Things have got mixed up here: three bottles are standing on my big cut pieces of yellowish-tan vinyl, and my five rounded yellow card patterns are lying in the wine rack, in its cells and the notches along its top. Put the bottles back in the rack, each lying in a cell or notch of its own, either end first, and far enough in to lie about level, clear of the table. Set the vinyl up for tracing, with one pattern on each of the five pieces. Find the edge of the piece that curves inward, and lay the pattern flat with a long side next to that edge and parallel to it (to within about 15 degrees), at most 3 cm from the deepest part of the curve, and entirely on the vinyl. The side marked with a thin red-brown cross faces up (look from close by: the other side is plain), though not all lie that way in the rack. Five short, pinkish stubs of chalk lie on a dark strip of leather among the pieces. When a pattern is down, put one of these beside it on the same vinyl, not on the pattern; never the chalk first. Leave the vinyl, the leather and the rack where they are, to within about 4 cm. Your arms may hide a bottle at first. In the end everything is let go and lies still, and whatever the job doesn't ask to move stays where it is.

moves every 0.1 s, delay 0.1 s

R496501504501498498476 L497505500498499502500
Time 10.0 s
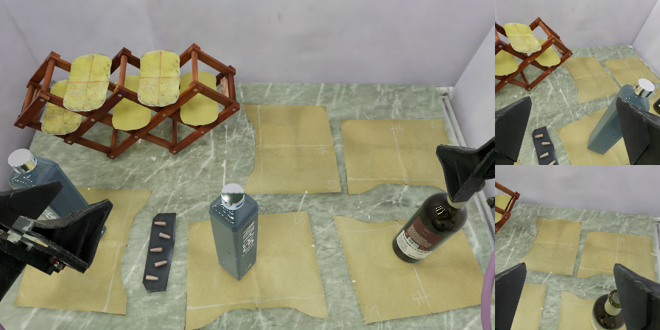C558 R575598321481512597598507518088 L449606307541496591589478459088

R492502507502496497476 L493510501496498504500
R483503516505492494483 L486520501492496508500
R477502523509489490500 L482527500489496512500
R473500529512488488500 L481534497486499514500
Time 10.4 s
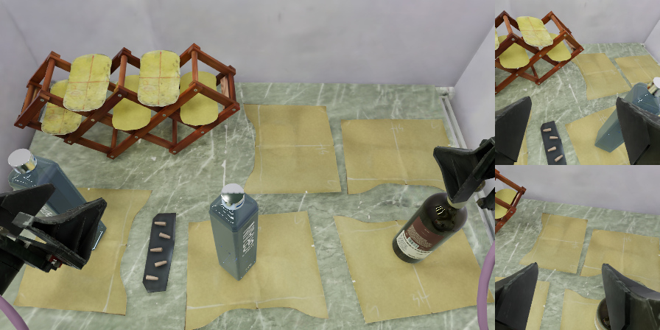C558 R570601323473514595596505527064 L443611309531503595593480470088

R472497531515489486500 L484536494485503514500
R475492529516491488500 L490530492487506512500
R476489526517492488500 L496526491490511511500
R476488525518493489500 L496524492492513511500
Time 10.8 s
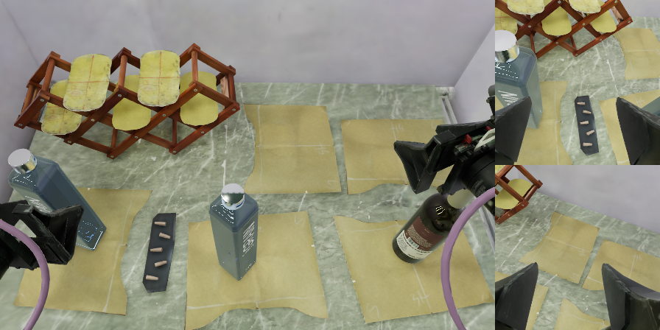C558 R561606332461512591591492540064 L433623310521523595597486482088

R474489524518492489500 L486524494494509511500
R479489519516494492500 L491517496496510509500
R479489519516495492500 L492515499498513507500
R476489519516494492500 L488514502500513506500
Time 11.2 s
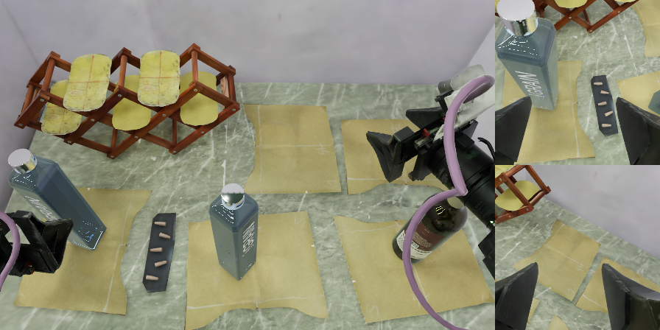C558 R553609339454510588586480547064 L425632310520534592598492482088

R470490520517492491500 L479516504501512506500
R476489517515494493500 L484512504502510505500
R474492518515494492500 L487511505503512504500
R471493518516493492500 L488509505505512504500
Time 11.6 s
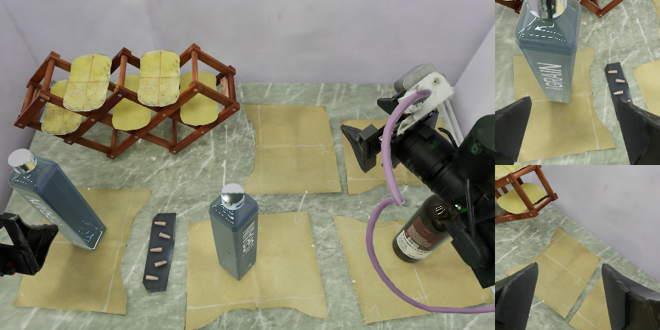C558 R544611345447507584579469553064 L415639312523539589597495477088

R465494520518492491500 L484510505505512503500
R462498521518491491500 L486508504505511501500
R461498521519491490500 L492503503506510501500
R461495520519491491500 L498495502507509503500
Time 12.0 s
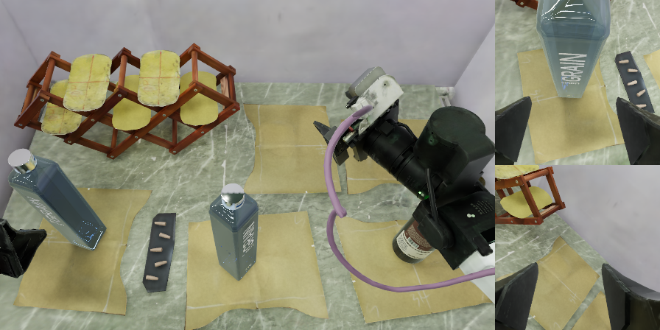C558 R533615351439506579569457557064 L408646313530541586595493470088

R460494519520490491500 L504487502508507503500
R459494518520490492500 L506484502508505502500
R459492517521490493500 L506483502508503500500
R470484511518492496500 L507483502507502499500
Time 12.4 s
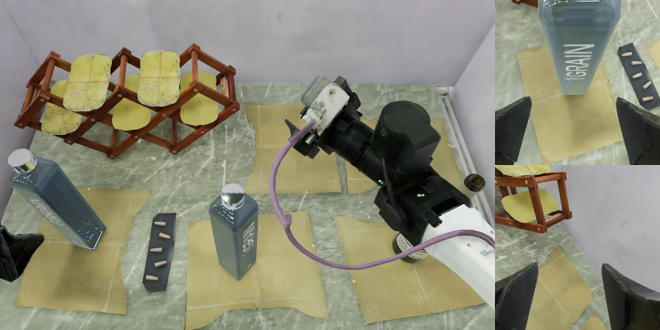C558 R521622358432507573558444559064 L407647313532541585594498465088

R469481510519491497500 L506483502507502499500
R466479510520491497500 L507483503507502498500
R458481513522489496500 L506485502506501498500
R466479509519491497500 L505489502504501498500
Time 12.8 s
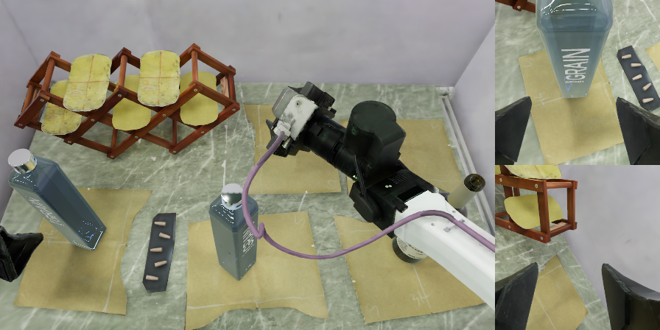C558 R512627363427506568548434557064 L408644314534538586593499464088

R466479509519491497500 L503494501
R466477510521491498500 L501497500
R458477513523489498500
R466480509518491499500
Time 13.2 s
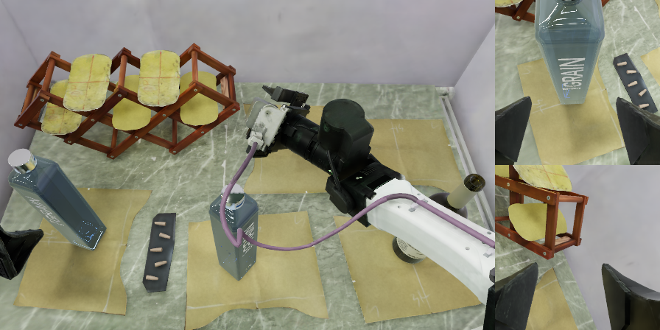C558 R502631367422505563539425554064 L409643314535535587593498464088

R466485508518491498500
R464482507520490498500
R457482510522489498500
R453490509523488496500
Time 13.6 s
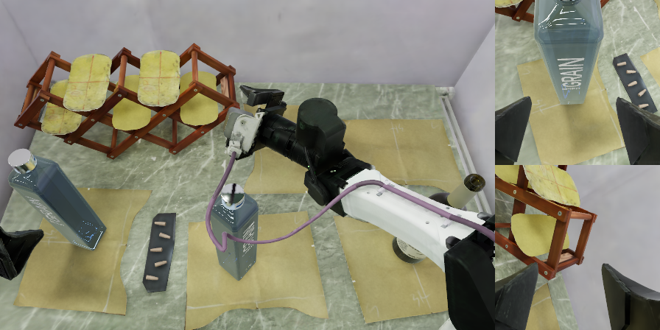C558 R493636371418504556529418549064 L409643314535535587593498463088

R454495507523487496500
R458493506523488496500
R459493503524487497500
R459494500526486497500
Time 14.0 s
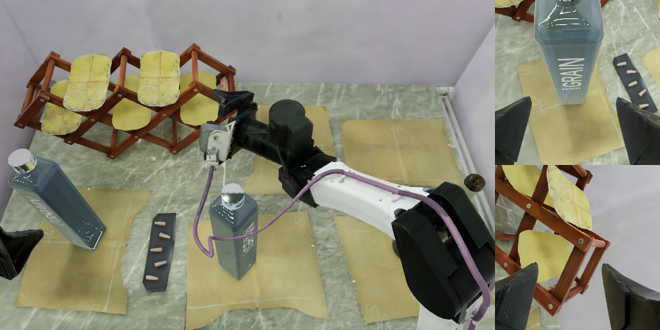C558 R482643374413505549518411542064 L409643314535535587593498464088

R465490497523488498500
R465494491524487497500
R467494488525487497500
R471488488523488499500
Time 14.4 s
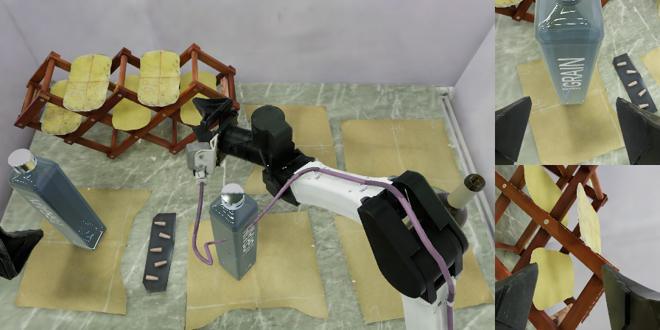C558 R472651374408506538505404527064 L409643314535535587593498464088

R473489489523489499500
R477488489522490499500
R481482492520492501500
R481479496516493502500
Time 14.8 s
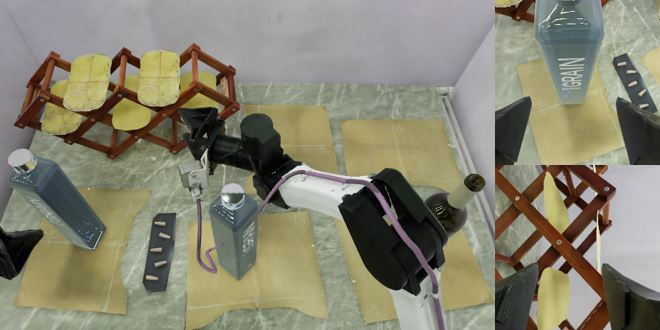C558 R467655372405506531498401513064 L409643314535535587593498464088

R482477500512495502500
R482476503510496503500
R485480502508496503500
R486486501505497502500
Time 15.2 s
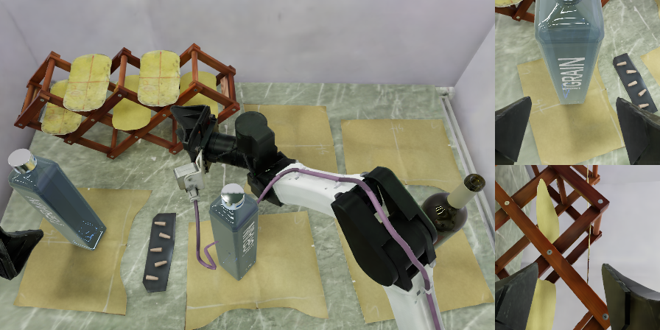C558 R463652373404503529498400505064 L409643314535536587593498464088

R486489501503497501500
R486489502503498501500
R485487503503498501500
R487487501502498501500
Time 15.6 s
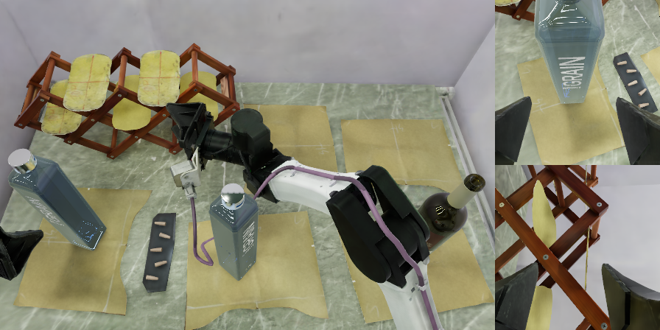C558 R461652375404503528498400503064 L409643314535536587593498464088

R490489500502498501500
R492490498
R493490498502498501500
R493489498502498502500
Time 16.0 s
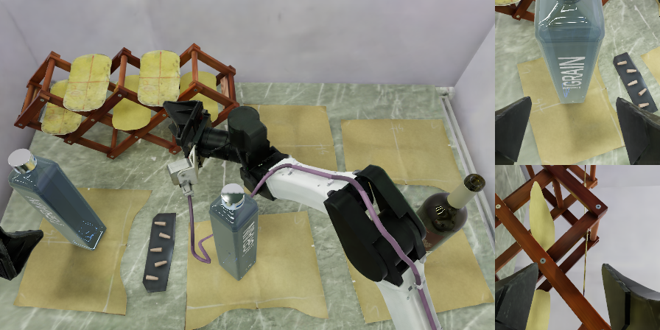C558 R460652375404503528497400504064 L409643314535536587593498464088

R493489498502498502500
R494489498502498502500
R496493497
R498497498
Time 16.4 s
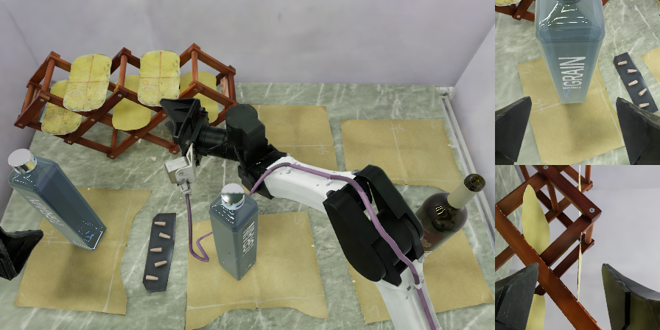C558 R459649375404501526499400502064 L408643314534536587593498464088

hold
hold
hold
R496499504 L503500507
R492497508 L506499514
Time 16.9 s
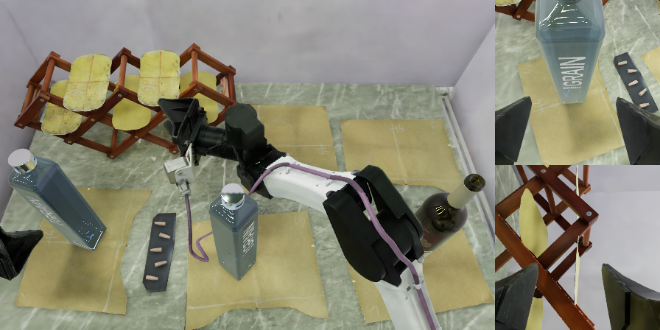C558 R458649375403501526499400501064 L408643314534536587593499464088

R486495512 L510499524500499500500
R483496514 L513502530
R483498512 L511505534499495496500
R486501510 L504505535499493495500
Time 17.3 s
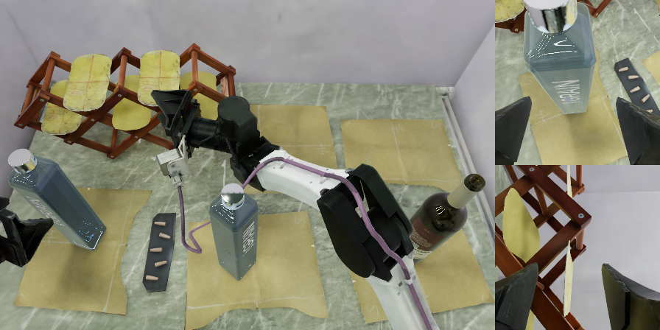C558 R453646379403499525501400499064 L414641321537536586591503460088

R492505506498501498500 L498505529499492496500
R497505504 L496503525500492497500
R500505502 L497503522500493498500
R500503502 L500506520499495498500
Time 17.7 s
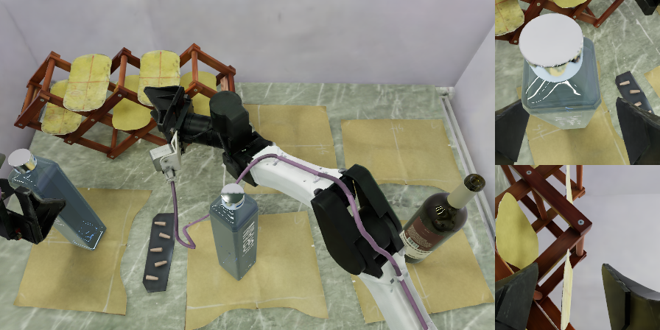C558 R451647380403501525500400501064 L415641328534535587593502463088

R500501502 L502507518499496497500
R500501502 L500508514499496497500
L500509512499496498500
L501508511499496498500
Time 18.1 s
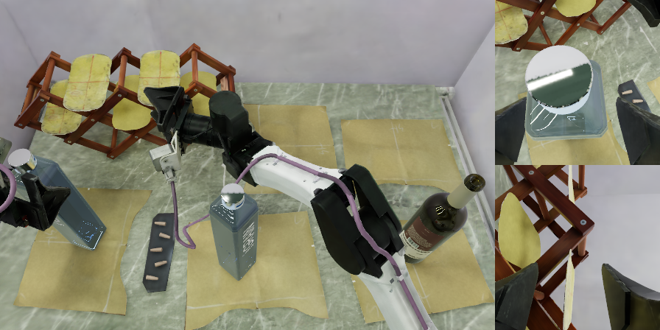C558 R451647380403501525499400501064 L416641333533535588594501465088

L502509512499497498500
L502509512499497498500
L500509509499497498500
L500509506499498499500
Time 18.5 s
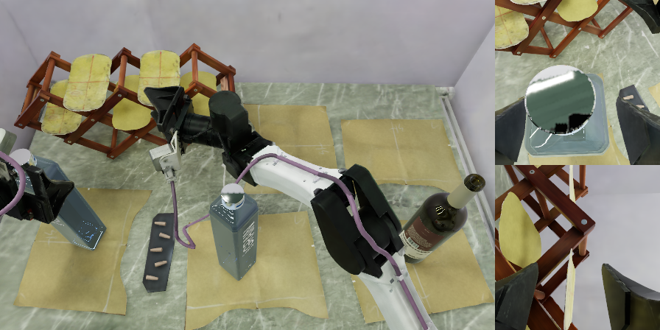C558 R451647380403501525499400501064 L417641335532535588594501465088

L500509503
L500509502
L501509502
L501509502
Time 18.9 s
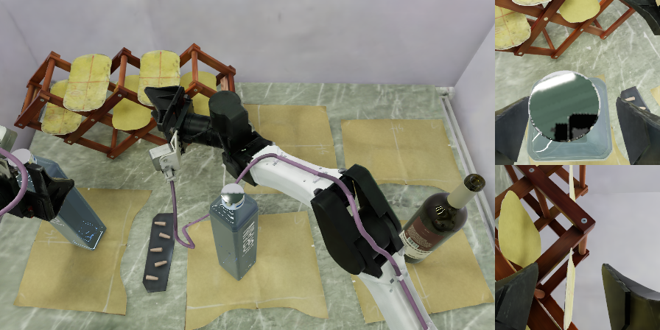C558 R451647381403501526499400501064 L416641336531535588594501466088

L501508502
L500504501
hold
hold
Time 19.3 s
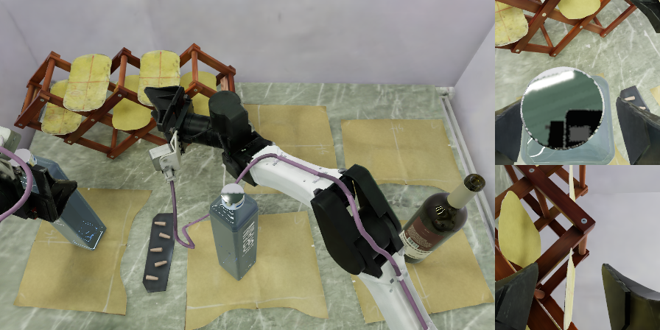C558 R451647381403501525499400501064 L417643336531536588594500467088

hold
hold
hold
R500500500500499501460 L501501500499500500460
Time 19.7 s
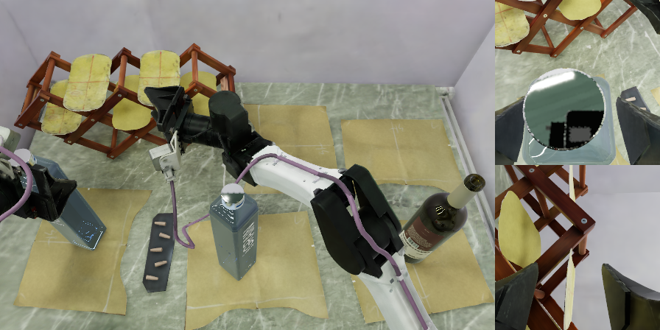C558 R451647381403501525499400501064 L417643336531535588594500467088

R500500500500499501460 L501500500499500500460
R500500500500499500460 L501501500499500500460
R501498499500499501474 L501500499499500499460
R501497499501499501479 L501500499499500499460
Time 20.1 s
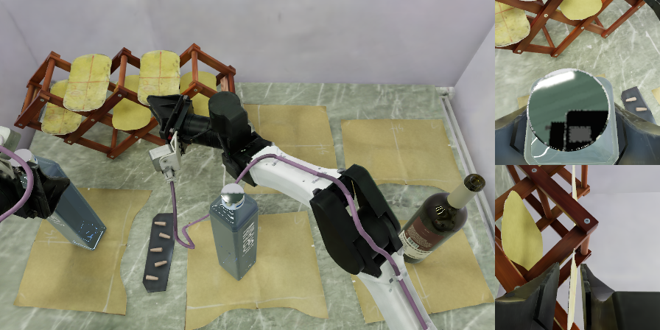C558 R451648381403502525499400502008 L416643336530536588594501467061

R501497499501500501493 L501500499499500499460
hold
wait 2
R501492499 L501493499
R501485498 L501485499
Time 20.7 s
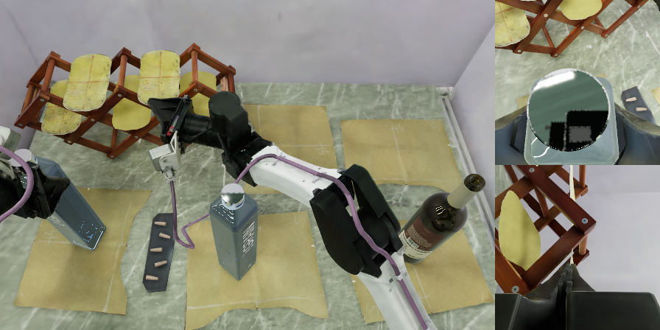C558 R451648381403501526499400501001 L416643336531536588594500467061

R502473496 L501472499
R502460495 L502458498
R502454494 L502453500503501501490
R502450492 L501449502508501504490
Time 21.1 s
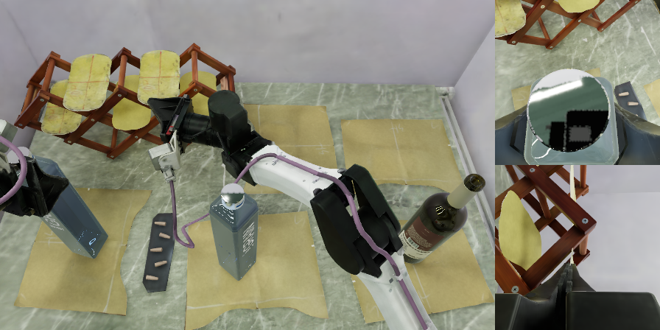C558 R451647381403502526498400502001 L417640335531543585595493469061

R503454492 L500457504510502505490
R503462492 L500466504510502505490
R502471493 L500471505510502505490
R502476494 L499471506511502505490
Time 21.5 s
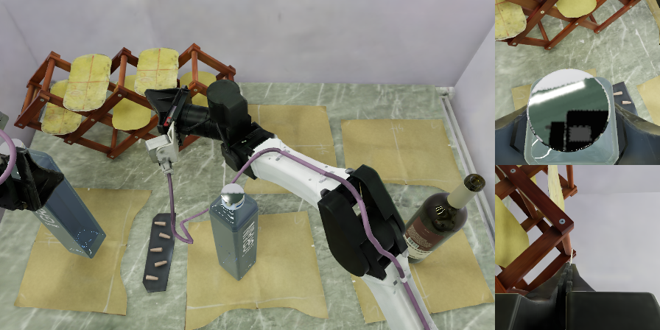C558 R451641381403502525498400502001 L417637334531543584595492469061

R502475494 L498469506512502506490
R502475494 L498469507512502506490
R502475494 L498470507512502506490
R501477495 L500475506510502505490
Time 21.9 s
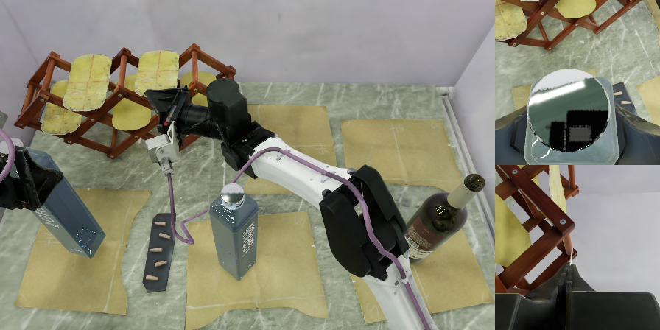C558 R451639380403503525498400502001 L417634335531542586595494469061

R501485498 L500482504508502504490
R500497500 L502488502506502502490
R500508502 L501493501504501501490
R500512503 L501496501
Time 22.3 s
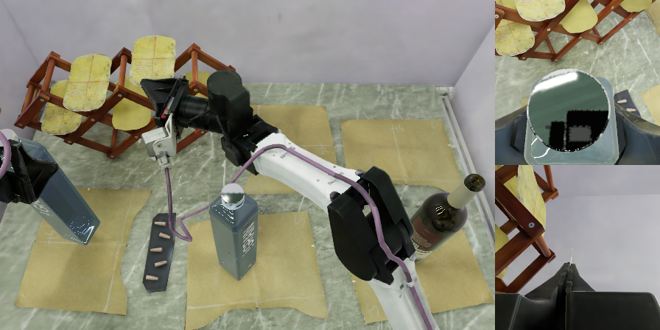C558 R451632378403499525501400499001 L417629336531537588594499467061

R500511503
R500511502 L500502500
R500510502 L499503500
R500510502 L499503500
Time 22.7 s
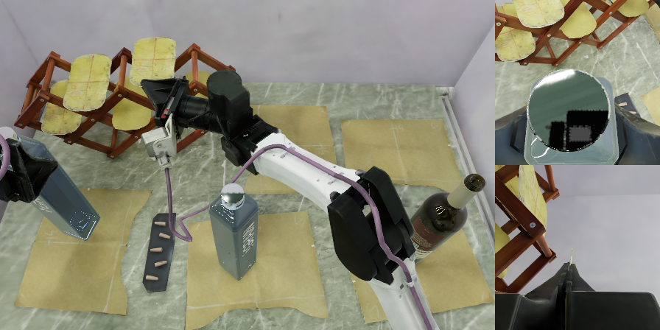C558 R451632378403499525501400499001 L417629336531535588594500467061

R500510502 L499503500
R500510502 L499503500
R500510502 L499503500
R500509502 L499503500
R500509502 L499503500
R500509502 L499503500
R499508502 L499503500
R499507502 L500503500
R499506502 L500503500
R499505501 L499503500
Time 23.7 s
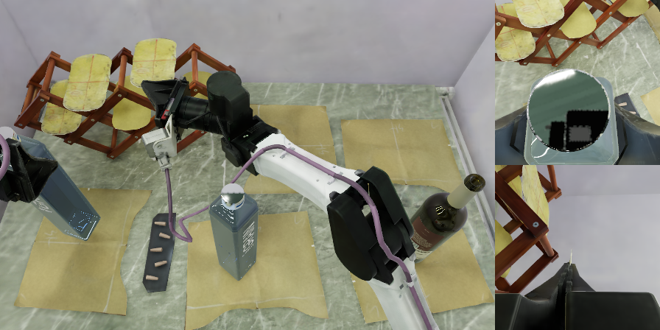C558 R451634379403500525500400500001 L417629336531535588594500467061

R500503501 L499503500
L499503500
L499503500
L499503500
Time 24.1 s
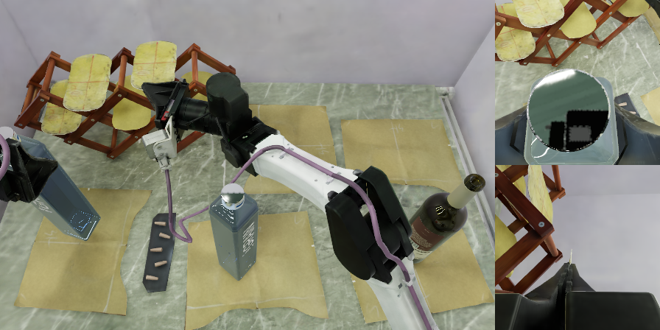C558 R451635379403501525499400501001 L417629336531535588594500467061

L499503500
R503491500 L501501500501501502490
R506484501501501501500 L503498500502503504490
R516473506502505503500 L507494500505506507490
R525463509502509504500 L511489500508508510490
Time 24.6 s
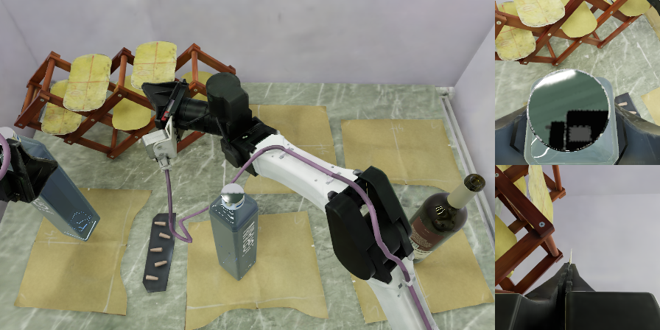C558 R451635379403501525499400501001 L417629336531536588594500467061

R527461510502510504500 L511488500509509511490
R536456515502514506500 L513486499511510513490
R542453519502516507500 L513485499512511514490
R545457520501517507500 L515485499513512514490
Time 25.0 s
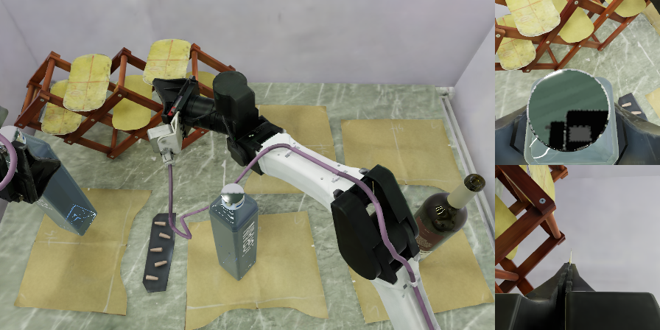C558 R458635384407502536499400503001 L420626336533533588592510461061

R547464524501518508500 L515485499514513515490
R548471525500519508500 L516485499514513516490
R547476525500519508500 L516484499515514517490
R545480523499519508500 L516484498515514518490
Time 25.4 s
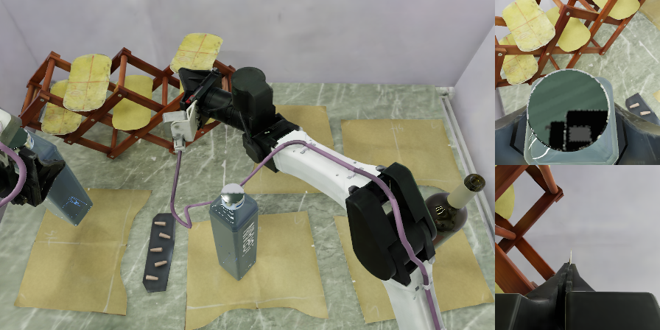C558 R471637392415504552501400508001 L423624336538529588586523455061

R544481521499519509500 L516484496516514518490
R542480519499518509500 L515485496516513518490
R544483516498518509500 L516483493516513518490
R545482515498518509500 L516482492516513519490
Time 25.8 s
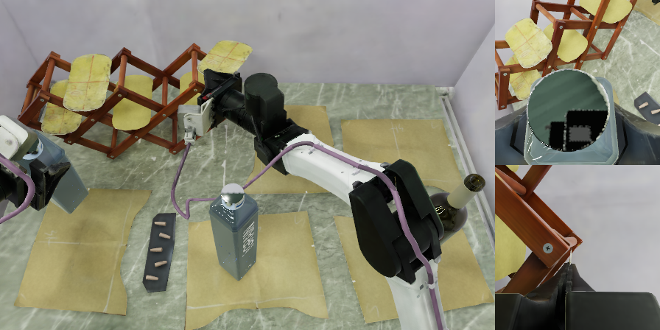C558 R482644399425507566504401515001 L427622334543525587578537450061

R545481512498517510500 L516481492517513519490
R547477509499517510500 L516481490517513519490
R549475507499517510500 L517481488516512519490
R551474505499517510500 L517480488516512519490
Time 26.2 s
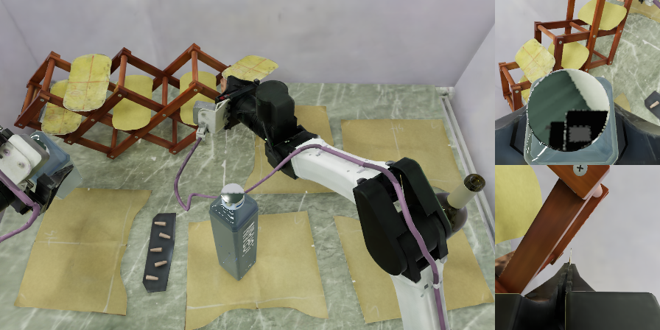C558 R495652402437512577509403523001 L430618331548520585568553449061

R538467503502513509500 L513485491513510515490
R538468502503513509500 L513484491513509514490
R540470501502513508500 L513482490513509514490
R546476500501515508500 L515479489515510516490
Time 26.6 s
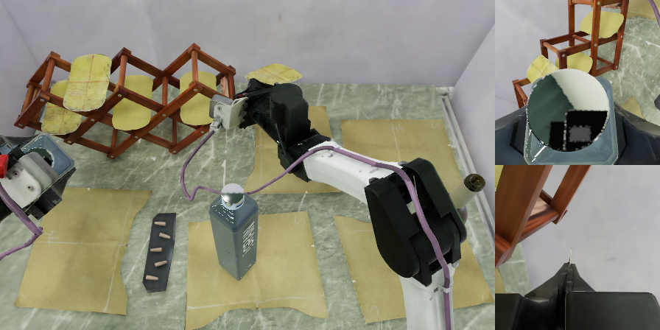C558 R506654403447515584515405526001 L434615328552517584560563450061

R539473501502513508500 L513480490514509514490
R542472501503514508500 L513478492515510515490
R542473498503514508500 L513475495516510515490
R547476496502515508500 L514472496518511516490
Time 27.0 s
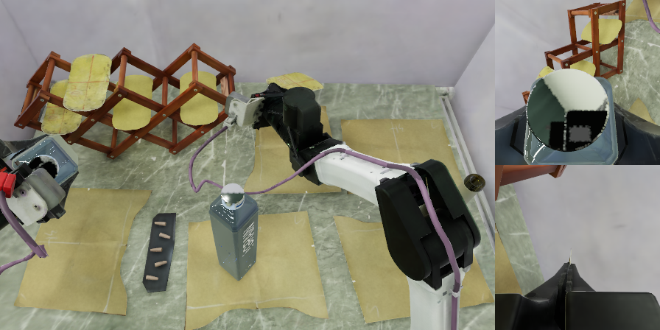C558 R518658403458519589520406529001 L436612326556515581552570451061

R539473498503513507500 L512473496517509514490
R540472498504514507500 L511471502519510515490
R541474496504514507500 L511469508521510515490
R546479493503515507500 L512468514524512517490
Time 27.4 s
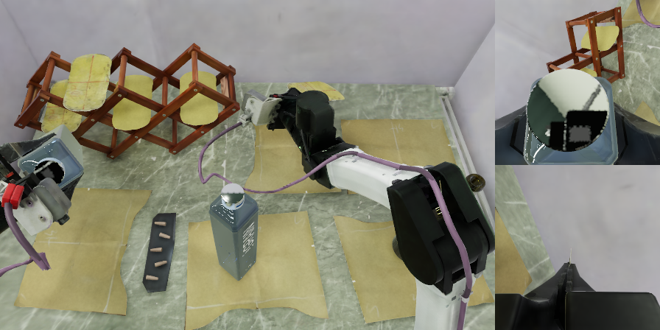C558 R529660402470521593526408529001 L440611326561514578544576452061

R539476496504513507500 L509469512522510515490
R540475496505514507500 L507475521522510514490
R541476494506514507500 L507478528522510514490
R545479490505515507500 L510481535523512514490
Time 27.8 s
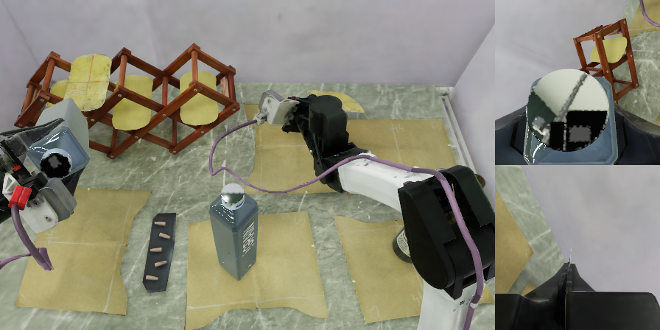C558 R540662400481524595531409529001 L442608330567510574536582456061

R538476493506513506500 L509483528522510513490
R539475493506514506500 L509486531522510512490
R539476491507514506500 L511486533524510512490
R543480487506515506500 L515485540526512513490
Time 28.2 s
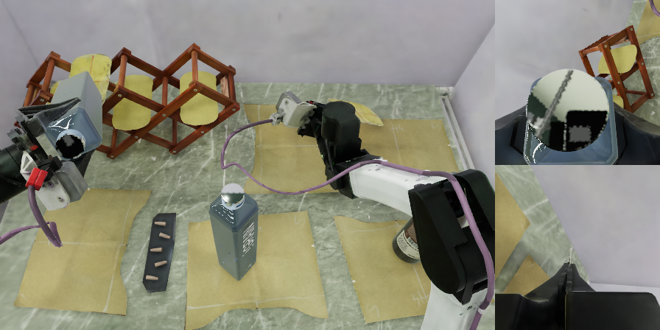C558 R552666396495526596536411527001 L446608341574507567528587460061

R537478490506513506500 L512487533523509511490
R538478490507514506500 L513488531524508511490
R538479488507514506500 L514487530525507511490
R543484484506516506500 L518488535527509512490
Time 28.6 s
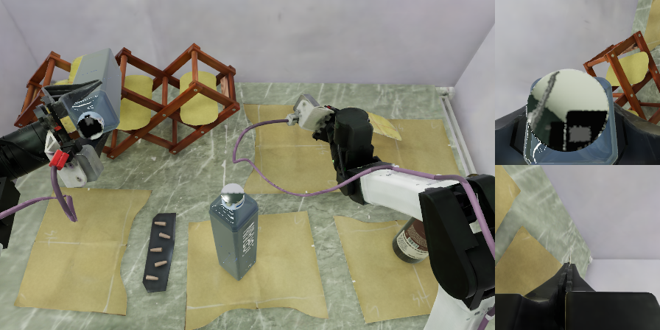C558 R563668392507528596541412523001 L450611352580504560521591465061

R535482488507513505500 L514489529524507510490
R532481490507514505500 L514491529524506510490
R527482491508513505500 L515490528525506509490
R529484489507515505500 L519494532526507510490
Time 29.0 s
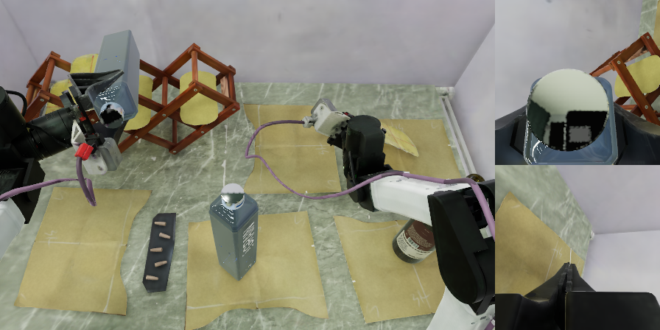C558 R573671388518530594545413519001 L455617361584503554515595471061

R524483491508512505500 L515491526524506509490
R518486495508510504500 L512495525523505508490
R511490498508507504500 L510496524523503508490
R507495499508506503500 L510500528525503509490
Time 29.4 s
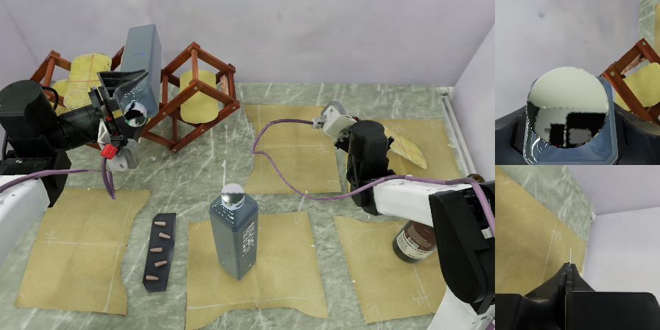C558 R579673385527529592547413514001 L461625369588503547510596476061

R505496500507504503500 L507493522524502508490
R501512501506503502500 L507494518525502508490
R498523501504502502500 L504494514524502508490
R496527501504502502500 L503495513524502508490
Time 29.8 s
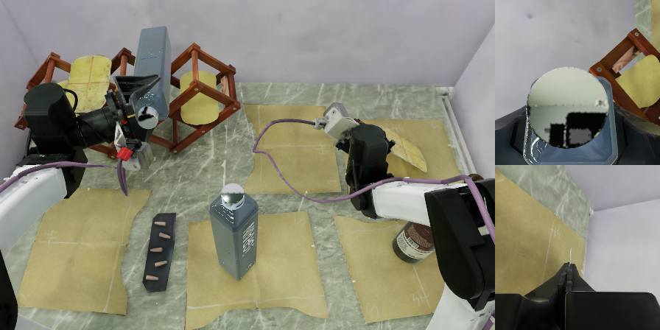C558 R580677385529527592549413510001 L463633375589503545506598481061

R495525501504501502500 L502494510521502507490
R492514502506501502500 L502491505520501506490
R490506503508500503500 L502486502518501505490
R490503503507500503500 L501486501518500505490
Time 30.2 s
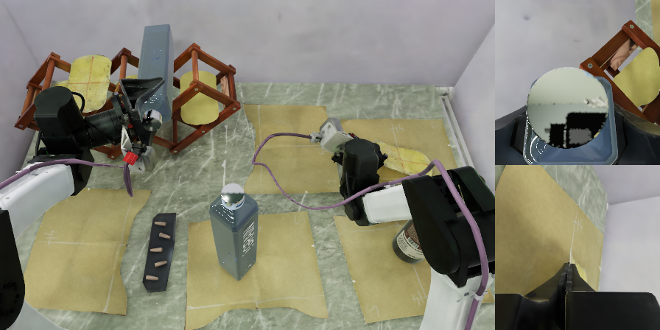C558 R579687384530529591548413512001 L464637377590503544504599485061

R492502502506500503500 L501488501516501505490
R494500502506501502500 L501490501515501505490
R494500502505501502500 L501491500514500505490
R494500502505501502500 L501489500514500505490
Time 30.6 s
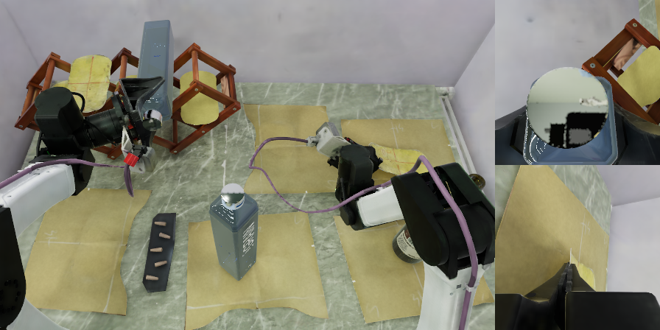C558 R578690384530527591549413510001 L464637378590502543503599488061

R494501501504500502500 L501488500514500504490
R494501502504500502500 L501487500514500504490
R494500502504500502500 L501487500513500504490
R495498502504500502500 L501489500512500504490
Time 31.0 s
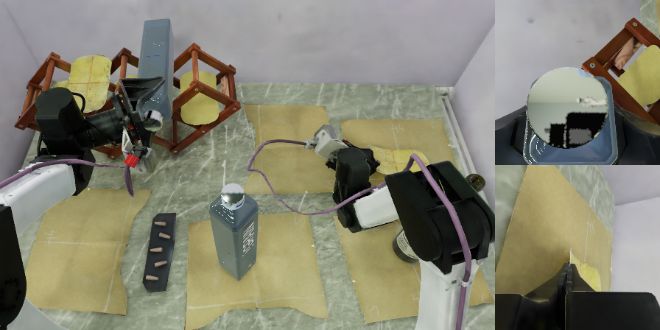C558 R577693384531527591549413509001 L464636378590502543502600492061

R495496502504500502500 L501491500509500503490
R496494502504500502500 L500494500506500502490
R496493502504500502500 L500496500504500501490
R496494502503500501500 L500498500
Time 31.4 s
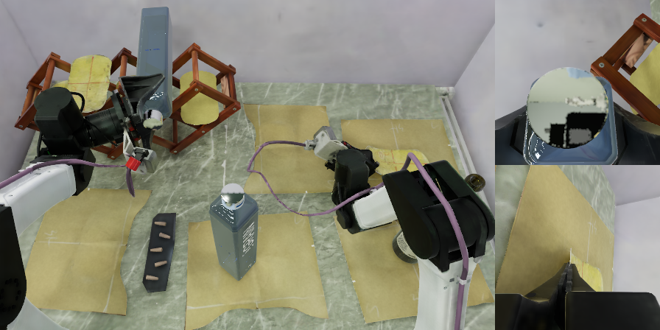C558 R577693384531526591549413509001 L464634378590500543500600500061

R496495501503500501500
R496495501
R497496501
R499498501
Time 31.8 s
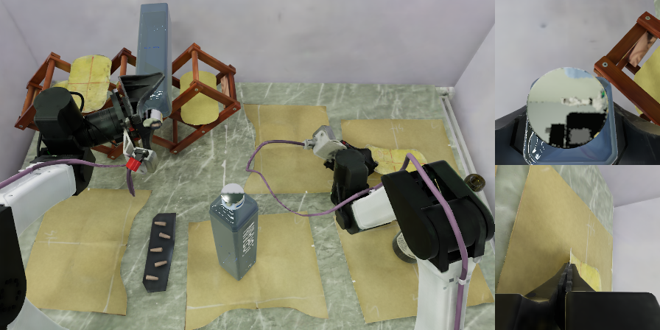C558 R576692384530525592550413507001 L464634378590500543500600501061

hold
hold
hold
hold
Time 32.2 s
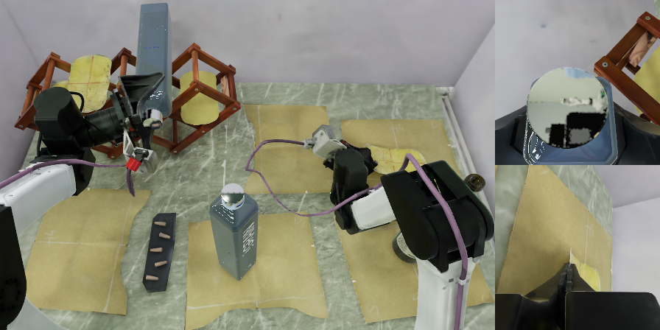C558 R576691384530524592550414506001 L464634378590500543500600501061

R500500500500500500517 L500508500
R500500500500500500517 L501516500500500499490
R500500500500500500515 L501524500
L501530501
L500527502
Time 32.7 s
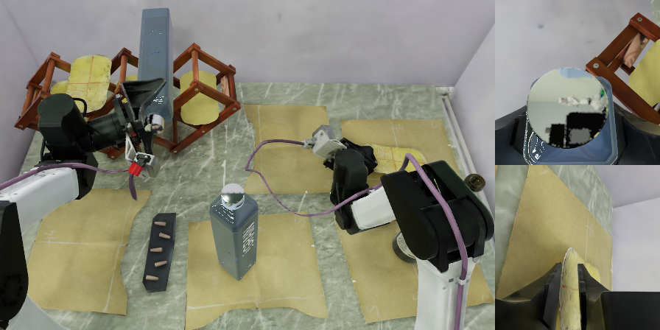C558 R576691384530524592550414506017 L464640377590500543500600501061

L500519501
L499507501
hold
hold
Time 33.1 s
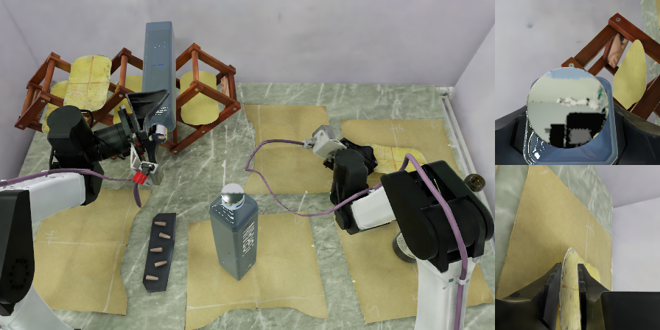C558 R576692384530524592550414506017 L464645377590500543500600501061

hold
R493497500
R485494500
R474489500 L500502500
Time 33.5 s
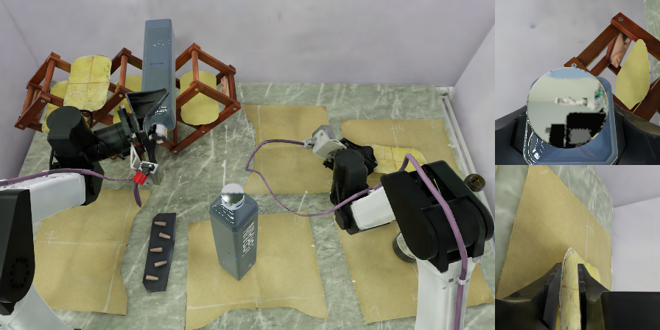C558 R575691384530524592550414506017 L464644377590499543500600502061

R466485501
R471470503
R479456504
R494446499496501504500
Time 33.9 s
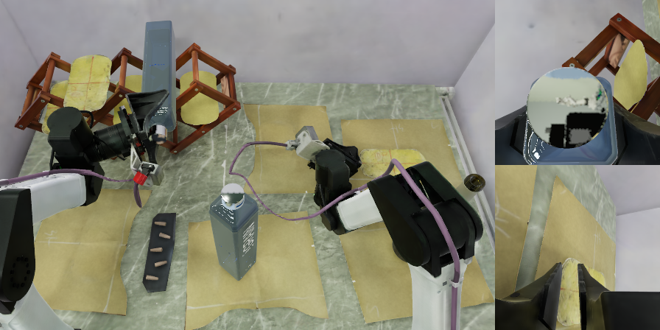C558 R565690384528526592549413509017 L464645377590499543501600501061

R503436496493500509500
R505445496493499509500
R509453491490496510500
R515467485486495510500
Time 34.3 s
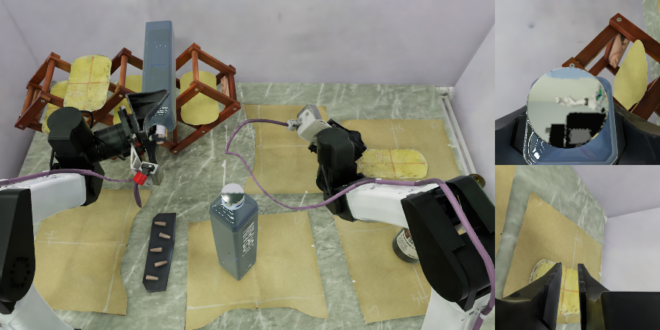C558 R564671383526528592556418509017 L464645377590499543501600501061

R519473479482494510500
R519465477483494512500
R516458476485493513500
R515460474485493513500
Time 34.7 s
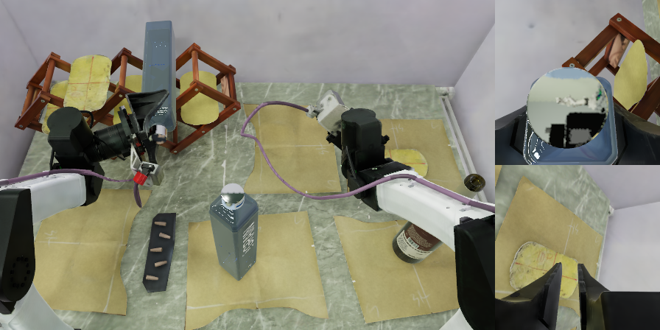C558 R571663378520543588563426522017 L464645377590499543501600501061

R511472476486493511500
R508479476487494509500
R505484477488494508500
R505484478490494507500
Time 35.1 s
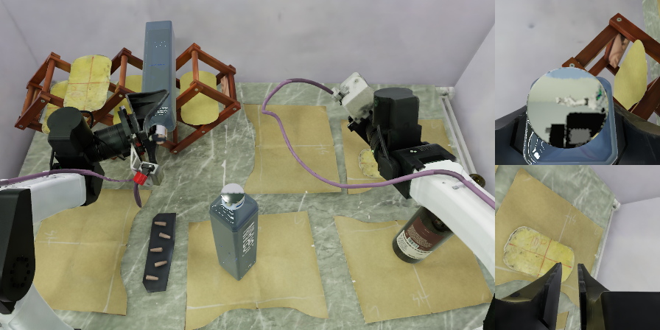C558 R575656373513554583569435531017 L464645377590499543501600501061

R506479481493495507500
R505476484495496506500
R503477488497497506500
R502479489498497505500
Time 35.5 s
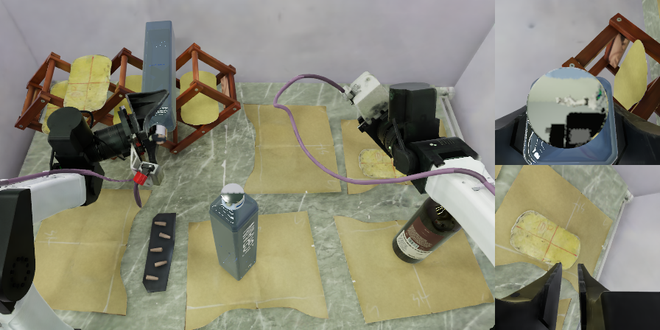C558 R577653369509560580571440536017 L464645377590499543501600501061

R502480489498497505500
R503479488498497504500
R503476489499497504500
R503476490500498504500
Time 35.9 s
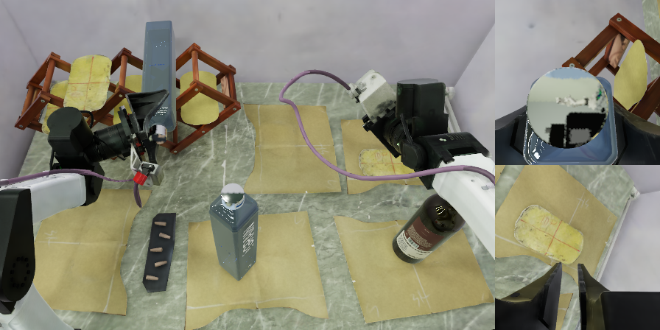C558 R578652368507563577572443539017 L464645377590499543501600501061

R502479492501498504500
R501482493501498503500
R500483494502498503500
R500483495502498502500
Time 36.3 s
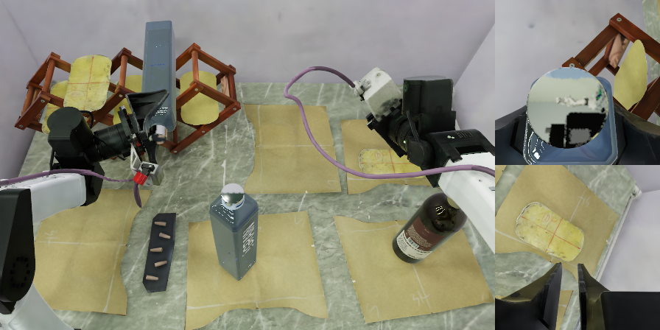C558 R579652367506564577573445540017 L464645377590499543501600501061

R500482496503498502500
R500483497503499502500
R500487498
R500496499
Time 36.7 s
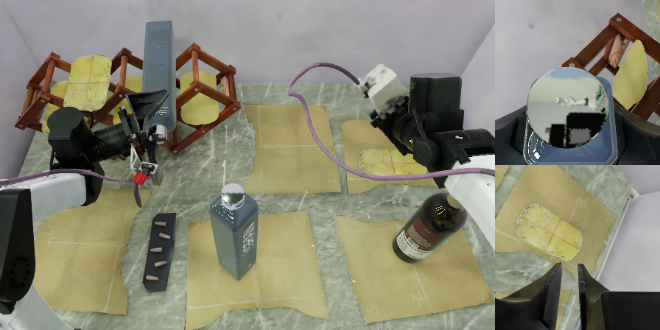C558 R579646366504561579574445539017 L464645377590499543501600501061

R500503500
R500506500
R500505500
R500504501
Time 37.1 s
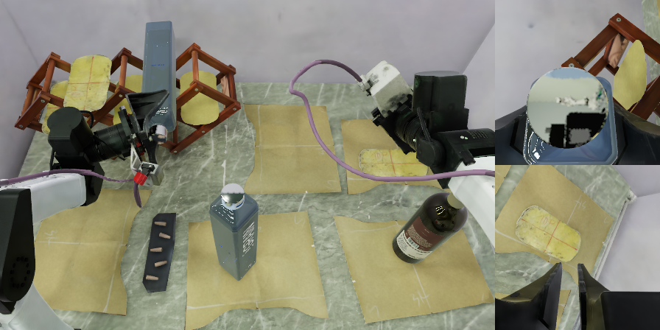C558 R579646365503561579574445540017 L464645377590499543501600501061

R500504501
R500504501
R500504501
R500504501
R500504501
R500504501
R500503500
R500502500
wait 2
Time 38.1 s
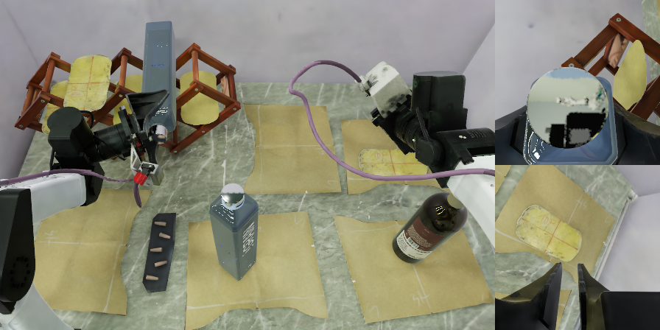C558 R579647366503562579574445540017 L464645377590499543501600501061

L500499500500500500527
L500500500500500500527
L500500500500500500526
L500507501493500499500
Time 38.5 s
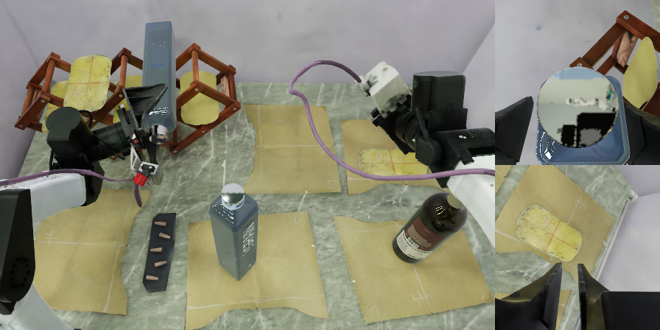C558 R579647366503562579574445540017 L464642377590497543499600509087

L500511501491501499500
L500511501491501499500
L500510501492500499500
L494510498492497499500
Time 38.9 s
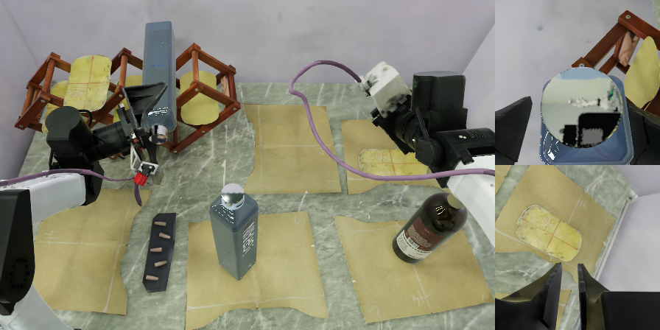C558 R579647366503562579574445540017 L464643377590498543499600507087

L488508495494495499500
L478506489495490498500
L471509483495486498500
L462511480496482498500
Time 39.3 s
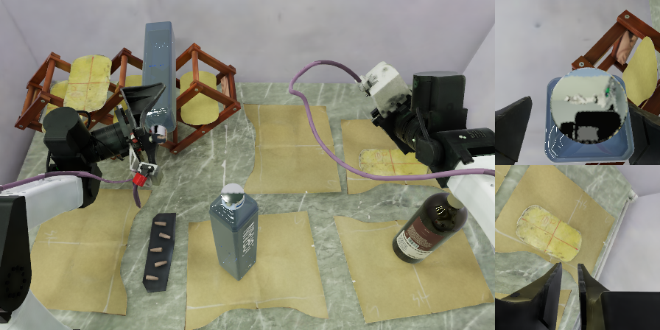C558 R579647366503562579574445540017 L462643374588499547499600504087

L459507482498480498500
L466503485498483498500
L473499488498487498500
L480488489498491499500
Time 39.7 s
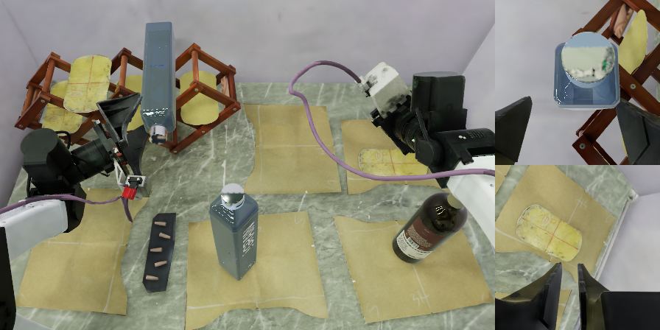C558 R579647365503562578574446540017 L452641369580498560499600504087

L484479488497494499500
L488486490494496496471
L491498495490497493471
L490514503483497487479
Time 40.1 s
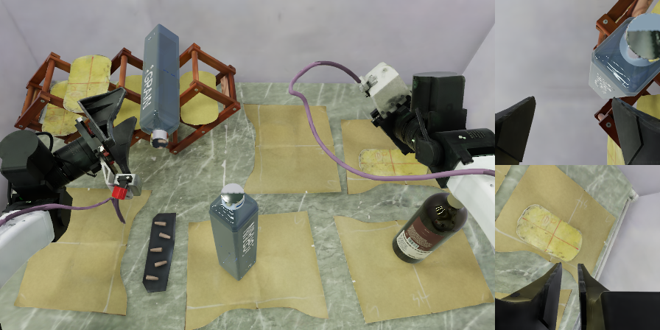C558 R579647365503562578574446540017 L449632365577496563500600506060

L488522507478495483500
L486521506477494480500
L484522506476494478500
L483523505475493477500
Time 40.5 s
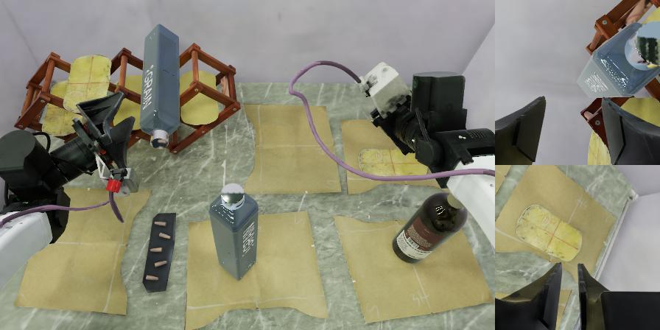C558 R579647365503562578574446540017 L447634366575497566514599490059

L483524504475493476500
L484525502476493475500
L485526501476494475500
L486527499476494475500
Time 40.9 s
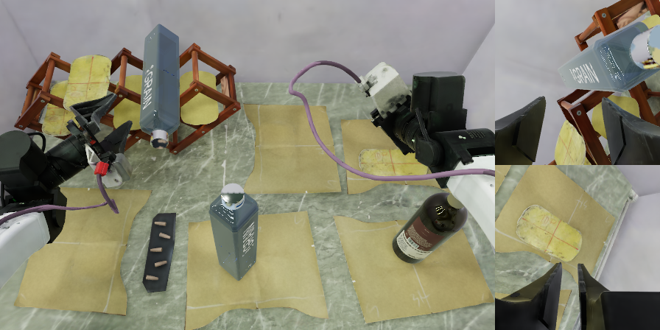C558 R579647365503562578574445540017 L444636367571496570533590472059

L487528498476494474500
L489528496476494474500
L489526494477494474500
L490523492478494474500
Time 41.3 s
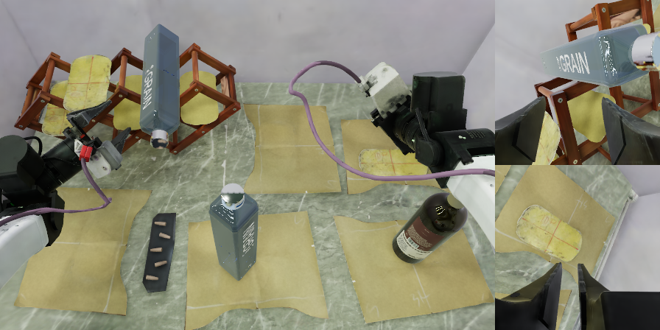C558 R579647365503562578574445540017 L442641366568496573551574456059

L490520491479493474500
L492517489480493473500
L492515489481493473500
L491515490481493473500
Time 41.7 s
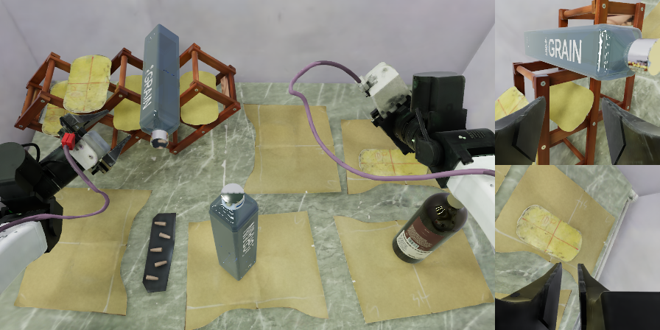C558 R579647365503562578574445540017 L441643363563496577567552447059

L491514492482493472500
L491514493482493472500
L491514495483493472500
L490513497483493472500
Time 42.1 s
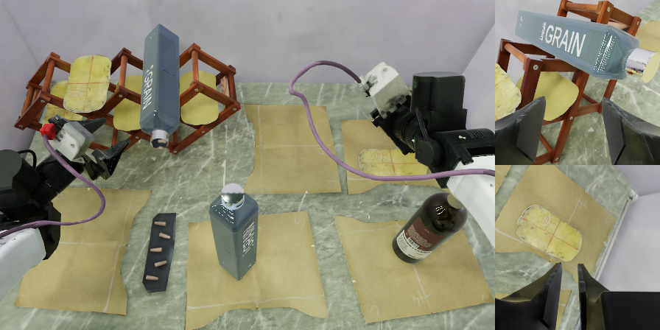C558 R579647365503562578574445540017 L439645362558495581579525444059

L489511498484493472500
L488511500484493472500
L488512501484493471500
L488513503484493471500
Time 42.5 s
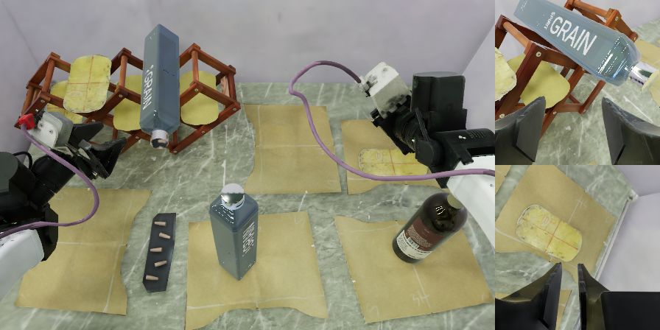C558 R579647365503562578574445540017 L437644362553494585585498447059

L487513505484493471500
L486515506484493471500
L485513507485493471500
L485510508486493471500
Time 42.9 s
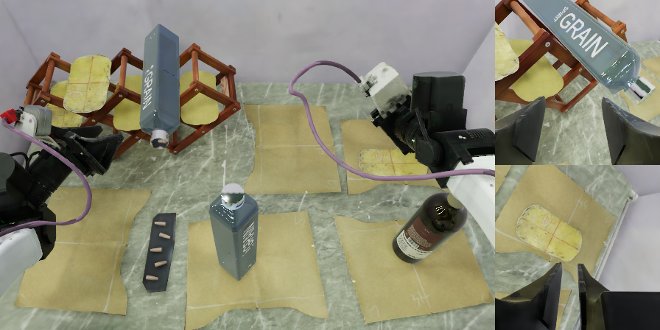C558 R579647365503562578574445540017 L435646362547495588583470454059

L485508508487493471500
L484506508488492471500
L483504508489492471500
L483503508490492471500
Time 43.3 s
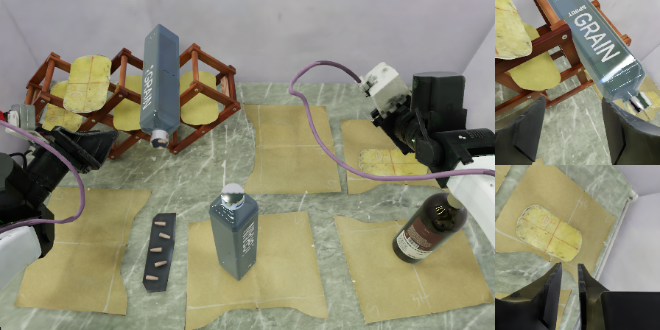C558 R579647365503562578574445540017 L433647363541496591574443464059

L483503507491492471500
L483503507491492471500
L483503506491492471500
L483504505492493470500
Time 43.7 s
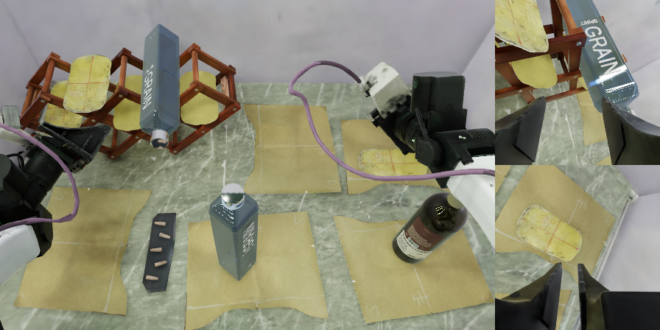C558 R579647365503562578574445540017 L430647364534497594559423476059

L483506505492493470500
L483507504492493470500
L484508503492493470500
L484508502492493471500
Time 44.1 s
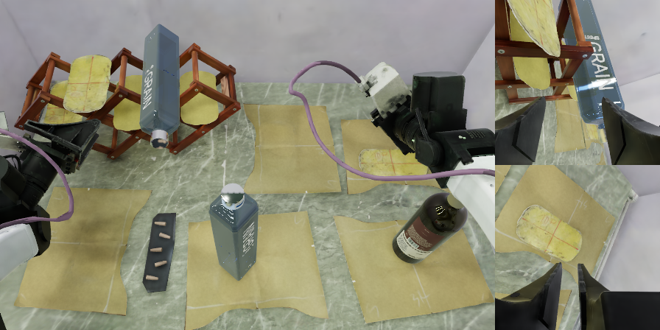C558 R579647365503562578574445540017 L427646365528497596537408486059

L485511502491493470500
L486513501491493472500
L488514501492493473500
L489516505493494479500
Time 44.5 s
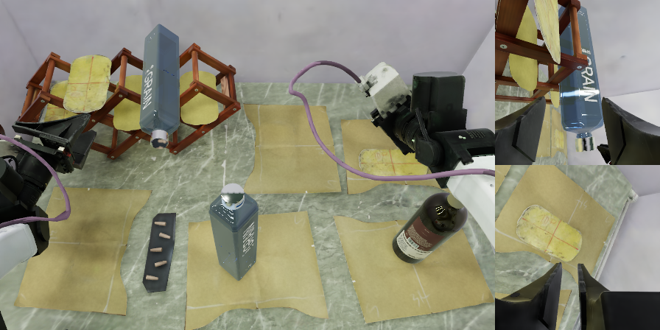C558 R579647365503562578574445540017 L424645366523498597514401494059

L490517510494495483500
L491516519495497489500
L492511524497498494500
L492503522500498497500
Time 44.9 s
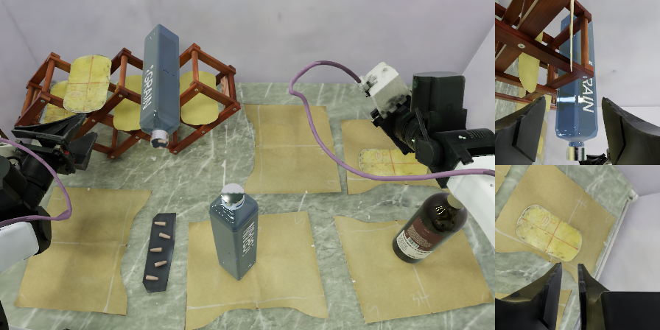C558 R579647365503562578574445540017 L422649370519502598501400502059

L494500521
L496503519
L496505519
L496506518
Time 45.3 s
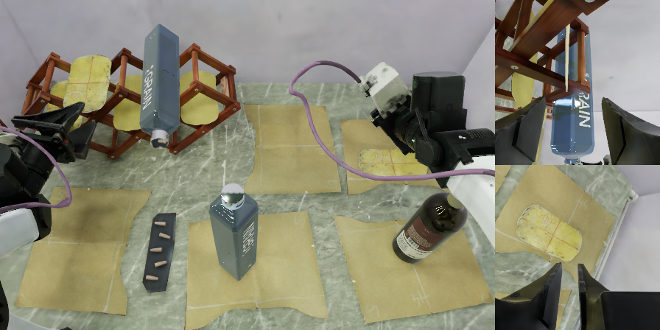C558 R579647365503562578574445540017 L421647375519501598501400500059

L496507513
L497508512
L497508512
L497509513
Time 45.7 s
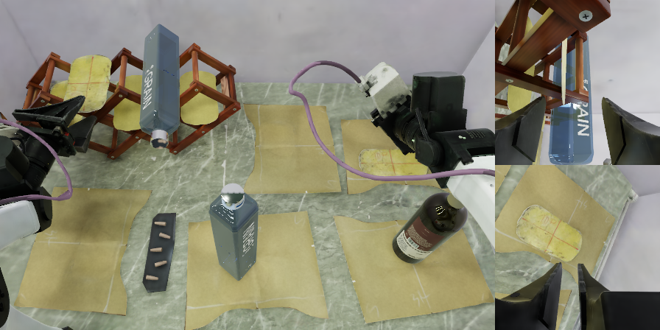C558 R579647365503562578574445540017 L421647378518500598501400500059

L497508514
L497509512
L497509509
L498510506
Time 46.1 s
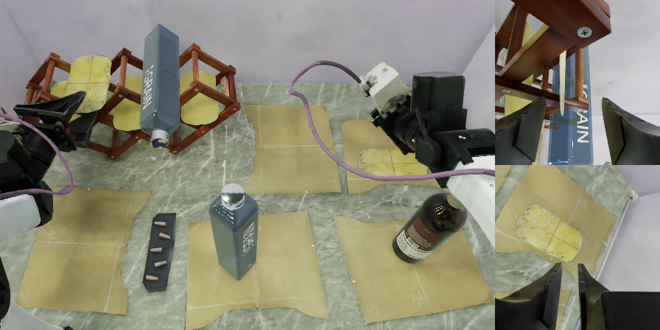C558 R579647365503562578574445540017 L421646380518500598501400500059

L498510505
L498509505
L498508504
L499502502
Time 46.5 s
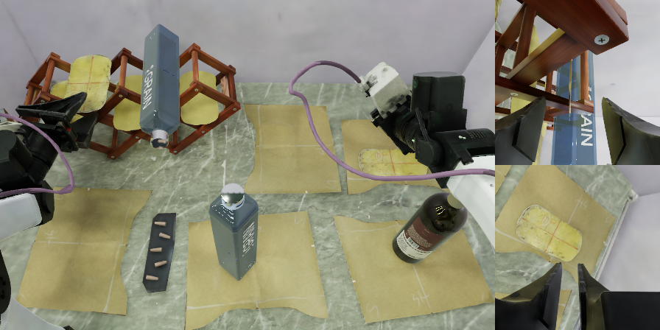C558 R579647365503562578574446540017 L420650381518503598500400503059

L500497501
L500494500503500501500
L500494500503500501500
L500495500
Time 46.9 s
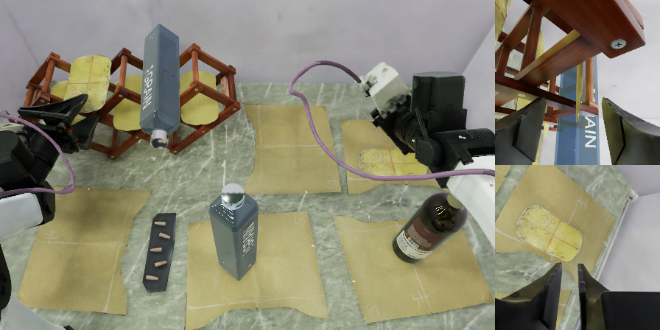C558 R579647365503562578574446540017 L420650381518502598500400502059

L500497500
hold
hold
hold
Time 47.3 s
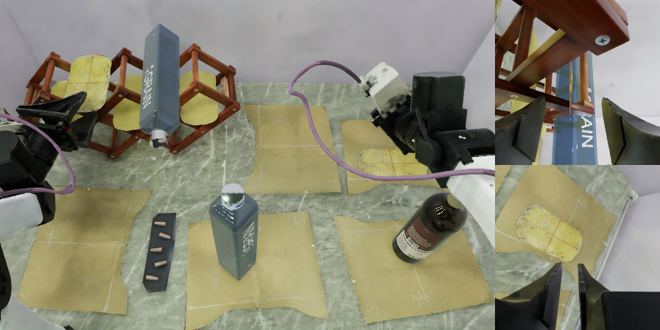C558 R579647365503562578574446540017 L420648382518500598500400499059

L500503500
L500503500
L500503500
L500503500
L500503500
L500503500
L500503500
L500502500
L500502500
L500502500
L500502500
L500502500499500500460
L500502500499500500460
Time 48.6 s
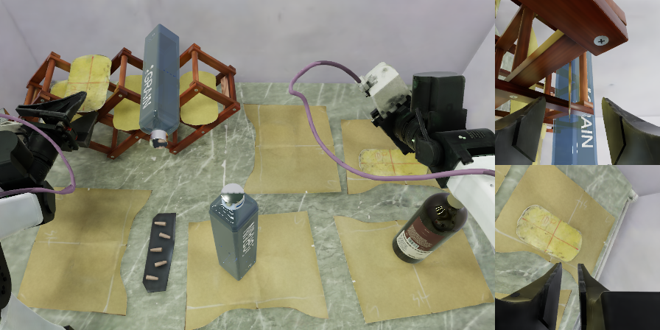C558 R579647365503562578574446540017 L420649382518500598500400500048

L500501500500500500460
L500499500500500500479
L500498500501500501485
L500498500
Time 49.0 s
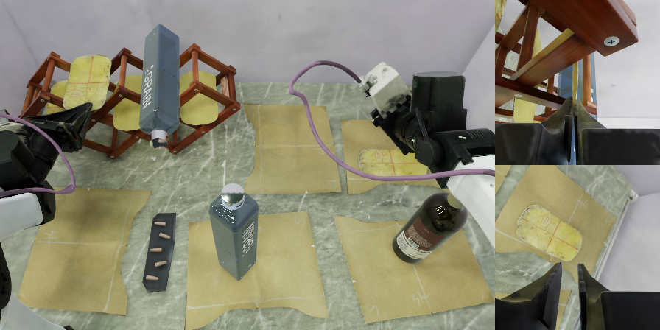C558 R579647365503562578574446540017 L420649382518502598500400502001

L500498500
L500498500
L500498500
L500490498
L500483496
L501469492
L502456488
L502453487503499501499
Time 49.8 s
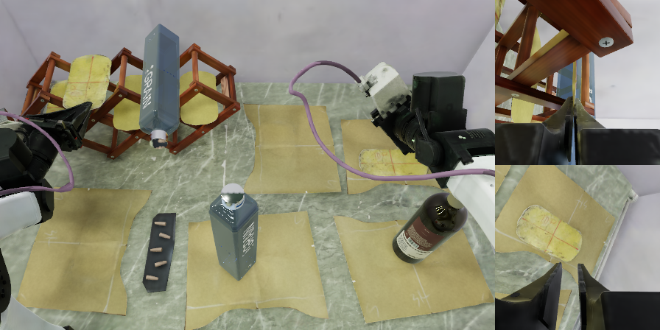C558 R579647365503562578574446540017 L420647381518503598499400503001

L501459488503499501499
L500479492
L499495495
L500500497
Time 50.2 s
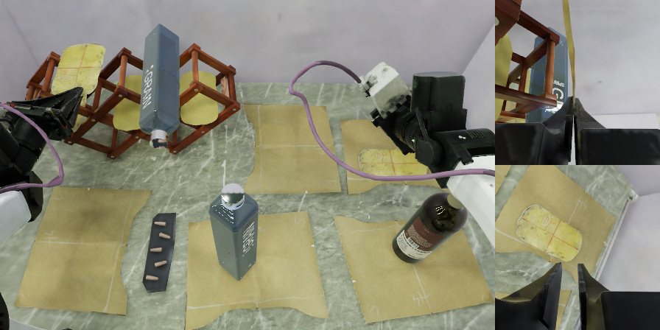C558 R579647365503562578574446540017 L421636379518500598500400499001

L500497497
L500495497
L499494497
L500493497
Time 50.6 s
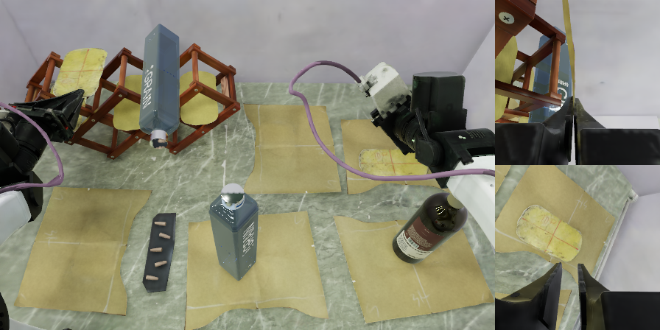C558 R579647365503562578574446540017 L421637379518501598500400501001

L500493497
L501494498
L500497499
hold
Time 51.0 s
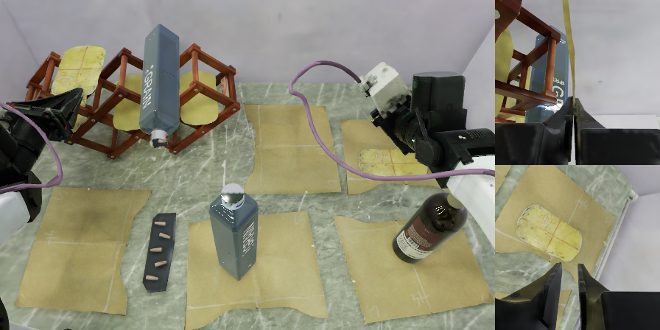C558 R579647365503562578574446540017 L421635378518500598500400500001

hold
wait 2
L500497493498501500499
L499493486497502501499
L499487473494503501499
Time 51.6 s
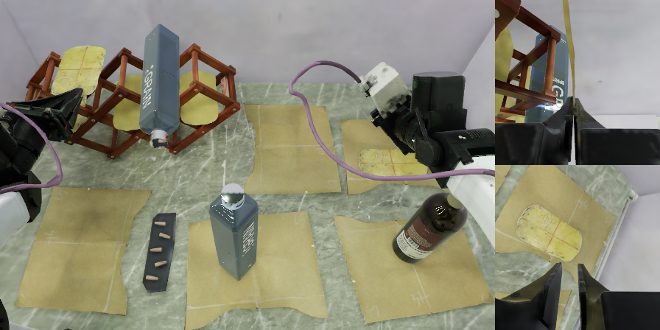C558 R579647365503562578574446540017 L421635377518501598500400501001

L499482462493504502499
L501486463492505502499
L505493461490507501499
L507502460488507501499
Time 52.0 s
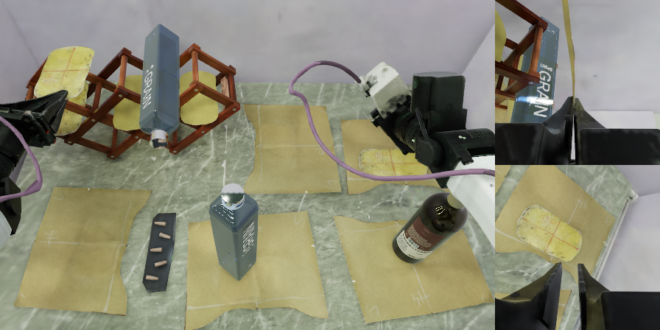C558 R579647365503562578574446540017 L420625366519503598502400503001

L507507457485508500499
L507507465488507500499
L509513464487507500499
L511521462484508499499
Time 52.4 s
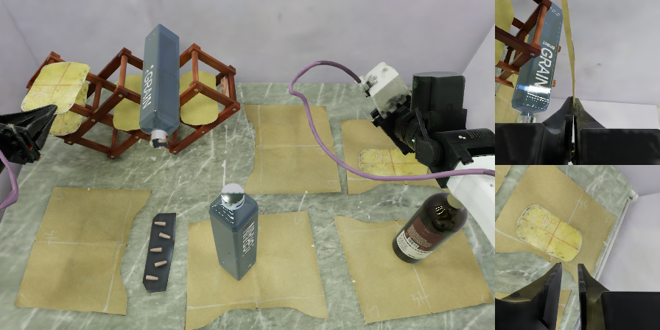C558 R579647365503562578574446540017 L420622355522511597504401511001

L511528456482507498499
L510523464485507499499
L509529468484507498499
L508539472482507498499
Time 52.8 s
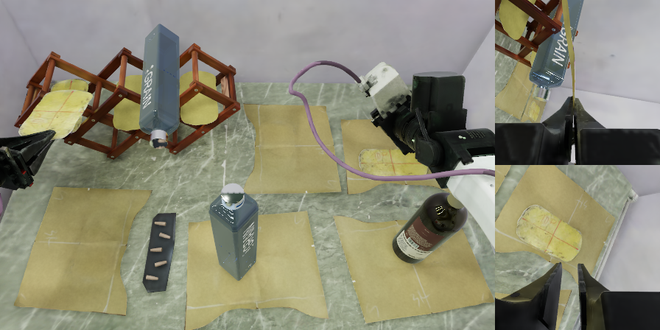C558 R579647365503562578574446540017 L422626343525523594505403523001

L505548470480505497499
L506540475484505498499
L507541475483505497499
L508547475481505497499
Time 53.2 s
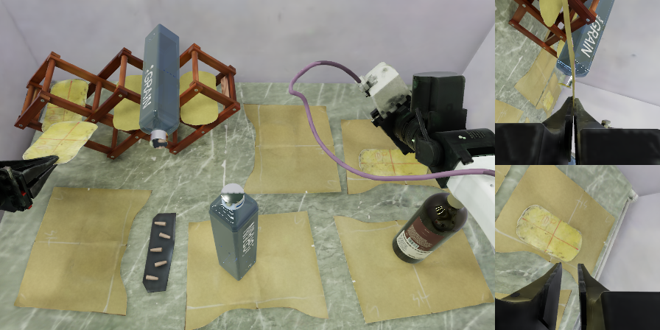C558 R579647365503562578574446540017 L421635337525537589506407537001

L506553475479504496499
L506557474477504495499
L504562473474503495499
L504560475475502494499
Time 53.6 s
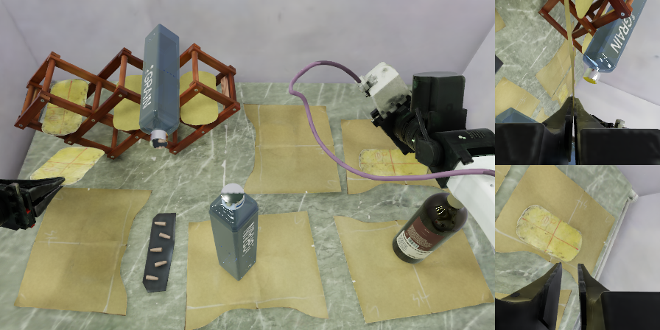C558 R579647365503562578574446540017 L421645331527550582507414550001

L504562478476502494499
L504563480479502495499
L504556483482502495499
L504557483487501495499
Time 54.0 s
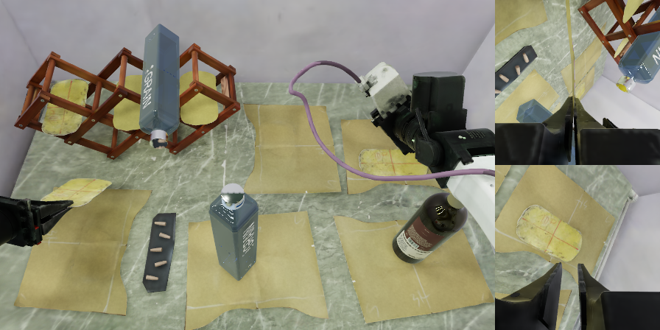C558 R579647365503562578574446540017 L421659327528564572506424565001

L503556483491501496499
L503553485494501497499
L502550483496501498499
L500546482
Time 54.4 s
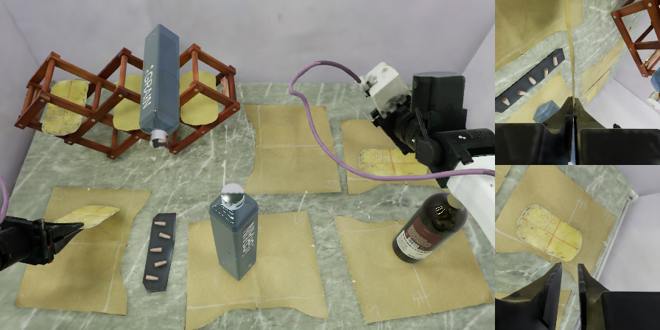C558 R579647365503562578574446540017 L422672322529568567505429570001

L501542481
L503538482499503498499
L506532484500504497499
L507529485501504497499
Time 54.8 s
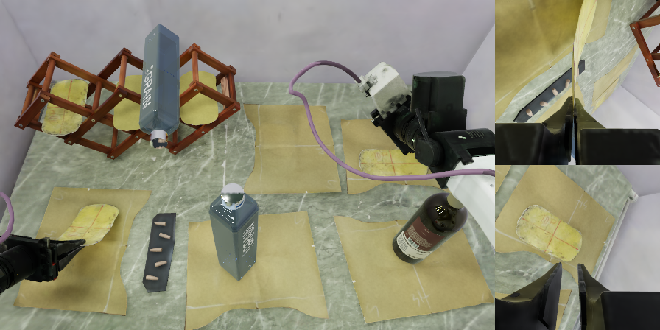C558 R579647365503562578574446540017 L419682318526570567505430571001

L509526486501504496499
L510521488501504495499
L511517491501504495499
L512515491501503494499
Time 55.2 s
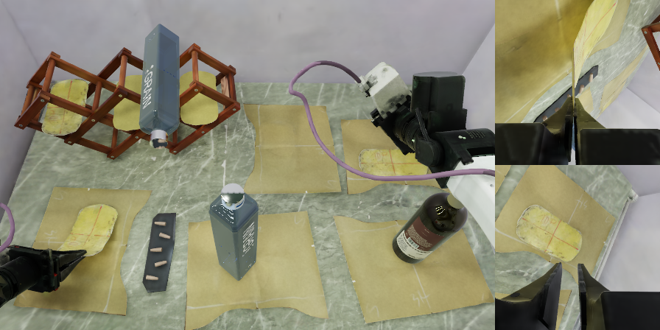C558 R579647365503562578574446540017 L418687315526570567507430571001

L513515491501503494499
L512515490500502493499
L513516490500502493499
L513515490500502493499
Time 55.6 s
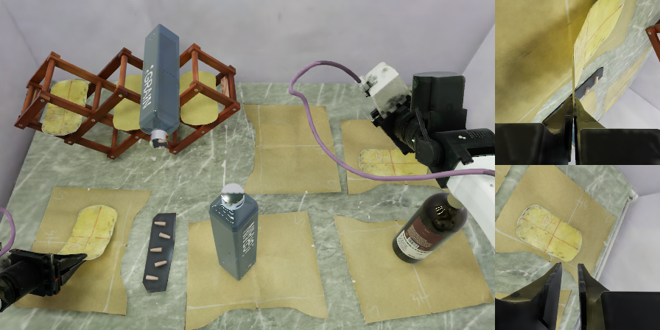C558 R579647365503562578574446540017 L418689314525570567507430571001

L514512491500503493499
L513509493500503493499
L513507494500503493499
L513506494500502493499
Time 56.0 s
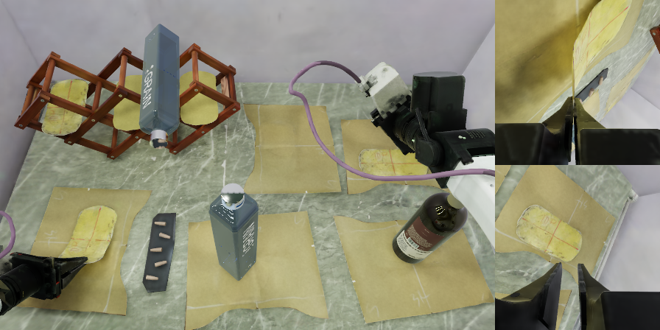C558 R579647365503562578574446540017 L418691313525570567508430571001

L514506494500502493499
L514506494500502493499
L513505495500501493499
L509503496500501495499
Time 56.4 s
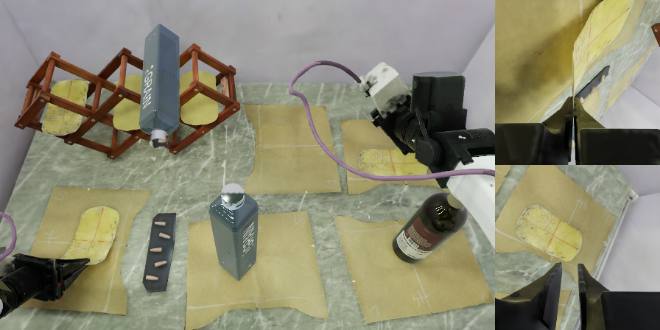C558 R579647365503562578574446540017 L420692312529569566506429570001

L505501498500500497499
L502500499
L502501499
hold
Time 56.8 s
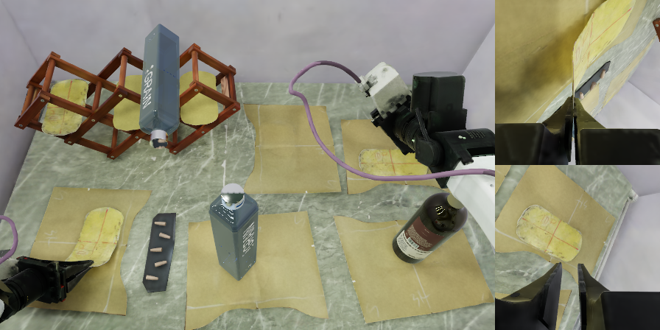C558 R579647365503562578574446540017 L421692312530568567505429570001

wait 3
L500500499499500500520
L500500499499500500520
L500500499499500500518
hold
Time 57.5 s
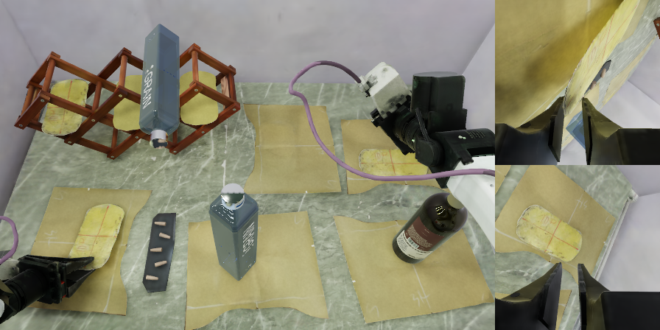C558 R579647365503562578574446540017 L422692312531568566505429570020

hold
hold
hold
L498496494
L498491488
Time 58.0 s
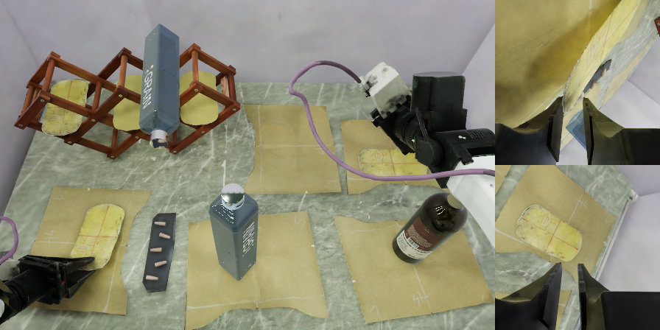C558 R579647365503562578574446540017 L422692311531568566504429571021

L497484478
L497476472
L498465474502503502500
L504458478502505501500
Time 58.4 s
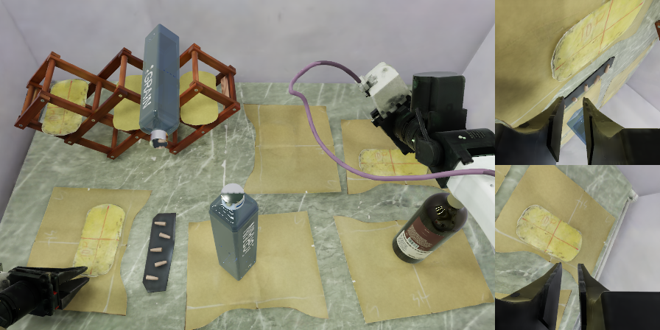C558 R579647365503562578574446540017 L419689304527570566501431572021

L511464488504509503500
L515473496505511505500
L520479504507515508500
L521479509508517511500
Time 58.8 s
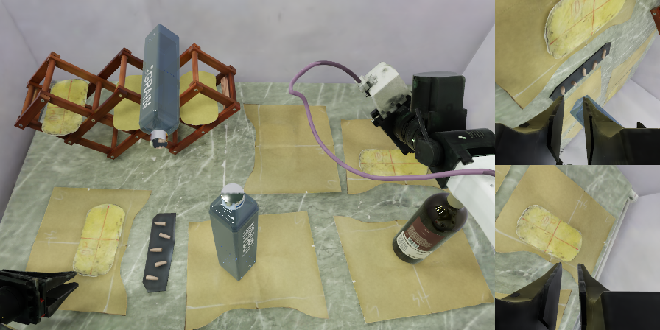C558 R579647365503562578574446540017 L421681301528570565510430571021

L522475513511520514540
L521472515512519515540
L522471515513518515540
L523471516513517514529
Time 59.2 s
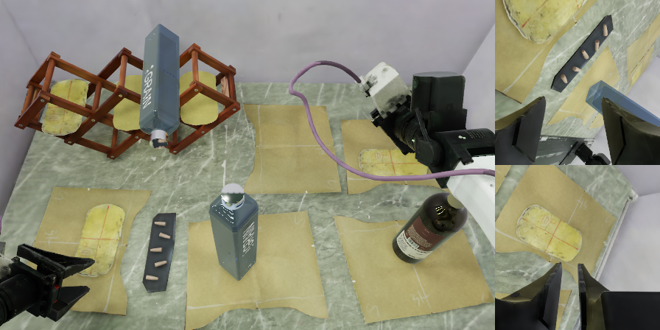C558 R579647365503562578574446540017 L429677303534569564536428559063

L522470515513516514524
L520470515513515515512
L518470515514514516500
L517471515514513516500
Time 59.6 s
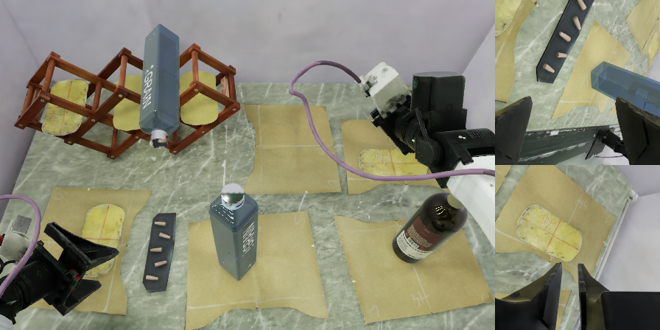C558 R579647365503562578574446540017 L439670304541565564557427539087

L517471515515513516500
L517470515516512516500
L518469516518512516500
L518467516519512516500
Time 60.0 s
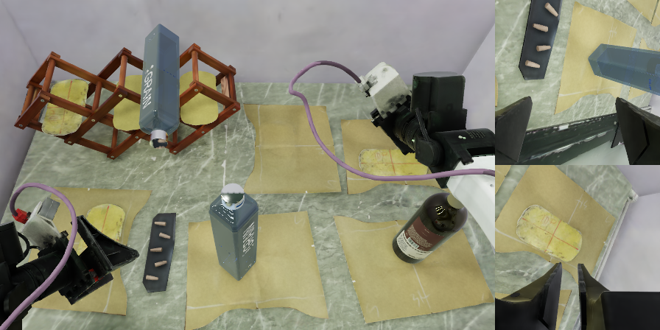C558 R579647365503562578574446540017 L448665304546564561572433517087

L519466517521511516500
L519465518522510515500
L521464518523510514500
L522463519523509513500
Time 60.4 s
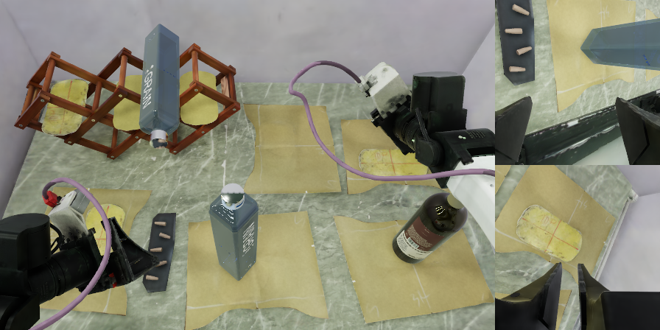C558 R579647365503562578574446540017 L457661302550563559582443492087

L524462519524509512500
L526462519524509511500
L528463518524509511500
L530461517525509510500
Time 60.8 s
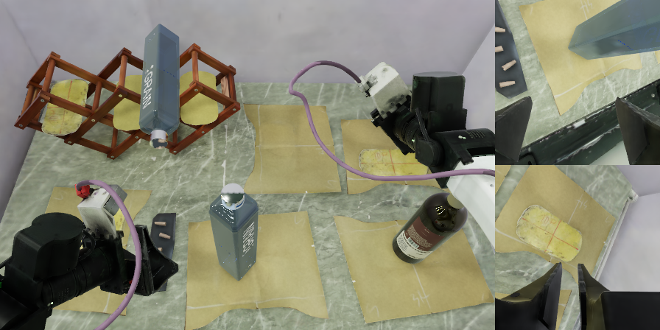C558 R579647365503562578574446540017 L466656301554562558584457468087

L533461516526509510500
L531462515526508508500
L523465516522504505500
L519466516521502503500
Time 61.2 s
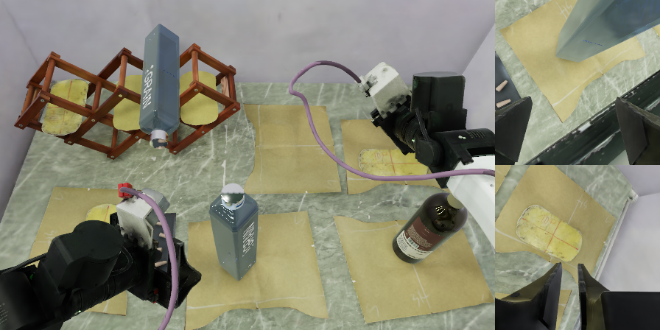C558 R579647365503562578574446540017 L476652299557560556580474447087

L517466515520501501500
L518466512519502500500
L519468510517503499500
L514469512514500497500
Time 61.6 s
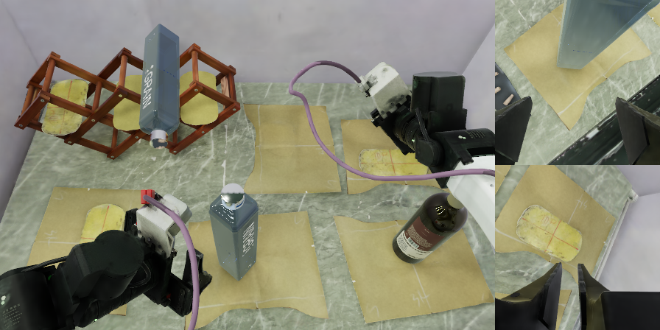C558 R579647365503562578574446540017 L480650300556558559578486440087

L513470512513500497500
L512471510513500497500
L514471508513501498500
L515470507514502497500
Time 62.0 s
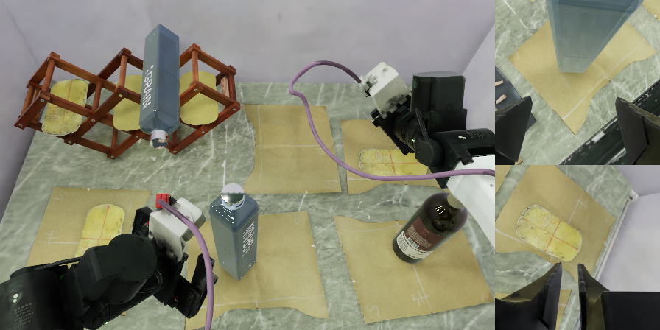C558 R579647365503562578574446540017 L482650300556557560576493436087

L512471509512500496500
L510472510512500496500
L510473510511499496500
L510473509510499495500
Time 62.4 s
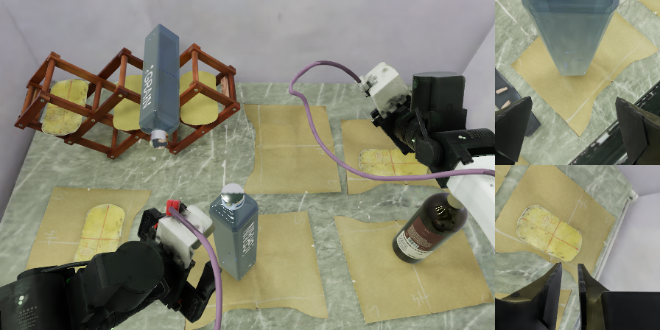C558 R579647365503562578574446540017 L484649299556556561574499433087

L509474509509499494500
L507474509508498492500
L507474509507497492500
L507474509507497492500
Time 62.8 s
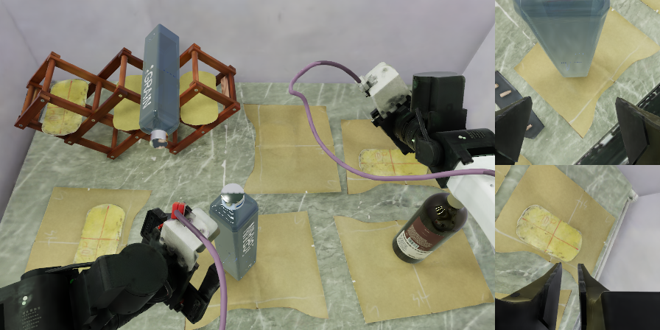C558 R579647365503562578574446540017 L484648300556555562573502432087

L506476508506497492500
L505483505504498494500
L503492502502499497500
L501497500
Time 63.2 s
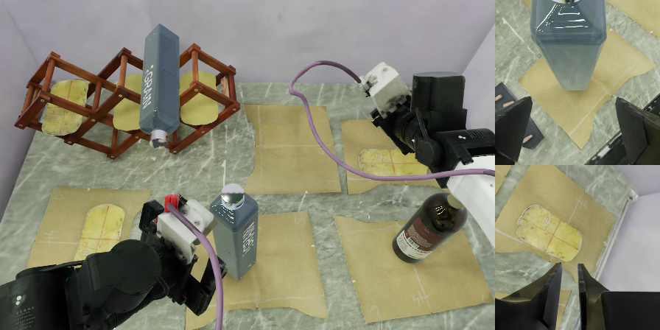C558 R579647365503562578574446540017 L486643302558548566575500434087

hold
hold
L499502499
L499502499
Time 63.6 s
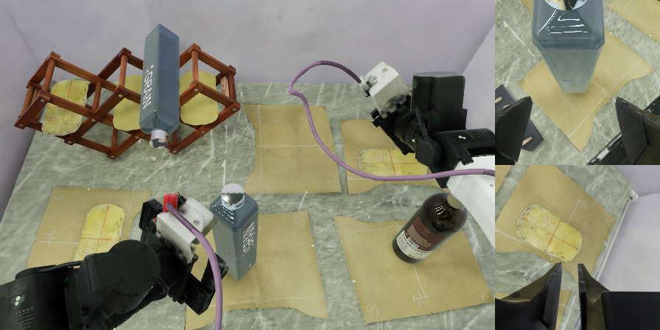C558 R579647365503562578574446540017 L486642302558547566575500434087

L499502499
L499502499
L499502499
L499502499
L500502499
L500502499
L500502499
L500502499
L500502499
L500502499
L500502499
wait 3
L504501505
L508500511
L514500519
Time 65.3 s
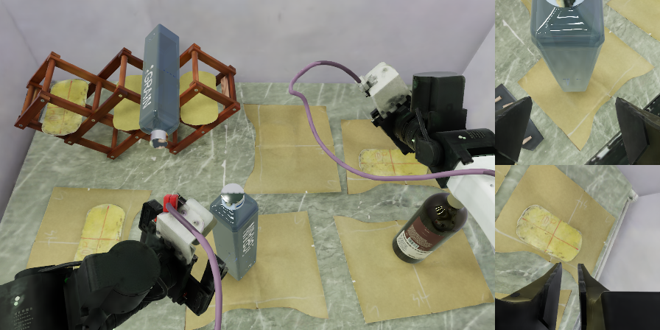C558 R579647365503562578574446540017 L487643302558549565574500433087

L520496525
L524492529502500497500
L525491527503501496500
L520487522504501495500
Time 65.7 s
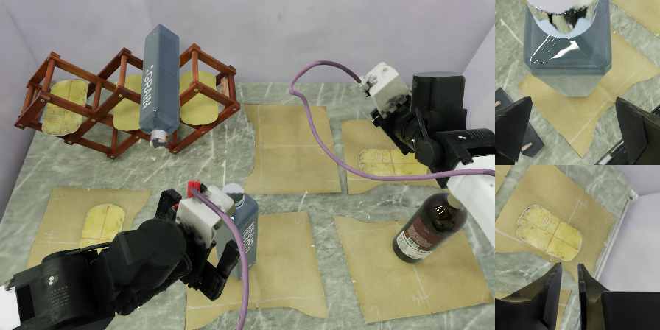C558 R579647365503562578574446540017 L492645308556553564575501434087

L517487519504501495500
L515487518504500495500
L514488518503500496500
L513490516503500496500
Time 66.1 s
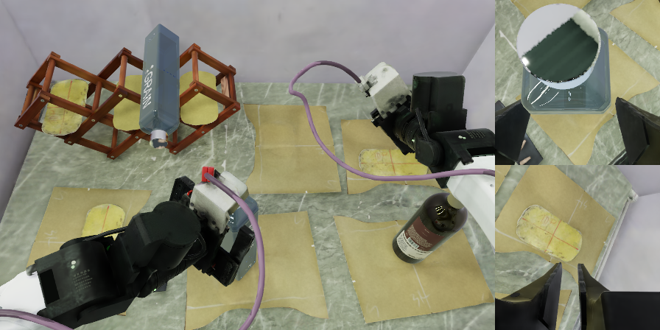C558 R579647365503562578574446540017 L495645312556551565575501434087

L511491514503500496500
L510491513503500496500
L509491513503500497500
L509491514503499497500
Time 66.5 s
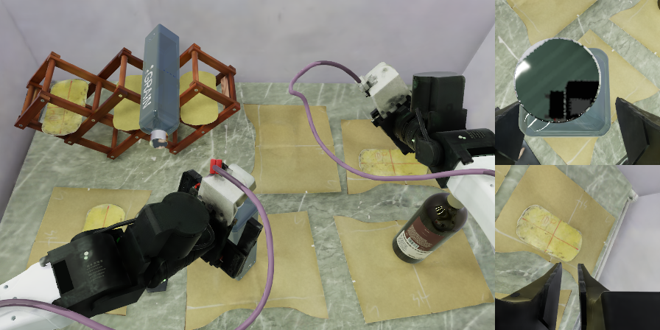C558 R579647365503562578574446540017 L498644315557551565575500434087

L508491513503499497500
L506491510503499497500
L505491508503500497500
L504491507503500497500
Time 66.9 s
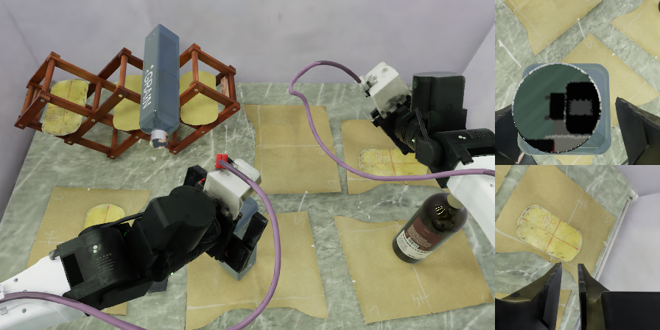C558 R579647365503562578574446540017 L499644316557551565575500434087

L503492507503500497500
L503492507503499497500
L503492507503499497500
L503493505502499498500
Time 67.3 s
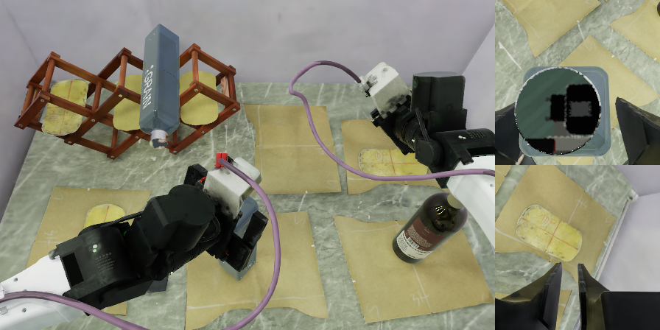C558 R579647365503562578574446540017 L500643317557549565575500434087

L502495504
L501497502
hold
hold
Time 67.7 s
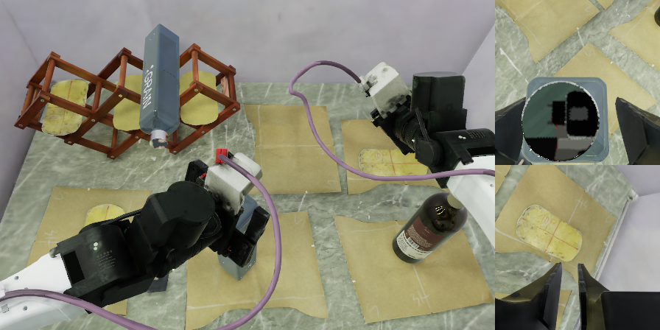C558 R579647365503562578574446540017 L501642318558548566575500434087

hold
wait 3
L499501500500500500460
L499501500500500500460
L499501500500500500460
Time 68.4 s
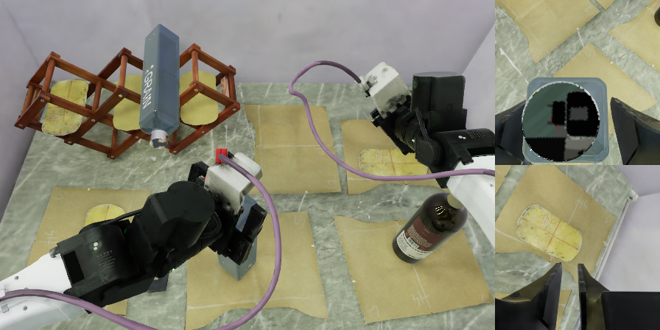C558 R579647365503562578574446540017 L500642318557547567576500435061

L500501499500501500460
L500501499500500500460
L500501499500500500460
L500494499
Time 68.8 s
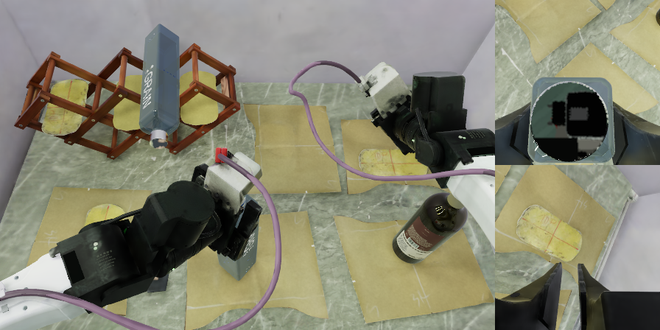C558 R579647365503562578574446540017 L500642318557547567576500435061

L500486499
L500473499
L500459499
L501454500
L502452501503500495490
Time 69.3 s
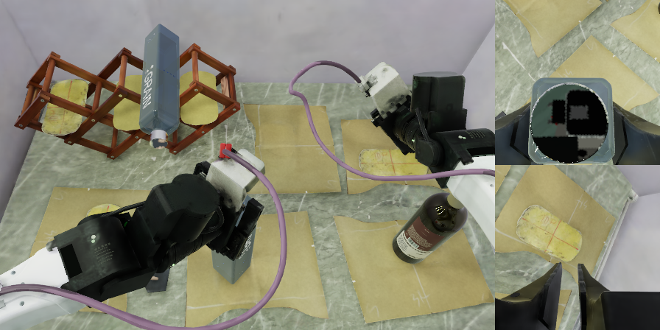C558 R579647365503562578574446540017 L500638317555553564575502434061

L502462502504500494490
L502473502503500495490
L503480503503500495490
L504480504504499494490
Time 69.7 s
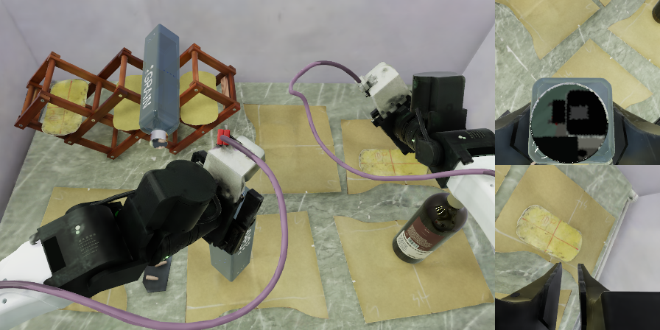C558 R579647365503562578574446540017 L499635317555554563575502434061

L505477505505499493490
L505474505506499492490
L505475505506499492490
L505478505505499493490
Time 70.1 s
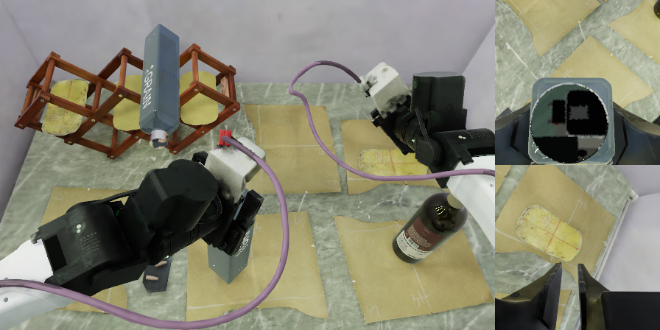C558 R579647365503562578574446540017 L499633317556553564575501433061

L503483504504499494490
L501488502503499496490
L500493501502499498490
L498496500
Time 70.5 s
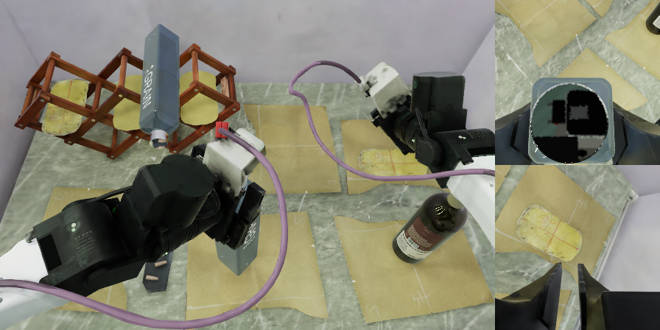C558 R579647365503562578574446540017 L501630318558549565575500434061

L498497500
L498498499
L499498499
hold
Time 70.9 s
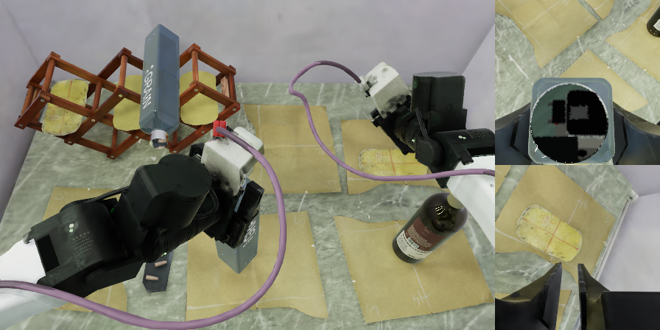C558 R579647365503562578574446540017 L500629318558548566575500434061

hold
L501502499
hold
L500499501501502501490
L500496502503504502490
L501489505507508504490
L501483508511511506490
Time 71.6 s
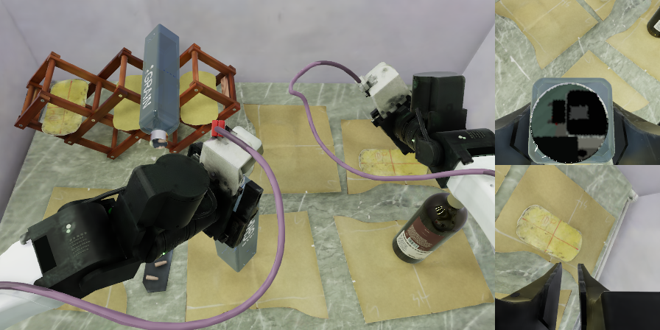C558 R579647365503562578574446540017 L500628318558547566574502433061

L501476511515515508490
L502473512517518509490
L504474513519520511490
L505476513520521512490
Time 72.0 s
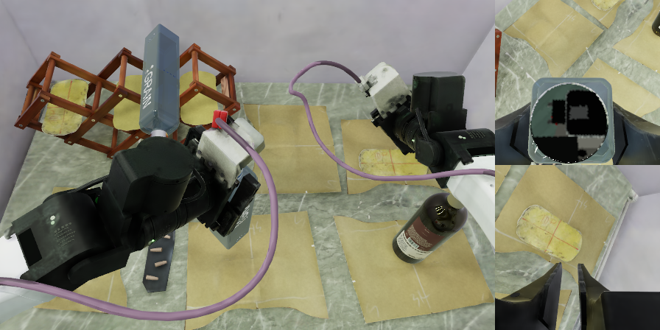C558 R579647365503562578574446540017 L499620322563542566566516426061

L507479513521522512490
L508481514521522513490
L510478513522523512490
L511474512523523511490
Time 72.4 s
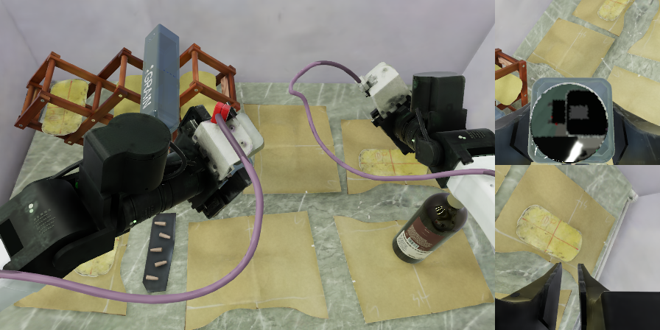C558 R579647365503562578574446540017 L498612326569536562551536422061

L511469510524523510490
L510466508525522509490
L505464507526521510490
L500464506527520510490
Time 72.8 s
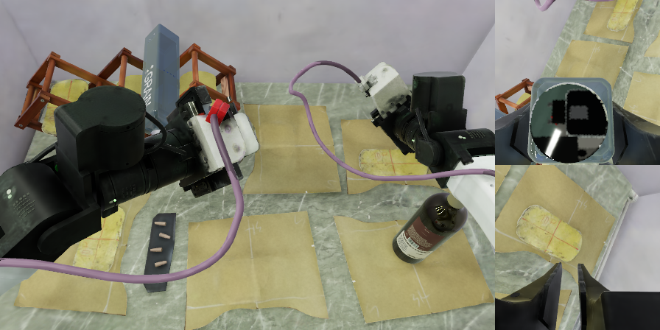C558 R579647365503562578574446540017 L497602329577528557536555424061

L492466509528518512490
L487469512528516513490
L481475516527514513490
L478479519525513512490
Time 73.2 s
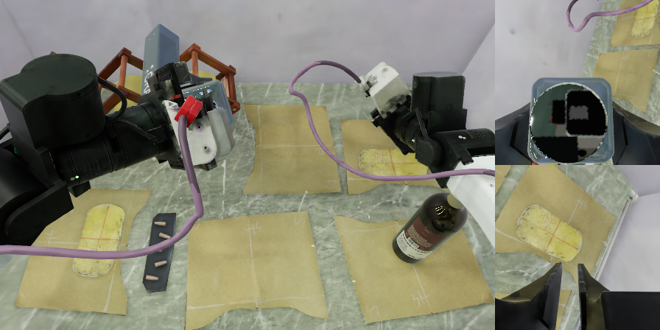C558 R579647365503562578574446540017 L491590333581519556525574437061

L481485519522512511490
L481490520520511509490
L482494522519511507490
L480496526518510505490
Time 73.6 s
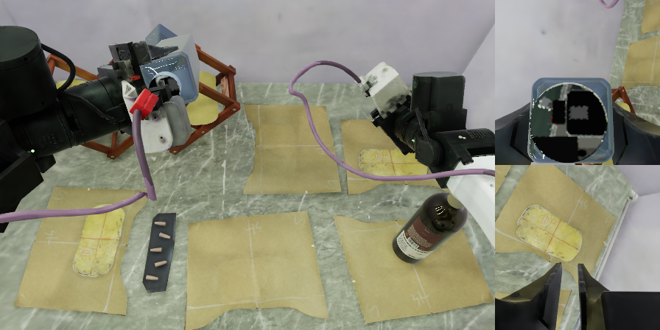C558 R579647365503562578574446540017 L480586340581516557519584449061

L489498521515509504490
L489506522514509504490
L487514523512509505490
L479520527511508505490
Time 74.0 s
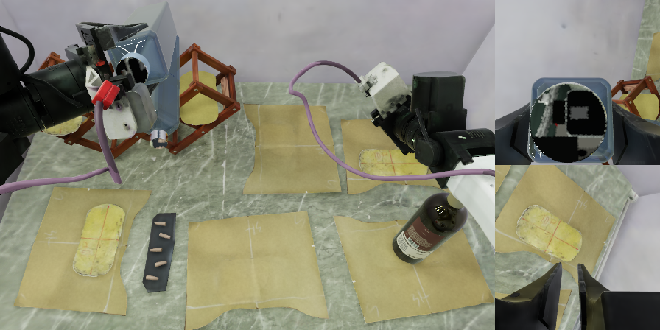C558 R579647365503562578574446540017 L472583346581510558519589459061

L482517524509506505490
L482518522510506505490
L482519520510507505490
L476523520510507506490
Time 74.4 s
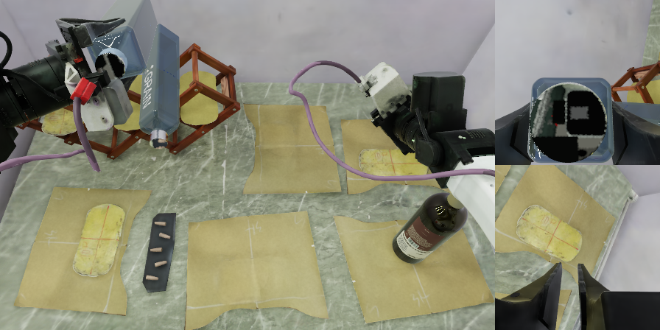C558 R579647365503562578574446540017 L463586352579509560519591463061

L480520518509505505490
L481525519508505505490
L483530518508507505490
L478535520507507506490
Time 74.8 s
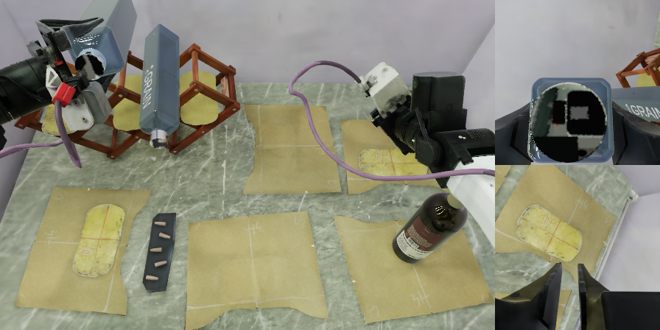C558 R579647365503562578574446540017 L454590357578507562518593468061

L481531518506506505490
L482534518506506505490
L483536516507507505490
L480539516508508506490
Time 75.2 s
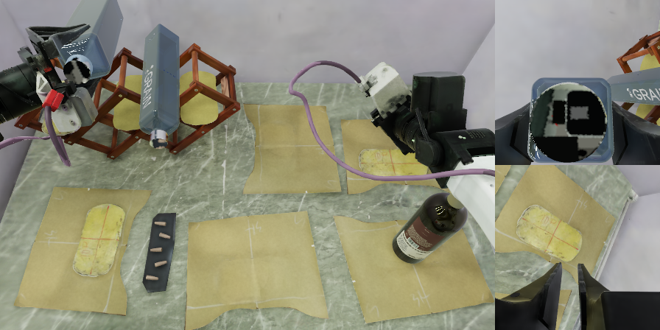C558 R579647365503562578574446540017 L446597363577507564516594470061

L484534514507507505490
L482535514509506506490
L481535512511507507490
L476537512514508508490
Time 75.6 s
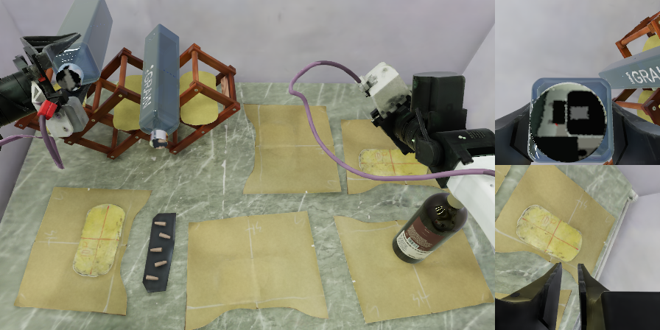C558 R579647365503562578574446540017 L438605368576506564514596474061

L481532510511507507490
L484538509511508507490
L489542506512509507490
L490545504513511508490
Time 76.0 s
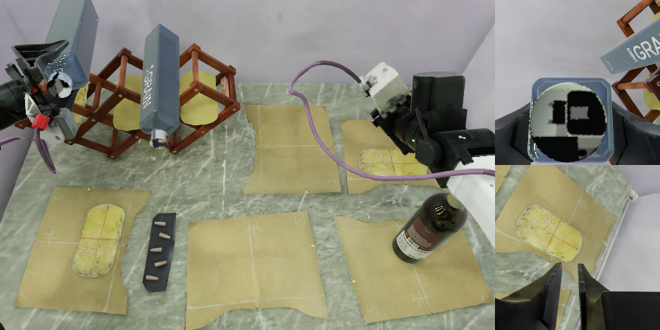C558 R579647365503562578574446540017 L430612372576503565511598482061

L492542503511510507490
L494539501510509507490
L498533498510508507490
L501531495510509507490
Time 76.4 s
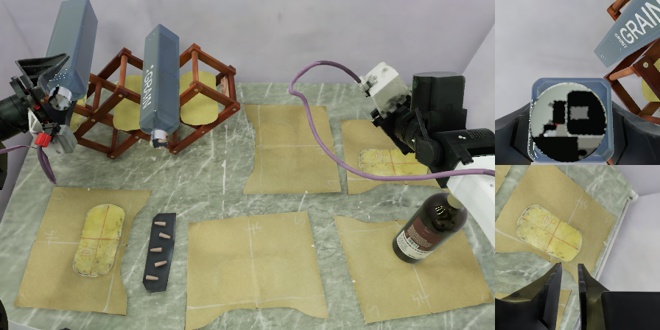C558 R579647365503562578574446540017 L426621375578502563507599489061

L501531495508508506490
L500531496506507504490
L501530495504506503490
L501528495504506503490
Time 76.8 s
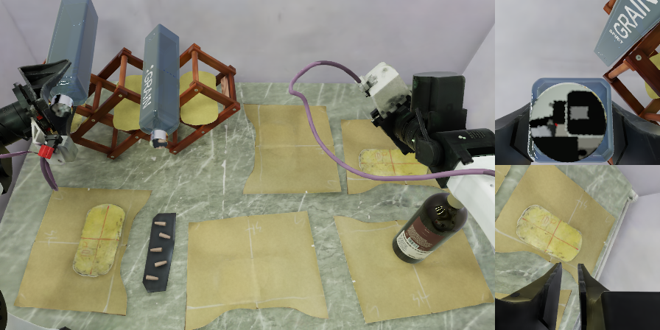C558 R579647365503562578574446540017 L425625376580500560503600496061

L501528495503506503490
L501528495503505503490
L501530495502505503490
L501529494501505502490
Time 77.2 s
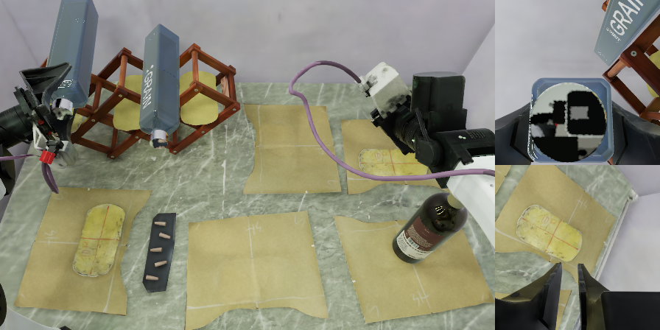C558 R579647365503562578574446540017 L425626376580499559502600499061

L502527494500504502490
L503524494500504501490
L503523494500504501490
L503523494499504501490
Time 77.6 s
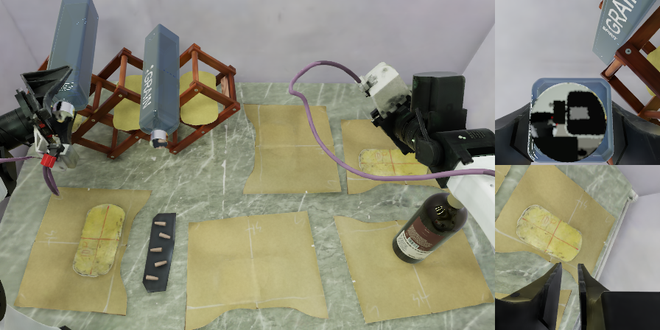C558 R579647365503562578574446540017 L424628376581499559500600502061

L503523494498504500490
L502522495497503500490
L502516497497502500490
L501507499
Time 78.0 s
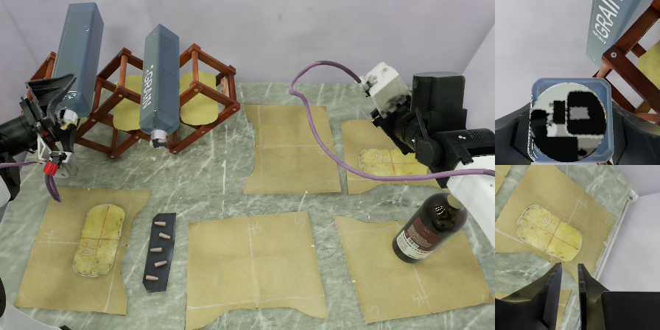C558 R579647365503562578574446540017 L425633375582500557500600500061

hold
hold
hold
L500498499
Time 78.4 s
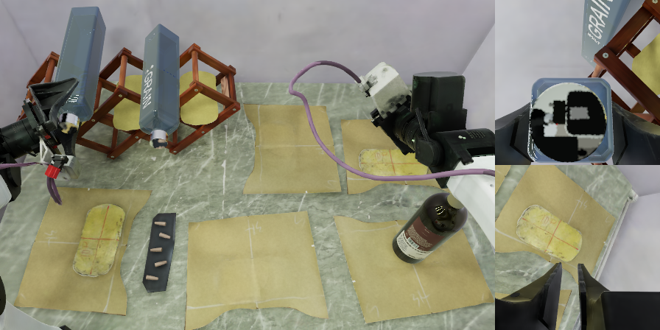C558 R579647365503562578574446540017 L425634375583501556499600500061

L500497499
L500496499
L500495500
L501495500
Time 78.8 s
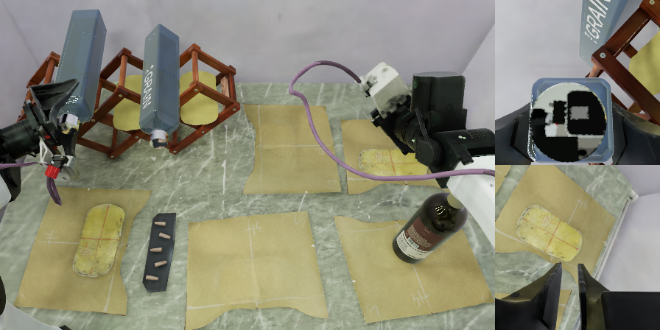C558 R579647365503562578574446540017 L425635375583501556500600498061

L501495500
L501495500
L501495500
L501495500
L501495500
L501495500
L500495500
L500495500
L500495500
L499503499
L498511498502500500490
L498512498
L498519498
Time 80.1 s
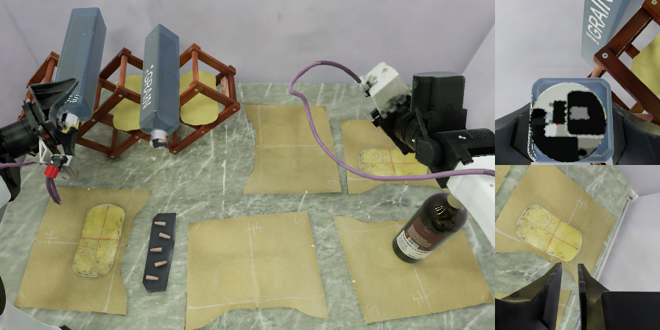C558 R579647365503562578574446540017 L425633374583500556499600502061

L497529499
L497537500495499497490
L496540502494499497490
L495539502493498496490
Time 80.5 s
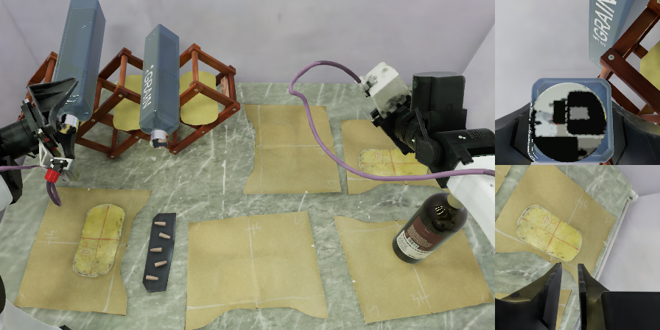C558 R579647365503562578574446540017 L425634374584499554497600506061

L495537502494498497490
L495535501494497497490
L496535501494498497490
L496535501494497497490
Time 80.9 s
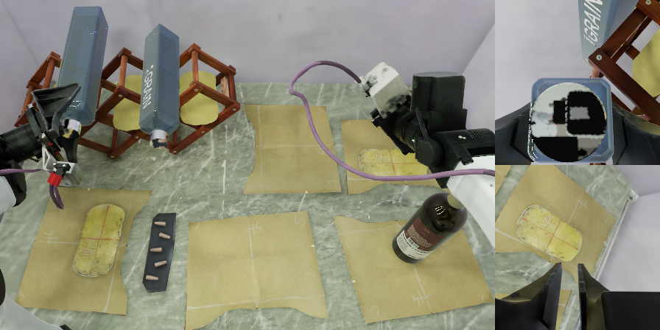C558 R579647365503562578574446540017 L425637374584499554498600506061

L496533502494497497490
L496530501494497497490
L496528502494497497490
L496527502494497497490
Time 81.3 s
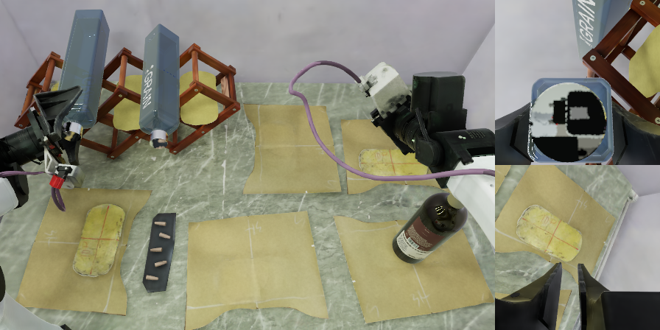C558 R579647365503562578574446540017 L425638374584499554497600506061

L496527502494497497490
L495526502493497497490
L496517502495498498490
L496506501
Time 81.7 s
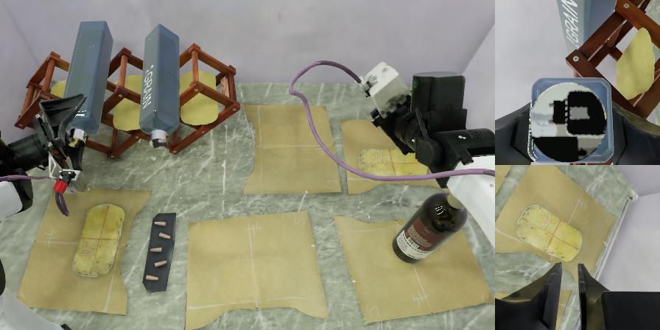C558 R579647365503562578574446540017 L425644374583500555499600502061

hold
hold
hold
hold
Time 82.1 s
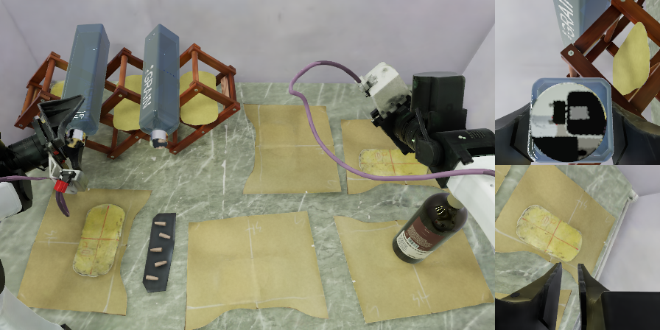C558 R579647365503562578574446540017 L424645374583500556499600501061

hold
hold
hold
L501499500499500499527
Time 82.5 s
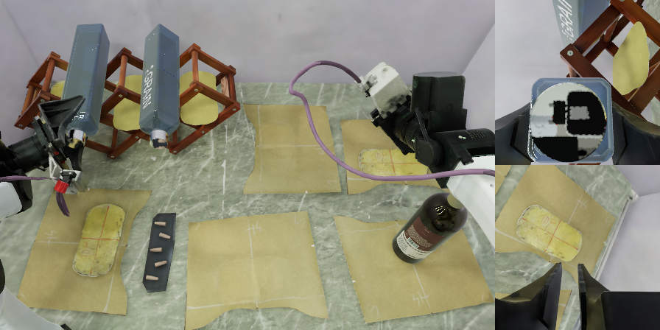C558 R579647365503562578574446540017 L424645374583500556499600501061

L501499500499500499527
L501499500499500499526
L501504500495500497500
L501506500494500496500
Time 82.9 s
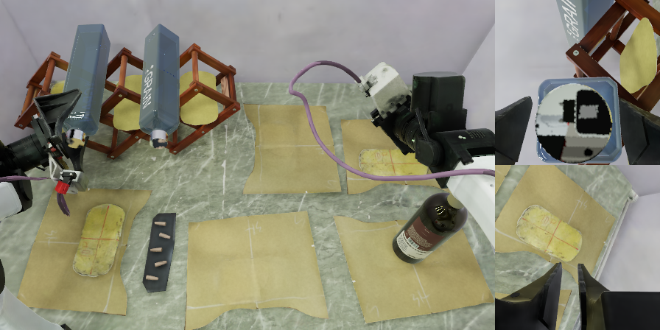C558 R579647365503562578574446540017 L424643374583499556496600507087

L501506500494500496500
L501506500494500496500
L497506497495498497500
L492505495496495497500
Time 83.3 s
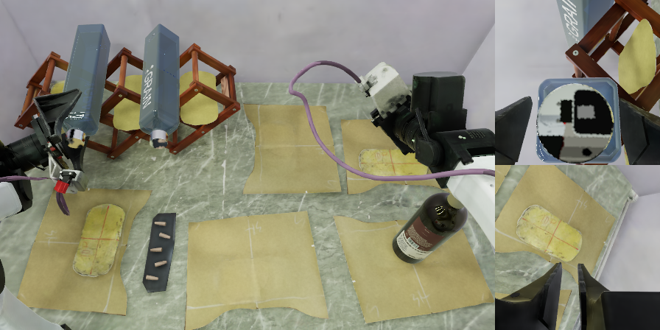C558 R579647365503562578574446540017 L424644374583499556498600504087

L482505489497489498500
L473505484497484498500
L467503482499480499500
L464502482500479499500
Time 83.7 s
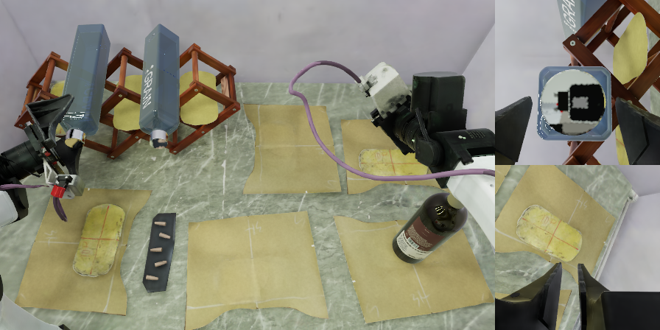C558 R579647365503562578574446540017 L418644370576500565499600501087

L466512481500482499500
L467521478500485499500
L474534484500488500477
L481541491500491500477
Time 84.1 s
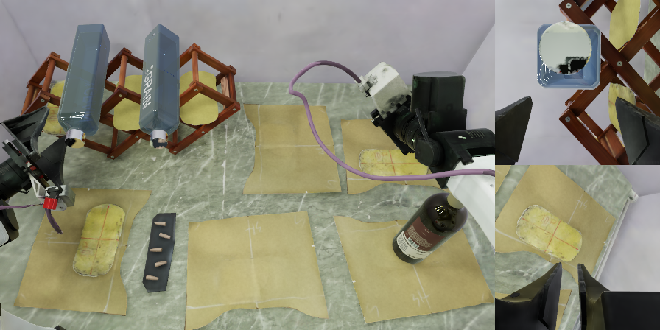C558 R579647365503562578574446540017 L408648364565499576500600500081

L486544499500493501483
L490548500499493500500
L493544497500493501500
L495530502502494503500
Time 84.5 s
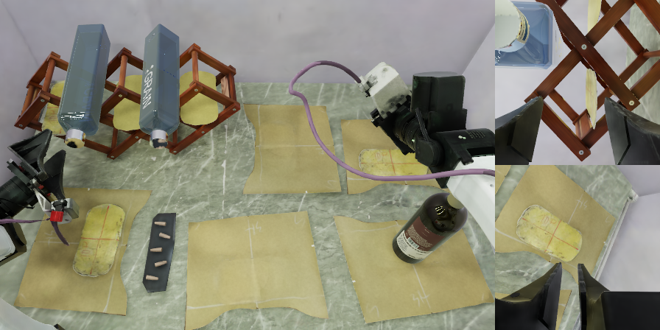C558 R579647365503562578574446540017 L406660363561501579502600498064

L495518508503495504500
L494506518504497504500
L494502524504498504500
L495500523503499503500
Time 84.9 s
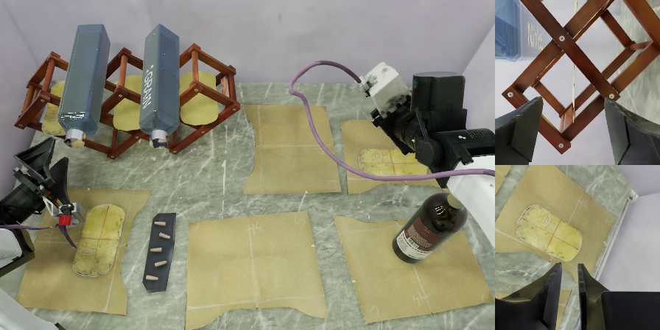C558 R579647365503562578574446540017 L404665366558501582501600498064

L496501522502498502500
L496503518
L496505519
L496507518
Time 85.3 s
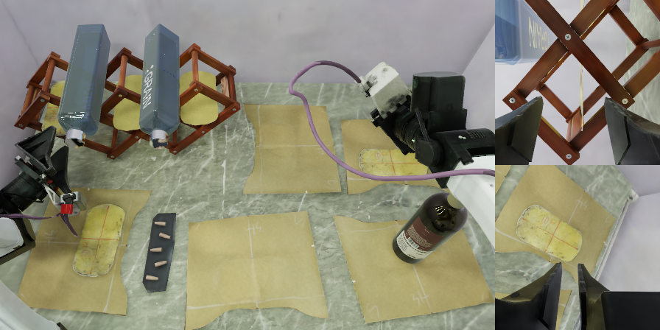C558 R579647365503562578574446540017 L404663371558499582499600501064

L496509513
L497510512
L497510512
L498509514
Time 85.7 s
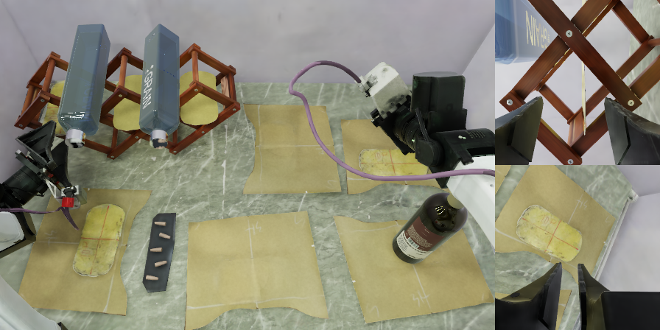C558 R579647365503562578574446540017 L403663374557499582499600502064

L498509515
L498509512
L498510509
L498510506
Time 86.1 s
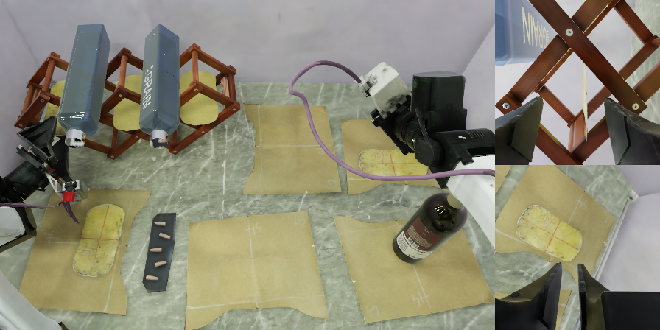C558 R579647365503562578574446540017 L403662376557499582499600502064

L499510505
L499509505
L499509505
L499508504
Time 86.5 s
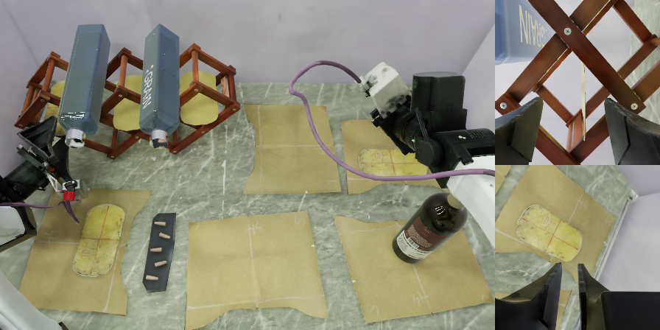C558 R579647365503562578574446540017 L403664377557500582500600501064

L499505503
hold
hold
hold
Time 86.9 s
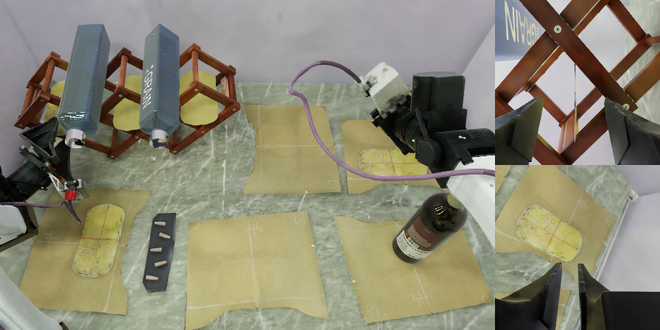C558 R579647365503562578574446540017 L403665378556500583500600499064

hold
hold
L501500500501501501460
L501500500501501501460
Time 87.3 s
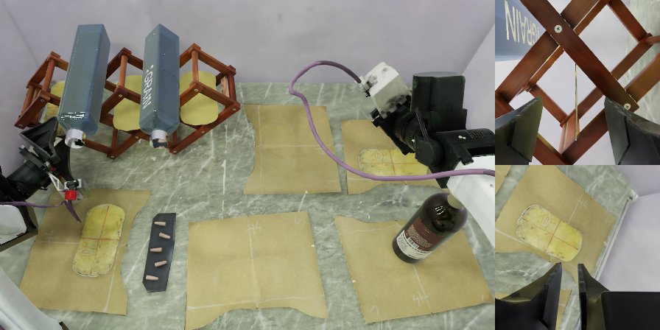C558 R579647365503562578574446540017 L403665378556500583500600500053

L501500500500500501460
L500499500500500500474
L500498499500500500479
L500498499500500500493
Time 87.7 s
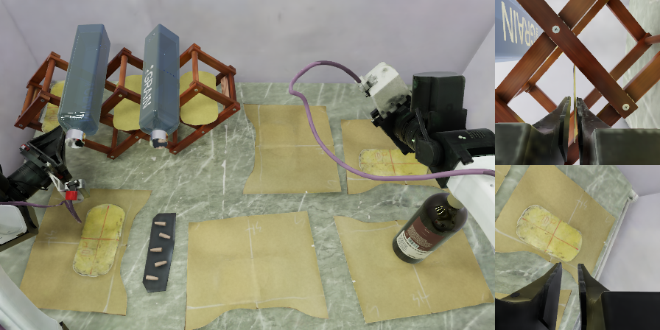C558 R579647365503562578574446540017 L403665378556501583499600500001

hold
hold
hold
L500494498
L500490496
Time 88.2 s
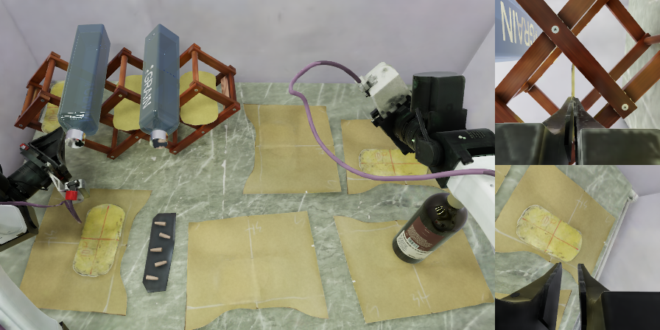C558 R579647365503562578574446540017 L403666378556501583500600499001

L500487495
L501483493
L502486494
L503492495
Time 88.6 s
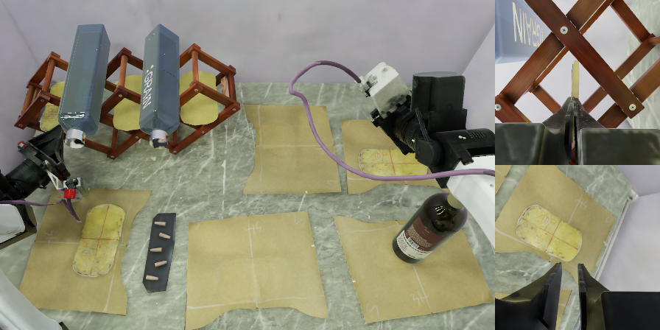C558 R579647365503562578574446540017 L403662377556500583499600500001

L503498496
L502501496
L503499489
L504497482
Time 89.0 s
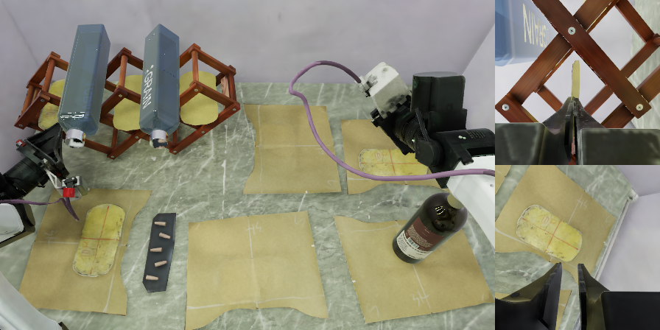C558 R579647365503562578574446540017 L403662377556501583499600500001

L506496473
L505495468
L505495461
L507495456501500501500
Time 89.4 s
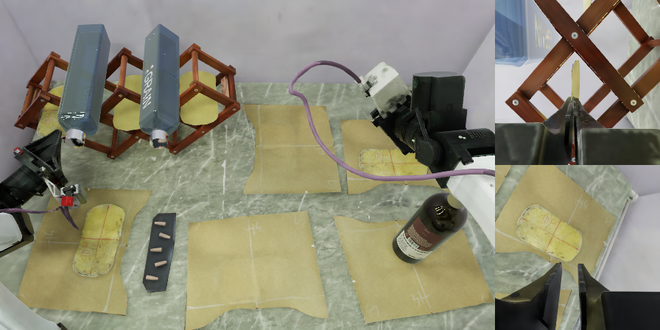C558 R579647365503562578574446540017 L404661370556501583500600499001

L511493452500498501500
L514490452501497501500
L512492466
L513496469498496500500
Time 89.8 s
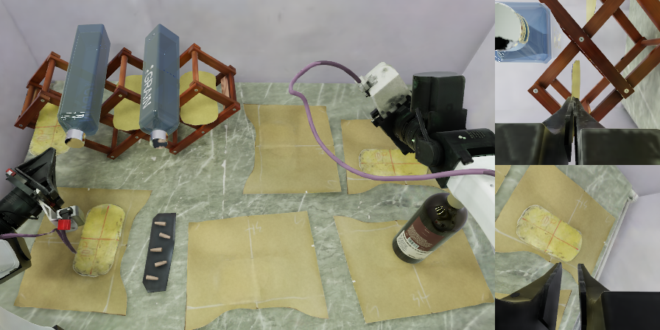C558 R579647365503562578574446540017 L407656356553500585498600501001

L513501471496494498500
L513503472495494497500
L511501476496492498500
L508506482494492496500
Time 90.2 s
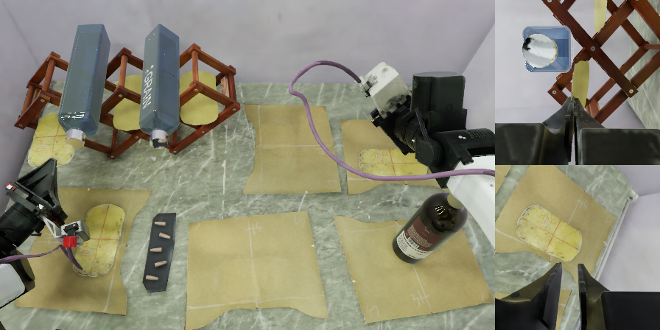C558 R579647365503562578574446540017 L411652348550500586497600502001

L508512484493492495500
L507511486493493495500
L506513489493494495500
L504515493493495495500
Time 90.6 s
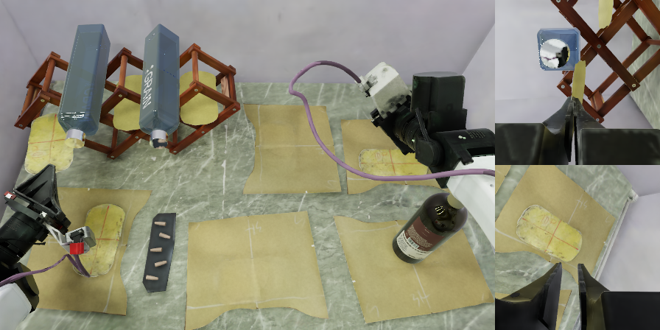C558 R579647365503562578574446540017 L413650343544501590497600500001

L503515494493495495500
L504515494494496495500
L505514493494496496500
L506512493495496496500
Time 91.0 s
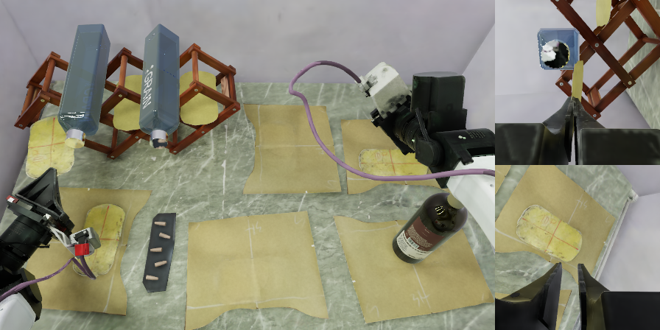C558 R579647365503562578574446540017 L415650341541503591498600498001

L504512494495496496500
L502514496495497496500
L499516498494498495500
L499516500495499496500
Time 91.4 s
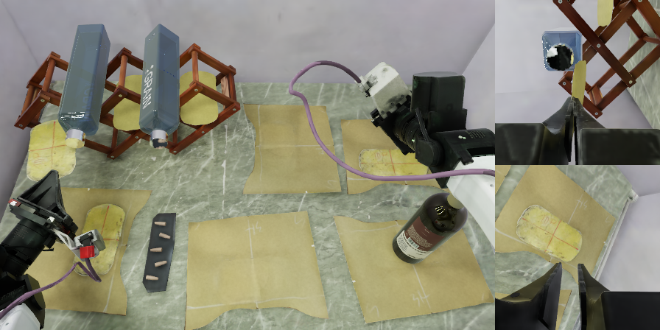C558 R579647365503562578574446540017 L416649340539503592498600497001

L500515500495499496500
L500513500496499497500
L500511499497499497500
L500508499498500498500
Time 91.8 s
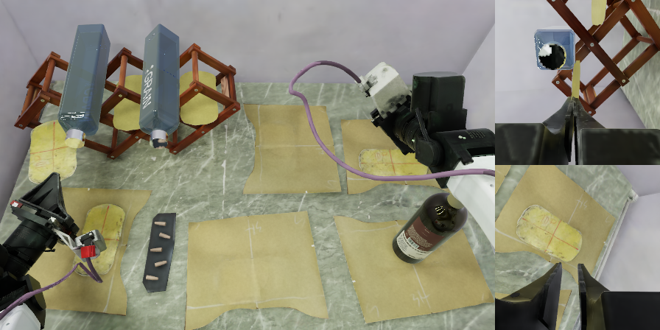C558 R579647365503562578574446540017 L416652340538505592500600494001

L500504500
hold
L501498500
L500497500
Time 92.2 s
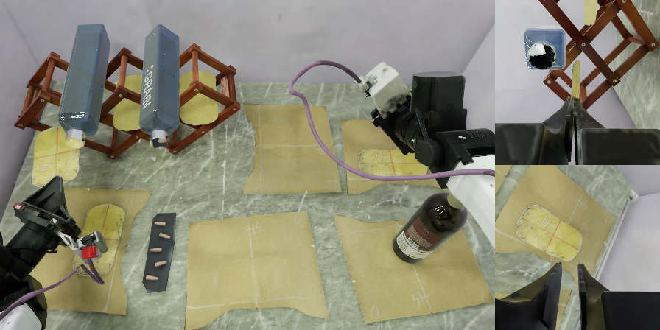C558 R579647365503562578574446540017 L416654340538507592502600492001

L500497500
L500497500
L501497500
L501498500
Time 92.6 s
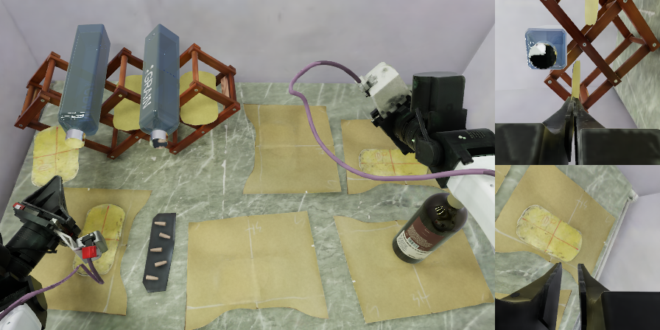C558 R579647365503562578574446540017 L416653340538506592501600493001

hold
hold
hold
hold
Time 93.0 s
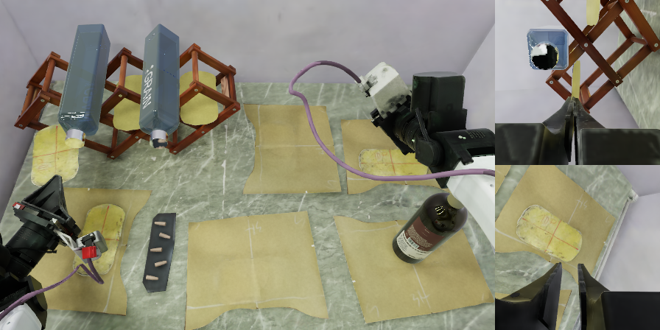C558 R579647365503562578574446540017 L416653340538506592501600494001

hold
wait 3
L497500495498498499500
L493500489496496499500
L484488483492493499500
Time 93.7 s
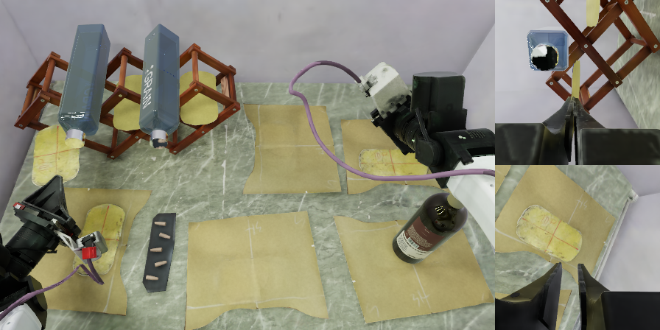C558 R579647365503562578574446540017 L416653339538506592502600493001

L476476480489490499500
L476456486488490500500
L482446492487492499500
L494446502486495498500
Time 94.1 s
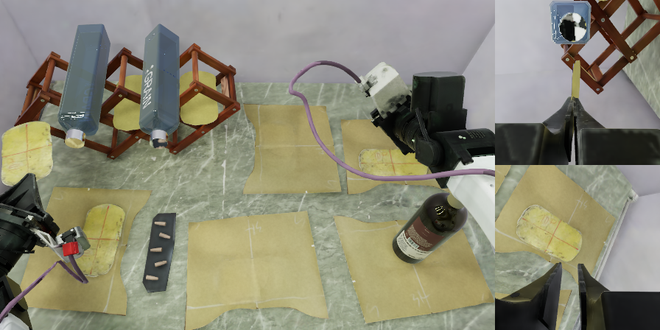C558 R579647365503562578574446540017 L409637335529510595499600490001

L499449508485495497500
L510455518484497497500
L520457524485499497500
L524468523486499498500
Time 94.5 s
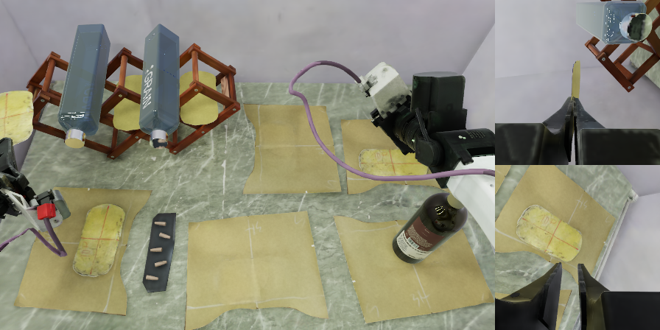C558 R579647365503562578574446540017 L413617341531518593499598481001

L523477520488498498500
L521485517488498498500
L513488509492497499500
L515486511494498500500
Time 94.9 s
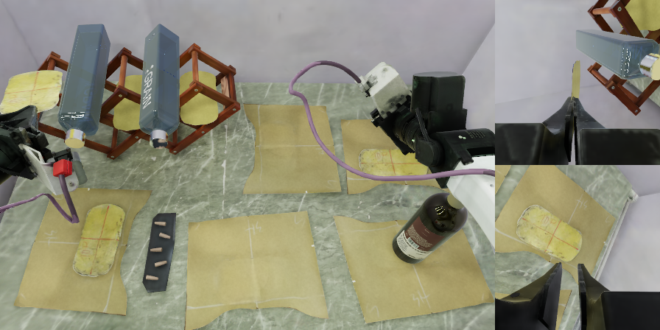C558 R579647365503562578574446540017 L422612348536527589499596472001

L520488512494499500500
L529484517494501500500
L522485513496500500500
L520486512496499500500
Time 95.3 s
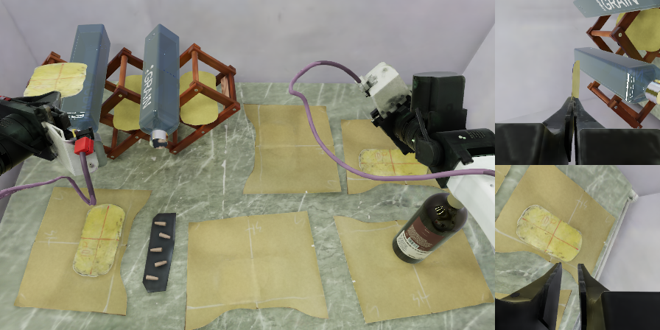C558 R579647365503562578574446540017 L433609354541533585497594465001

L521488512497499500500
L530484516497501500500
L524487512
L522488512498499500500
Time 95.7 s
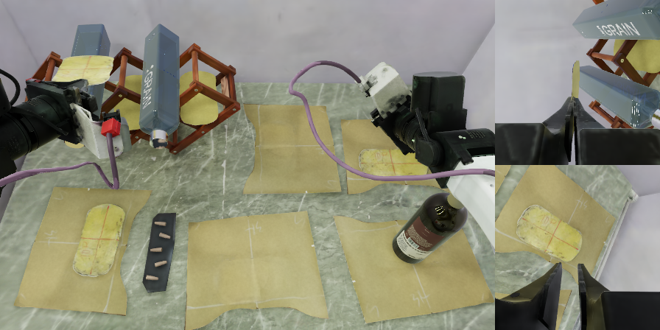C558 R579647365503562578574446540017 L444608358546537581495592461001

L523488511498499500500
L531486515499501499500
L525487511
L523491511499500499500
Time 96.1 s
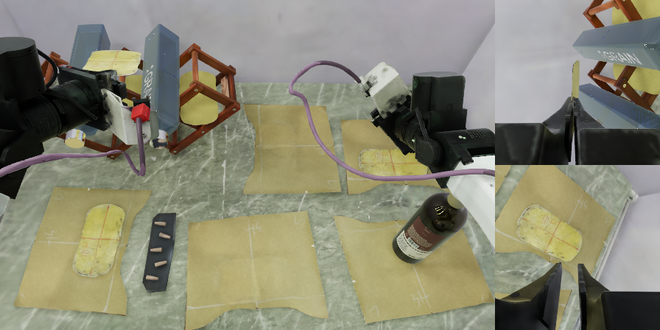C558 R579647365503562578574446540017 L454608362549540577494590458001

L525489512500499499500
L534486515501501499500
L527488511
L525490512502500499500
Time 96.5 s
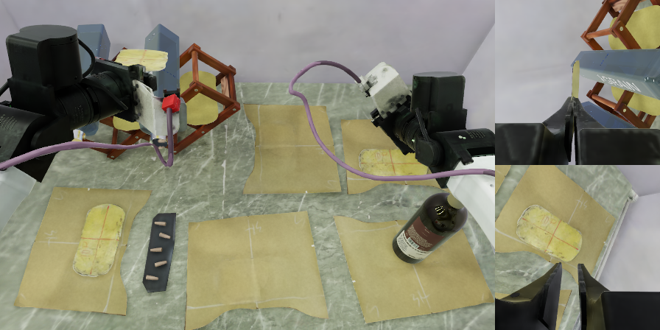C558 R579647365503562578574446540017 L465610366553542574492589455001

L526489512503499498500
L534486515504500498500
L528485513504500498500
L527487514504500497500
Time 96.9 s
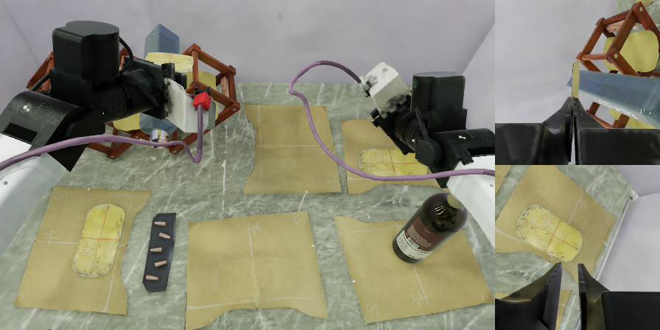C558 R579647365503562578574446540017 L476613368555545570490587452001

L527487515505499497500
L534486516506500496500
L529485513506500496500
L529489513506500496500
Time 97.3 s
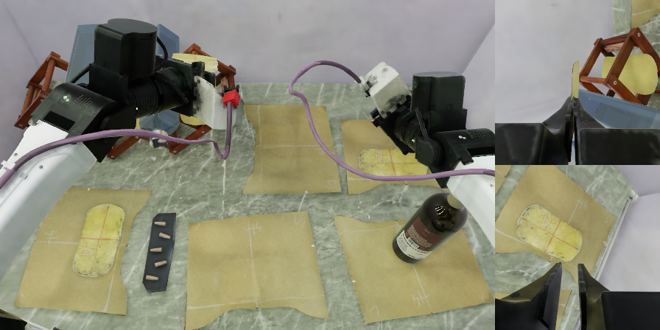C558 R579647365503562578574446540017 L486616371558546568489587451001

L527490515506499496500
L534491517506500495500
L527489515506499496500
L528493514506499495500
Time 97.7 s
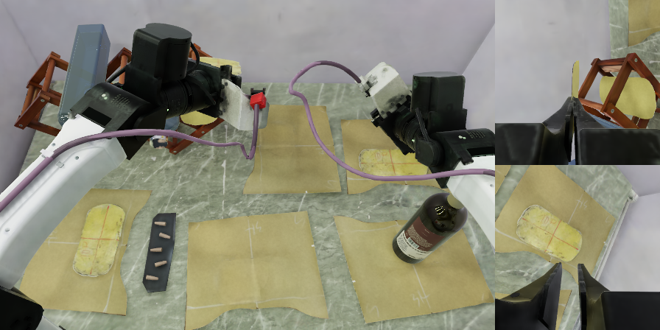C558 R579647365503562578574446540017 L496621374560546566489586450001

L526494514506499495500
L531496516506499494500
L525495514505499495500
L525500514505499495500
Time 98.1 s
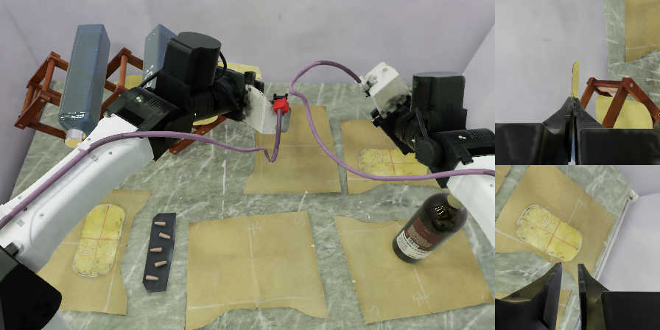C558 R579647365503562578574446540017 L505628376561546564489586449001

L524500514506498494500
L527502515506498494500
L523502512505498495500
L520512512503498496500
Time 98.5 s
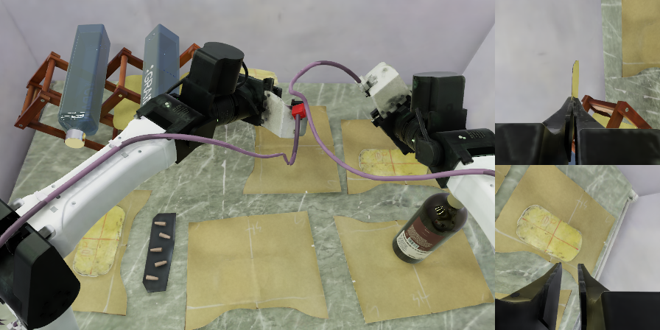C558 R579647365503562578574446540017 L513633378563544564491586450001

L518516513503497495500
L520521514503497495500
L516519511503498496500
L515525510502498497500
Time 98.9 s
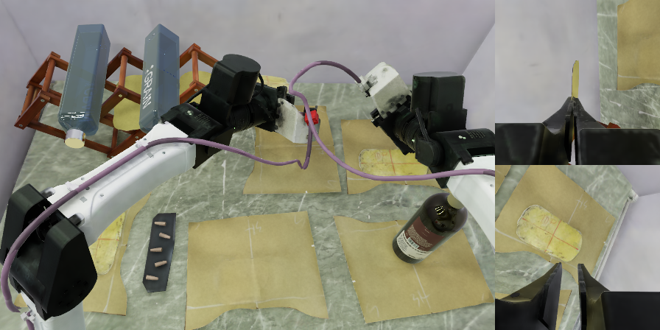C558 R579647365503562578574446540017 L519641381564543564493586449001

L513525510502497496500
L515527511502497495500
L512521509502497496500
L510526507501497497500
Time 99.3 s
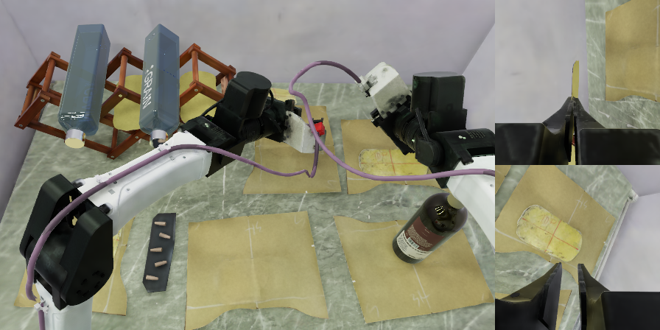C558 R579647365503562578574446540017 L523652382564544563494585447001

L508526507502497496500
L508530508502497495500
L507524507502497496500
L505527506502497497500
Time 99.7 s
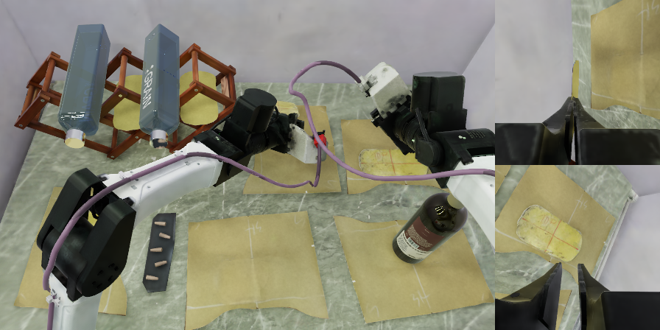C558 R579647365503562578574446540017 L524664383564544562496584445001

L504526504503497497500
L503527504504498497500
L503534500504498497500
L502535498504498497500
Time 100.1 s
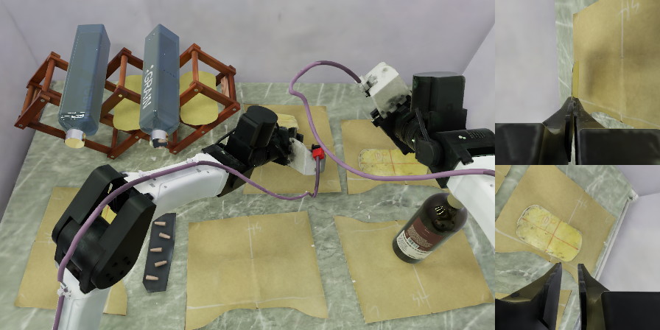C558 R579647365503562578574446540017 L525675383564545562496583444001

L503526497504498497500
L504517498505498497500
L504509499506498496500
L502507500505498497500
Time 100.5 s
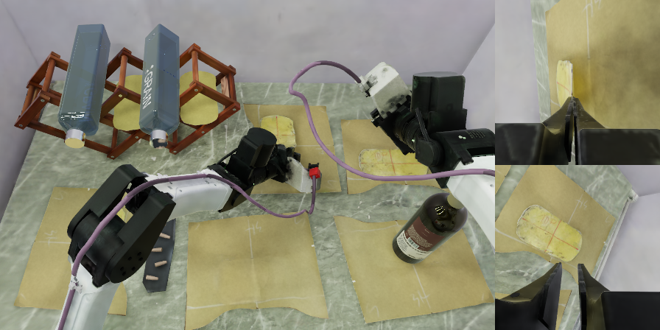C558 R579647365503562578574446540017 L525686380564545562496583444001

L501508500504498497500
L501508500503498498500
L501505500503498498500
L501504500503498499500
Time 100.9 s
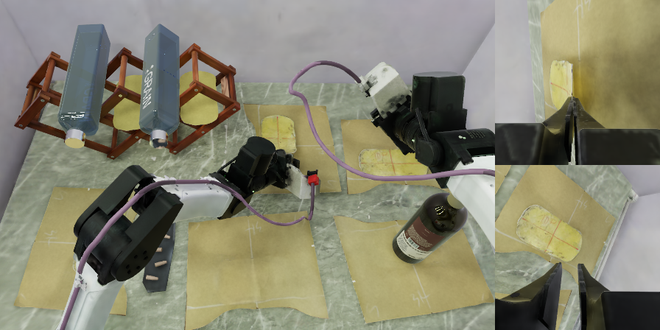C558 R579647365503562578574446540017 L525690379565543563497584445001

L501503500503498499500
L500505499503498499500
L500507499502498499500
L500506499502498499500
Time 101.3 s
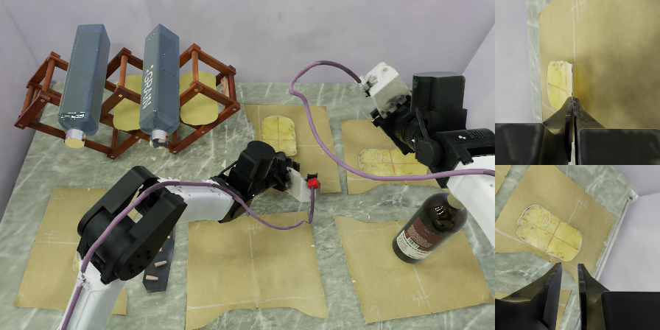C558 R579647365503562578574446540017 L526692379565542563498584446001

L500502501502498499500
L500499501502498499500
L500498501502498499500
L500498501
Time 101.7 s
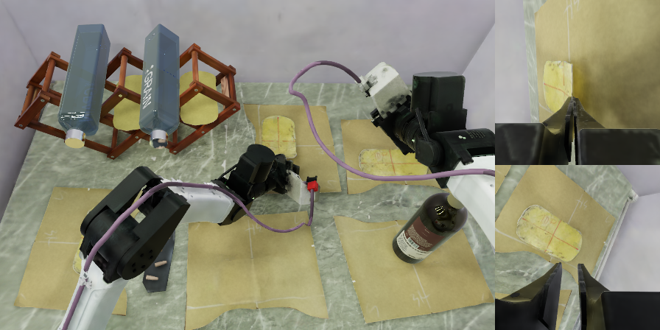C558 R579647365503562578574446540017 L526693379565542563498584446001

hold
hold
hold
hold
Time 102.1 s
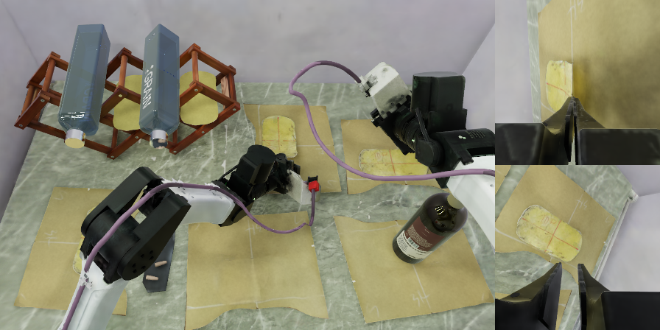C558 R579647365503562578574446540017 L526692379565540565499585448001

hold
hold
hold
hold
R507496499500500501540 L499500500500500500517
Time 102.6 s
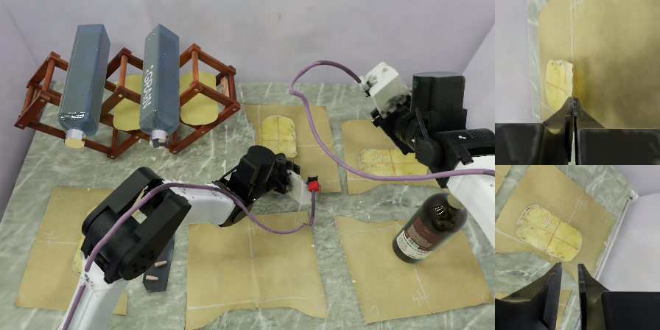C558 R579647365503562578574446540017 L526693379564540565499585448001

R514492498500501502540 L499501500500500500517
R527485495501502504535 L499500500500500500515
R536478492502502505508
R533473491503501505505
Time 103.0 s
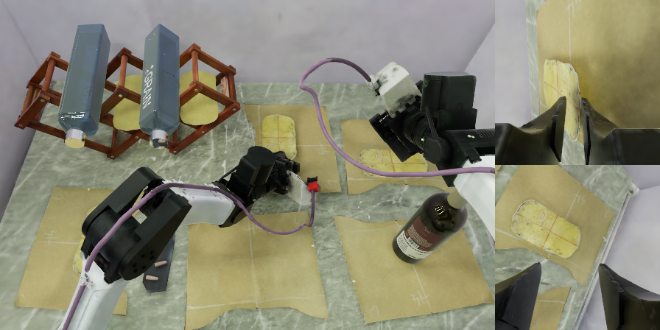C558 R586647364505563577577449537062 L526693379564541565499585447017

R532469489505500505500
R530471488505499506500
R533475486504498507500
R526480488503498505500
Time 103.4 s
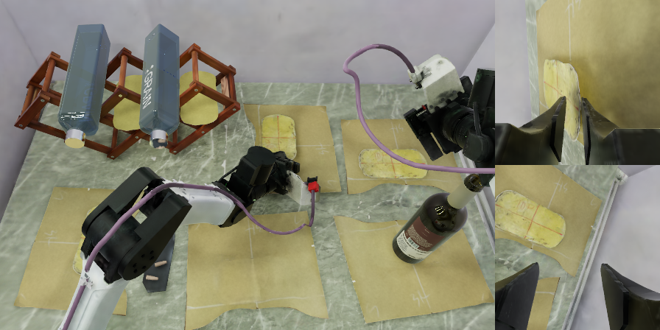C558 R599641361505561579582452531063 L526693379564541565499585447017

R524481485504497506500
R522482481504497506500
R526480476505497507500
R522482479505498506500
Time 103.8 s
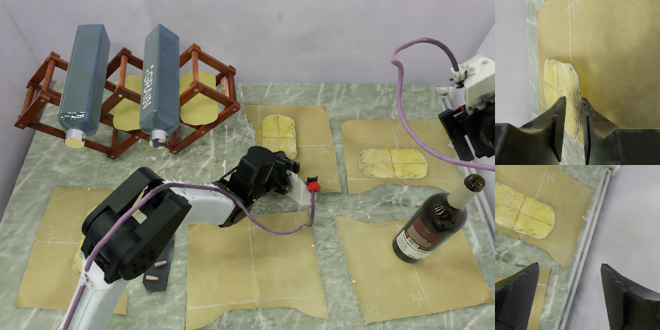C558 R608638357504559581585456528063 L526693379564541565499585447017

R516484475505496507500
R510487471504495508500
R512488464504495509500
R508491468503496507500
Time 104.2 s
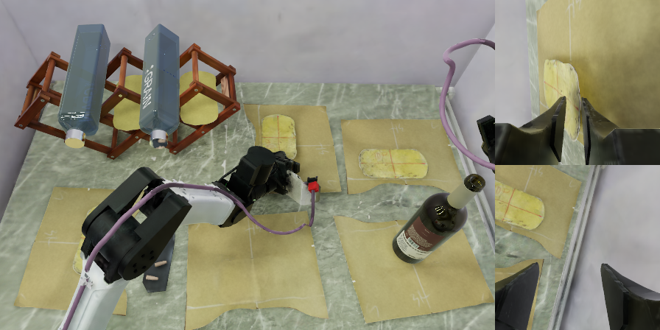C558 R619633347503554584589461522063 L526693379564541565499585447017

R498497466503495508500 L501497495
R489502462502494510500 L501495491
R486507455502494512500 L501493487
R488507462501495510500 L502489488
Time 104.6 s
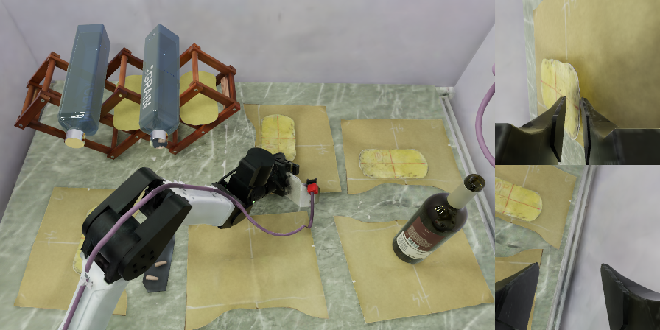C558 R621631338502550586591464519063 L525695377564542564498585447017

R479511465501494511500 L503480486
R471515466500493513500 L503475482
R466520460500493515500 L503471478
R471515466500494513500 L503471483502499498500
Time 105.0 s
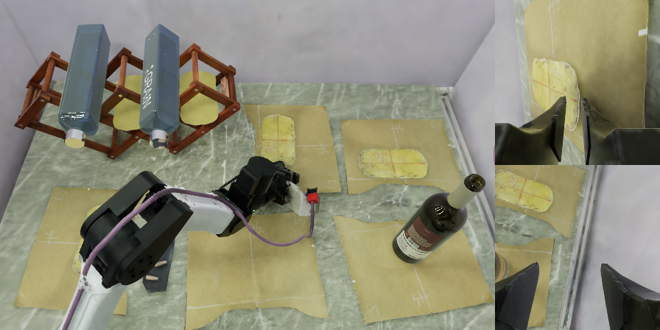C558 R618632325498548588594471518063 L525696371564544563496584446017

R465516471502493513500 L502465490502499497500
R459519475502492515500 L500461494502498497500
R454525472502492517500 L498460494
R461519477502493515500 L498466494
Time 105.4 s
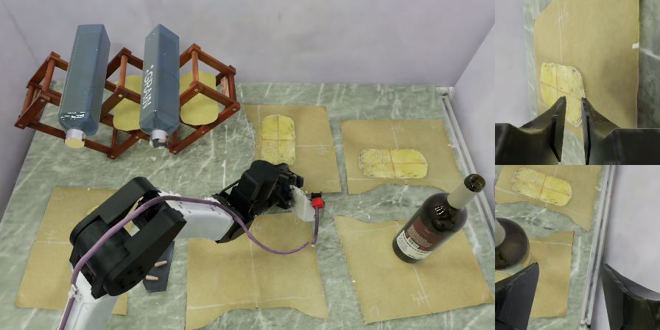C558 R610636316493545589596479518063 L526689368565541564498585447017

R458518481503492517500 L493472495501499500525
R455521484504490519500 L489480495502499501525
R461520487503491518500 L488487495502499502518
R469514491503493516500 L477488499504498502500
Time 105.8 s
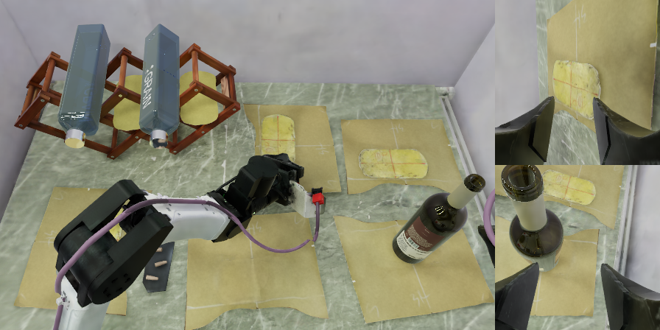C558 R601641311485541590597489521063 L525685367564541565499585447041

R476507496504493513500 L466486504507497502500
R480505498504494511500 L466483506508498501500
R484506498502495510500 L460478511510497500500
R487504499502496509500 L460474512512498499500
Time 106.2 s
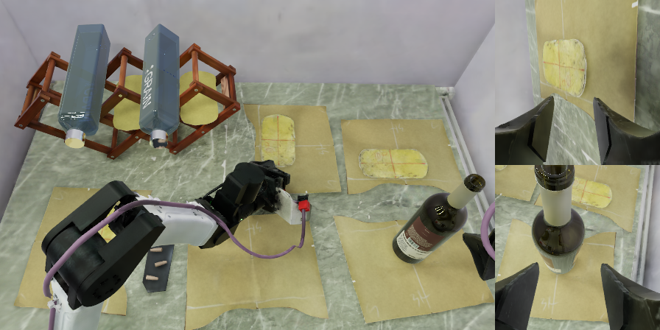C558 R597641310480537591597492524063 L515688367561543567497585448041

R489503499502497508500 L458475509513499499500
R490503499501497507500 L468475508511500499500
R490504499501497507500 L468474507512500498500
R491503499501497506500 L468474505512500499500
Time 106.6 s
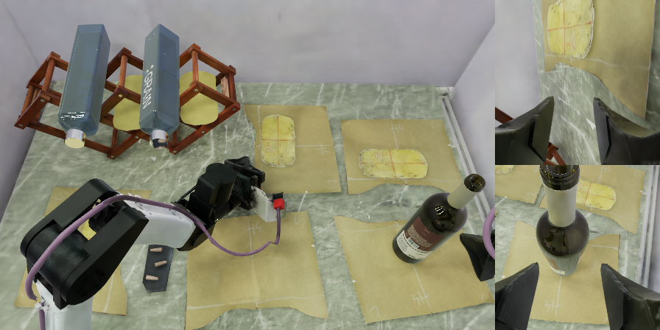C558 R596642310478536591597495525063 L502688369558540572498588453041

R494502499500498504500 L460475503513499499500
R497501500 L467476505512499499500
L467474504512499499500
L467474502513499500500
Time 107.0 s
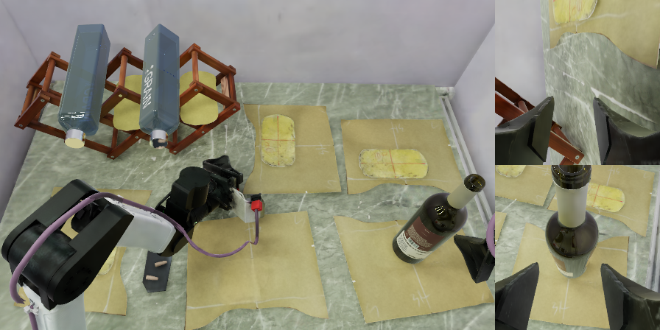C558 R594642309476534591596498527063 L490687369555536576499591458041

L460475500513499501500
L467475501512499500500
L467474501513499500500
L467473499513499501500
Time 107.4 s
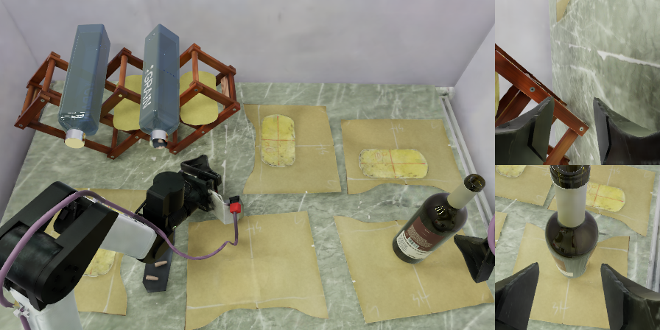C558 R594642310475534591596498527063 L478686369551531580500593463041

L461473496514498501500
L468474498513498501500
L469470499514498501500
L469468498514499502500
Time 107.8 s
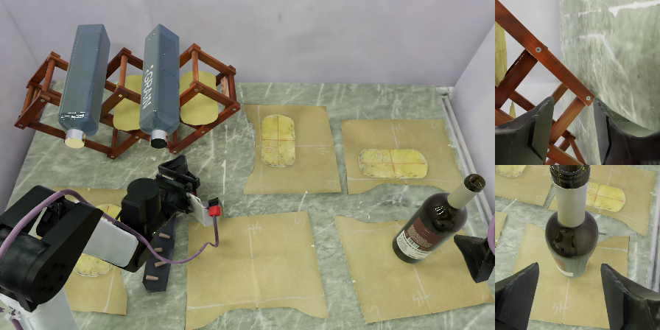C558 R594642310475534591596498527063 L466684367547526584501595470041

L461466497515497502500
L468468498513498502500
L471465498514498502500
L472463498515498503500
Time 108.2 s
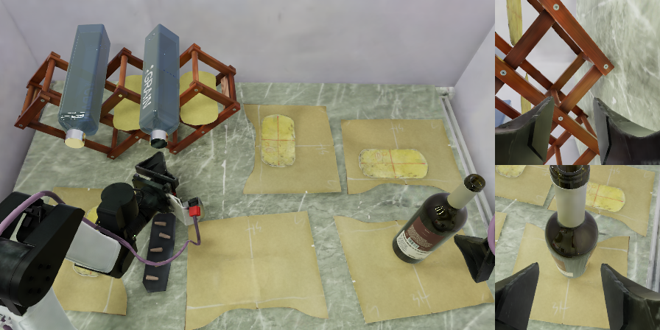C558 R595642310476534591596498527063 L455679367543519588502598478041

L468462497515497503500
L477468498513498503500
L483470500512498503500
L487472502512498504500
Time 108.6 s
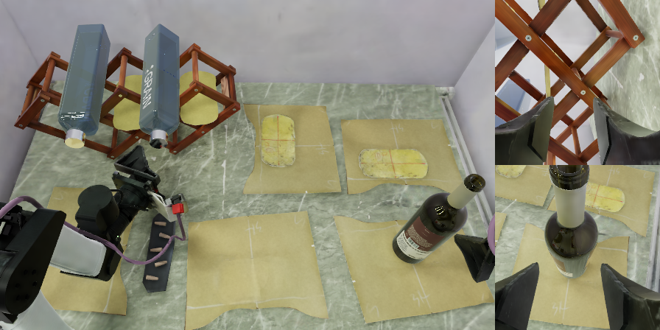C558 R595642310476534591596498527063 L446672367538510592502599488041

L489477502510498503500
L491481507509499503500
L495486512507500503500
L496489515505500503500
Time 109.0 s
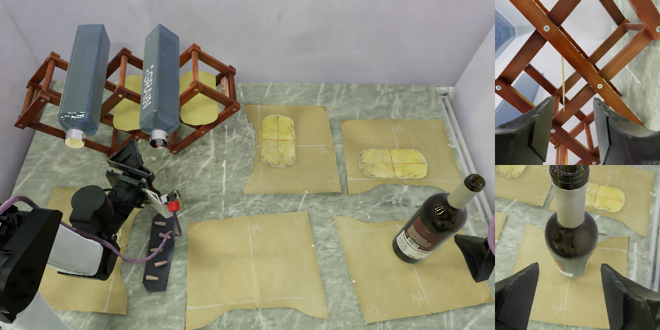C558 R595642310476534591596498527063 L444668367537505593501600494041

L496491518504500502500
L497490516504500502500
L497492514504501502500
L497494514503501502500
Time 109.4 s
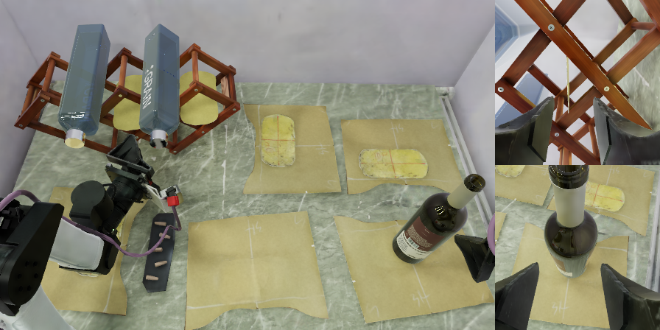C558 R595642310476535591596498526063 L443668370537504593501600496041

L497493515504501502500
L497491517504500502500
L498491515504500502500
L498491512504500502500
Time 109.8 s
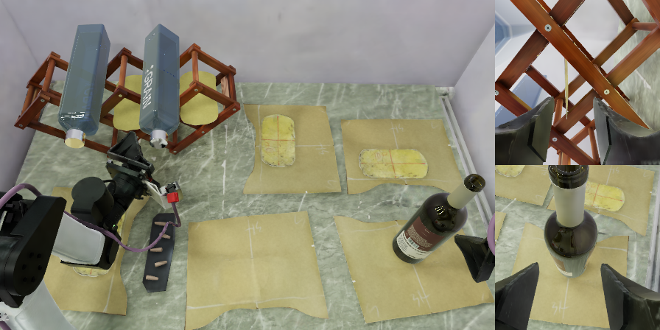C558 R595642310476535591596498526063 L443668373537503593501600496041

L498493508503500502500
L498493507503500502500
L498492507503500502500
L498492507503500502500
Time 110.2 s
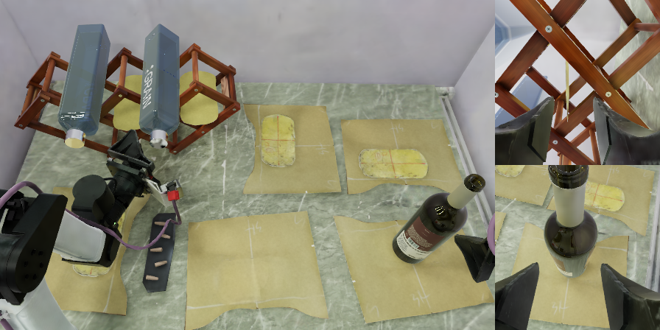C558 R595642310476535591596498526063 L443668374537503593501600497041

L498493506503500502500
L498497504
hold
hold
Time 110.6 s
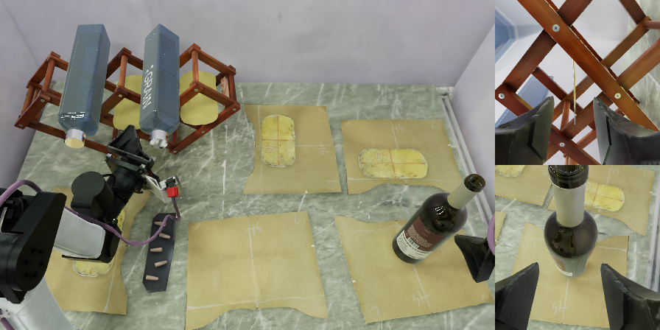C558 R595642310476535591596498526063 L442666375537501593499600500041

hold
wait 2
R497499507 L499498507
R495499515 L498497513
R492499525501501501500 L497498518
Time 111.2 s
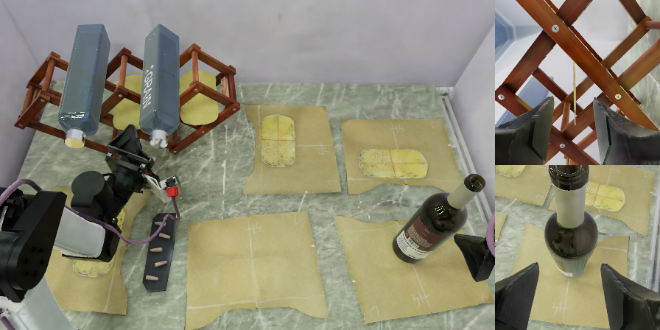C558 R593642311474535590596498529063 L442664377537499593499600502041

R495503530500503502500 L497502517
R501505526500506504500 L498508512496500500500
R506504525500508503500 L499511506495500500500
R509506523499508503500 L500512502495500500500
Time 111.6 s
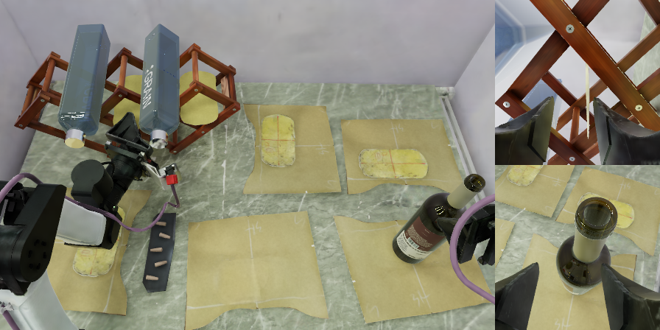C558 R589640318471533590595497531063 L442662382537497593499600504041

R507506522499507502500 L500512500495500500500
R505506520499505502500 L500511500495500500500
R506508516499505501500 L500510500496500499500
R506509514499505501500 L500510500496500499500
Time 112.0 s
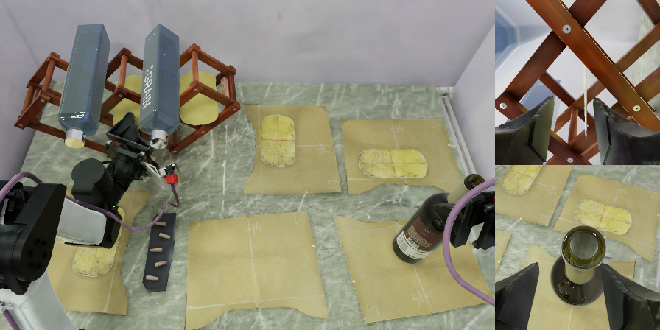C558 R588640324472533590595498530063 L442663382537498593499600503041

R505509512499504501500 L500508500497500499500
R504509512499504501500 L500506500
R504509512499503501500 L500504499
R504509511499503500500
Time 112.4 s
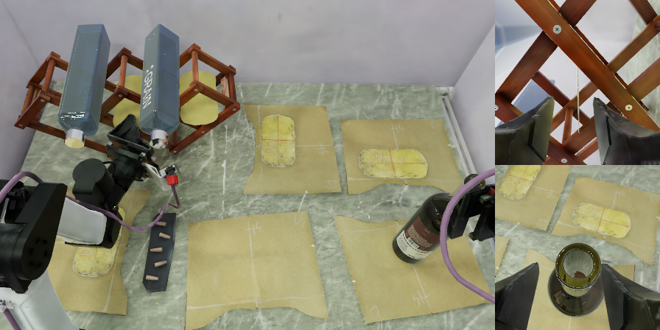C558 R588640326473533591596499529063 L442665382537500593499600501041

R505509508499503500500
R505508505499503500500
R505508503500503500500
R504508503
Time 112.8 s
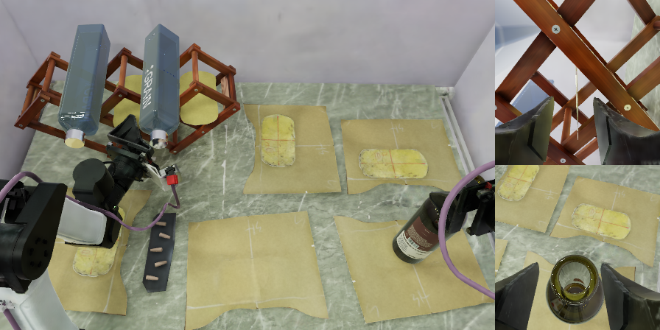C558 R588640328474533591596499528063 L442665382537500593499600500041

R504508503
R504509503
R503507502
R502503501
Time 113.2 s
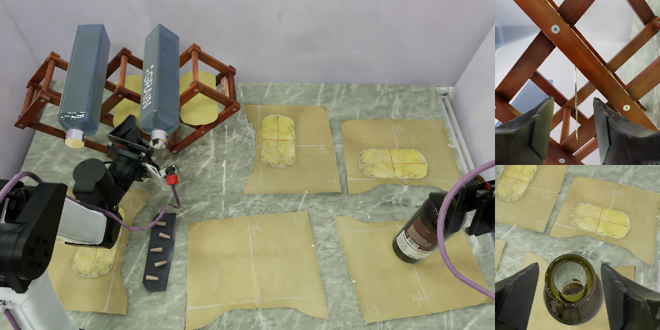C558 R589642328475534591596500527063 L442665382537500593500600500041

hold
hold
hold
hold
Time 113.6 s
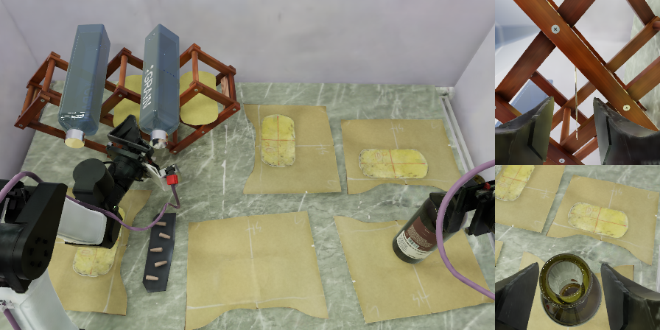C558 R590642329476533591597499526063 L442665382537500593500600500041

R500501500500500500460 L500500499500500501460
R500501500500500500460 L500500499500500501460
R500501500500500500460 L500500499500500501472
R500500500499500500473
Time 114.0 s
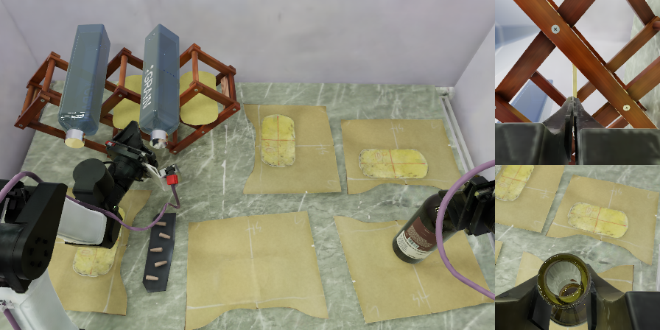C558 R590642329476533591597499526028 L442665382537500593500600500001

R500500500499500500473
R500500499500500500473
R499492499 L500495498
R499484499 L500491497
R500472499 L500488496
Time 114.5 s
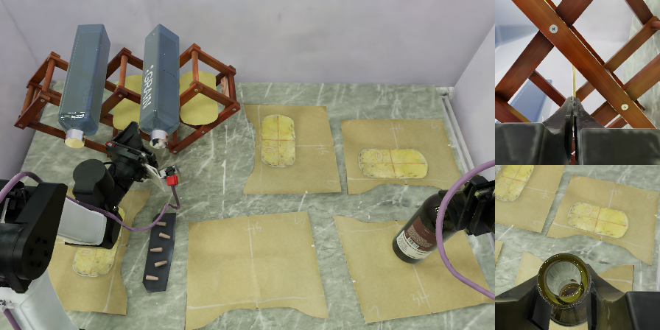C558 R590642329476533591597499526028 L442666381537501593500600499001

R499457499 L500483495
R499452499 L501484496
R498450500505499498490 L500487498
R498455501508498497490 L500492499
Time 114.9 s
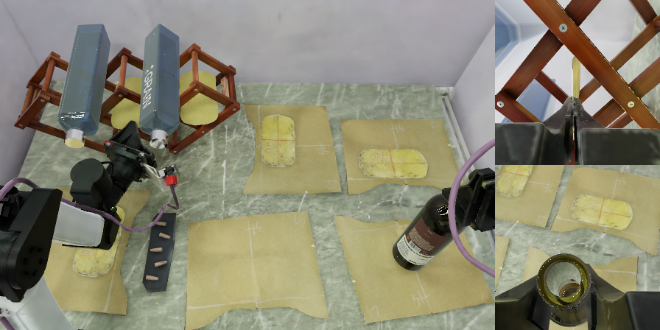C558 R590638328476540589597505524028 L442663381537500593500600500001

R498464501508498497490 L501495499
R498471502508498497490 L501493492
R498473502508498497490 L502490486
R499471503509498496490 L504489478
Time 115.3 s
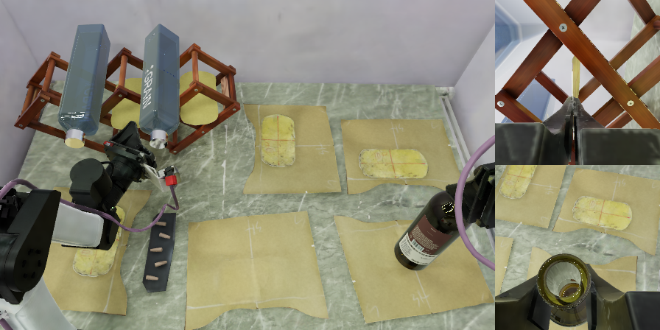C558 R590637327476541588597507524028 L442664379537502593499600498001

R499470504510498496490 L505488474
R499471504510498496490 L506489468
R499477503508498497490 L506489464
R498485503506498498490 L508486460501500500500
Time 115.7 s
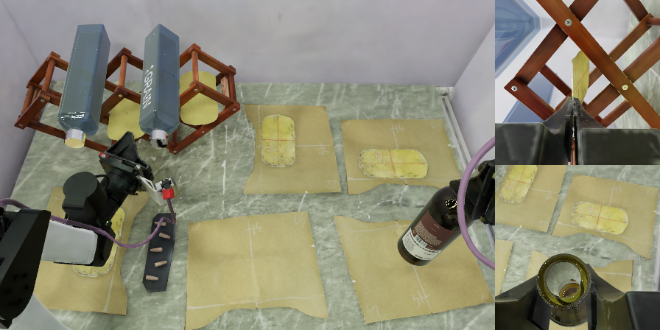C558 R590632328477538590597503524028 L442662369537503593499600498001

R498490502505498499490 L507484458500499500500
R498494501503499499490 L506485458498499499500
R499496500 L505490462496499499500
L503499472494498499500
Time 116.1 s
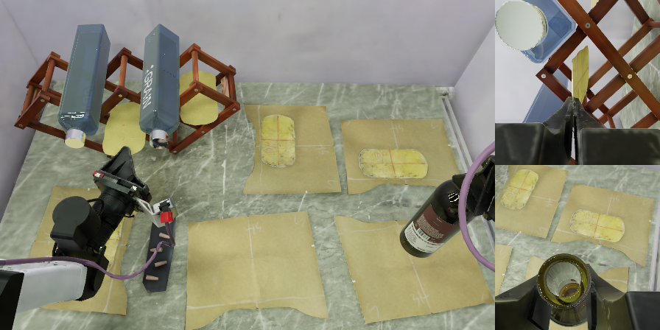C558 R590629328476535591597501526028 L444654355538498592499600502001

L502507478492498499500
L502512483490498499500
L501512484490498499500
L501508486491498499500
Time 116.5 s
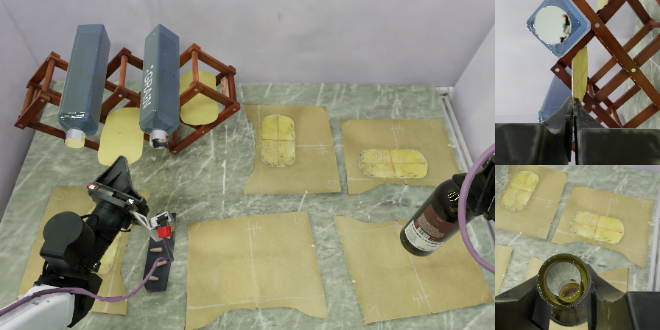C558 R590629328476534591597501526028 L445652348538500592499600500001

L501510488492499499500
L500514492491499499500
L500514493492499499500
L501512493492499499500
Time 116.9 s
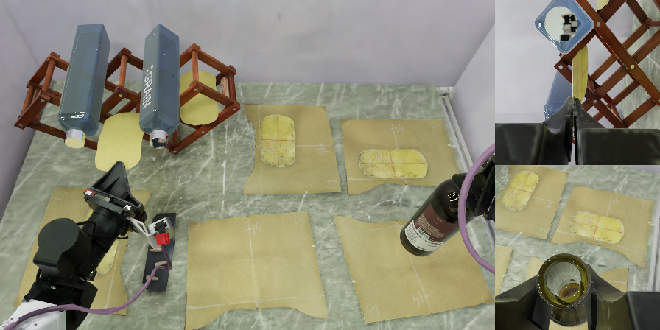C558 R590629328476534591597501526028 L445651345538503593499600498001

L502507491494499498500
L502505491495499498500
L501506494495499498500
L500508497495499499500
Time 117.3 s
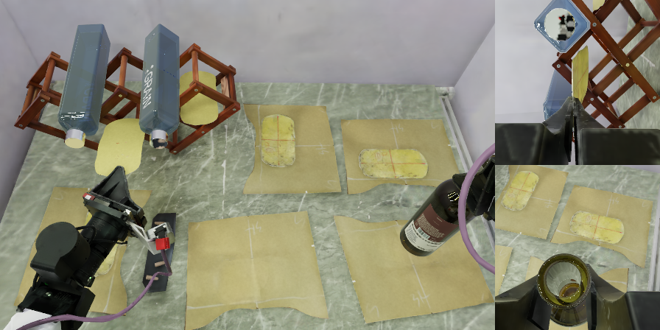C558 R590629328476534591597501526028 L445650342538504592499600496001

L500509500495499499500
L500507500496499499500
L500505500497499498500
L500503500498499498500
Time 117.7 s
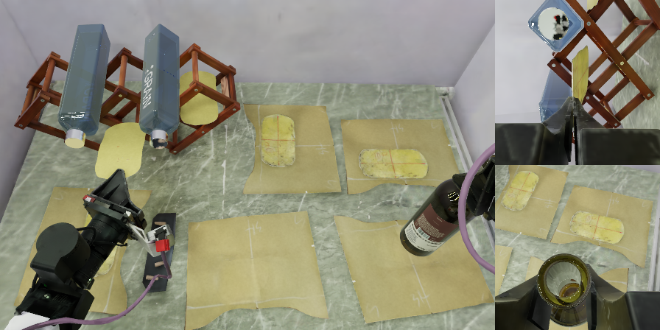C558 R590629328476534591597501526028 L445652342538508592499600492001

hold
hold
hold
hold
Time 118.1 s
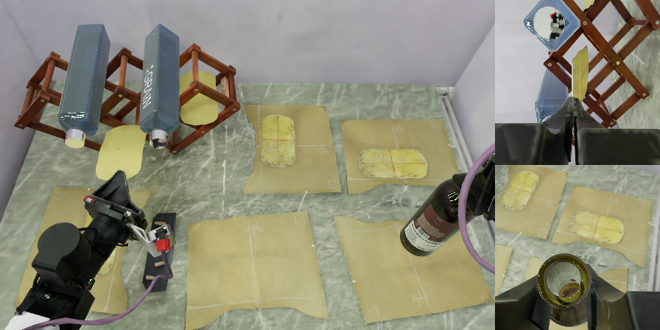C558 R590629328476534591597501526028 L445653342537508593500600491001

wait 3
L502500498499500498500
L503502494498499495500
L505505490495499490500
L506509487493499485500
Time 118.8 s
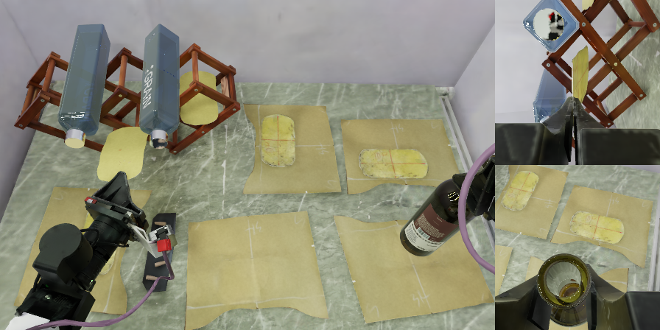C558 R590629328476534591597501526028 L446652341538508592504599490001

L507516488488499480500
L508522490484499478500
L510524495481500476500
L512521499481500475500
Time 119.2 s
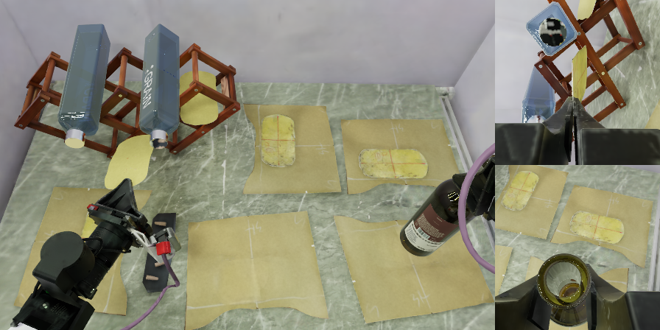C558 R590629328476534591597501526028 L449655337540510591522595479001

L514513504482500474500
L517504507483500474500
L519496508484500473500
L521491507485499473500
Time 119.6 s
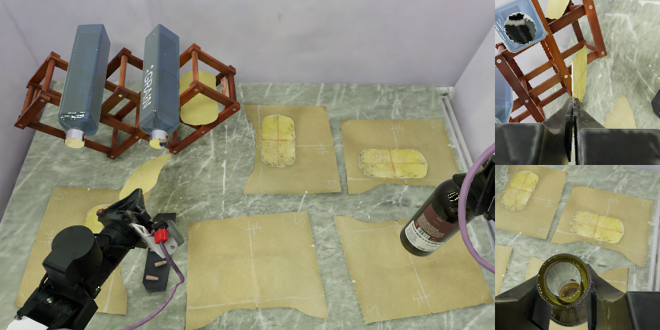C558 R590629328476534591597501526028 L453662338542520589542582462001

L523489503485500473500
L524490502484500473500
L523491500484499473500
L524492497483499473500
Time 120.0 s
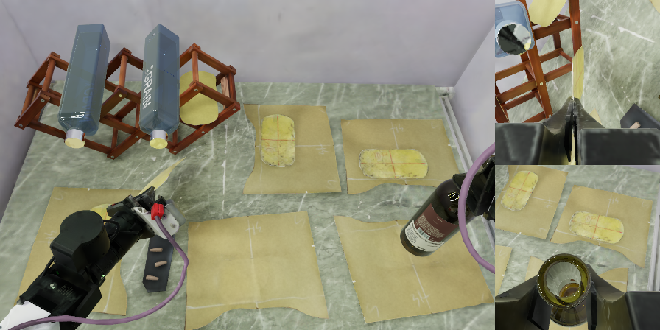C558 R590629328476534591597501526028 L458660338546522586558566452001

L525492495483499474500
L524491494482498474500
L523490493482497474500
L522490492482497474500
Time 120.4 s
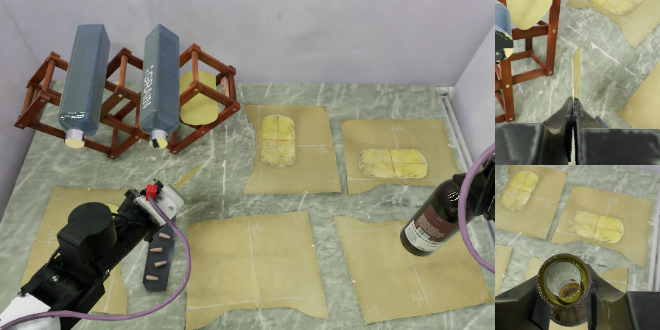C558 R590629328476534591597501526028 L466659336551526582573538443001

L521491491481496475500
L521490490481496476500
L522490490480496476500
L522491489480496477500
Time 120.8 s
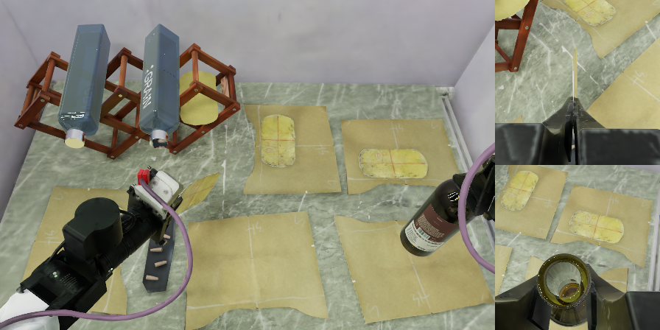C558 R590629328476534591597501526028 L473658332555529578579509440001

L521493488479495477500
L521494487479495478500
L521494487478494479500
L521493487478494479500
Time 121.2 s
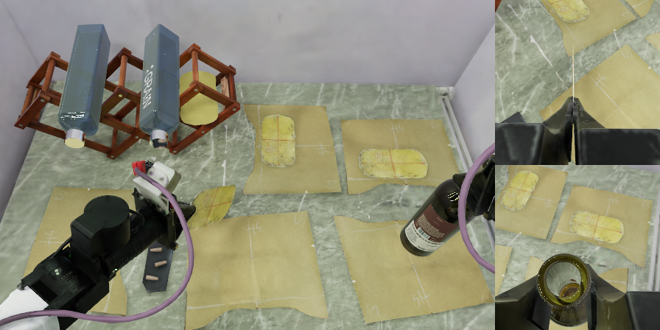C558 R590629328476534591597501526028 L479658327559534573581481444001

L521494486477493480500
L520495485477493480500
L520497484476493482500
L520498484476493482500
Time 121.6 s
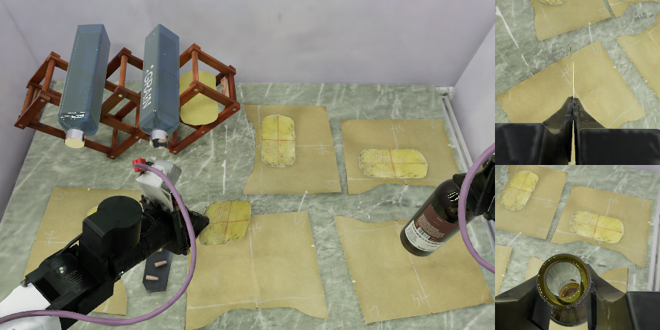C558 R590629328476534591597501526028 L485659321562541567578455456001

L520499483475492483500
L520500482475492484500
L519500482475491485500
L518500483475491485500
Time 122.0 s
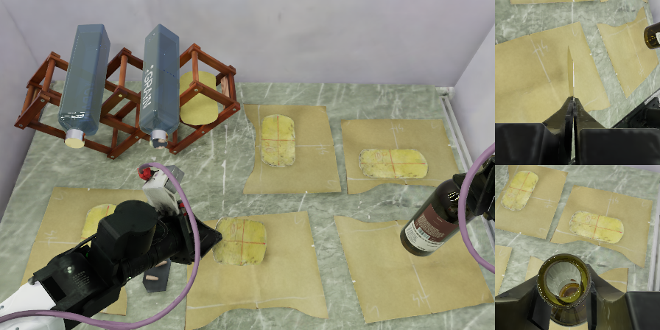C558 R590629328476534591597501526028 L491661314564549560573436474001

L516501486476490487500
L514501489477490488500
L510505493482492491500
L507509497486494493500
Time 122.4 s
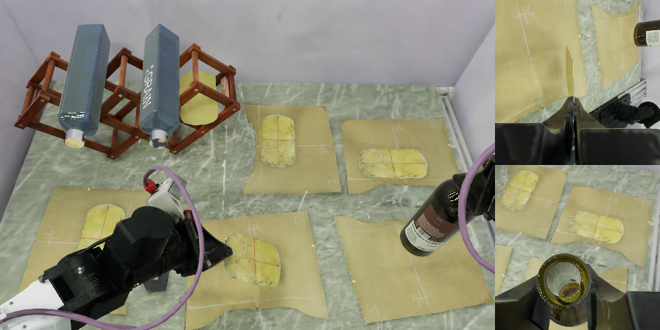C558 R590629328476534591597501526028 L495664309564556553567426497001

L502520500492496495500
L499534500496498497500
L498537499
L494537500
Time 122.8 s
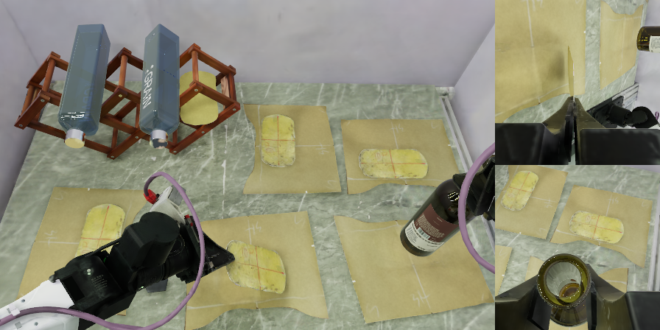C558 R590629328476534591597501526028 L494674307562560551567426506001

L492529503502501497500
L491524505503501496500
L491523504503502497500
L494518503504503497500
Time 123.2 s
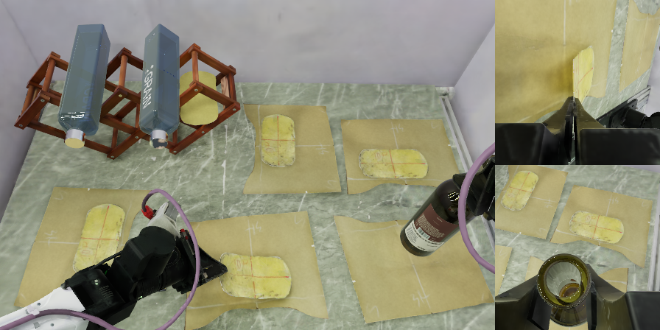C558 R590629328476534591597501526028 L490683307562560551566425509001

L494516503505504498500
L495513502505504498500
L496510502505504499500
L498507502505503499500
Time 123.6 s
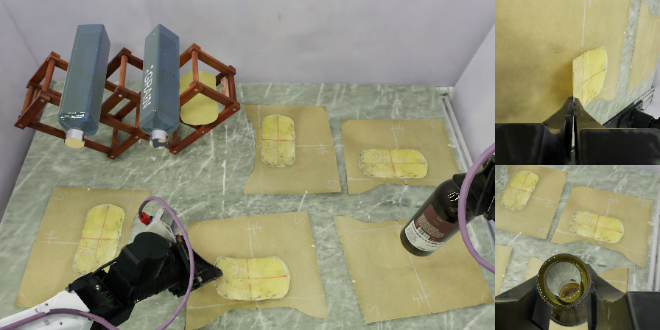C558 R590629328476534591597501526028 L488689307562560551565424509001

L498505502505503499500
L497506502504503500500
L496508502503503500500
L496509501503503501500
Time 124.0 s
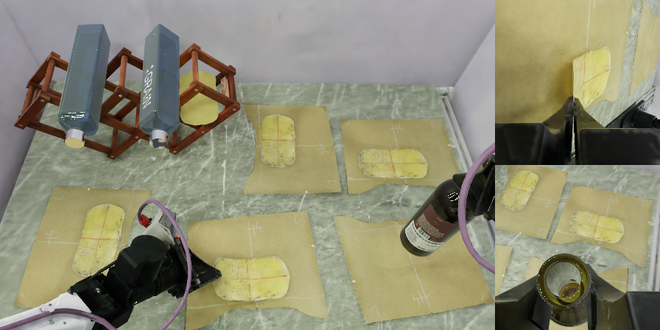C558 R590629328476534591597501526028 L487691307563558551564423508001

L496509500503503501500
L497506500503503500500
L498503501503503500500
L498501501503503500500
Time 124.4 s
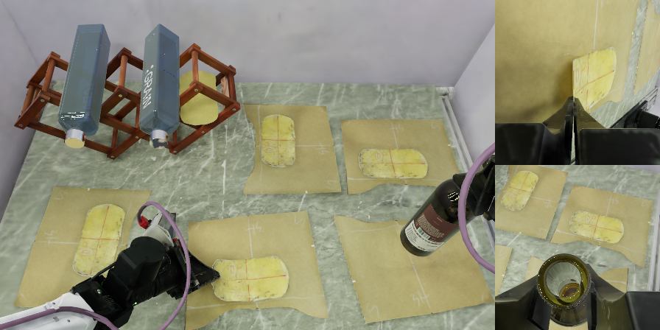C558 R590629328476534591597501526028 L487693307564558551564423508001

L498501500503503501500
L498502500503502501500
L498502500503502501500
L498502500502502501500
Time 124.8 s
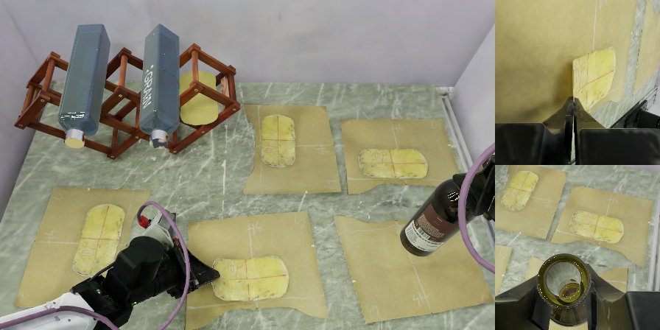C558 R590629328476534591597501526028 L486693307564557551564423506001

hold
hold
hold
hold
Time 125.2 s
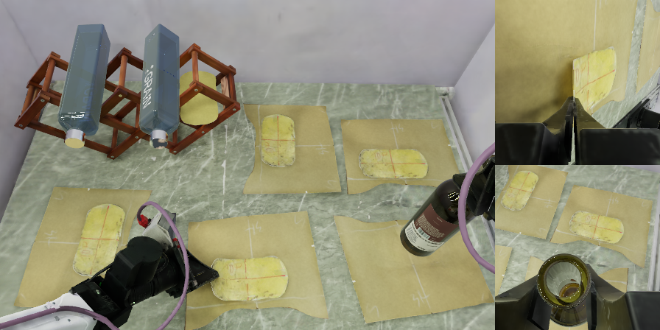C558 R590629328476534591597501526028 L486693308565557551564423504001

hold
hold
R495499500502498498490 L500500500500500500519
R490497500503496497490 L500500500500500500519
R479493500507493493490 L500500500500500500517
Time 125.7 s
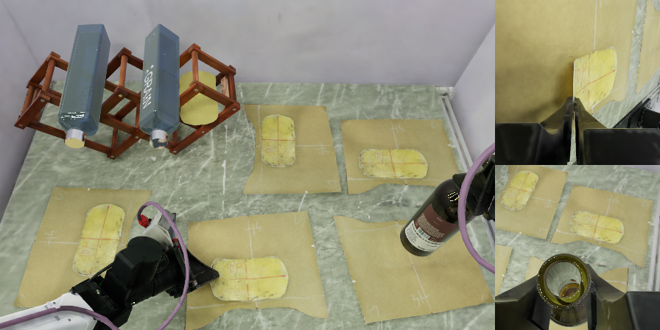C558 R589629329475535590596501527028 L486693308565557551564424504018

R472489499510490489490
R465485498515488486490
R463485499517487484490
R464489501518487483490
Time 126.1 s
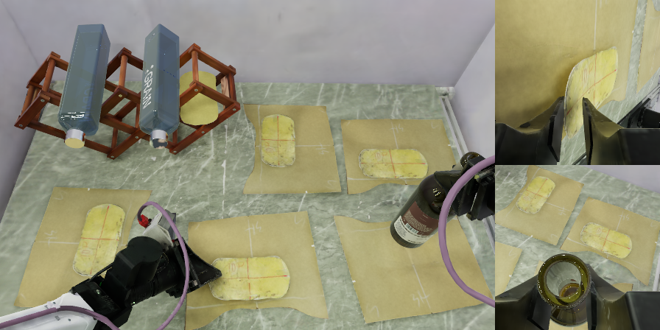C558 R576624327464528589591489540028 L486693308565557551564424504019

R465490503518487482490
R467490505520488482490
R468488506522489481490
R468486506524490481490 L493496499
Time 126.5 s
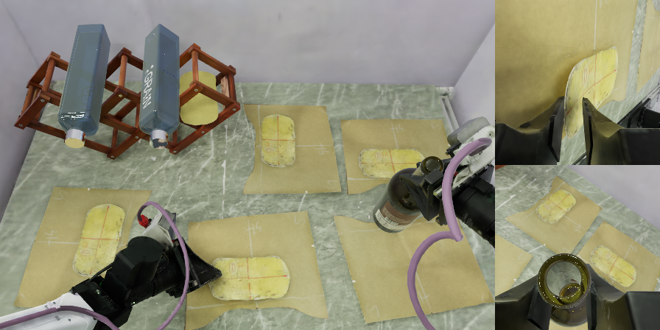C558 R561623326450524583578472555028 L486693308565557551564424504019

R468484506526490482490 L486492498
R467484506527490482490 L476486497
R467485506528491483490 L469483493
R480485508524496487490 L476492490497502502500
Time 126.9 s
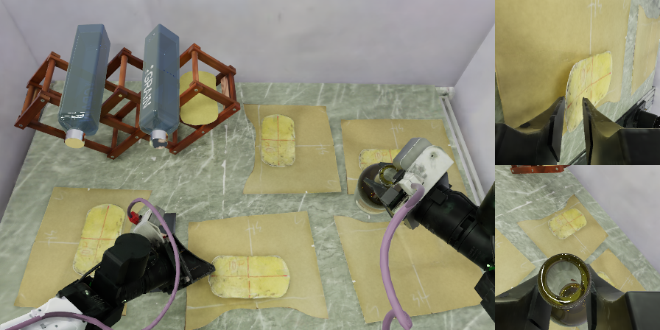C558 R546622324438521575561453564028 L480687310564553556562421503019

R480490509524497489490 L483491486495504503500
R478496510523496489490 L491488485493505504500
R478499511522497489490 L493482489494504503500
R471501507522494489490 L492477500500501502526
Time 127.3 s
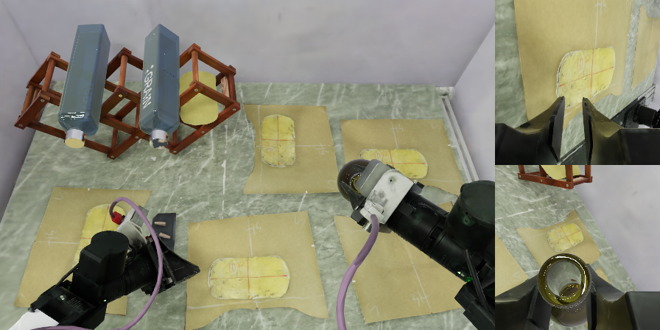C558 R537625323431520570548440564028 L475685308563556553564423505019

R469499505524494490490 L490483505503498502526
R471497506525495491490 L488492506502497502519
R469498504525494492490 L481493516505494503500
R469497504526495493490 L475494525508492504500
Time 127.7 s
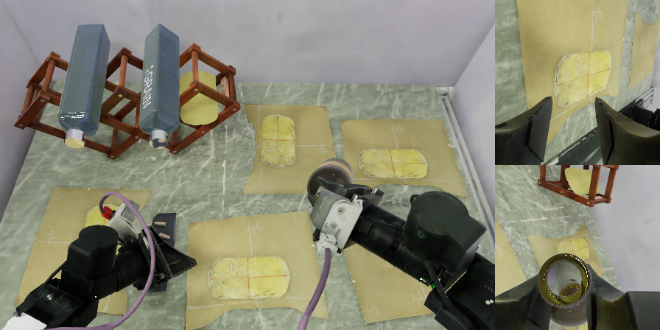C558 R525631321425521562533431564028 L471683310561556557565424506045

R470497503526495493490 L471494529509491504500
R468497501526495494490 L470494531511491504500
R468496501526495495490 L469494532512492505500
R467496502527495496490 L468494532512492505500
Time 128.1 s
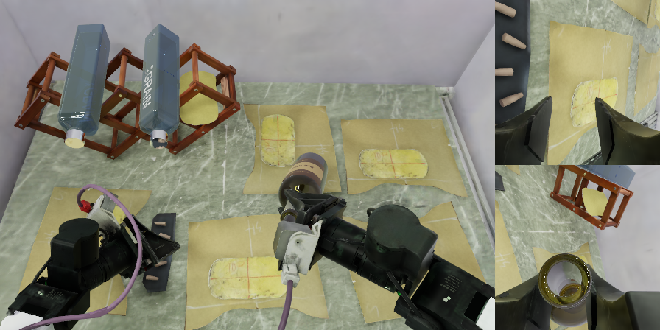C558 R513637318419522555519422559028 L461682319550554568567426509045

R477492504524498498490 L477495524510495504500
R476492504524498499490 L476494523510495504500
R475492503524498500490 L474492523511495504500
R468495501525497500490 L467493527512492505500
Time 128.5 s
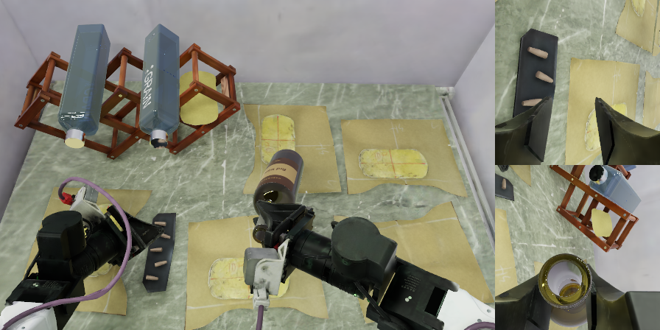C558 R503642316416522550509415552028 L452683327541550576569428510045

R475494501523497500490 L474494522510494504500
R476497501522497501490 L474493521510495505500
R476496501522498502490 L472491522511495505500
R471498500523497502490 L465490525512493505500
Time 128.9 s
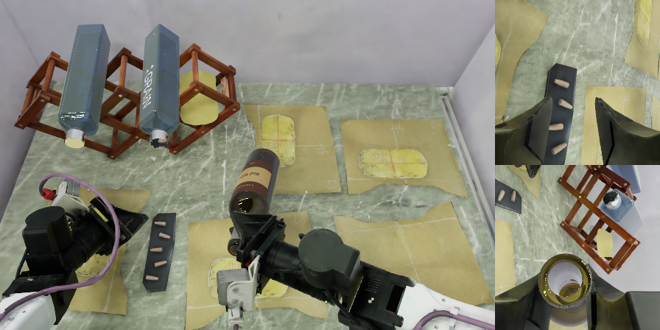C558 R493649314413522545501411546028 L442683334532547583571430513045

R476496499521497503490 L472490522510495505500
R478498499520497504490 L476488520511496505500
R479498500520497505490 L478485519511496505500
R474501498520496505490 L473484521511495505500
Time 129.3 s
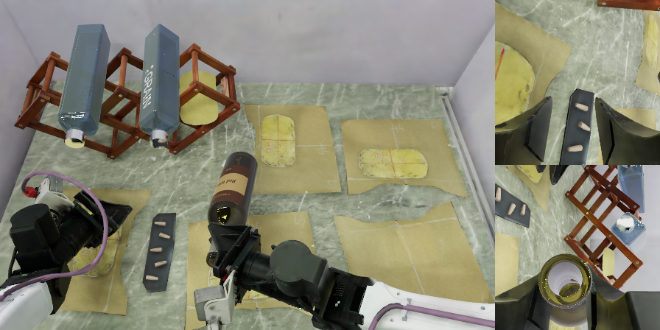C558 R484656312411523540494408540028 L434684339523543587572432514045

R479498497519497504490 L478486518509496504500
R479498498519496505490 L483485516508498504500
R477495499520496507490 L488483515509499504500
R472496500521495508490 L488481515509499503500
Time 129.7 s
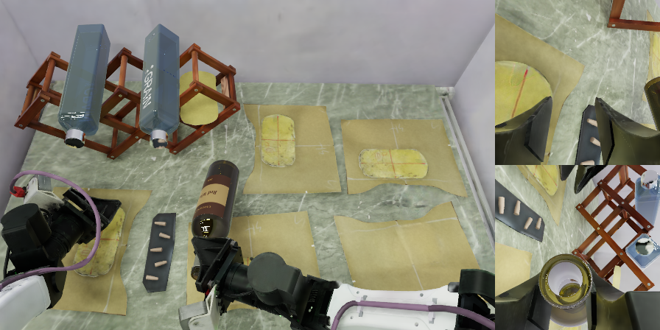C558 R476667310410525535488407535028 L428684342518541590573433516045

R476491499519496508490 L490482514508499503500
R473487501520494509490 L493484512506500502500
R468481505521494512490 L496484511506501502500
R463489507523493511490 L497485510505501502500
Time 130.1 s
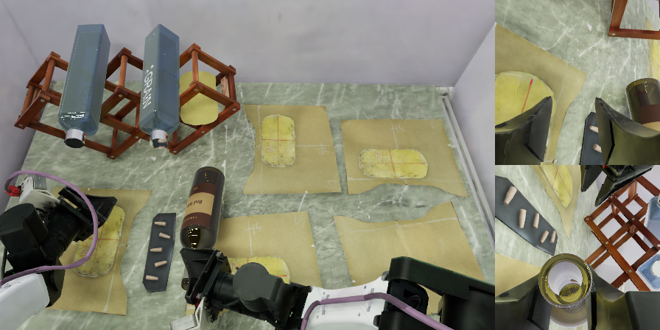C558 R470676309409525532484406529028 L426684343516539591573433515045

R471487506521494510490 L497485510505501502500
R476485508522493510490 L497485510505501502500
R479484510522492510490 L498486509504501502500
R483481511520493510490 L498490506503500501500
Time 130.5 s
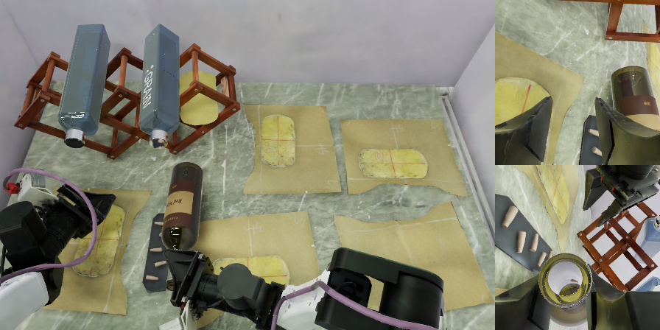C558 R460682310406520526484403516028 L426681345517536592574434512045

R488478517518496509490 L499496502
R496474521514499508490
R497474523513500508490
R497474522513501508490
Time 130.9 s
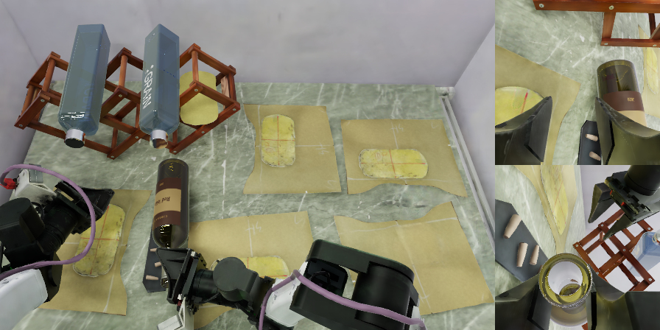C558 R458685314404518522484402511028 L425680345516535592574434512045

R498475518513501508490
R498475515512501508490
R499475514512501508490
R498475515511501507490
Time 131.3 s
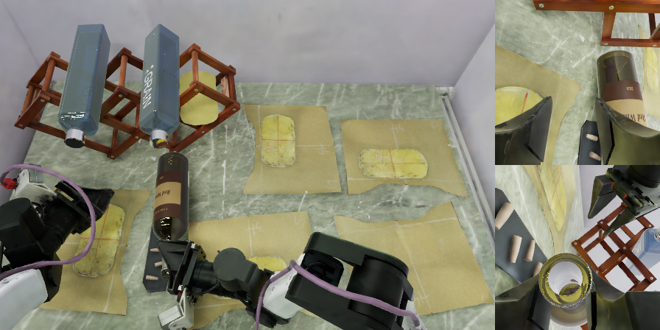C558 R457685317404517522485402509028 L425680345516535592574434512045

R499476516511502507490
R499476516511502507490
R500476513511502507490
R500476511511502507490
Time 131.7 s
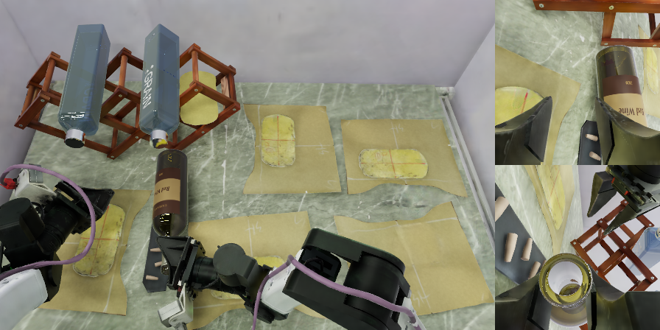C558 R457686319404516523486401509028 L425680345516535592574434512045

R501476509511502506490
R501476508511502506490
R501476508511502506490
R501476508511502506490
R501476508510502506490
R500476507510501506490 L501502499
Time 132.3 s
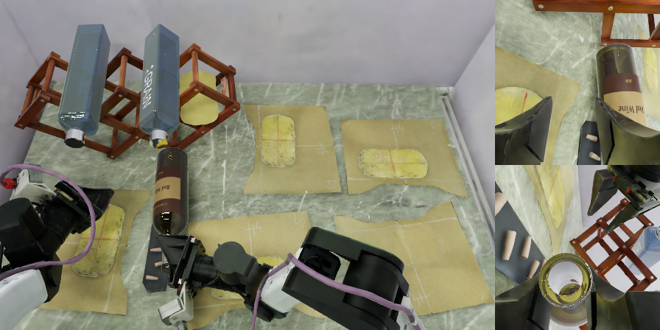C558 R457685320404516523486401507028 L425680346516534592574434511045

R499478504508501506490 L501502499
R499481502506500506490 L501502499
R498485500504500504490 L500502499
R499490500502500503490 L500502499
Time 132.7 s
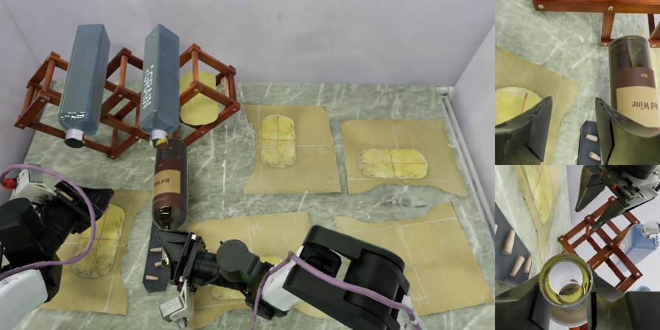C558 R457681321403510524490401500028 L425680346516534592574434511045

R499495500 L500502499
R499497500 L501502499
L501502499
L500502499
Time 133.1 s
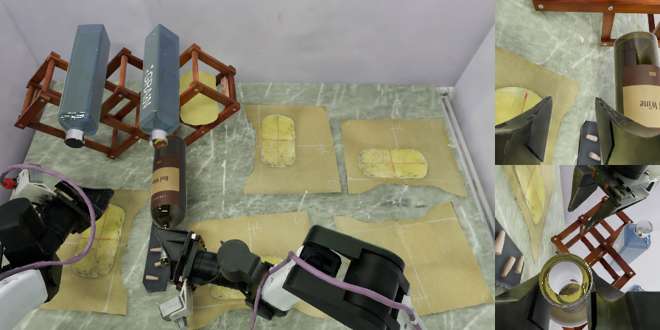C558 R457680322403509524491400499028 L425680345516535592574434512045

L500502499
L500502499
hold
L501502499
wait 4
R500500504
R500500507
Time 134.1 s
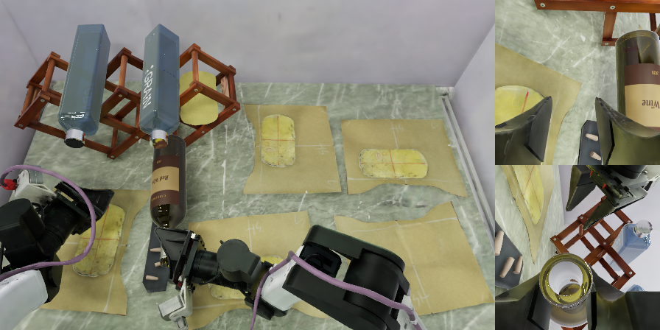C558 R457680322403508524491400499028 L425680345516535592574434512045

R499499509501500500490
R500501509
R501504509
R501507508
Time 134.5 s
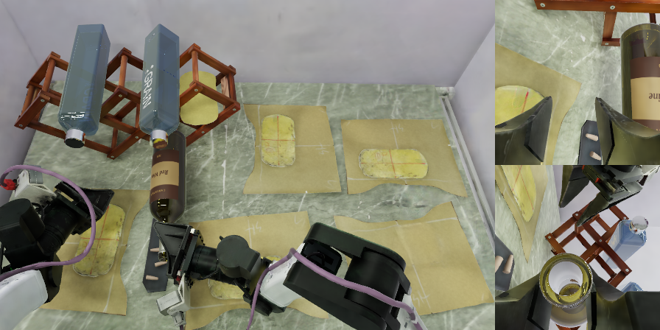C558 R456677325404506526493400498028 L425680345516535592574434512045

R500509507501498497490
R499509505500498497490
R499511501500497497490
R499513498500497496490
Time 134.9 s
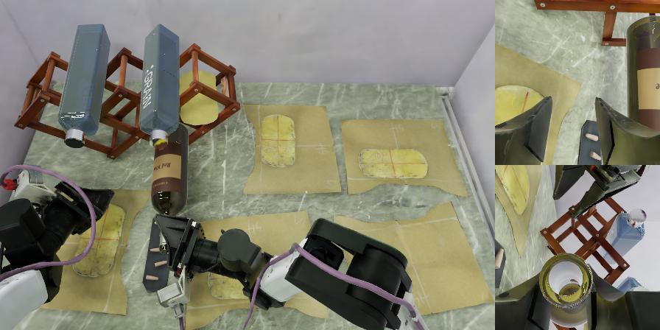C558 R457676328404504528495400498028 L425680345516535592574434512045

R499515497500497496490
R499515497500497496490
R500515497500497496490
R500514498500498496490
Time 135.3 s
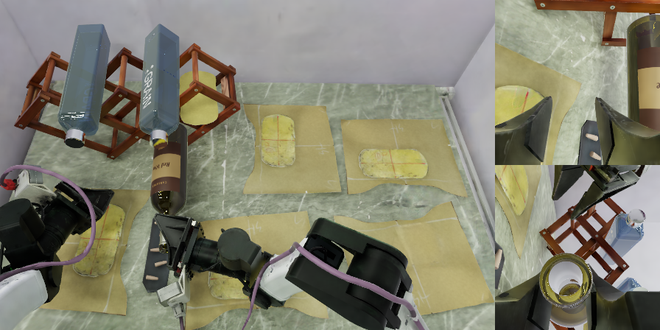C558 R456676327404505526495400498028 L425680345516535592574434512045

R500514499500499496490
R500512499500499497490
R501509500
R501504500
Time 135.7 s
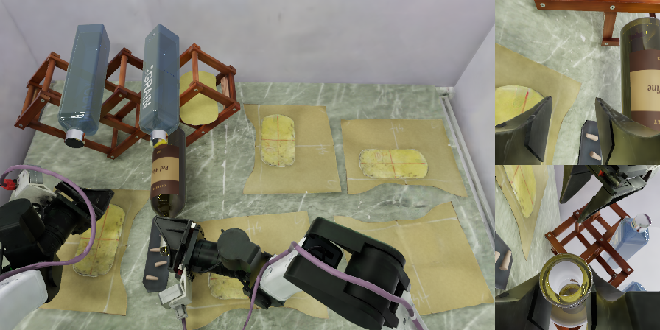C558 R456679326403507525492400498028 L425680345516535592574434512045

hold
R500496501
R500497501
R500497501
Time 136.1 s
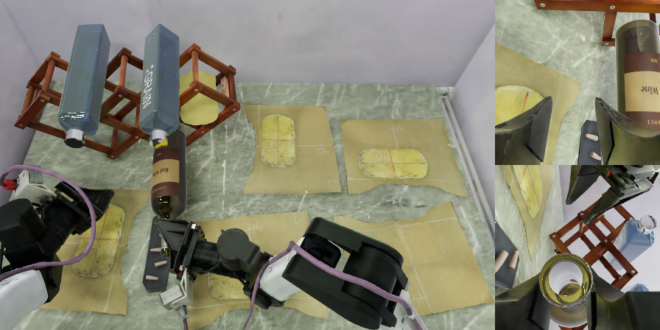C558 R456680326403509524491400498028 L425680345516535592574434512045

R500497501
R500497500
R500497501
R500497500
R500497500
R500497500
R500497500
R500497500
R500497500
R500497500
R500497500
R500498502
R499498505
R499498507
R499498509
R499500506
R499503502
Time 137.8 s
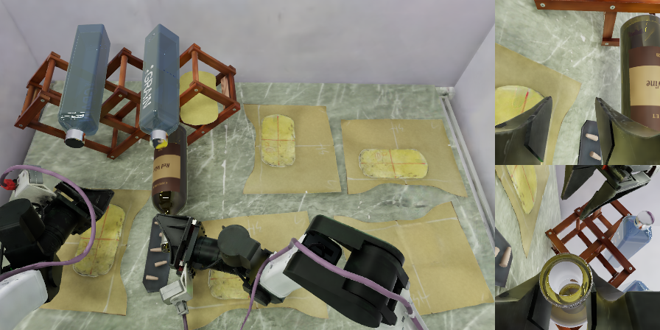C558 R457678329404507525492400498028 L425680345516535592574434512045

R498505499
R498505499
R499505499
R499506499
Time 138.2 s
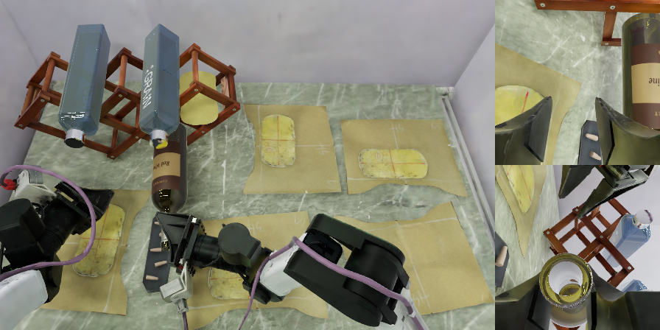C558 R456678329403506525493400497028 L425680345516535592574434512045

R500507499
R500506500
R500503500
hold
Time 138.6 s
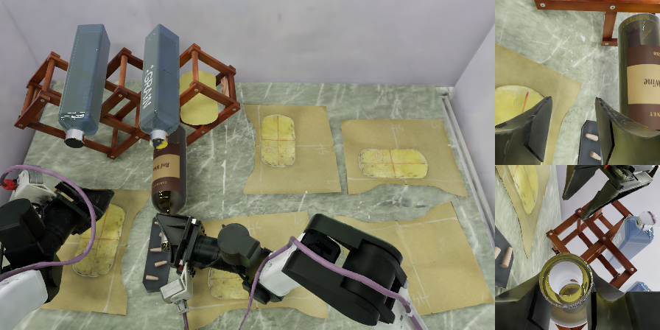C558 R456680329403507524492400498028 L425680345516535592574434512045

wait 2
R499500503
R499500506
R499501507
R500502509
R500505510
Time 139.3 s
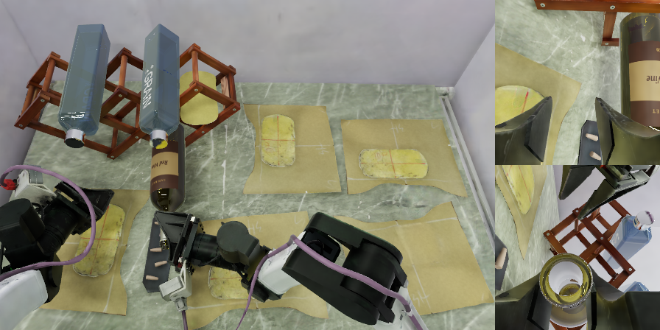C558 R456678331403506525493400497028 L425680345516535592574434512045

R500506508
R499506508
R499505508
R499505508
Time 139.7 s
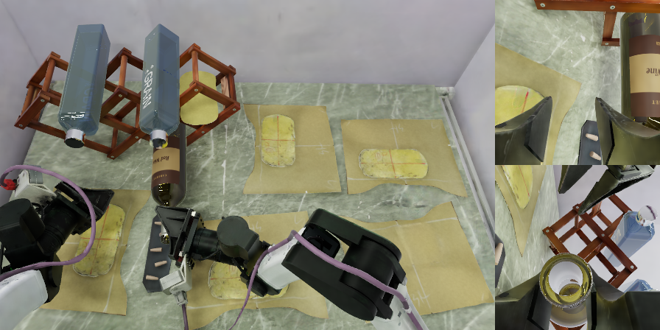C558 R456679333403506525493400497028 L425680345516535592574434512045

R499504508
R500504509
R499504508
R499505508
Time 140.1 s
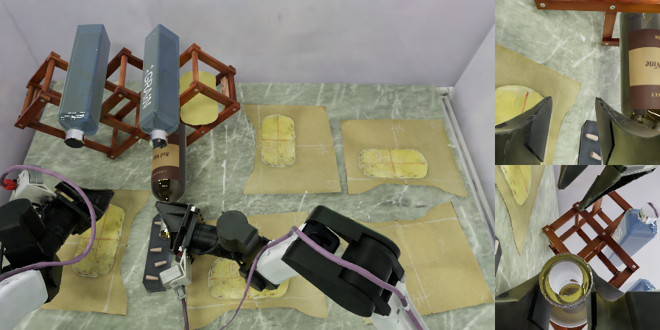C558 R455678336403506525493400498028 L425680345516535592574434512045

R499505508
R499505508
R500505508
R500504509
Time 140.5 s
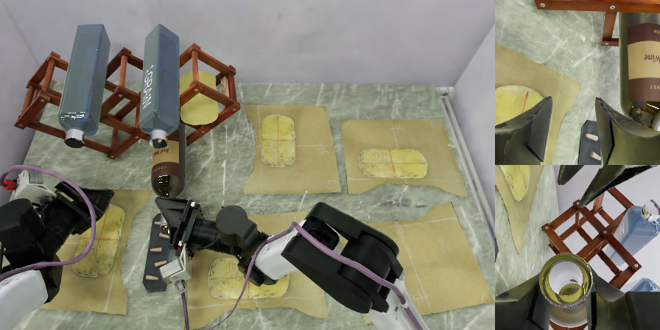C558 R455679339403506525493400498028 L425680345516535592574434512045

R500504508
R499503509
R499503509500500498490
R499503508
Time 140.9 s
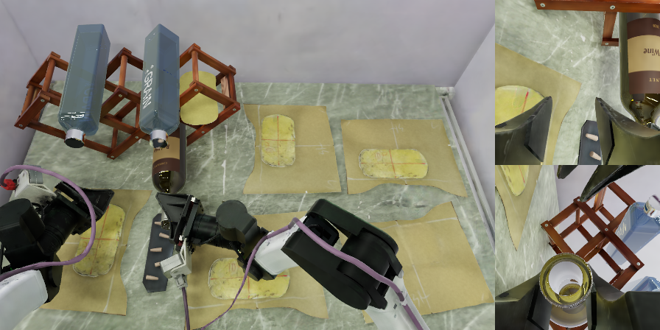C558 R455679341403507525493400498028 L425680345516535592574434512045

R499504508
R499504508
R499505508
R499504509
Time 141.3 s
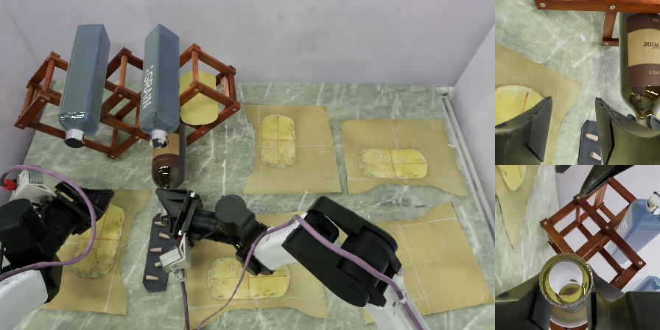C558 R455679344403507525492400498028 L425680345516535592574434512045

R500503509
R499503508
R499502509
R499502509
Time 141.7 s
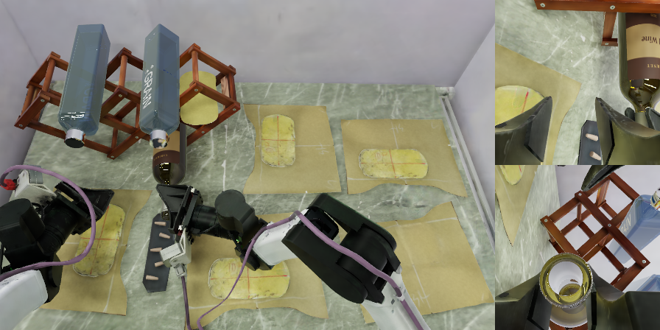C558 R454679346404507525492400499028 L425680345516535592574434512045

R499503508
R499503508
R499502509
R499502508
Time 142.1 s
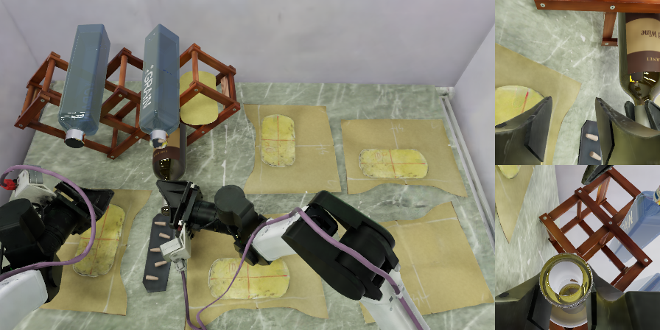C558 R454679349404507525492400499028 L425680345516535592574434512045

R499502509
R499502509
R499502508
R499502508
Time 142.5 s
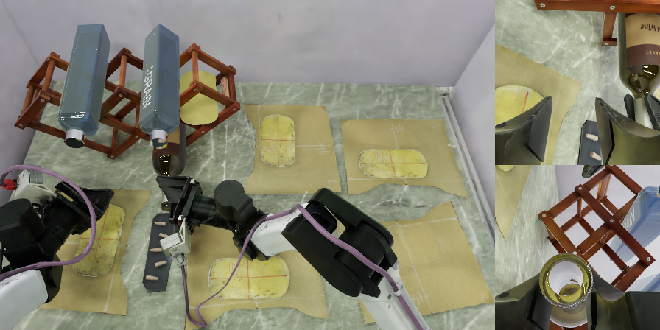C558 R454679351404507525492400499028 L425680345516535592574434512045

R499502509
R499502509
R499502509
R500502509
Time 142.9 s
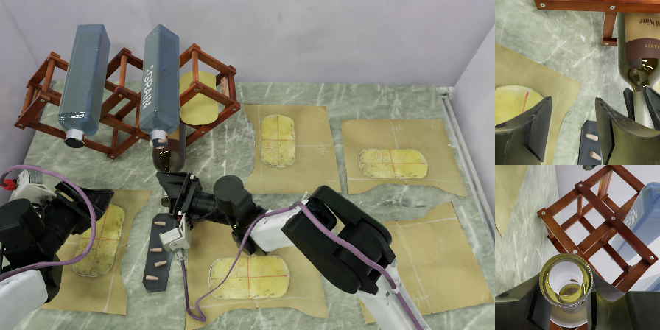C558 R454679354404507525492400499028 L425680345516535592574434512045

R499501508
R499501508
R499501509
R499501508
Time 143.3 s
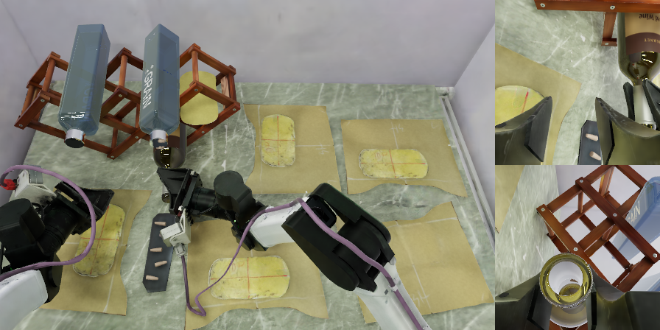C558 R454679357404507525492400499028 L425680345516535592574434512045

R499501509
R499501509
R499501508
R499501509
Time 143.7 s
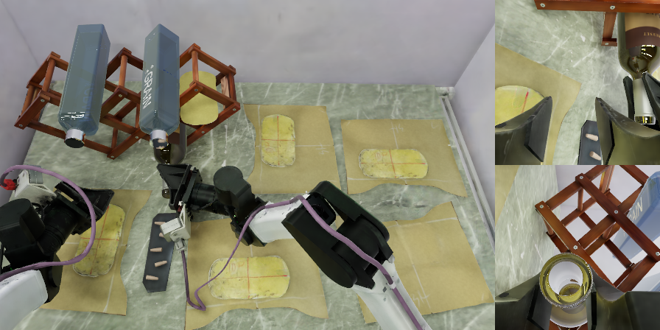C558 R453679359404507525492400499028 L425680345516535592574434512045

R499501509
R499501509
R499501509
R499501509
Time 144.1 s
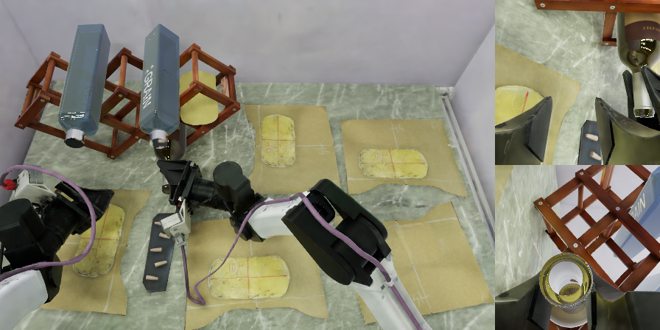C558 R453679362404507525492400499028 L425680345516535592574434512045

R499501508
R498502508502499499490
R499503508
R499502508
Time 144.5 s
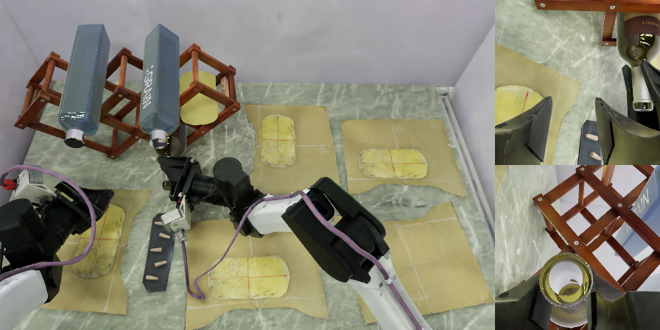C558 R453680364403507525492400499028 L425680345516535592574434512045

R499502508
R499502509
R499501509
R499501509
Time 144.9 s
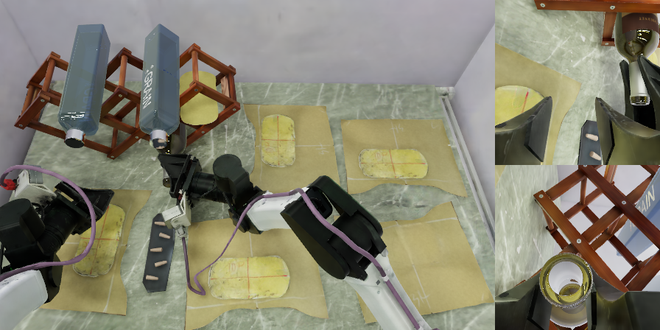C558 R452680367403508525492400498028 L425680345516535592574434512045

R499502509
R499501507
R499500504
hold
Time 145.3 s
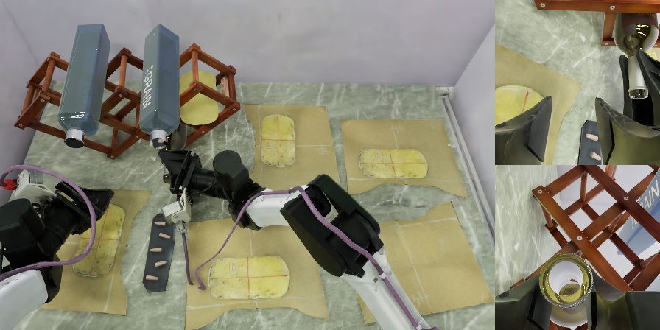C558 R452681369403507525492400498028 L425680345516535592574434512045

hold
hold
R500500500500500499531
R500500500500500500531
R500500500500500500529
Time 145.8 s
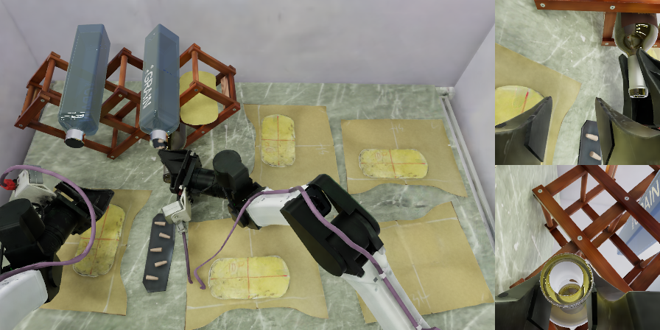C558 R452677369403504524494401491056 L425680345516535592574434512045

R502514499493500497500
R503522499490500495500
R503522499490501495500
R503521500490501496500
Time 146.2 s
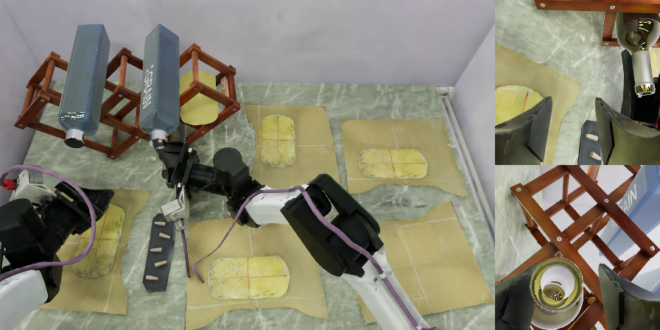C558 R451676369403503524495401489058 L425680345516535592574434512045

R511518497491501496500 L505502499498502501500
R518515493493500497500 L510504498496503502500
R529512489495500497500 L521508495492506505500
R536503487497500499500 L530512492489508508500
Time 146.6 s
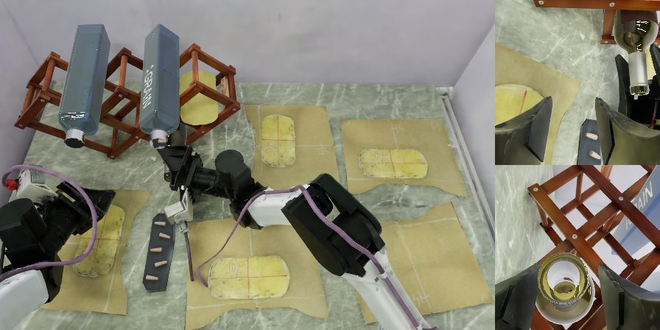C558 R454681369403507525491401495058 L427681345517536592574434512045

R533489485 L536512487486509512500
R527480485 L536512484485509514500
R515481487500498502500 L522507488488506512500
R511476484 L518507487487506514500
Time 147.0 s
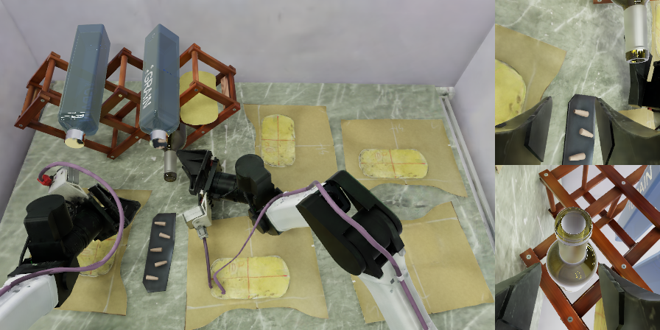C558 R464679366404508527491401496058 L441684340526547584581442508045

R511474482 L518508485485507516500
R511482484494499502506 L521506479484509519500
R508490489490501504506 L524504473484511520500
R507504494483503506505 L515506466484510521500
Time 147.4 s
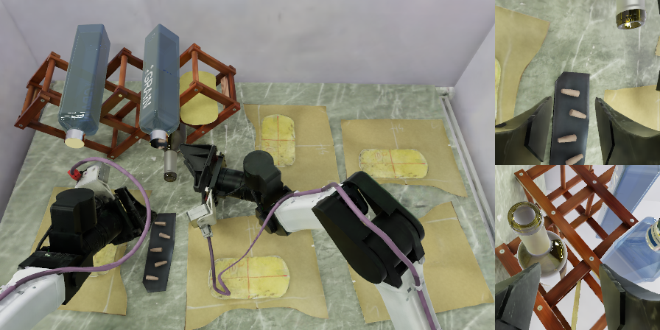C558 R467668363404504526495400494061 L449686335527560575589454505045

R508517495478504508500 L510508461484510522500
R510518496474506511500 L504508456484511523500
R511516498473507513500 L500507454485511524500
R512517499472508515500 L496505454486511524500
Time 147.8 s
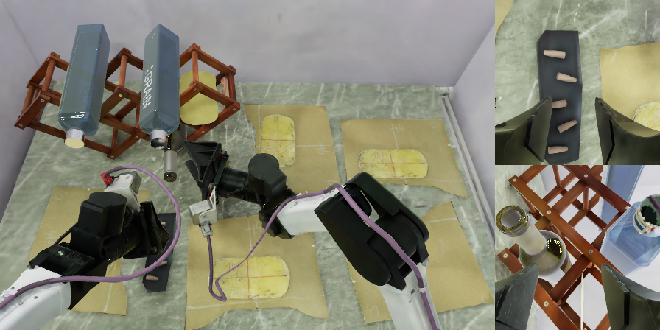C558 R470667362405497530506401511064 L456688323524575562596473494045

R512519499471508515500 L492505454487511524500
R511520499471508516500 L489506462488509523500
R510523498470508515500 L487505470490508521500
R509524498470508516500 L487512482493504516500
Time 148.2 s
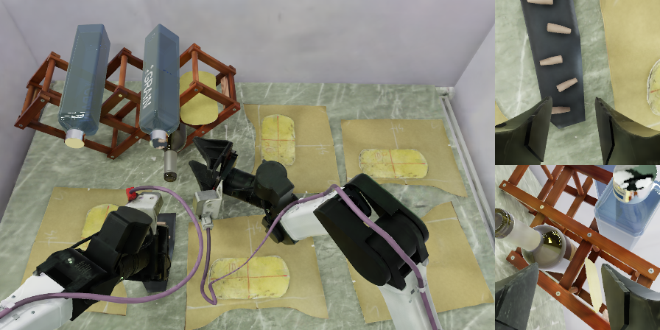C558 R473665363408488538525408529064 L457690311517584552598490483045

R508526497469507516500 L488519491496502511500
R507525497470507517500 L490523495497500508500
R508525498470507517500 L491526496498500506500
R508524499470507517500 L493518498499500505500
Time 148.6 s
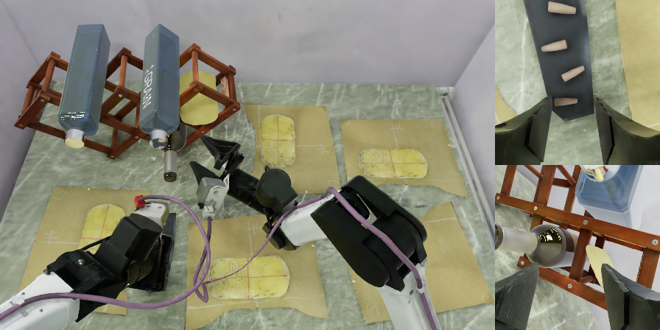C558 R476664364414480547543422546064 L455696309512587548598497482045

R508523499471507517500 L495509500500500504500
R507522499471507518500 L496503501501500503500
R507520499472507519500 L495503499500501503500
R506519499472506519500 L495504498499501504500
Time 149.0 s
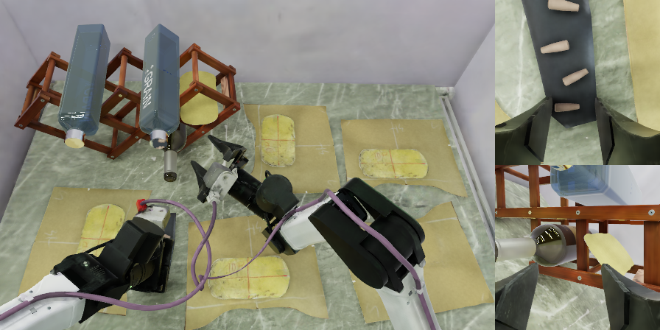C558 R478664364421475556559443557064 L455697309512586550598496482045

R506518499473506520500 L494504497498501504500
R505518499473506520500 L494504496498500504500
R504516499474507520500 L495503496498500503500
R503516499474507521500 L496502497
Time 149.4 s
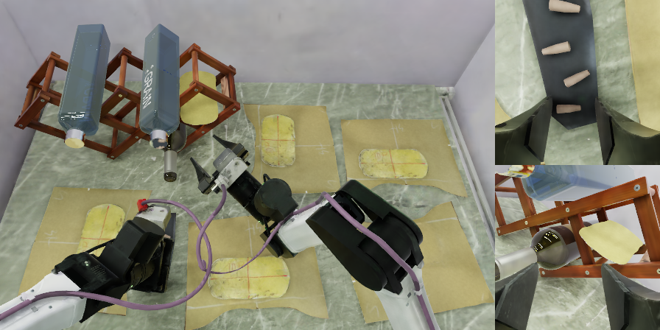C558 R479663365430472566571469563064 L454697309511586550598498482045

R503515500475507521500 L497502496
R503513501476507522500 L498502496
R503512502477507523500 L499502497
R502511502478507524500 L499501499
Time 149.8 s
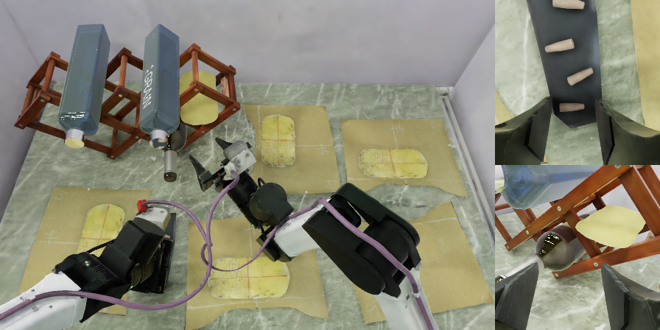C558 R480664366441472575579497561064 L454698309509587549598500481045

R500510503480507525500
R499510504481507525500
R498510505482507525500
R497514505481507525500
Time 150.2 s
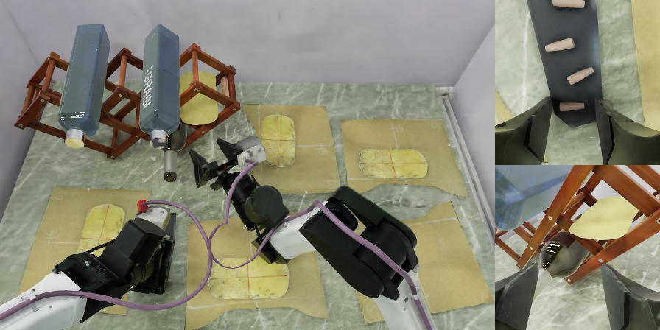C558 R481661367453471583580526554064 L454698309509587549598500481045

R497519505481507525500
R497521505481507525500
R497523505481507524500
R498524505481507523500
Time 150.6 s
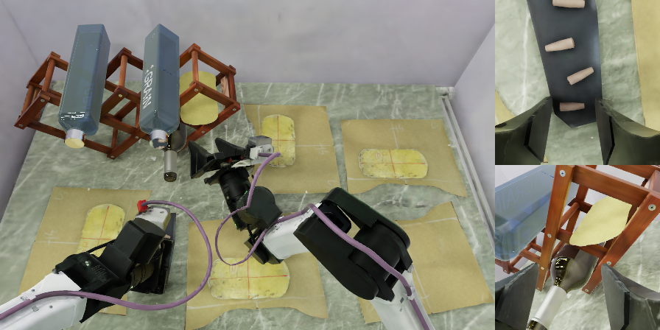C558 R481660369467470590572553544064 L454698309509587549598500481045

R498525505481507523500
R497526504481506522500
R497529503481506522500
R497530502481506522500
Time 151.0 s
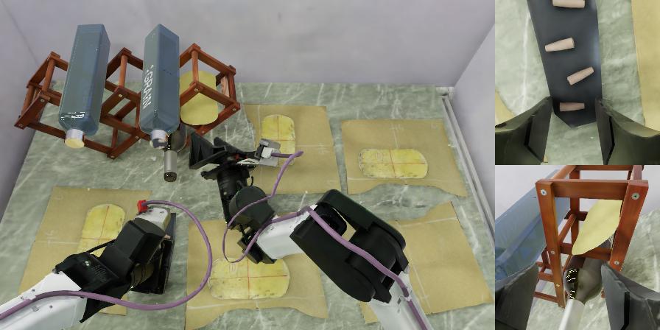C558 R482659371480474595557575533064 L454698309509587549598500481045

R497530502481506522500
R496529501482506522500
R496528501482507522500
R495526500483507522500
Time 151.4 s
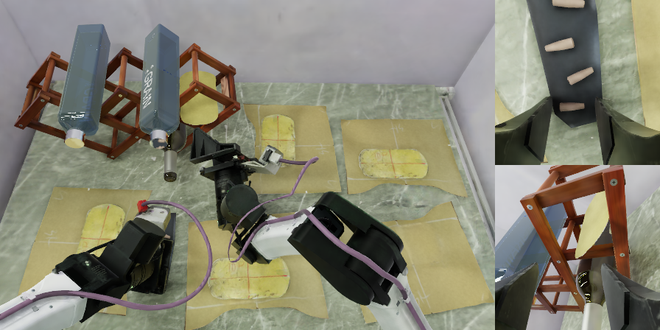C558 R483660371492482598536591520064 L454698309509587549598500481045

R494524499484507522500
R493523498485507522500
R493522498486507521500
R494521499488507517500
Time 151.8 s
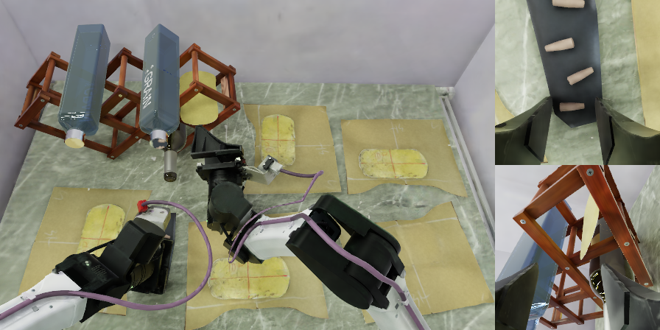C558 R481660372501490600512599510064 L454698309509587549598500481045

R495521500489506513500
R495521507491504507500
R495521511493502502500
R494521513494501498500
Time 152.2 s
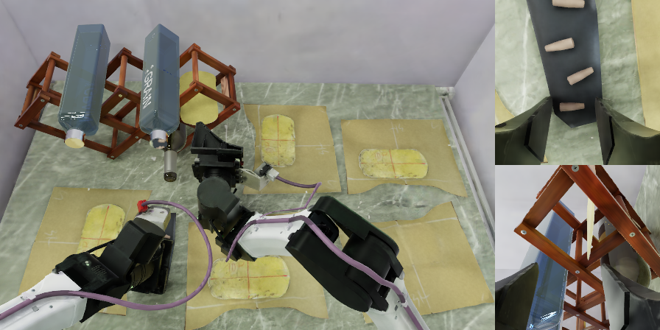C558 R480659373506495600496600505064 L454698309509587549598500481045

R494525513495501495500
R497530511494501493500
R497533510494501492500
R497533509494500492500
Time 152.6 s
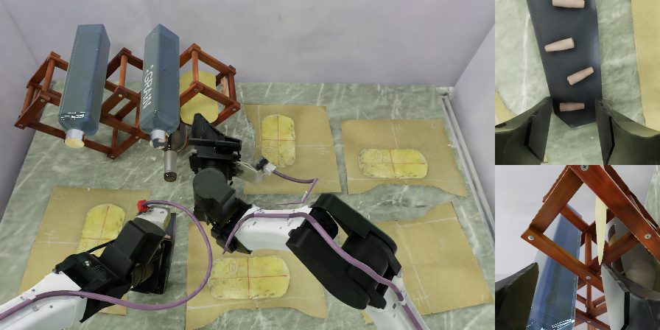C558 R480658376507495600494600505064 L454698309509587549598500481045

R495529510495500492500
R495529511495499493500
R495529510495499492500
R495529507494499492500
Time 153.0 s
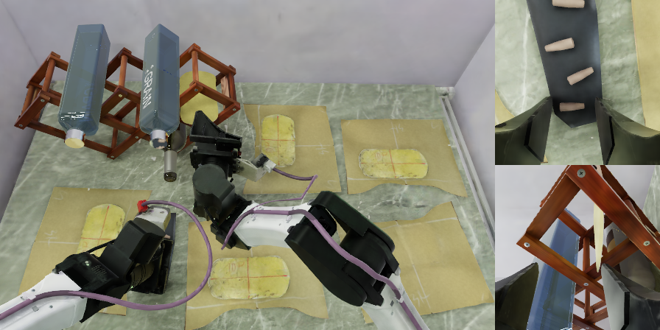C558 R480658378508495600493600506064 L454698309509587549598500481045

R494530504494499492500
R493529502494498492500
R494529501495498493500
R494529501495498493500
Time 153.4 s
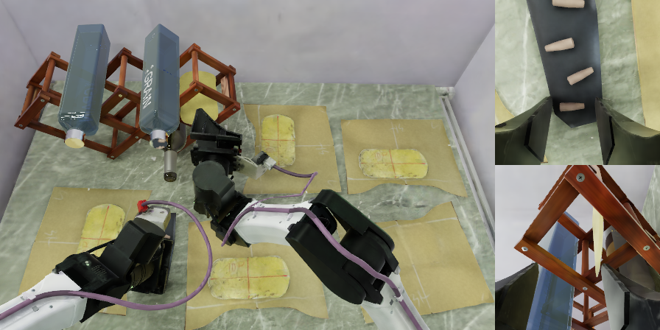C558 R480658379509496600494600505064 L454698309509587549598500481045

R494529501495498493500
R495526501495499494500
R497518500497499495500
R498506500
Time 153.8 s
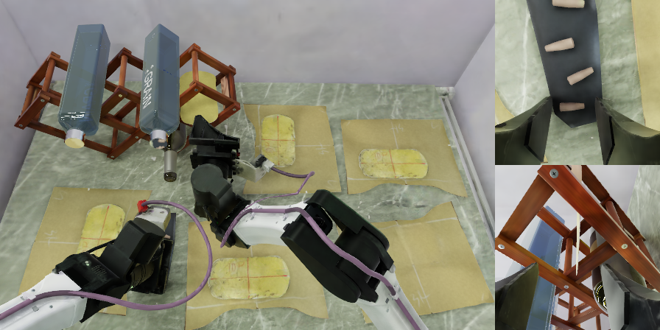C558 R479666379507500600500600500064 L454698309509587549598500481045

R499498499
R499496499
R500496500
R500497500
R500497500
R500497499
R501498499
R501498500
R501498500
R501498500
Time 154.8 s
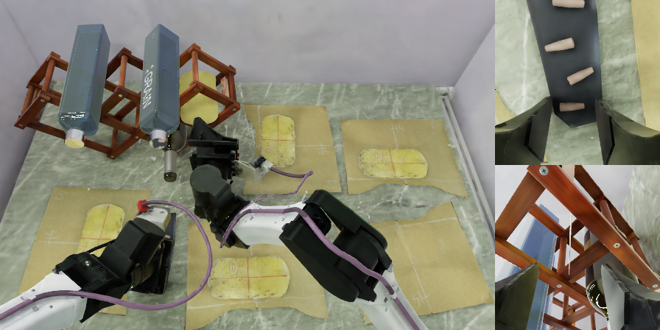C558 R479666380507500600500600500064 L454698309509587549598500481045

hold
hold
hold
hold
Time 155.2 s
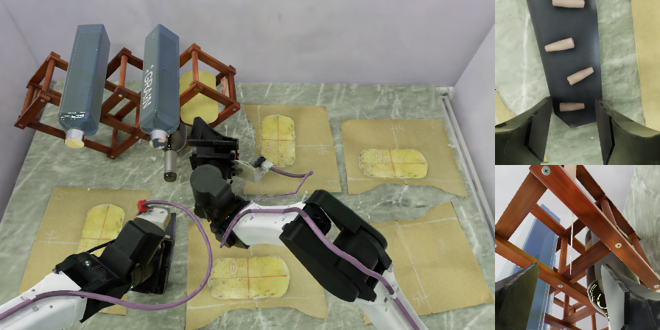C558 R479665380507499600500600501064 L454698309509587549598500481045

hold
R499499507 L500499499
R498498513 L500498499
R497497518500501500500 L500498499500500500460
R498502522 L500499500500500500460
R499510516497501497500 L499499499500499500466
R499515509496500496500 L498499500500499501476
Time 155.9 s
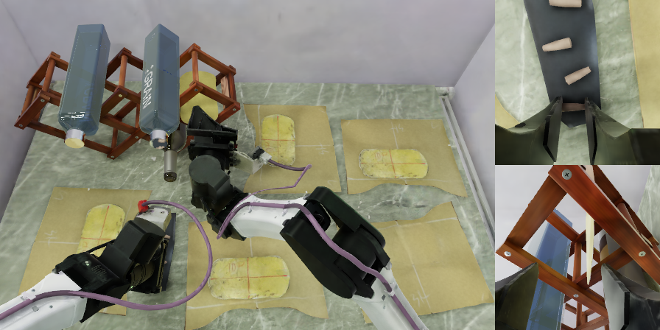C558 R478661385509496600496600504064 L454698309510587548598499481024

R499515504496500496500 L499499500500499501476
R498513502497499497500 L498499500500499501476
R498511502497499497500 L498499500
R498511502498499498500 L498499500
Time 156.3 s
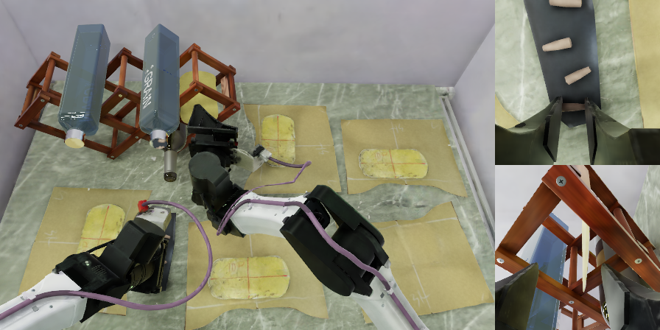C558 R478662385509498600498600502064 L454698309510587548598499481024

R498509502 L498499500
R499507501 L498498500
R500503501 L498493500
R501498501 L498488500501498500490
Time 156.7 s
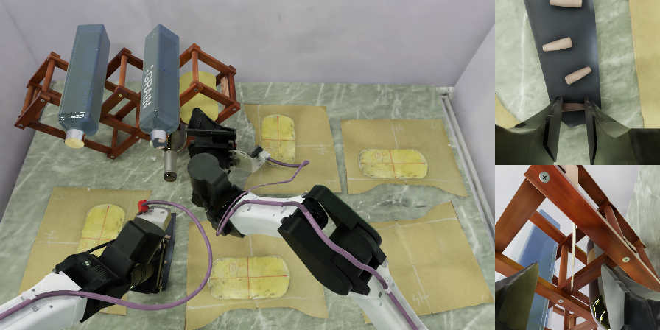C558 R478665385508500600501600500064 L454698308510587548598500481024

R501497501 L499481501501497500490
R501497501 L502476504502497498490
R501497500 L507472509504496497490
R501498500 L511472513506497495490
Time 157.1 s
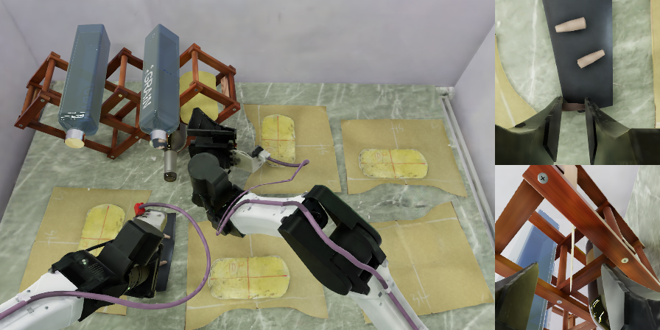C558 R478665386508500600501600500064 L451696305504590543598504483024

R500498500 L511474514507497494490
R500498500 L511479513507497494490
R500498499 L511478514508497494490
R500498500 L512477515508497493490
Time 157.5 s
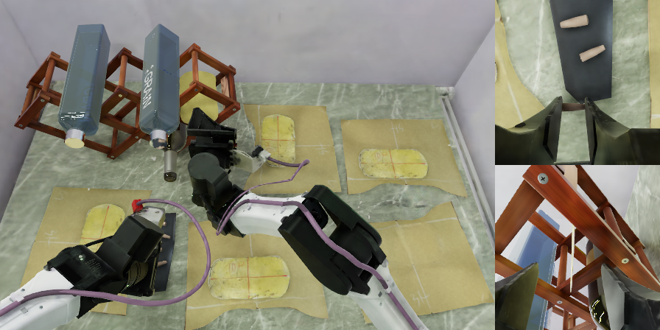C558 R478665386508500600501600500064 L450693305502591542599505484024

R501498500 L513475516508497493490
R500498500 L513476517508498493490
R500498500 L513479516508498493490
R500498500 L512482516508499493490
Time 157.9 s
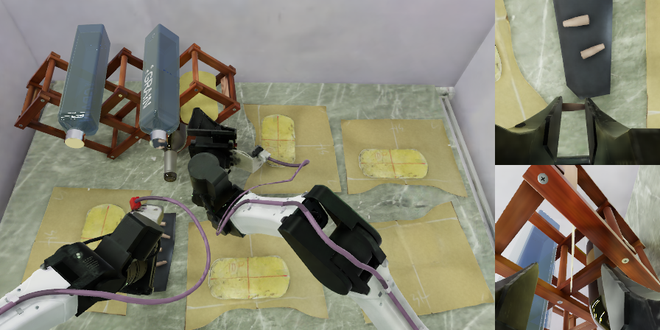C558 R478665386508500600500600500064 L450691305502590543599505486024

L512484515508499493490
L513484516509499493490
L513484516509499493490
L513484517509499493490
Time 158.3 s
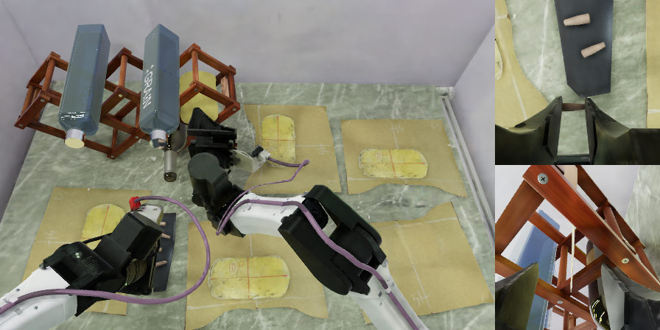C558 R478665386508500600500600500064 L450690305502590543599505486024

L512485516508499494490
L511488514507499495490
L507494509504500497490
L504498504
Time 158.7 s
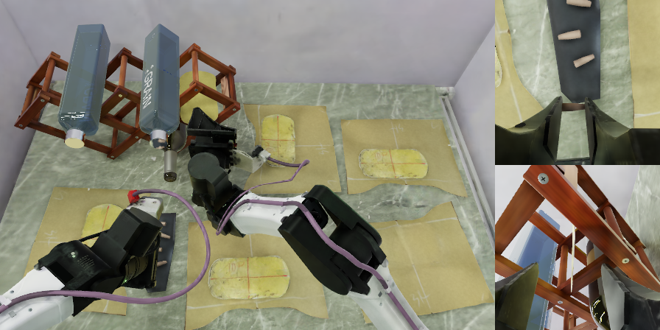C558 R478665386508500600500600500064 L453687308506587549599500487024

hold
hold
hold
hold
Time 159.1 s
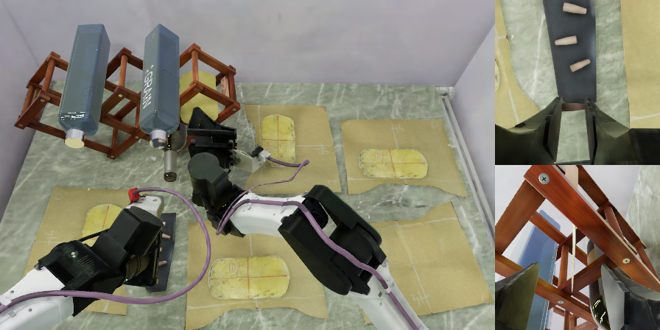C558 R478665386508499600500600501064 L454687309507587549599500487024

hold
R500500499500500500460 L492501503500501500490
R500500499500500500460 L485500507500503500490
R500500500500500500460 L473500513500506500490
R500500500500500500475 L464500516501509500490
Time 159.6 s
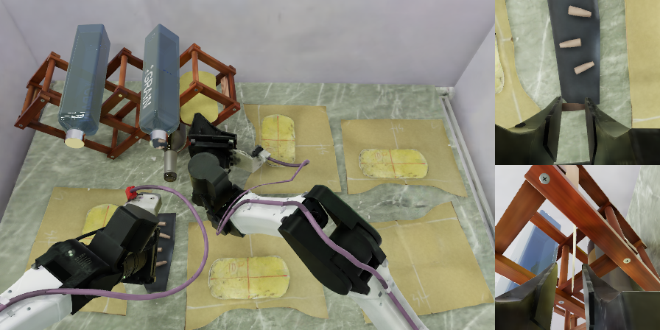C558 R478665386508499600500600501023 L451686310506587550599500488024

R500500500500500500479 L467502514501512501490
R500500500500500500493 L469503512501516501490
L469506510501518500490
L464506511501518500490
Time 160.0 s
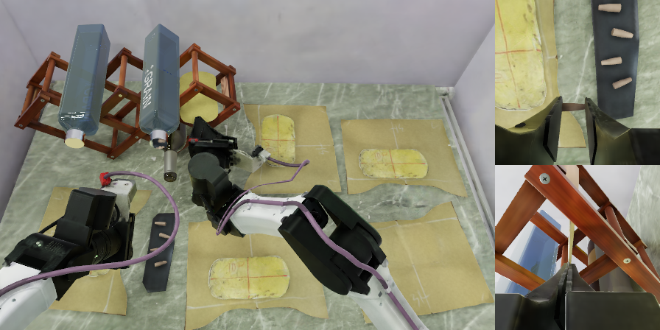C558 R478665386508499600500600501001 L437685318507585552599501486024

L474507508501517500490
L477508508501519499490
L475506510503520498490
L467504513504519498490
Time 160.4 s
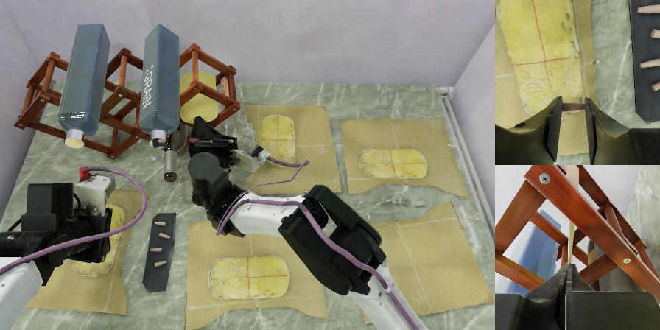C558 R478665386508499600500600501001 L426687320510586551598501478024

L474501513505517498490
L477498515507519498490
L475499514508520497490
L466501514509518497490
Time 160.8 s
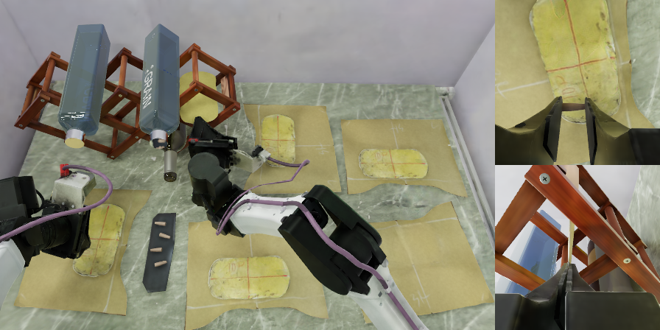C558 R478665386508499600500600501001 L414687324515585551595501470024

L475501511508516497490
R501496498 L480502510509519496490
R501493496 L480502510511521495490
R502490495 L485513508509518494490
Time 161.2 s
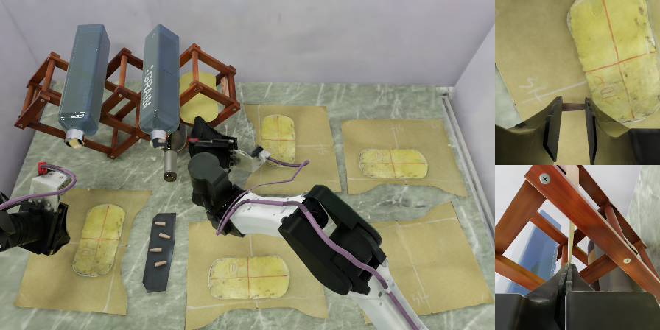C558 R478665386508499600500600501001 L403688328521582554592503461024

R503487494 L497524503507514494490
R503487494 L511527501505512495490
R503487495 L515526500505509495490
R503489495 L515521498504507495490
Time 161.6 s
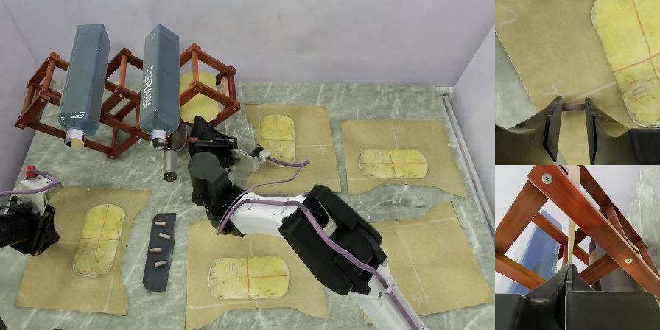C558 R478664386508499600500600501001 L398693329525580555589503455024

R503491495 L515514497503505494490
R503493495 L514508497503505494490
R503493495 L515507496502504494490
R503494496 L516507494501504493490
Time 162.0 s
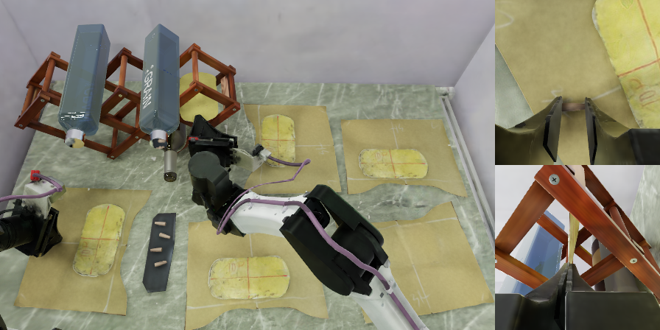C558 R478663385508499600499600501001 L398696330525579556588505453024

R502497497 L517508494500504493490
R501501492 L515507494500504494490
R502504486 L512505495500503495490
R502503477 L507503497500502497490
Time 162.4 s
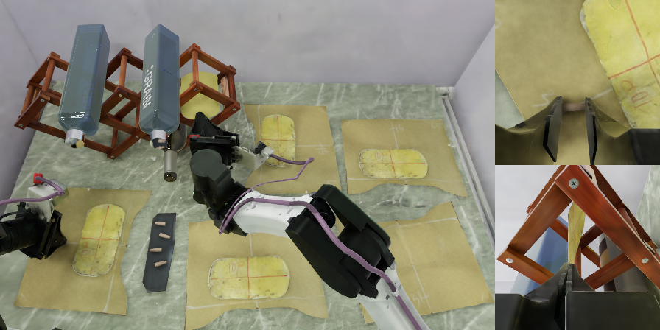C558 R480661384508499600500600501001 L401698329530577556587502450024

R501498471 L504501498
R501492464501500501500 L502501498
R503489460 L501501498
R508489457501499503500 L501501498
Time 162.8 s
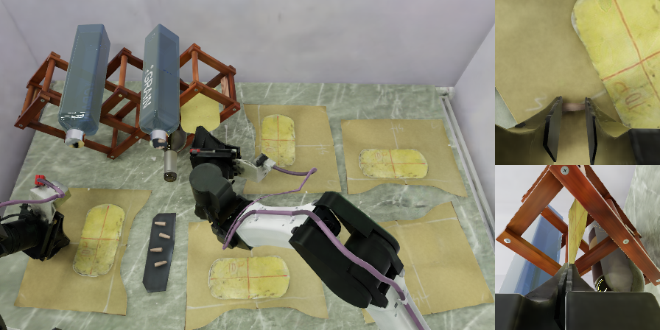C558 R480662374506502600503600498001 L402698329532577556586501449024

R510488456501499503500 L500501498
R513488458501497503500
R512487462501497504500
R510491472501497504500
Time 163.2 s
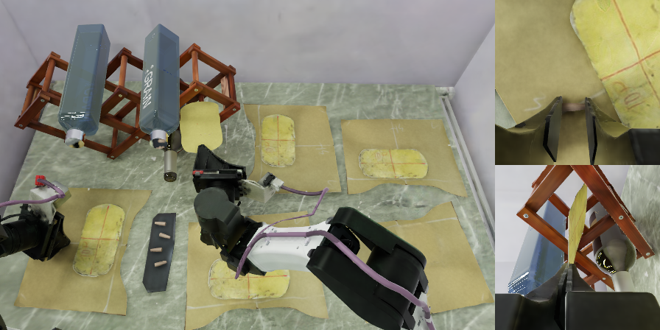C558 R483659360501502600504600498001 L402698329532577556586501449024

R509493478501498504500
R508496482500498503500
R508498483500497502500
R505497484500497502500
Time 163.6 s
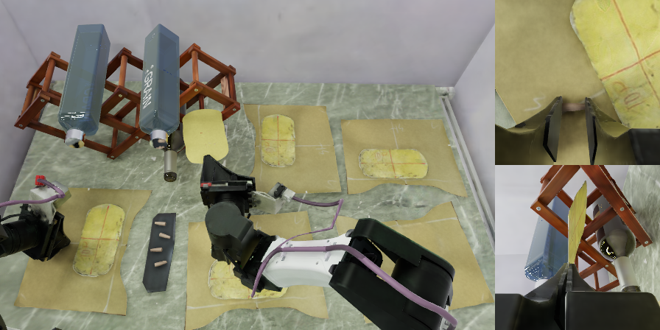C558 R486656353499503600502600497001 L402698329532577556586501449024

R503498487500497502500
R499500491500497502500
R499502491500497501500
R499502492500497501500
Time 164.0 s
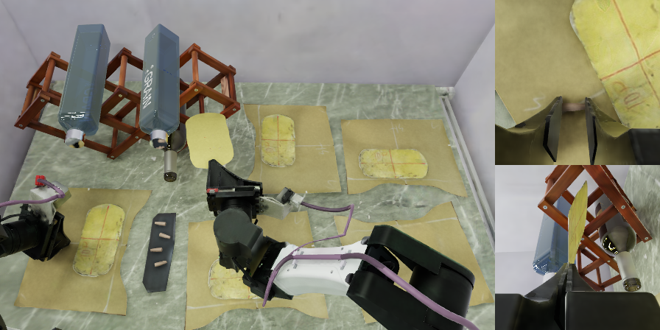C558 R488655350498503600502600497001 L402698329532577556586501449024

R500501490500497500500
R499499490500496501500
R498500492500497501500
R496502494
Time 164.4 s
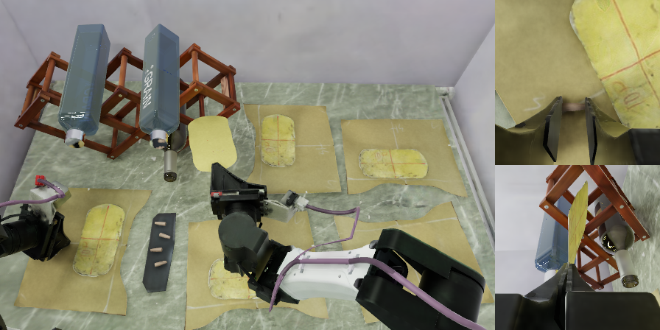C558 R490654348496503600501600497001 L402698329532577556586501449024

R495505497
R494506497
R495506497
R495506498
R495506498
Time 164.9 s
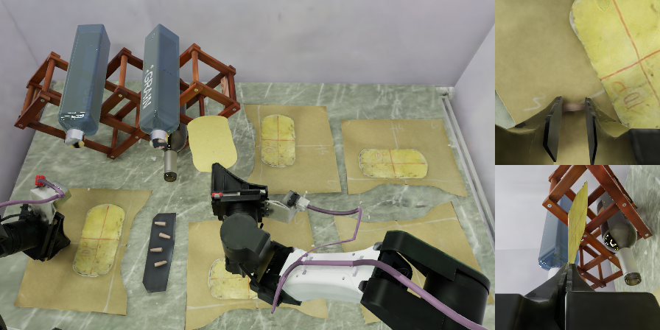C558 R490653347495503600501600497001 L402698329532577556586501449024

R496506499
R497506500
R498506500
R499506501
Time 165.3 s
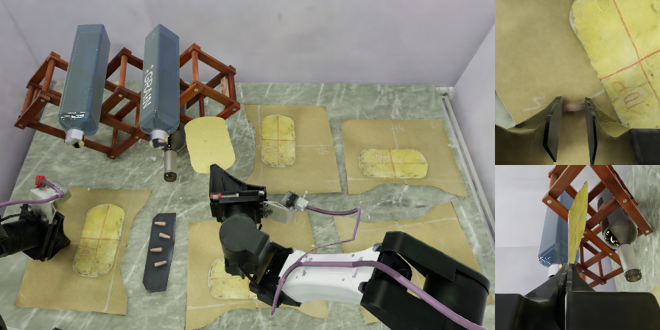C558 R489653347494502600500600498001 L402698329532577556586501449024

R499505501
R500504501
hold
hold
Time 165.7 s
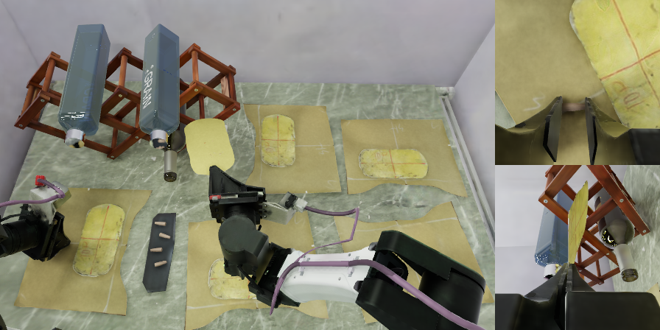C558 R489655347494503600501600497001 L402698329532577556586501449024

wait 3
R502500497499500497500 L500500499499499500514
R503500494499500495500 L500500500499499500514
R508502489497500489500 L500500499499500500513
R512502486496500483500 L503500499
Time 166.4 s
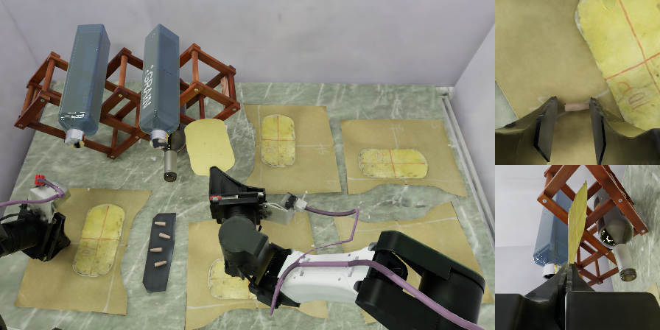C558 R489656347494504600502600496001 L401698329530577556586503450036

R519502486494501478500 L503500498
R525501489494502474500 L503500498
R530507494493503471500 L503500498
R533514498492504468500 L503500499
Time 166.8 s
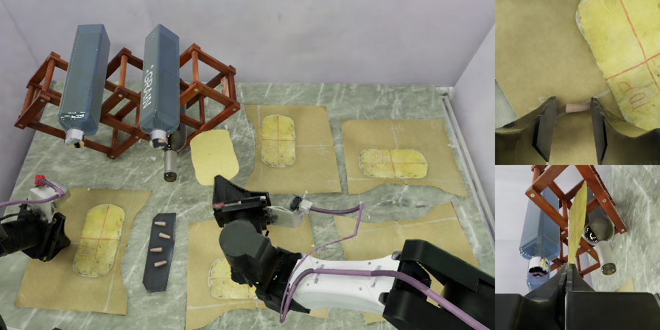C558 R492657342493511599520598490001 L401698329530577556586503450036

R535518503492504466500 L503500499
R537517507492505465500 L503500499
R540512512492505466500 L502492499
R539506513491505467500 L502483499
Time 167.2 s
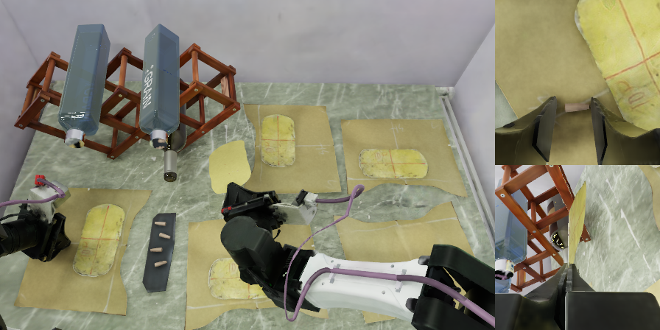C558 R500664343500521598546587481001 L401698329531577556586502450036

R537498514491504468500 L502471500
R534490514491502469500 L498458505503500501500
R533485513491501470500 L501460512506499503509
R535484511491501470500 L506467517508497505509
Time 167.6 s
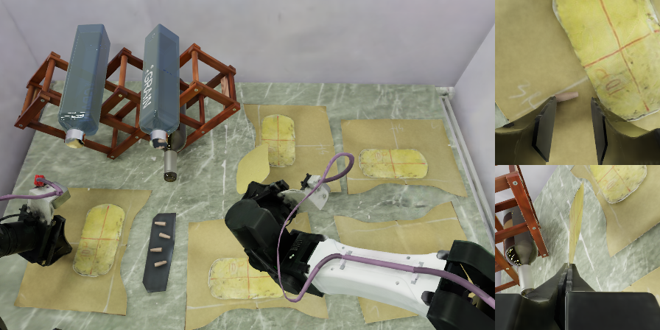C558 R510667347510530595567569471001 L404692325534580550586495450039

R534484508491501471500 L520480518507496505507
R533483506491500473500 L531487520506496504500
R529483504492500477500 L531492518506495503500
R528482502493500480500 L530492522508493503500
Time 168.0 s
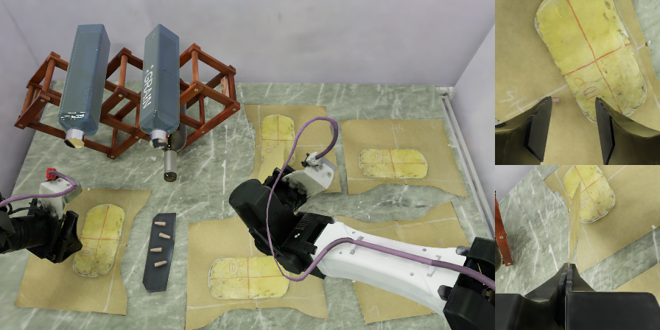C558 R518666349518536591581548465001 L414690324532582547586495449046

R528481502493500481500 L529490525509492503500
R528480501493500482500 L533489527510491503500
R524479502495501485500 L525487528511492502500
R524479501495501486500 L525486527512491501500
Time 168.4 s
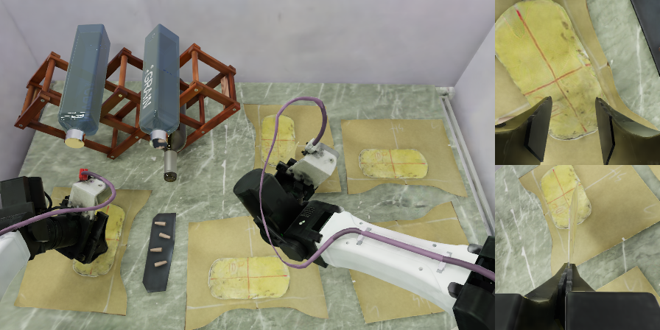C558 R524666349524541588587531462001 L427692324530584546587496451046

R525479500494501485500 L528486527513491501500
R529479500493501484500 L537486527513491500500
R525479500495501487500 L532484527514493500500
R527480497494500486500 L531484528514490498500
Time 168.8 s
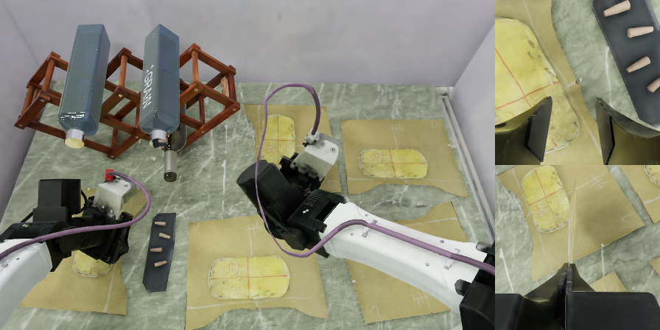C558 R529665349529544585590518460001 L438692324527585546588498453046

R529480495493500486500 L534485528514489497500
R532477495492500485500 L542486527515490497500
R527476497495500488500 L535485527514492496500
R532477495492500485500 L533486530514488495500
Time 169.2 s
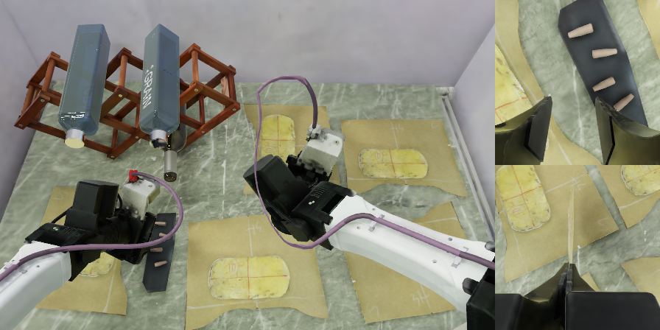C558 R535665348534547581591504459001 L448692324524584549590501455046

R537478491490500482500 L534488533513485494500
R545478489486500479500 L530496533513487495500
R550477486484500477500 L525501532513491494500
R551478483483500476500 L514501534515492493500
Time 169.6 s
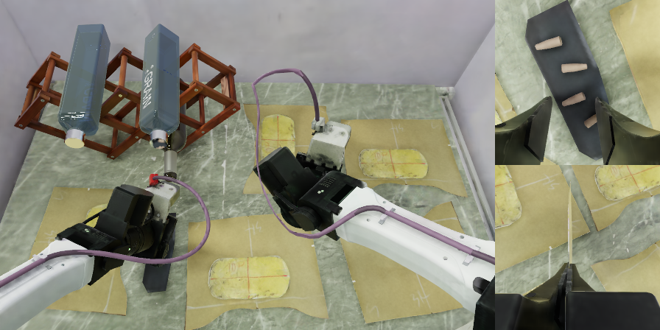C558 R545664346542552575590484460001 L455697324518585549593502463046

R550479480482499476500 L510503531515494493500
R549481478481499476500 L509499527514496494500
R550483478480499477500 L507499521510497495500
R549483478480500478500 L505499515507498497500
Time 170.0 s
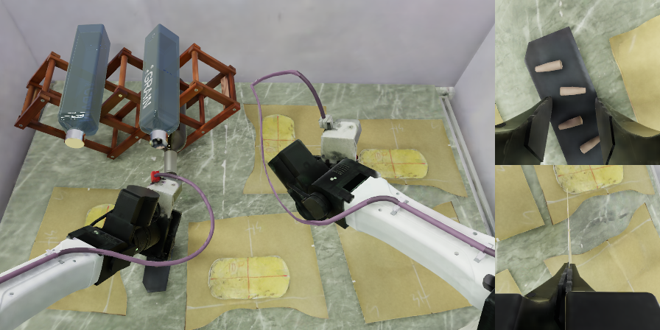C558 R557664340553556564585459466001 L457698329520580556594500467046

R547484478479500478500 L503499512506499498500
R545486477479500479500 L503499510506499498500
R543488477478500479500 L503499510506499498500
R542492477477500479500 L503499510505499498500
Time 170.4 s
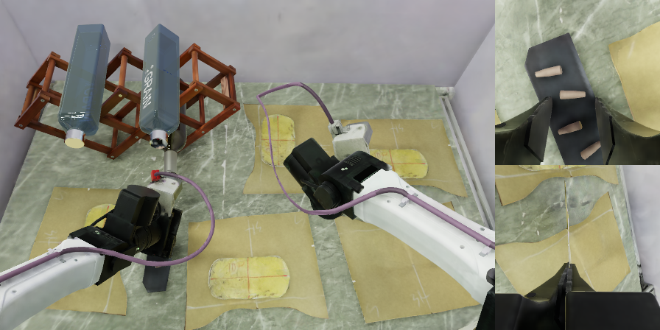C558 R568663335562558552576440475001 L457698329520580557594500467046

R542496476476500478500 L502499509505499498500
R539500477474500478500 L502499509505499498500
R538504477473500477500 L502499509505499498500
R533505479474499478500 L503499509505499498500
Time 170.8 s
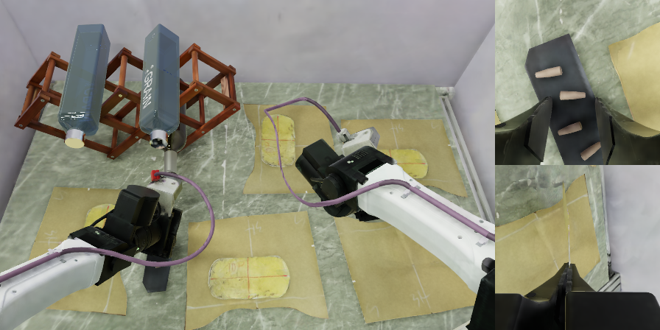C558 R576665330571558540567427488001 L457698329520580557594500467046

R528505481475499479500 L502499509505499498500
R520513486482498484500 L502499509505499498500
R515522491488498487500 L502499509505499498500
R510531493493498490500 L502499509505499498500
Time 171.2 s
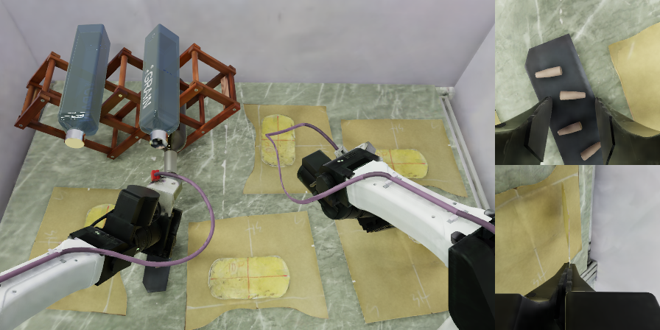C558 R581673326577557529558419503001 L457698329520580557594500467046

R503533498497499493500 L502499509505499498500
R500527501500499495500 L502499509505499498500
R497522502502499496500 L502499509505499498500
R496517501503499496500 L502499509505499498500
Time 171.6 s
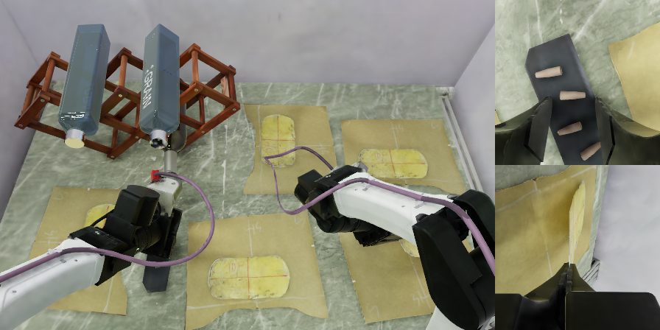C558 R581684325579556526556418507001 L457698329520580557594500467046

R496514500502499496500 L502499509505499498500
R498511499501500496500 L502499509505499498500
R500507499501500496500 L502499509505499498500
R502503498501500497500 L502499509505499498500
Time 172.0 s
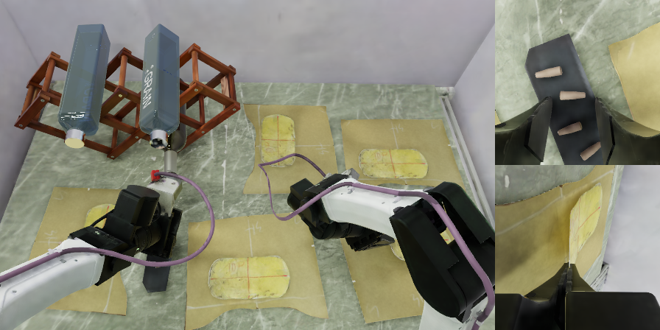C558 R579690325579555527556417507001 L457698329520580557594500467046

R502502498501500497500 L503499509505499498500
R502502497500500496500 L503499509505499498500
R501503497500500496500 L502499509505499498500
R501504497500500496500 L502499509505499498500
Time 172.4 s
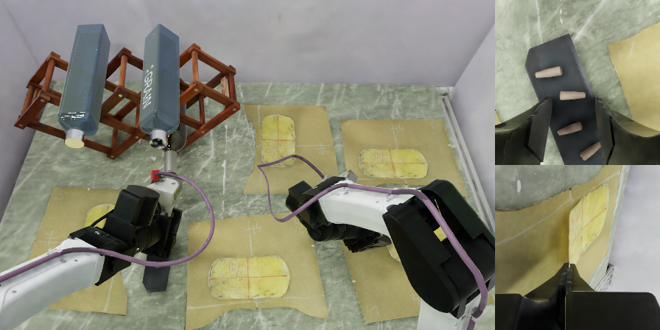C558 R578693325579555528556417506001 L457698329520580557594500467046

R501501497500500496500 L502499509505499498500
R503498497500500496500 L503499509505499498500
R504496497500500496500 L503499509505499498500
R504494497500499496500 L502499509505499498500
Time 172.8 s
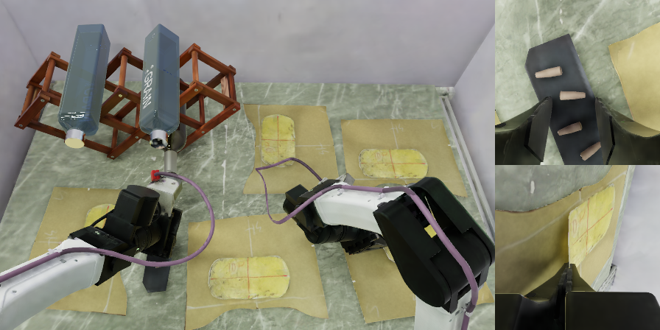C558 R577695325579555528556417505001 L457698329520580557594500467046

R504494497499499496500 L502499509505499498500
R504493497499499496500 L502499509505499498500
R504493498499499496500 L502499509505499498500
R505493498499500496500 L502499509505499498500
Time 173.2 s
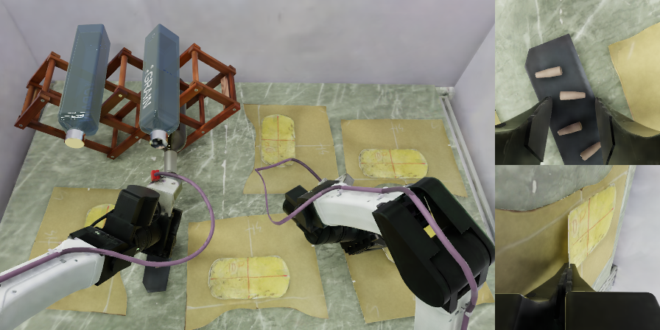C558 R577695325579555528556417505001 L457698329520580557594500467046

R504494498499500497500 L502499509505499498500
R503494499 L502499509505499498500
R502496501 L502499509505499498500
R501497502 L502499509505499498500
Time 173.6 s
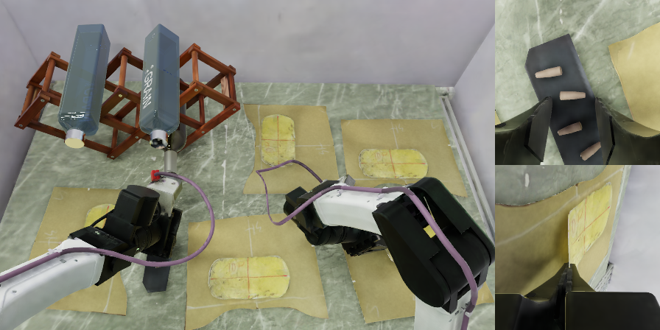C558 R578694324580553527554416507001 L457698329520580557594500467046

R500498502 L502499509505499498500
R500499502 L502499509505499498500
R499499502 L502499509505499498500
R499499502 L502499509505499499500
L502499509505499498500
L502499509505499498500
L502499509505499498500
L502499509505499498500
R499500502 L502499509505499498500
L502499509505499498500
R499500502 L502499509505499499500
R499500502 L502499509505499499500
R499500502 L502499509505499498500
R498500501 L502499509505499498500
R499500501501499500518 L503497510505498498500
R499500501501499500518 L504495511505497499500
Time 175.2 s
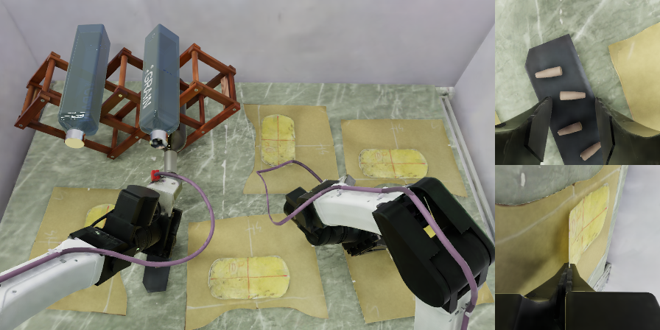C558 R578693324580553527553416507002 L457698329520580557594500467046

R500500501501500500515 L504495511505497499500
L504495511505497499500
L502496511505497499500
L502496511505498499500
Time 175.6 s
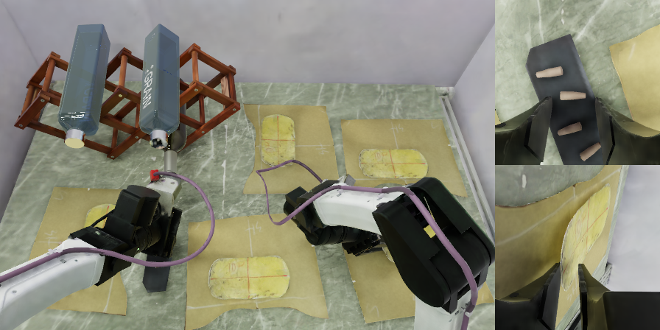C558 R578694324580553527553416506018 L457698329519579558595500468046

L502497511505498499500
L502498511505499499500
L502498511505499499500
L502498510504499499500
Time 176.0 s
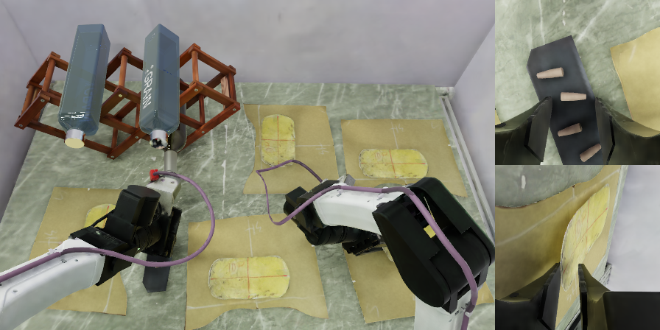C558 R578693324580553528553416506018 L457698330519579558595500469046

L503498509504499499500
L503498508504499499500
L503498508504499499500
L502498508504499499500
L502498508504499499500
L502498508504499499500
R494497499 L502494508504500499500
R488494497 L502491508504500499500
R478489496 L503491508504501499500
R470487493 L503491508504501499500
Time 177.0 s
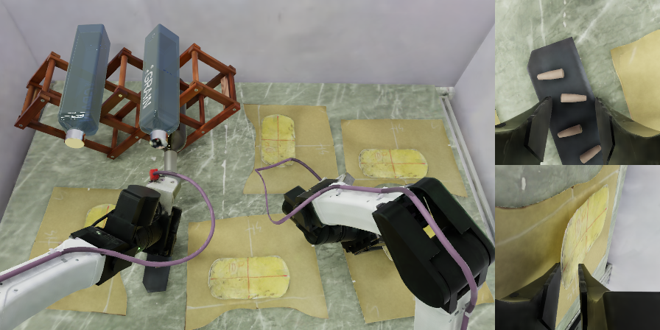C558 R576692325580552530554416504018 L457698330519579558595500469046

R474482490497501499500 L503491508504501499500
R481480485494502498500 L503491508504501499500
R490474489492503498500 L504491508504501499500
R493468495492504498500 L504491508504501499500
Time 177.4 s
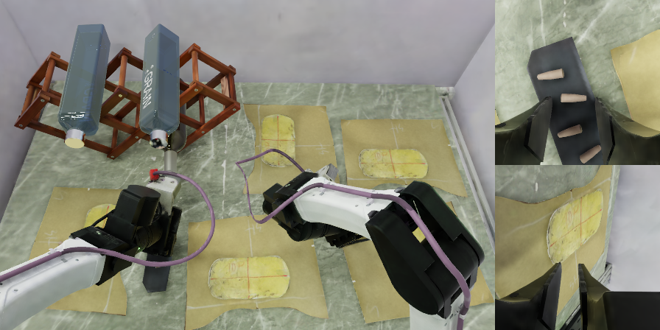C558 R567684327579552533554416503018 L457698330519579558595500469046

R496468509493504499500 L504493508504501499500
R499472517493503498500 L504494508504501499500
R503480519492503498500 L504495508504501499500
R507490512490502496500 L503495508504501499500
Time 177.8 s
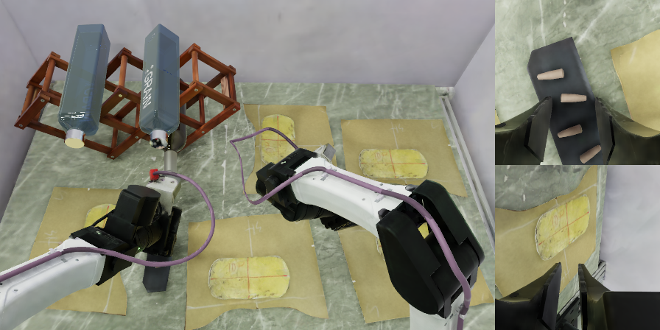C558 R564673334578553533557418498018 L457698330519579558595500469046

R506495510489500495500 L503496508504501499500
R505497509490499495500 L503497508504501499500
R503496511491499495500 L504497507504501499500
R504497510492499496500 L504498507504501499500
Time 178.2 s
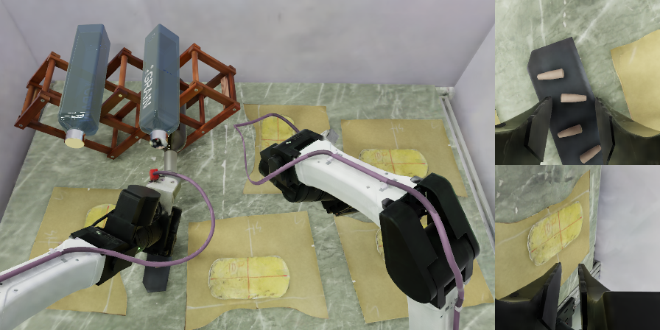C558 R565671338578554531556417500018 L457698330519579558595500469046

R504498508493499496500 L504498508504501499500
R504500505493499496500 L503498508504501499500
R503500506493499496500 L503498508504501499500
R504500506493499495500 L504498508504501499500
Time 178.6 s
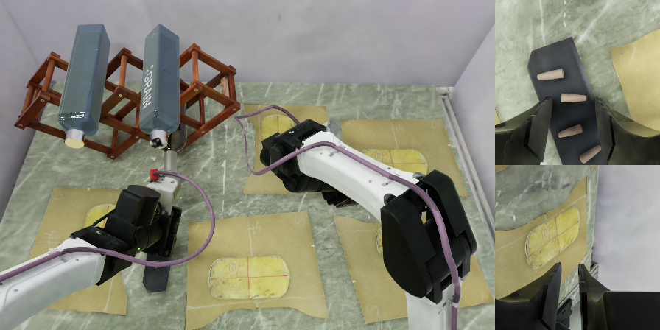C558 R565669341578554531557418501018 L457698330519579558595500469046

R504500507493499495500 L504498508504501499500
R504500506494499496500 L504498508504501499500
R504502503494499496500 L503498508504501499500
R503503501494499496500 L503498508504501499500
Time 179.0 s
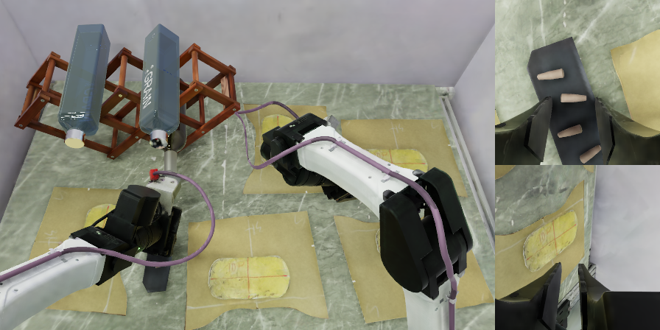C558 R566668343579554530556417501018 L457698330519579558595500469046

R503504500494499496500 L503498508504501499500
R503504500494499496500 L504498508504501499500
R502505500494499496500 L504498507504501499500
R502505500495499497500 L504498507504501499500
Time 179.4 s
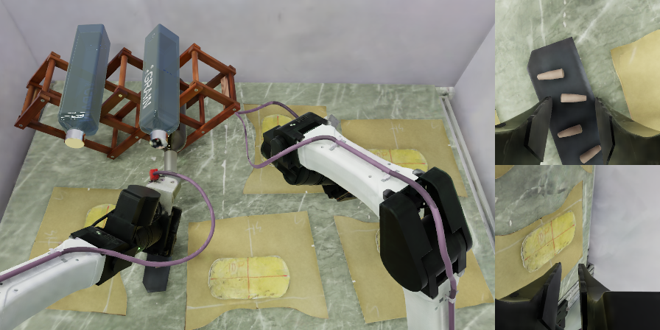C558 R566668343579553530555416504018 L457698330519579558595500469046

R502503499497500498500 L504498508504501499500
L503498508504501499500
L503498508504501499500
L503498508504501499500
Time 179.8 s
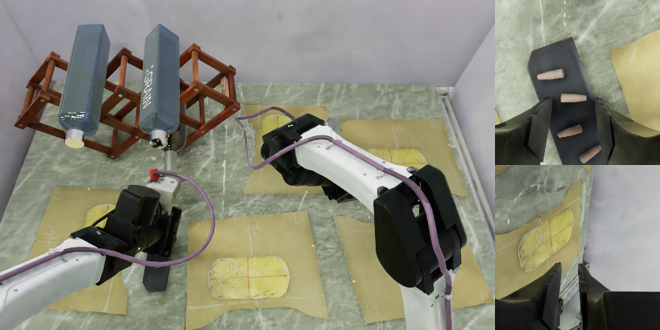C558 R566669343580553528553415507018 L457698330519579558595500469046

L504498507504501499500
L504498508504501499500
L504498508502500499500
L503498508501500500500
L503498508
L503498507
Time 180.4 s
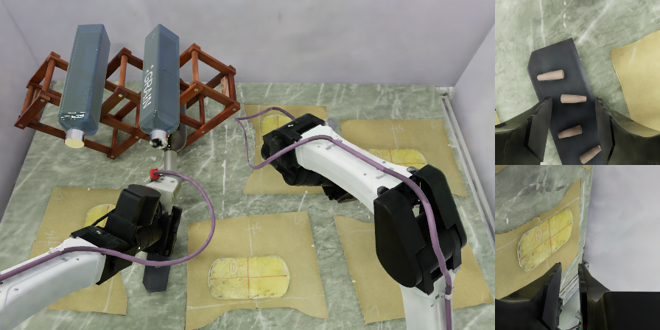C558 R567669343580553528553415507018 L457698331519579558595500470046

L502498506
L503498506
L503498506
L503498506
L502498506
L502498506
L503498508
L504497510
L504498510
L504498509
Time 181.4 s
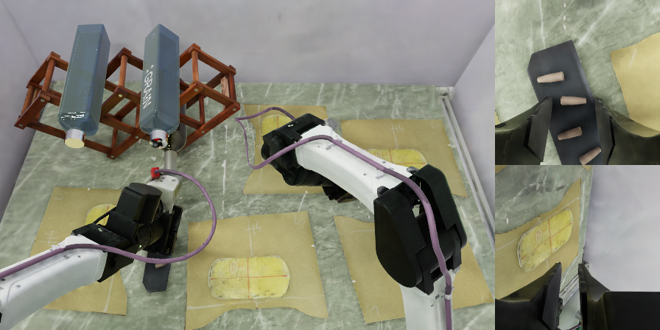C558 R567669343580553528553415507018 L457698331518580558595500470046

L504498507
L503497507
L503497507
L503497507
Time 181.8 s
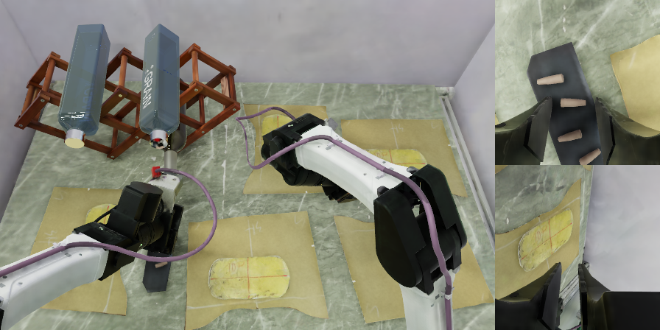C558 R567669343580553528553415506018 L458698331518580558595500470046

L503497507
L503497507
L503497505503501499494
L502498503503501499494
L502498503503501499460
L501498503503500499460
L501498503502500499470
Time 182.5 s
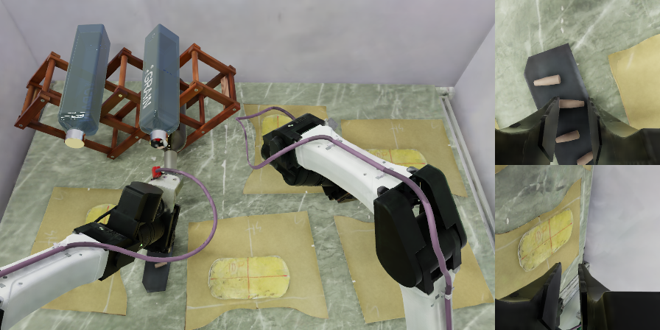C558 R567669343580553528553415506018 L458698331519579558595499469025

L501498503502500500476
L501498503503500500476
L501498503503500500476
L500492503
L499485503
L499474503
L501464504
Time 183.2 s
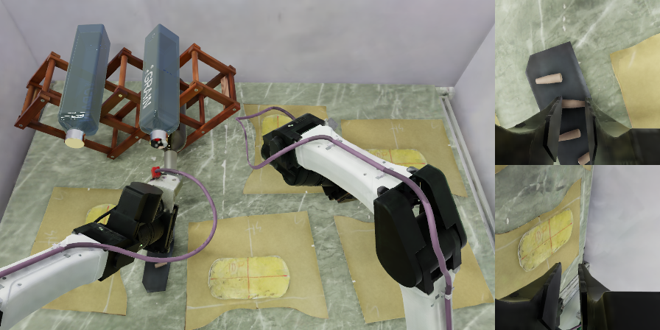C558 R567669343580553528553415506018 L457698330517581557595501470025

L505459509504501498490
L509456515506501496490
L509465515507502496490
L508474512506502496490
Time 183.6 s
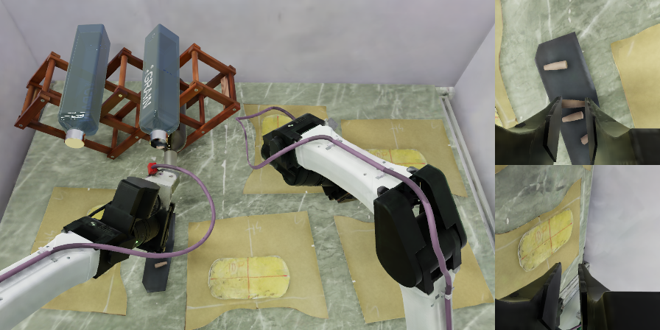C558 R567669343580553528553415506018 L456692329516582555595502470025

L508478512506502496490
L509478514507501496490
L510477516508501495490
L510476517509501495490
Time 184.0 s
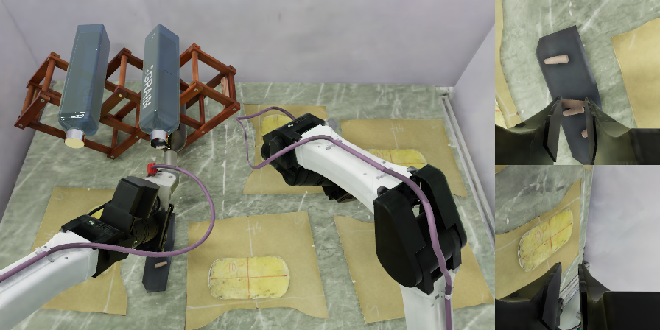C558 R567669343580553528553415506018 L455692328515583554595502470025

L510478517508502495490
L508483513507501496490
L505491508504501497490
L503498504
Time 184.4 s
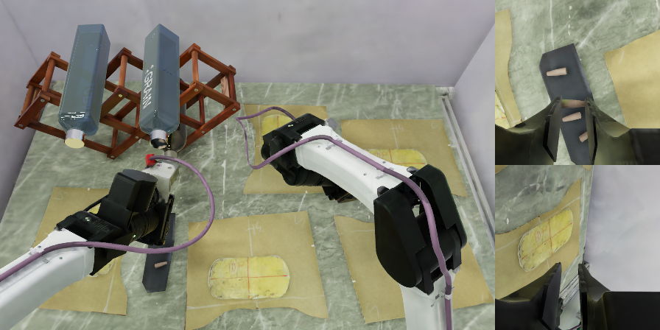C558 R567669343580553528553415506018 L457686332518579559595501470025

L502500502
hold
hold
L499502499
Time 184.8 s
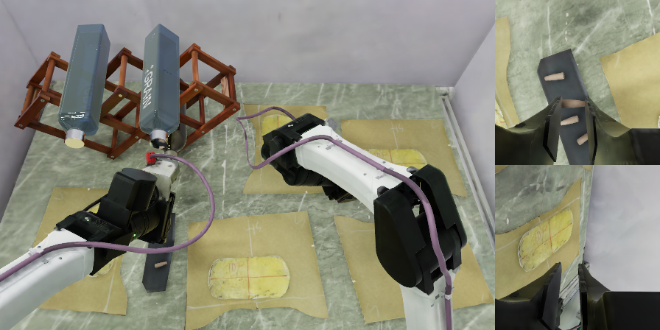C558 R567669343580553528553415506018 L458686332520578560595500469025

L499502499
L499502499
L499502499
L499502499
L499502499
L499502499
L499502499
L499502499
L499502499
L499502499
L499502499
L506502498499499501490
L512502497499497501490
L527503496499494500490
L538502495499490499490
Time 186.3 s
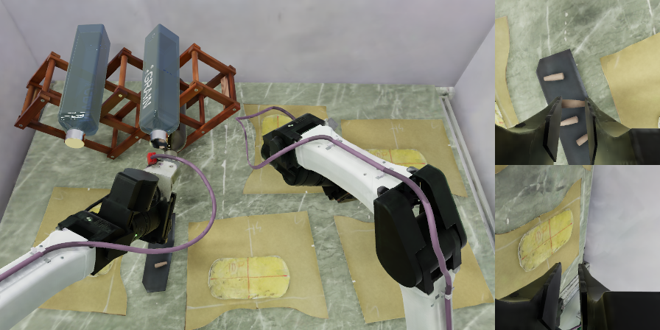C558 R566669343580553528553416506018 L460687331519579559595500469025

L545500496500486499490
L544498497501483498490
L538499497501482499490
L535501496501480499490
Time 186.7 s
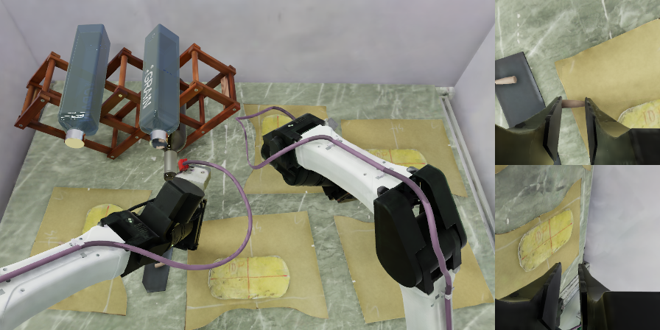C558 R566669343580553528553416506018 L476688329516579559597499474025

L534502495502479500490
L530502494502481500490
L522504495502481501490
L514505496503481501490
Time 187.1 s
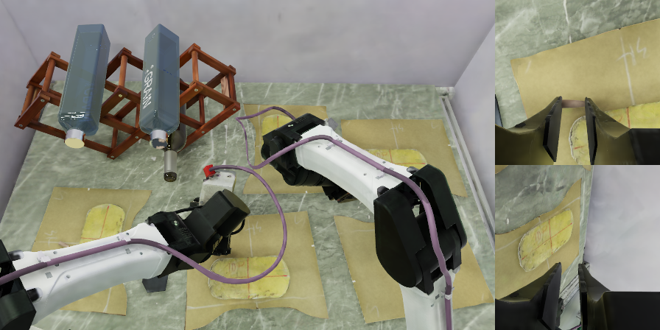C558 R566669343580553528553416506018 L489689326510579561599498486025

L505510498502485502490
L498513499502488502490
L495513499502492502490
L495512500502494502490
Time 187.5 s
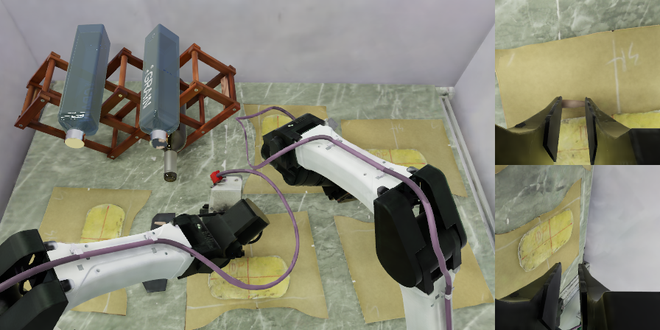C558 R566669343580553528553416506018 L491692326503578562600498497025

L496512499502496502490
L495514498502497503490
L494515497502497503490
L493516496501497503490
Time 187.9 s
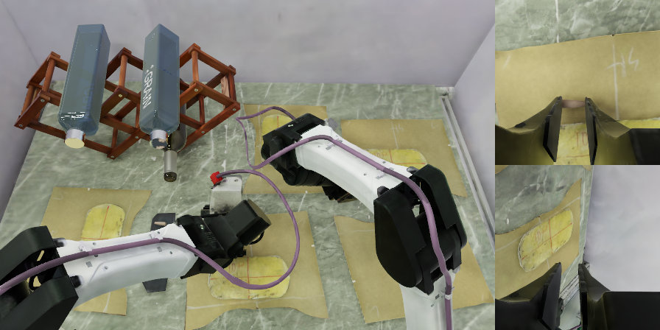C558 R566669343580553528553416506018 L492694327503578563600497498025

L493515496501497503490
L493512496501498503490
L493509496501498503490
L493508496501498503490
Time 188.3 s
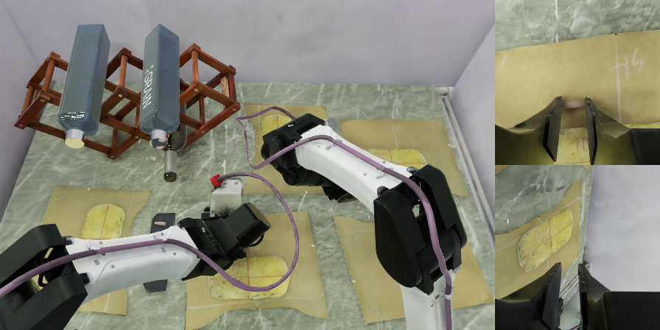C558 R566669343580553528553416506018 L492696327504578563600497498025

L493507496501498503490
L492507495501498504490
L491508495500498504490
L492507495500498504490
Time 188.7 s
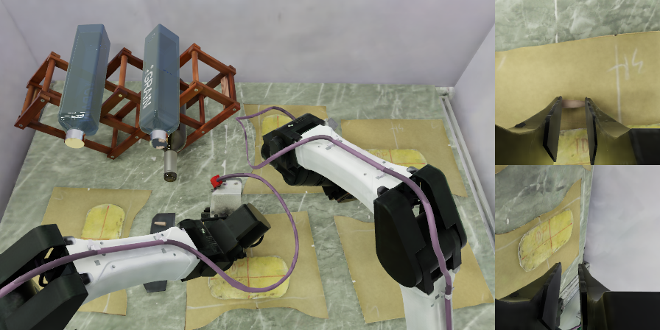C558 R566669343580553528553416506018 L491697326503577563600498498025

L495504497500498503490
L496502498
L497501498
L497501498
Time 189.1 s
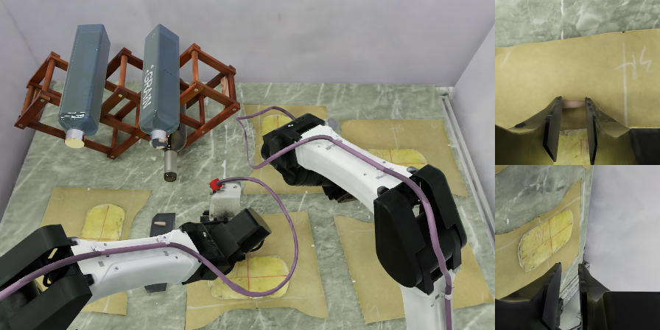C558 R566669343580553528553416506018 L491698326501577564600499500025

L497501498
L498501498
L498501498
L498501498
L498501498
L498501499
L498501499
L498501499
L498501499
hold
L499501499499501500514
L500501499499501500514
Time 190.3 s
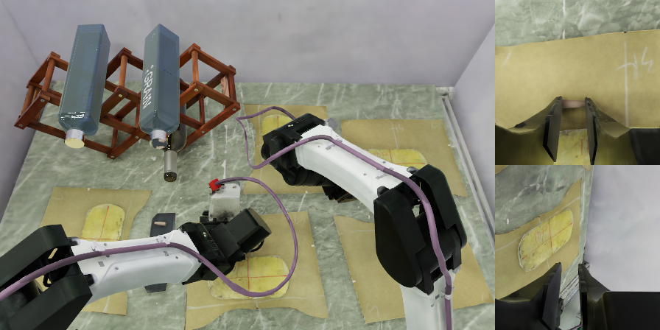C558 R566669343580553528553416506018 L491698326500577564600499500025

L501500499500501500513
L504501498
L505501498
L504501499
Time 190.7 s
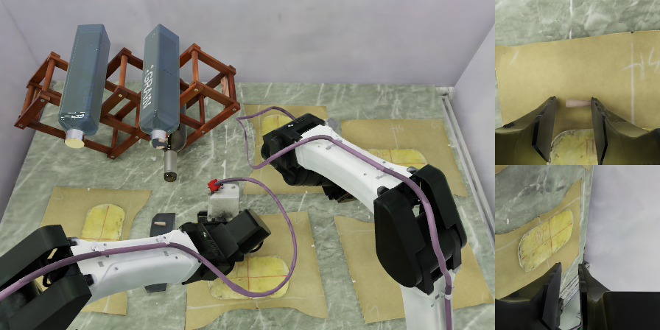C558 R566669343580553528553416506018 L489698326498576565600502501037

L504501499
L504493499
L504485499
L504471499
L506458500499501497500
L498457505502504494509
L492459511505506490509
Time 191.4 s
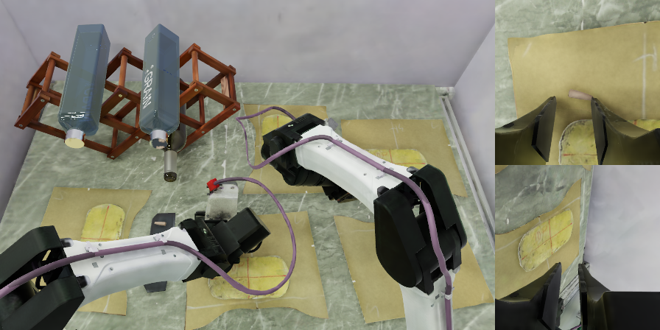C558 R566669343580553528553416506018 L487693324494579561600507500039

R495502500500499502529 L479469513506508490506
R490503499501498503529 L467480514506508492500
R485505499501498504521 L468485516507509492500
R487505498500498504500 L486485515507509492500
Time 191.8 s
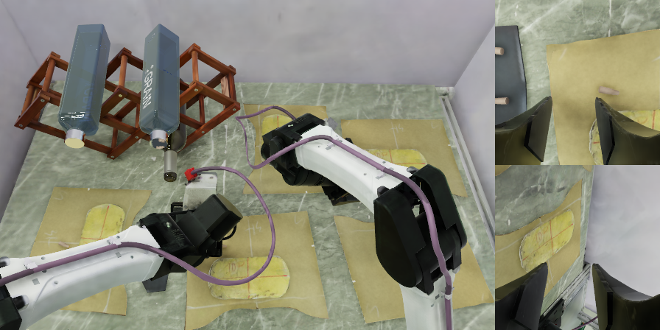C558 R566669343580553529554416505046 L473689325498579561600505497045

R479507496501497507500 L488483518509509491500
R471511496502496509500 L486482519510509491500
R464513494502495512500 L474484519510509491500
R468512494501496511500 L480482519511508492500
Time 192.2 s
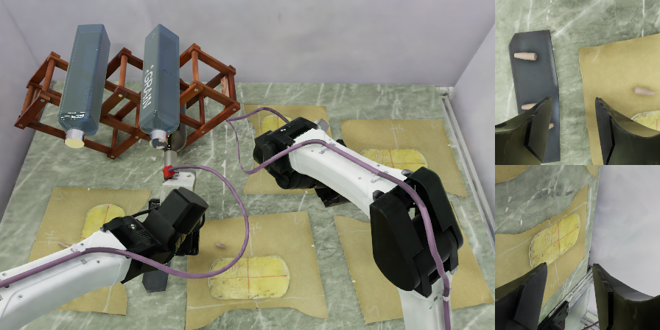C558 R560670343576555534556418506046 L463689327501579561600504493045

R464514493502497513500 L483480519512509492500
R461515493502497515500 L482482519513510492500
R454517492503496517500 L472484519513510493500
R458515493502496516500 L479482519513509493500
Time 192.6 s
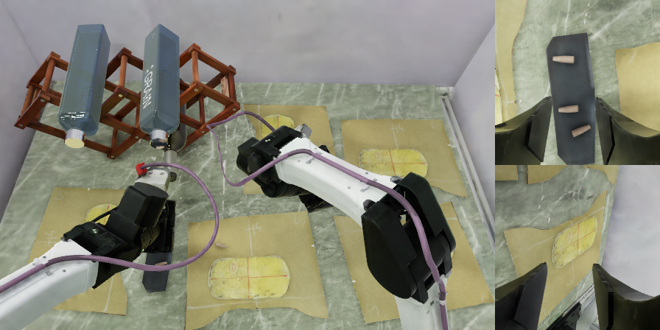C558 R550674342570560540563422508046 L451689328505578562600501491045

R456515493503496516500 L481481519515511494500
R455514493503496517500 L480481519515512495500
R450515492503496518500 L471483518516511495500
R456513492502496516500 L478481519516510496500
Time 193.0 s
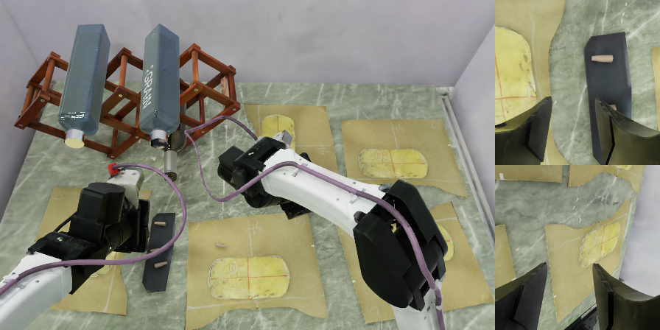C558 R539677340560565546570429509046 L439689329507576564599499489045

R454513492502496517500 L480480518517512497500
R453513492502496518500 L478480517518513498500
R448514491502496519500 L468481516519512498500
R454512491501496517500 L475480517518511499500
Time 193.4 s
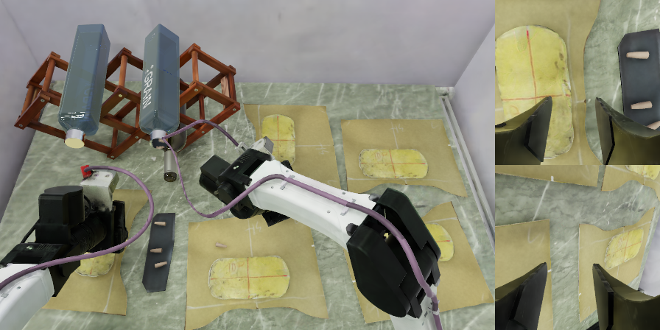C558 R528680338550570551577437511046 L428689329510574567599497487045

R452512490501496517500 L481480517519513500500
R450513490501496517500 L483479517519514501500
R445513488501495519500 L478480515519513501500
R453512490500496516500 L481481515518510501500
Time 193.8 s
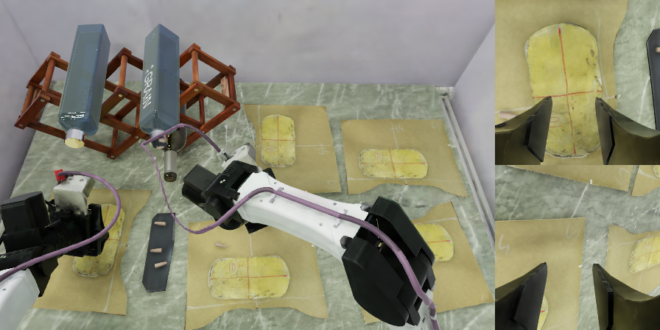C558 R517681336538573556583446513046 L419688328514570570599497484045

R452514488499496516500 L489482516516511502500
R451514488499496516500 L495483516515511502500
R445515486500495518500 L492483515515509502500
R452516487499495515500 L492483515514507502500
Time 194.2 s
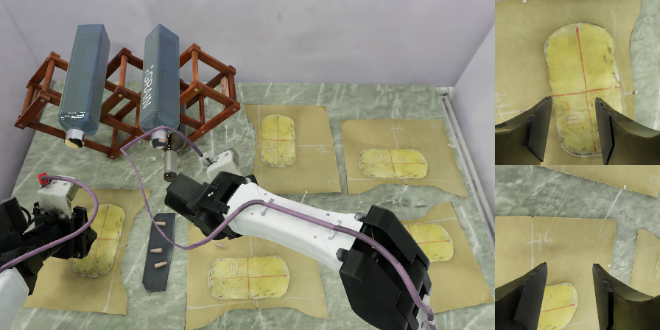C558 R506682333526576560589456516046 L415688328517567572598496480045

R450517485498495515500 L496483515514507502500
R450516484498495516500 L500483516513507502500
R445517483498494517500 L500483516512506502500
R452515484498495515500 L499484515512505502500
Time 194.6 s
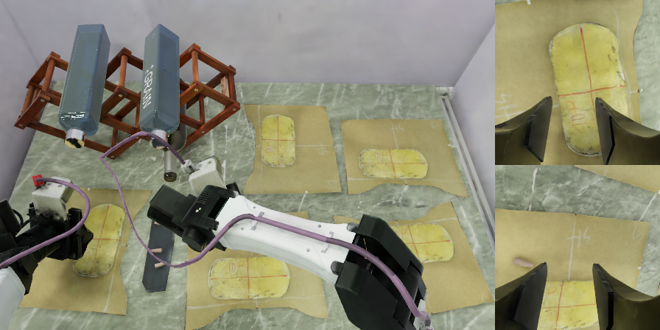C558 R495683329514577563592467520046 L415688328519565573597497478045

R450515482498494515500 L499484515511504502500
R449514482498495516500 L498485514511504502500
R443513481498494518500 L499487512509503502500
R450513483498495515500 L498490509507501502500
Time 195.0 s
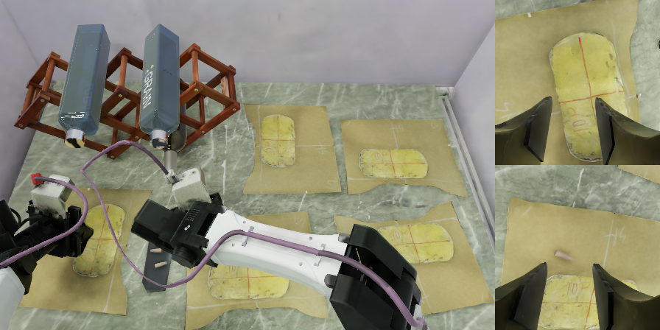C558 R484684325502577564594477524046 L415686331521560577597498474045

R448513482498494516500 L499494505504500502500
R447513481497494517500 L499497502
R443513480497493518500
R451512482497494515500
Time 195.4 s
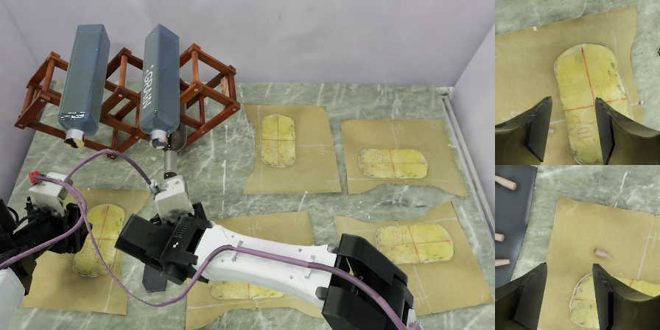C558 R473685321490575565595488529046 L414684333521557579597501474045

R452512483497494516500
R455512486497495516500
R458512488496495515500
R467520489496496509500 L499502499
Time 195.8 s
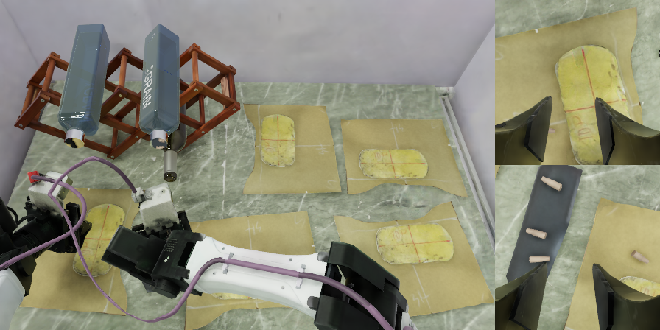C558 R463685318479573565595498532046 L414684333521557579596501474045

R476526491495496504500 L499502499
R481528492495497501500 L499502499
R482524493495497501500 L499502499
R483517494496497503500
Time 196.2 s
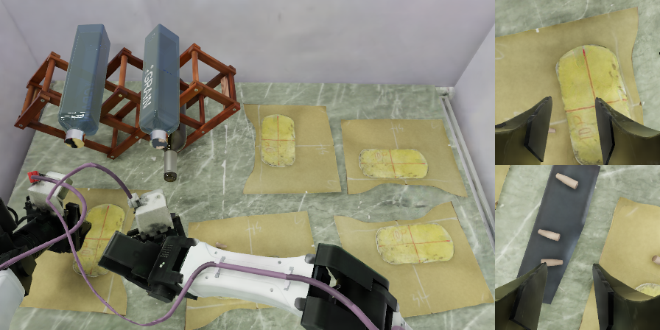C558 R461690317479574564594498533046 L414684333520557579597501474045

R485515493496498503500
R486516493496498502500
R486519493496498501500
R487521493496497500500
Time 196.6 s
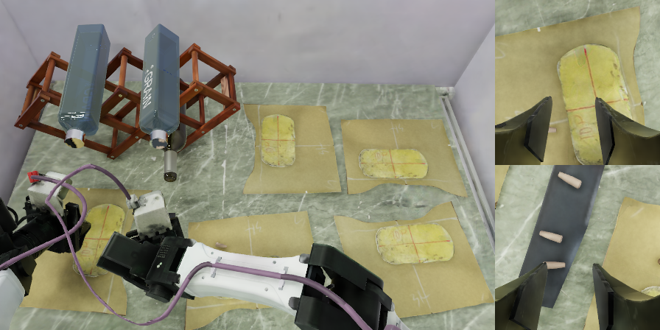C558 R460692318479574564595499532046 L414684333520558579597502475045

R488520493496497500500
R489517492496497500500
R489513493496497501500
R489512492496497501500
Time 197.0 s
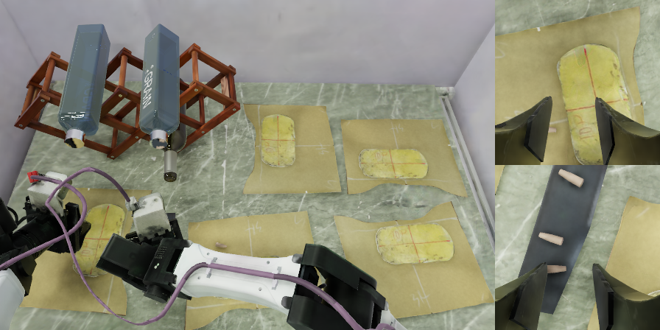C558 R460694318480575563595498532046 L414684333520558579597501475045

R490512492496497501500
R490512492496497501500
R492511493497498501500
R494508494498498501500
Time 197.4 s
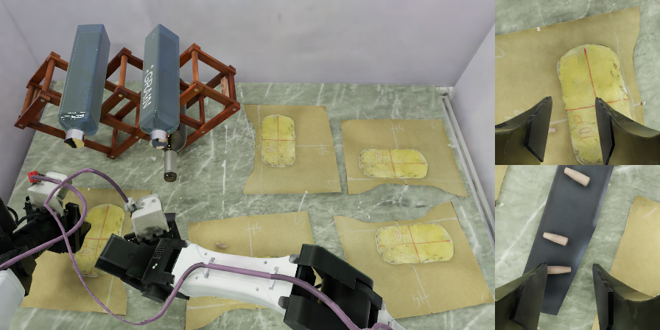C558 R459696317479576562594498534046 L414684332520558579597501475045

R495503497
R496499499
R497499501
R499499502
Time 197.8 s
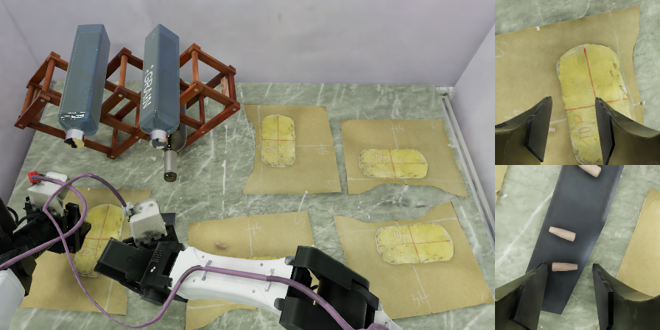C558 R457697315478577560594499535046 L414684332520558579597501475045

R500499502
hold
hold
R502500501
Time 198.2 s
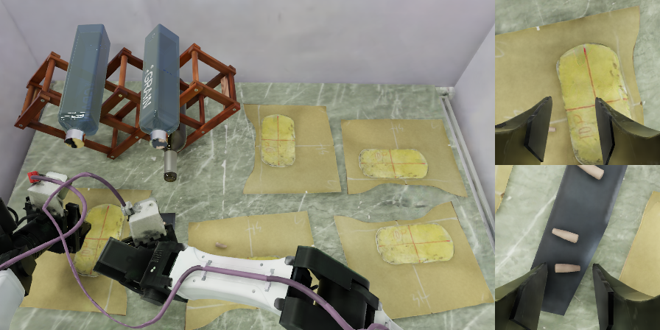C558 R457697316477577560594500535046 L414684332520558579597501475045

R502500501
R502501501
R502500501
hold
R502501501
hold
R502500501
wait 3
R502501501500501499494
R502502501500501499494
R501502501500500499460
R501502501500500499460
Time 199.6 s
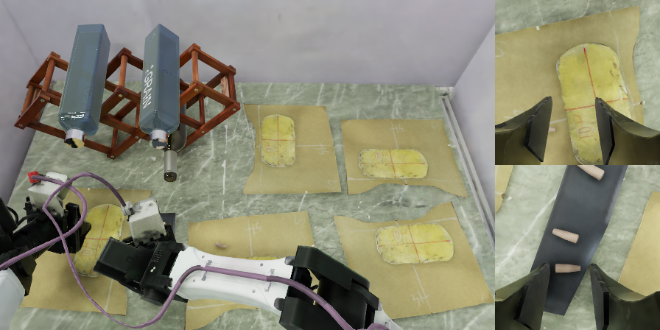C558 R457697316477577560594500535035 L414684332520558579597501475045

R501502500500500499471
R501502500500500499477
R501502500500500499477
R501502501500501499477
R501495500
R501489500
R502478500
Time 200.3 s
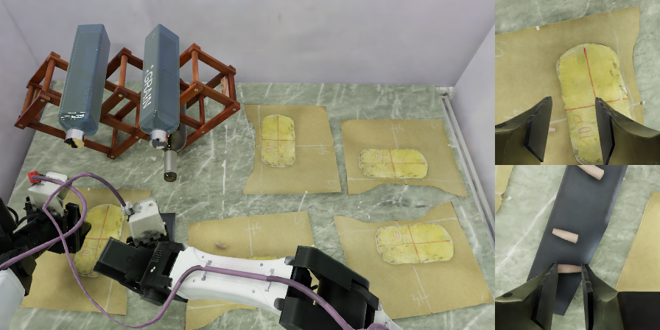C558 R457697316478577560594500535024 L414684332520558579597501475045

R500467501
R499465501
R499465501
R501474500
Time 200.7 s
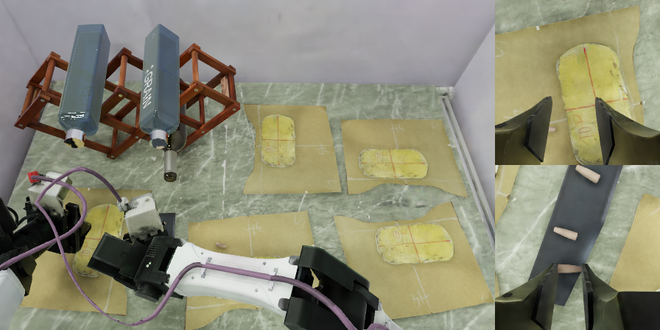C558 R457691316479577560594499535024 L414684332520558579597501475045

R502480500
R501482500
R499481501501500503490
R497481501501500504490
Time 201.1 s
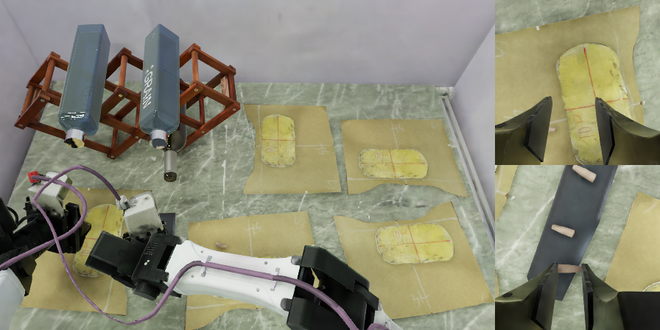C558 R458691315481578559594497535024 L414684332520558579597501475045

R497481502501500504490
R496481501501500504490
R496483501501500504490
R497488500501500503490
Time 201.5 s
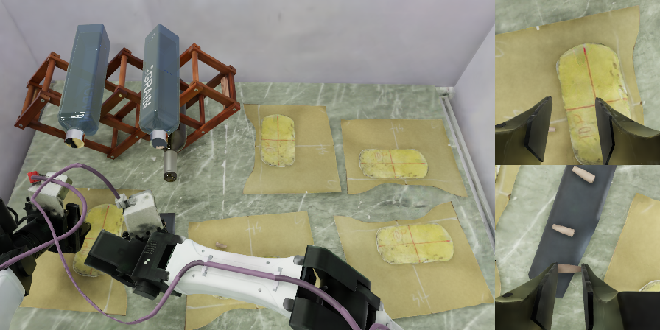C558 R457688315479577560594499535024 L414684332520558579597501475045

R499496500
R501503500
R501506500
R501506500
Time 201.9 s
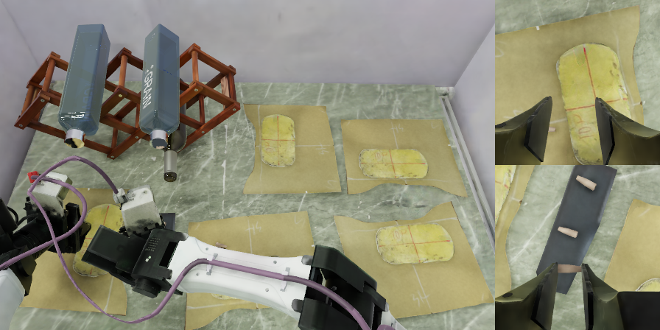C558 R457685316477576560594500535024 L414684332520558579597501475045

R501506500
R501506500
R501506500
R501506500
R501506500
R501505500
R501505500
R501505500
R501505500
R500505499
R501505499
R501505500
R509504501500503499490
R517503501500506499490
R530500501500510498490 L505500503
R540492502500513500490 L511501506
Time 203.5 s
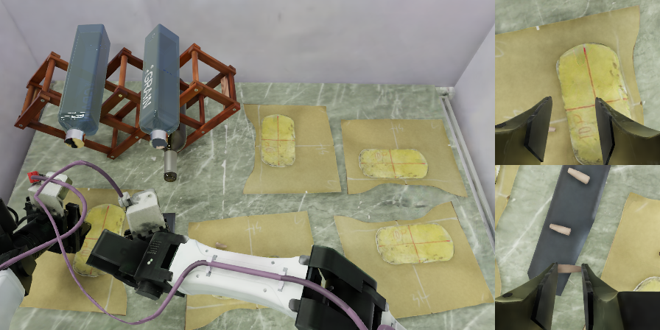C558 R460690315482578560595497533024 L414684332520558579597501475045

R537480503501513502490 L513501507500500499500
R539472506503515504490 L516502510500497499500
R540472507503516504490 L517502513500495500500
R548480506503517501490 L522502516501494500500
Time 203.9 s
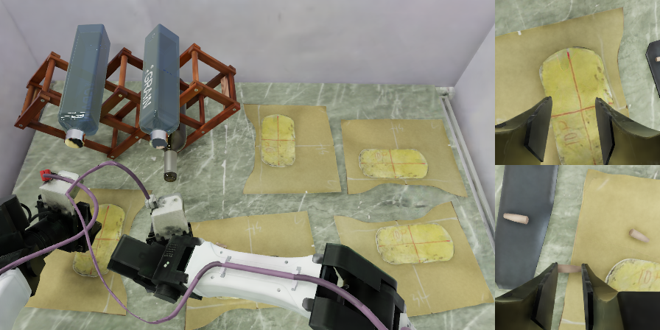C558 R473689315491578562598496519024 L422686334525559577596498471045

R541485504502513500490 L514500515501493500500
R542487504502513500490 L515499516502491500500
R544487503502514500490 L520498518503490500500
R551487502502515500490 L528499519504490500500
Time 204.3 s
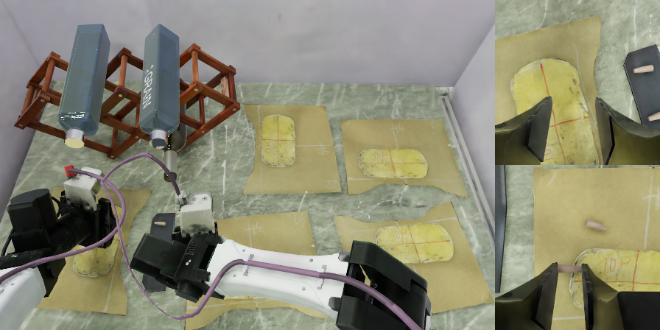C558 R485689315500577564600495507024 L431687336525560576596496471045

R541485503502513500490 L522498517504491500500
R542486503502513500490 L519497515505488499500
R543488502502514500490 L521495514507487499500
R552491500502515498490 L528495512507487499500
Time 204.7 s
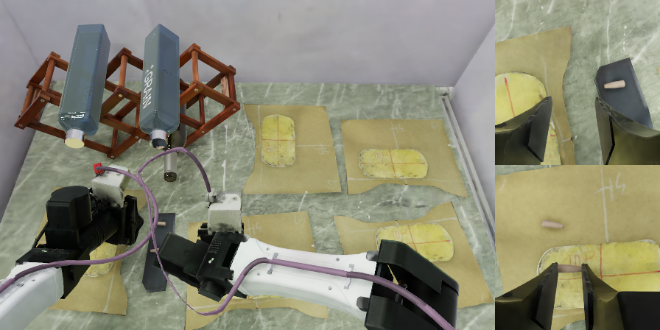C558 R496688315507576564600495494024 L442689338524561576596496473045

R545490501501513498490 L522494511507489499500
R544489501502513499490 L512494512507487499500
R546490500502513499490 L507495512507486499500
R554492498502514498490 L510498510506486500500
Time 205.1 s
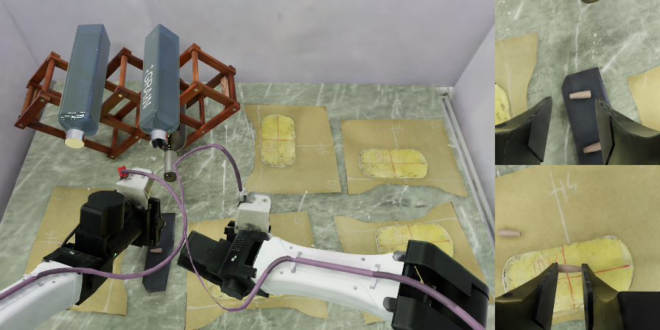C558 R508687315516576564598495482024 L451691338521560578597496477045

R544491499502512498490 L509497508506489500500
R544491499502513498490 L501500509503490501500
R545493499503513497490 L494502510501491502500
R554495497502514496490 L492508510498492503500
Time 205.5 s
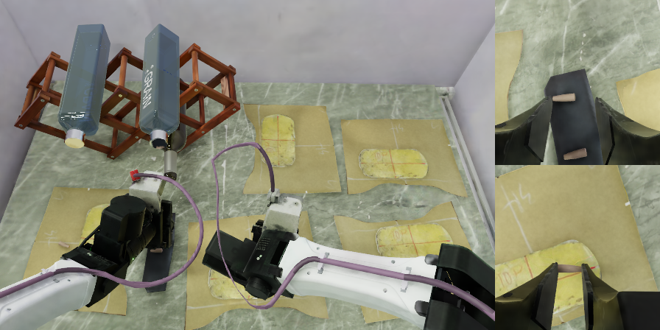C558 R520687314523575563595496470024 L455694336518561577598497480045

R546494497502512496490 L495503511500494503500
R546492497502512497490 L496498513501495502500
R547493496503513497490 L497497511501496502500
R555496494502514496490 L497500510500496502500
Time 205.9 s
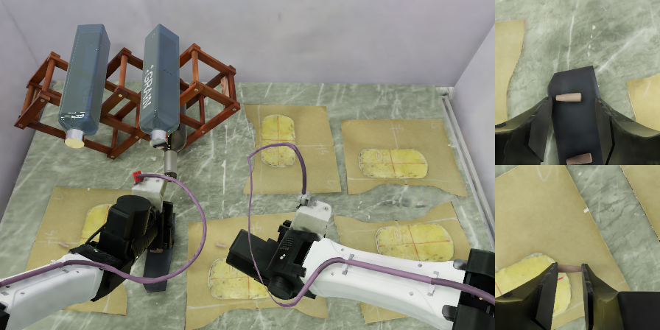C558 R532687313531573561591496458024 L454697337515564575598498482045

R547495495502512496490 L497500508499496502500
R545494494502512496490 L497500506499497502500
R547495493502513496490 L496500504499497502500
R554497491502515495490 L497500503499497502500
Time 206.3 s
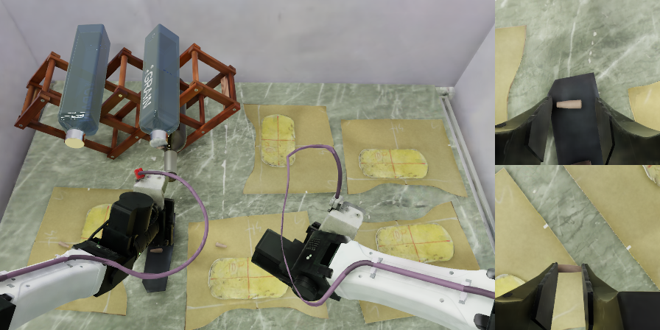C558 R544687312538572558585498447024 L454697338514564576599499483045

R547496492501512495490 L497500503499497502500
R546496491502512495490 L497500503499497502500
R547496490502513495490 L496500502499497502500
R555498487502515495490 L496500501
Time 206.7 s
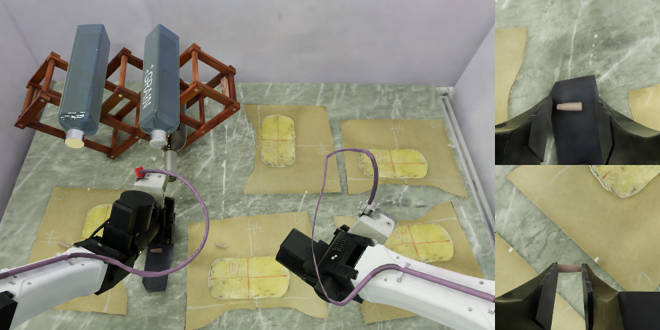C558 R556687310546570554577499436024 L454697339513564575599499484045

R546496489501512495490 L496500500
R545497488501513495490 L497500500
R545498487501515494490 L498500500
R548500485501516494490
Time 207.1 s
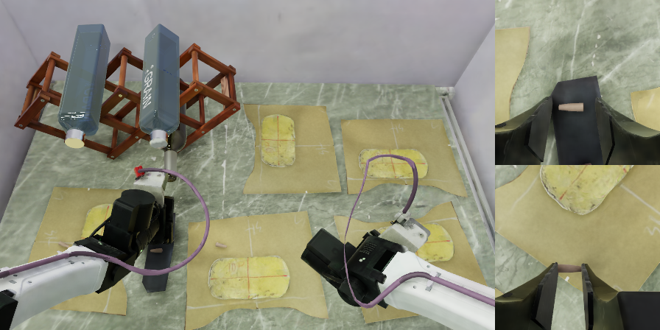C558 R568688308554568549566502425024 L454697339511565575599500486045

R545499485501516494490
R538499487502515495490
R527505490500511495490
R519511491499507495490
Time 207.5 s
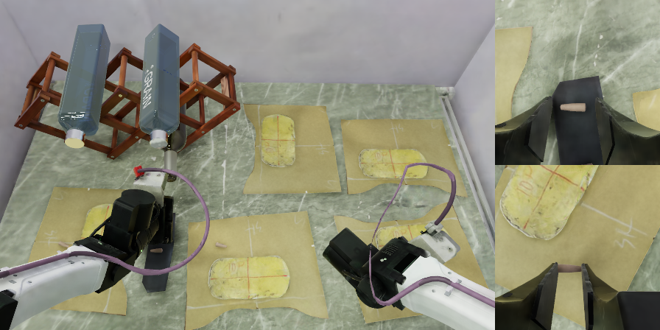C558 R578689306561567543555504416024 L454697339510565575599500486045

R512513493498503495490
R508512496498501496490
R506508498499501497490
R505506498499500497490
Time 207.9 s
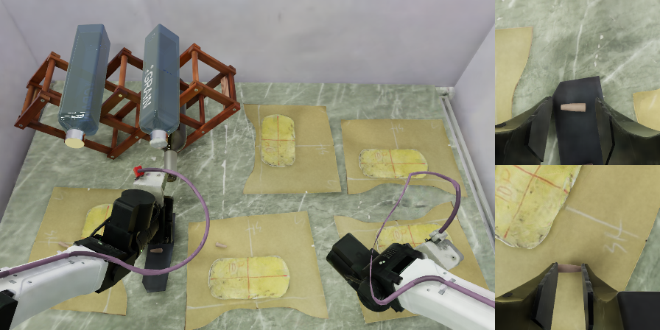C558 R580693304563566540551503414024 L453697339510565575599500487045

R505506497499500496490
R506508497498500496490
R506508496498500496490
R506507497498500496490
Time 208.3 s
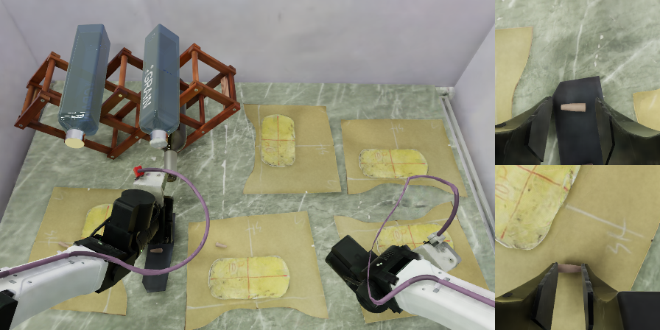C558 R580696304564566541551504414024 L453697339510565575599500487045

R505503497498500496490
R506501497498500496490
R506499496498500496490
R506498496498500496490
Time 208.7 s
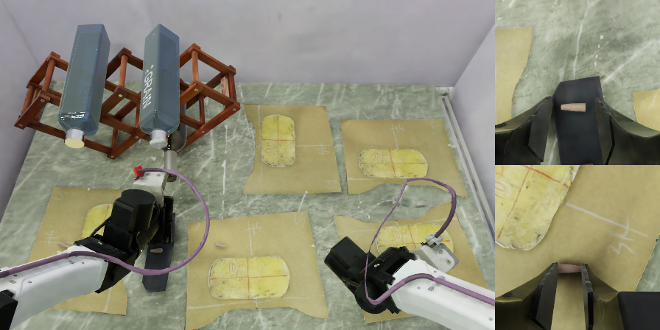C558 R580697305564566541551504414024 L453697339510565575599500487045

R506498496497500496490
R507499495497500496490
R506499495497500496490
R506499495497500497490
R505499496497500497490
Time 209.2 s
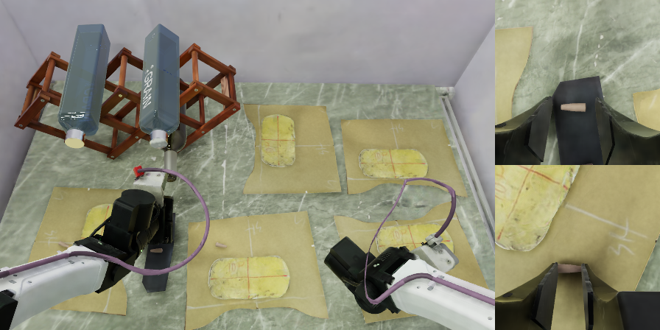C558 R581697304565565540551503414024 L453697339510565575599500487045

R503499497
R502499499
hold
hold
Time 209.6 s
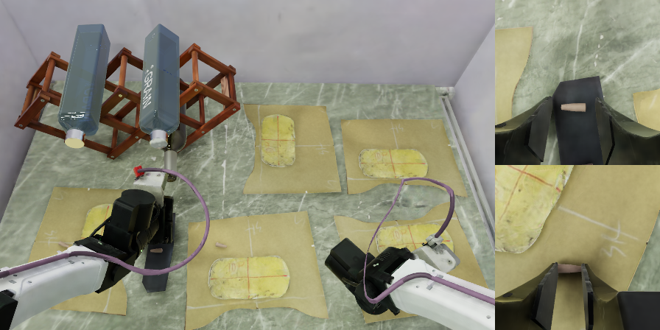C558 R582697303566564539550500414024 L453697339510565575599500486045

hold
R498499501
R498499501
R498499501
R498500501
R498500502
R498500501
R498499501
R498499502
R499499502
R499499502
R498499502
R498499502501499501515 L500500500500500499460
R498500501501499501515 L500500500500500500460
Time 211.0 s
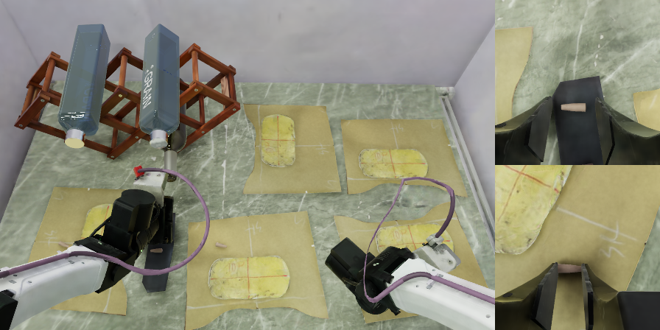C558 R582697303566564538550500414024 L453697339510565575599500486034

R499500501501500501514 L500500500500500500467
L501500499500500500476
L500500500500500500476
L499500500500500500476
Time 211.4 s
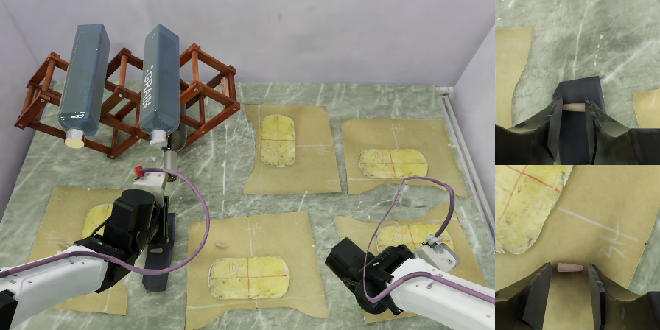C558 R582697303566564539550500414038 L454697339510565575599500486025

hold
R500494500 L500494500
R500488499 L501488499
R501477499 L500477499
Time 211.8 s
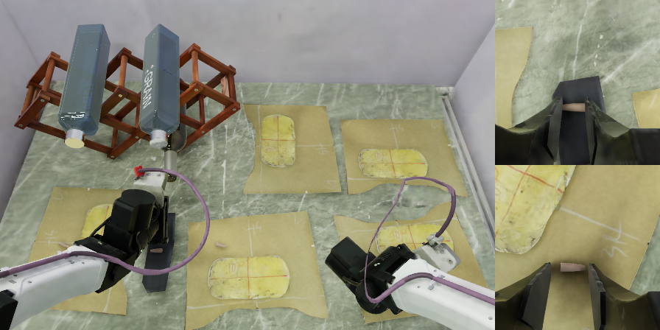C558 R581696304565565540550502414038 L453697339510566575599501486025

R501469498 L500466500
R504471496497500498500 L502461505503500498490
R506477493496500497500 L504461508505500497490
R508488490495500496500 L503474507504500497490
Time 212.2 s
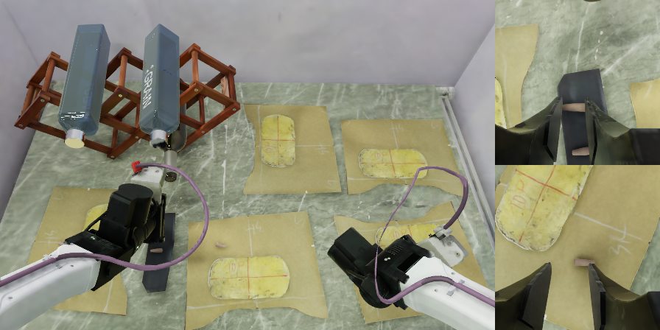C558 R580687306563565542551507414038 L453690338509567573599502486025

R507494491495500496500 L503483505503500498490
R505498493496500496500 L504486506504500498490
R504498495497500497500 L505484509506500497490
R503498497497500498500 L505482511507500496490
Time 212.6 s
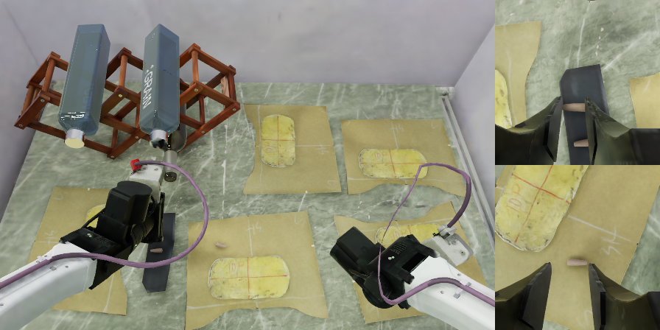C558 R581686304565565540551503414038 L452691336508570571599503486025

R502499497498500498500 L505481512507499496490
R502499498 L506482512507500496490
R501500498 L506484510507500497490
L503491506505500498490
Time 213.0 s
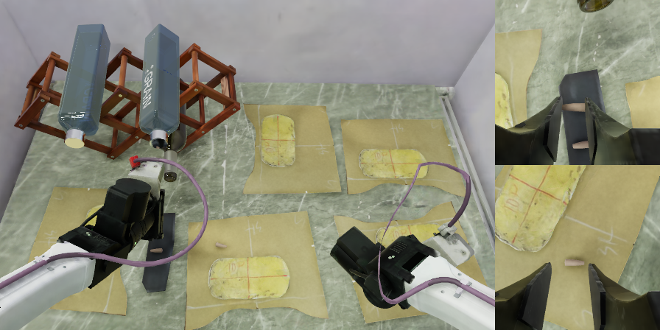C558 R581685304565565540551502414038 L453687338510567574599501486025

L502496503
hold
hold
L499502499
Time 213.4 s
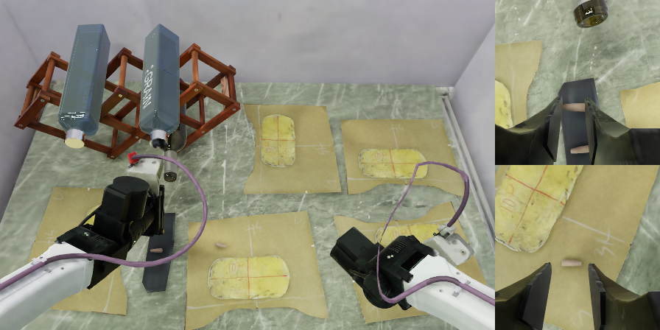C558 R582685303566564539551500414038 L454685340511564576599500486025

L499503498
L499503498
L499504498
L499503498
L498504498
L499504498
L499504498
L499504498
L499503498
L499503498
L500503498
L499503498
L500503498
L500502499
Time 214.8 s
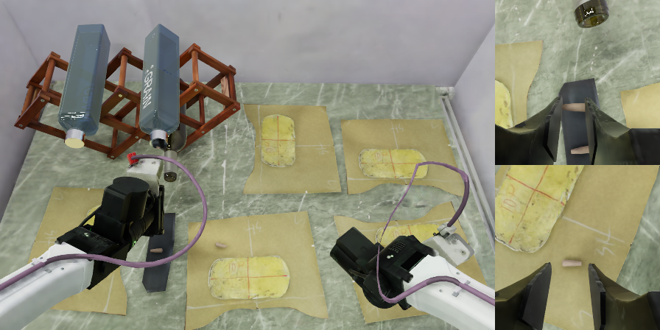C558 R582685303566564539551500414038 L453686339510564576599501486025

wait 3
L508499499500502500490
L516498498501504500490
L530496499502509500490
L540494501502511500490
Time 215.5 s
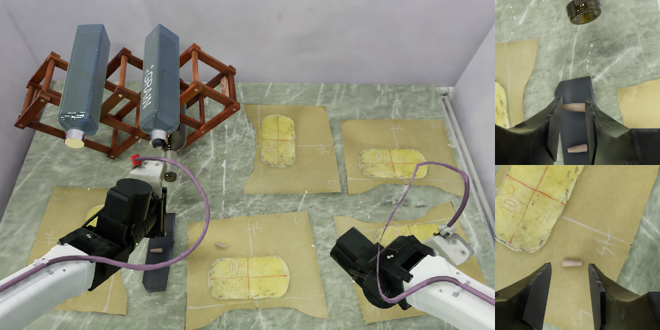C558 R582685303566564539551501414038 L457686338513564576598501482025

L537493504503510499490
L539489513503510499490
L542483523505509497490
L549480529505511497490
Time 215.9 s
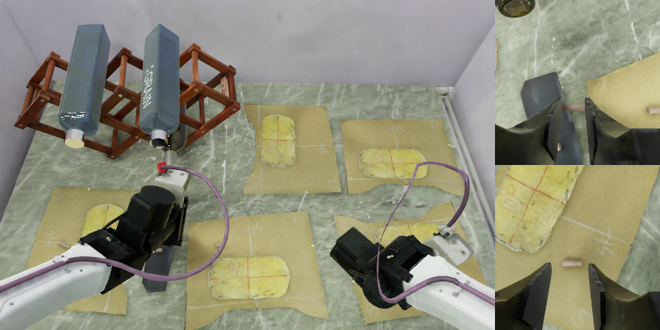C558 R582685303566564539551501414038 L467688337520566572596502472025

L540482524505509497490
L540483523504510497490
L541485525504511498490
L548485529504514498490
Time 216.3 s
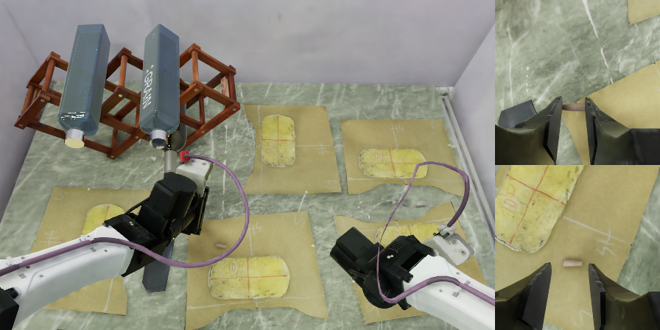C558 R582685303566564539551501414038 L476687342525565572594502466025

L541486524504512498490
L540487524503513498490
L541486525503513498490
L548487530503515498490
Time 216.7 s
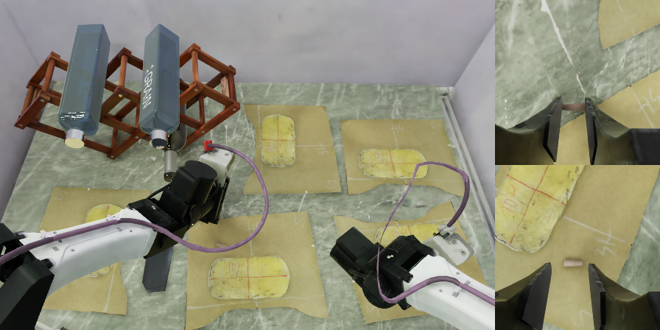C558 R582685304566564539551501414038 L488686349532564570590501457025

L540489522503513498490
L540491520502513499490
L541491521502514499490
L548489527503515498490
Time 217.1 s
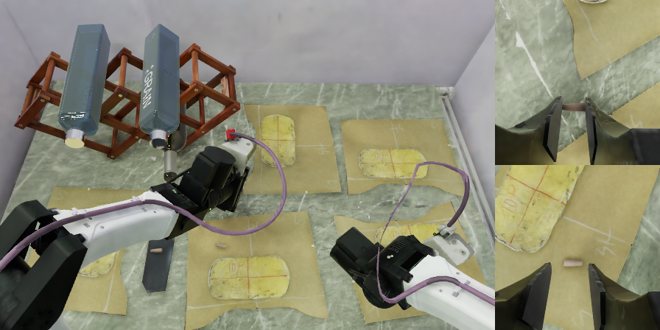C558 R582685304566564539551501414038 L498686356539563567586501449025

L539492520502513499490
L537495517501513500490
L539495518501514500490
L546494523501516499490
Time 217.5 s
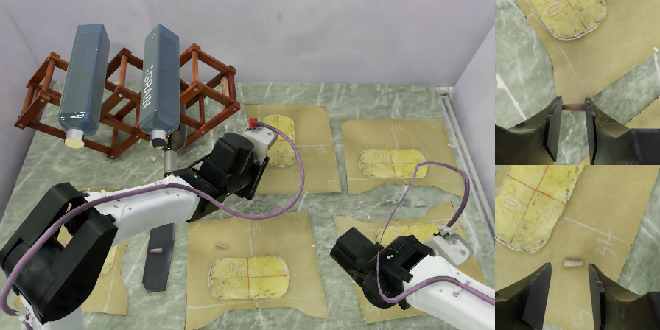C558 R582685304566564539551501414038 L509686362546562564581501442025

L537496517501514499490
L537498514500514500490
L538498514500515500490
L546496520501516499490
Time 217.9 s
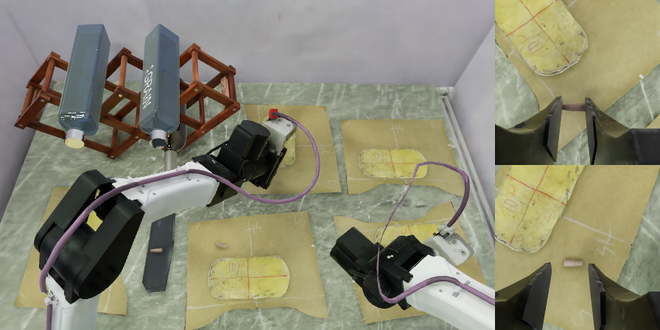C558 R582685304566564539551501414038 L519687369552561560575500434025

L538497514501514499490
L536500512501515500490
L537501512501517500490
L544498518502519499490
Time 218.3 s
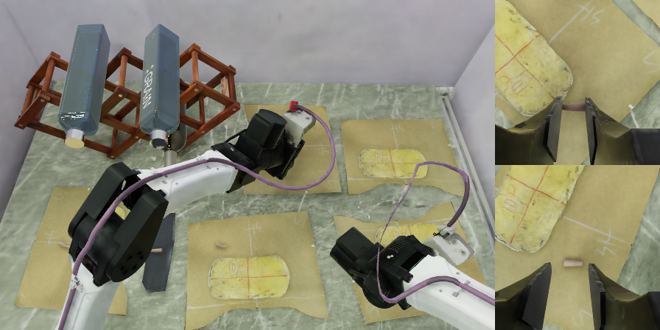C558 R582685304566564539551501414038 L530688375559559555569500427025

L535498511501516499490
L530501506500517500490
L527501503500518501490
L524497504500516500490
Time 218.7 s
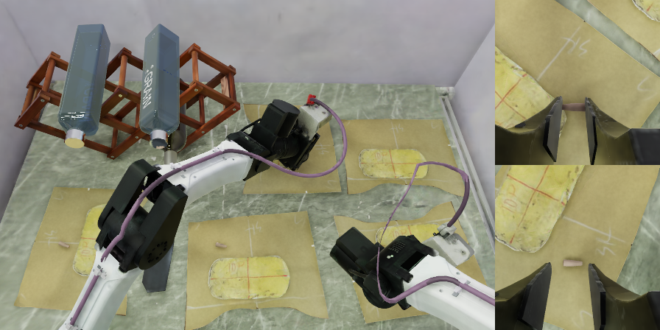C558 R582685304566564539551501414038 L539689380565558549560501420025

L516505500500512500490
L507512494499509501490
L505513494499507501490
L505514495500506500490
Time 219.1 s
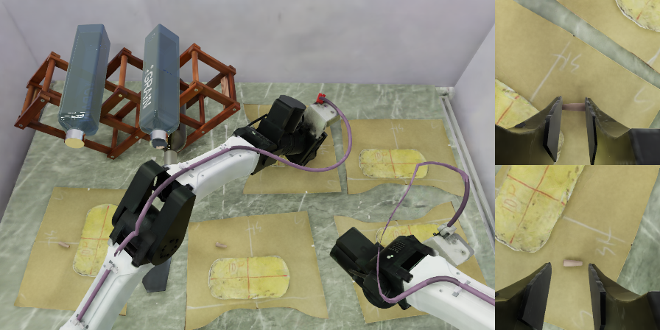C558 R582685304566564539551501414038 L542691381568558545554501416025

L505514495500505500490
L505513496500505500490
L505513496500505500490
L504513497500505499490
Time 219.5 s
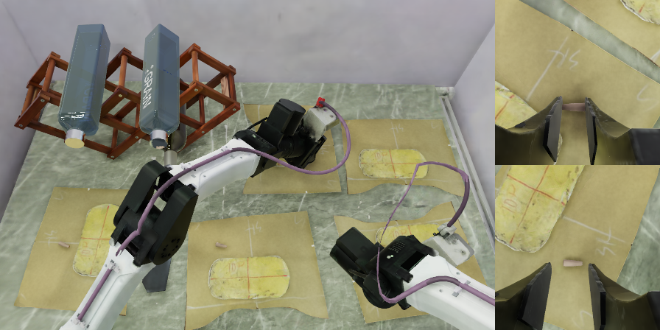C558 R582685304566564539551501414038 L542694381568558544554501416025

L505513497500505499490
L504512497500505499490
L505509496500505499490
L505506496500505499490
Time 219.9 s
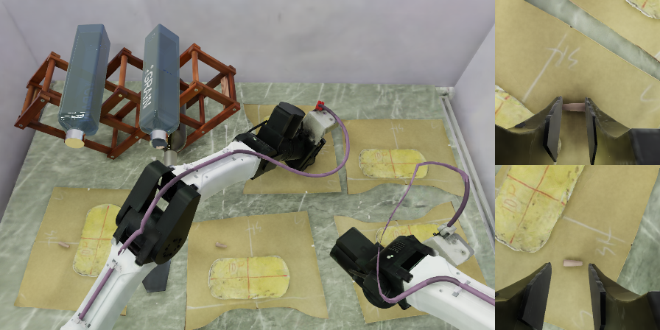C558 R582685304566564539551501414038 L542696381568558544554501416025

L505504496500505499490
L504503496500504499490
L504504496500504500490
L504504496500504500490
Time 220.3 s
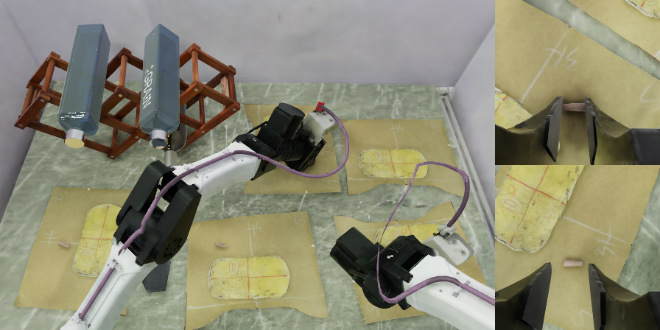C558 R582685304566564539551501414038 L543696381569558543553500415025

L502504498
L501502499
hold
hold
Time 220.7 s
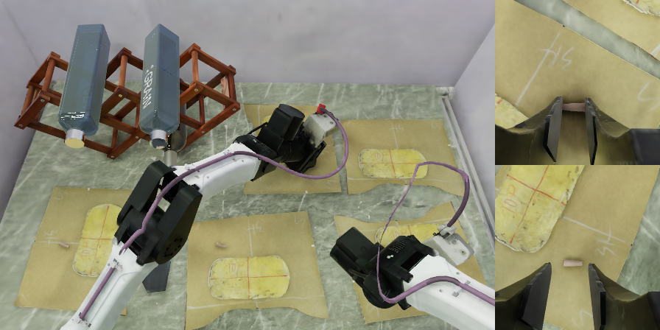C558 R582685304566564539551501414038 L543697380570558541550501414025

hold
L500501500500500500514
L500500500500500500514
L500501500500500500513
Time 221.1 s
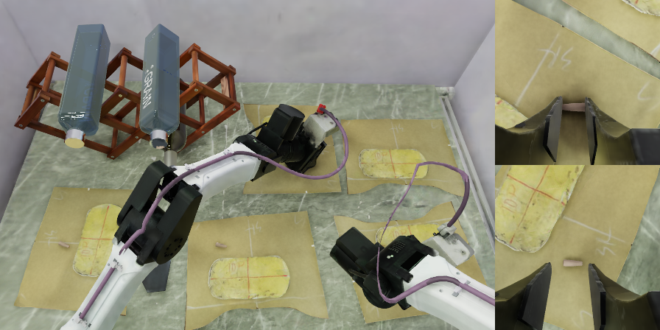C558 R582685304566564539551501414038 L543697380571557541550501413036

hold
hold
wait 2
R492500503499498500508
R485499506499496501508
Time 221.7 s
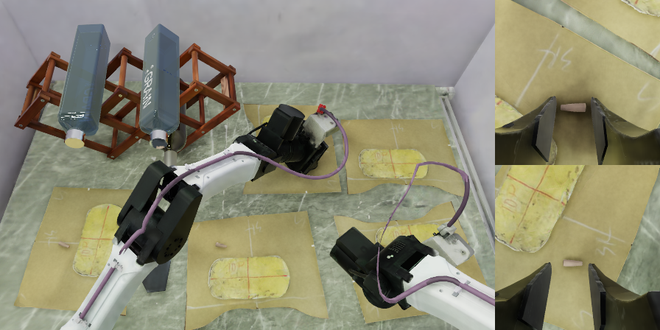C558 R581685304566564539551501414040 L544697380571557541550501413037

R471498511499492501506 L499494500
R463498514499490502500 L499488500
R463499513499491503500 L499485500
R462500512499491504500 L499474499
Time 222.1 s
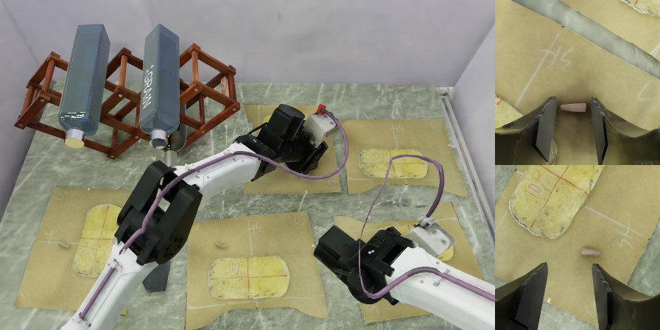C558 R572684308562564546560499420045 L544697380571557541550501413037

R460501511499491504500 L499464499
R455501511498490504500 L498453499500499500500
R463502508497492503500 L499451500
R463502506497492503500 L494440501503497498509
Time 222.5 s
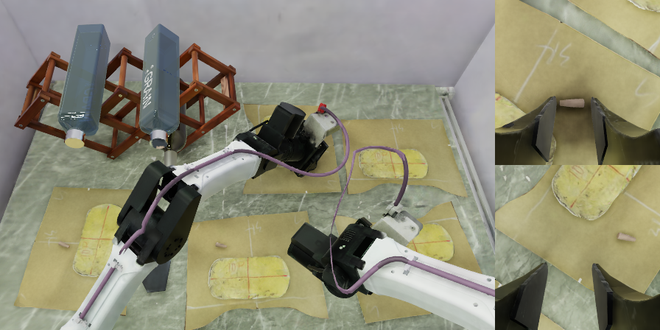C558 R560684313556564553568501427045 L543696379569561539550499413037

R462502505496491503500 L487430501504496498509
R455502505496489503500 L481418501505494497506
R467503503496492502500 L486422503506495496500
R478504500496494502500 L486433504506495496500
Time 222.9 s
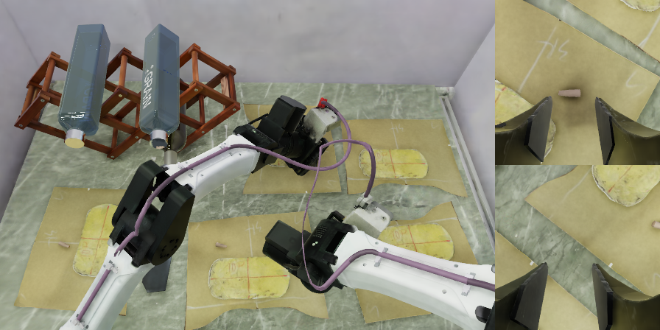C558 R548683317550565558574503433045 L541686378569561540550500414045

R477504500495494501500 L478445503504494498500
R466504501495491501500 L468451502501492500500
R453503504496489502500 L460446500501491501500
R462504501496490502500 L465443501502492500500
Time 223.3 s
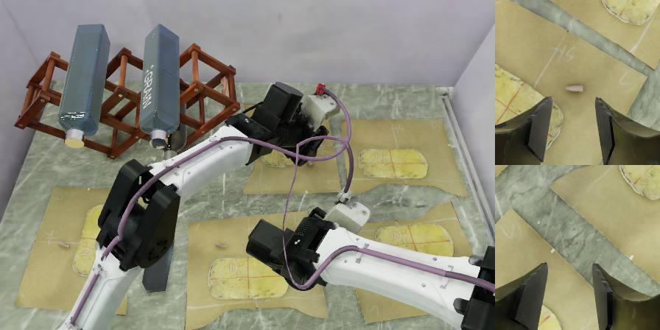C558 R541683318547565560578503437045 L538680378568561541552500414045

R463504501496491502500 L464438500504492499500
R462504501496490501500 L463440498504492499500
R454504502496489501500 L459444496502492500500
R462505500496490501500 L463452497502493500500
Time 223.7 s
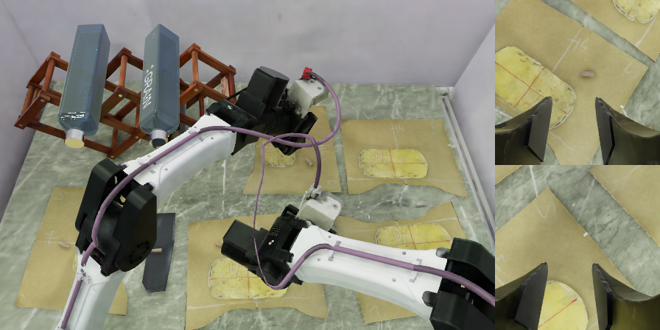C558 R527683321539565565584504446045 L529669378565561545556501417045

R463504499496490501500 L461451497503493500500
R462504499496490501500 L460453494502493500500
R454503500497489501500 L456451492502493501500
R462505499496490501500 L462454494503493500500
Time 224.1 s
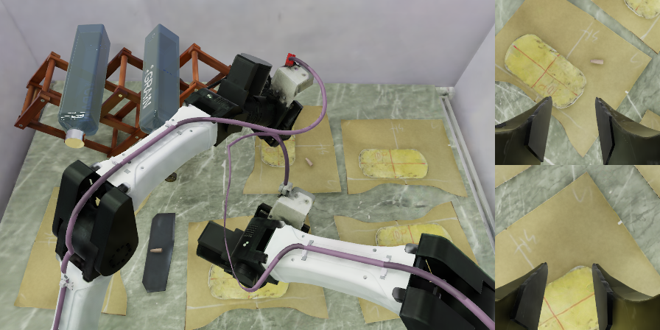C558 R515683322533565568588504453045 L520661378563562547560500420045

R462505498497490500500 L460453493504493500500
R461505498497490500500 L459455491503493500500
R454504499497489501500 L455455489503493501500
R463505497497490500500 L461458491503494501500
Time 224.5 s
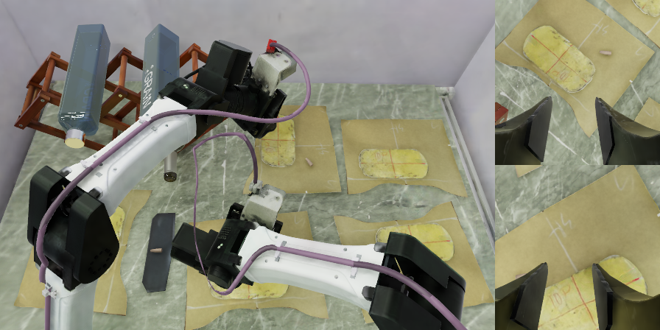C558 R503684323526565571592505461045 L511653377561561551564501423045

R464505497497490500500 L460457490504494501500
R461504498498490500500 L459458488504494501500
R453504499498489501500 L455457486503493501500
R461505497498490500500 L460461487503494501500
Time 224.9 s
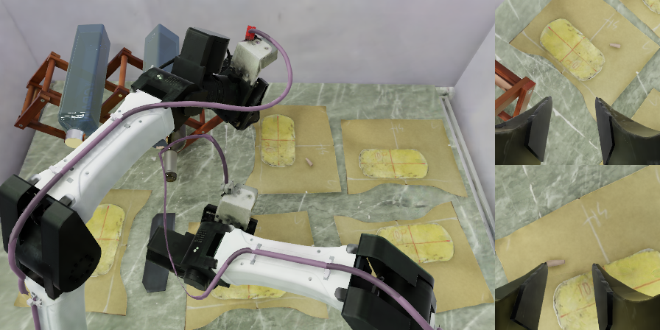C558 R493684324521565573595506468045 L503646377559561554567502425045

R462505497498489500500 L459460487504494501500
R461504497499489500500 L459461485504494501500
R453503498499488501500 L456461483503494501500
R460504497499490501500 L461465484503494501500
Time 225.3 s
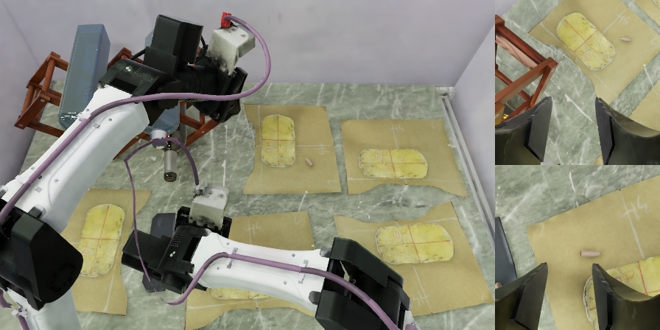C558 R479685324513564576597506478045 L492638376555560558571503430045

R460506496499489500500 L460464483503494500500
R460506497499488500500 L460464481503494500500
R452505498500487501500 L455463480503493501500
R462505497500489501500 L463467481503495500500
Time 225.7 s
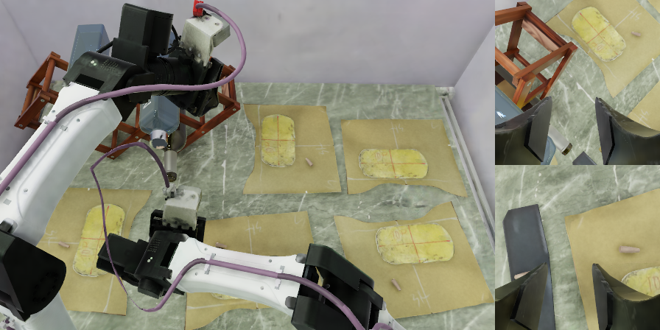C558 R467686324506563578599507487045 L481632374551560562575504434045

R467506496499489500500 L462468479503494500500
R471506496499489499500 L461470478503494500500
R467505498499489500500 L454472477502493501500
R473505498499491500500 L462476479502494501500
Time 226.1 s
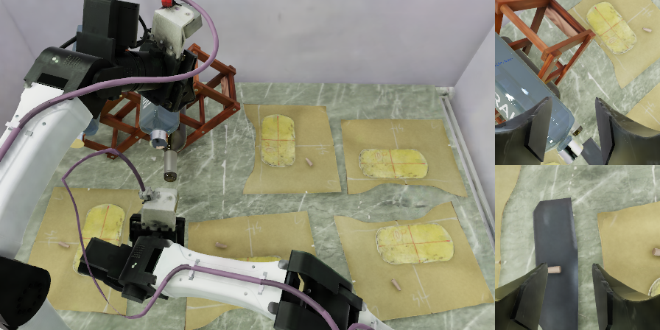C558 R459687324500561579600507495045 L470626372547559566579505439045

R481511496498493499500 L462482478500494501500
R489517496497494497500 L461488476499493500500
R491520497496495497500 L454492474497491500500
R492517497496496498500 L461492476498492500500
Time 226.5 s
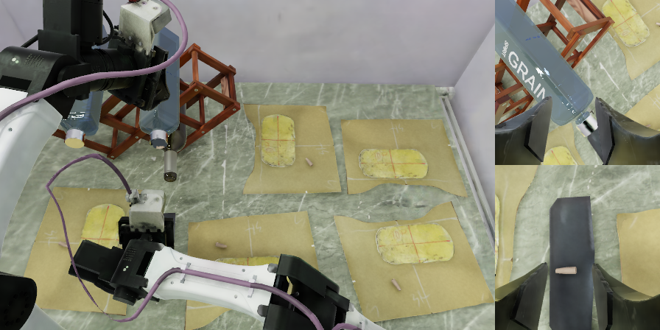C558 R456690324499561579600503499045 L459625369541561568584505445045

R493515497496497498500 L464489474499492500500
R493513498496497498500 L465490472499492500500
R494514497496497498500 L457493469498490499500
R497513497496497498500 L465491474499492500500
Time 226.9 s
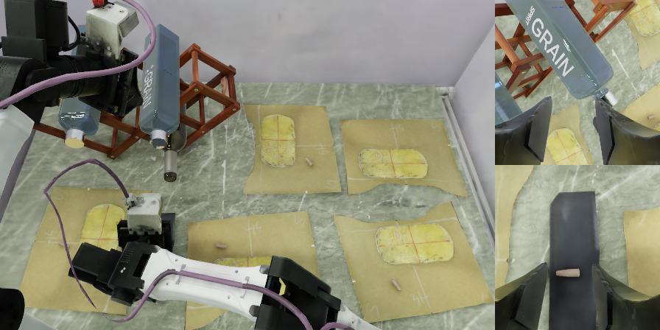C558 R454694325499561579600502499045 L447624365535563570588503453045

R499511496496497498500 L467492471499492499500
R499508496496497498500 L470493468499492499500
R499507496496497499500 L466495465498491499500
R499507496496497499500 L469493469499491500500
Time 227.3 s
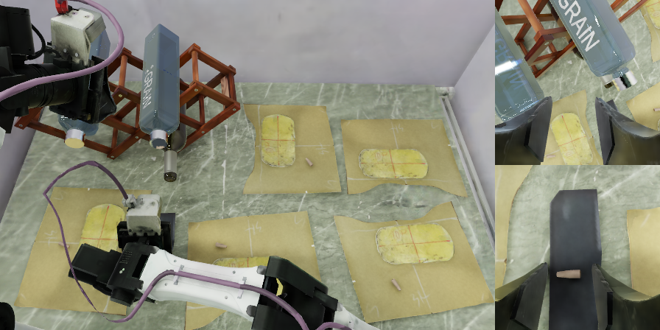C558 R454695324499562578600501500045 L436625360528565571593501462045

R499506497497498499500 L477491471500493500500
R500505498 L483494473500494500500
R500504500 L483497474500495499500
R500503500 L484496475500495500500
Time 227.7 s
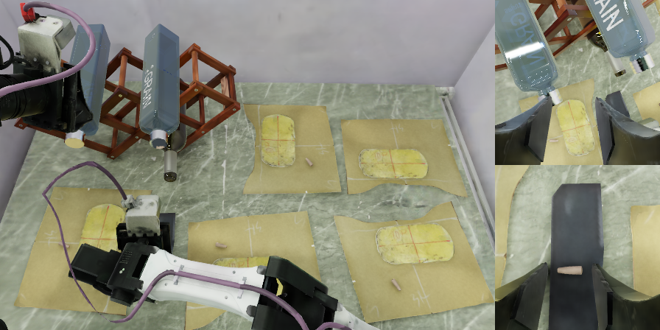C558 R454696323498564577600501502045 L429624355523565572595501469045

R501503501 L487494478501496500500
R501502501 L492494481501497500500
L493495482
L493495482500497500500
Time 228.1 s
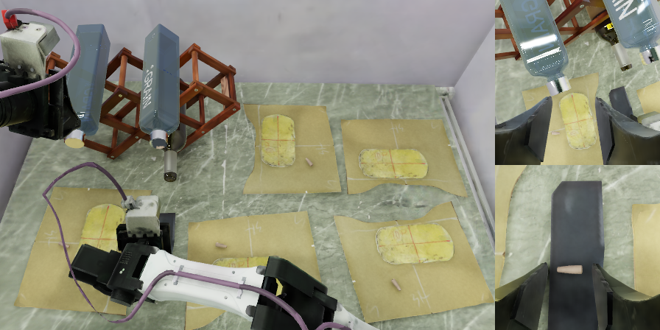C558 R454696323498564576600500502045 L425624353521565573596500472045

L493495482500497500500
L493495482501497500500
L494495483
L496494484
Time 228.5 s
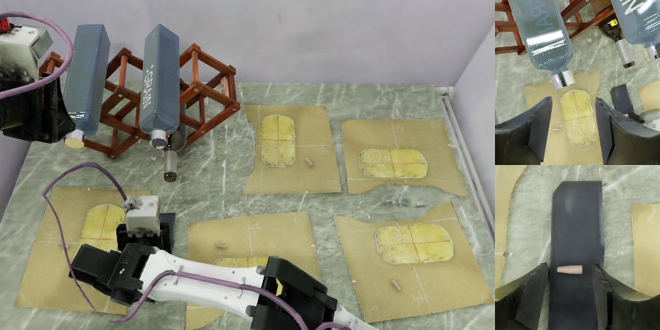C558 R454696323498564576600500502045 L424624351519565573597500474045

L499493487
L500494489
L500494489
L500494489
L500495490
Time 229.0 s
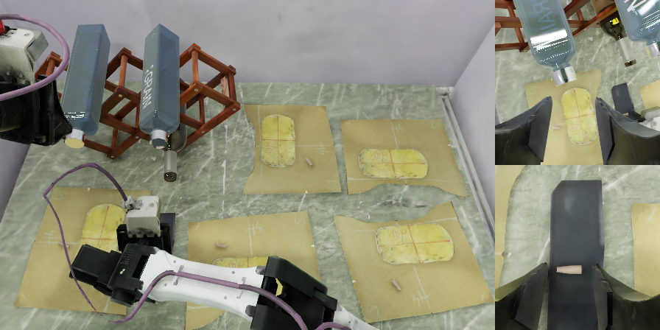C558 R454697323498564576600500502045 L423624349519565574597500475045

L500496493
L500500497
L500503500
L499503501
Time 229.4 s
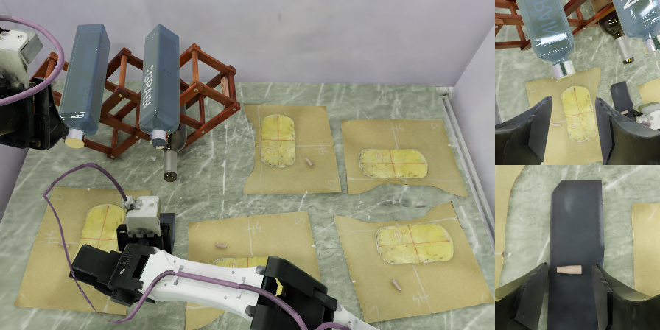C558 R454697323498564576600500502045 L423622347518564575597501475045

L499502502
L499501502
L500501502
L500501502
L500501502
L500501502
L500501502
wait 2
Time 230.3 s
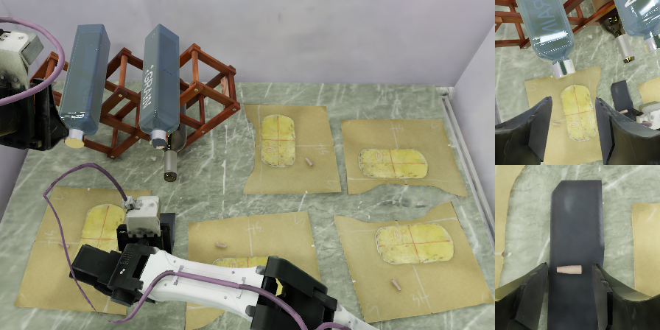C558 R454697323498564576600500502045 L423623347518565574597500475045

hold
hold
hold
R500499500500500500460
R500499500500500500460
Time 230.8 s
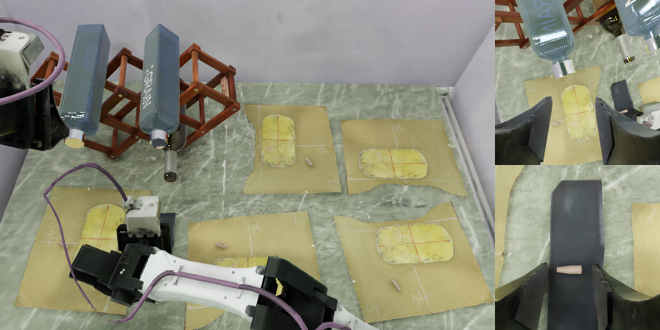C558 R454697323498564576600500502034 L423623347519565574597500475045

R500499500500500500467
R500499500500500500477
R500499500500500500477
R500499500500500500477
R500493500
R500487500
R500476500
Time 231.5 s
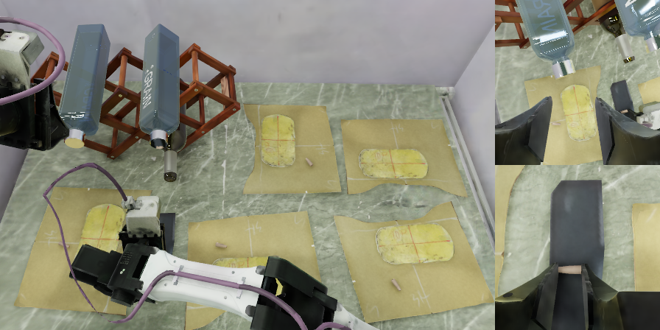C558 R454697323499565576600500502024 L423623347519565574597500475045

R499465500
R498462501501499501490
R500467500
R503481499
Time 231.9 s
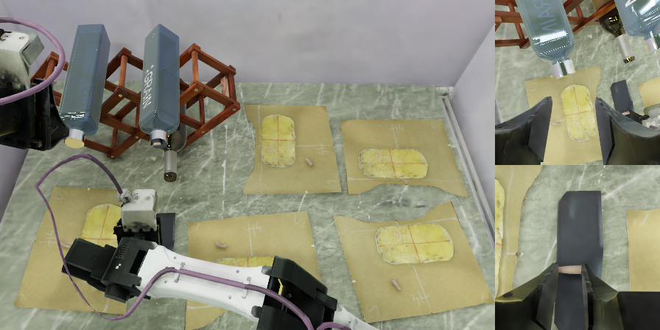C558 R453689324498564577600501502024 L423623347519565574597500475045

R503485499
R500487500
R499488501
R498487501
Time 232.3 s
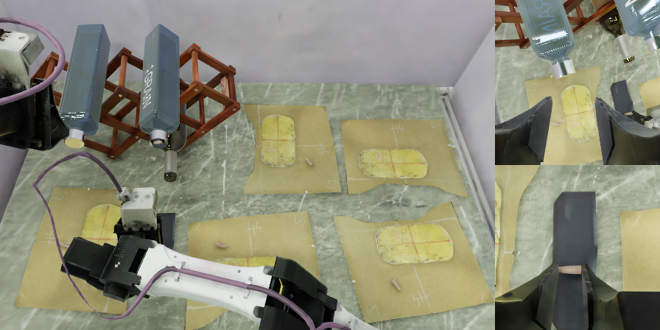C558 R454689323499565576600499502024 L423623347518565574597500475045

R498488501
R498490500
R500494500
R500495500
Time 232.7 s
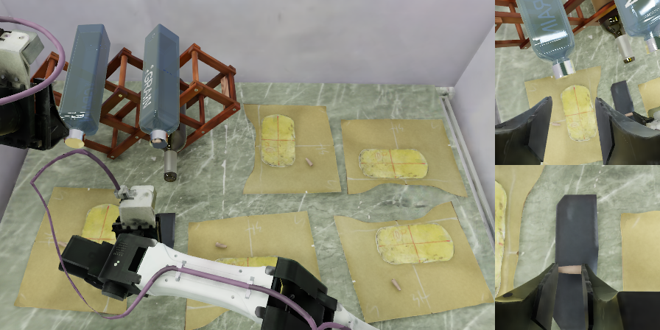C558 R454687323499564577600499502024 L423623348518565574597500475045

R499495500
R499496500
R499497500
hold
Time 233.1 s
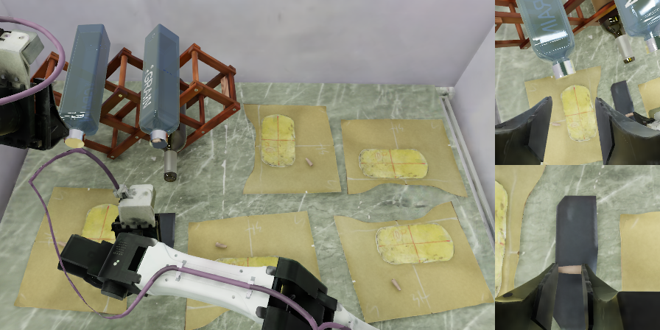C558 R454686323498564577600499503024 L423623348518565574597500475045

hold
R506496503498500500490
R513493507497500500490
R525489512495500499490
R534485517492500499490
R528484517492500501490
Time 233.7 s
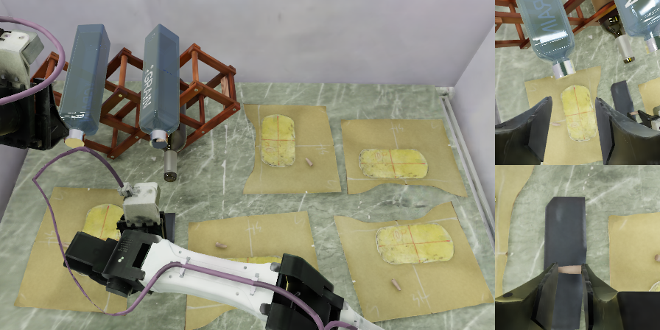C558 R460684325502566575600495502024 L423623348518565574597500475045

R527486518491499502490
R527492516491497501490
R533498514489496499490
R523500509490496500490
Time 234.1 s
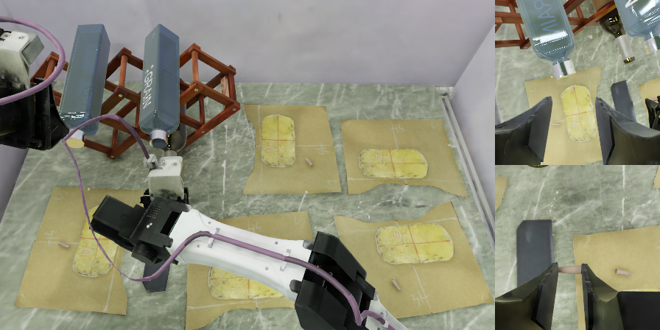C558 R471678332504570572600494501024 L423623348518565574597500475045

R521497514491496501490
R521498517491495501490
R527500520489494500490
R521501515491494500490
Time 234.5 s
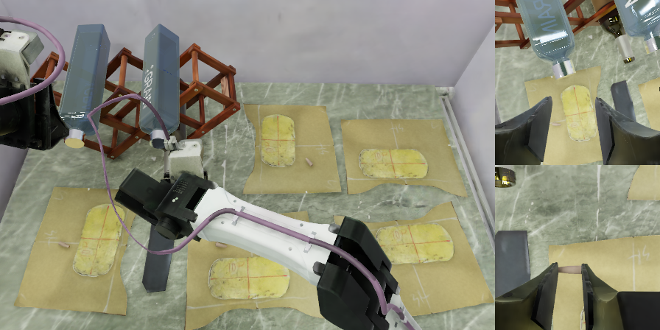C558 R480676339504574567600492502024 L423623348518565574597500475045

R521501519491494501490
R519502519491492501490
R522503522490491501490
R516503517492492501490
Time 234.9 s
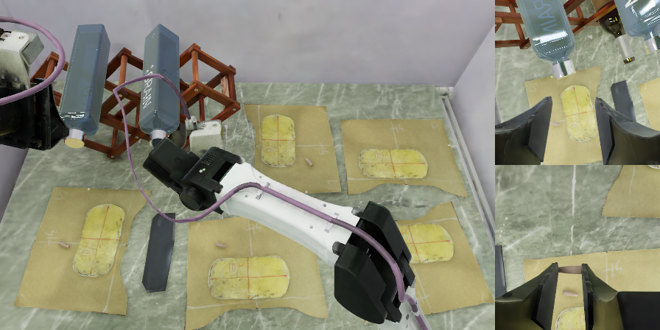C558 R489674347504578562599490506024 L423623348518565574597500475045

R518503520492492502490
R518503520492491502490
R519503523492490502490
R513502518493491503490
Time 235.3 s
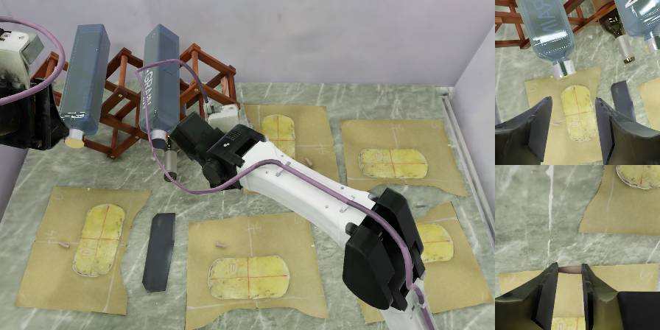C558 R497675354504582558599489510024 L423623348518565574597500475045

R516500521494492504490
R515499523495490504490
R517499527495489505490
R510498522496490505490
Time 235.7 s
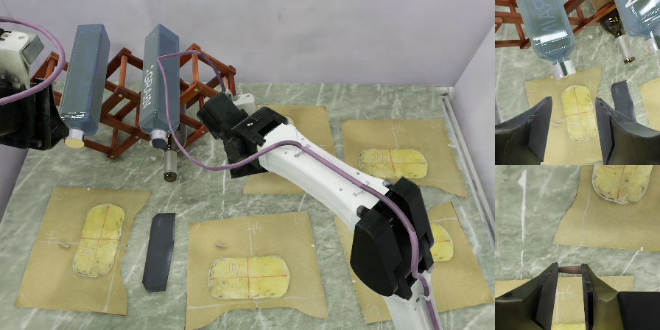C558 R507676361503585553598487515024 L423623348518565574597501475045

R512497525497491506490
R512498526497490506490
R516502528496488506490
R510504522496489505490
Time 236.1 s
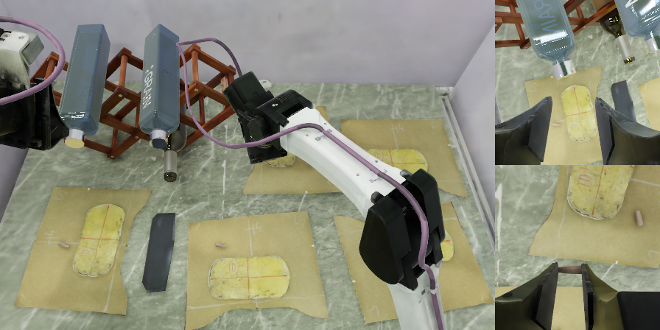C558 R515673369499586551597489520024 L423623348518565574597501475045

R514508524496490505490
R515512524496489505490
R518517525495487504490
R511518520495489504490
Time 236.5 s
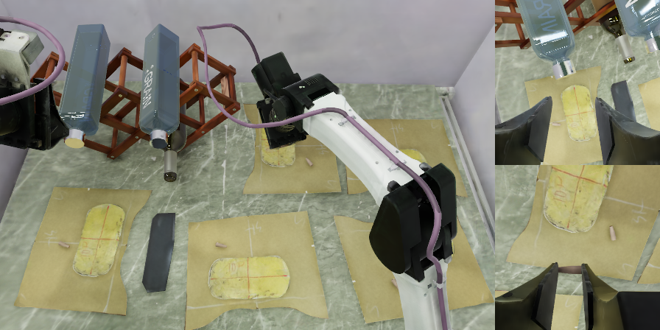C558 R523671375496586550596490525024 L423623348518565574597501475045

R515519523496489505490
R516518522497488505490
R521518525497486506490
R513517522498488506490
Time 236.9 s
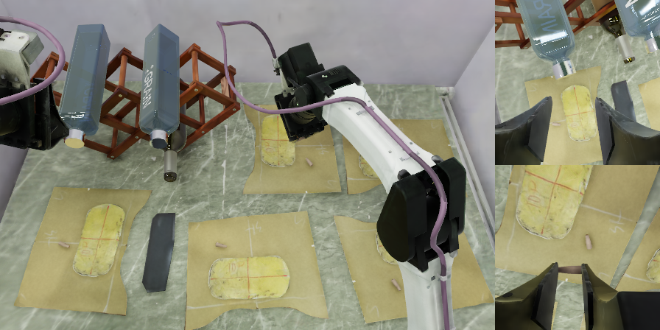C558 R534673381492588547594491532024 L423623348518565574597501475045

R516518523498489506490
R517518523499488507490
R520517525499486507490
R512515521500488507490
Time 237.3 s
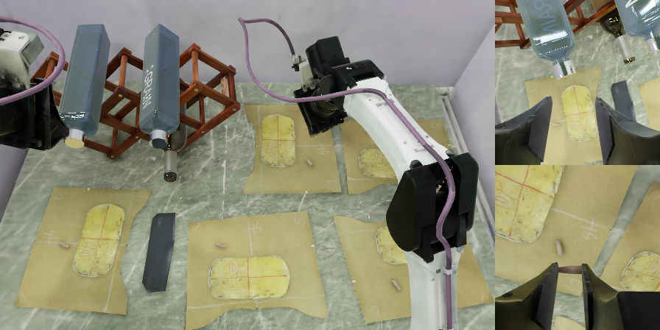C558 R544674386490588546592491537024 L423623348518565574597501475045

R517516522501488508490
R519518519501487508490
R523520521501485509490
R515520517500487508490
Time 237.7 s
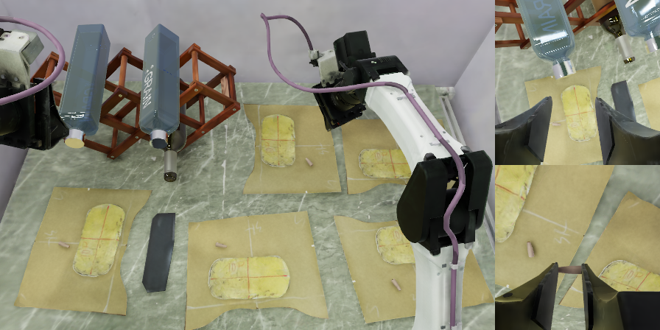C558 R555675391484587546589493544024 L423623348518565574597501475045

R519523516500487508490
R519522516502486509490
R523519517503485510490
R514517516503487510490
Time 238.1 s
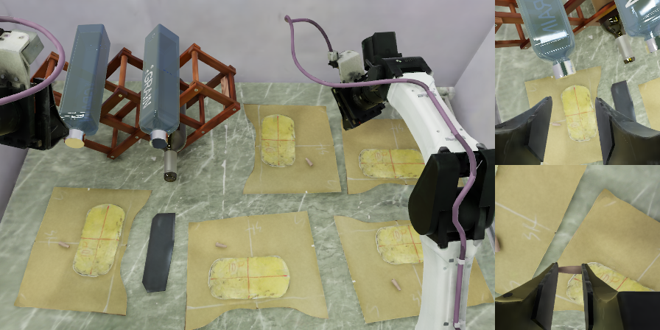C558 R566678394479587545586494551024 L423623348518565574597501475045

R519522514503486510490
R520523514504485510490
R523522515506483511490
R514520513505485511490
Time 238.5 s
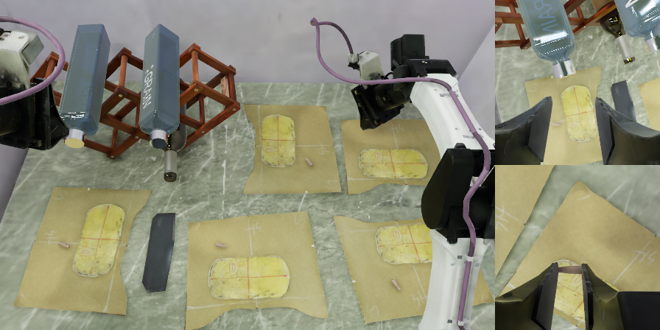C558 R577681396473585545582496557024 L423623348518565574597501475045

R514523512506484512490
R510523511507483512490
R503519511508483512490
R494523509506486511490
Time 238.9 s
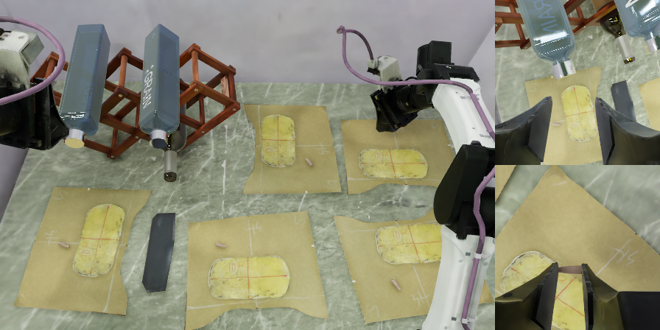C558 R586684398466582546576496565024 L423623348518565574597501475045

R489527507504490510490
R486531504502492509490
R486535501500494509490
R486533500499495509490
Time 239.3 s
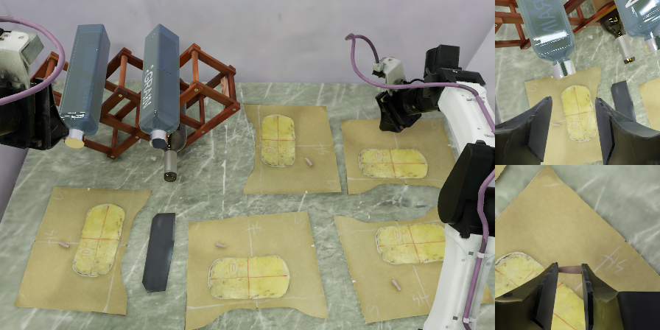C558 R588687399463580547573494568024 L423623348518565574597501475045

R486530501499495509490
R486529501499495509490
R486530500499495509490
R486531499498495509490
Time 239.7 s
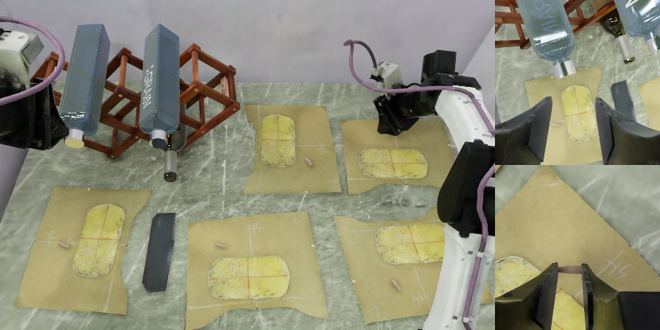C558 R588689400462579548573494568024 L423623348518565574597501475045

R486530498498496509490
R486526498498496508490
R486523498498496508490
R486521498498496508490
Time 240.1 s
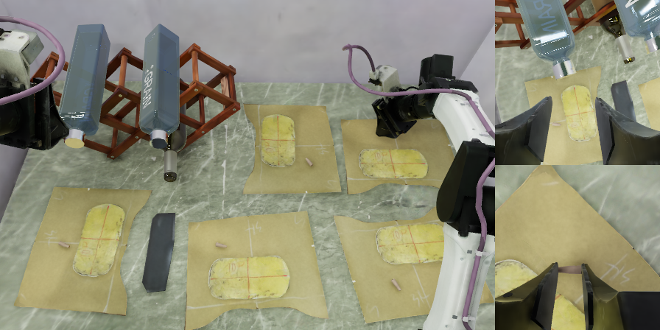C558 R587692400462579547572494569024 L423623348518565574597501475045

R487521498498496508490
R487520498498496508490
R488519497498496508490
R489513496499497507490
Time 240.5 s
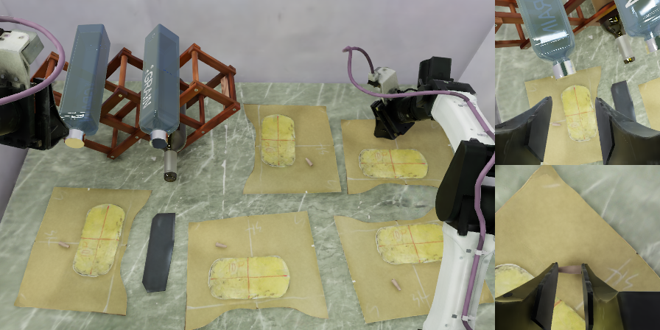C558 R586696400459579546572497570024 L423623348518565574597501475045

R492504498500498505490
R494497500501499503490
R497498500
R497498500
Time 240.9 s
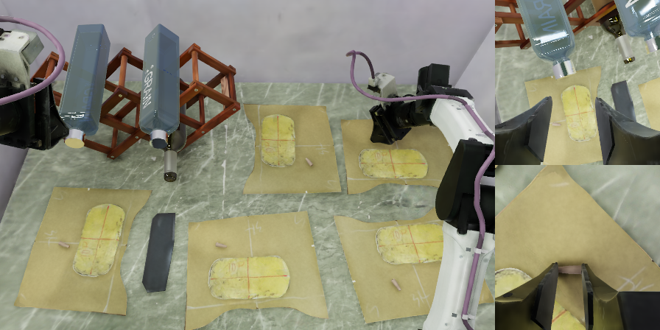C558 R585697399455577545571500571024 L423623348518565574597501475045

R497498500
R497498500
R498498499500500500515
R498498500500500500515
R498498500500500500514
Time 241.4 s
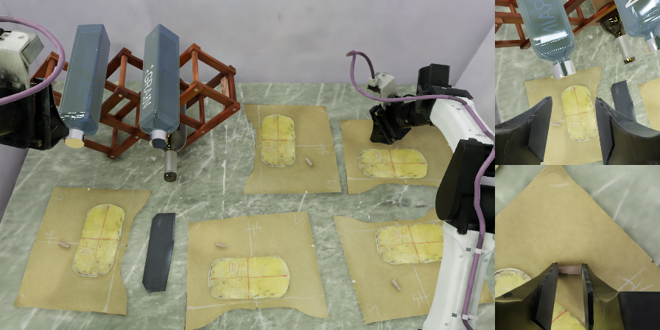C558 R585697399454576545570501571036 L423623348518565574597501475045

R500498500
R502498500
R503498500
R503498500
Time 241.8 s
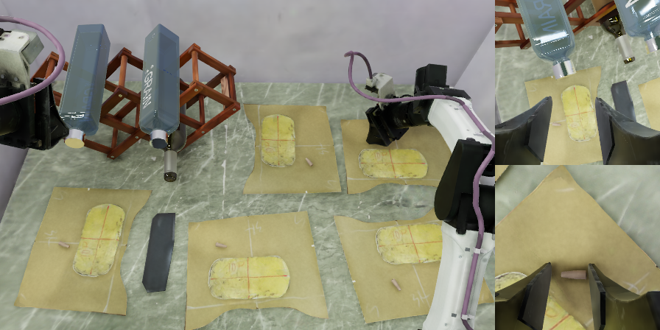C558 R584697399454576545570501571038 L423623348518565574597501475045

R503490500
R503482500
R503467499
R503452498
R503439489501501499522
R503432478502501499522
R503433467501501499516
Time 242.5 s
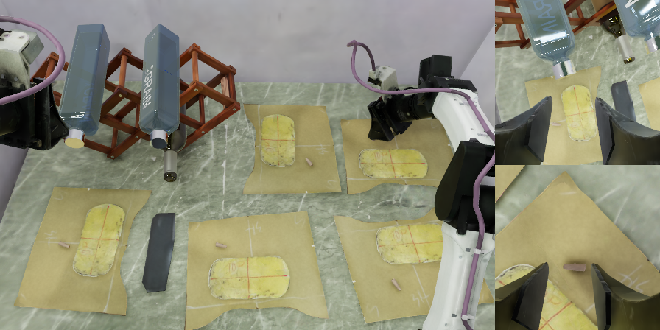C558 R583688398453577544570502571059 L423623348518565574597501475045

R503434463
R504449469
R504466475
R504484483
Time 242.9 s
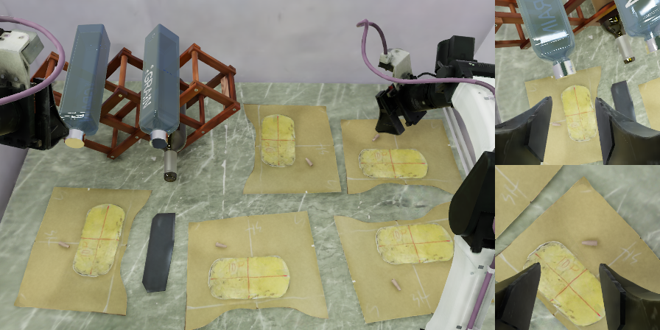C558 R582670390454575547570498571059 L423623348518565574597501475045

R505495487
R505496491
R506494493
R506492495
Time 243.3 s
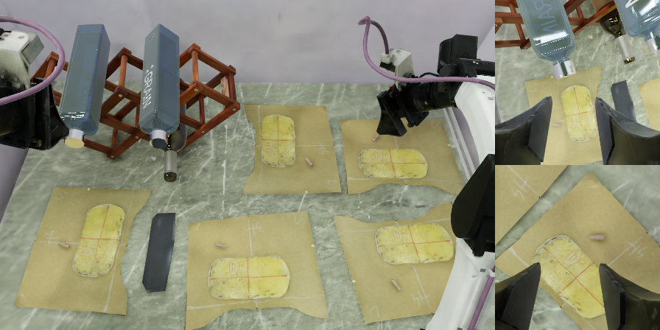C558 R582670388454577544570501571059 L423623348518565574597501475045

R506492496
R505492497
R504492498
R503493499
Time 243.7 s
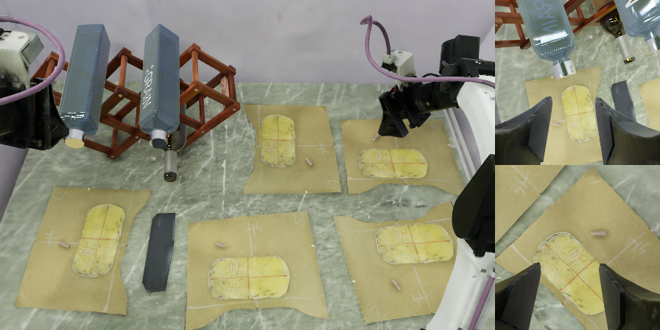C558 R583670387454577544571502571059 L423623348518565574597501475045

R501495500
hold
hold
R500502501
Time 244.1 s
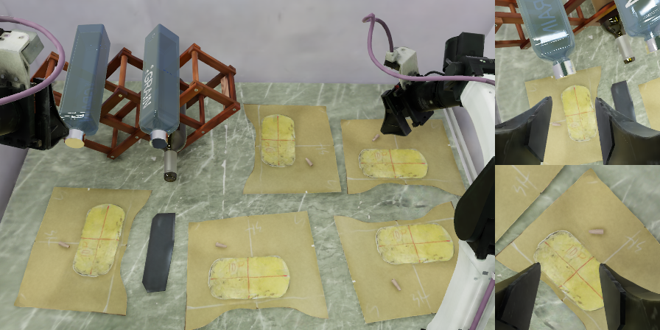C558 R583668387454577545570500571059 L423623348518565574597501475045

R500502501
hold
hold
hold
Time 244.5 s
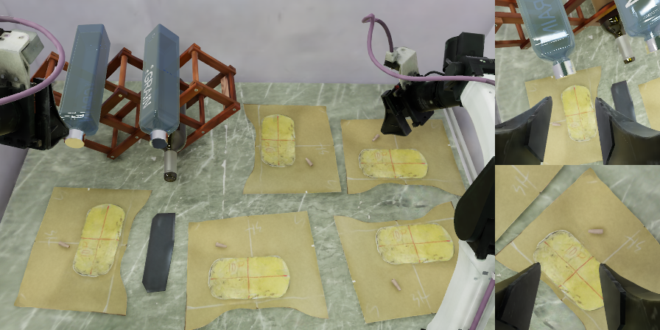C558 R583668387454577545570500571059 L423623348518565574597501475045

hold
hold
hold
hold
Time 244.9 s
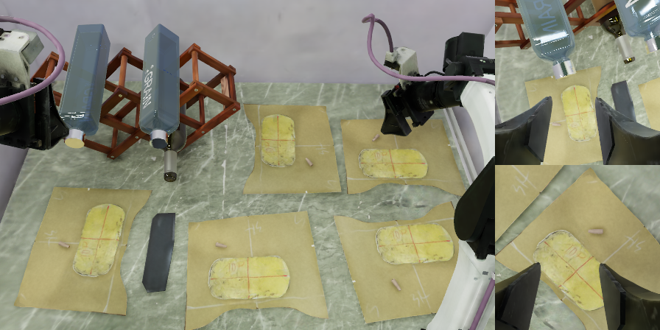C558 R583668387454577545570500571059 L423623348518565574597501475045

hold
hold
hold
hold
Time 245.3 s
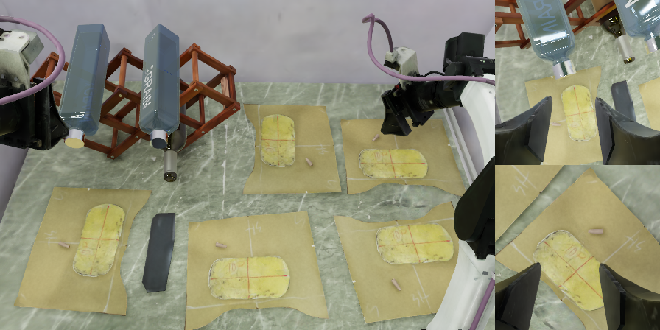C558 R583668387454577545570500571059 L423623348518565574597501475045

done
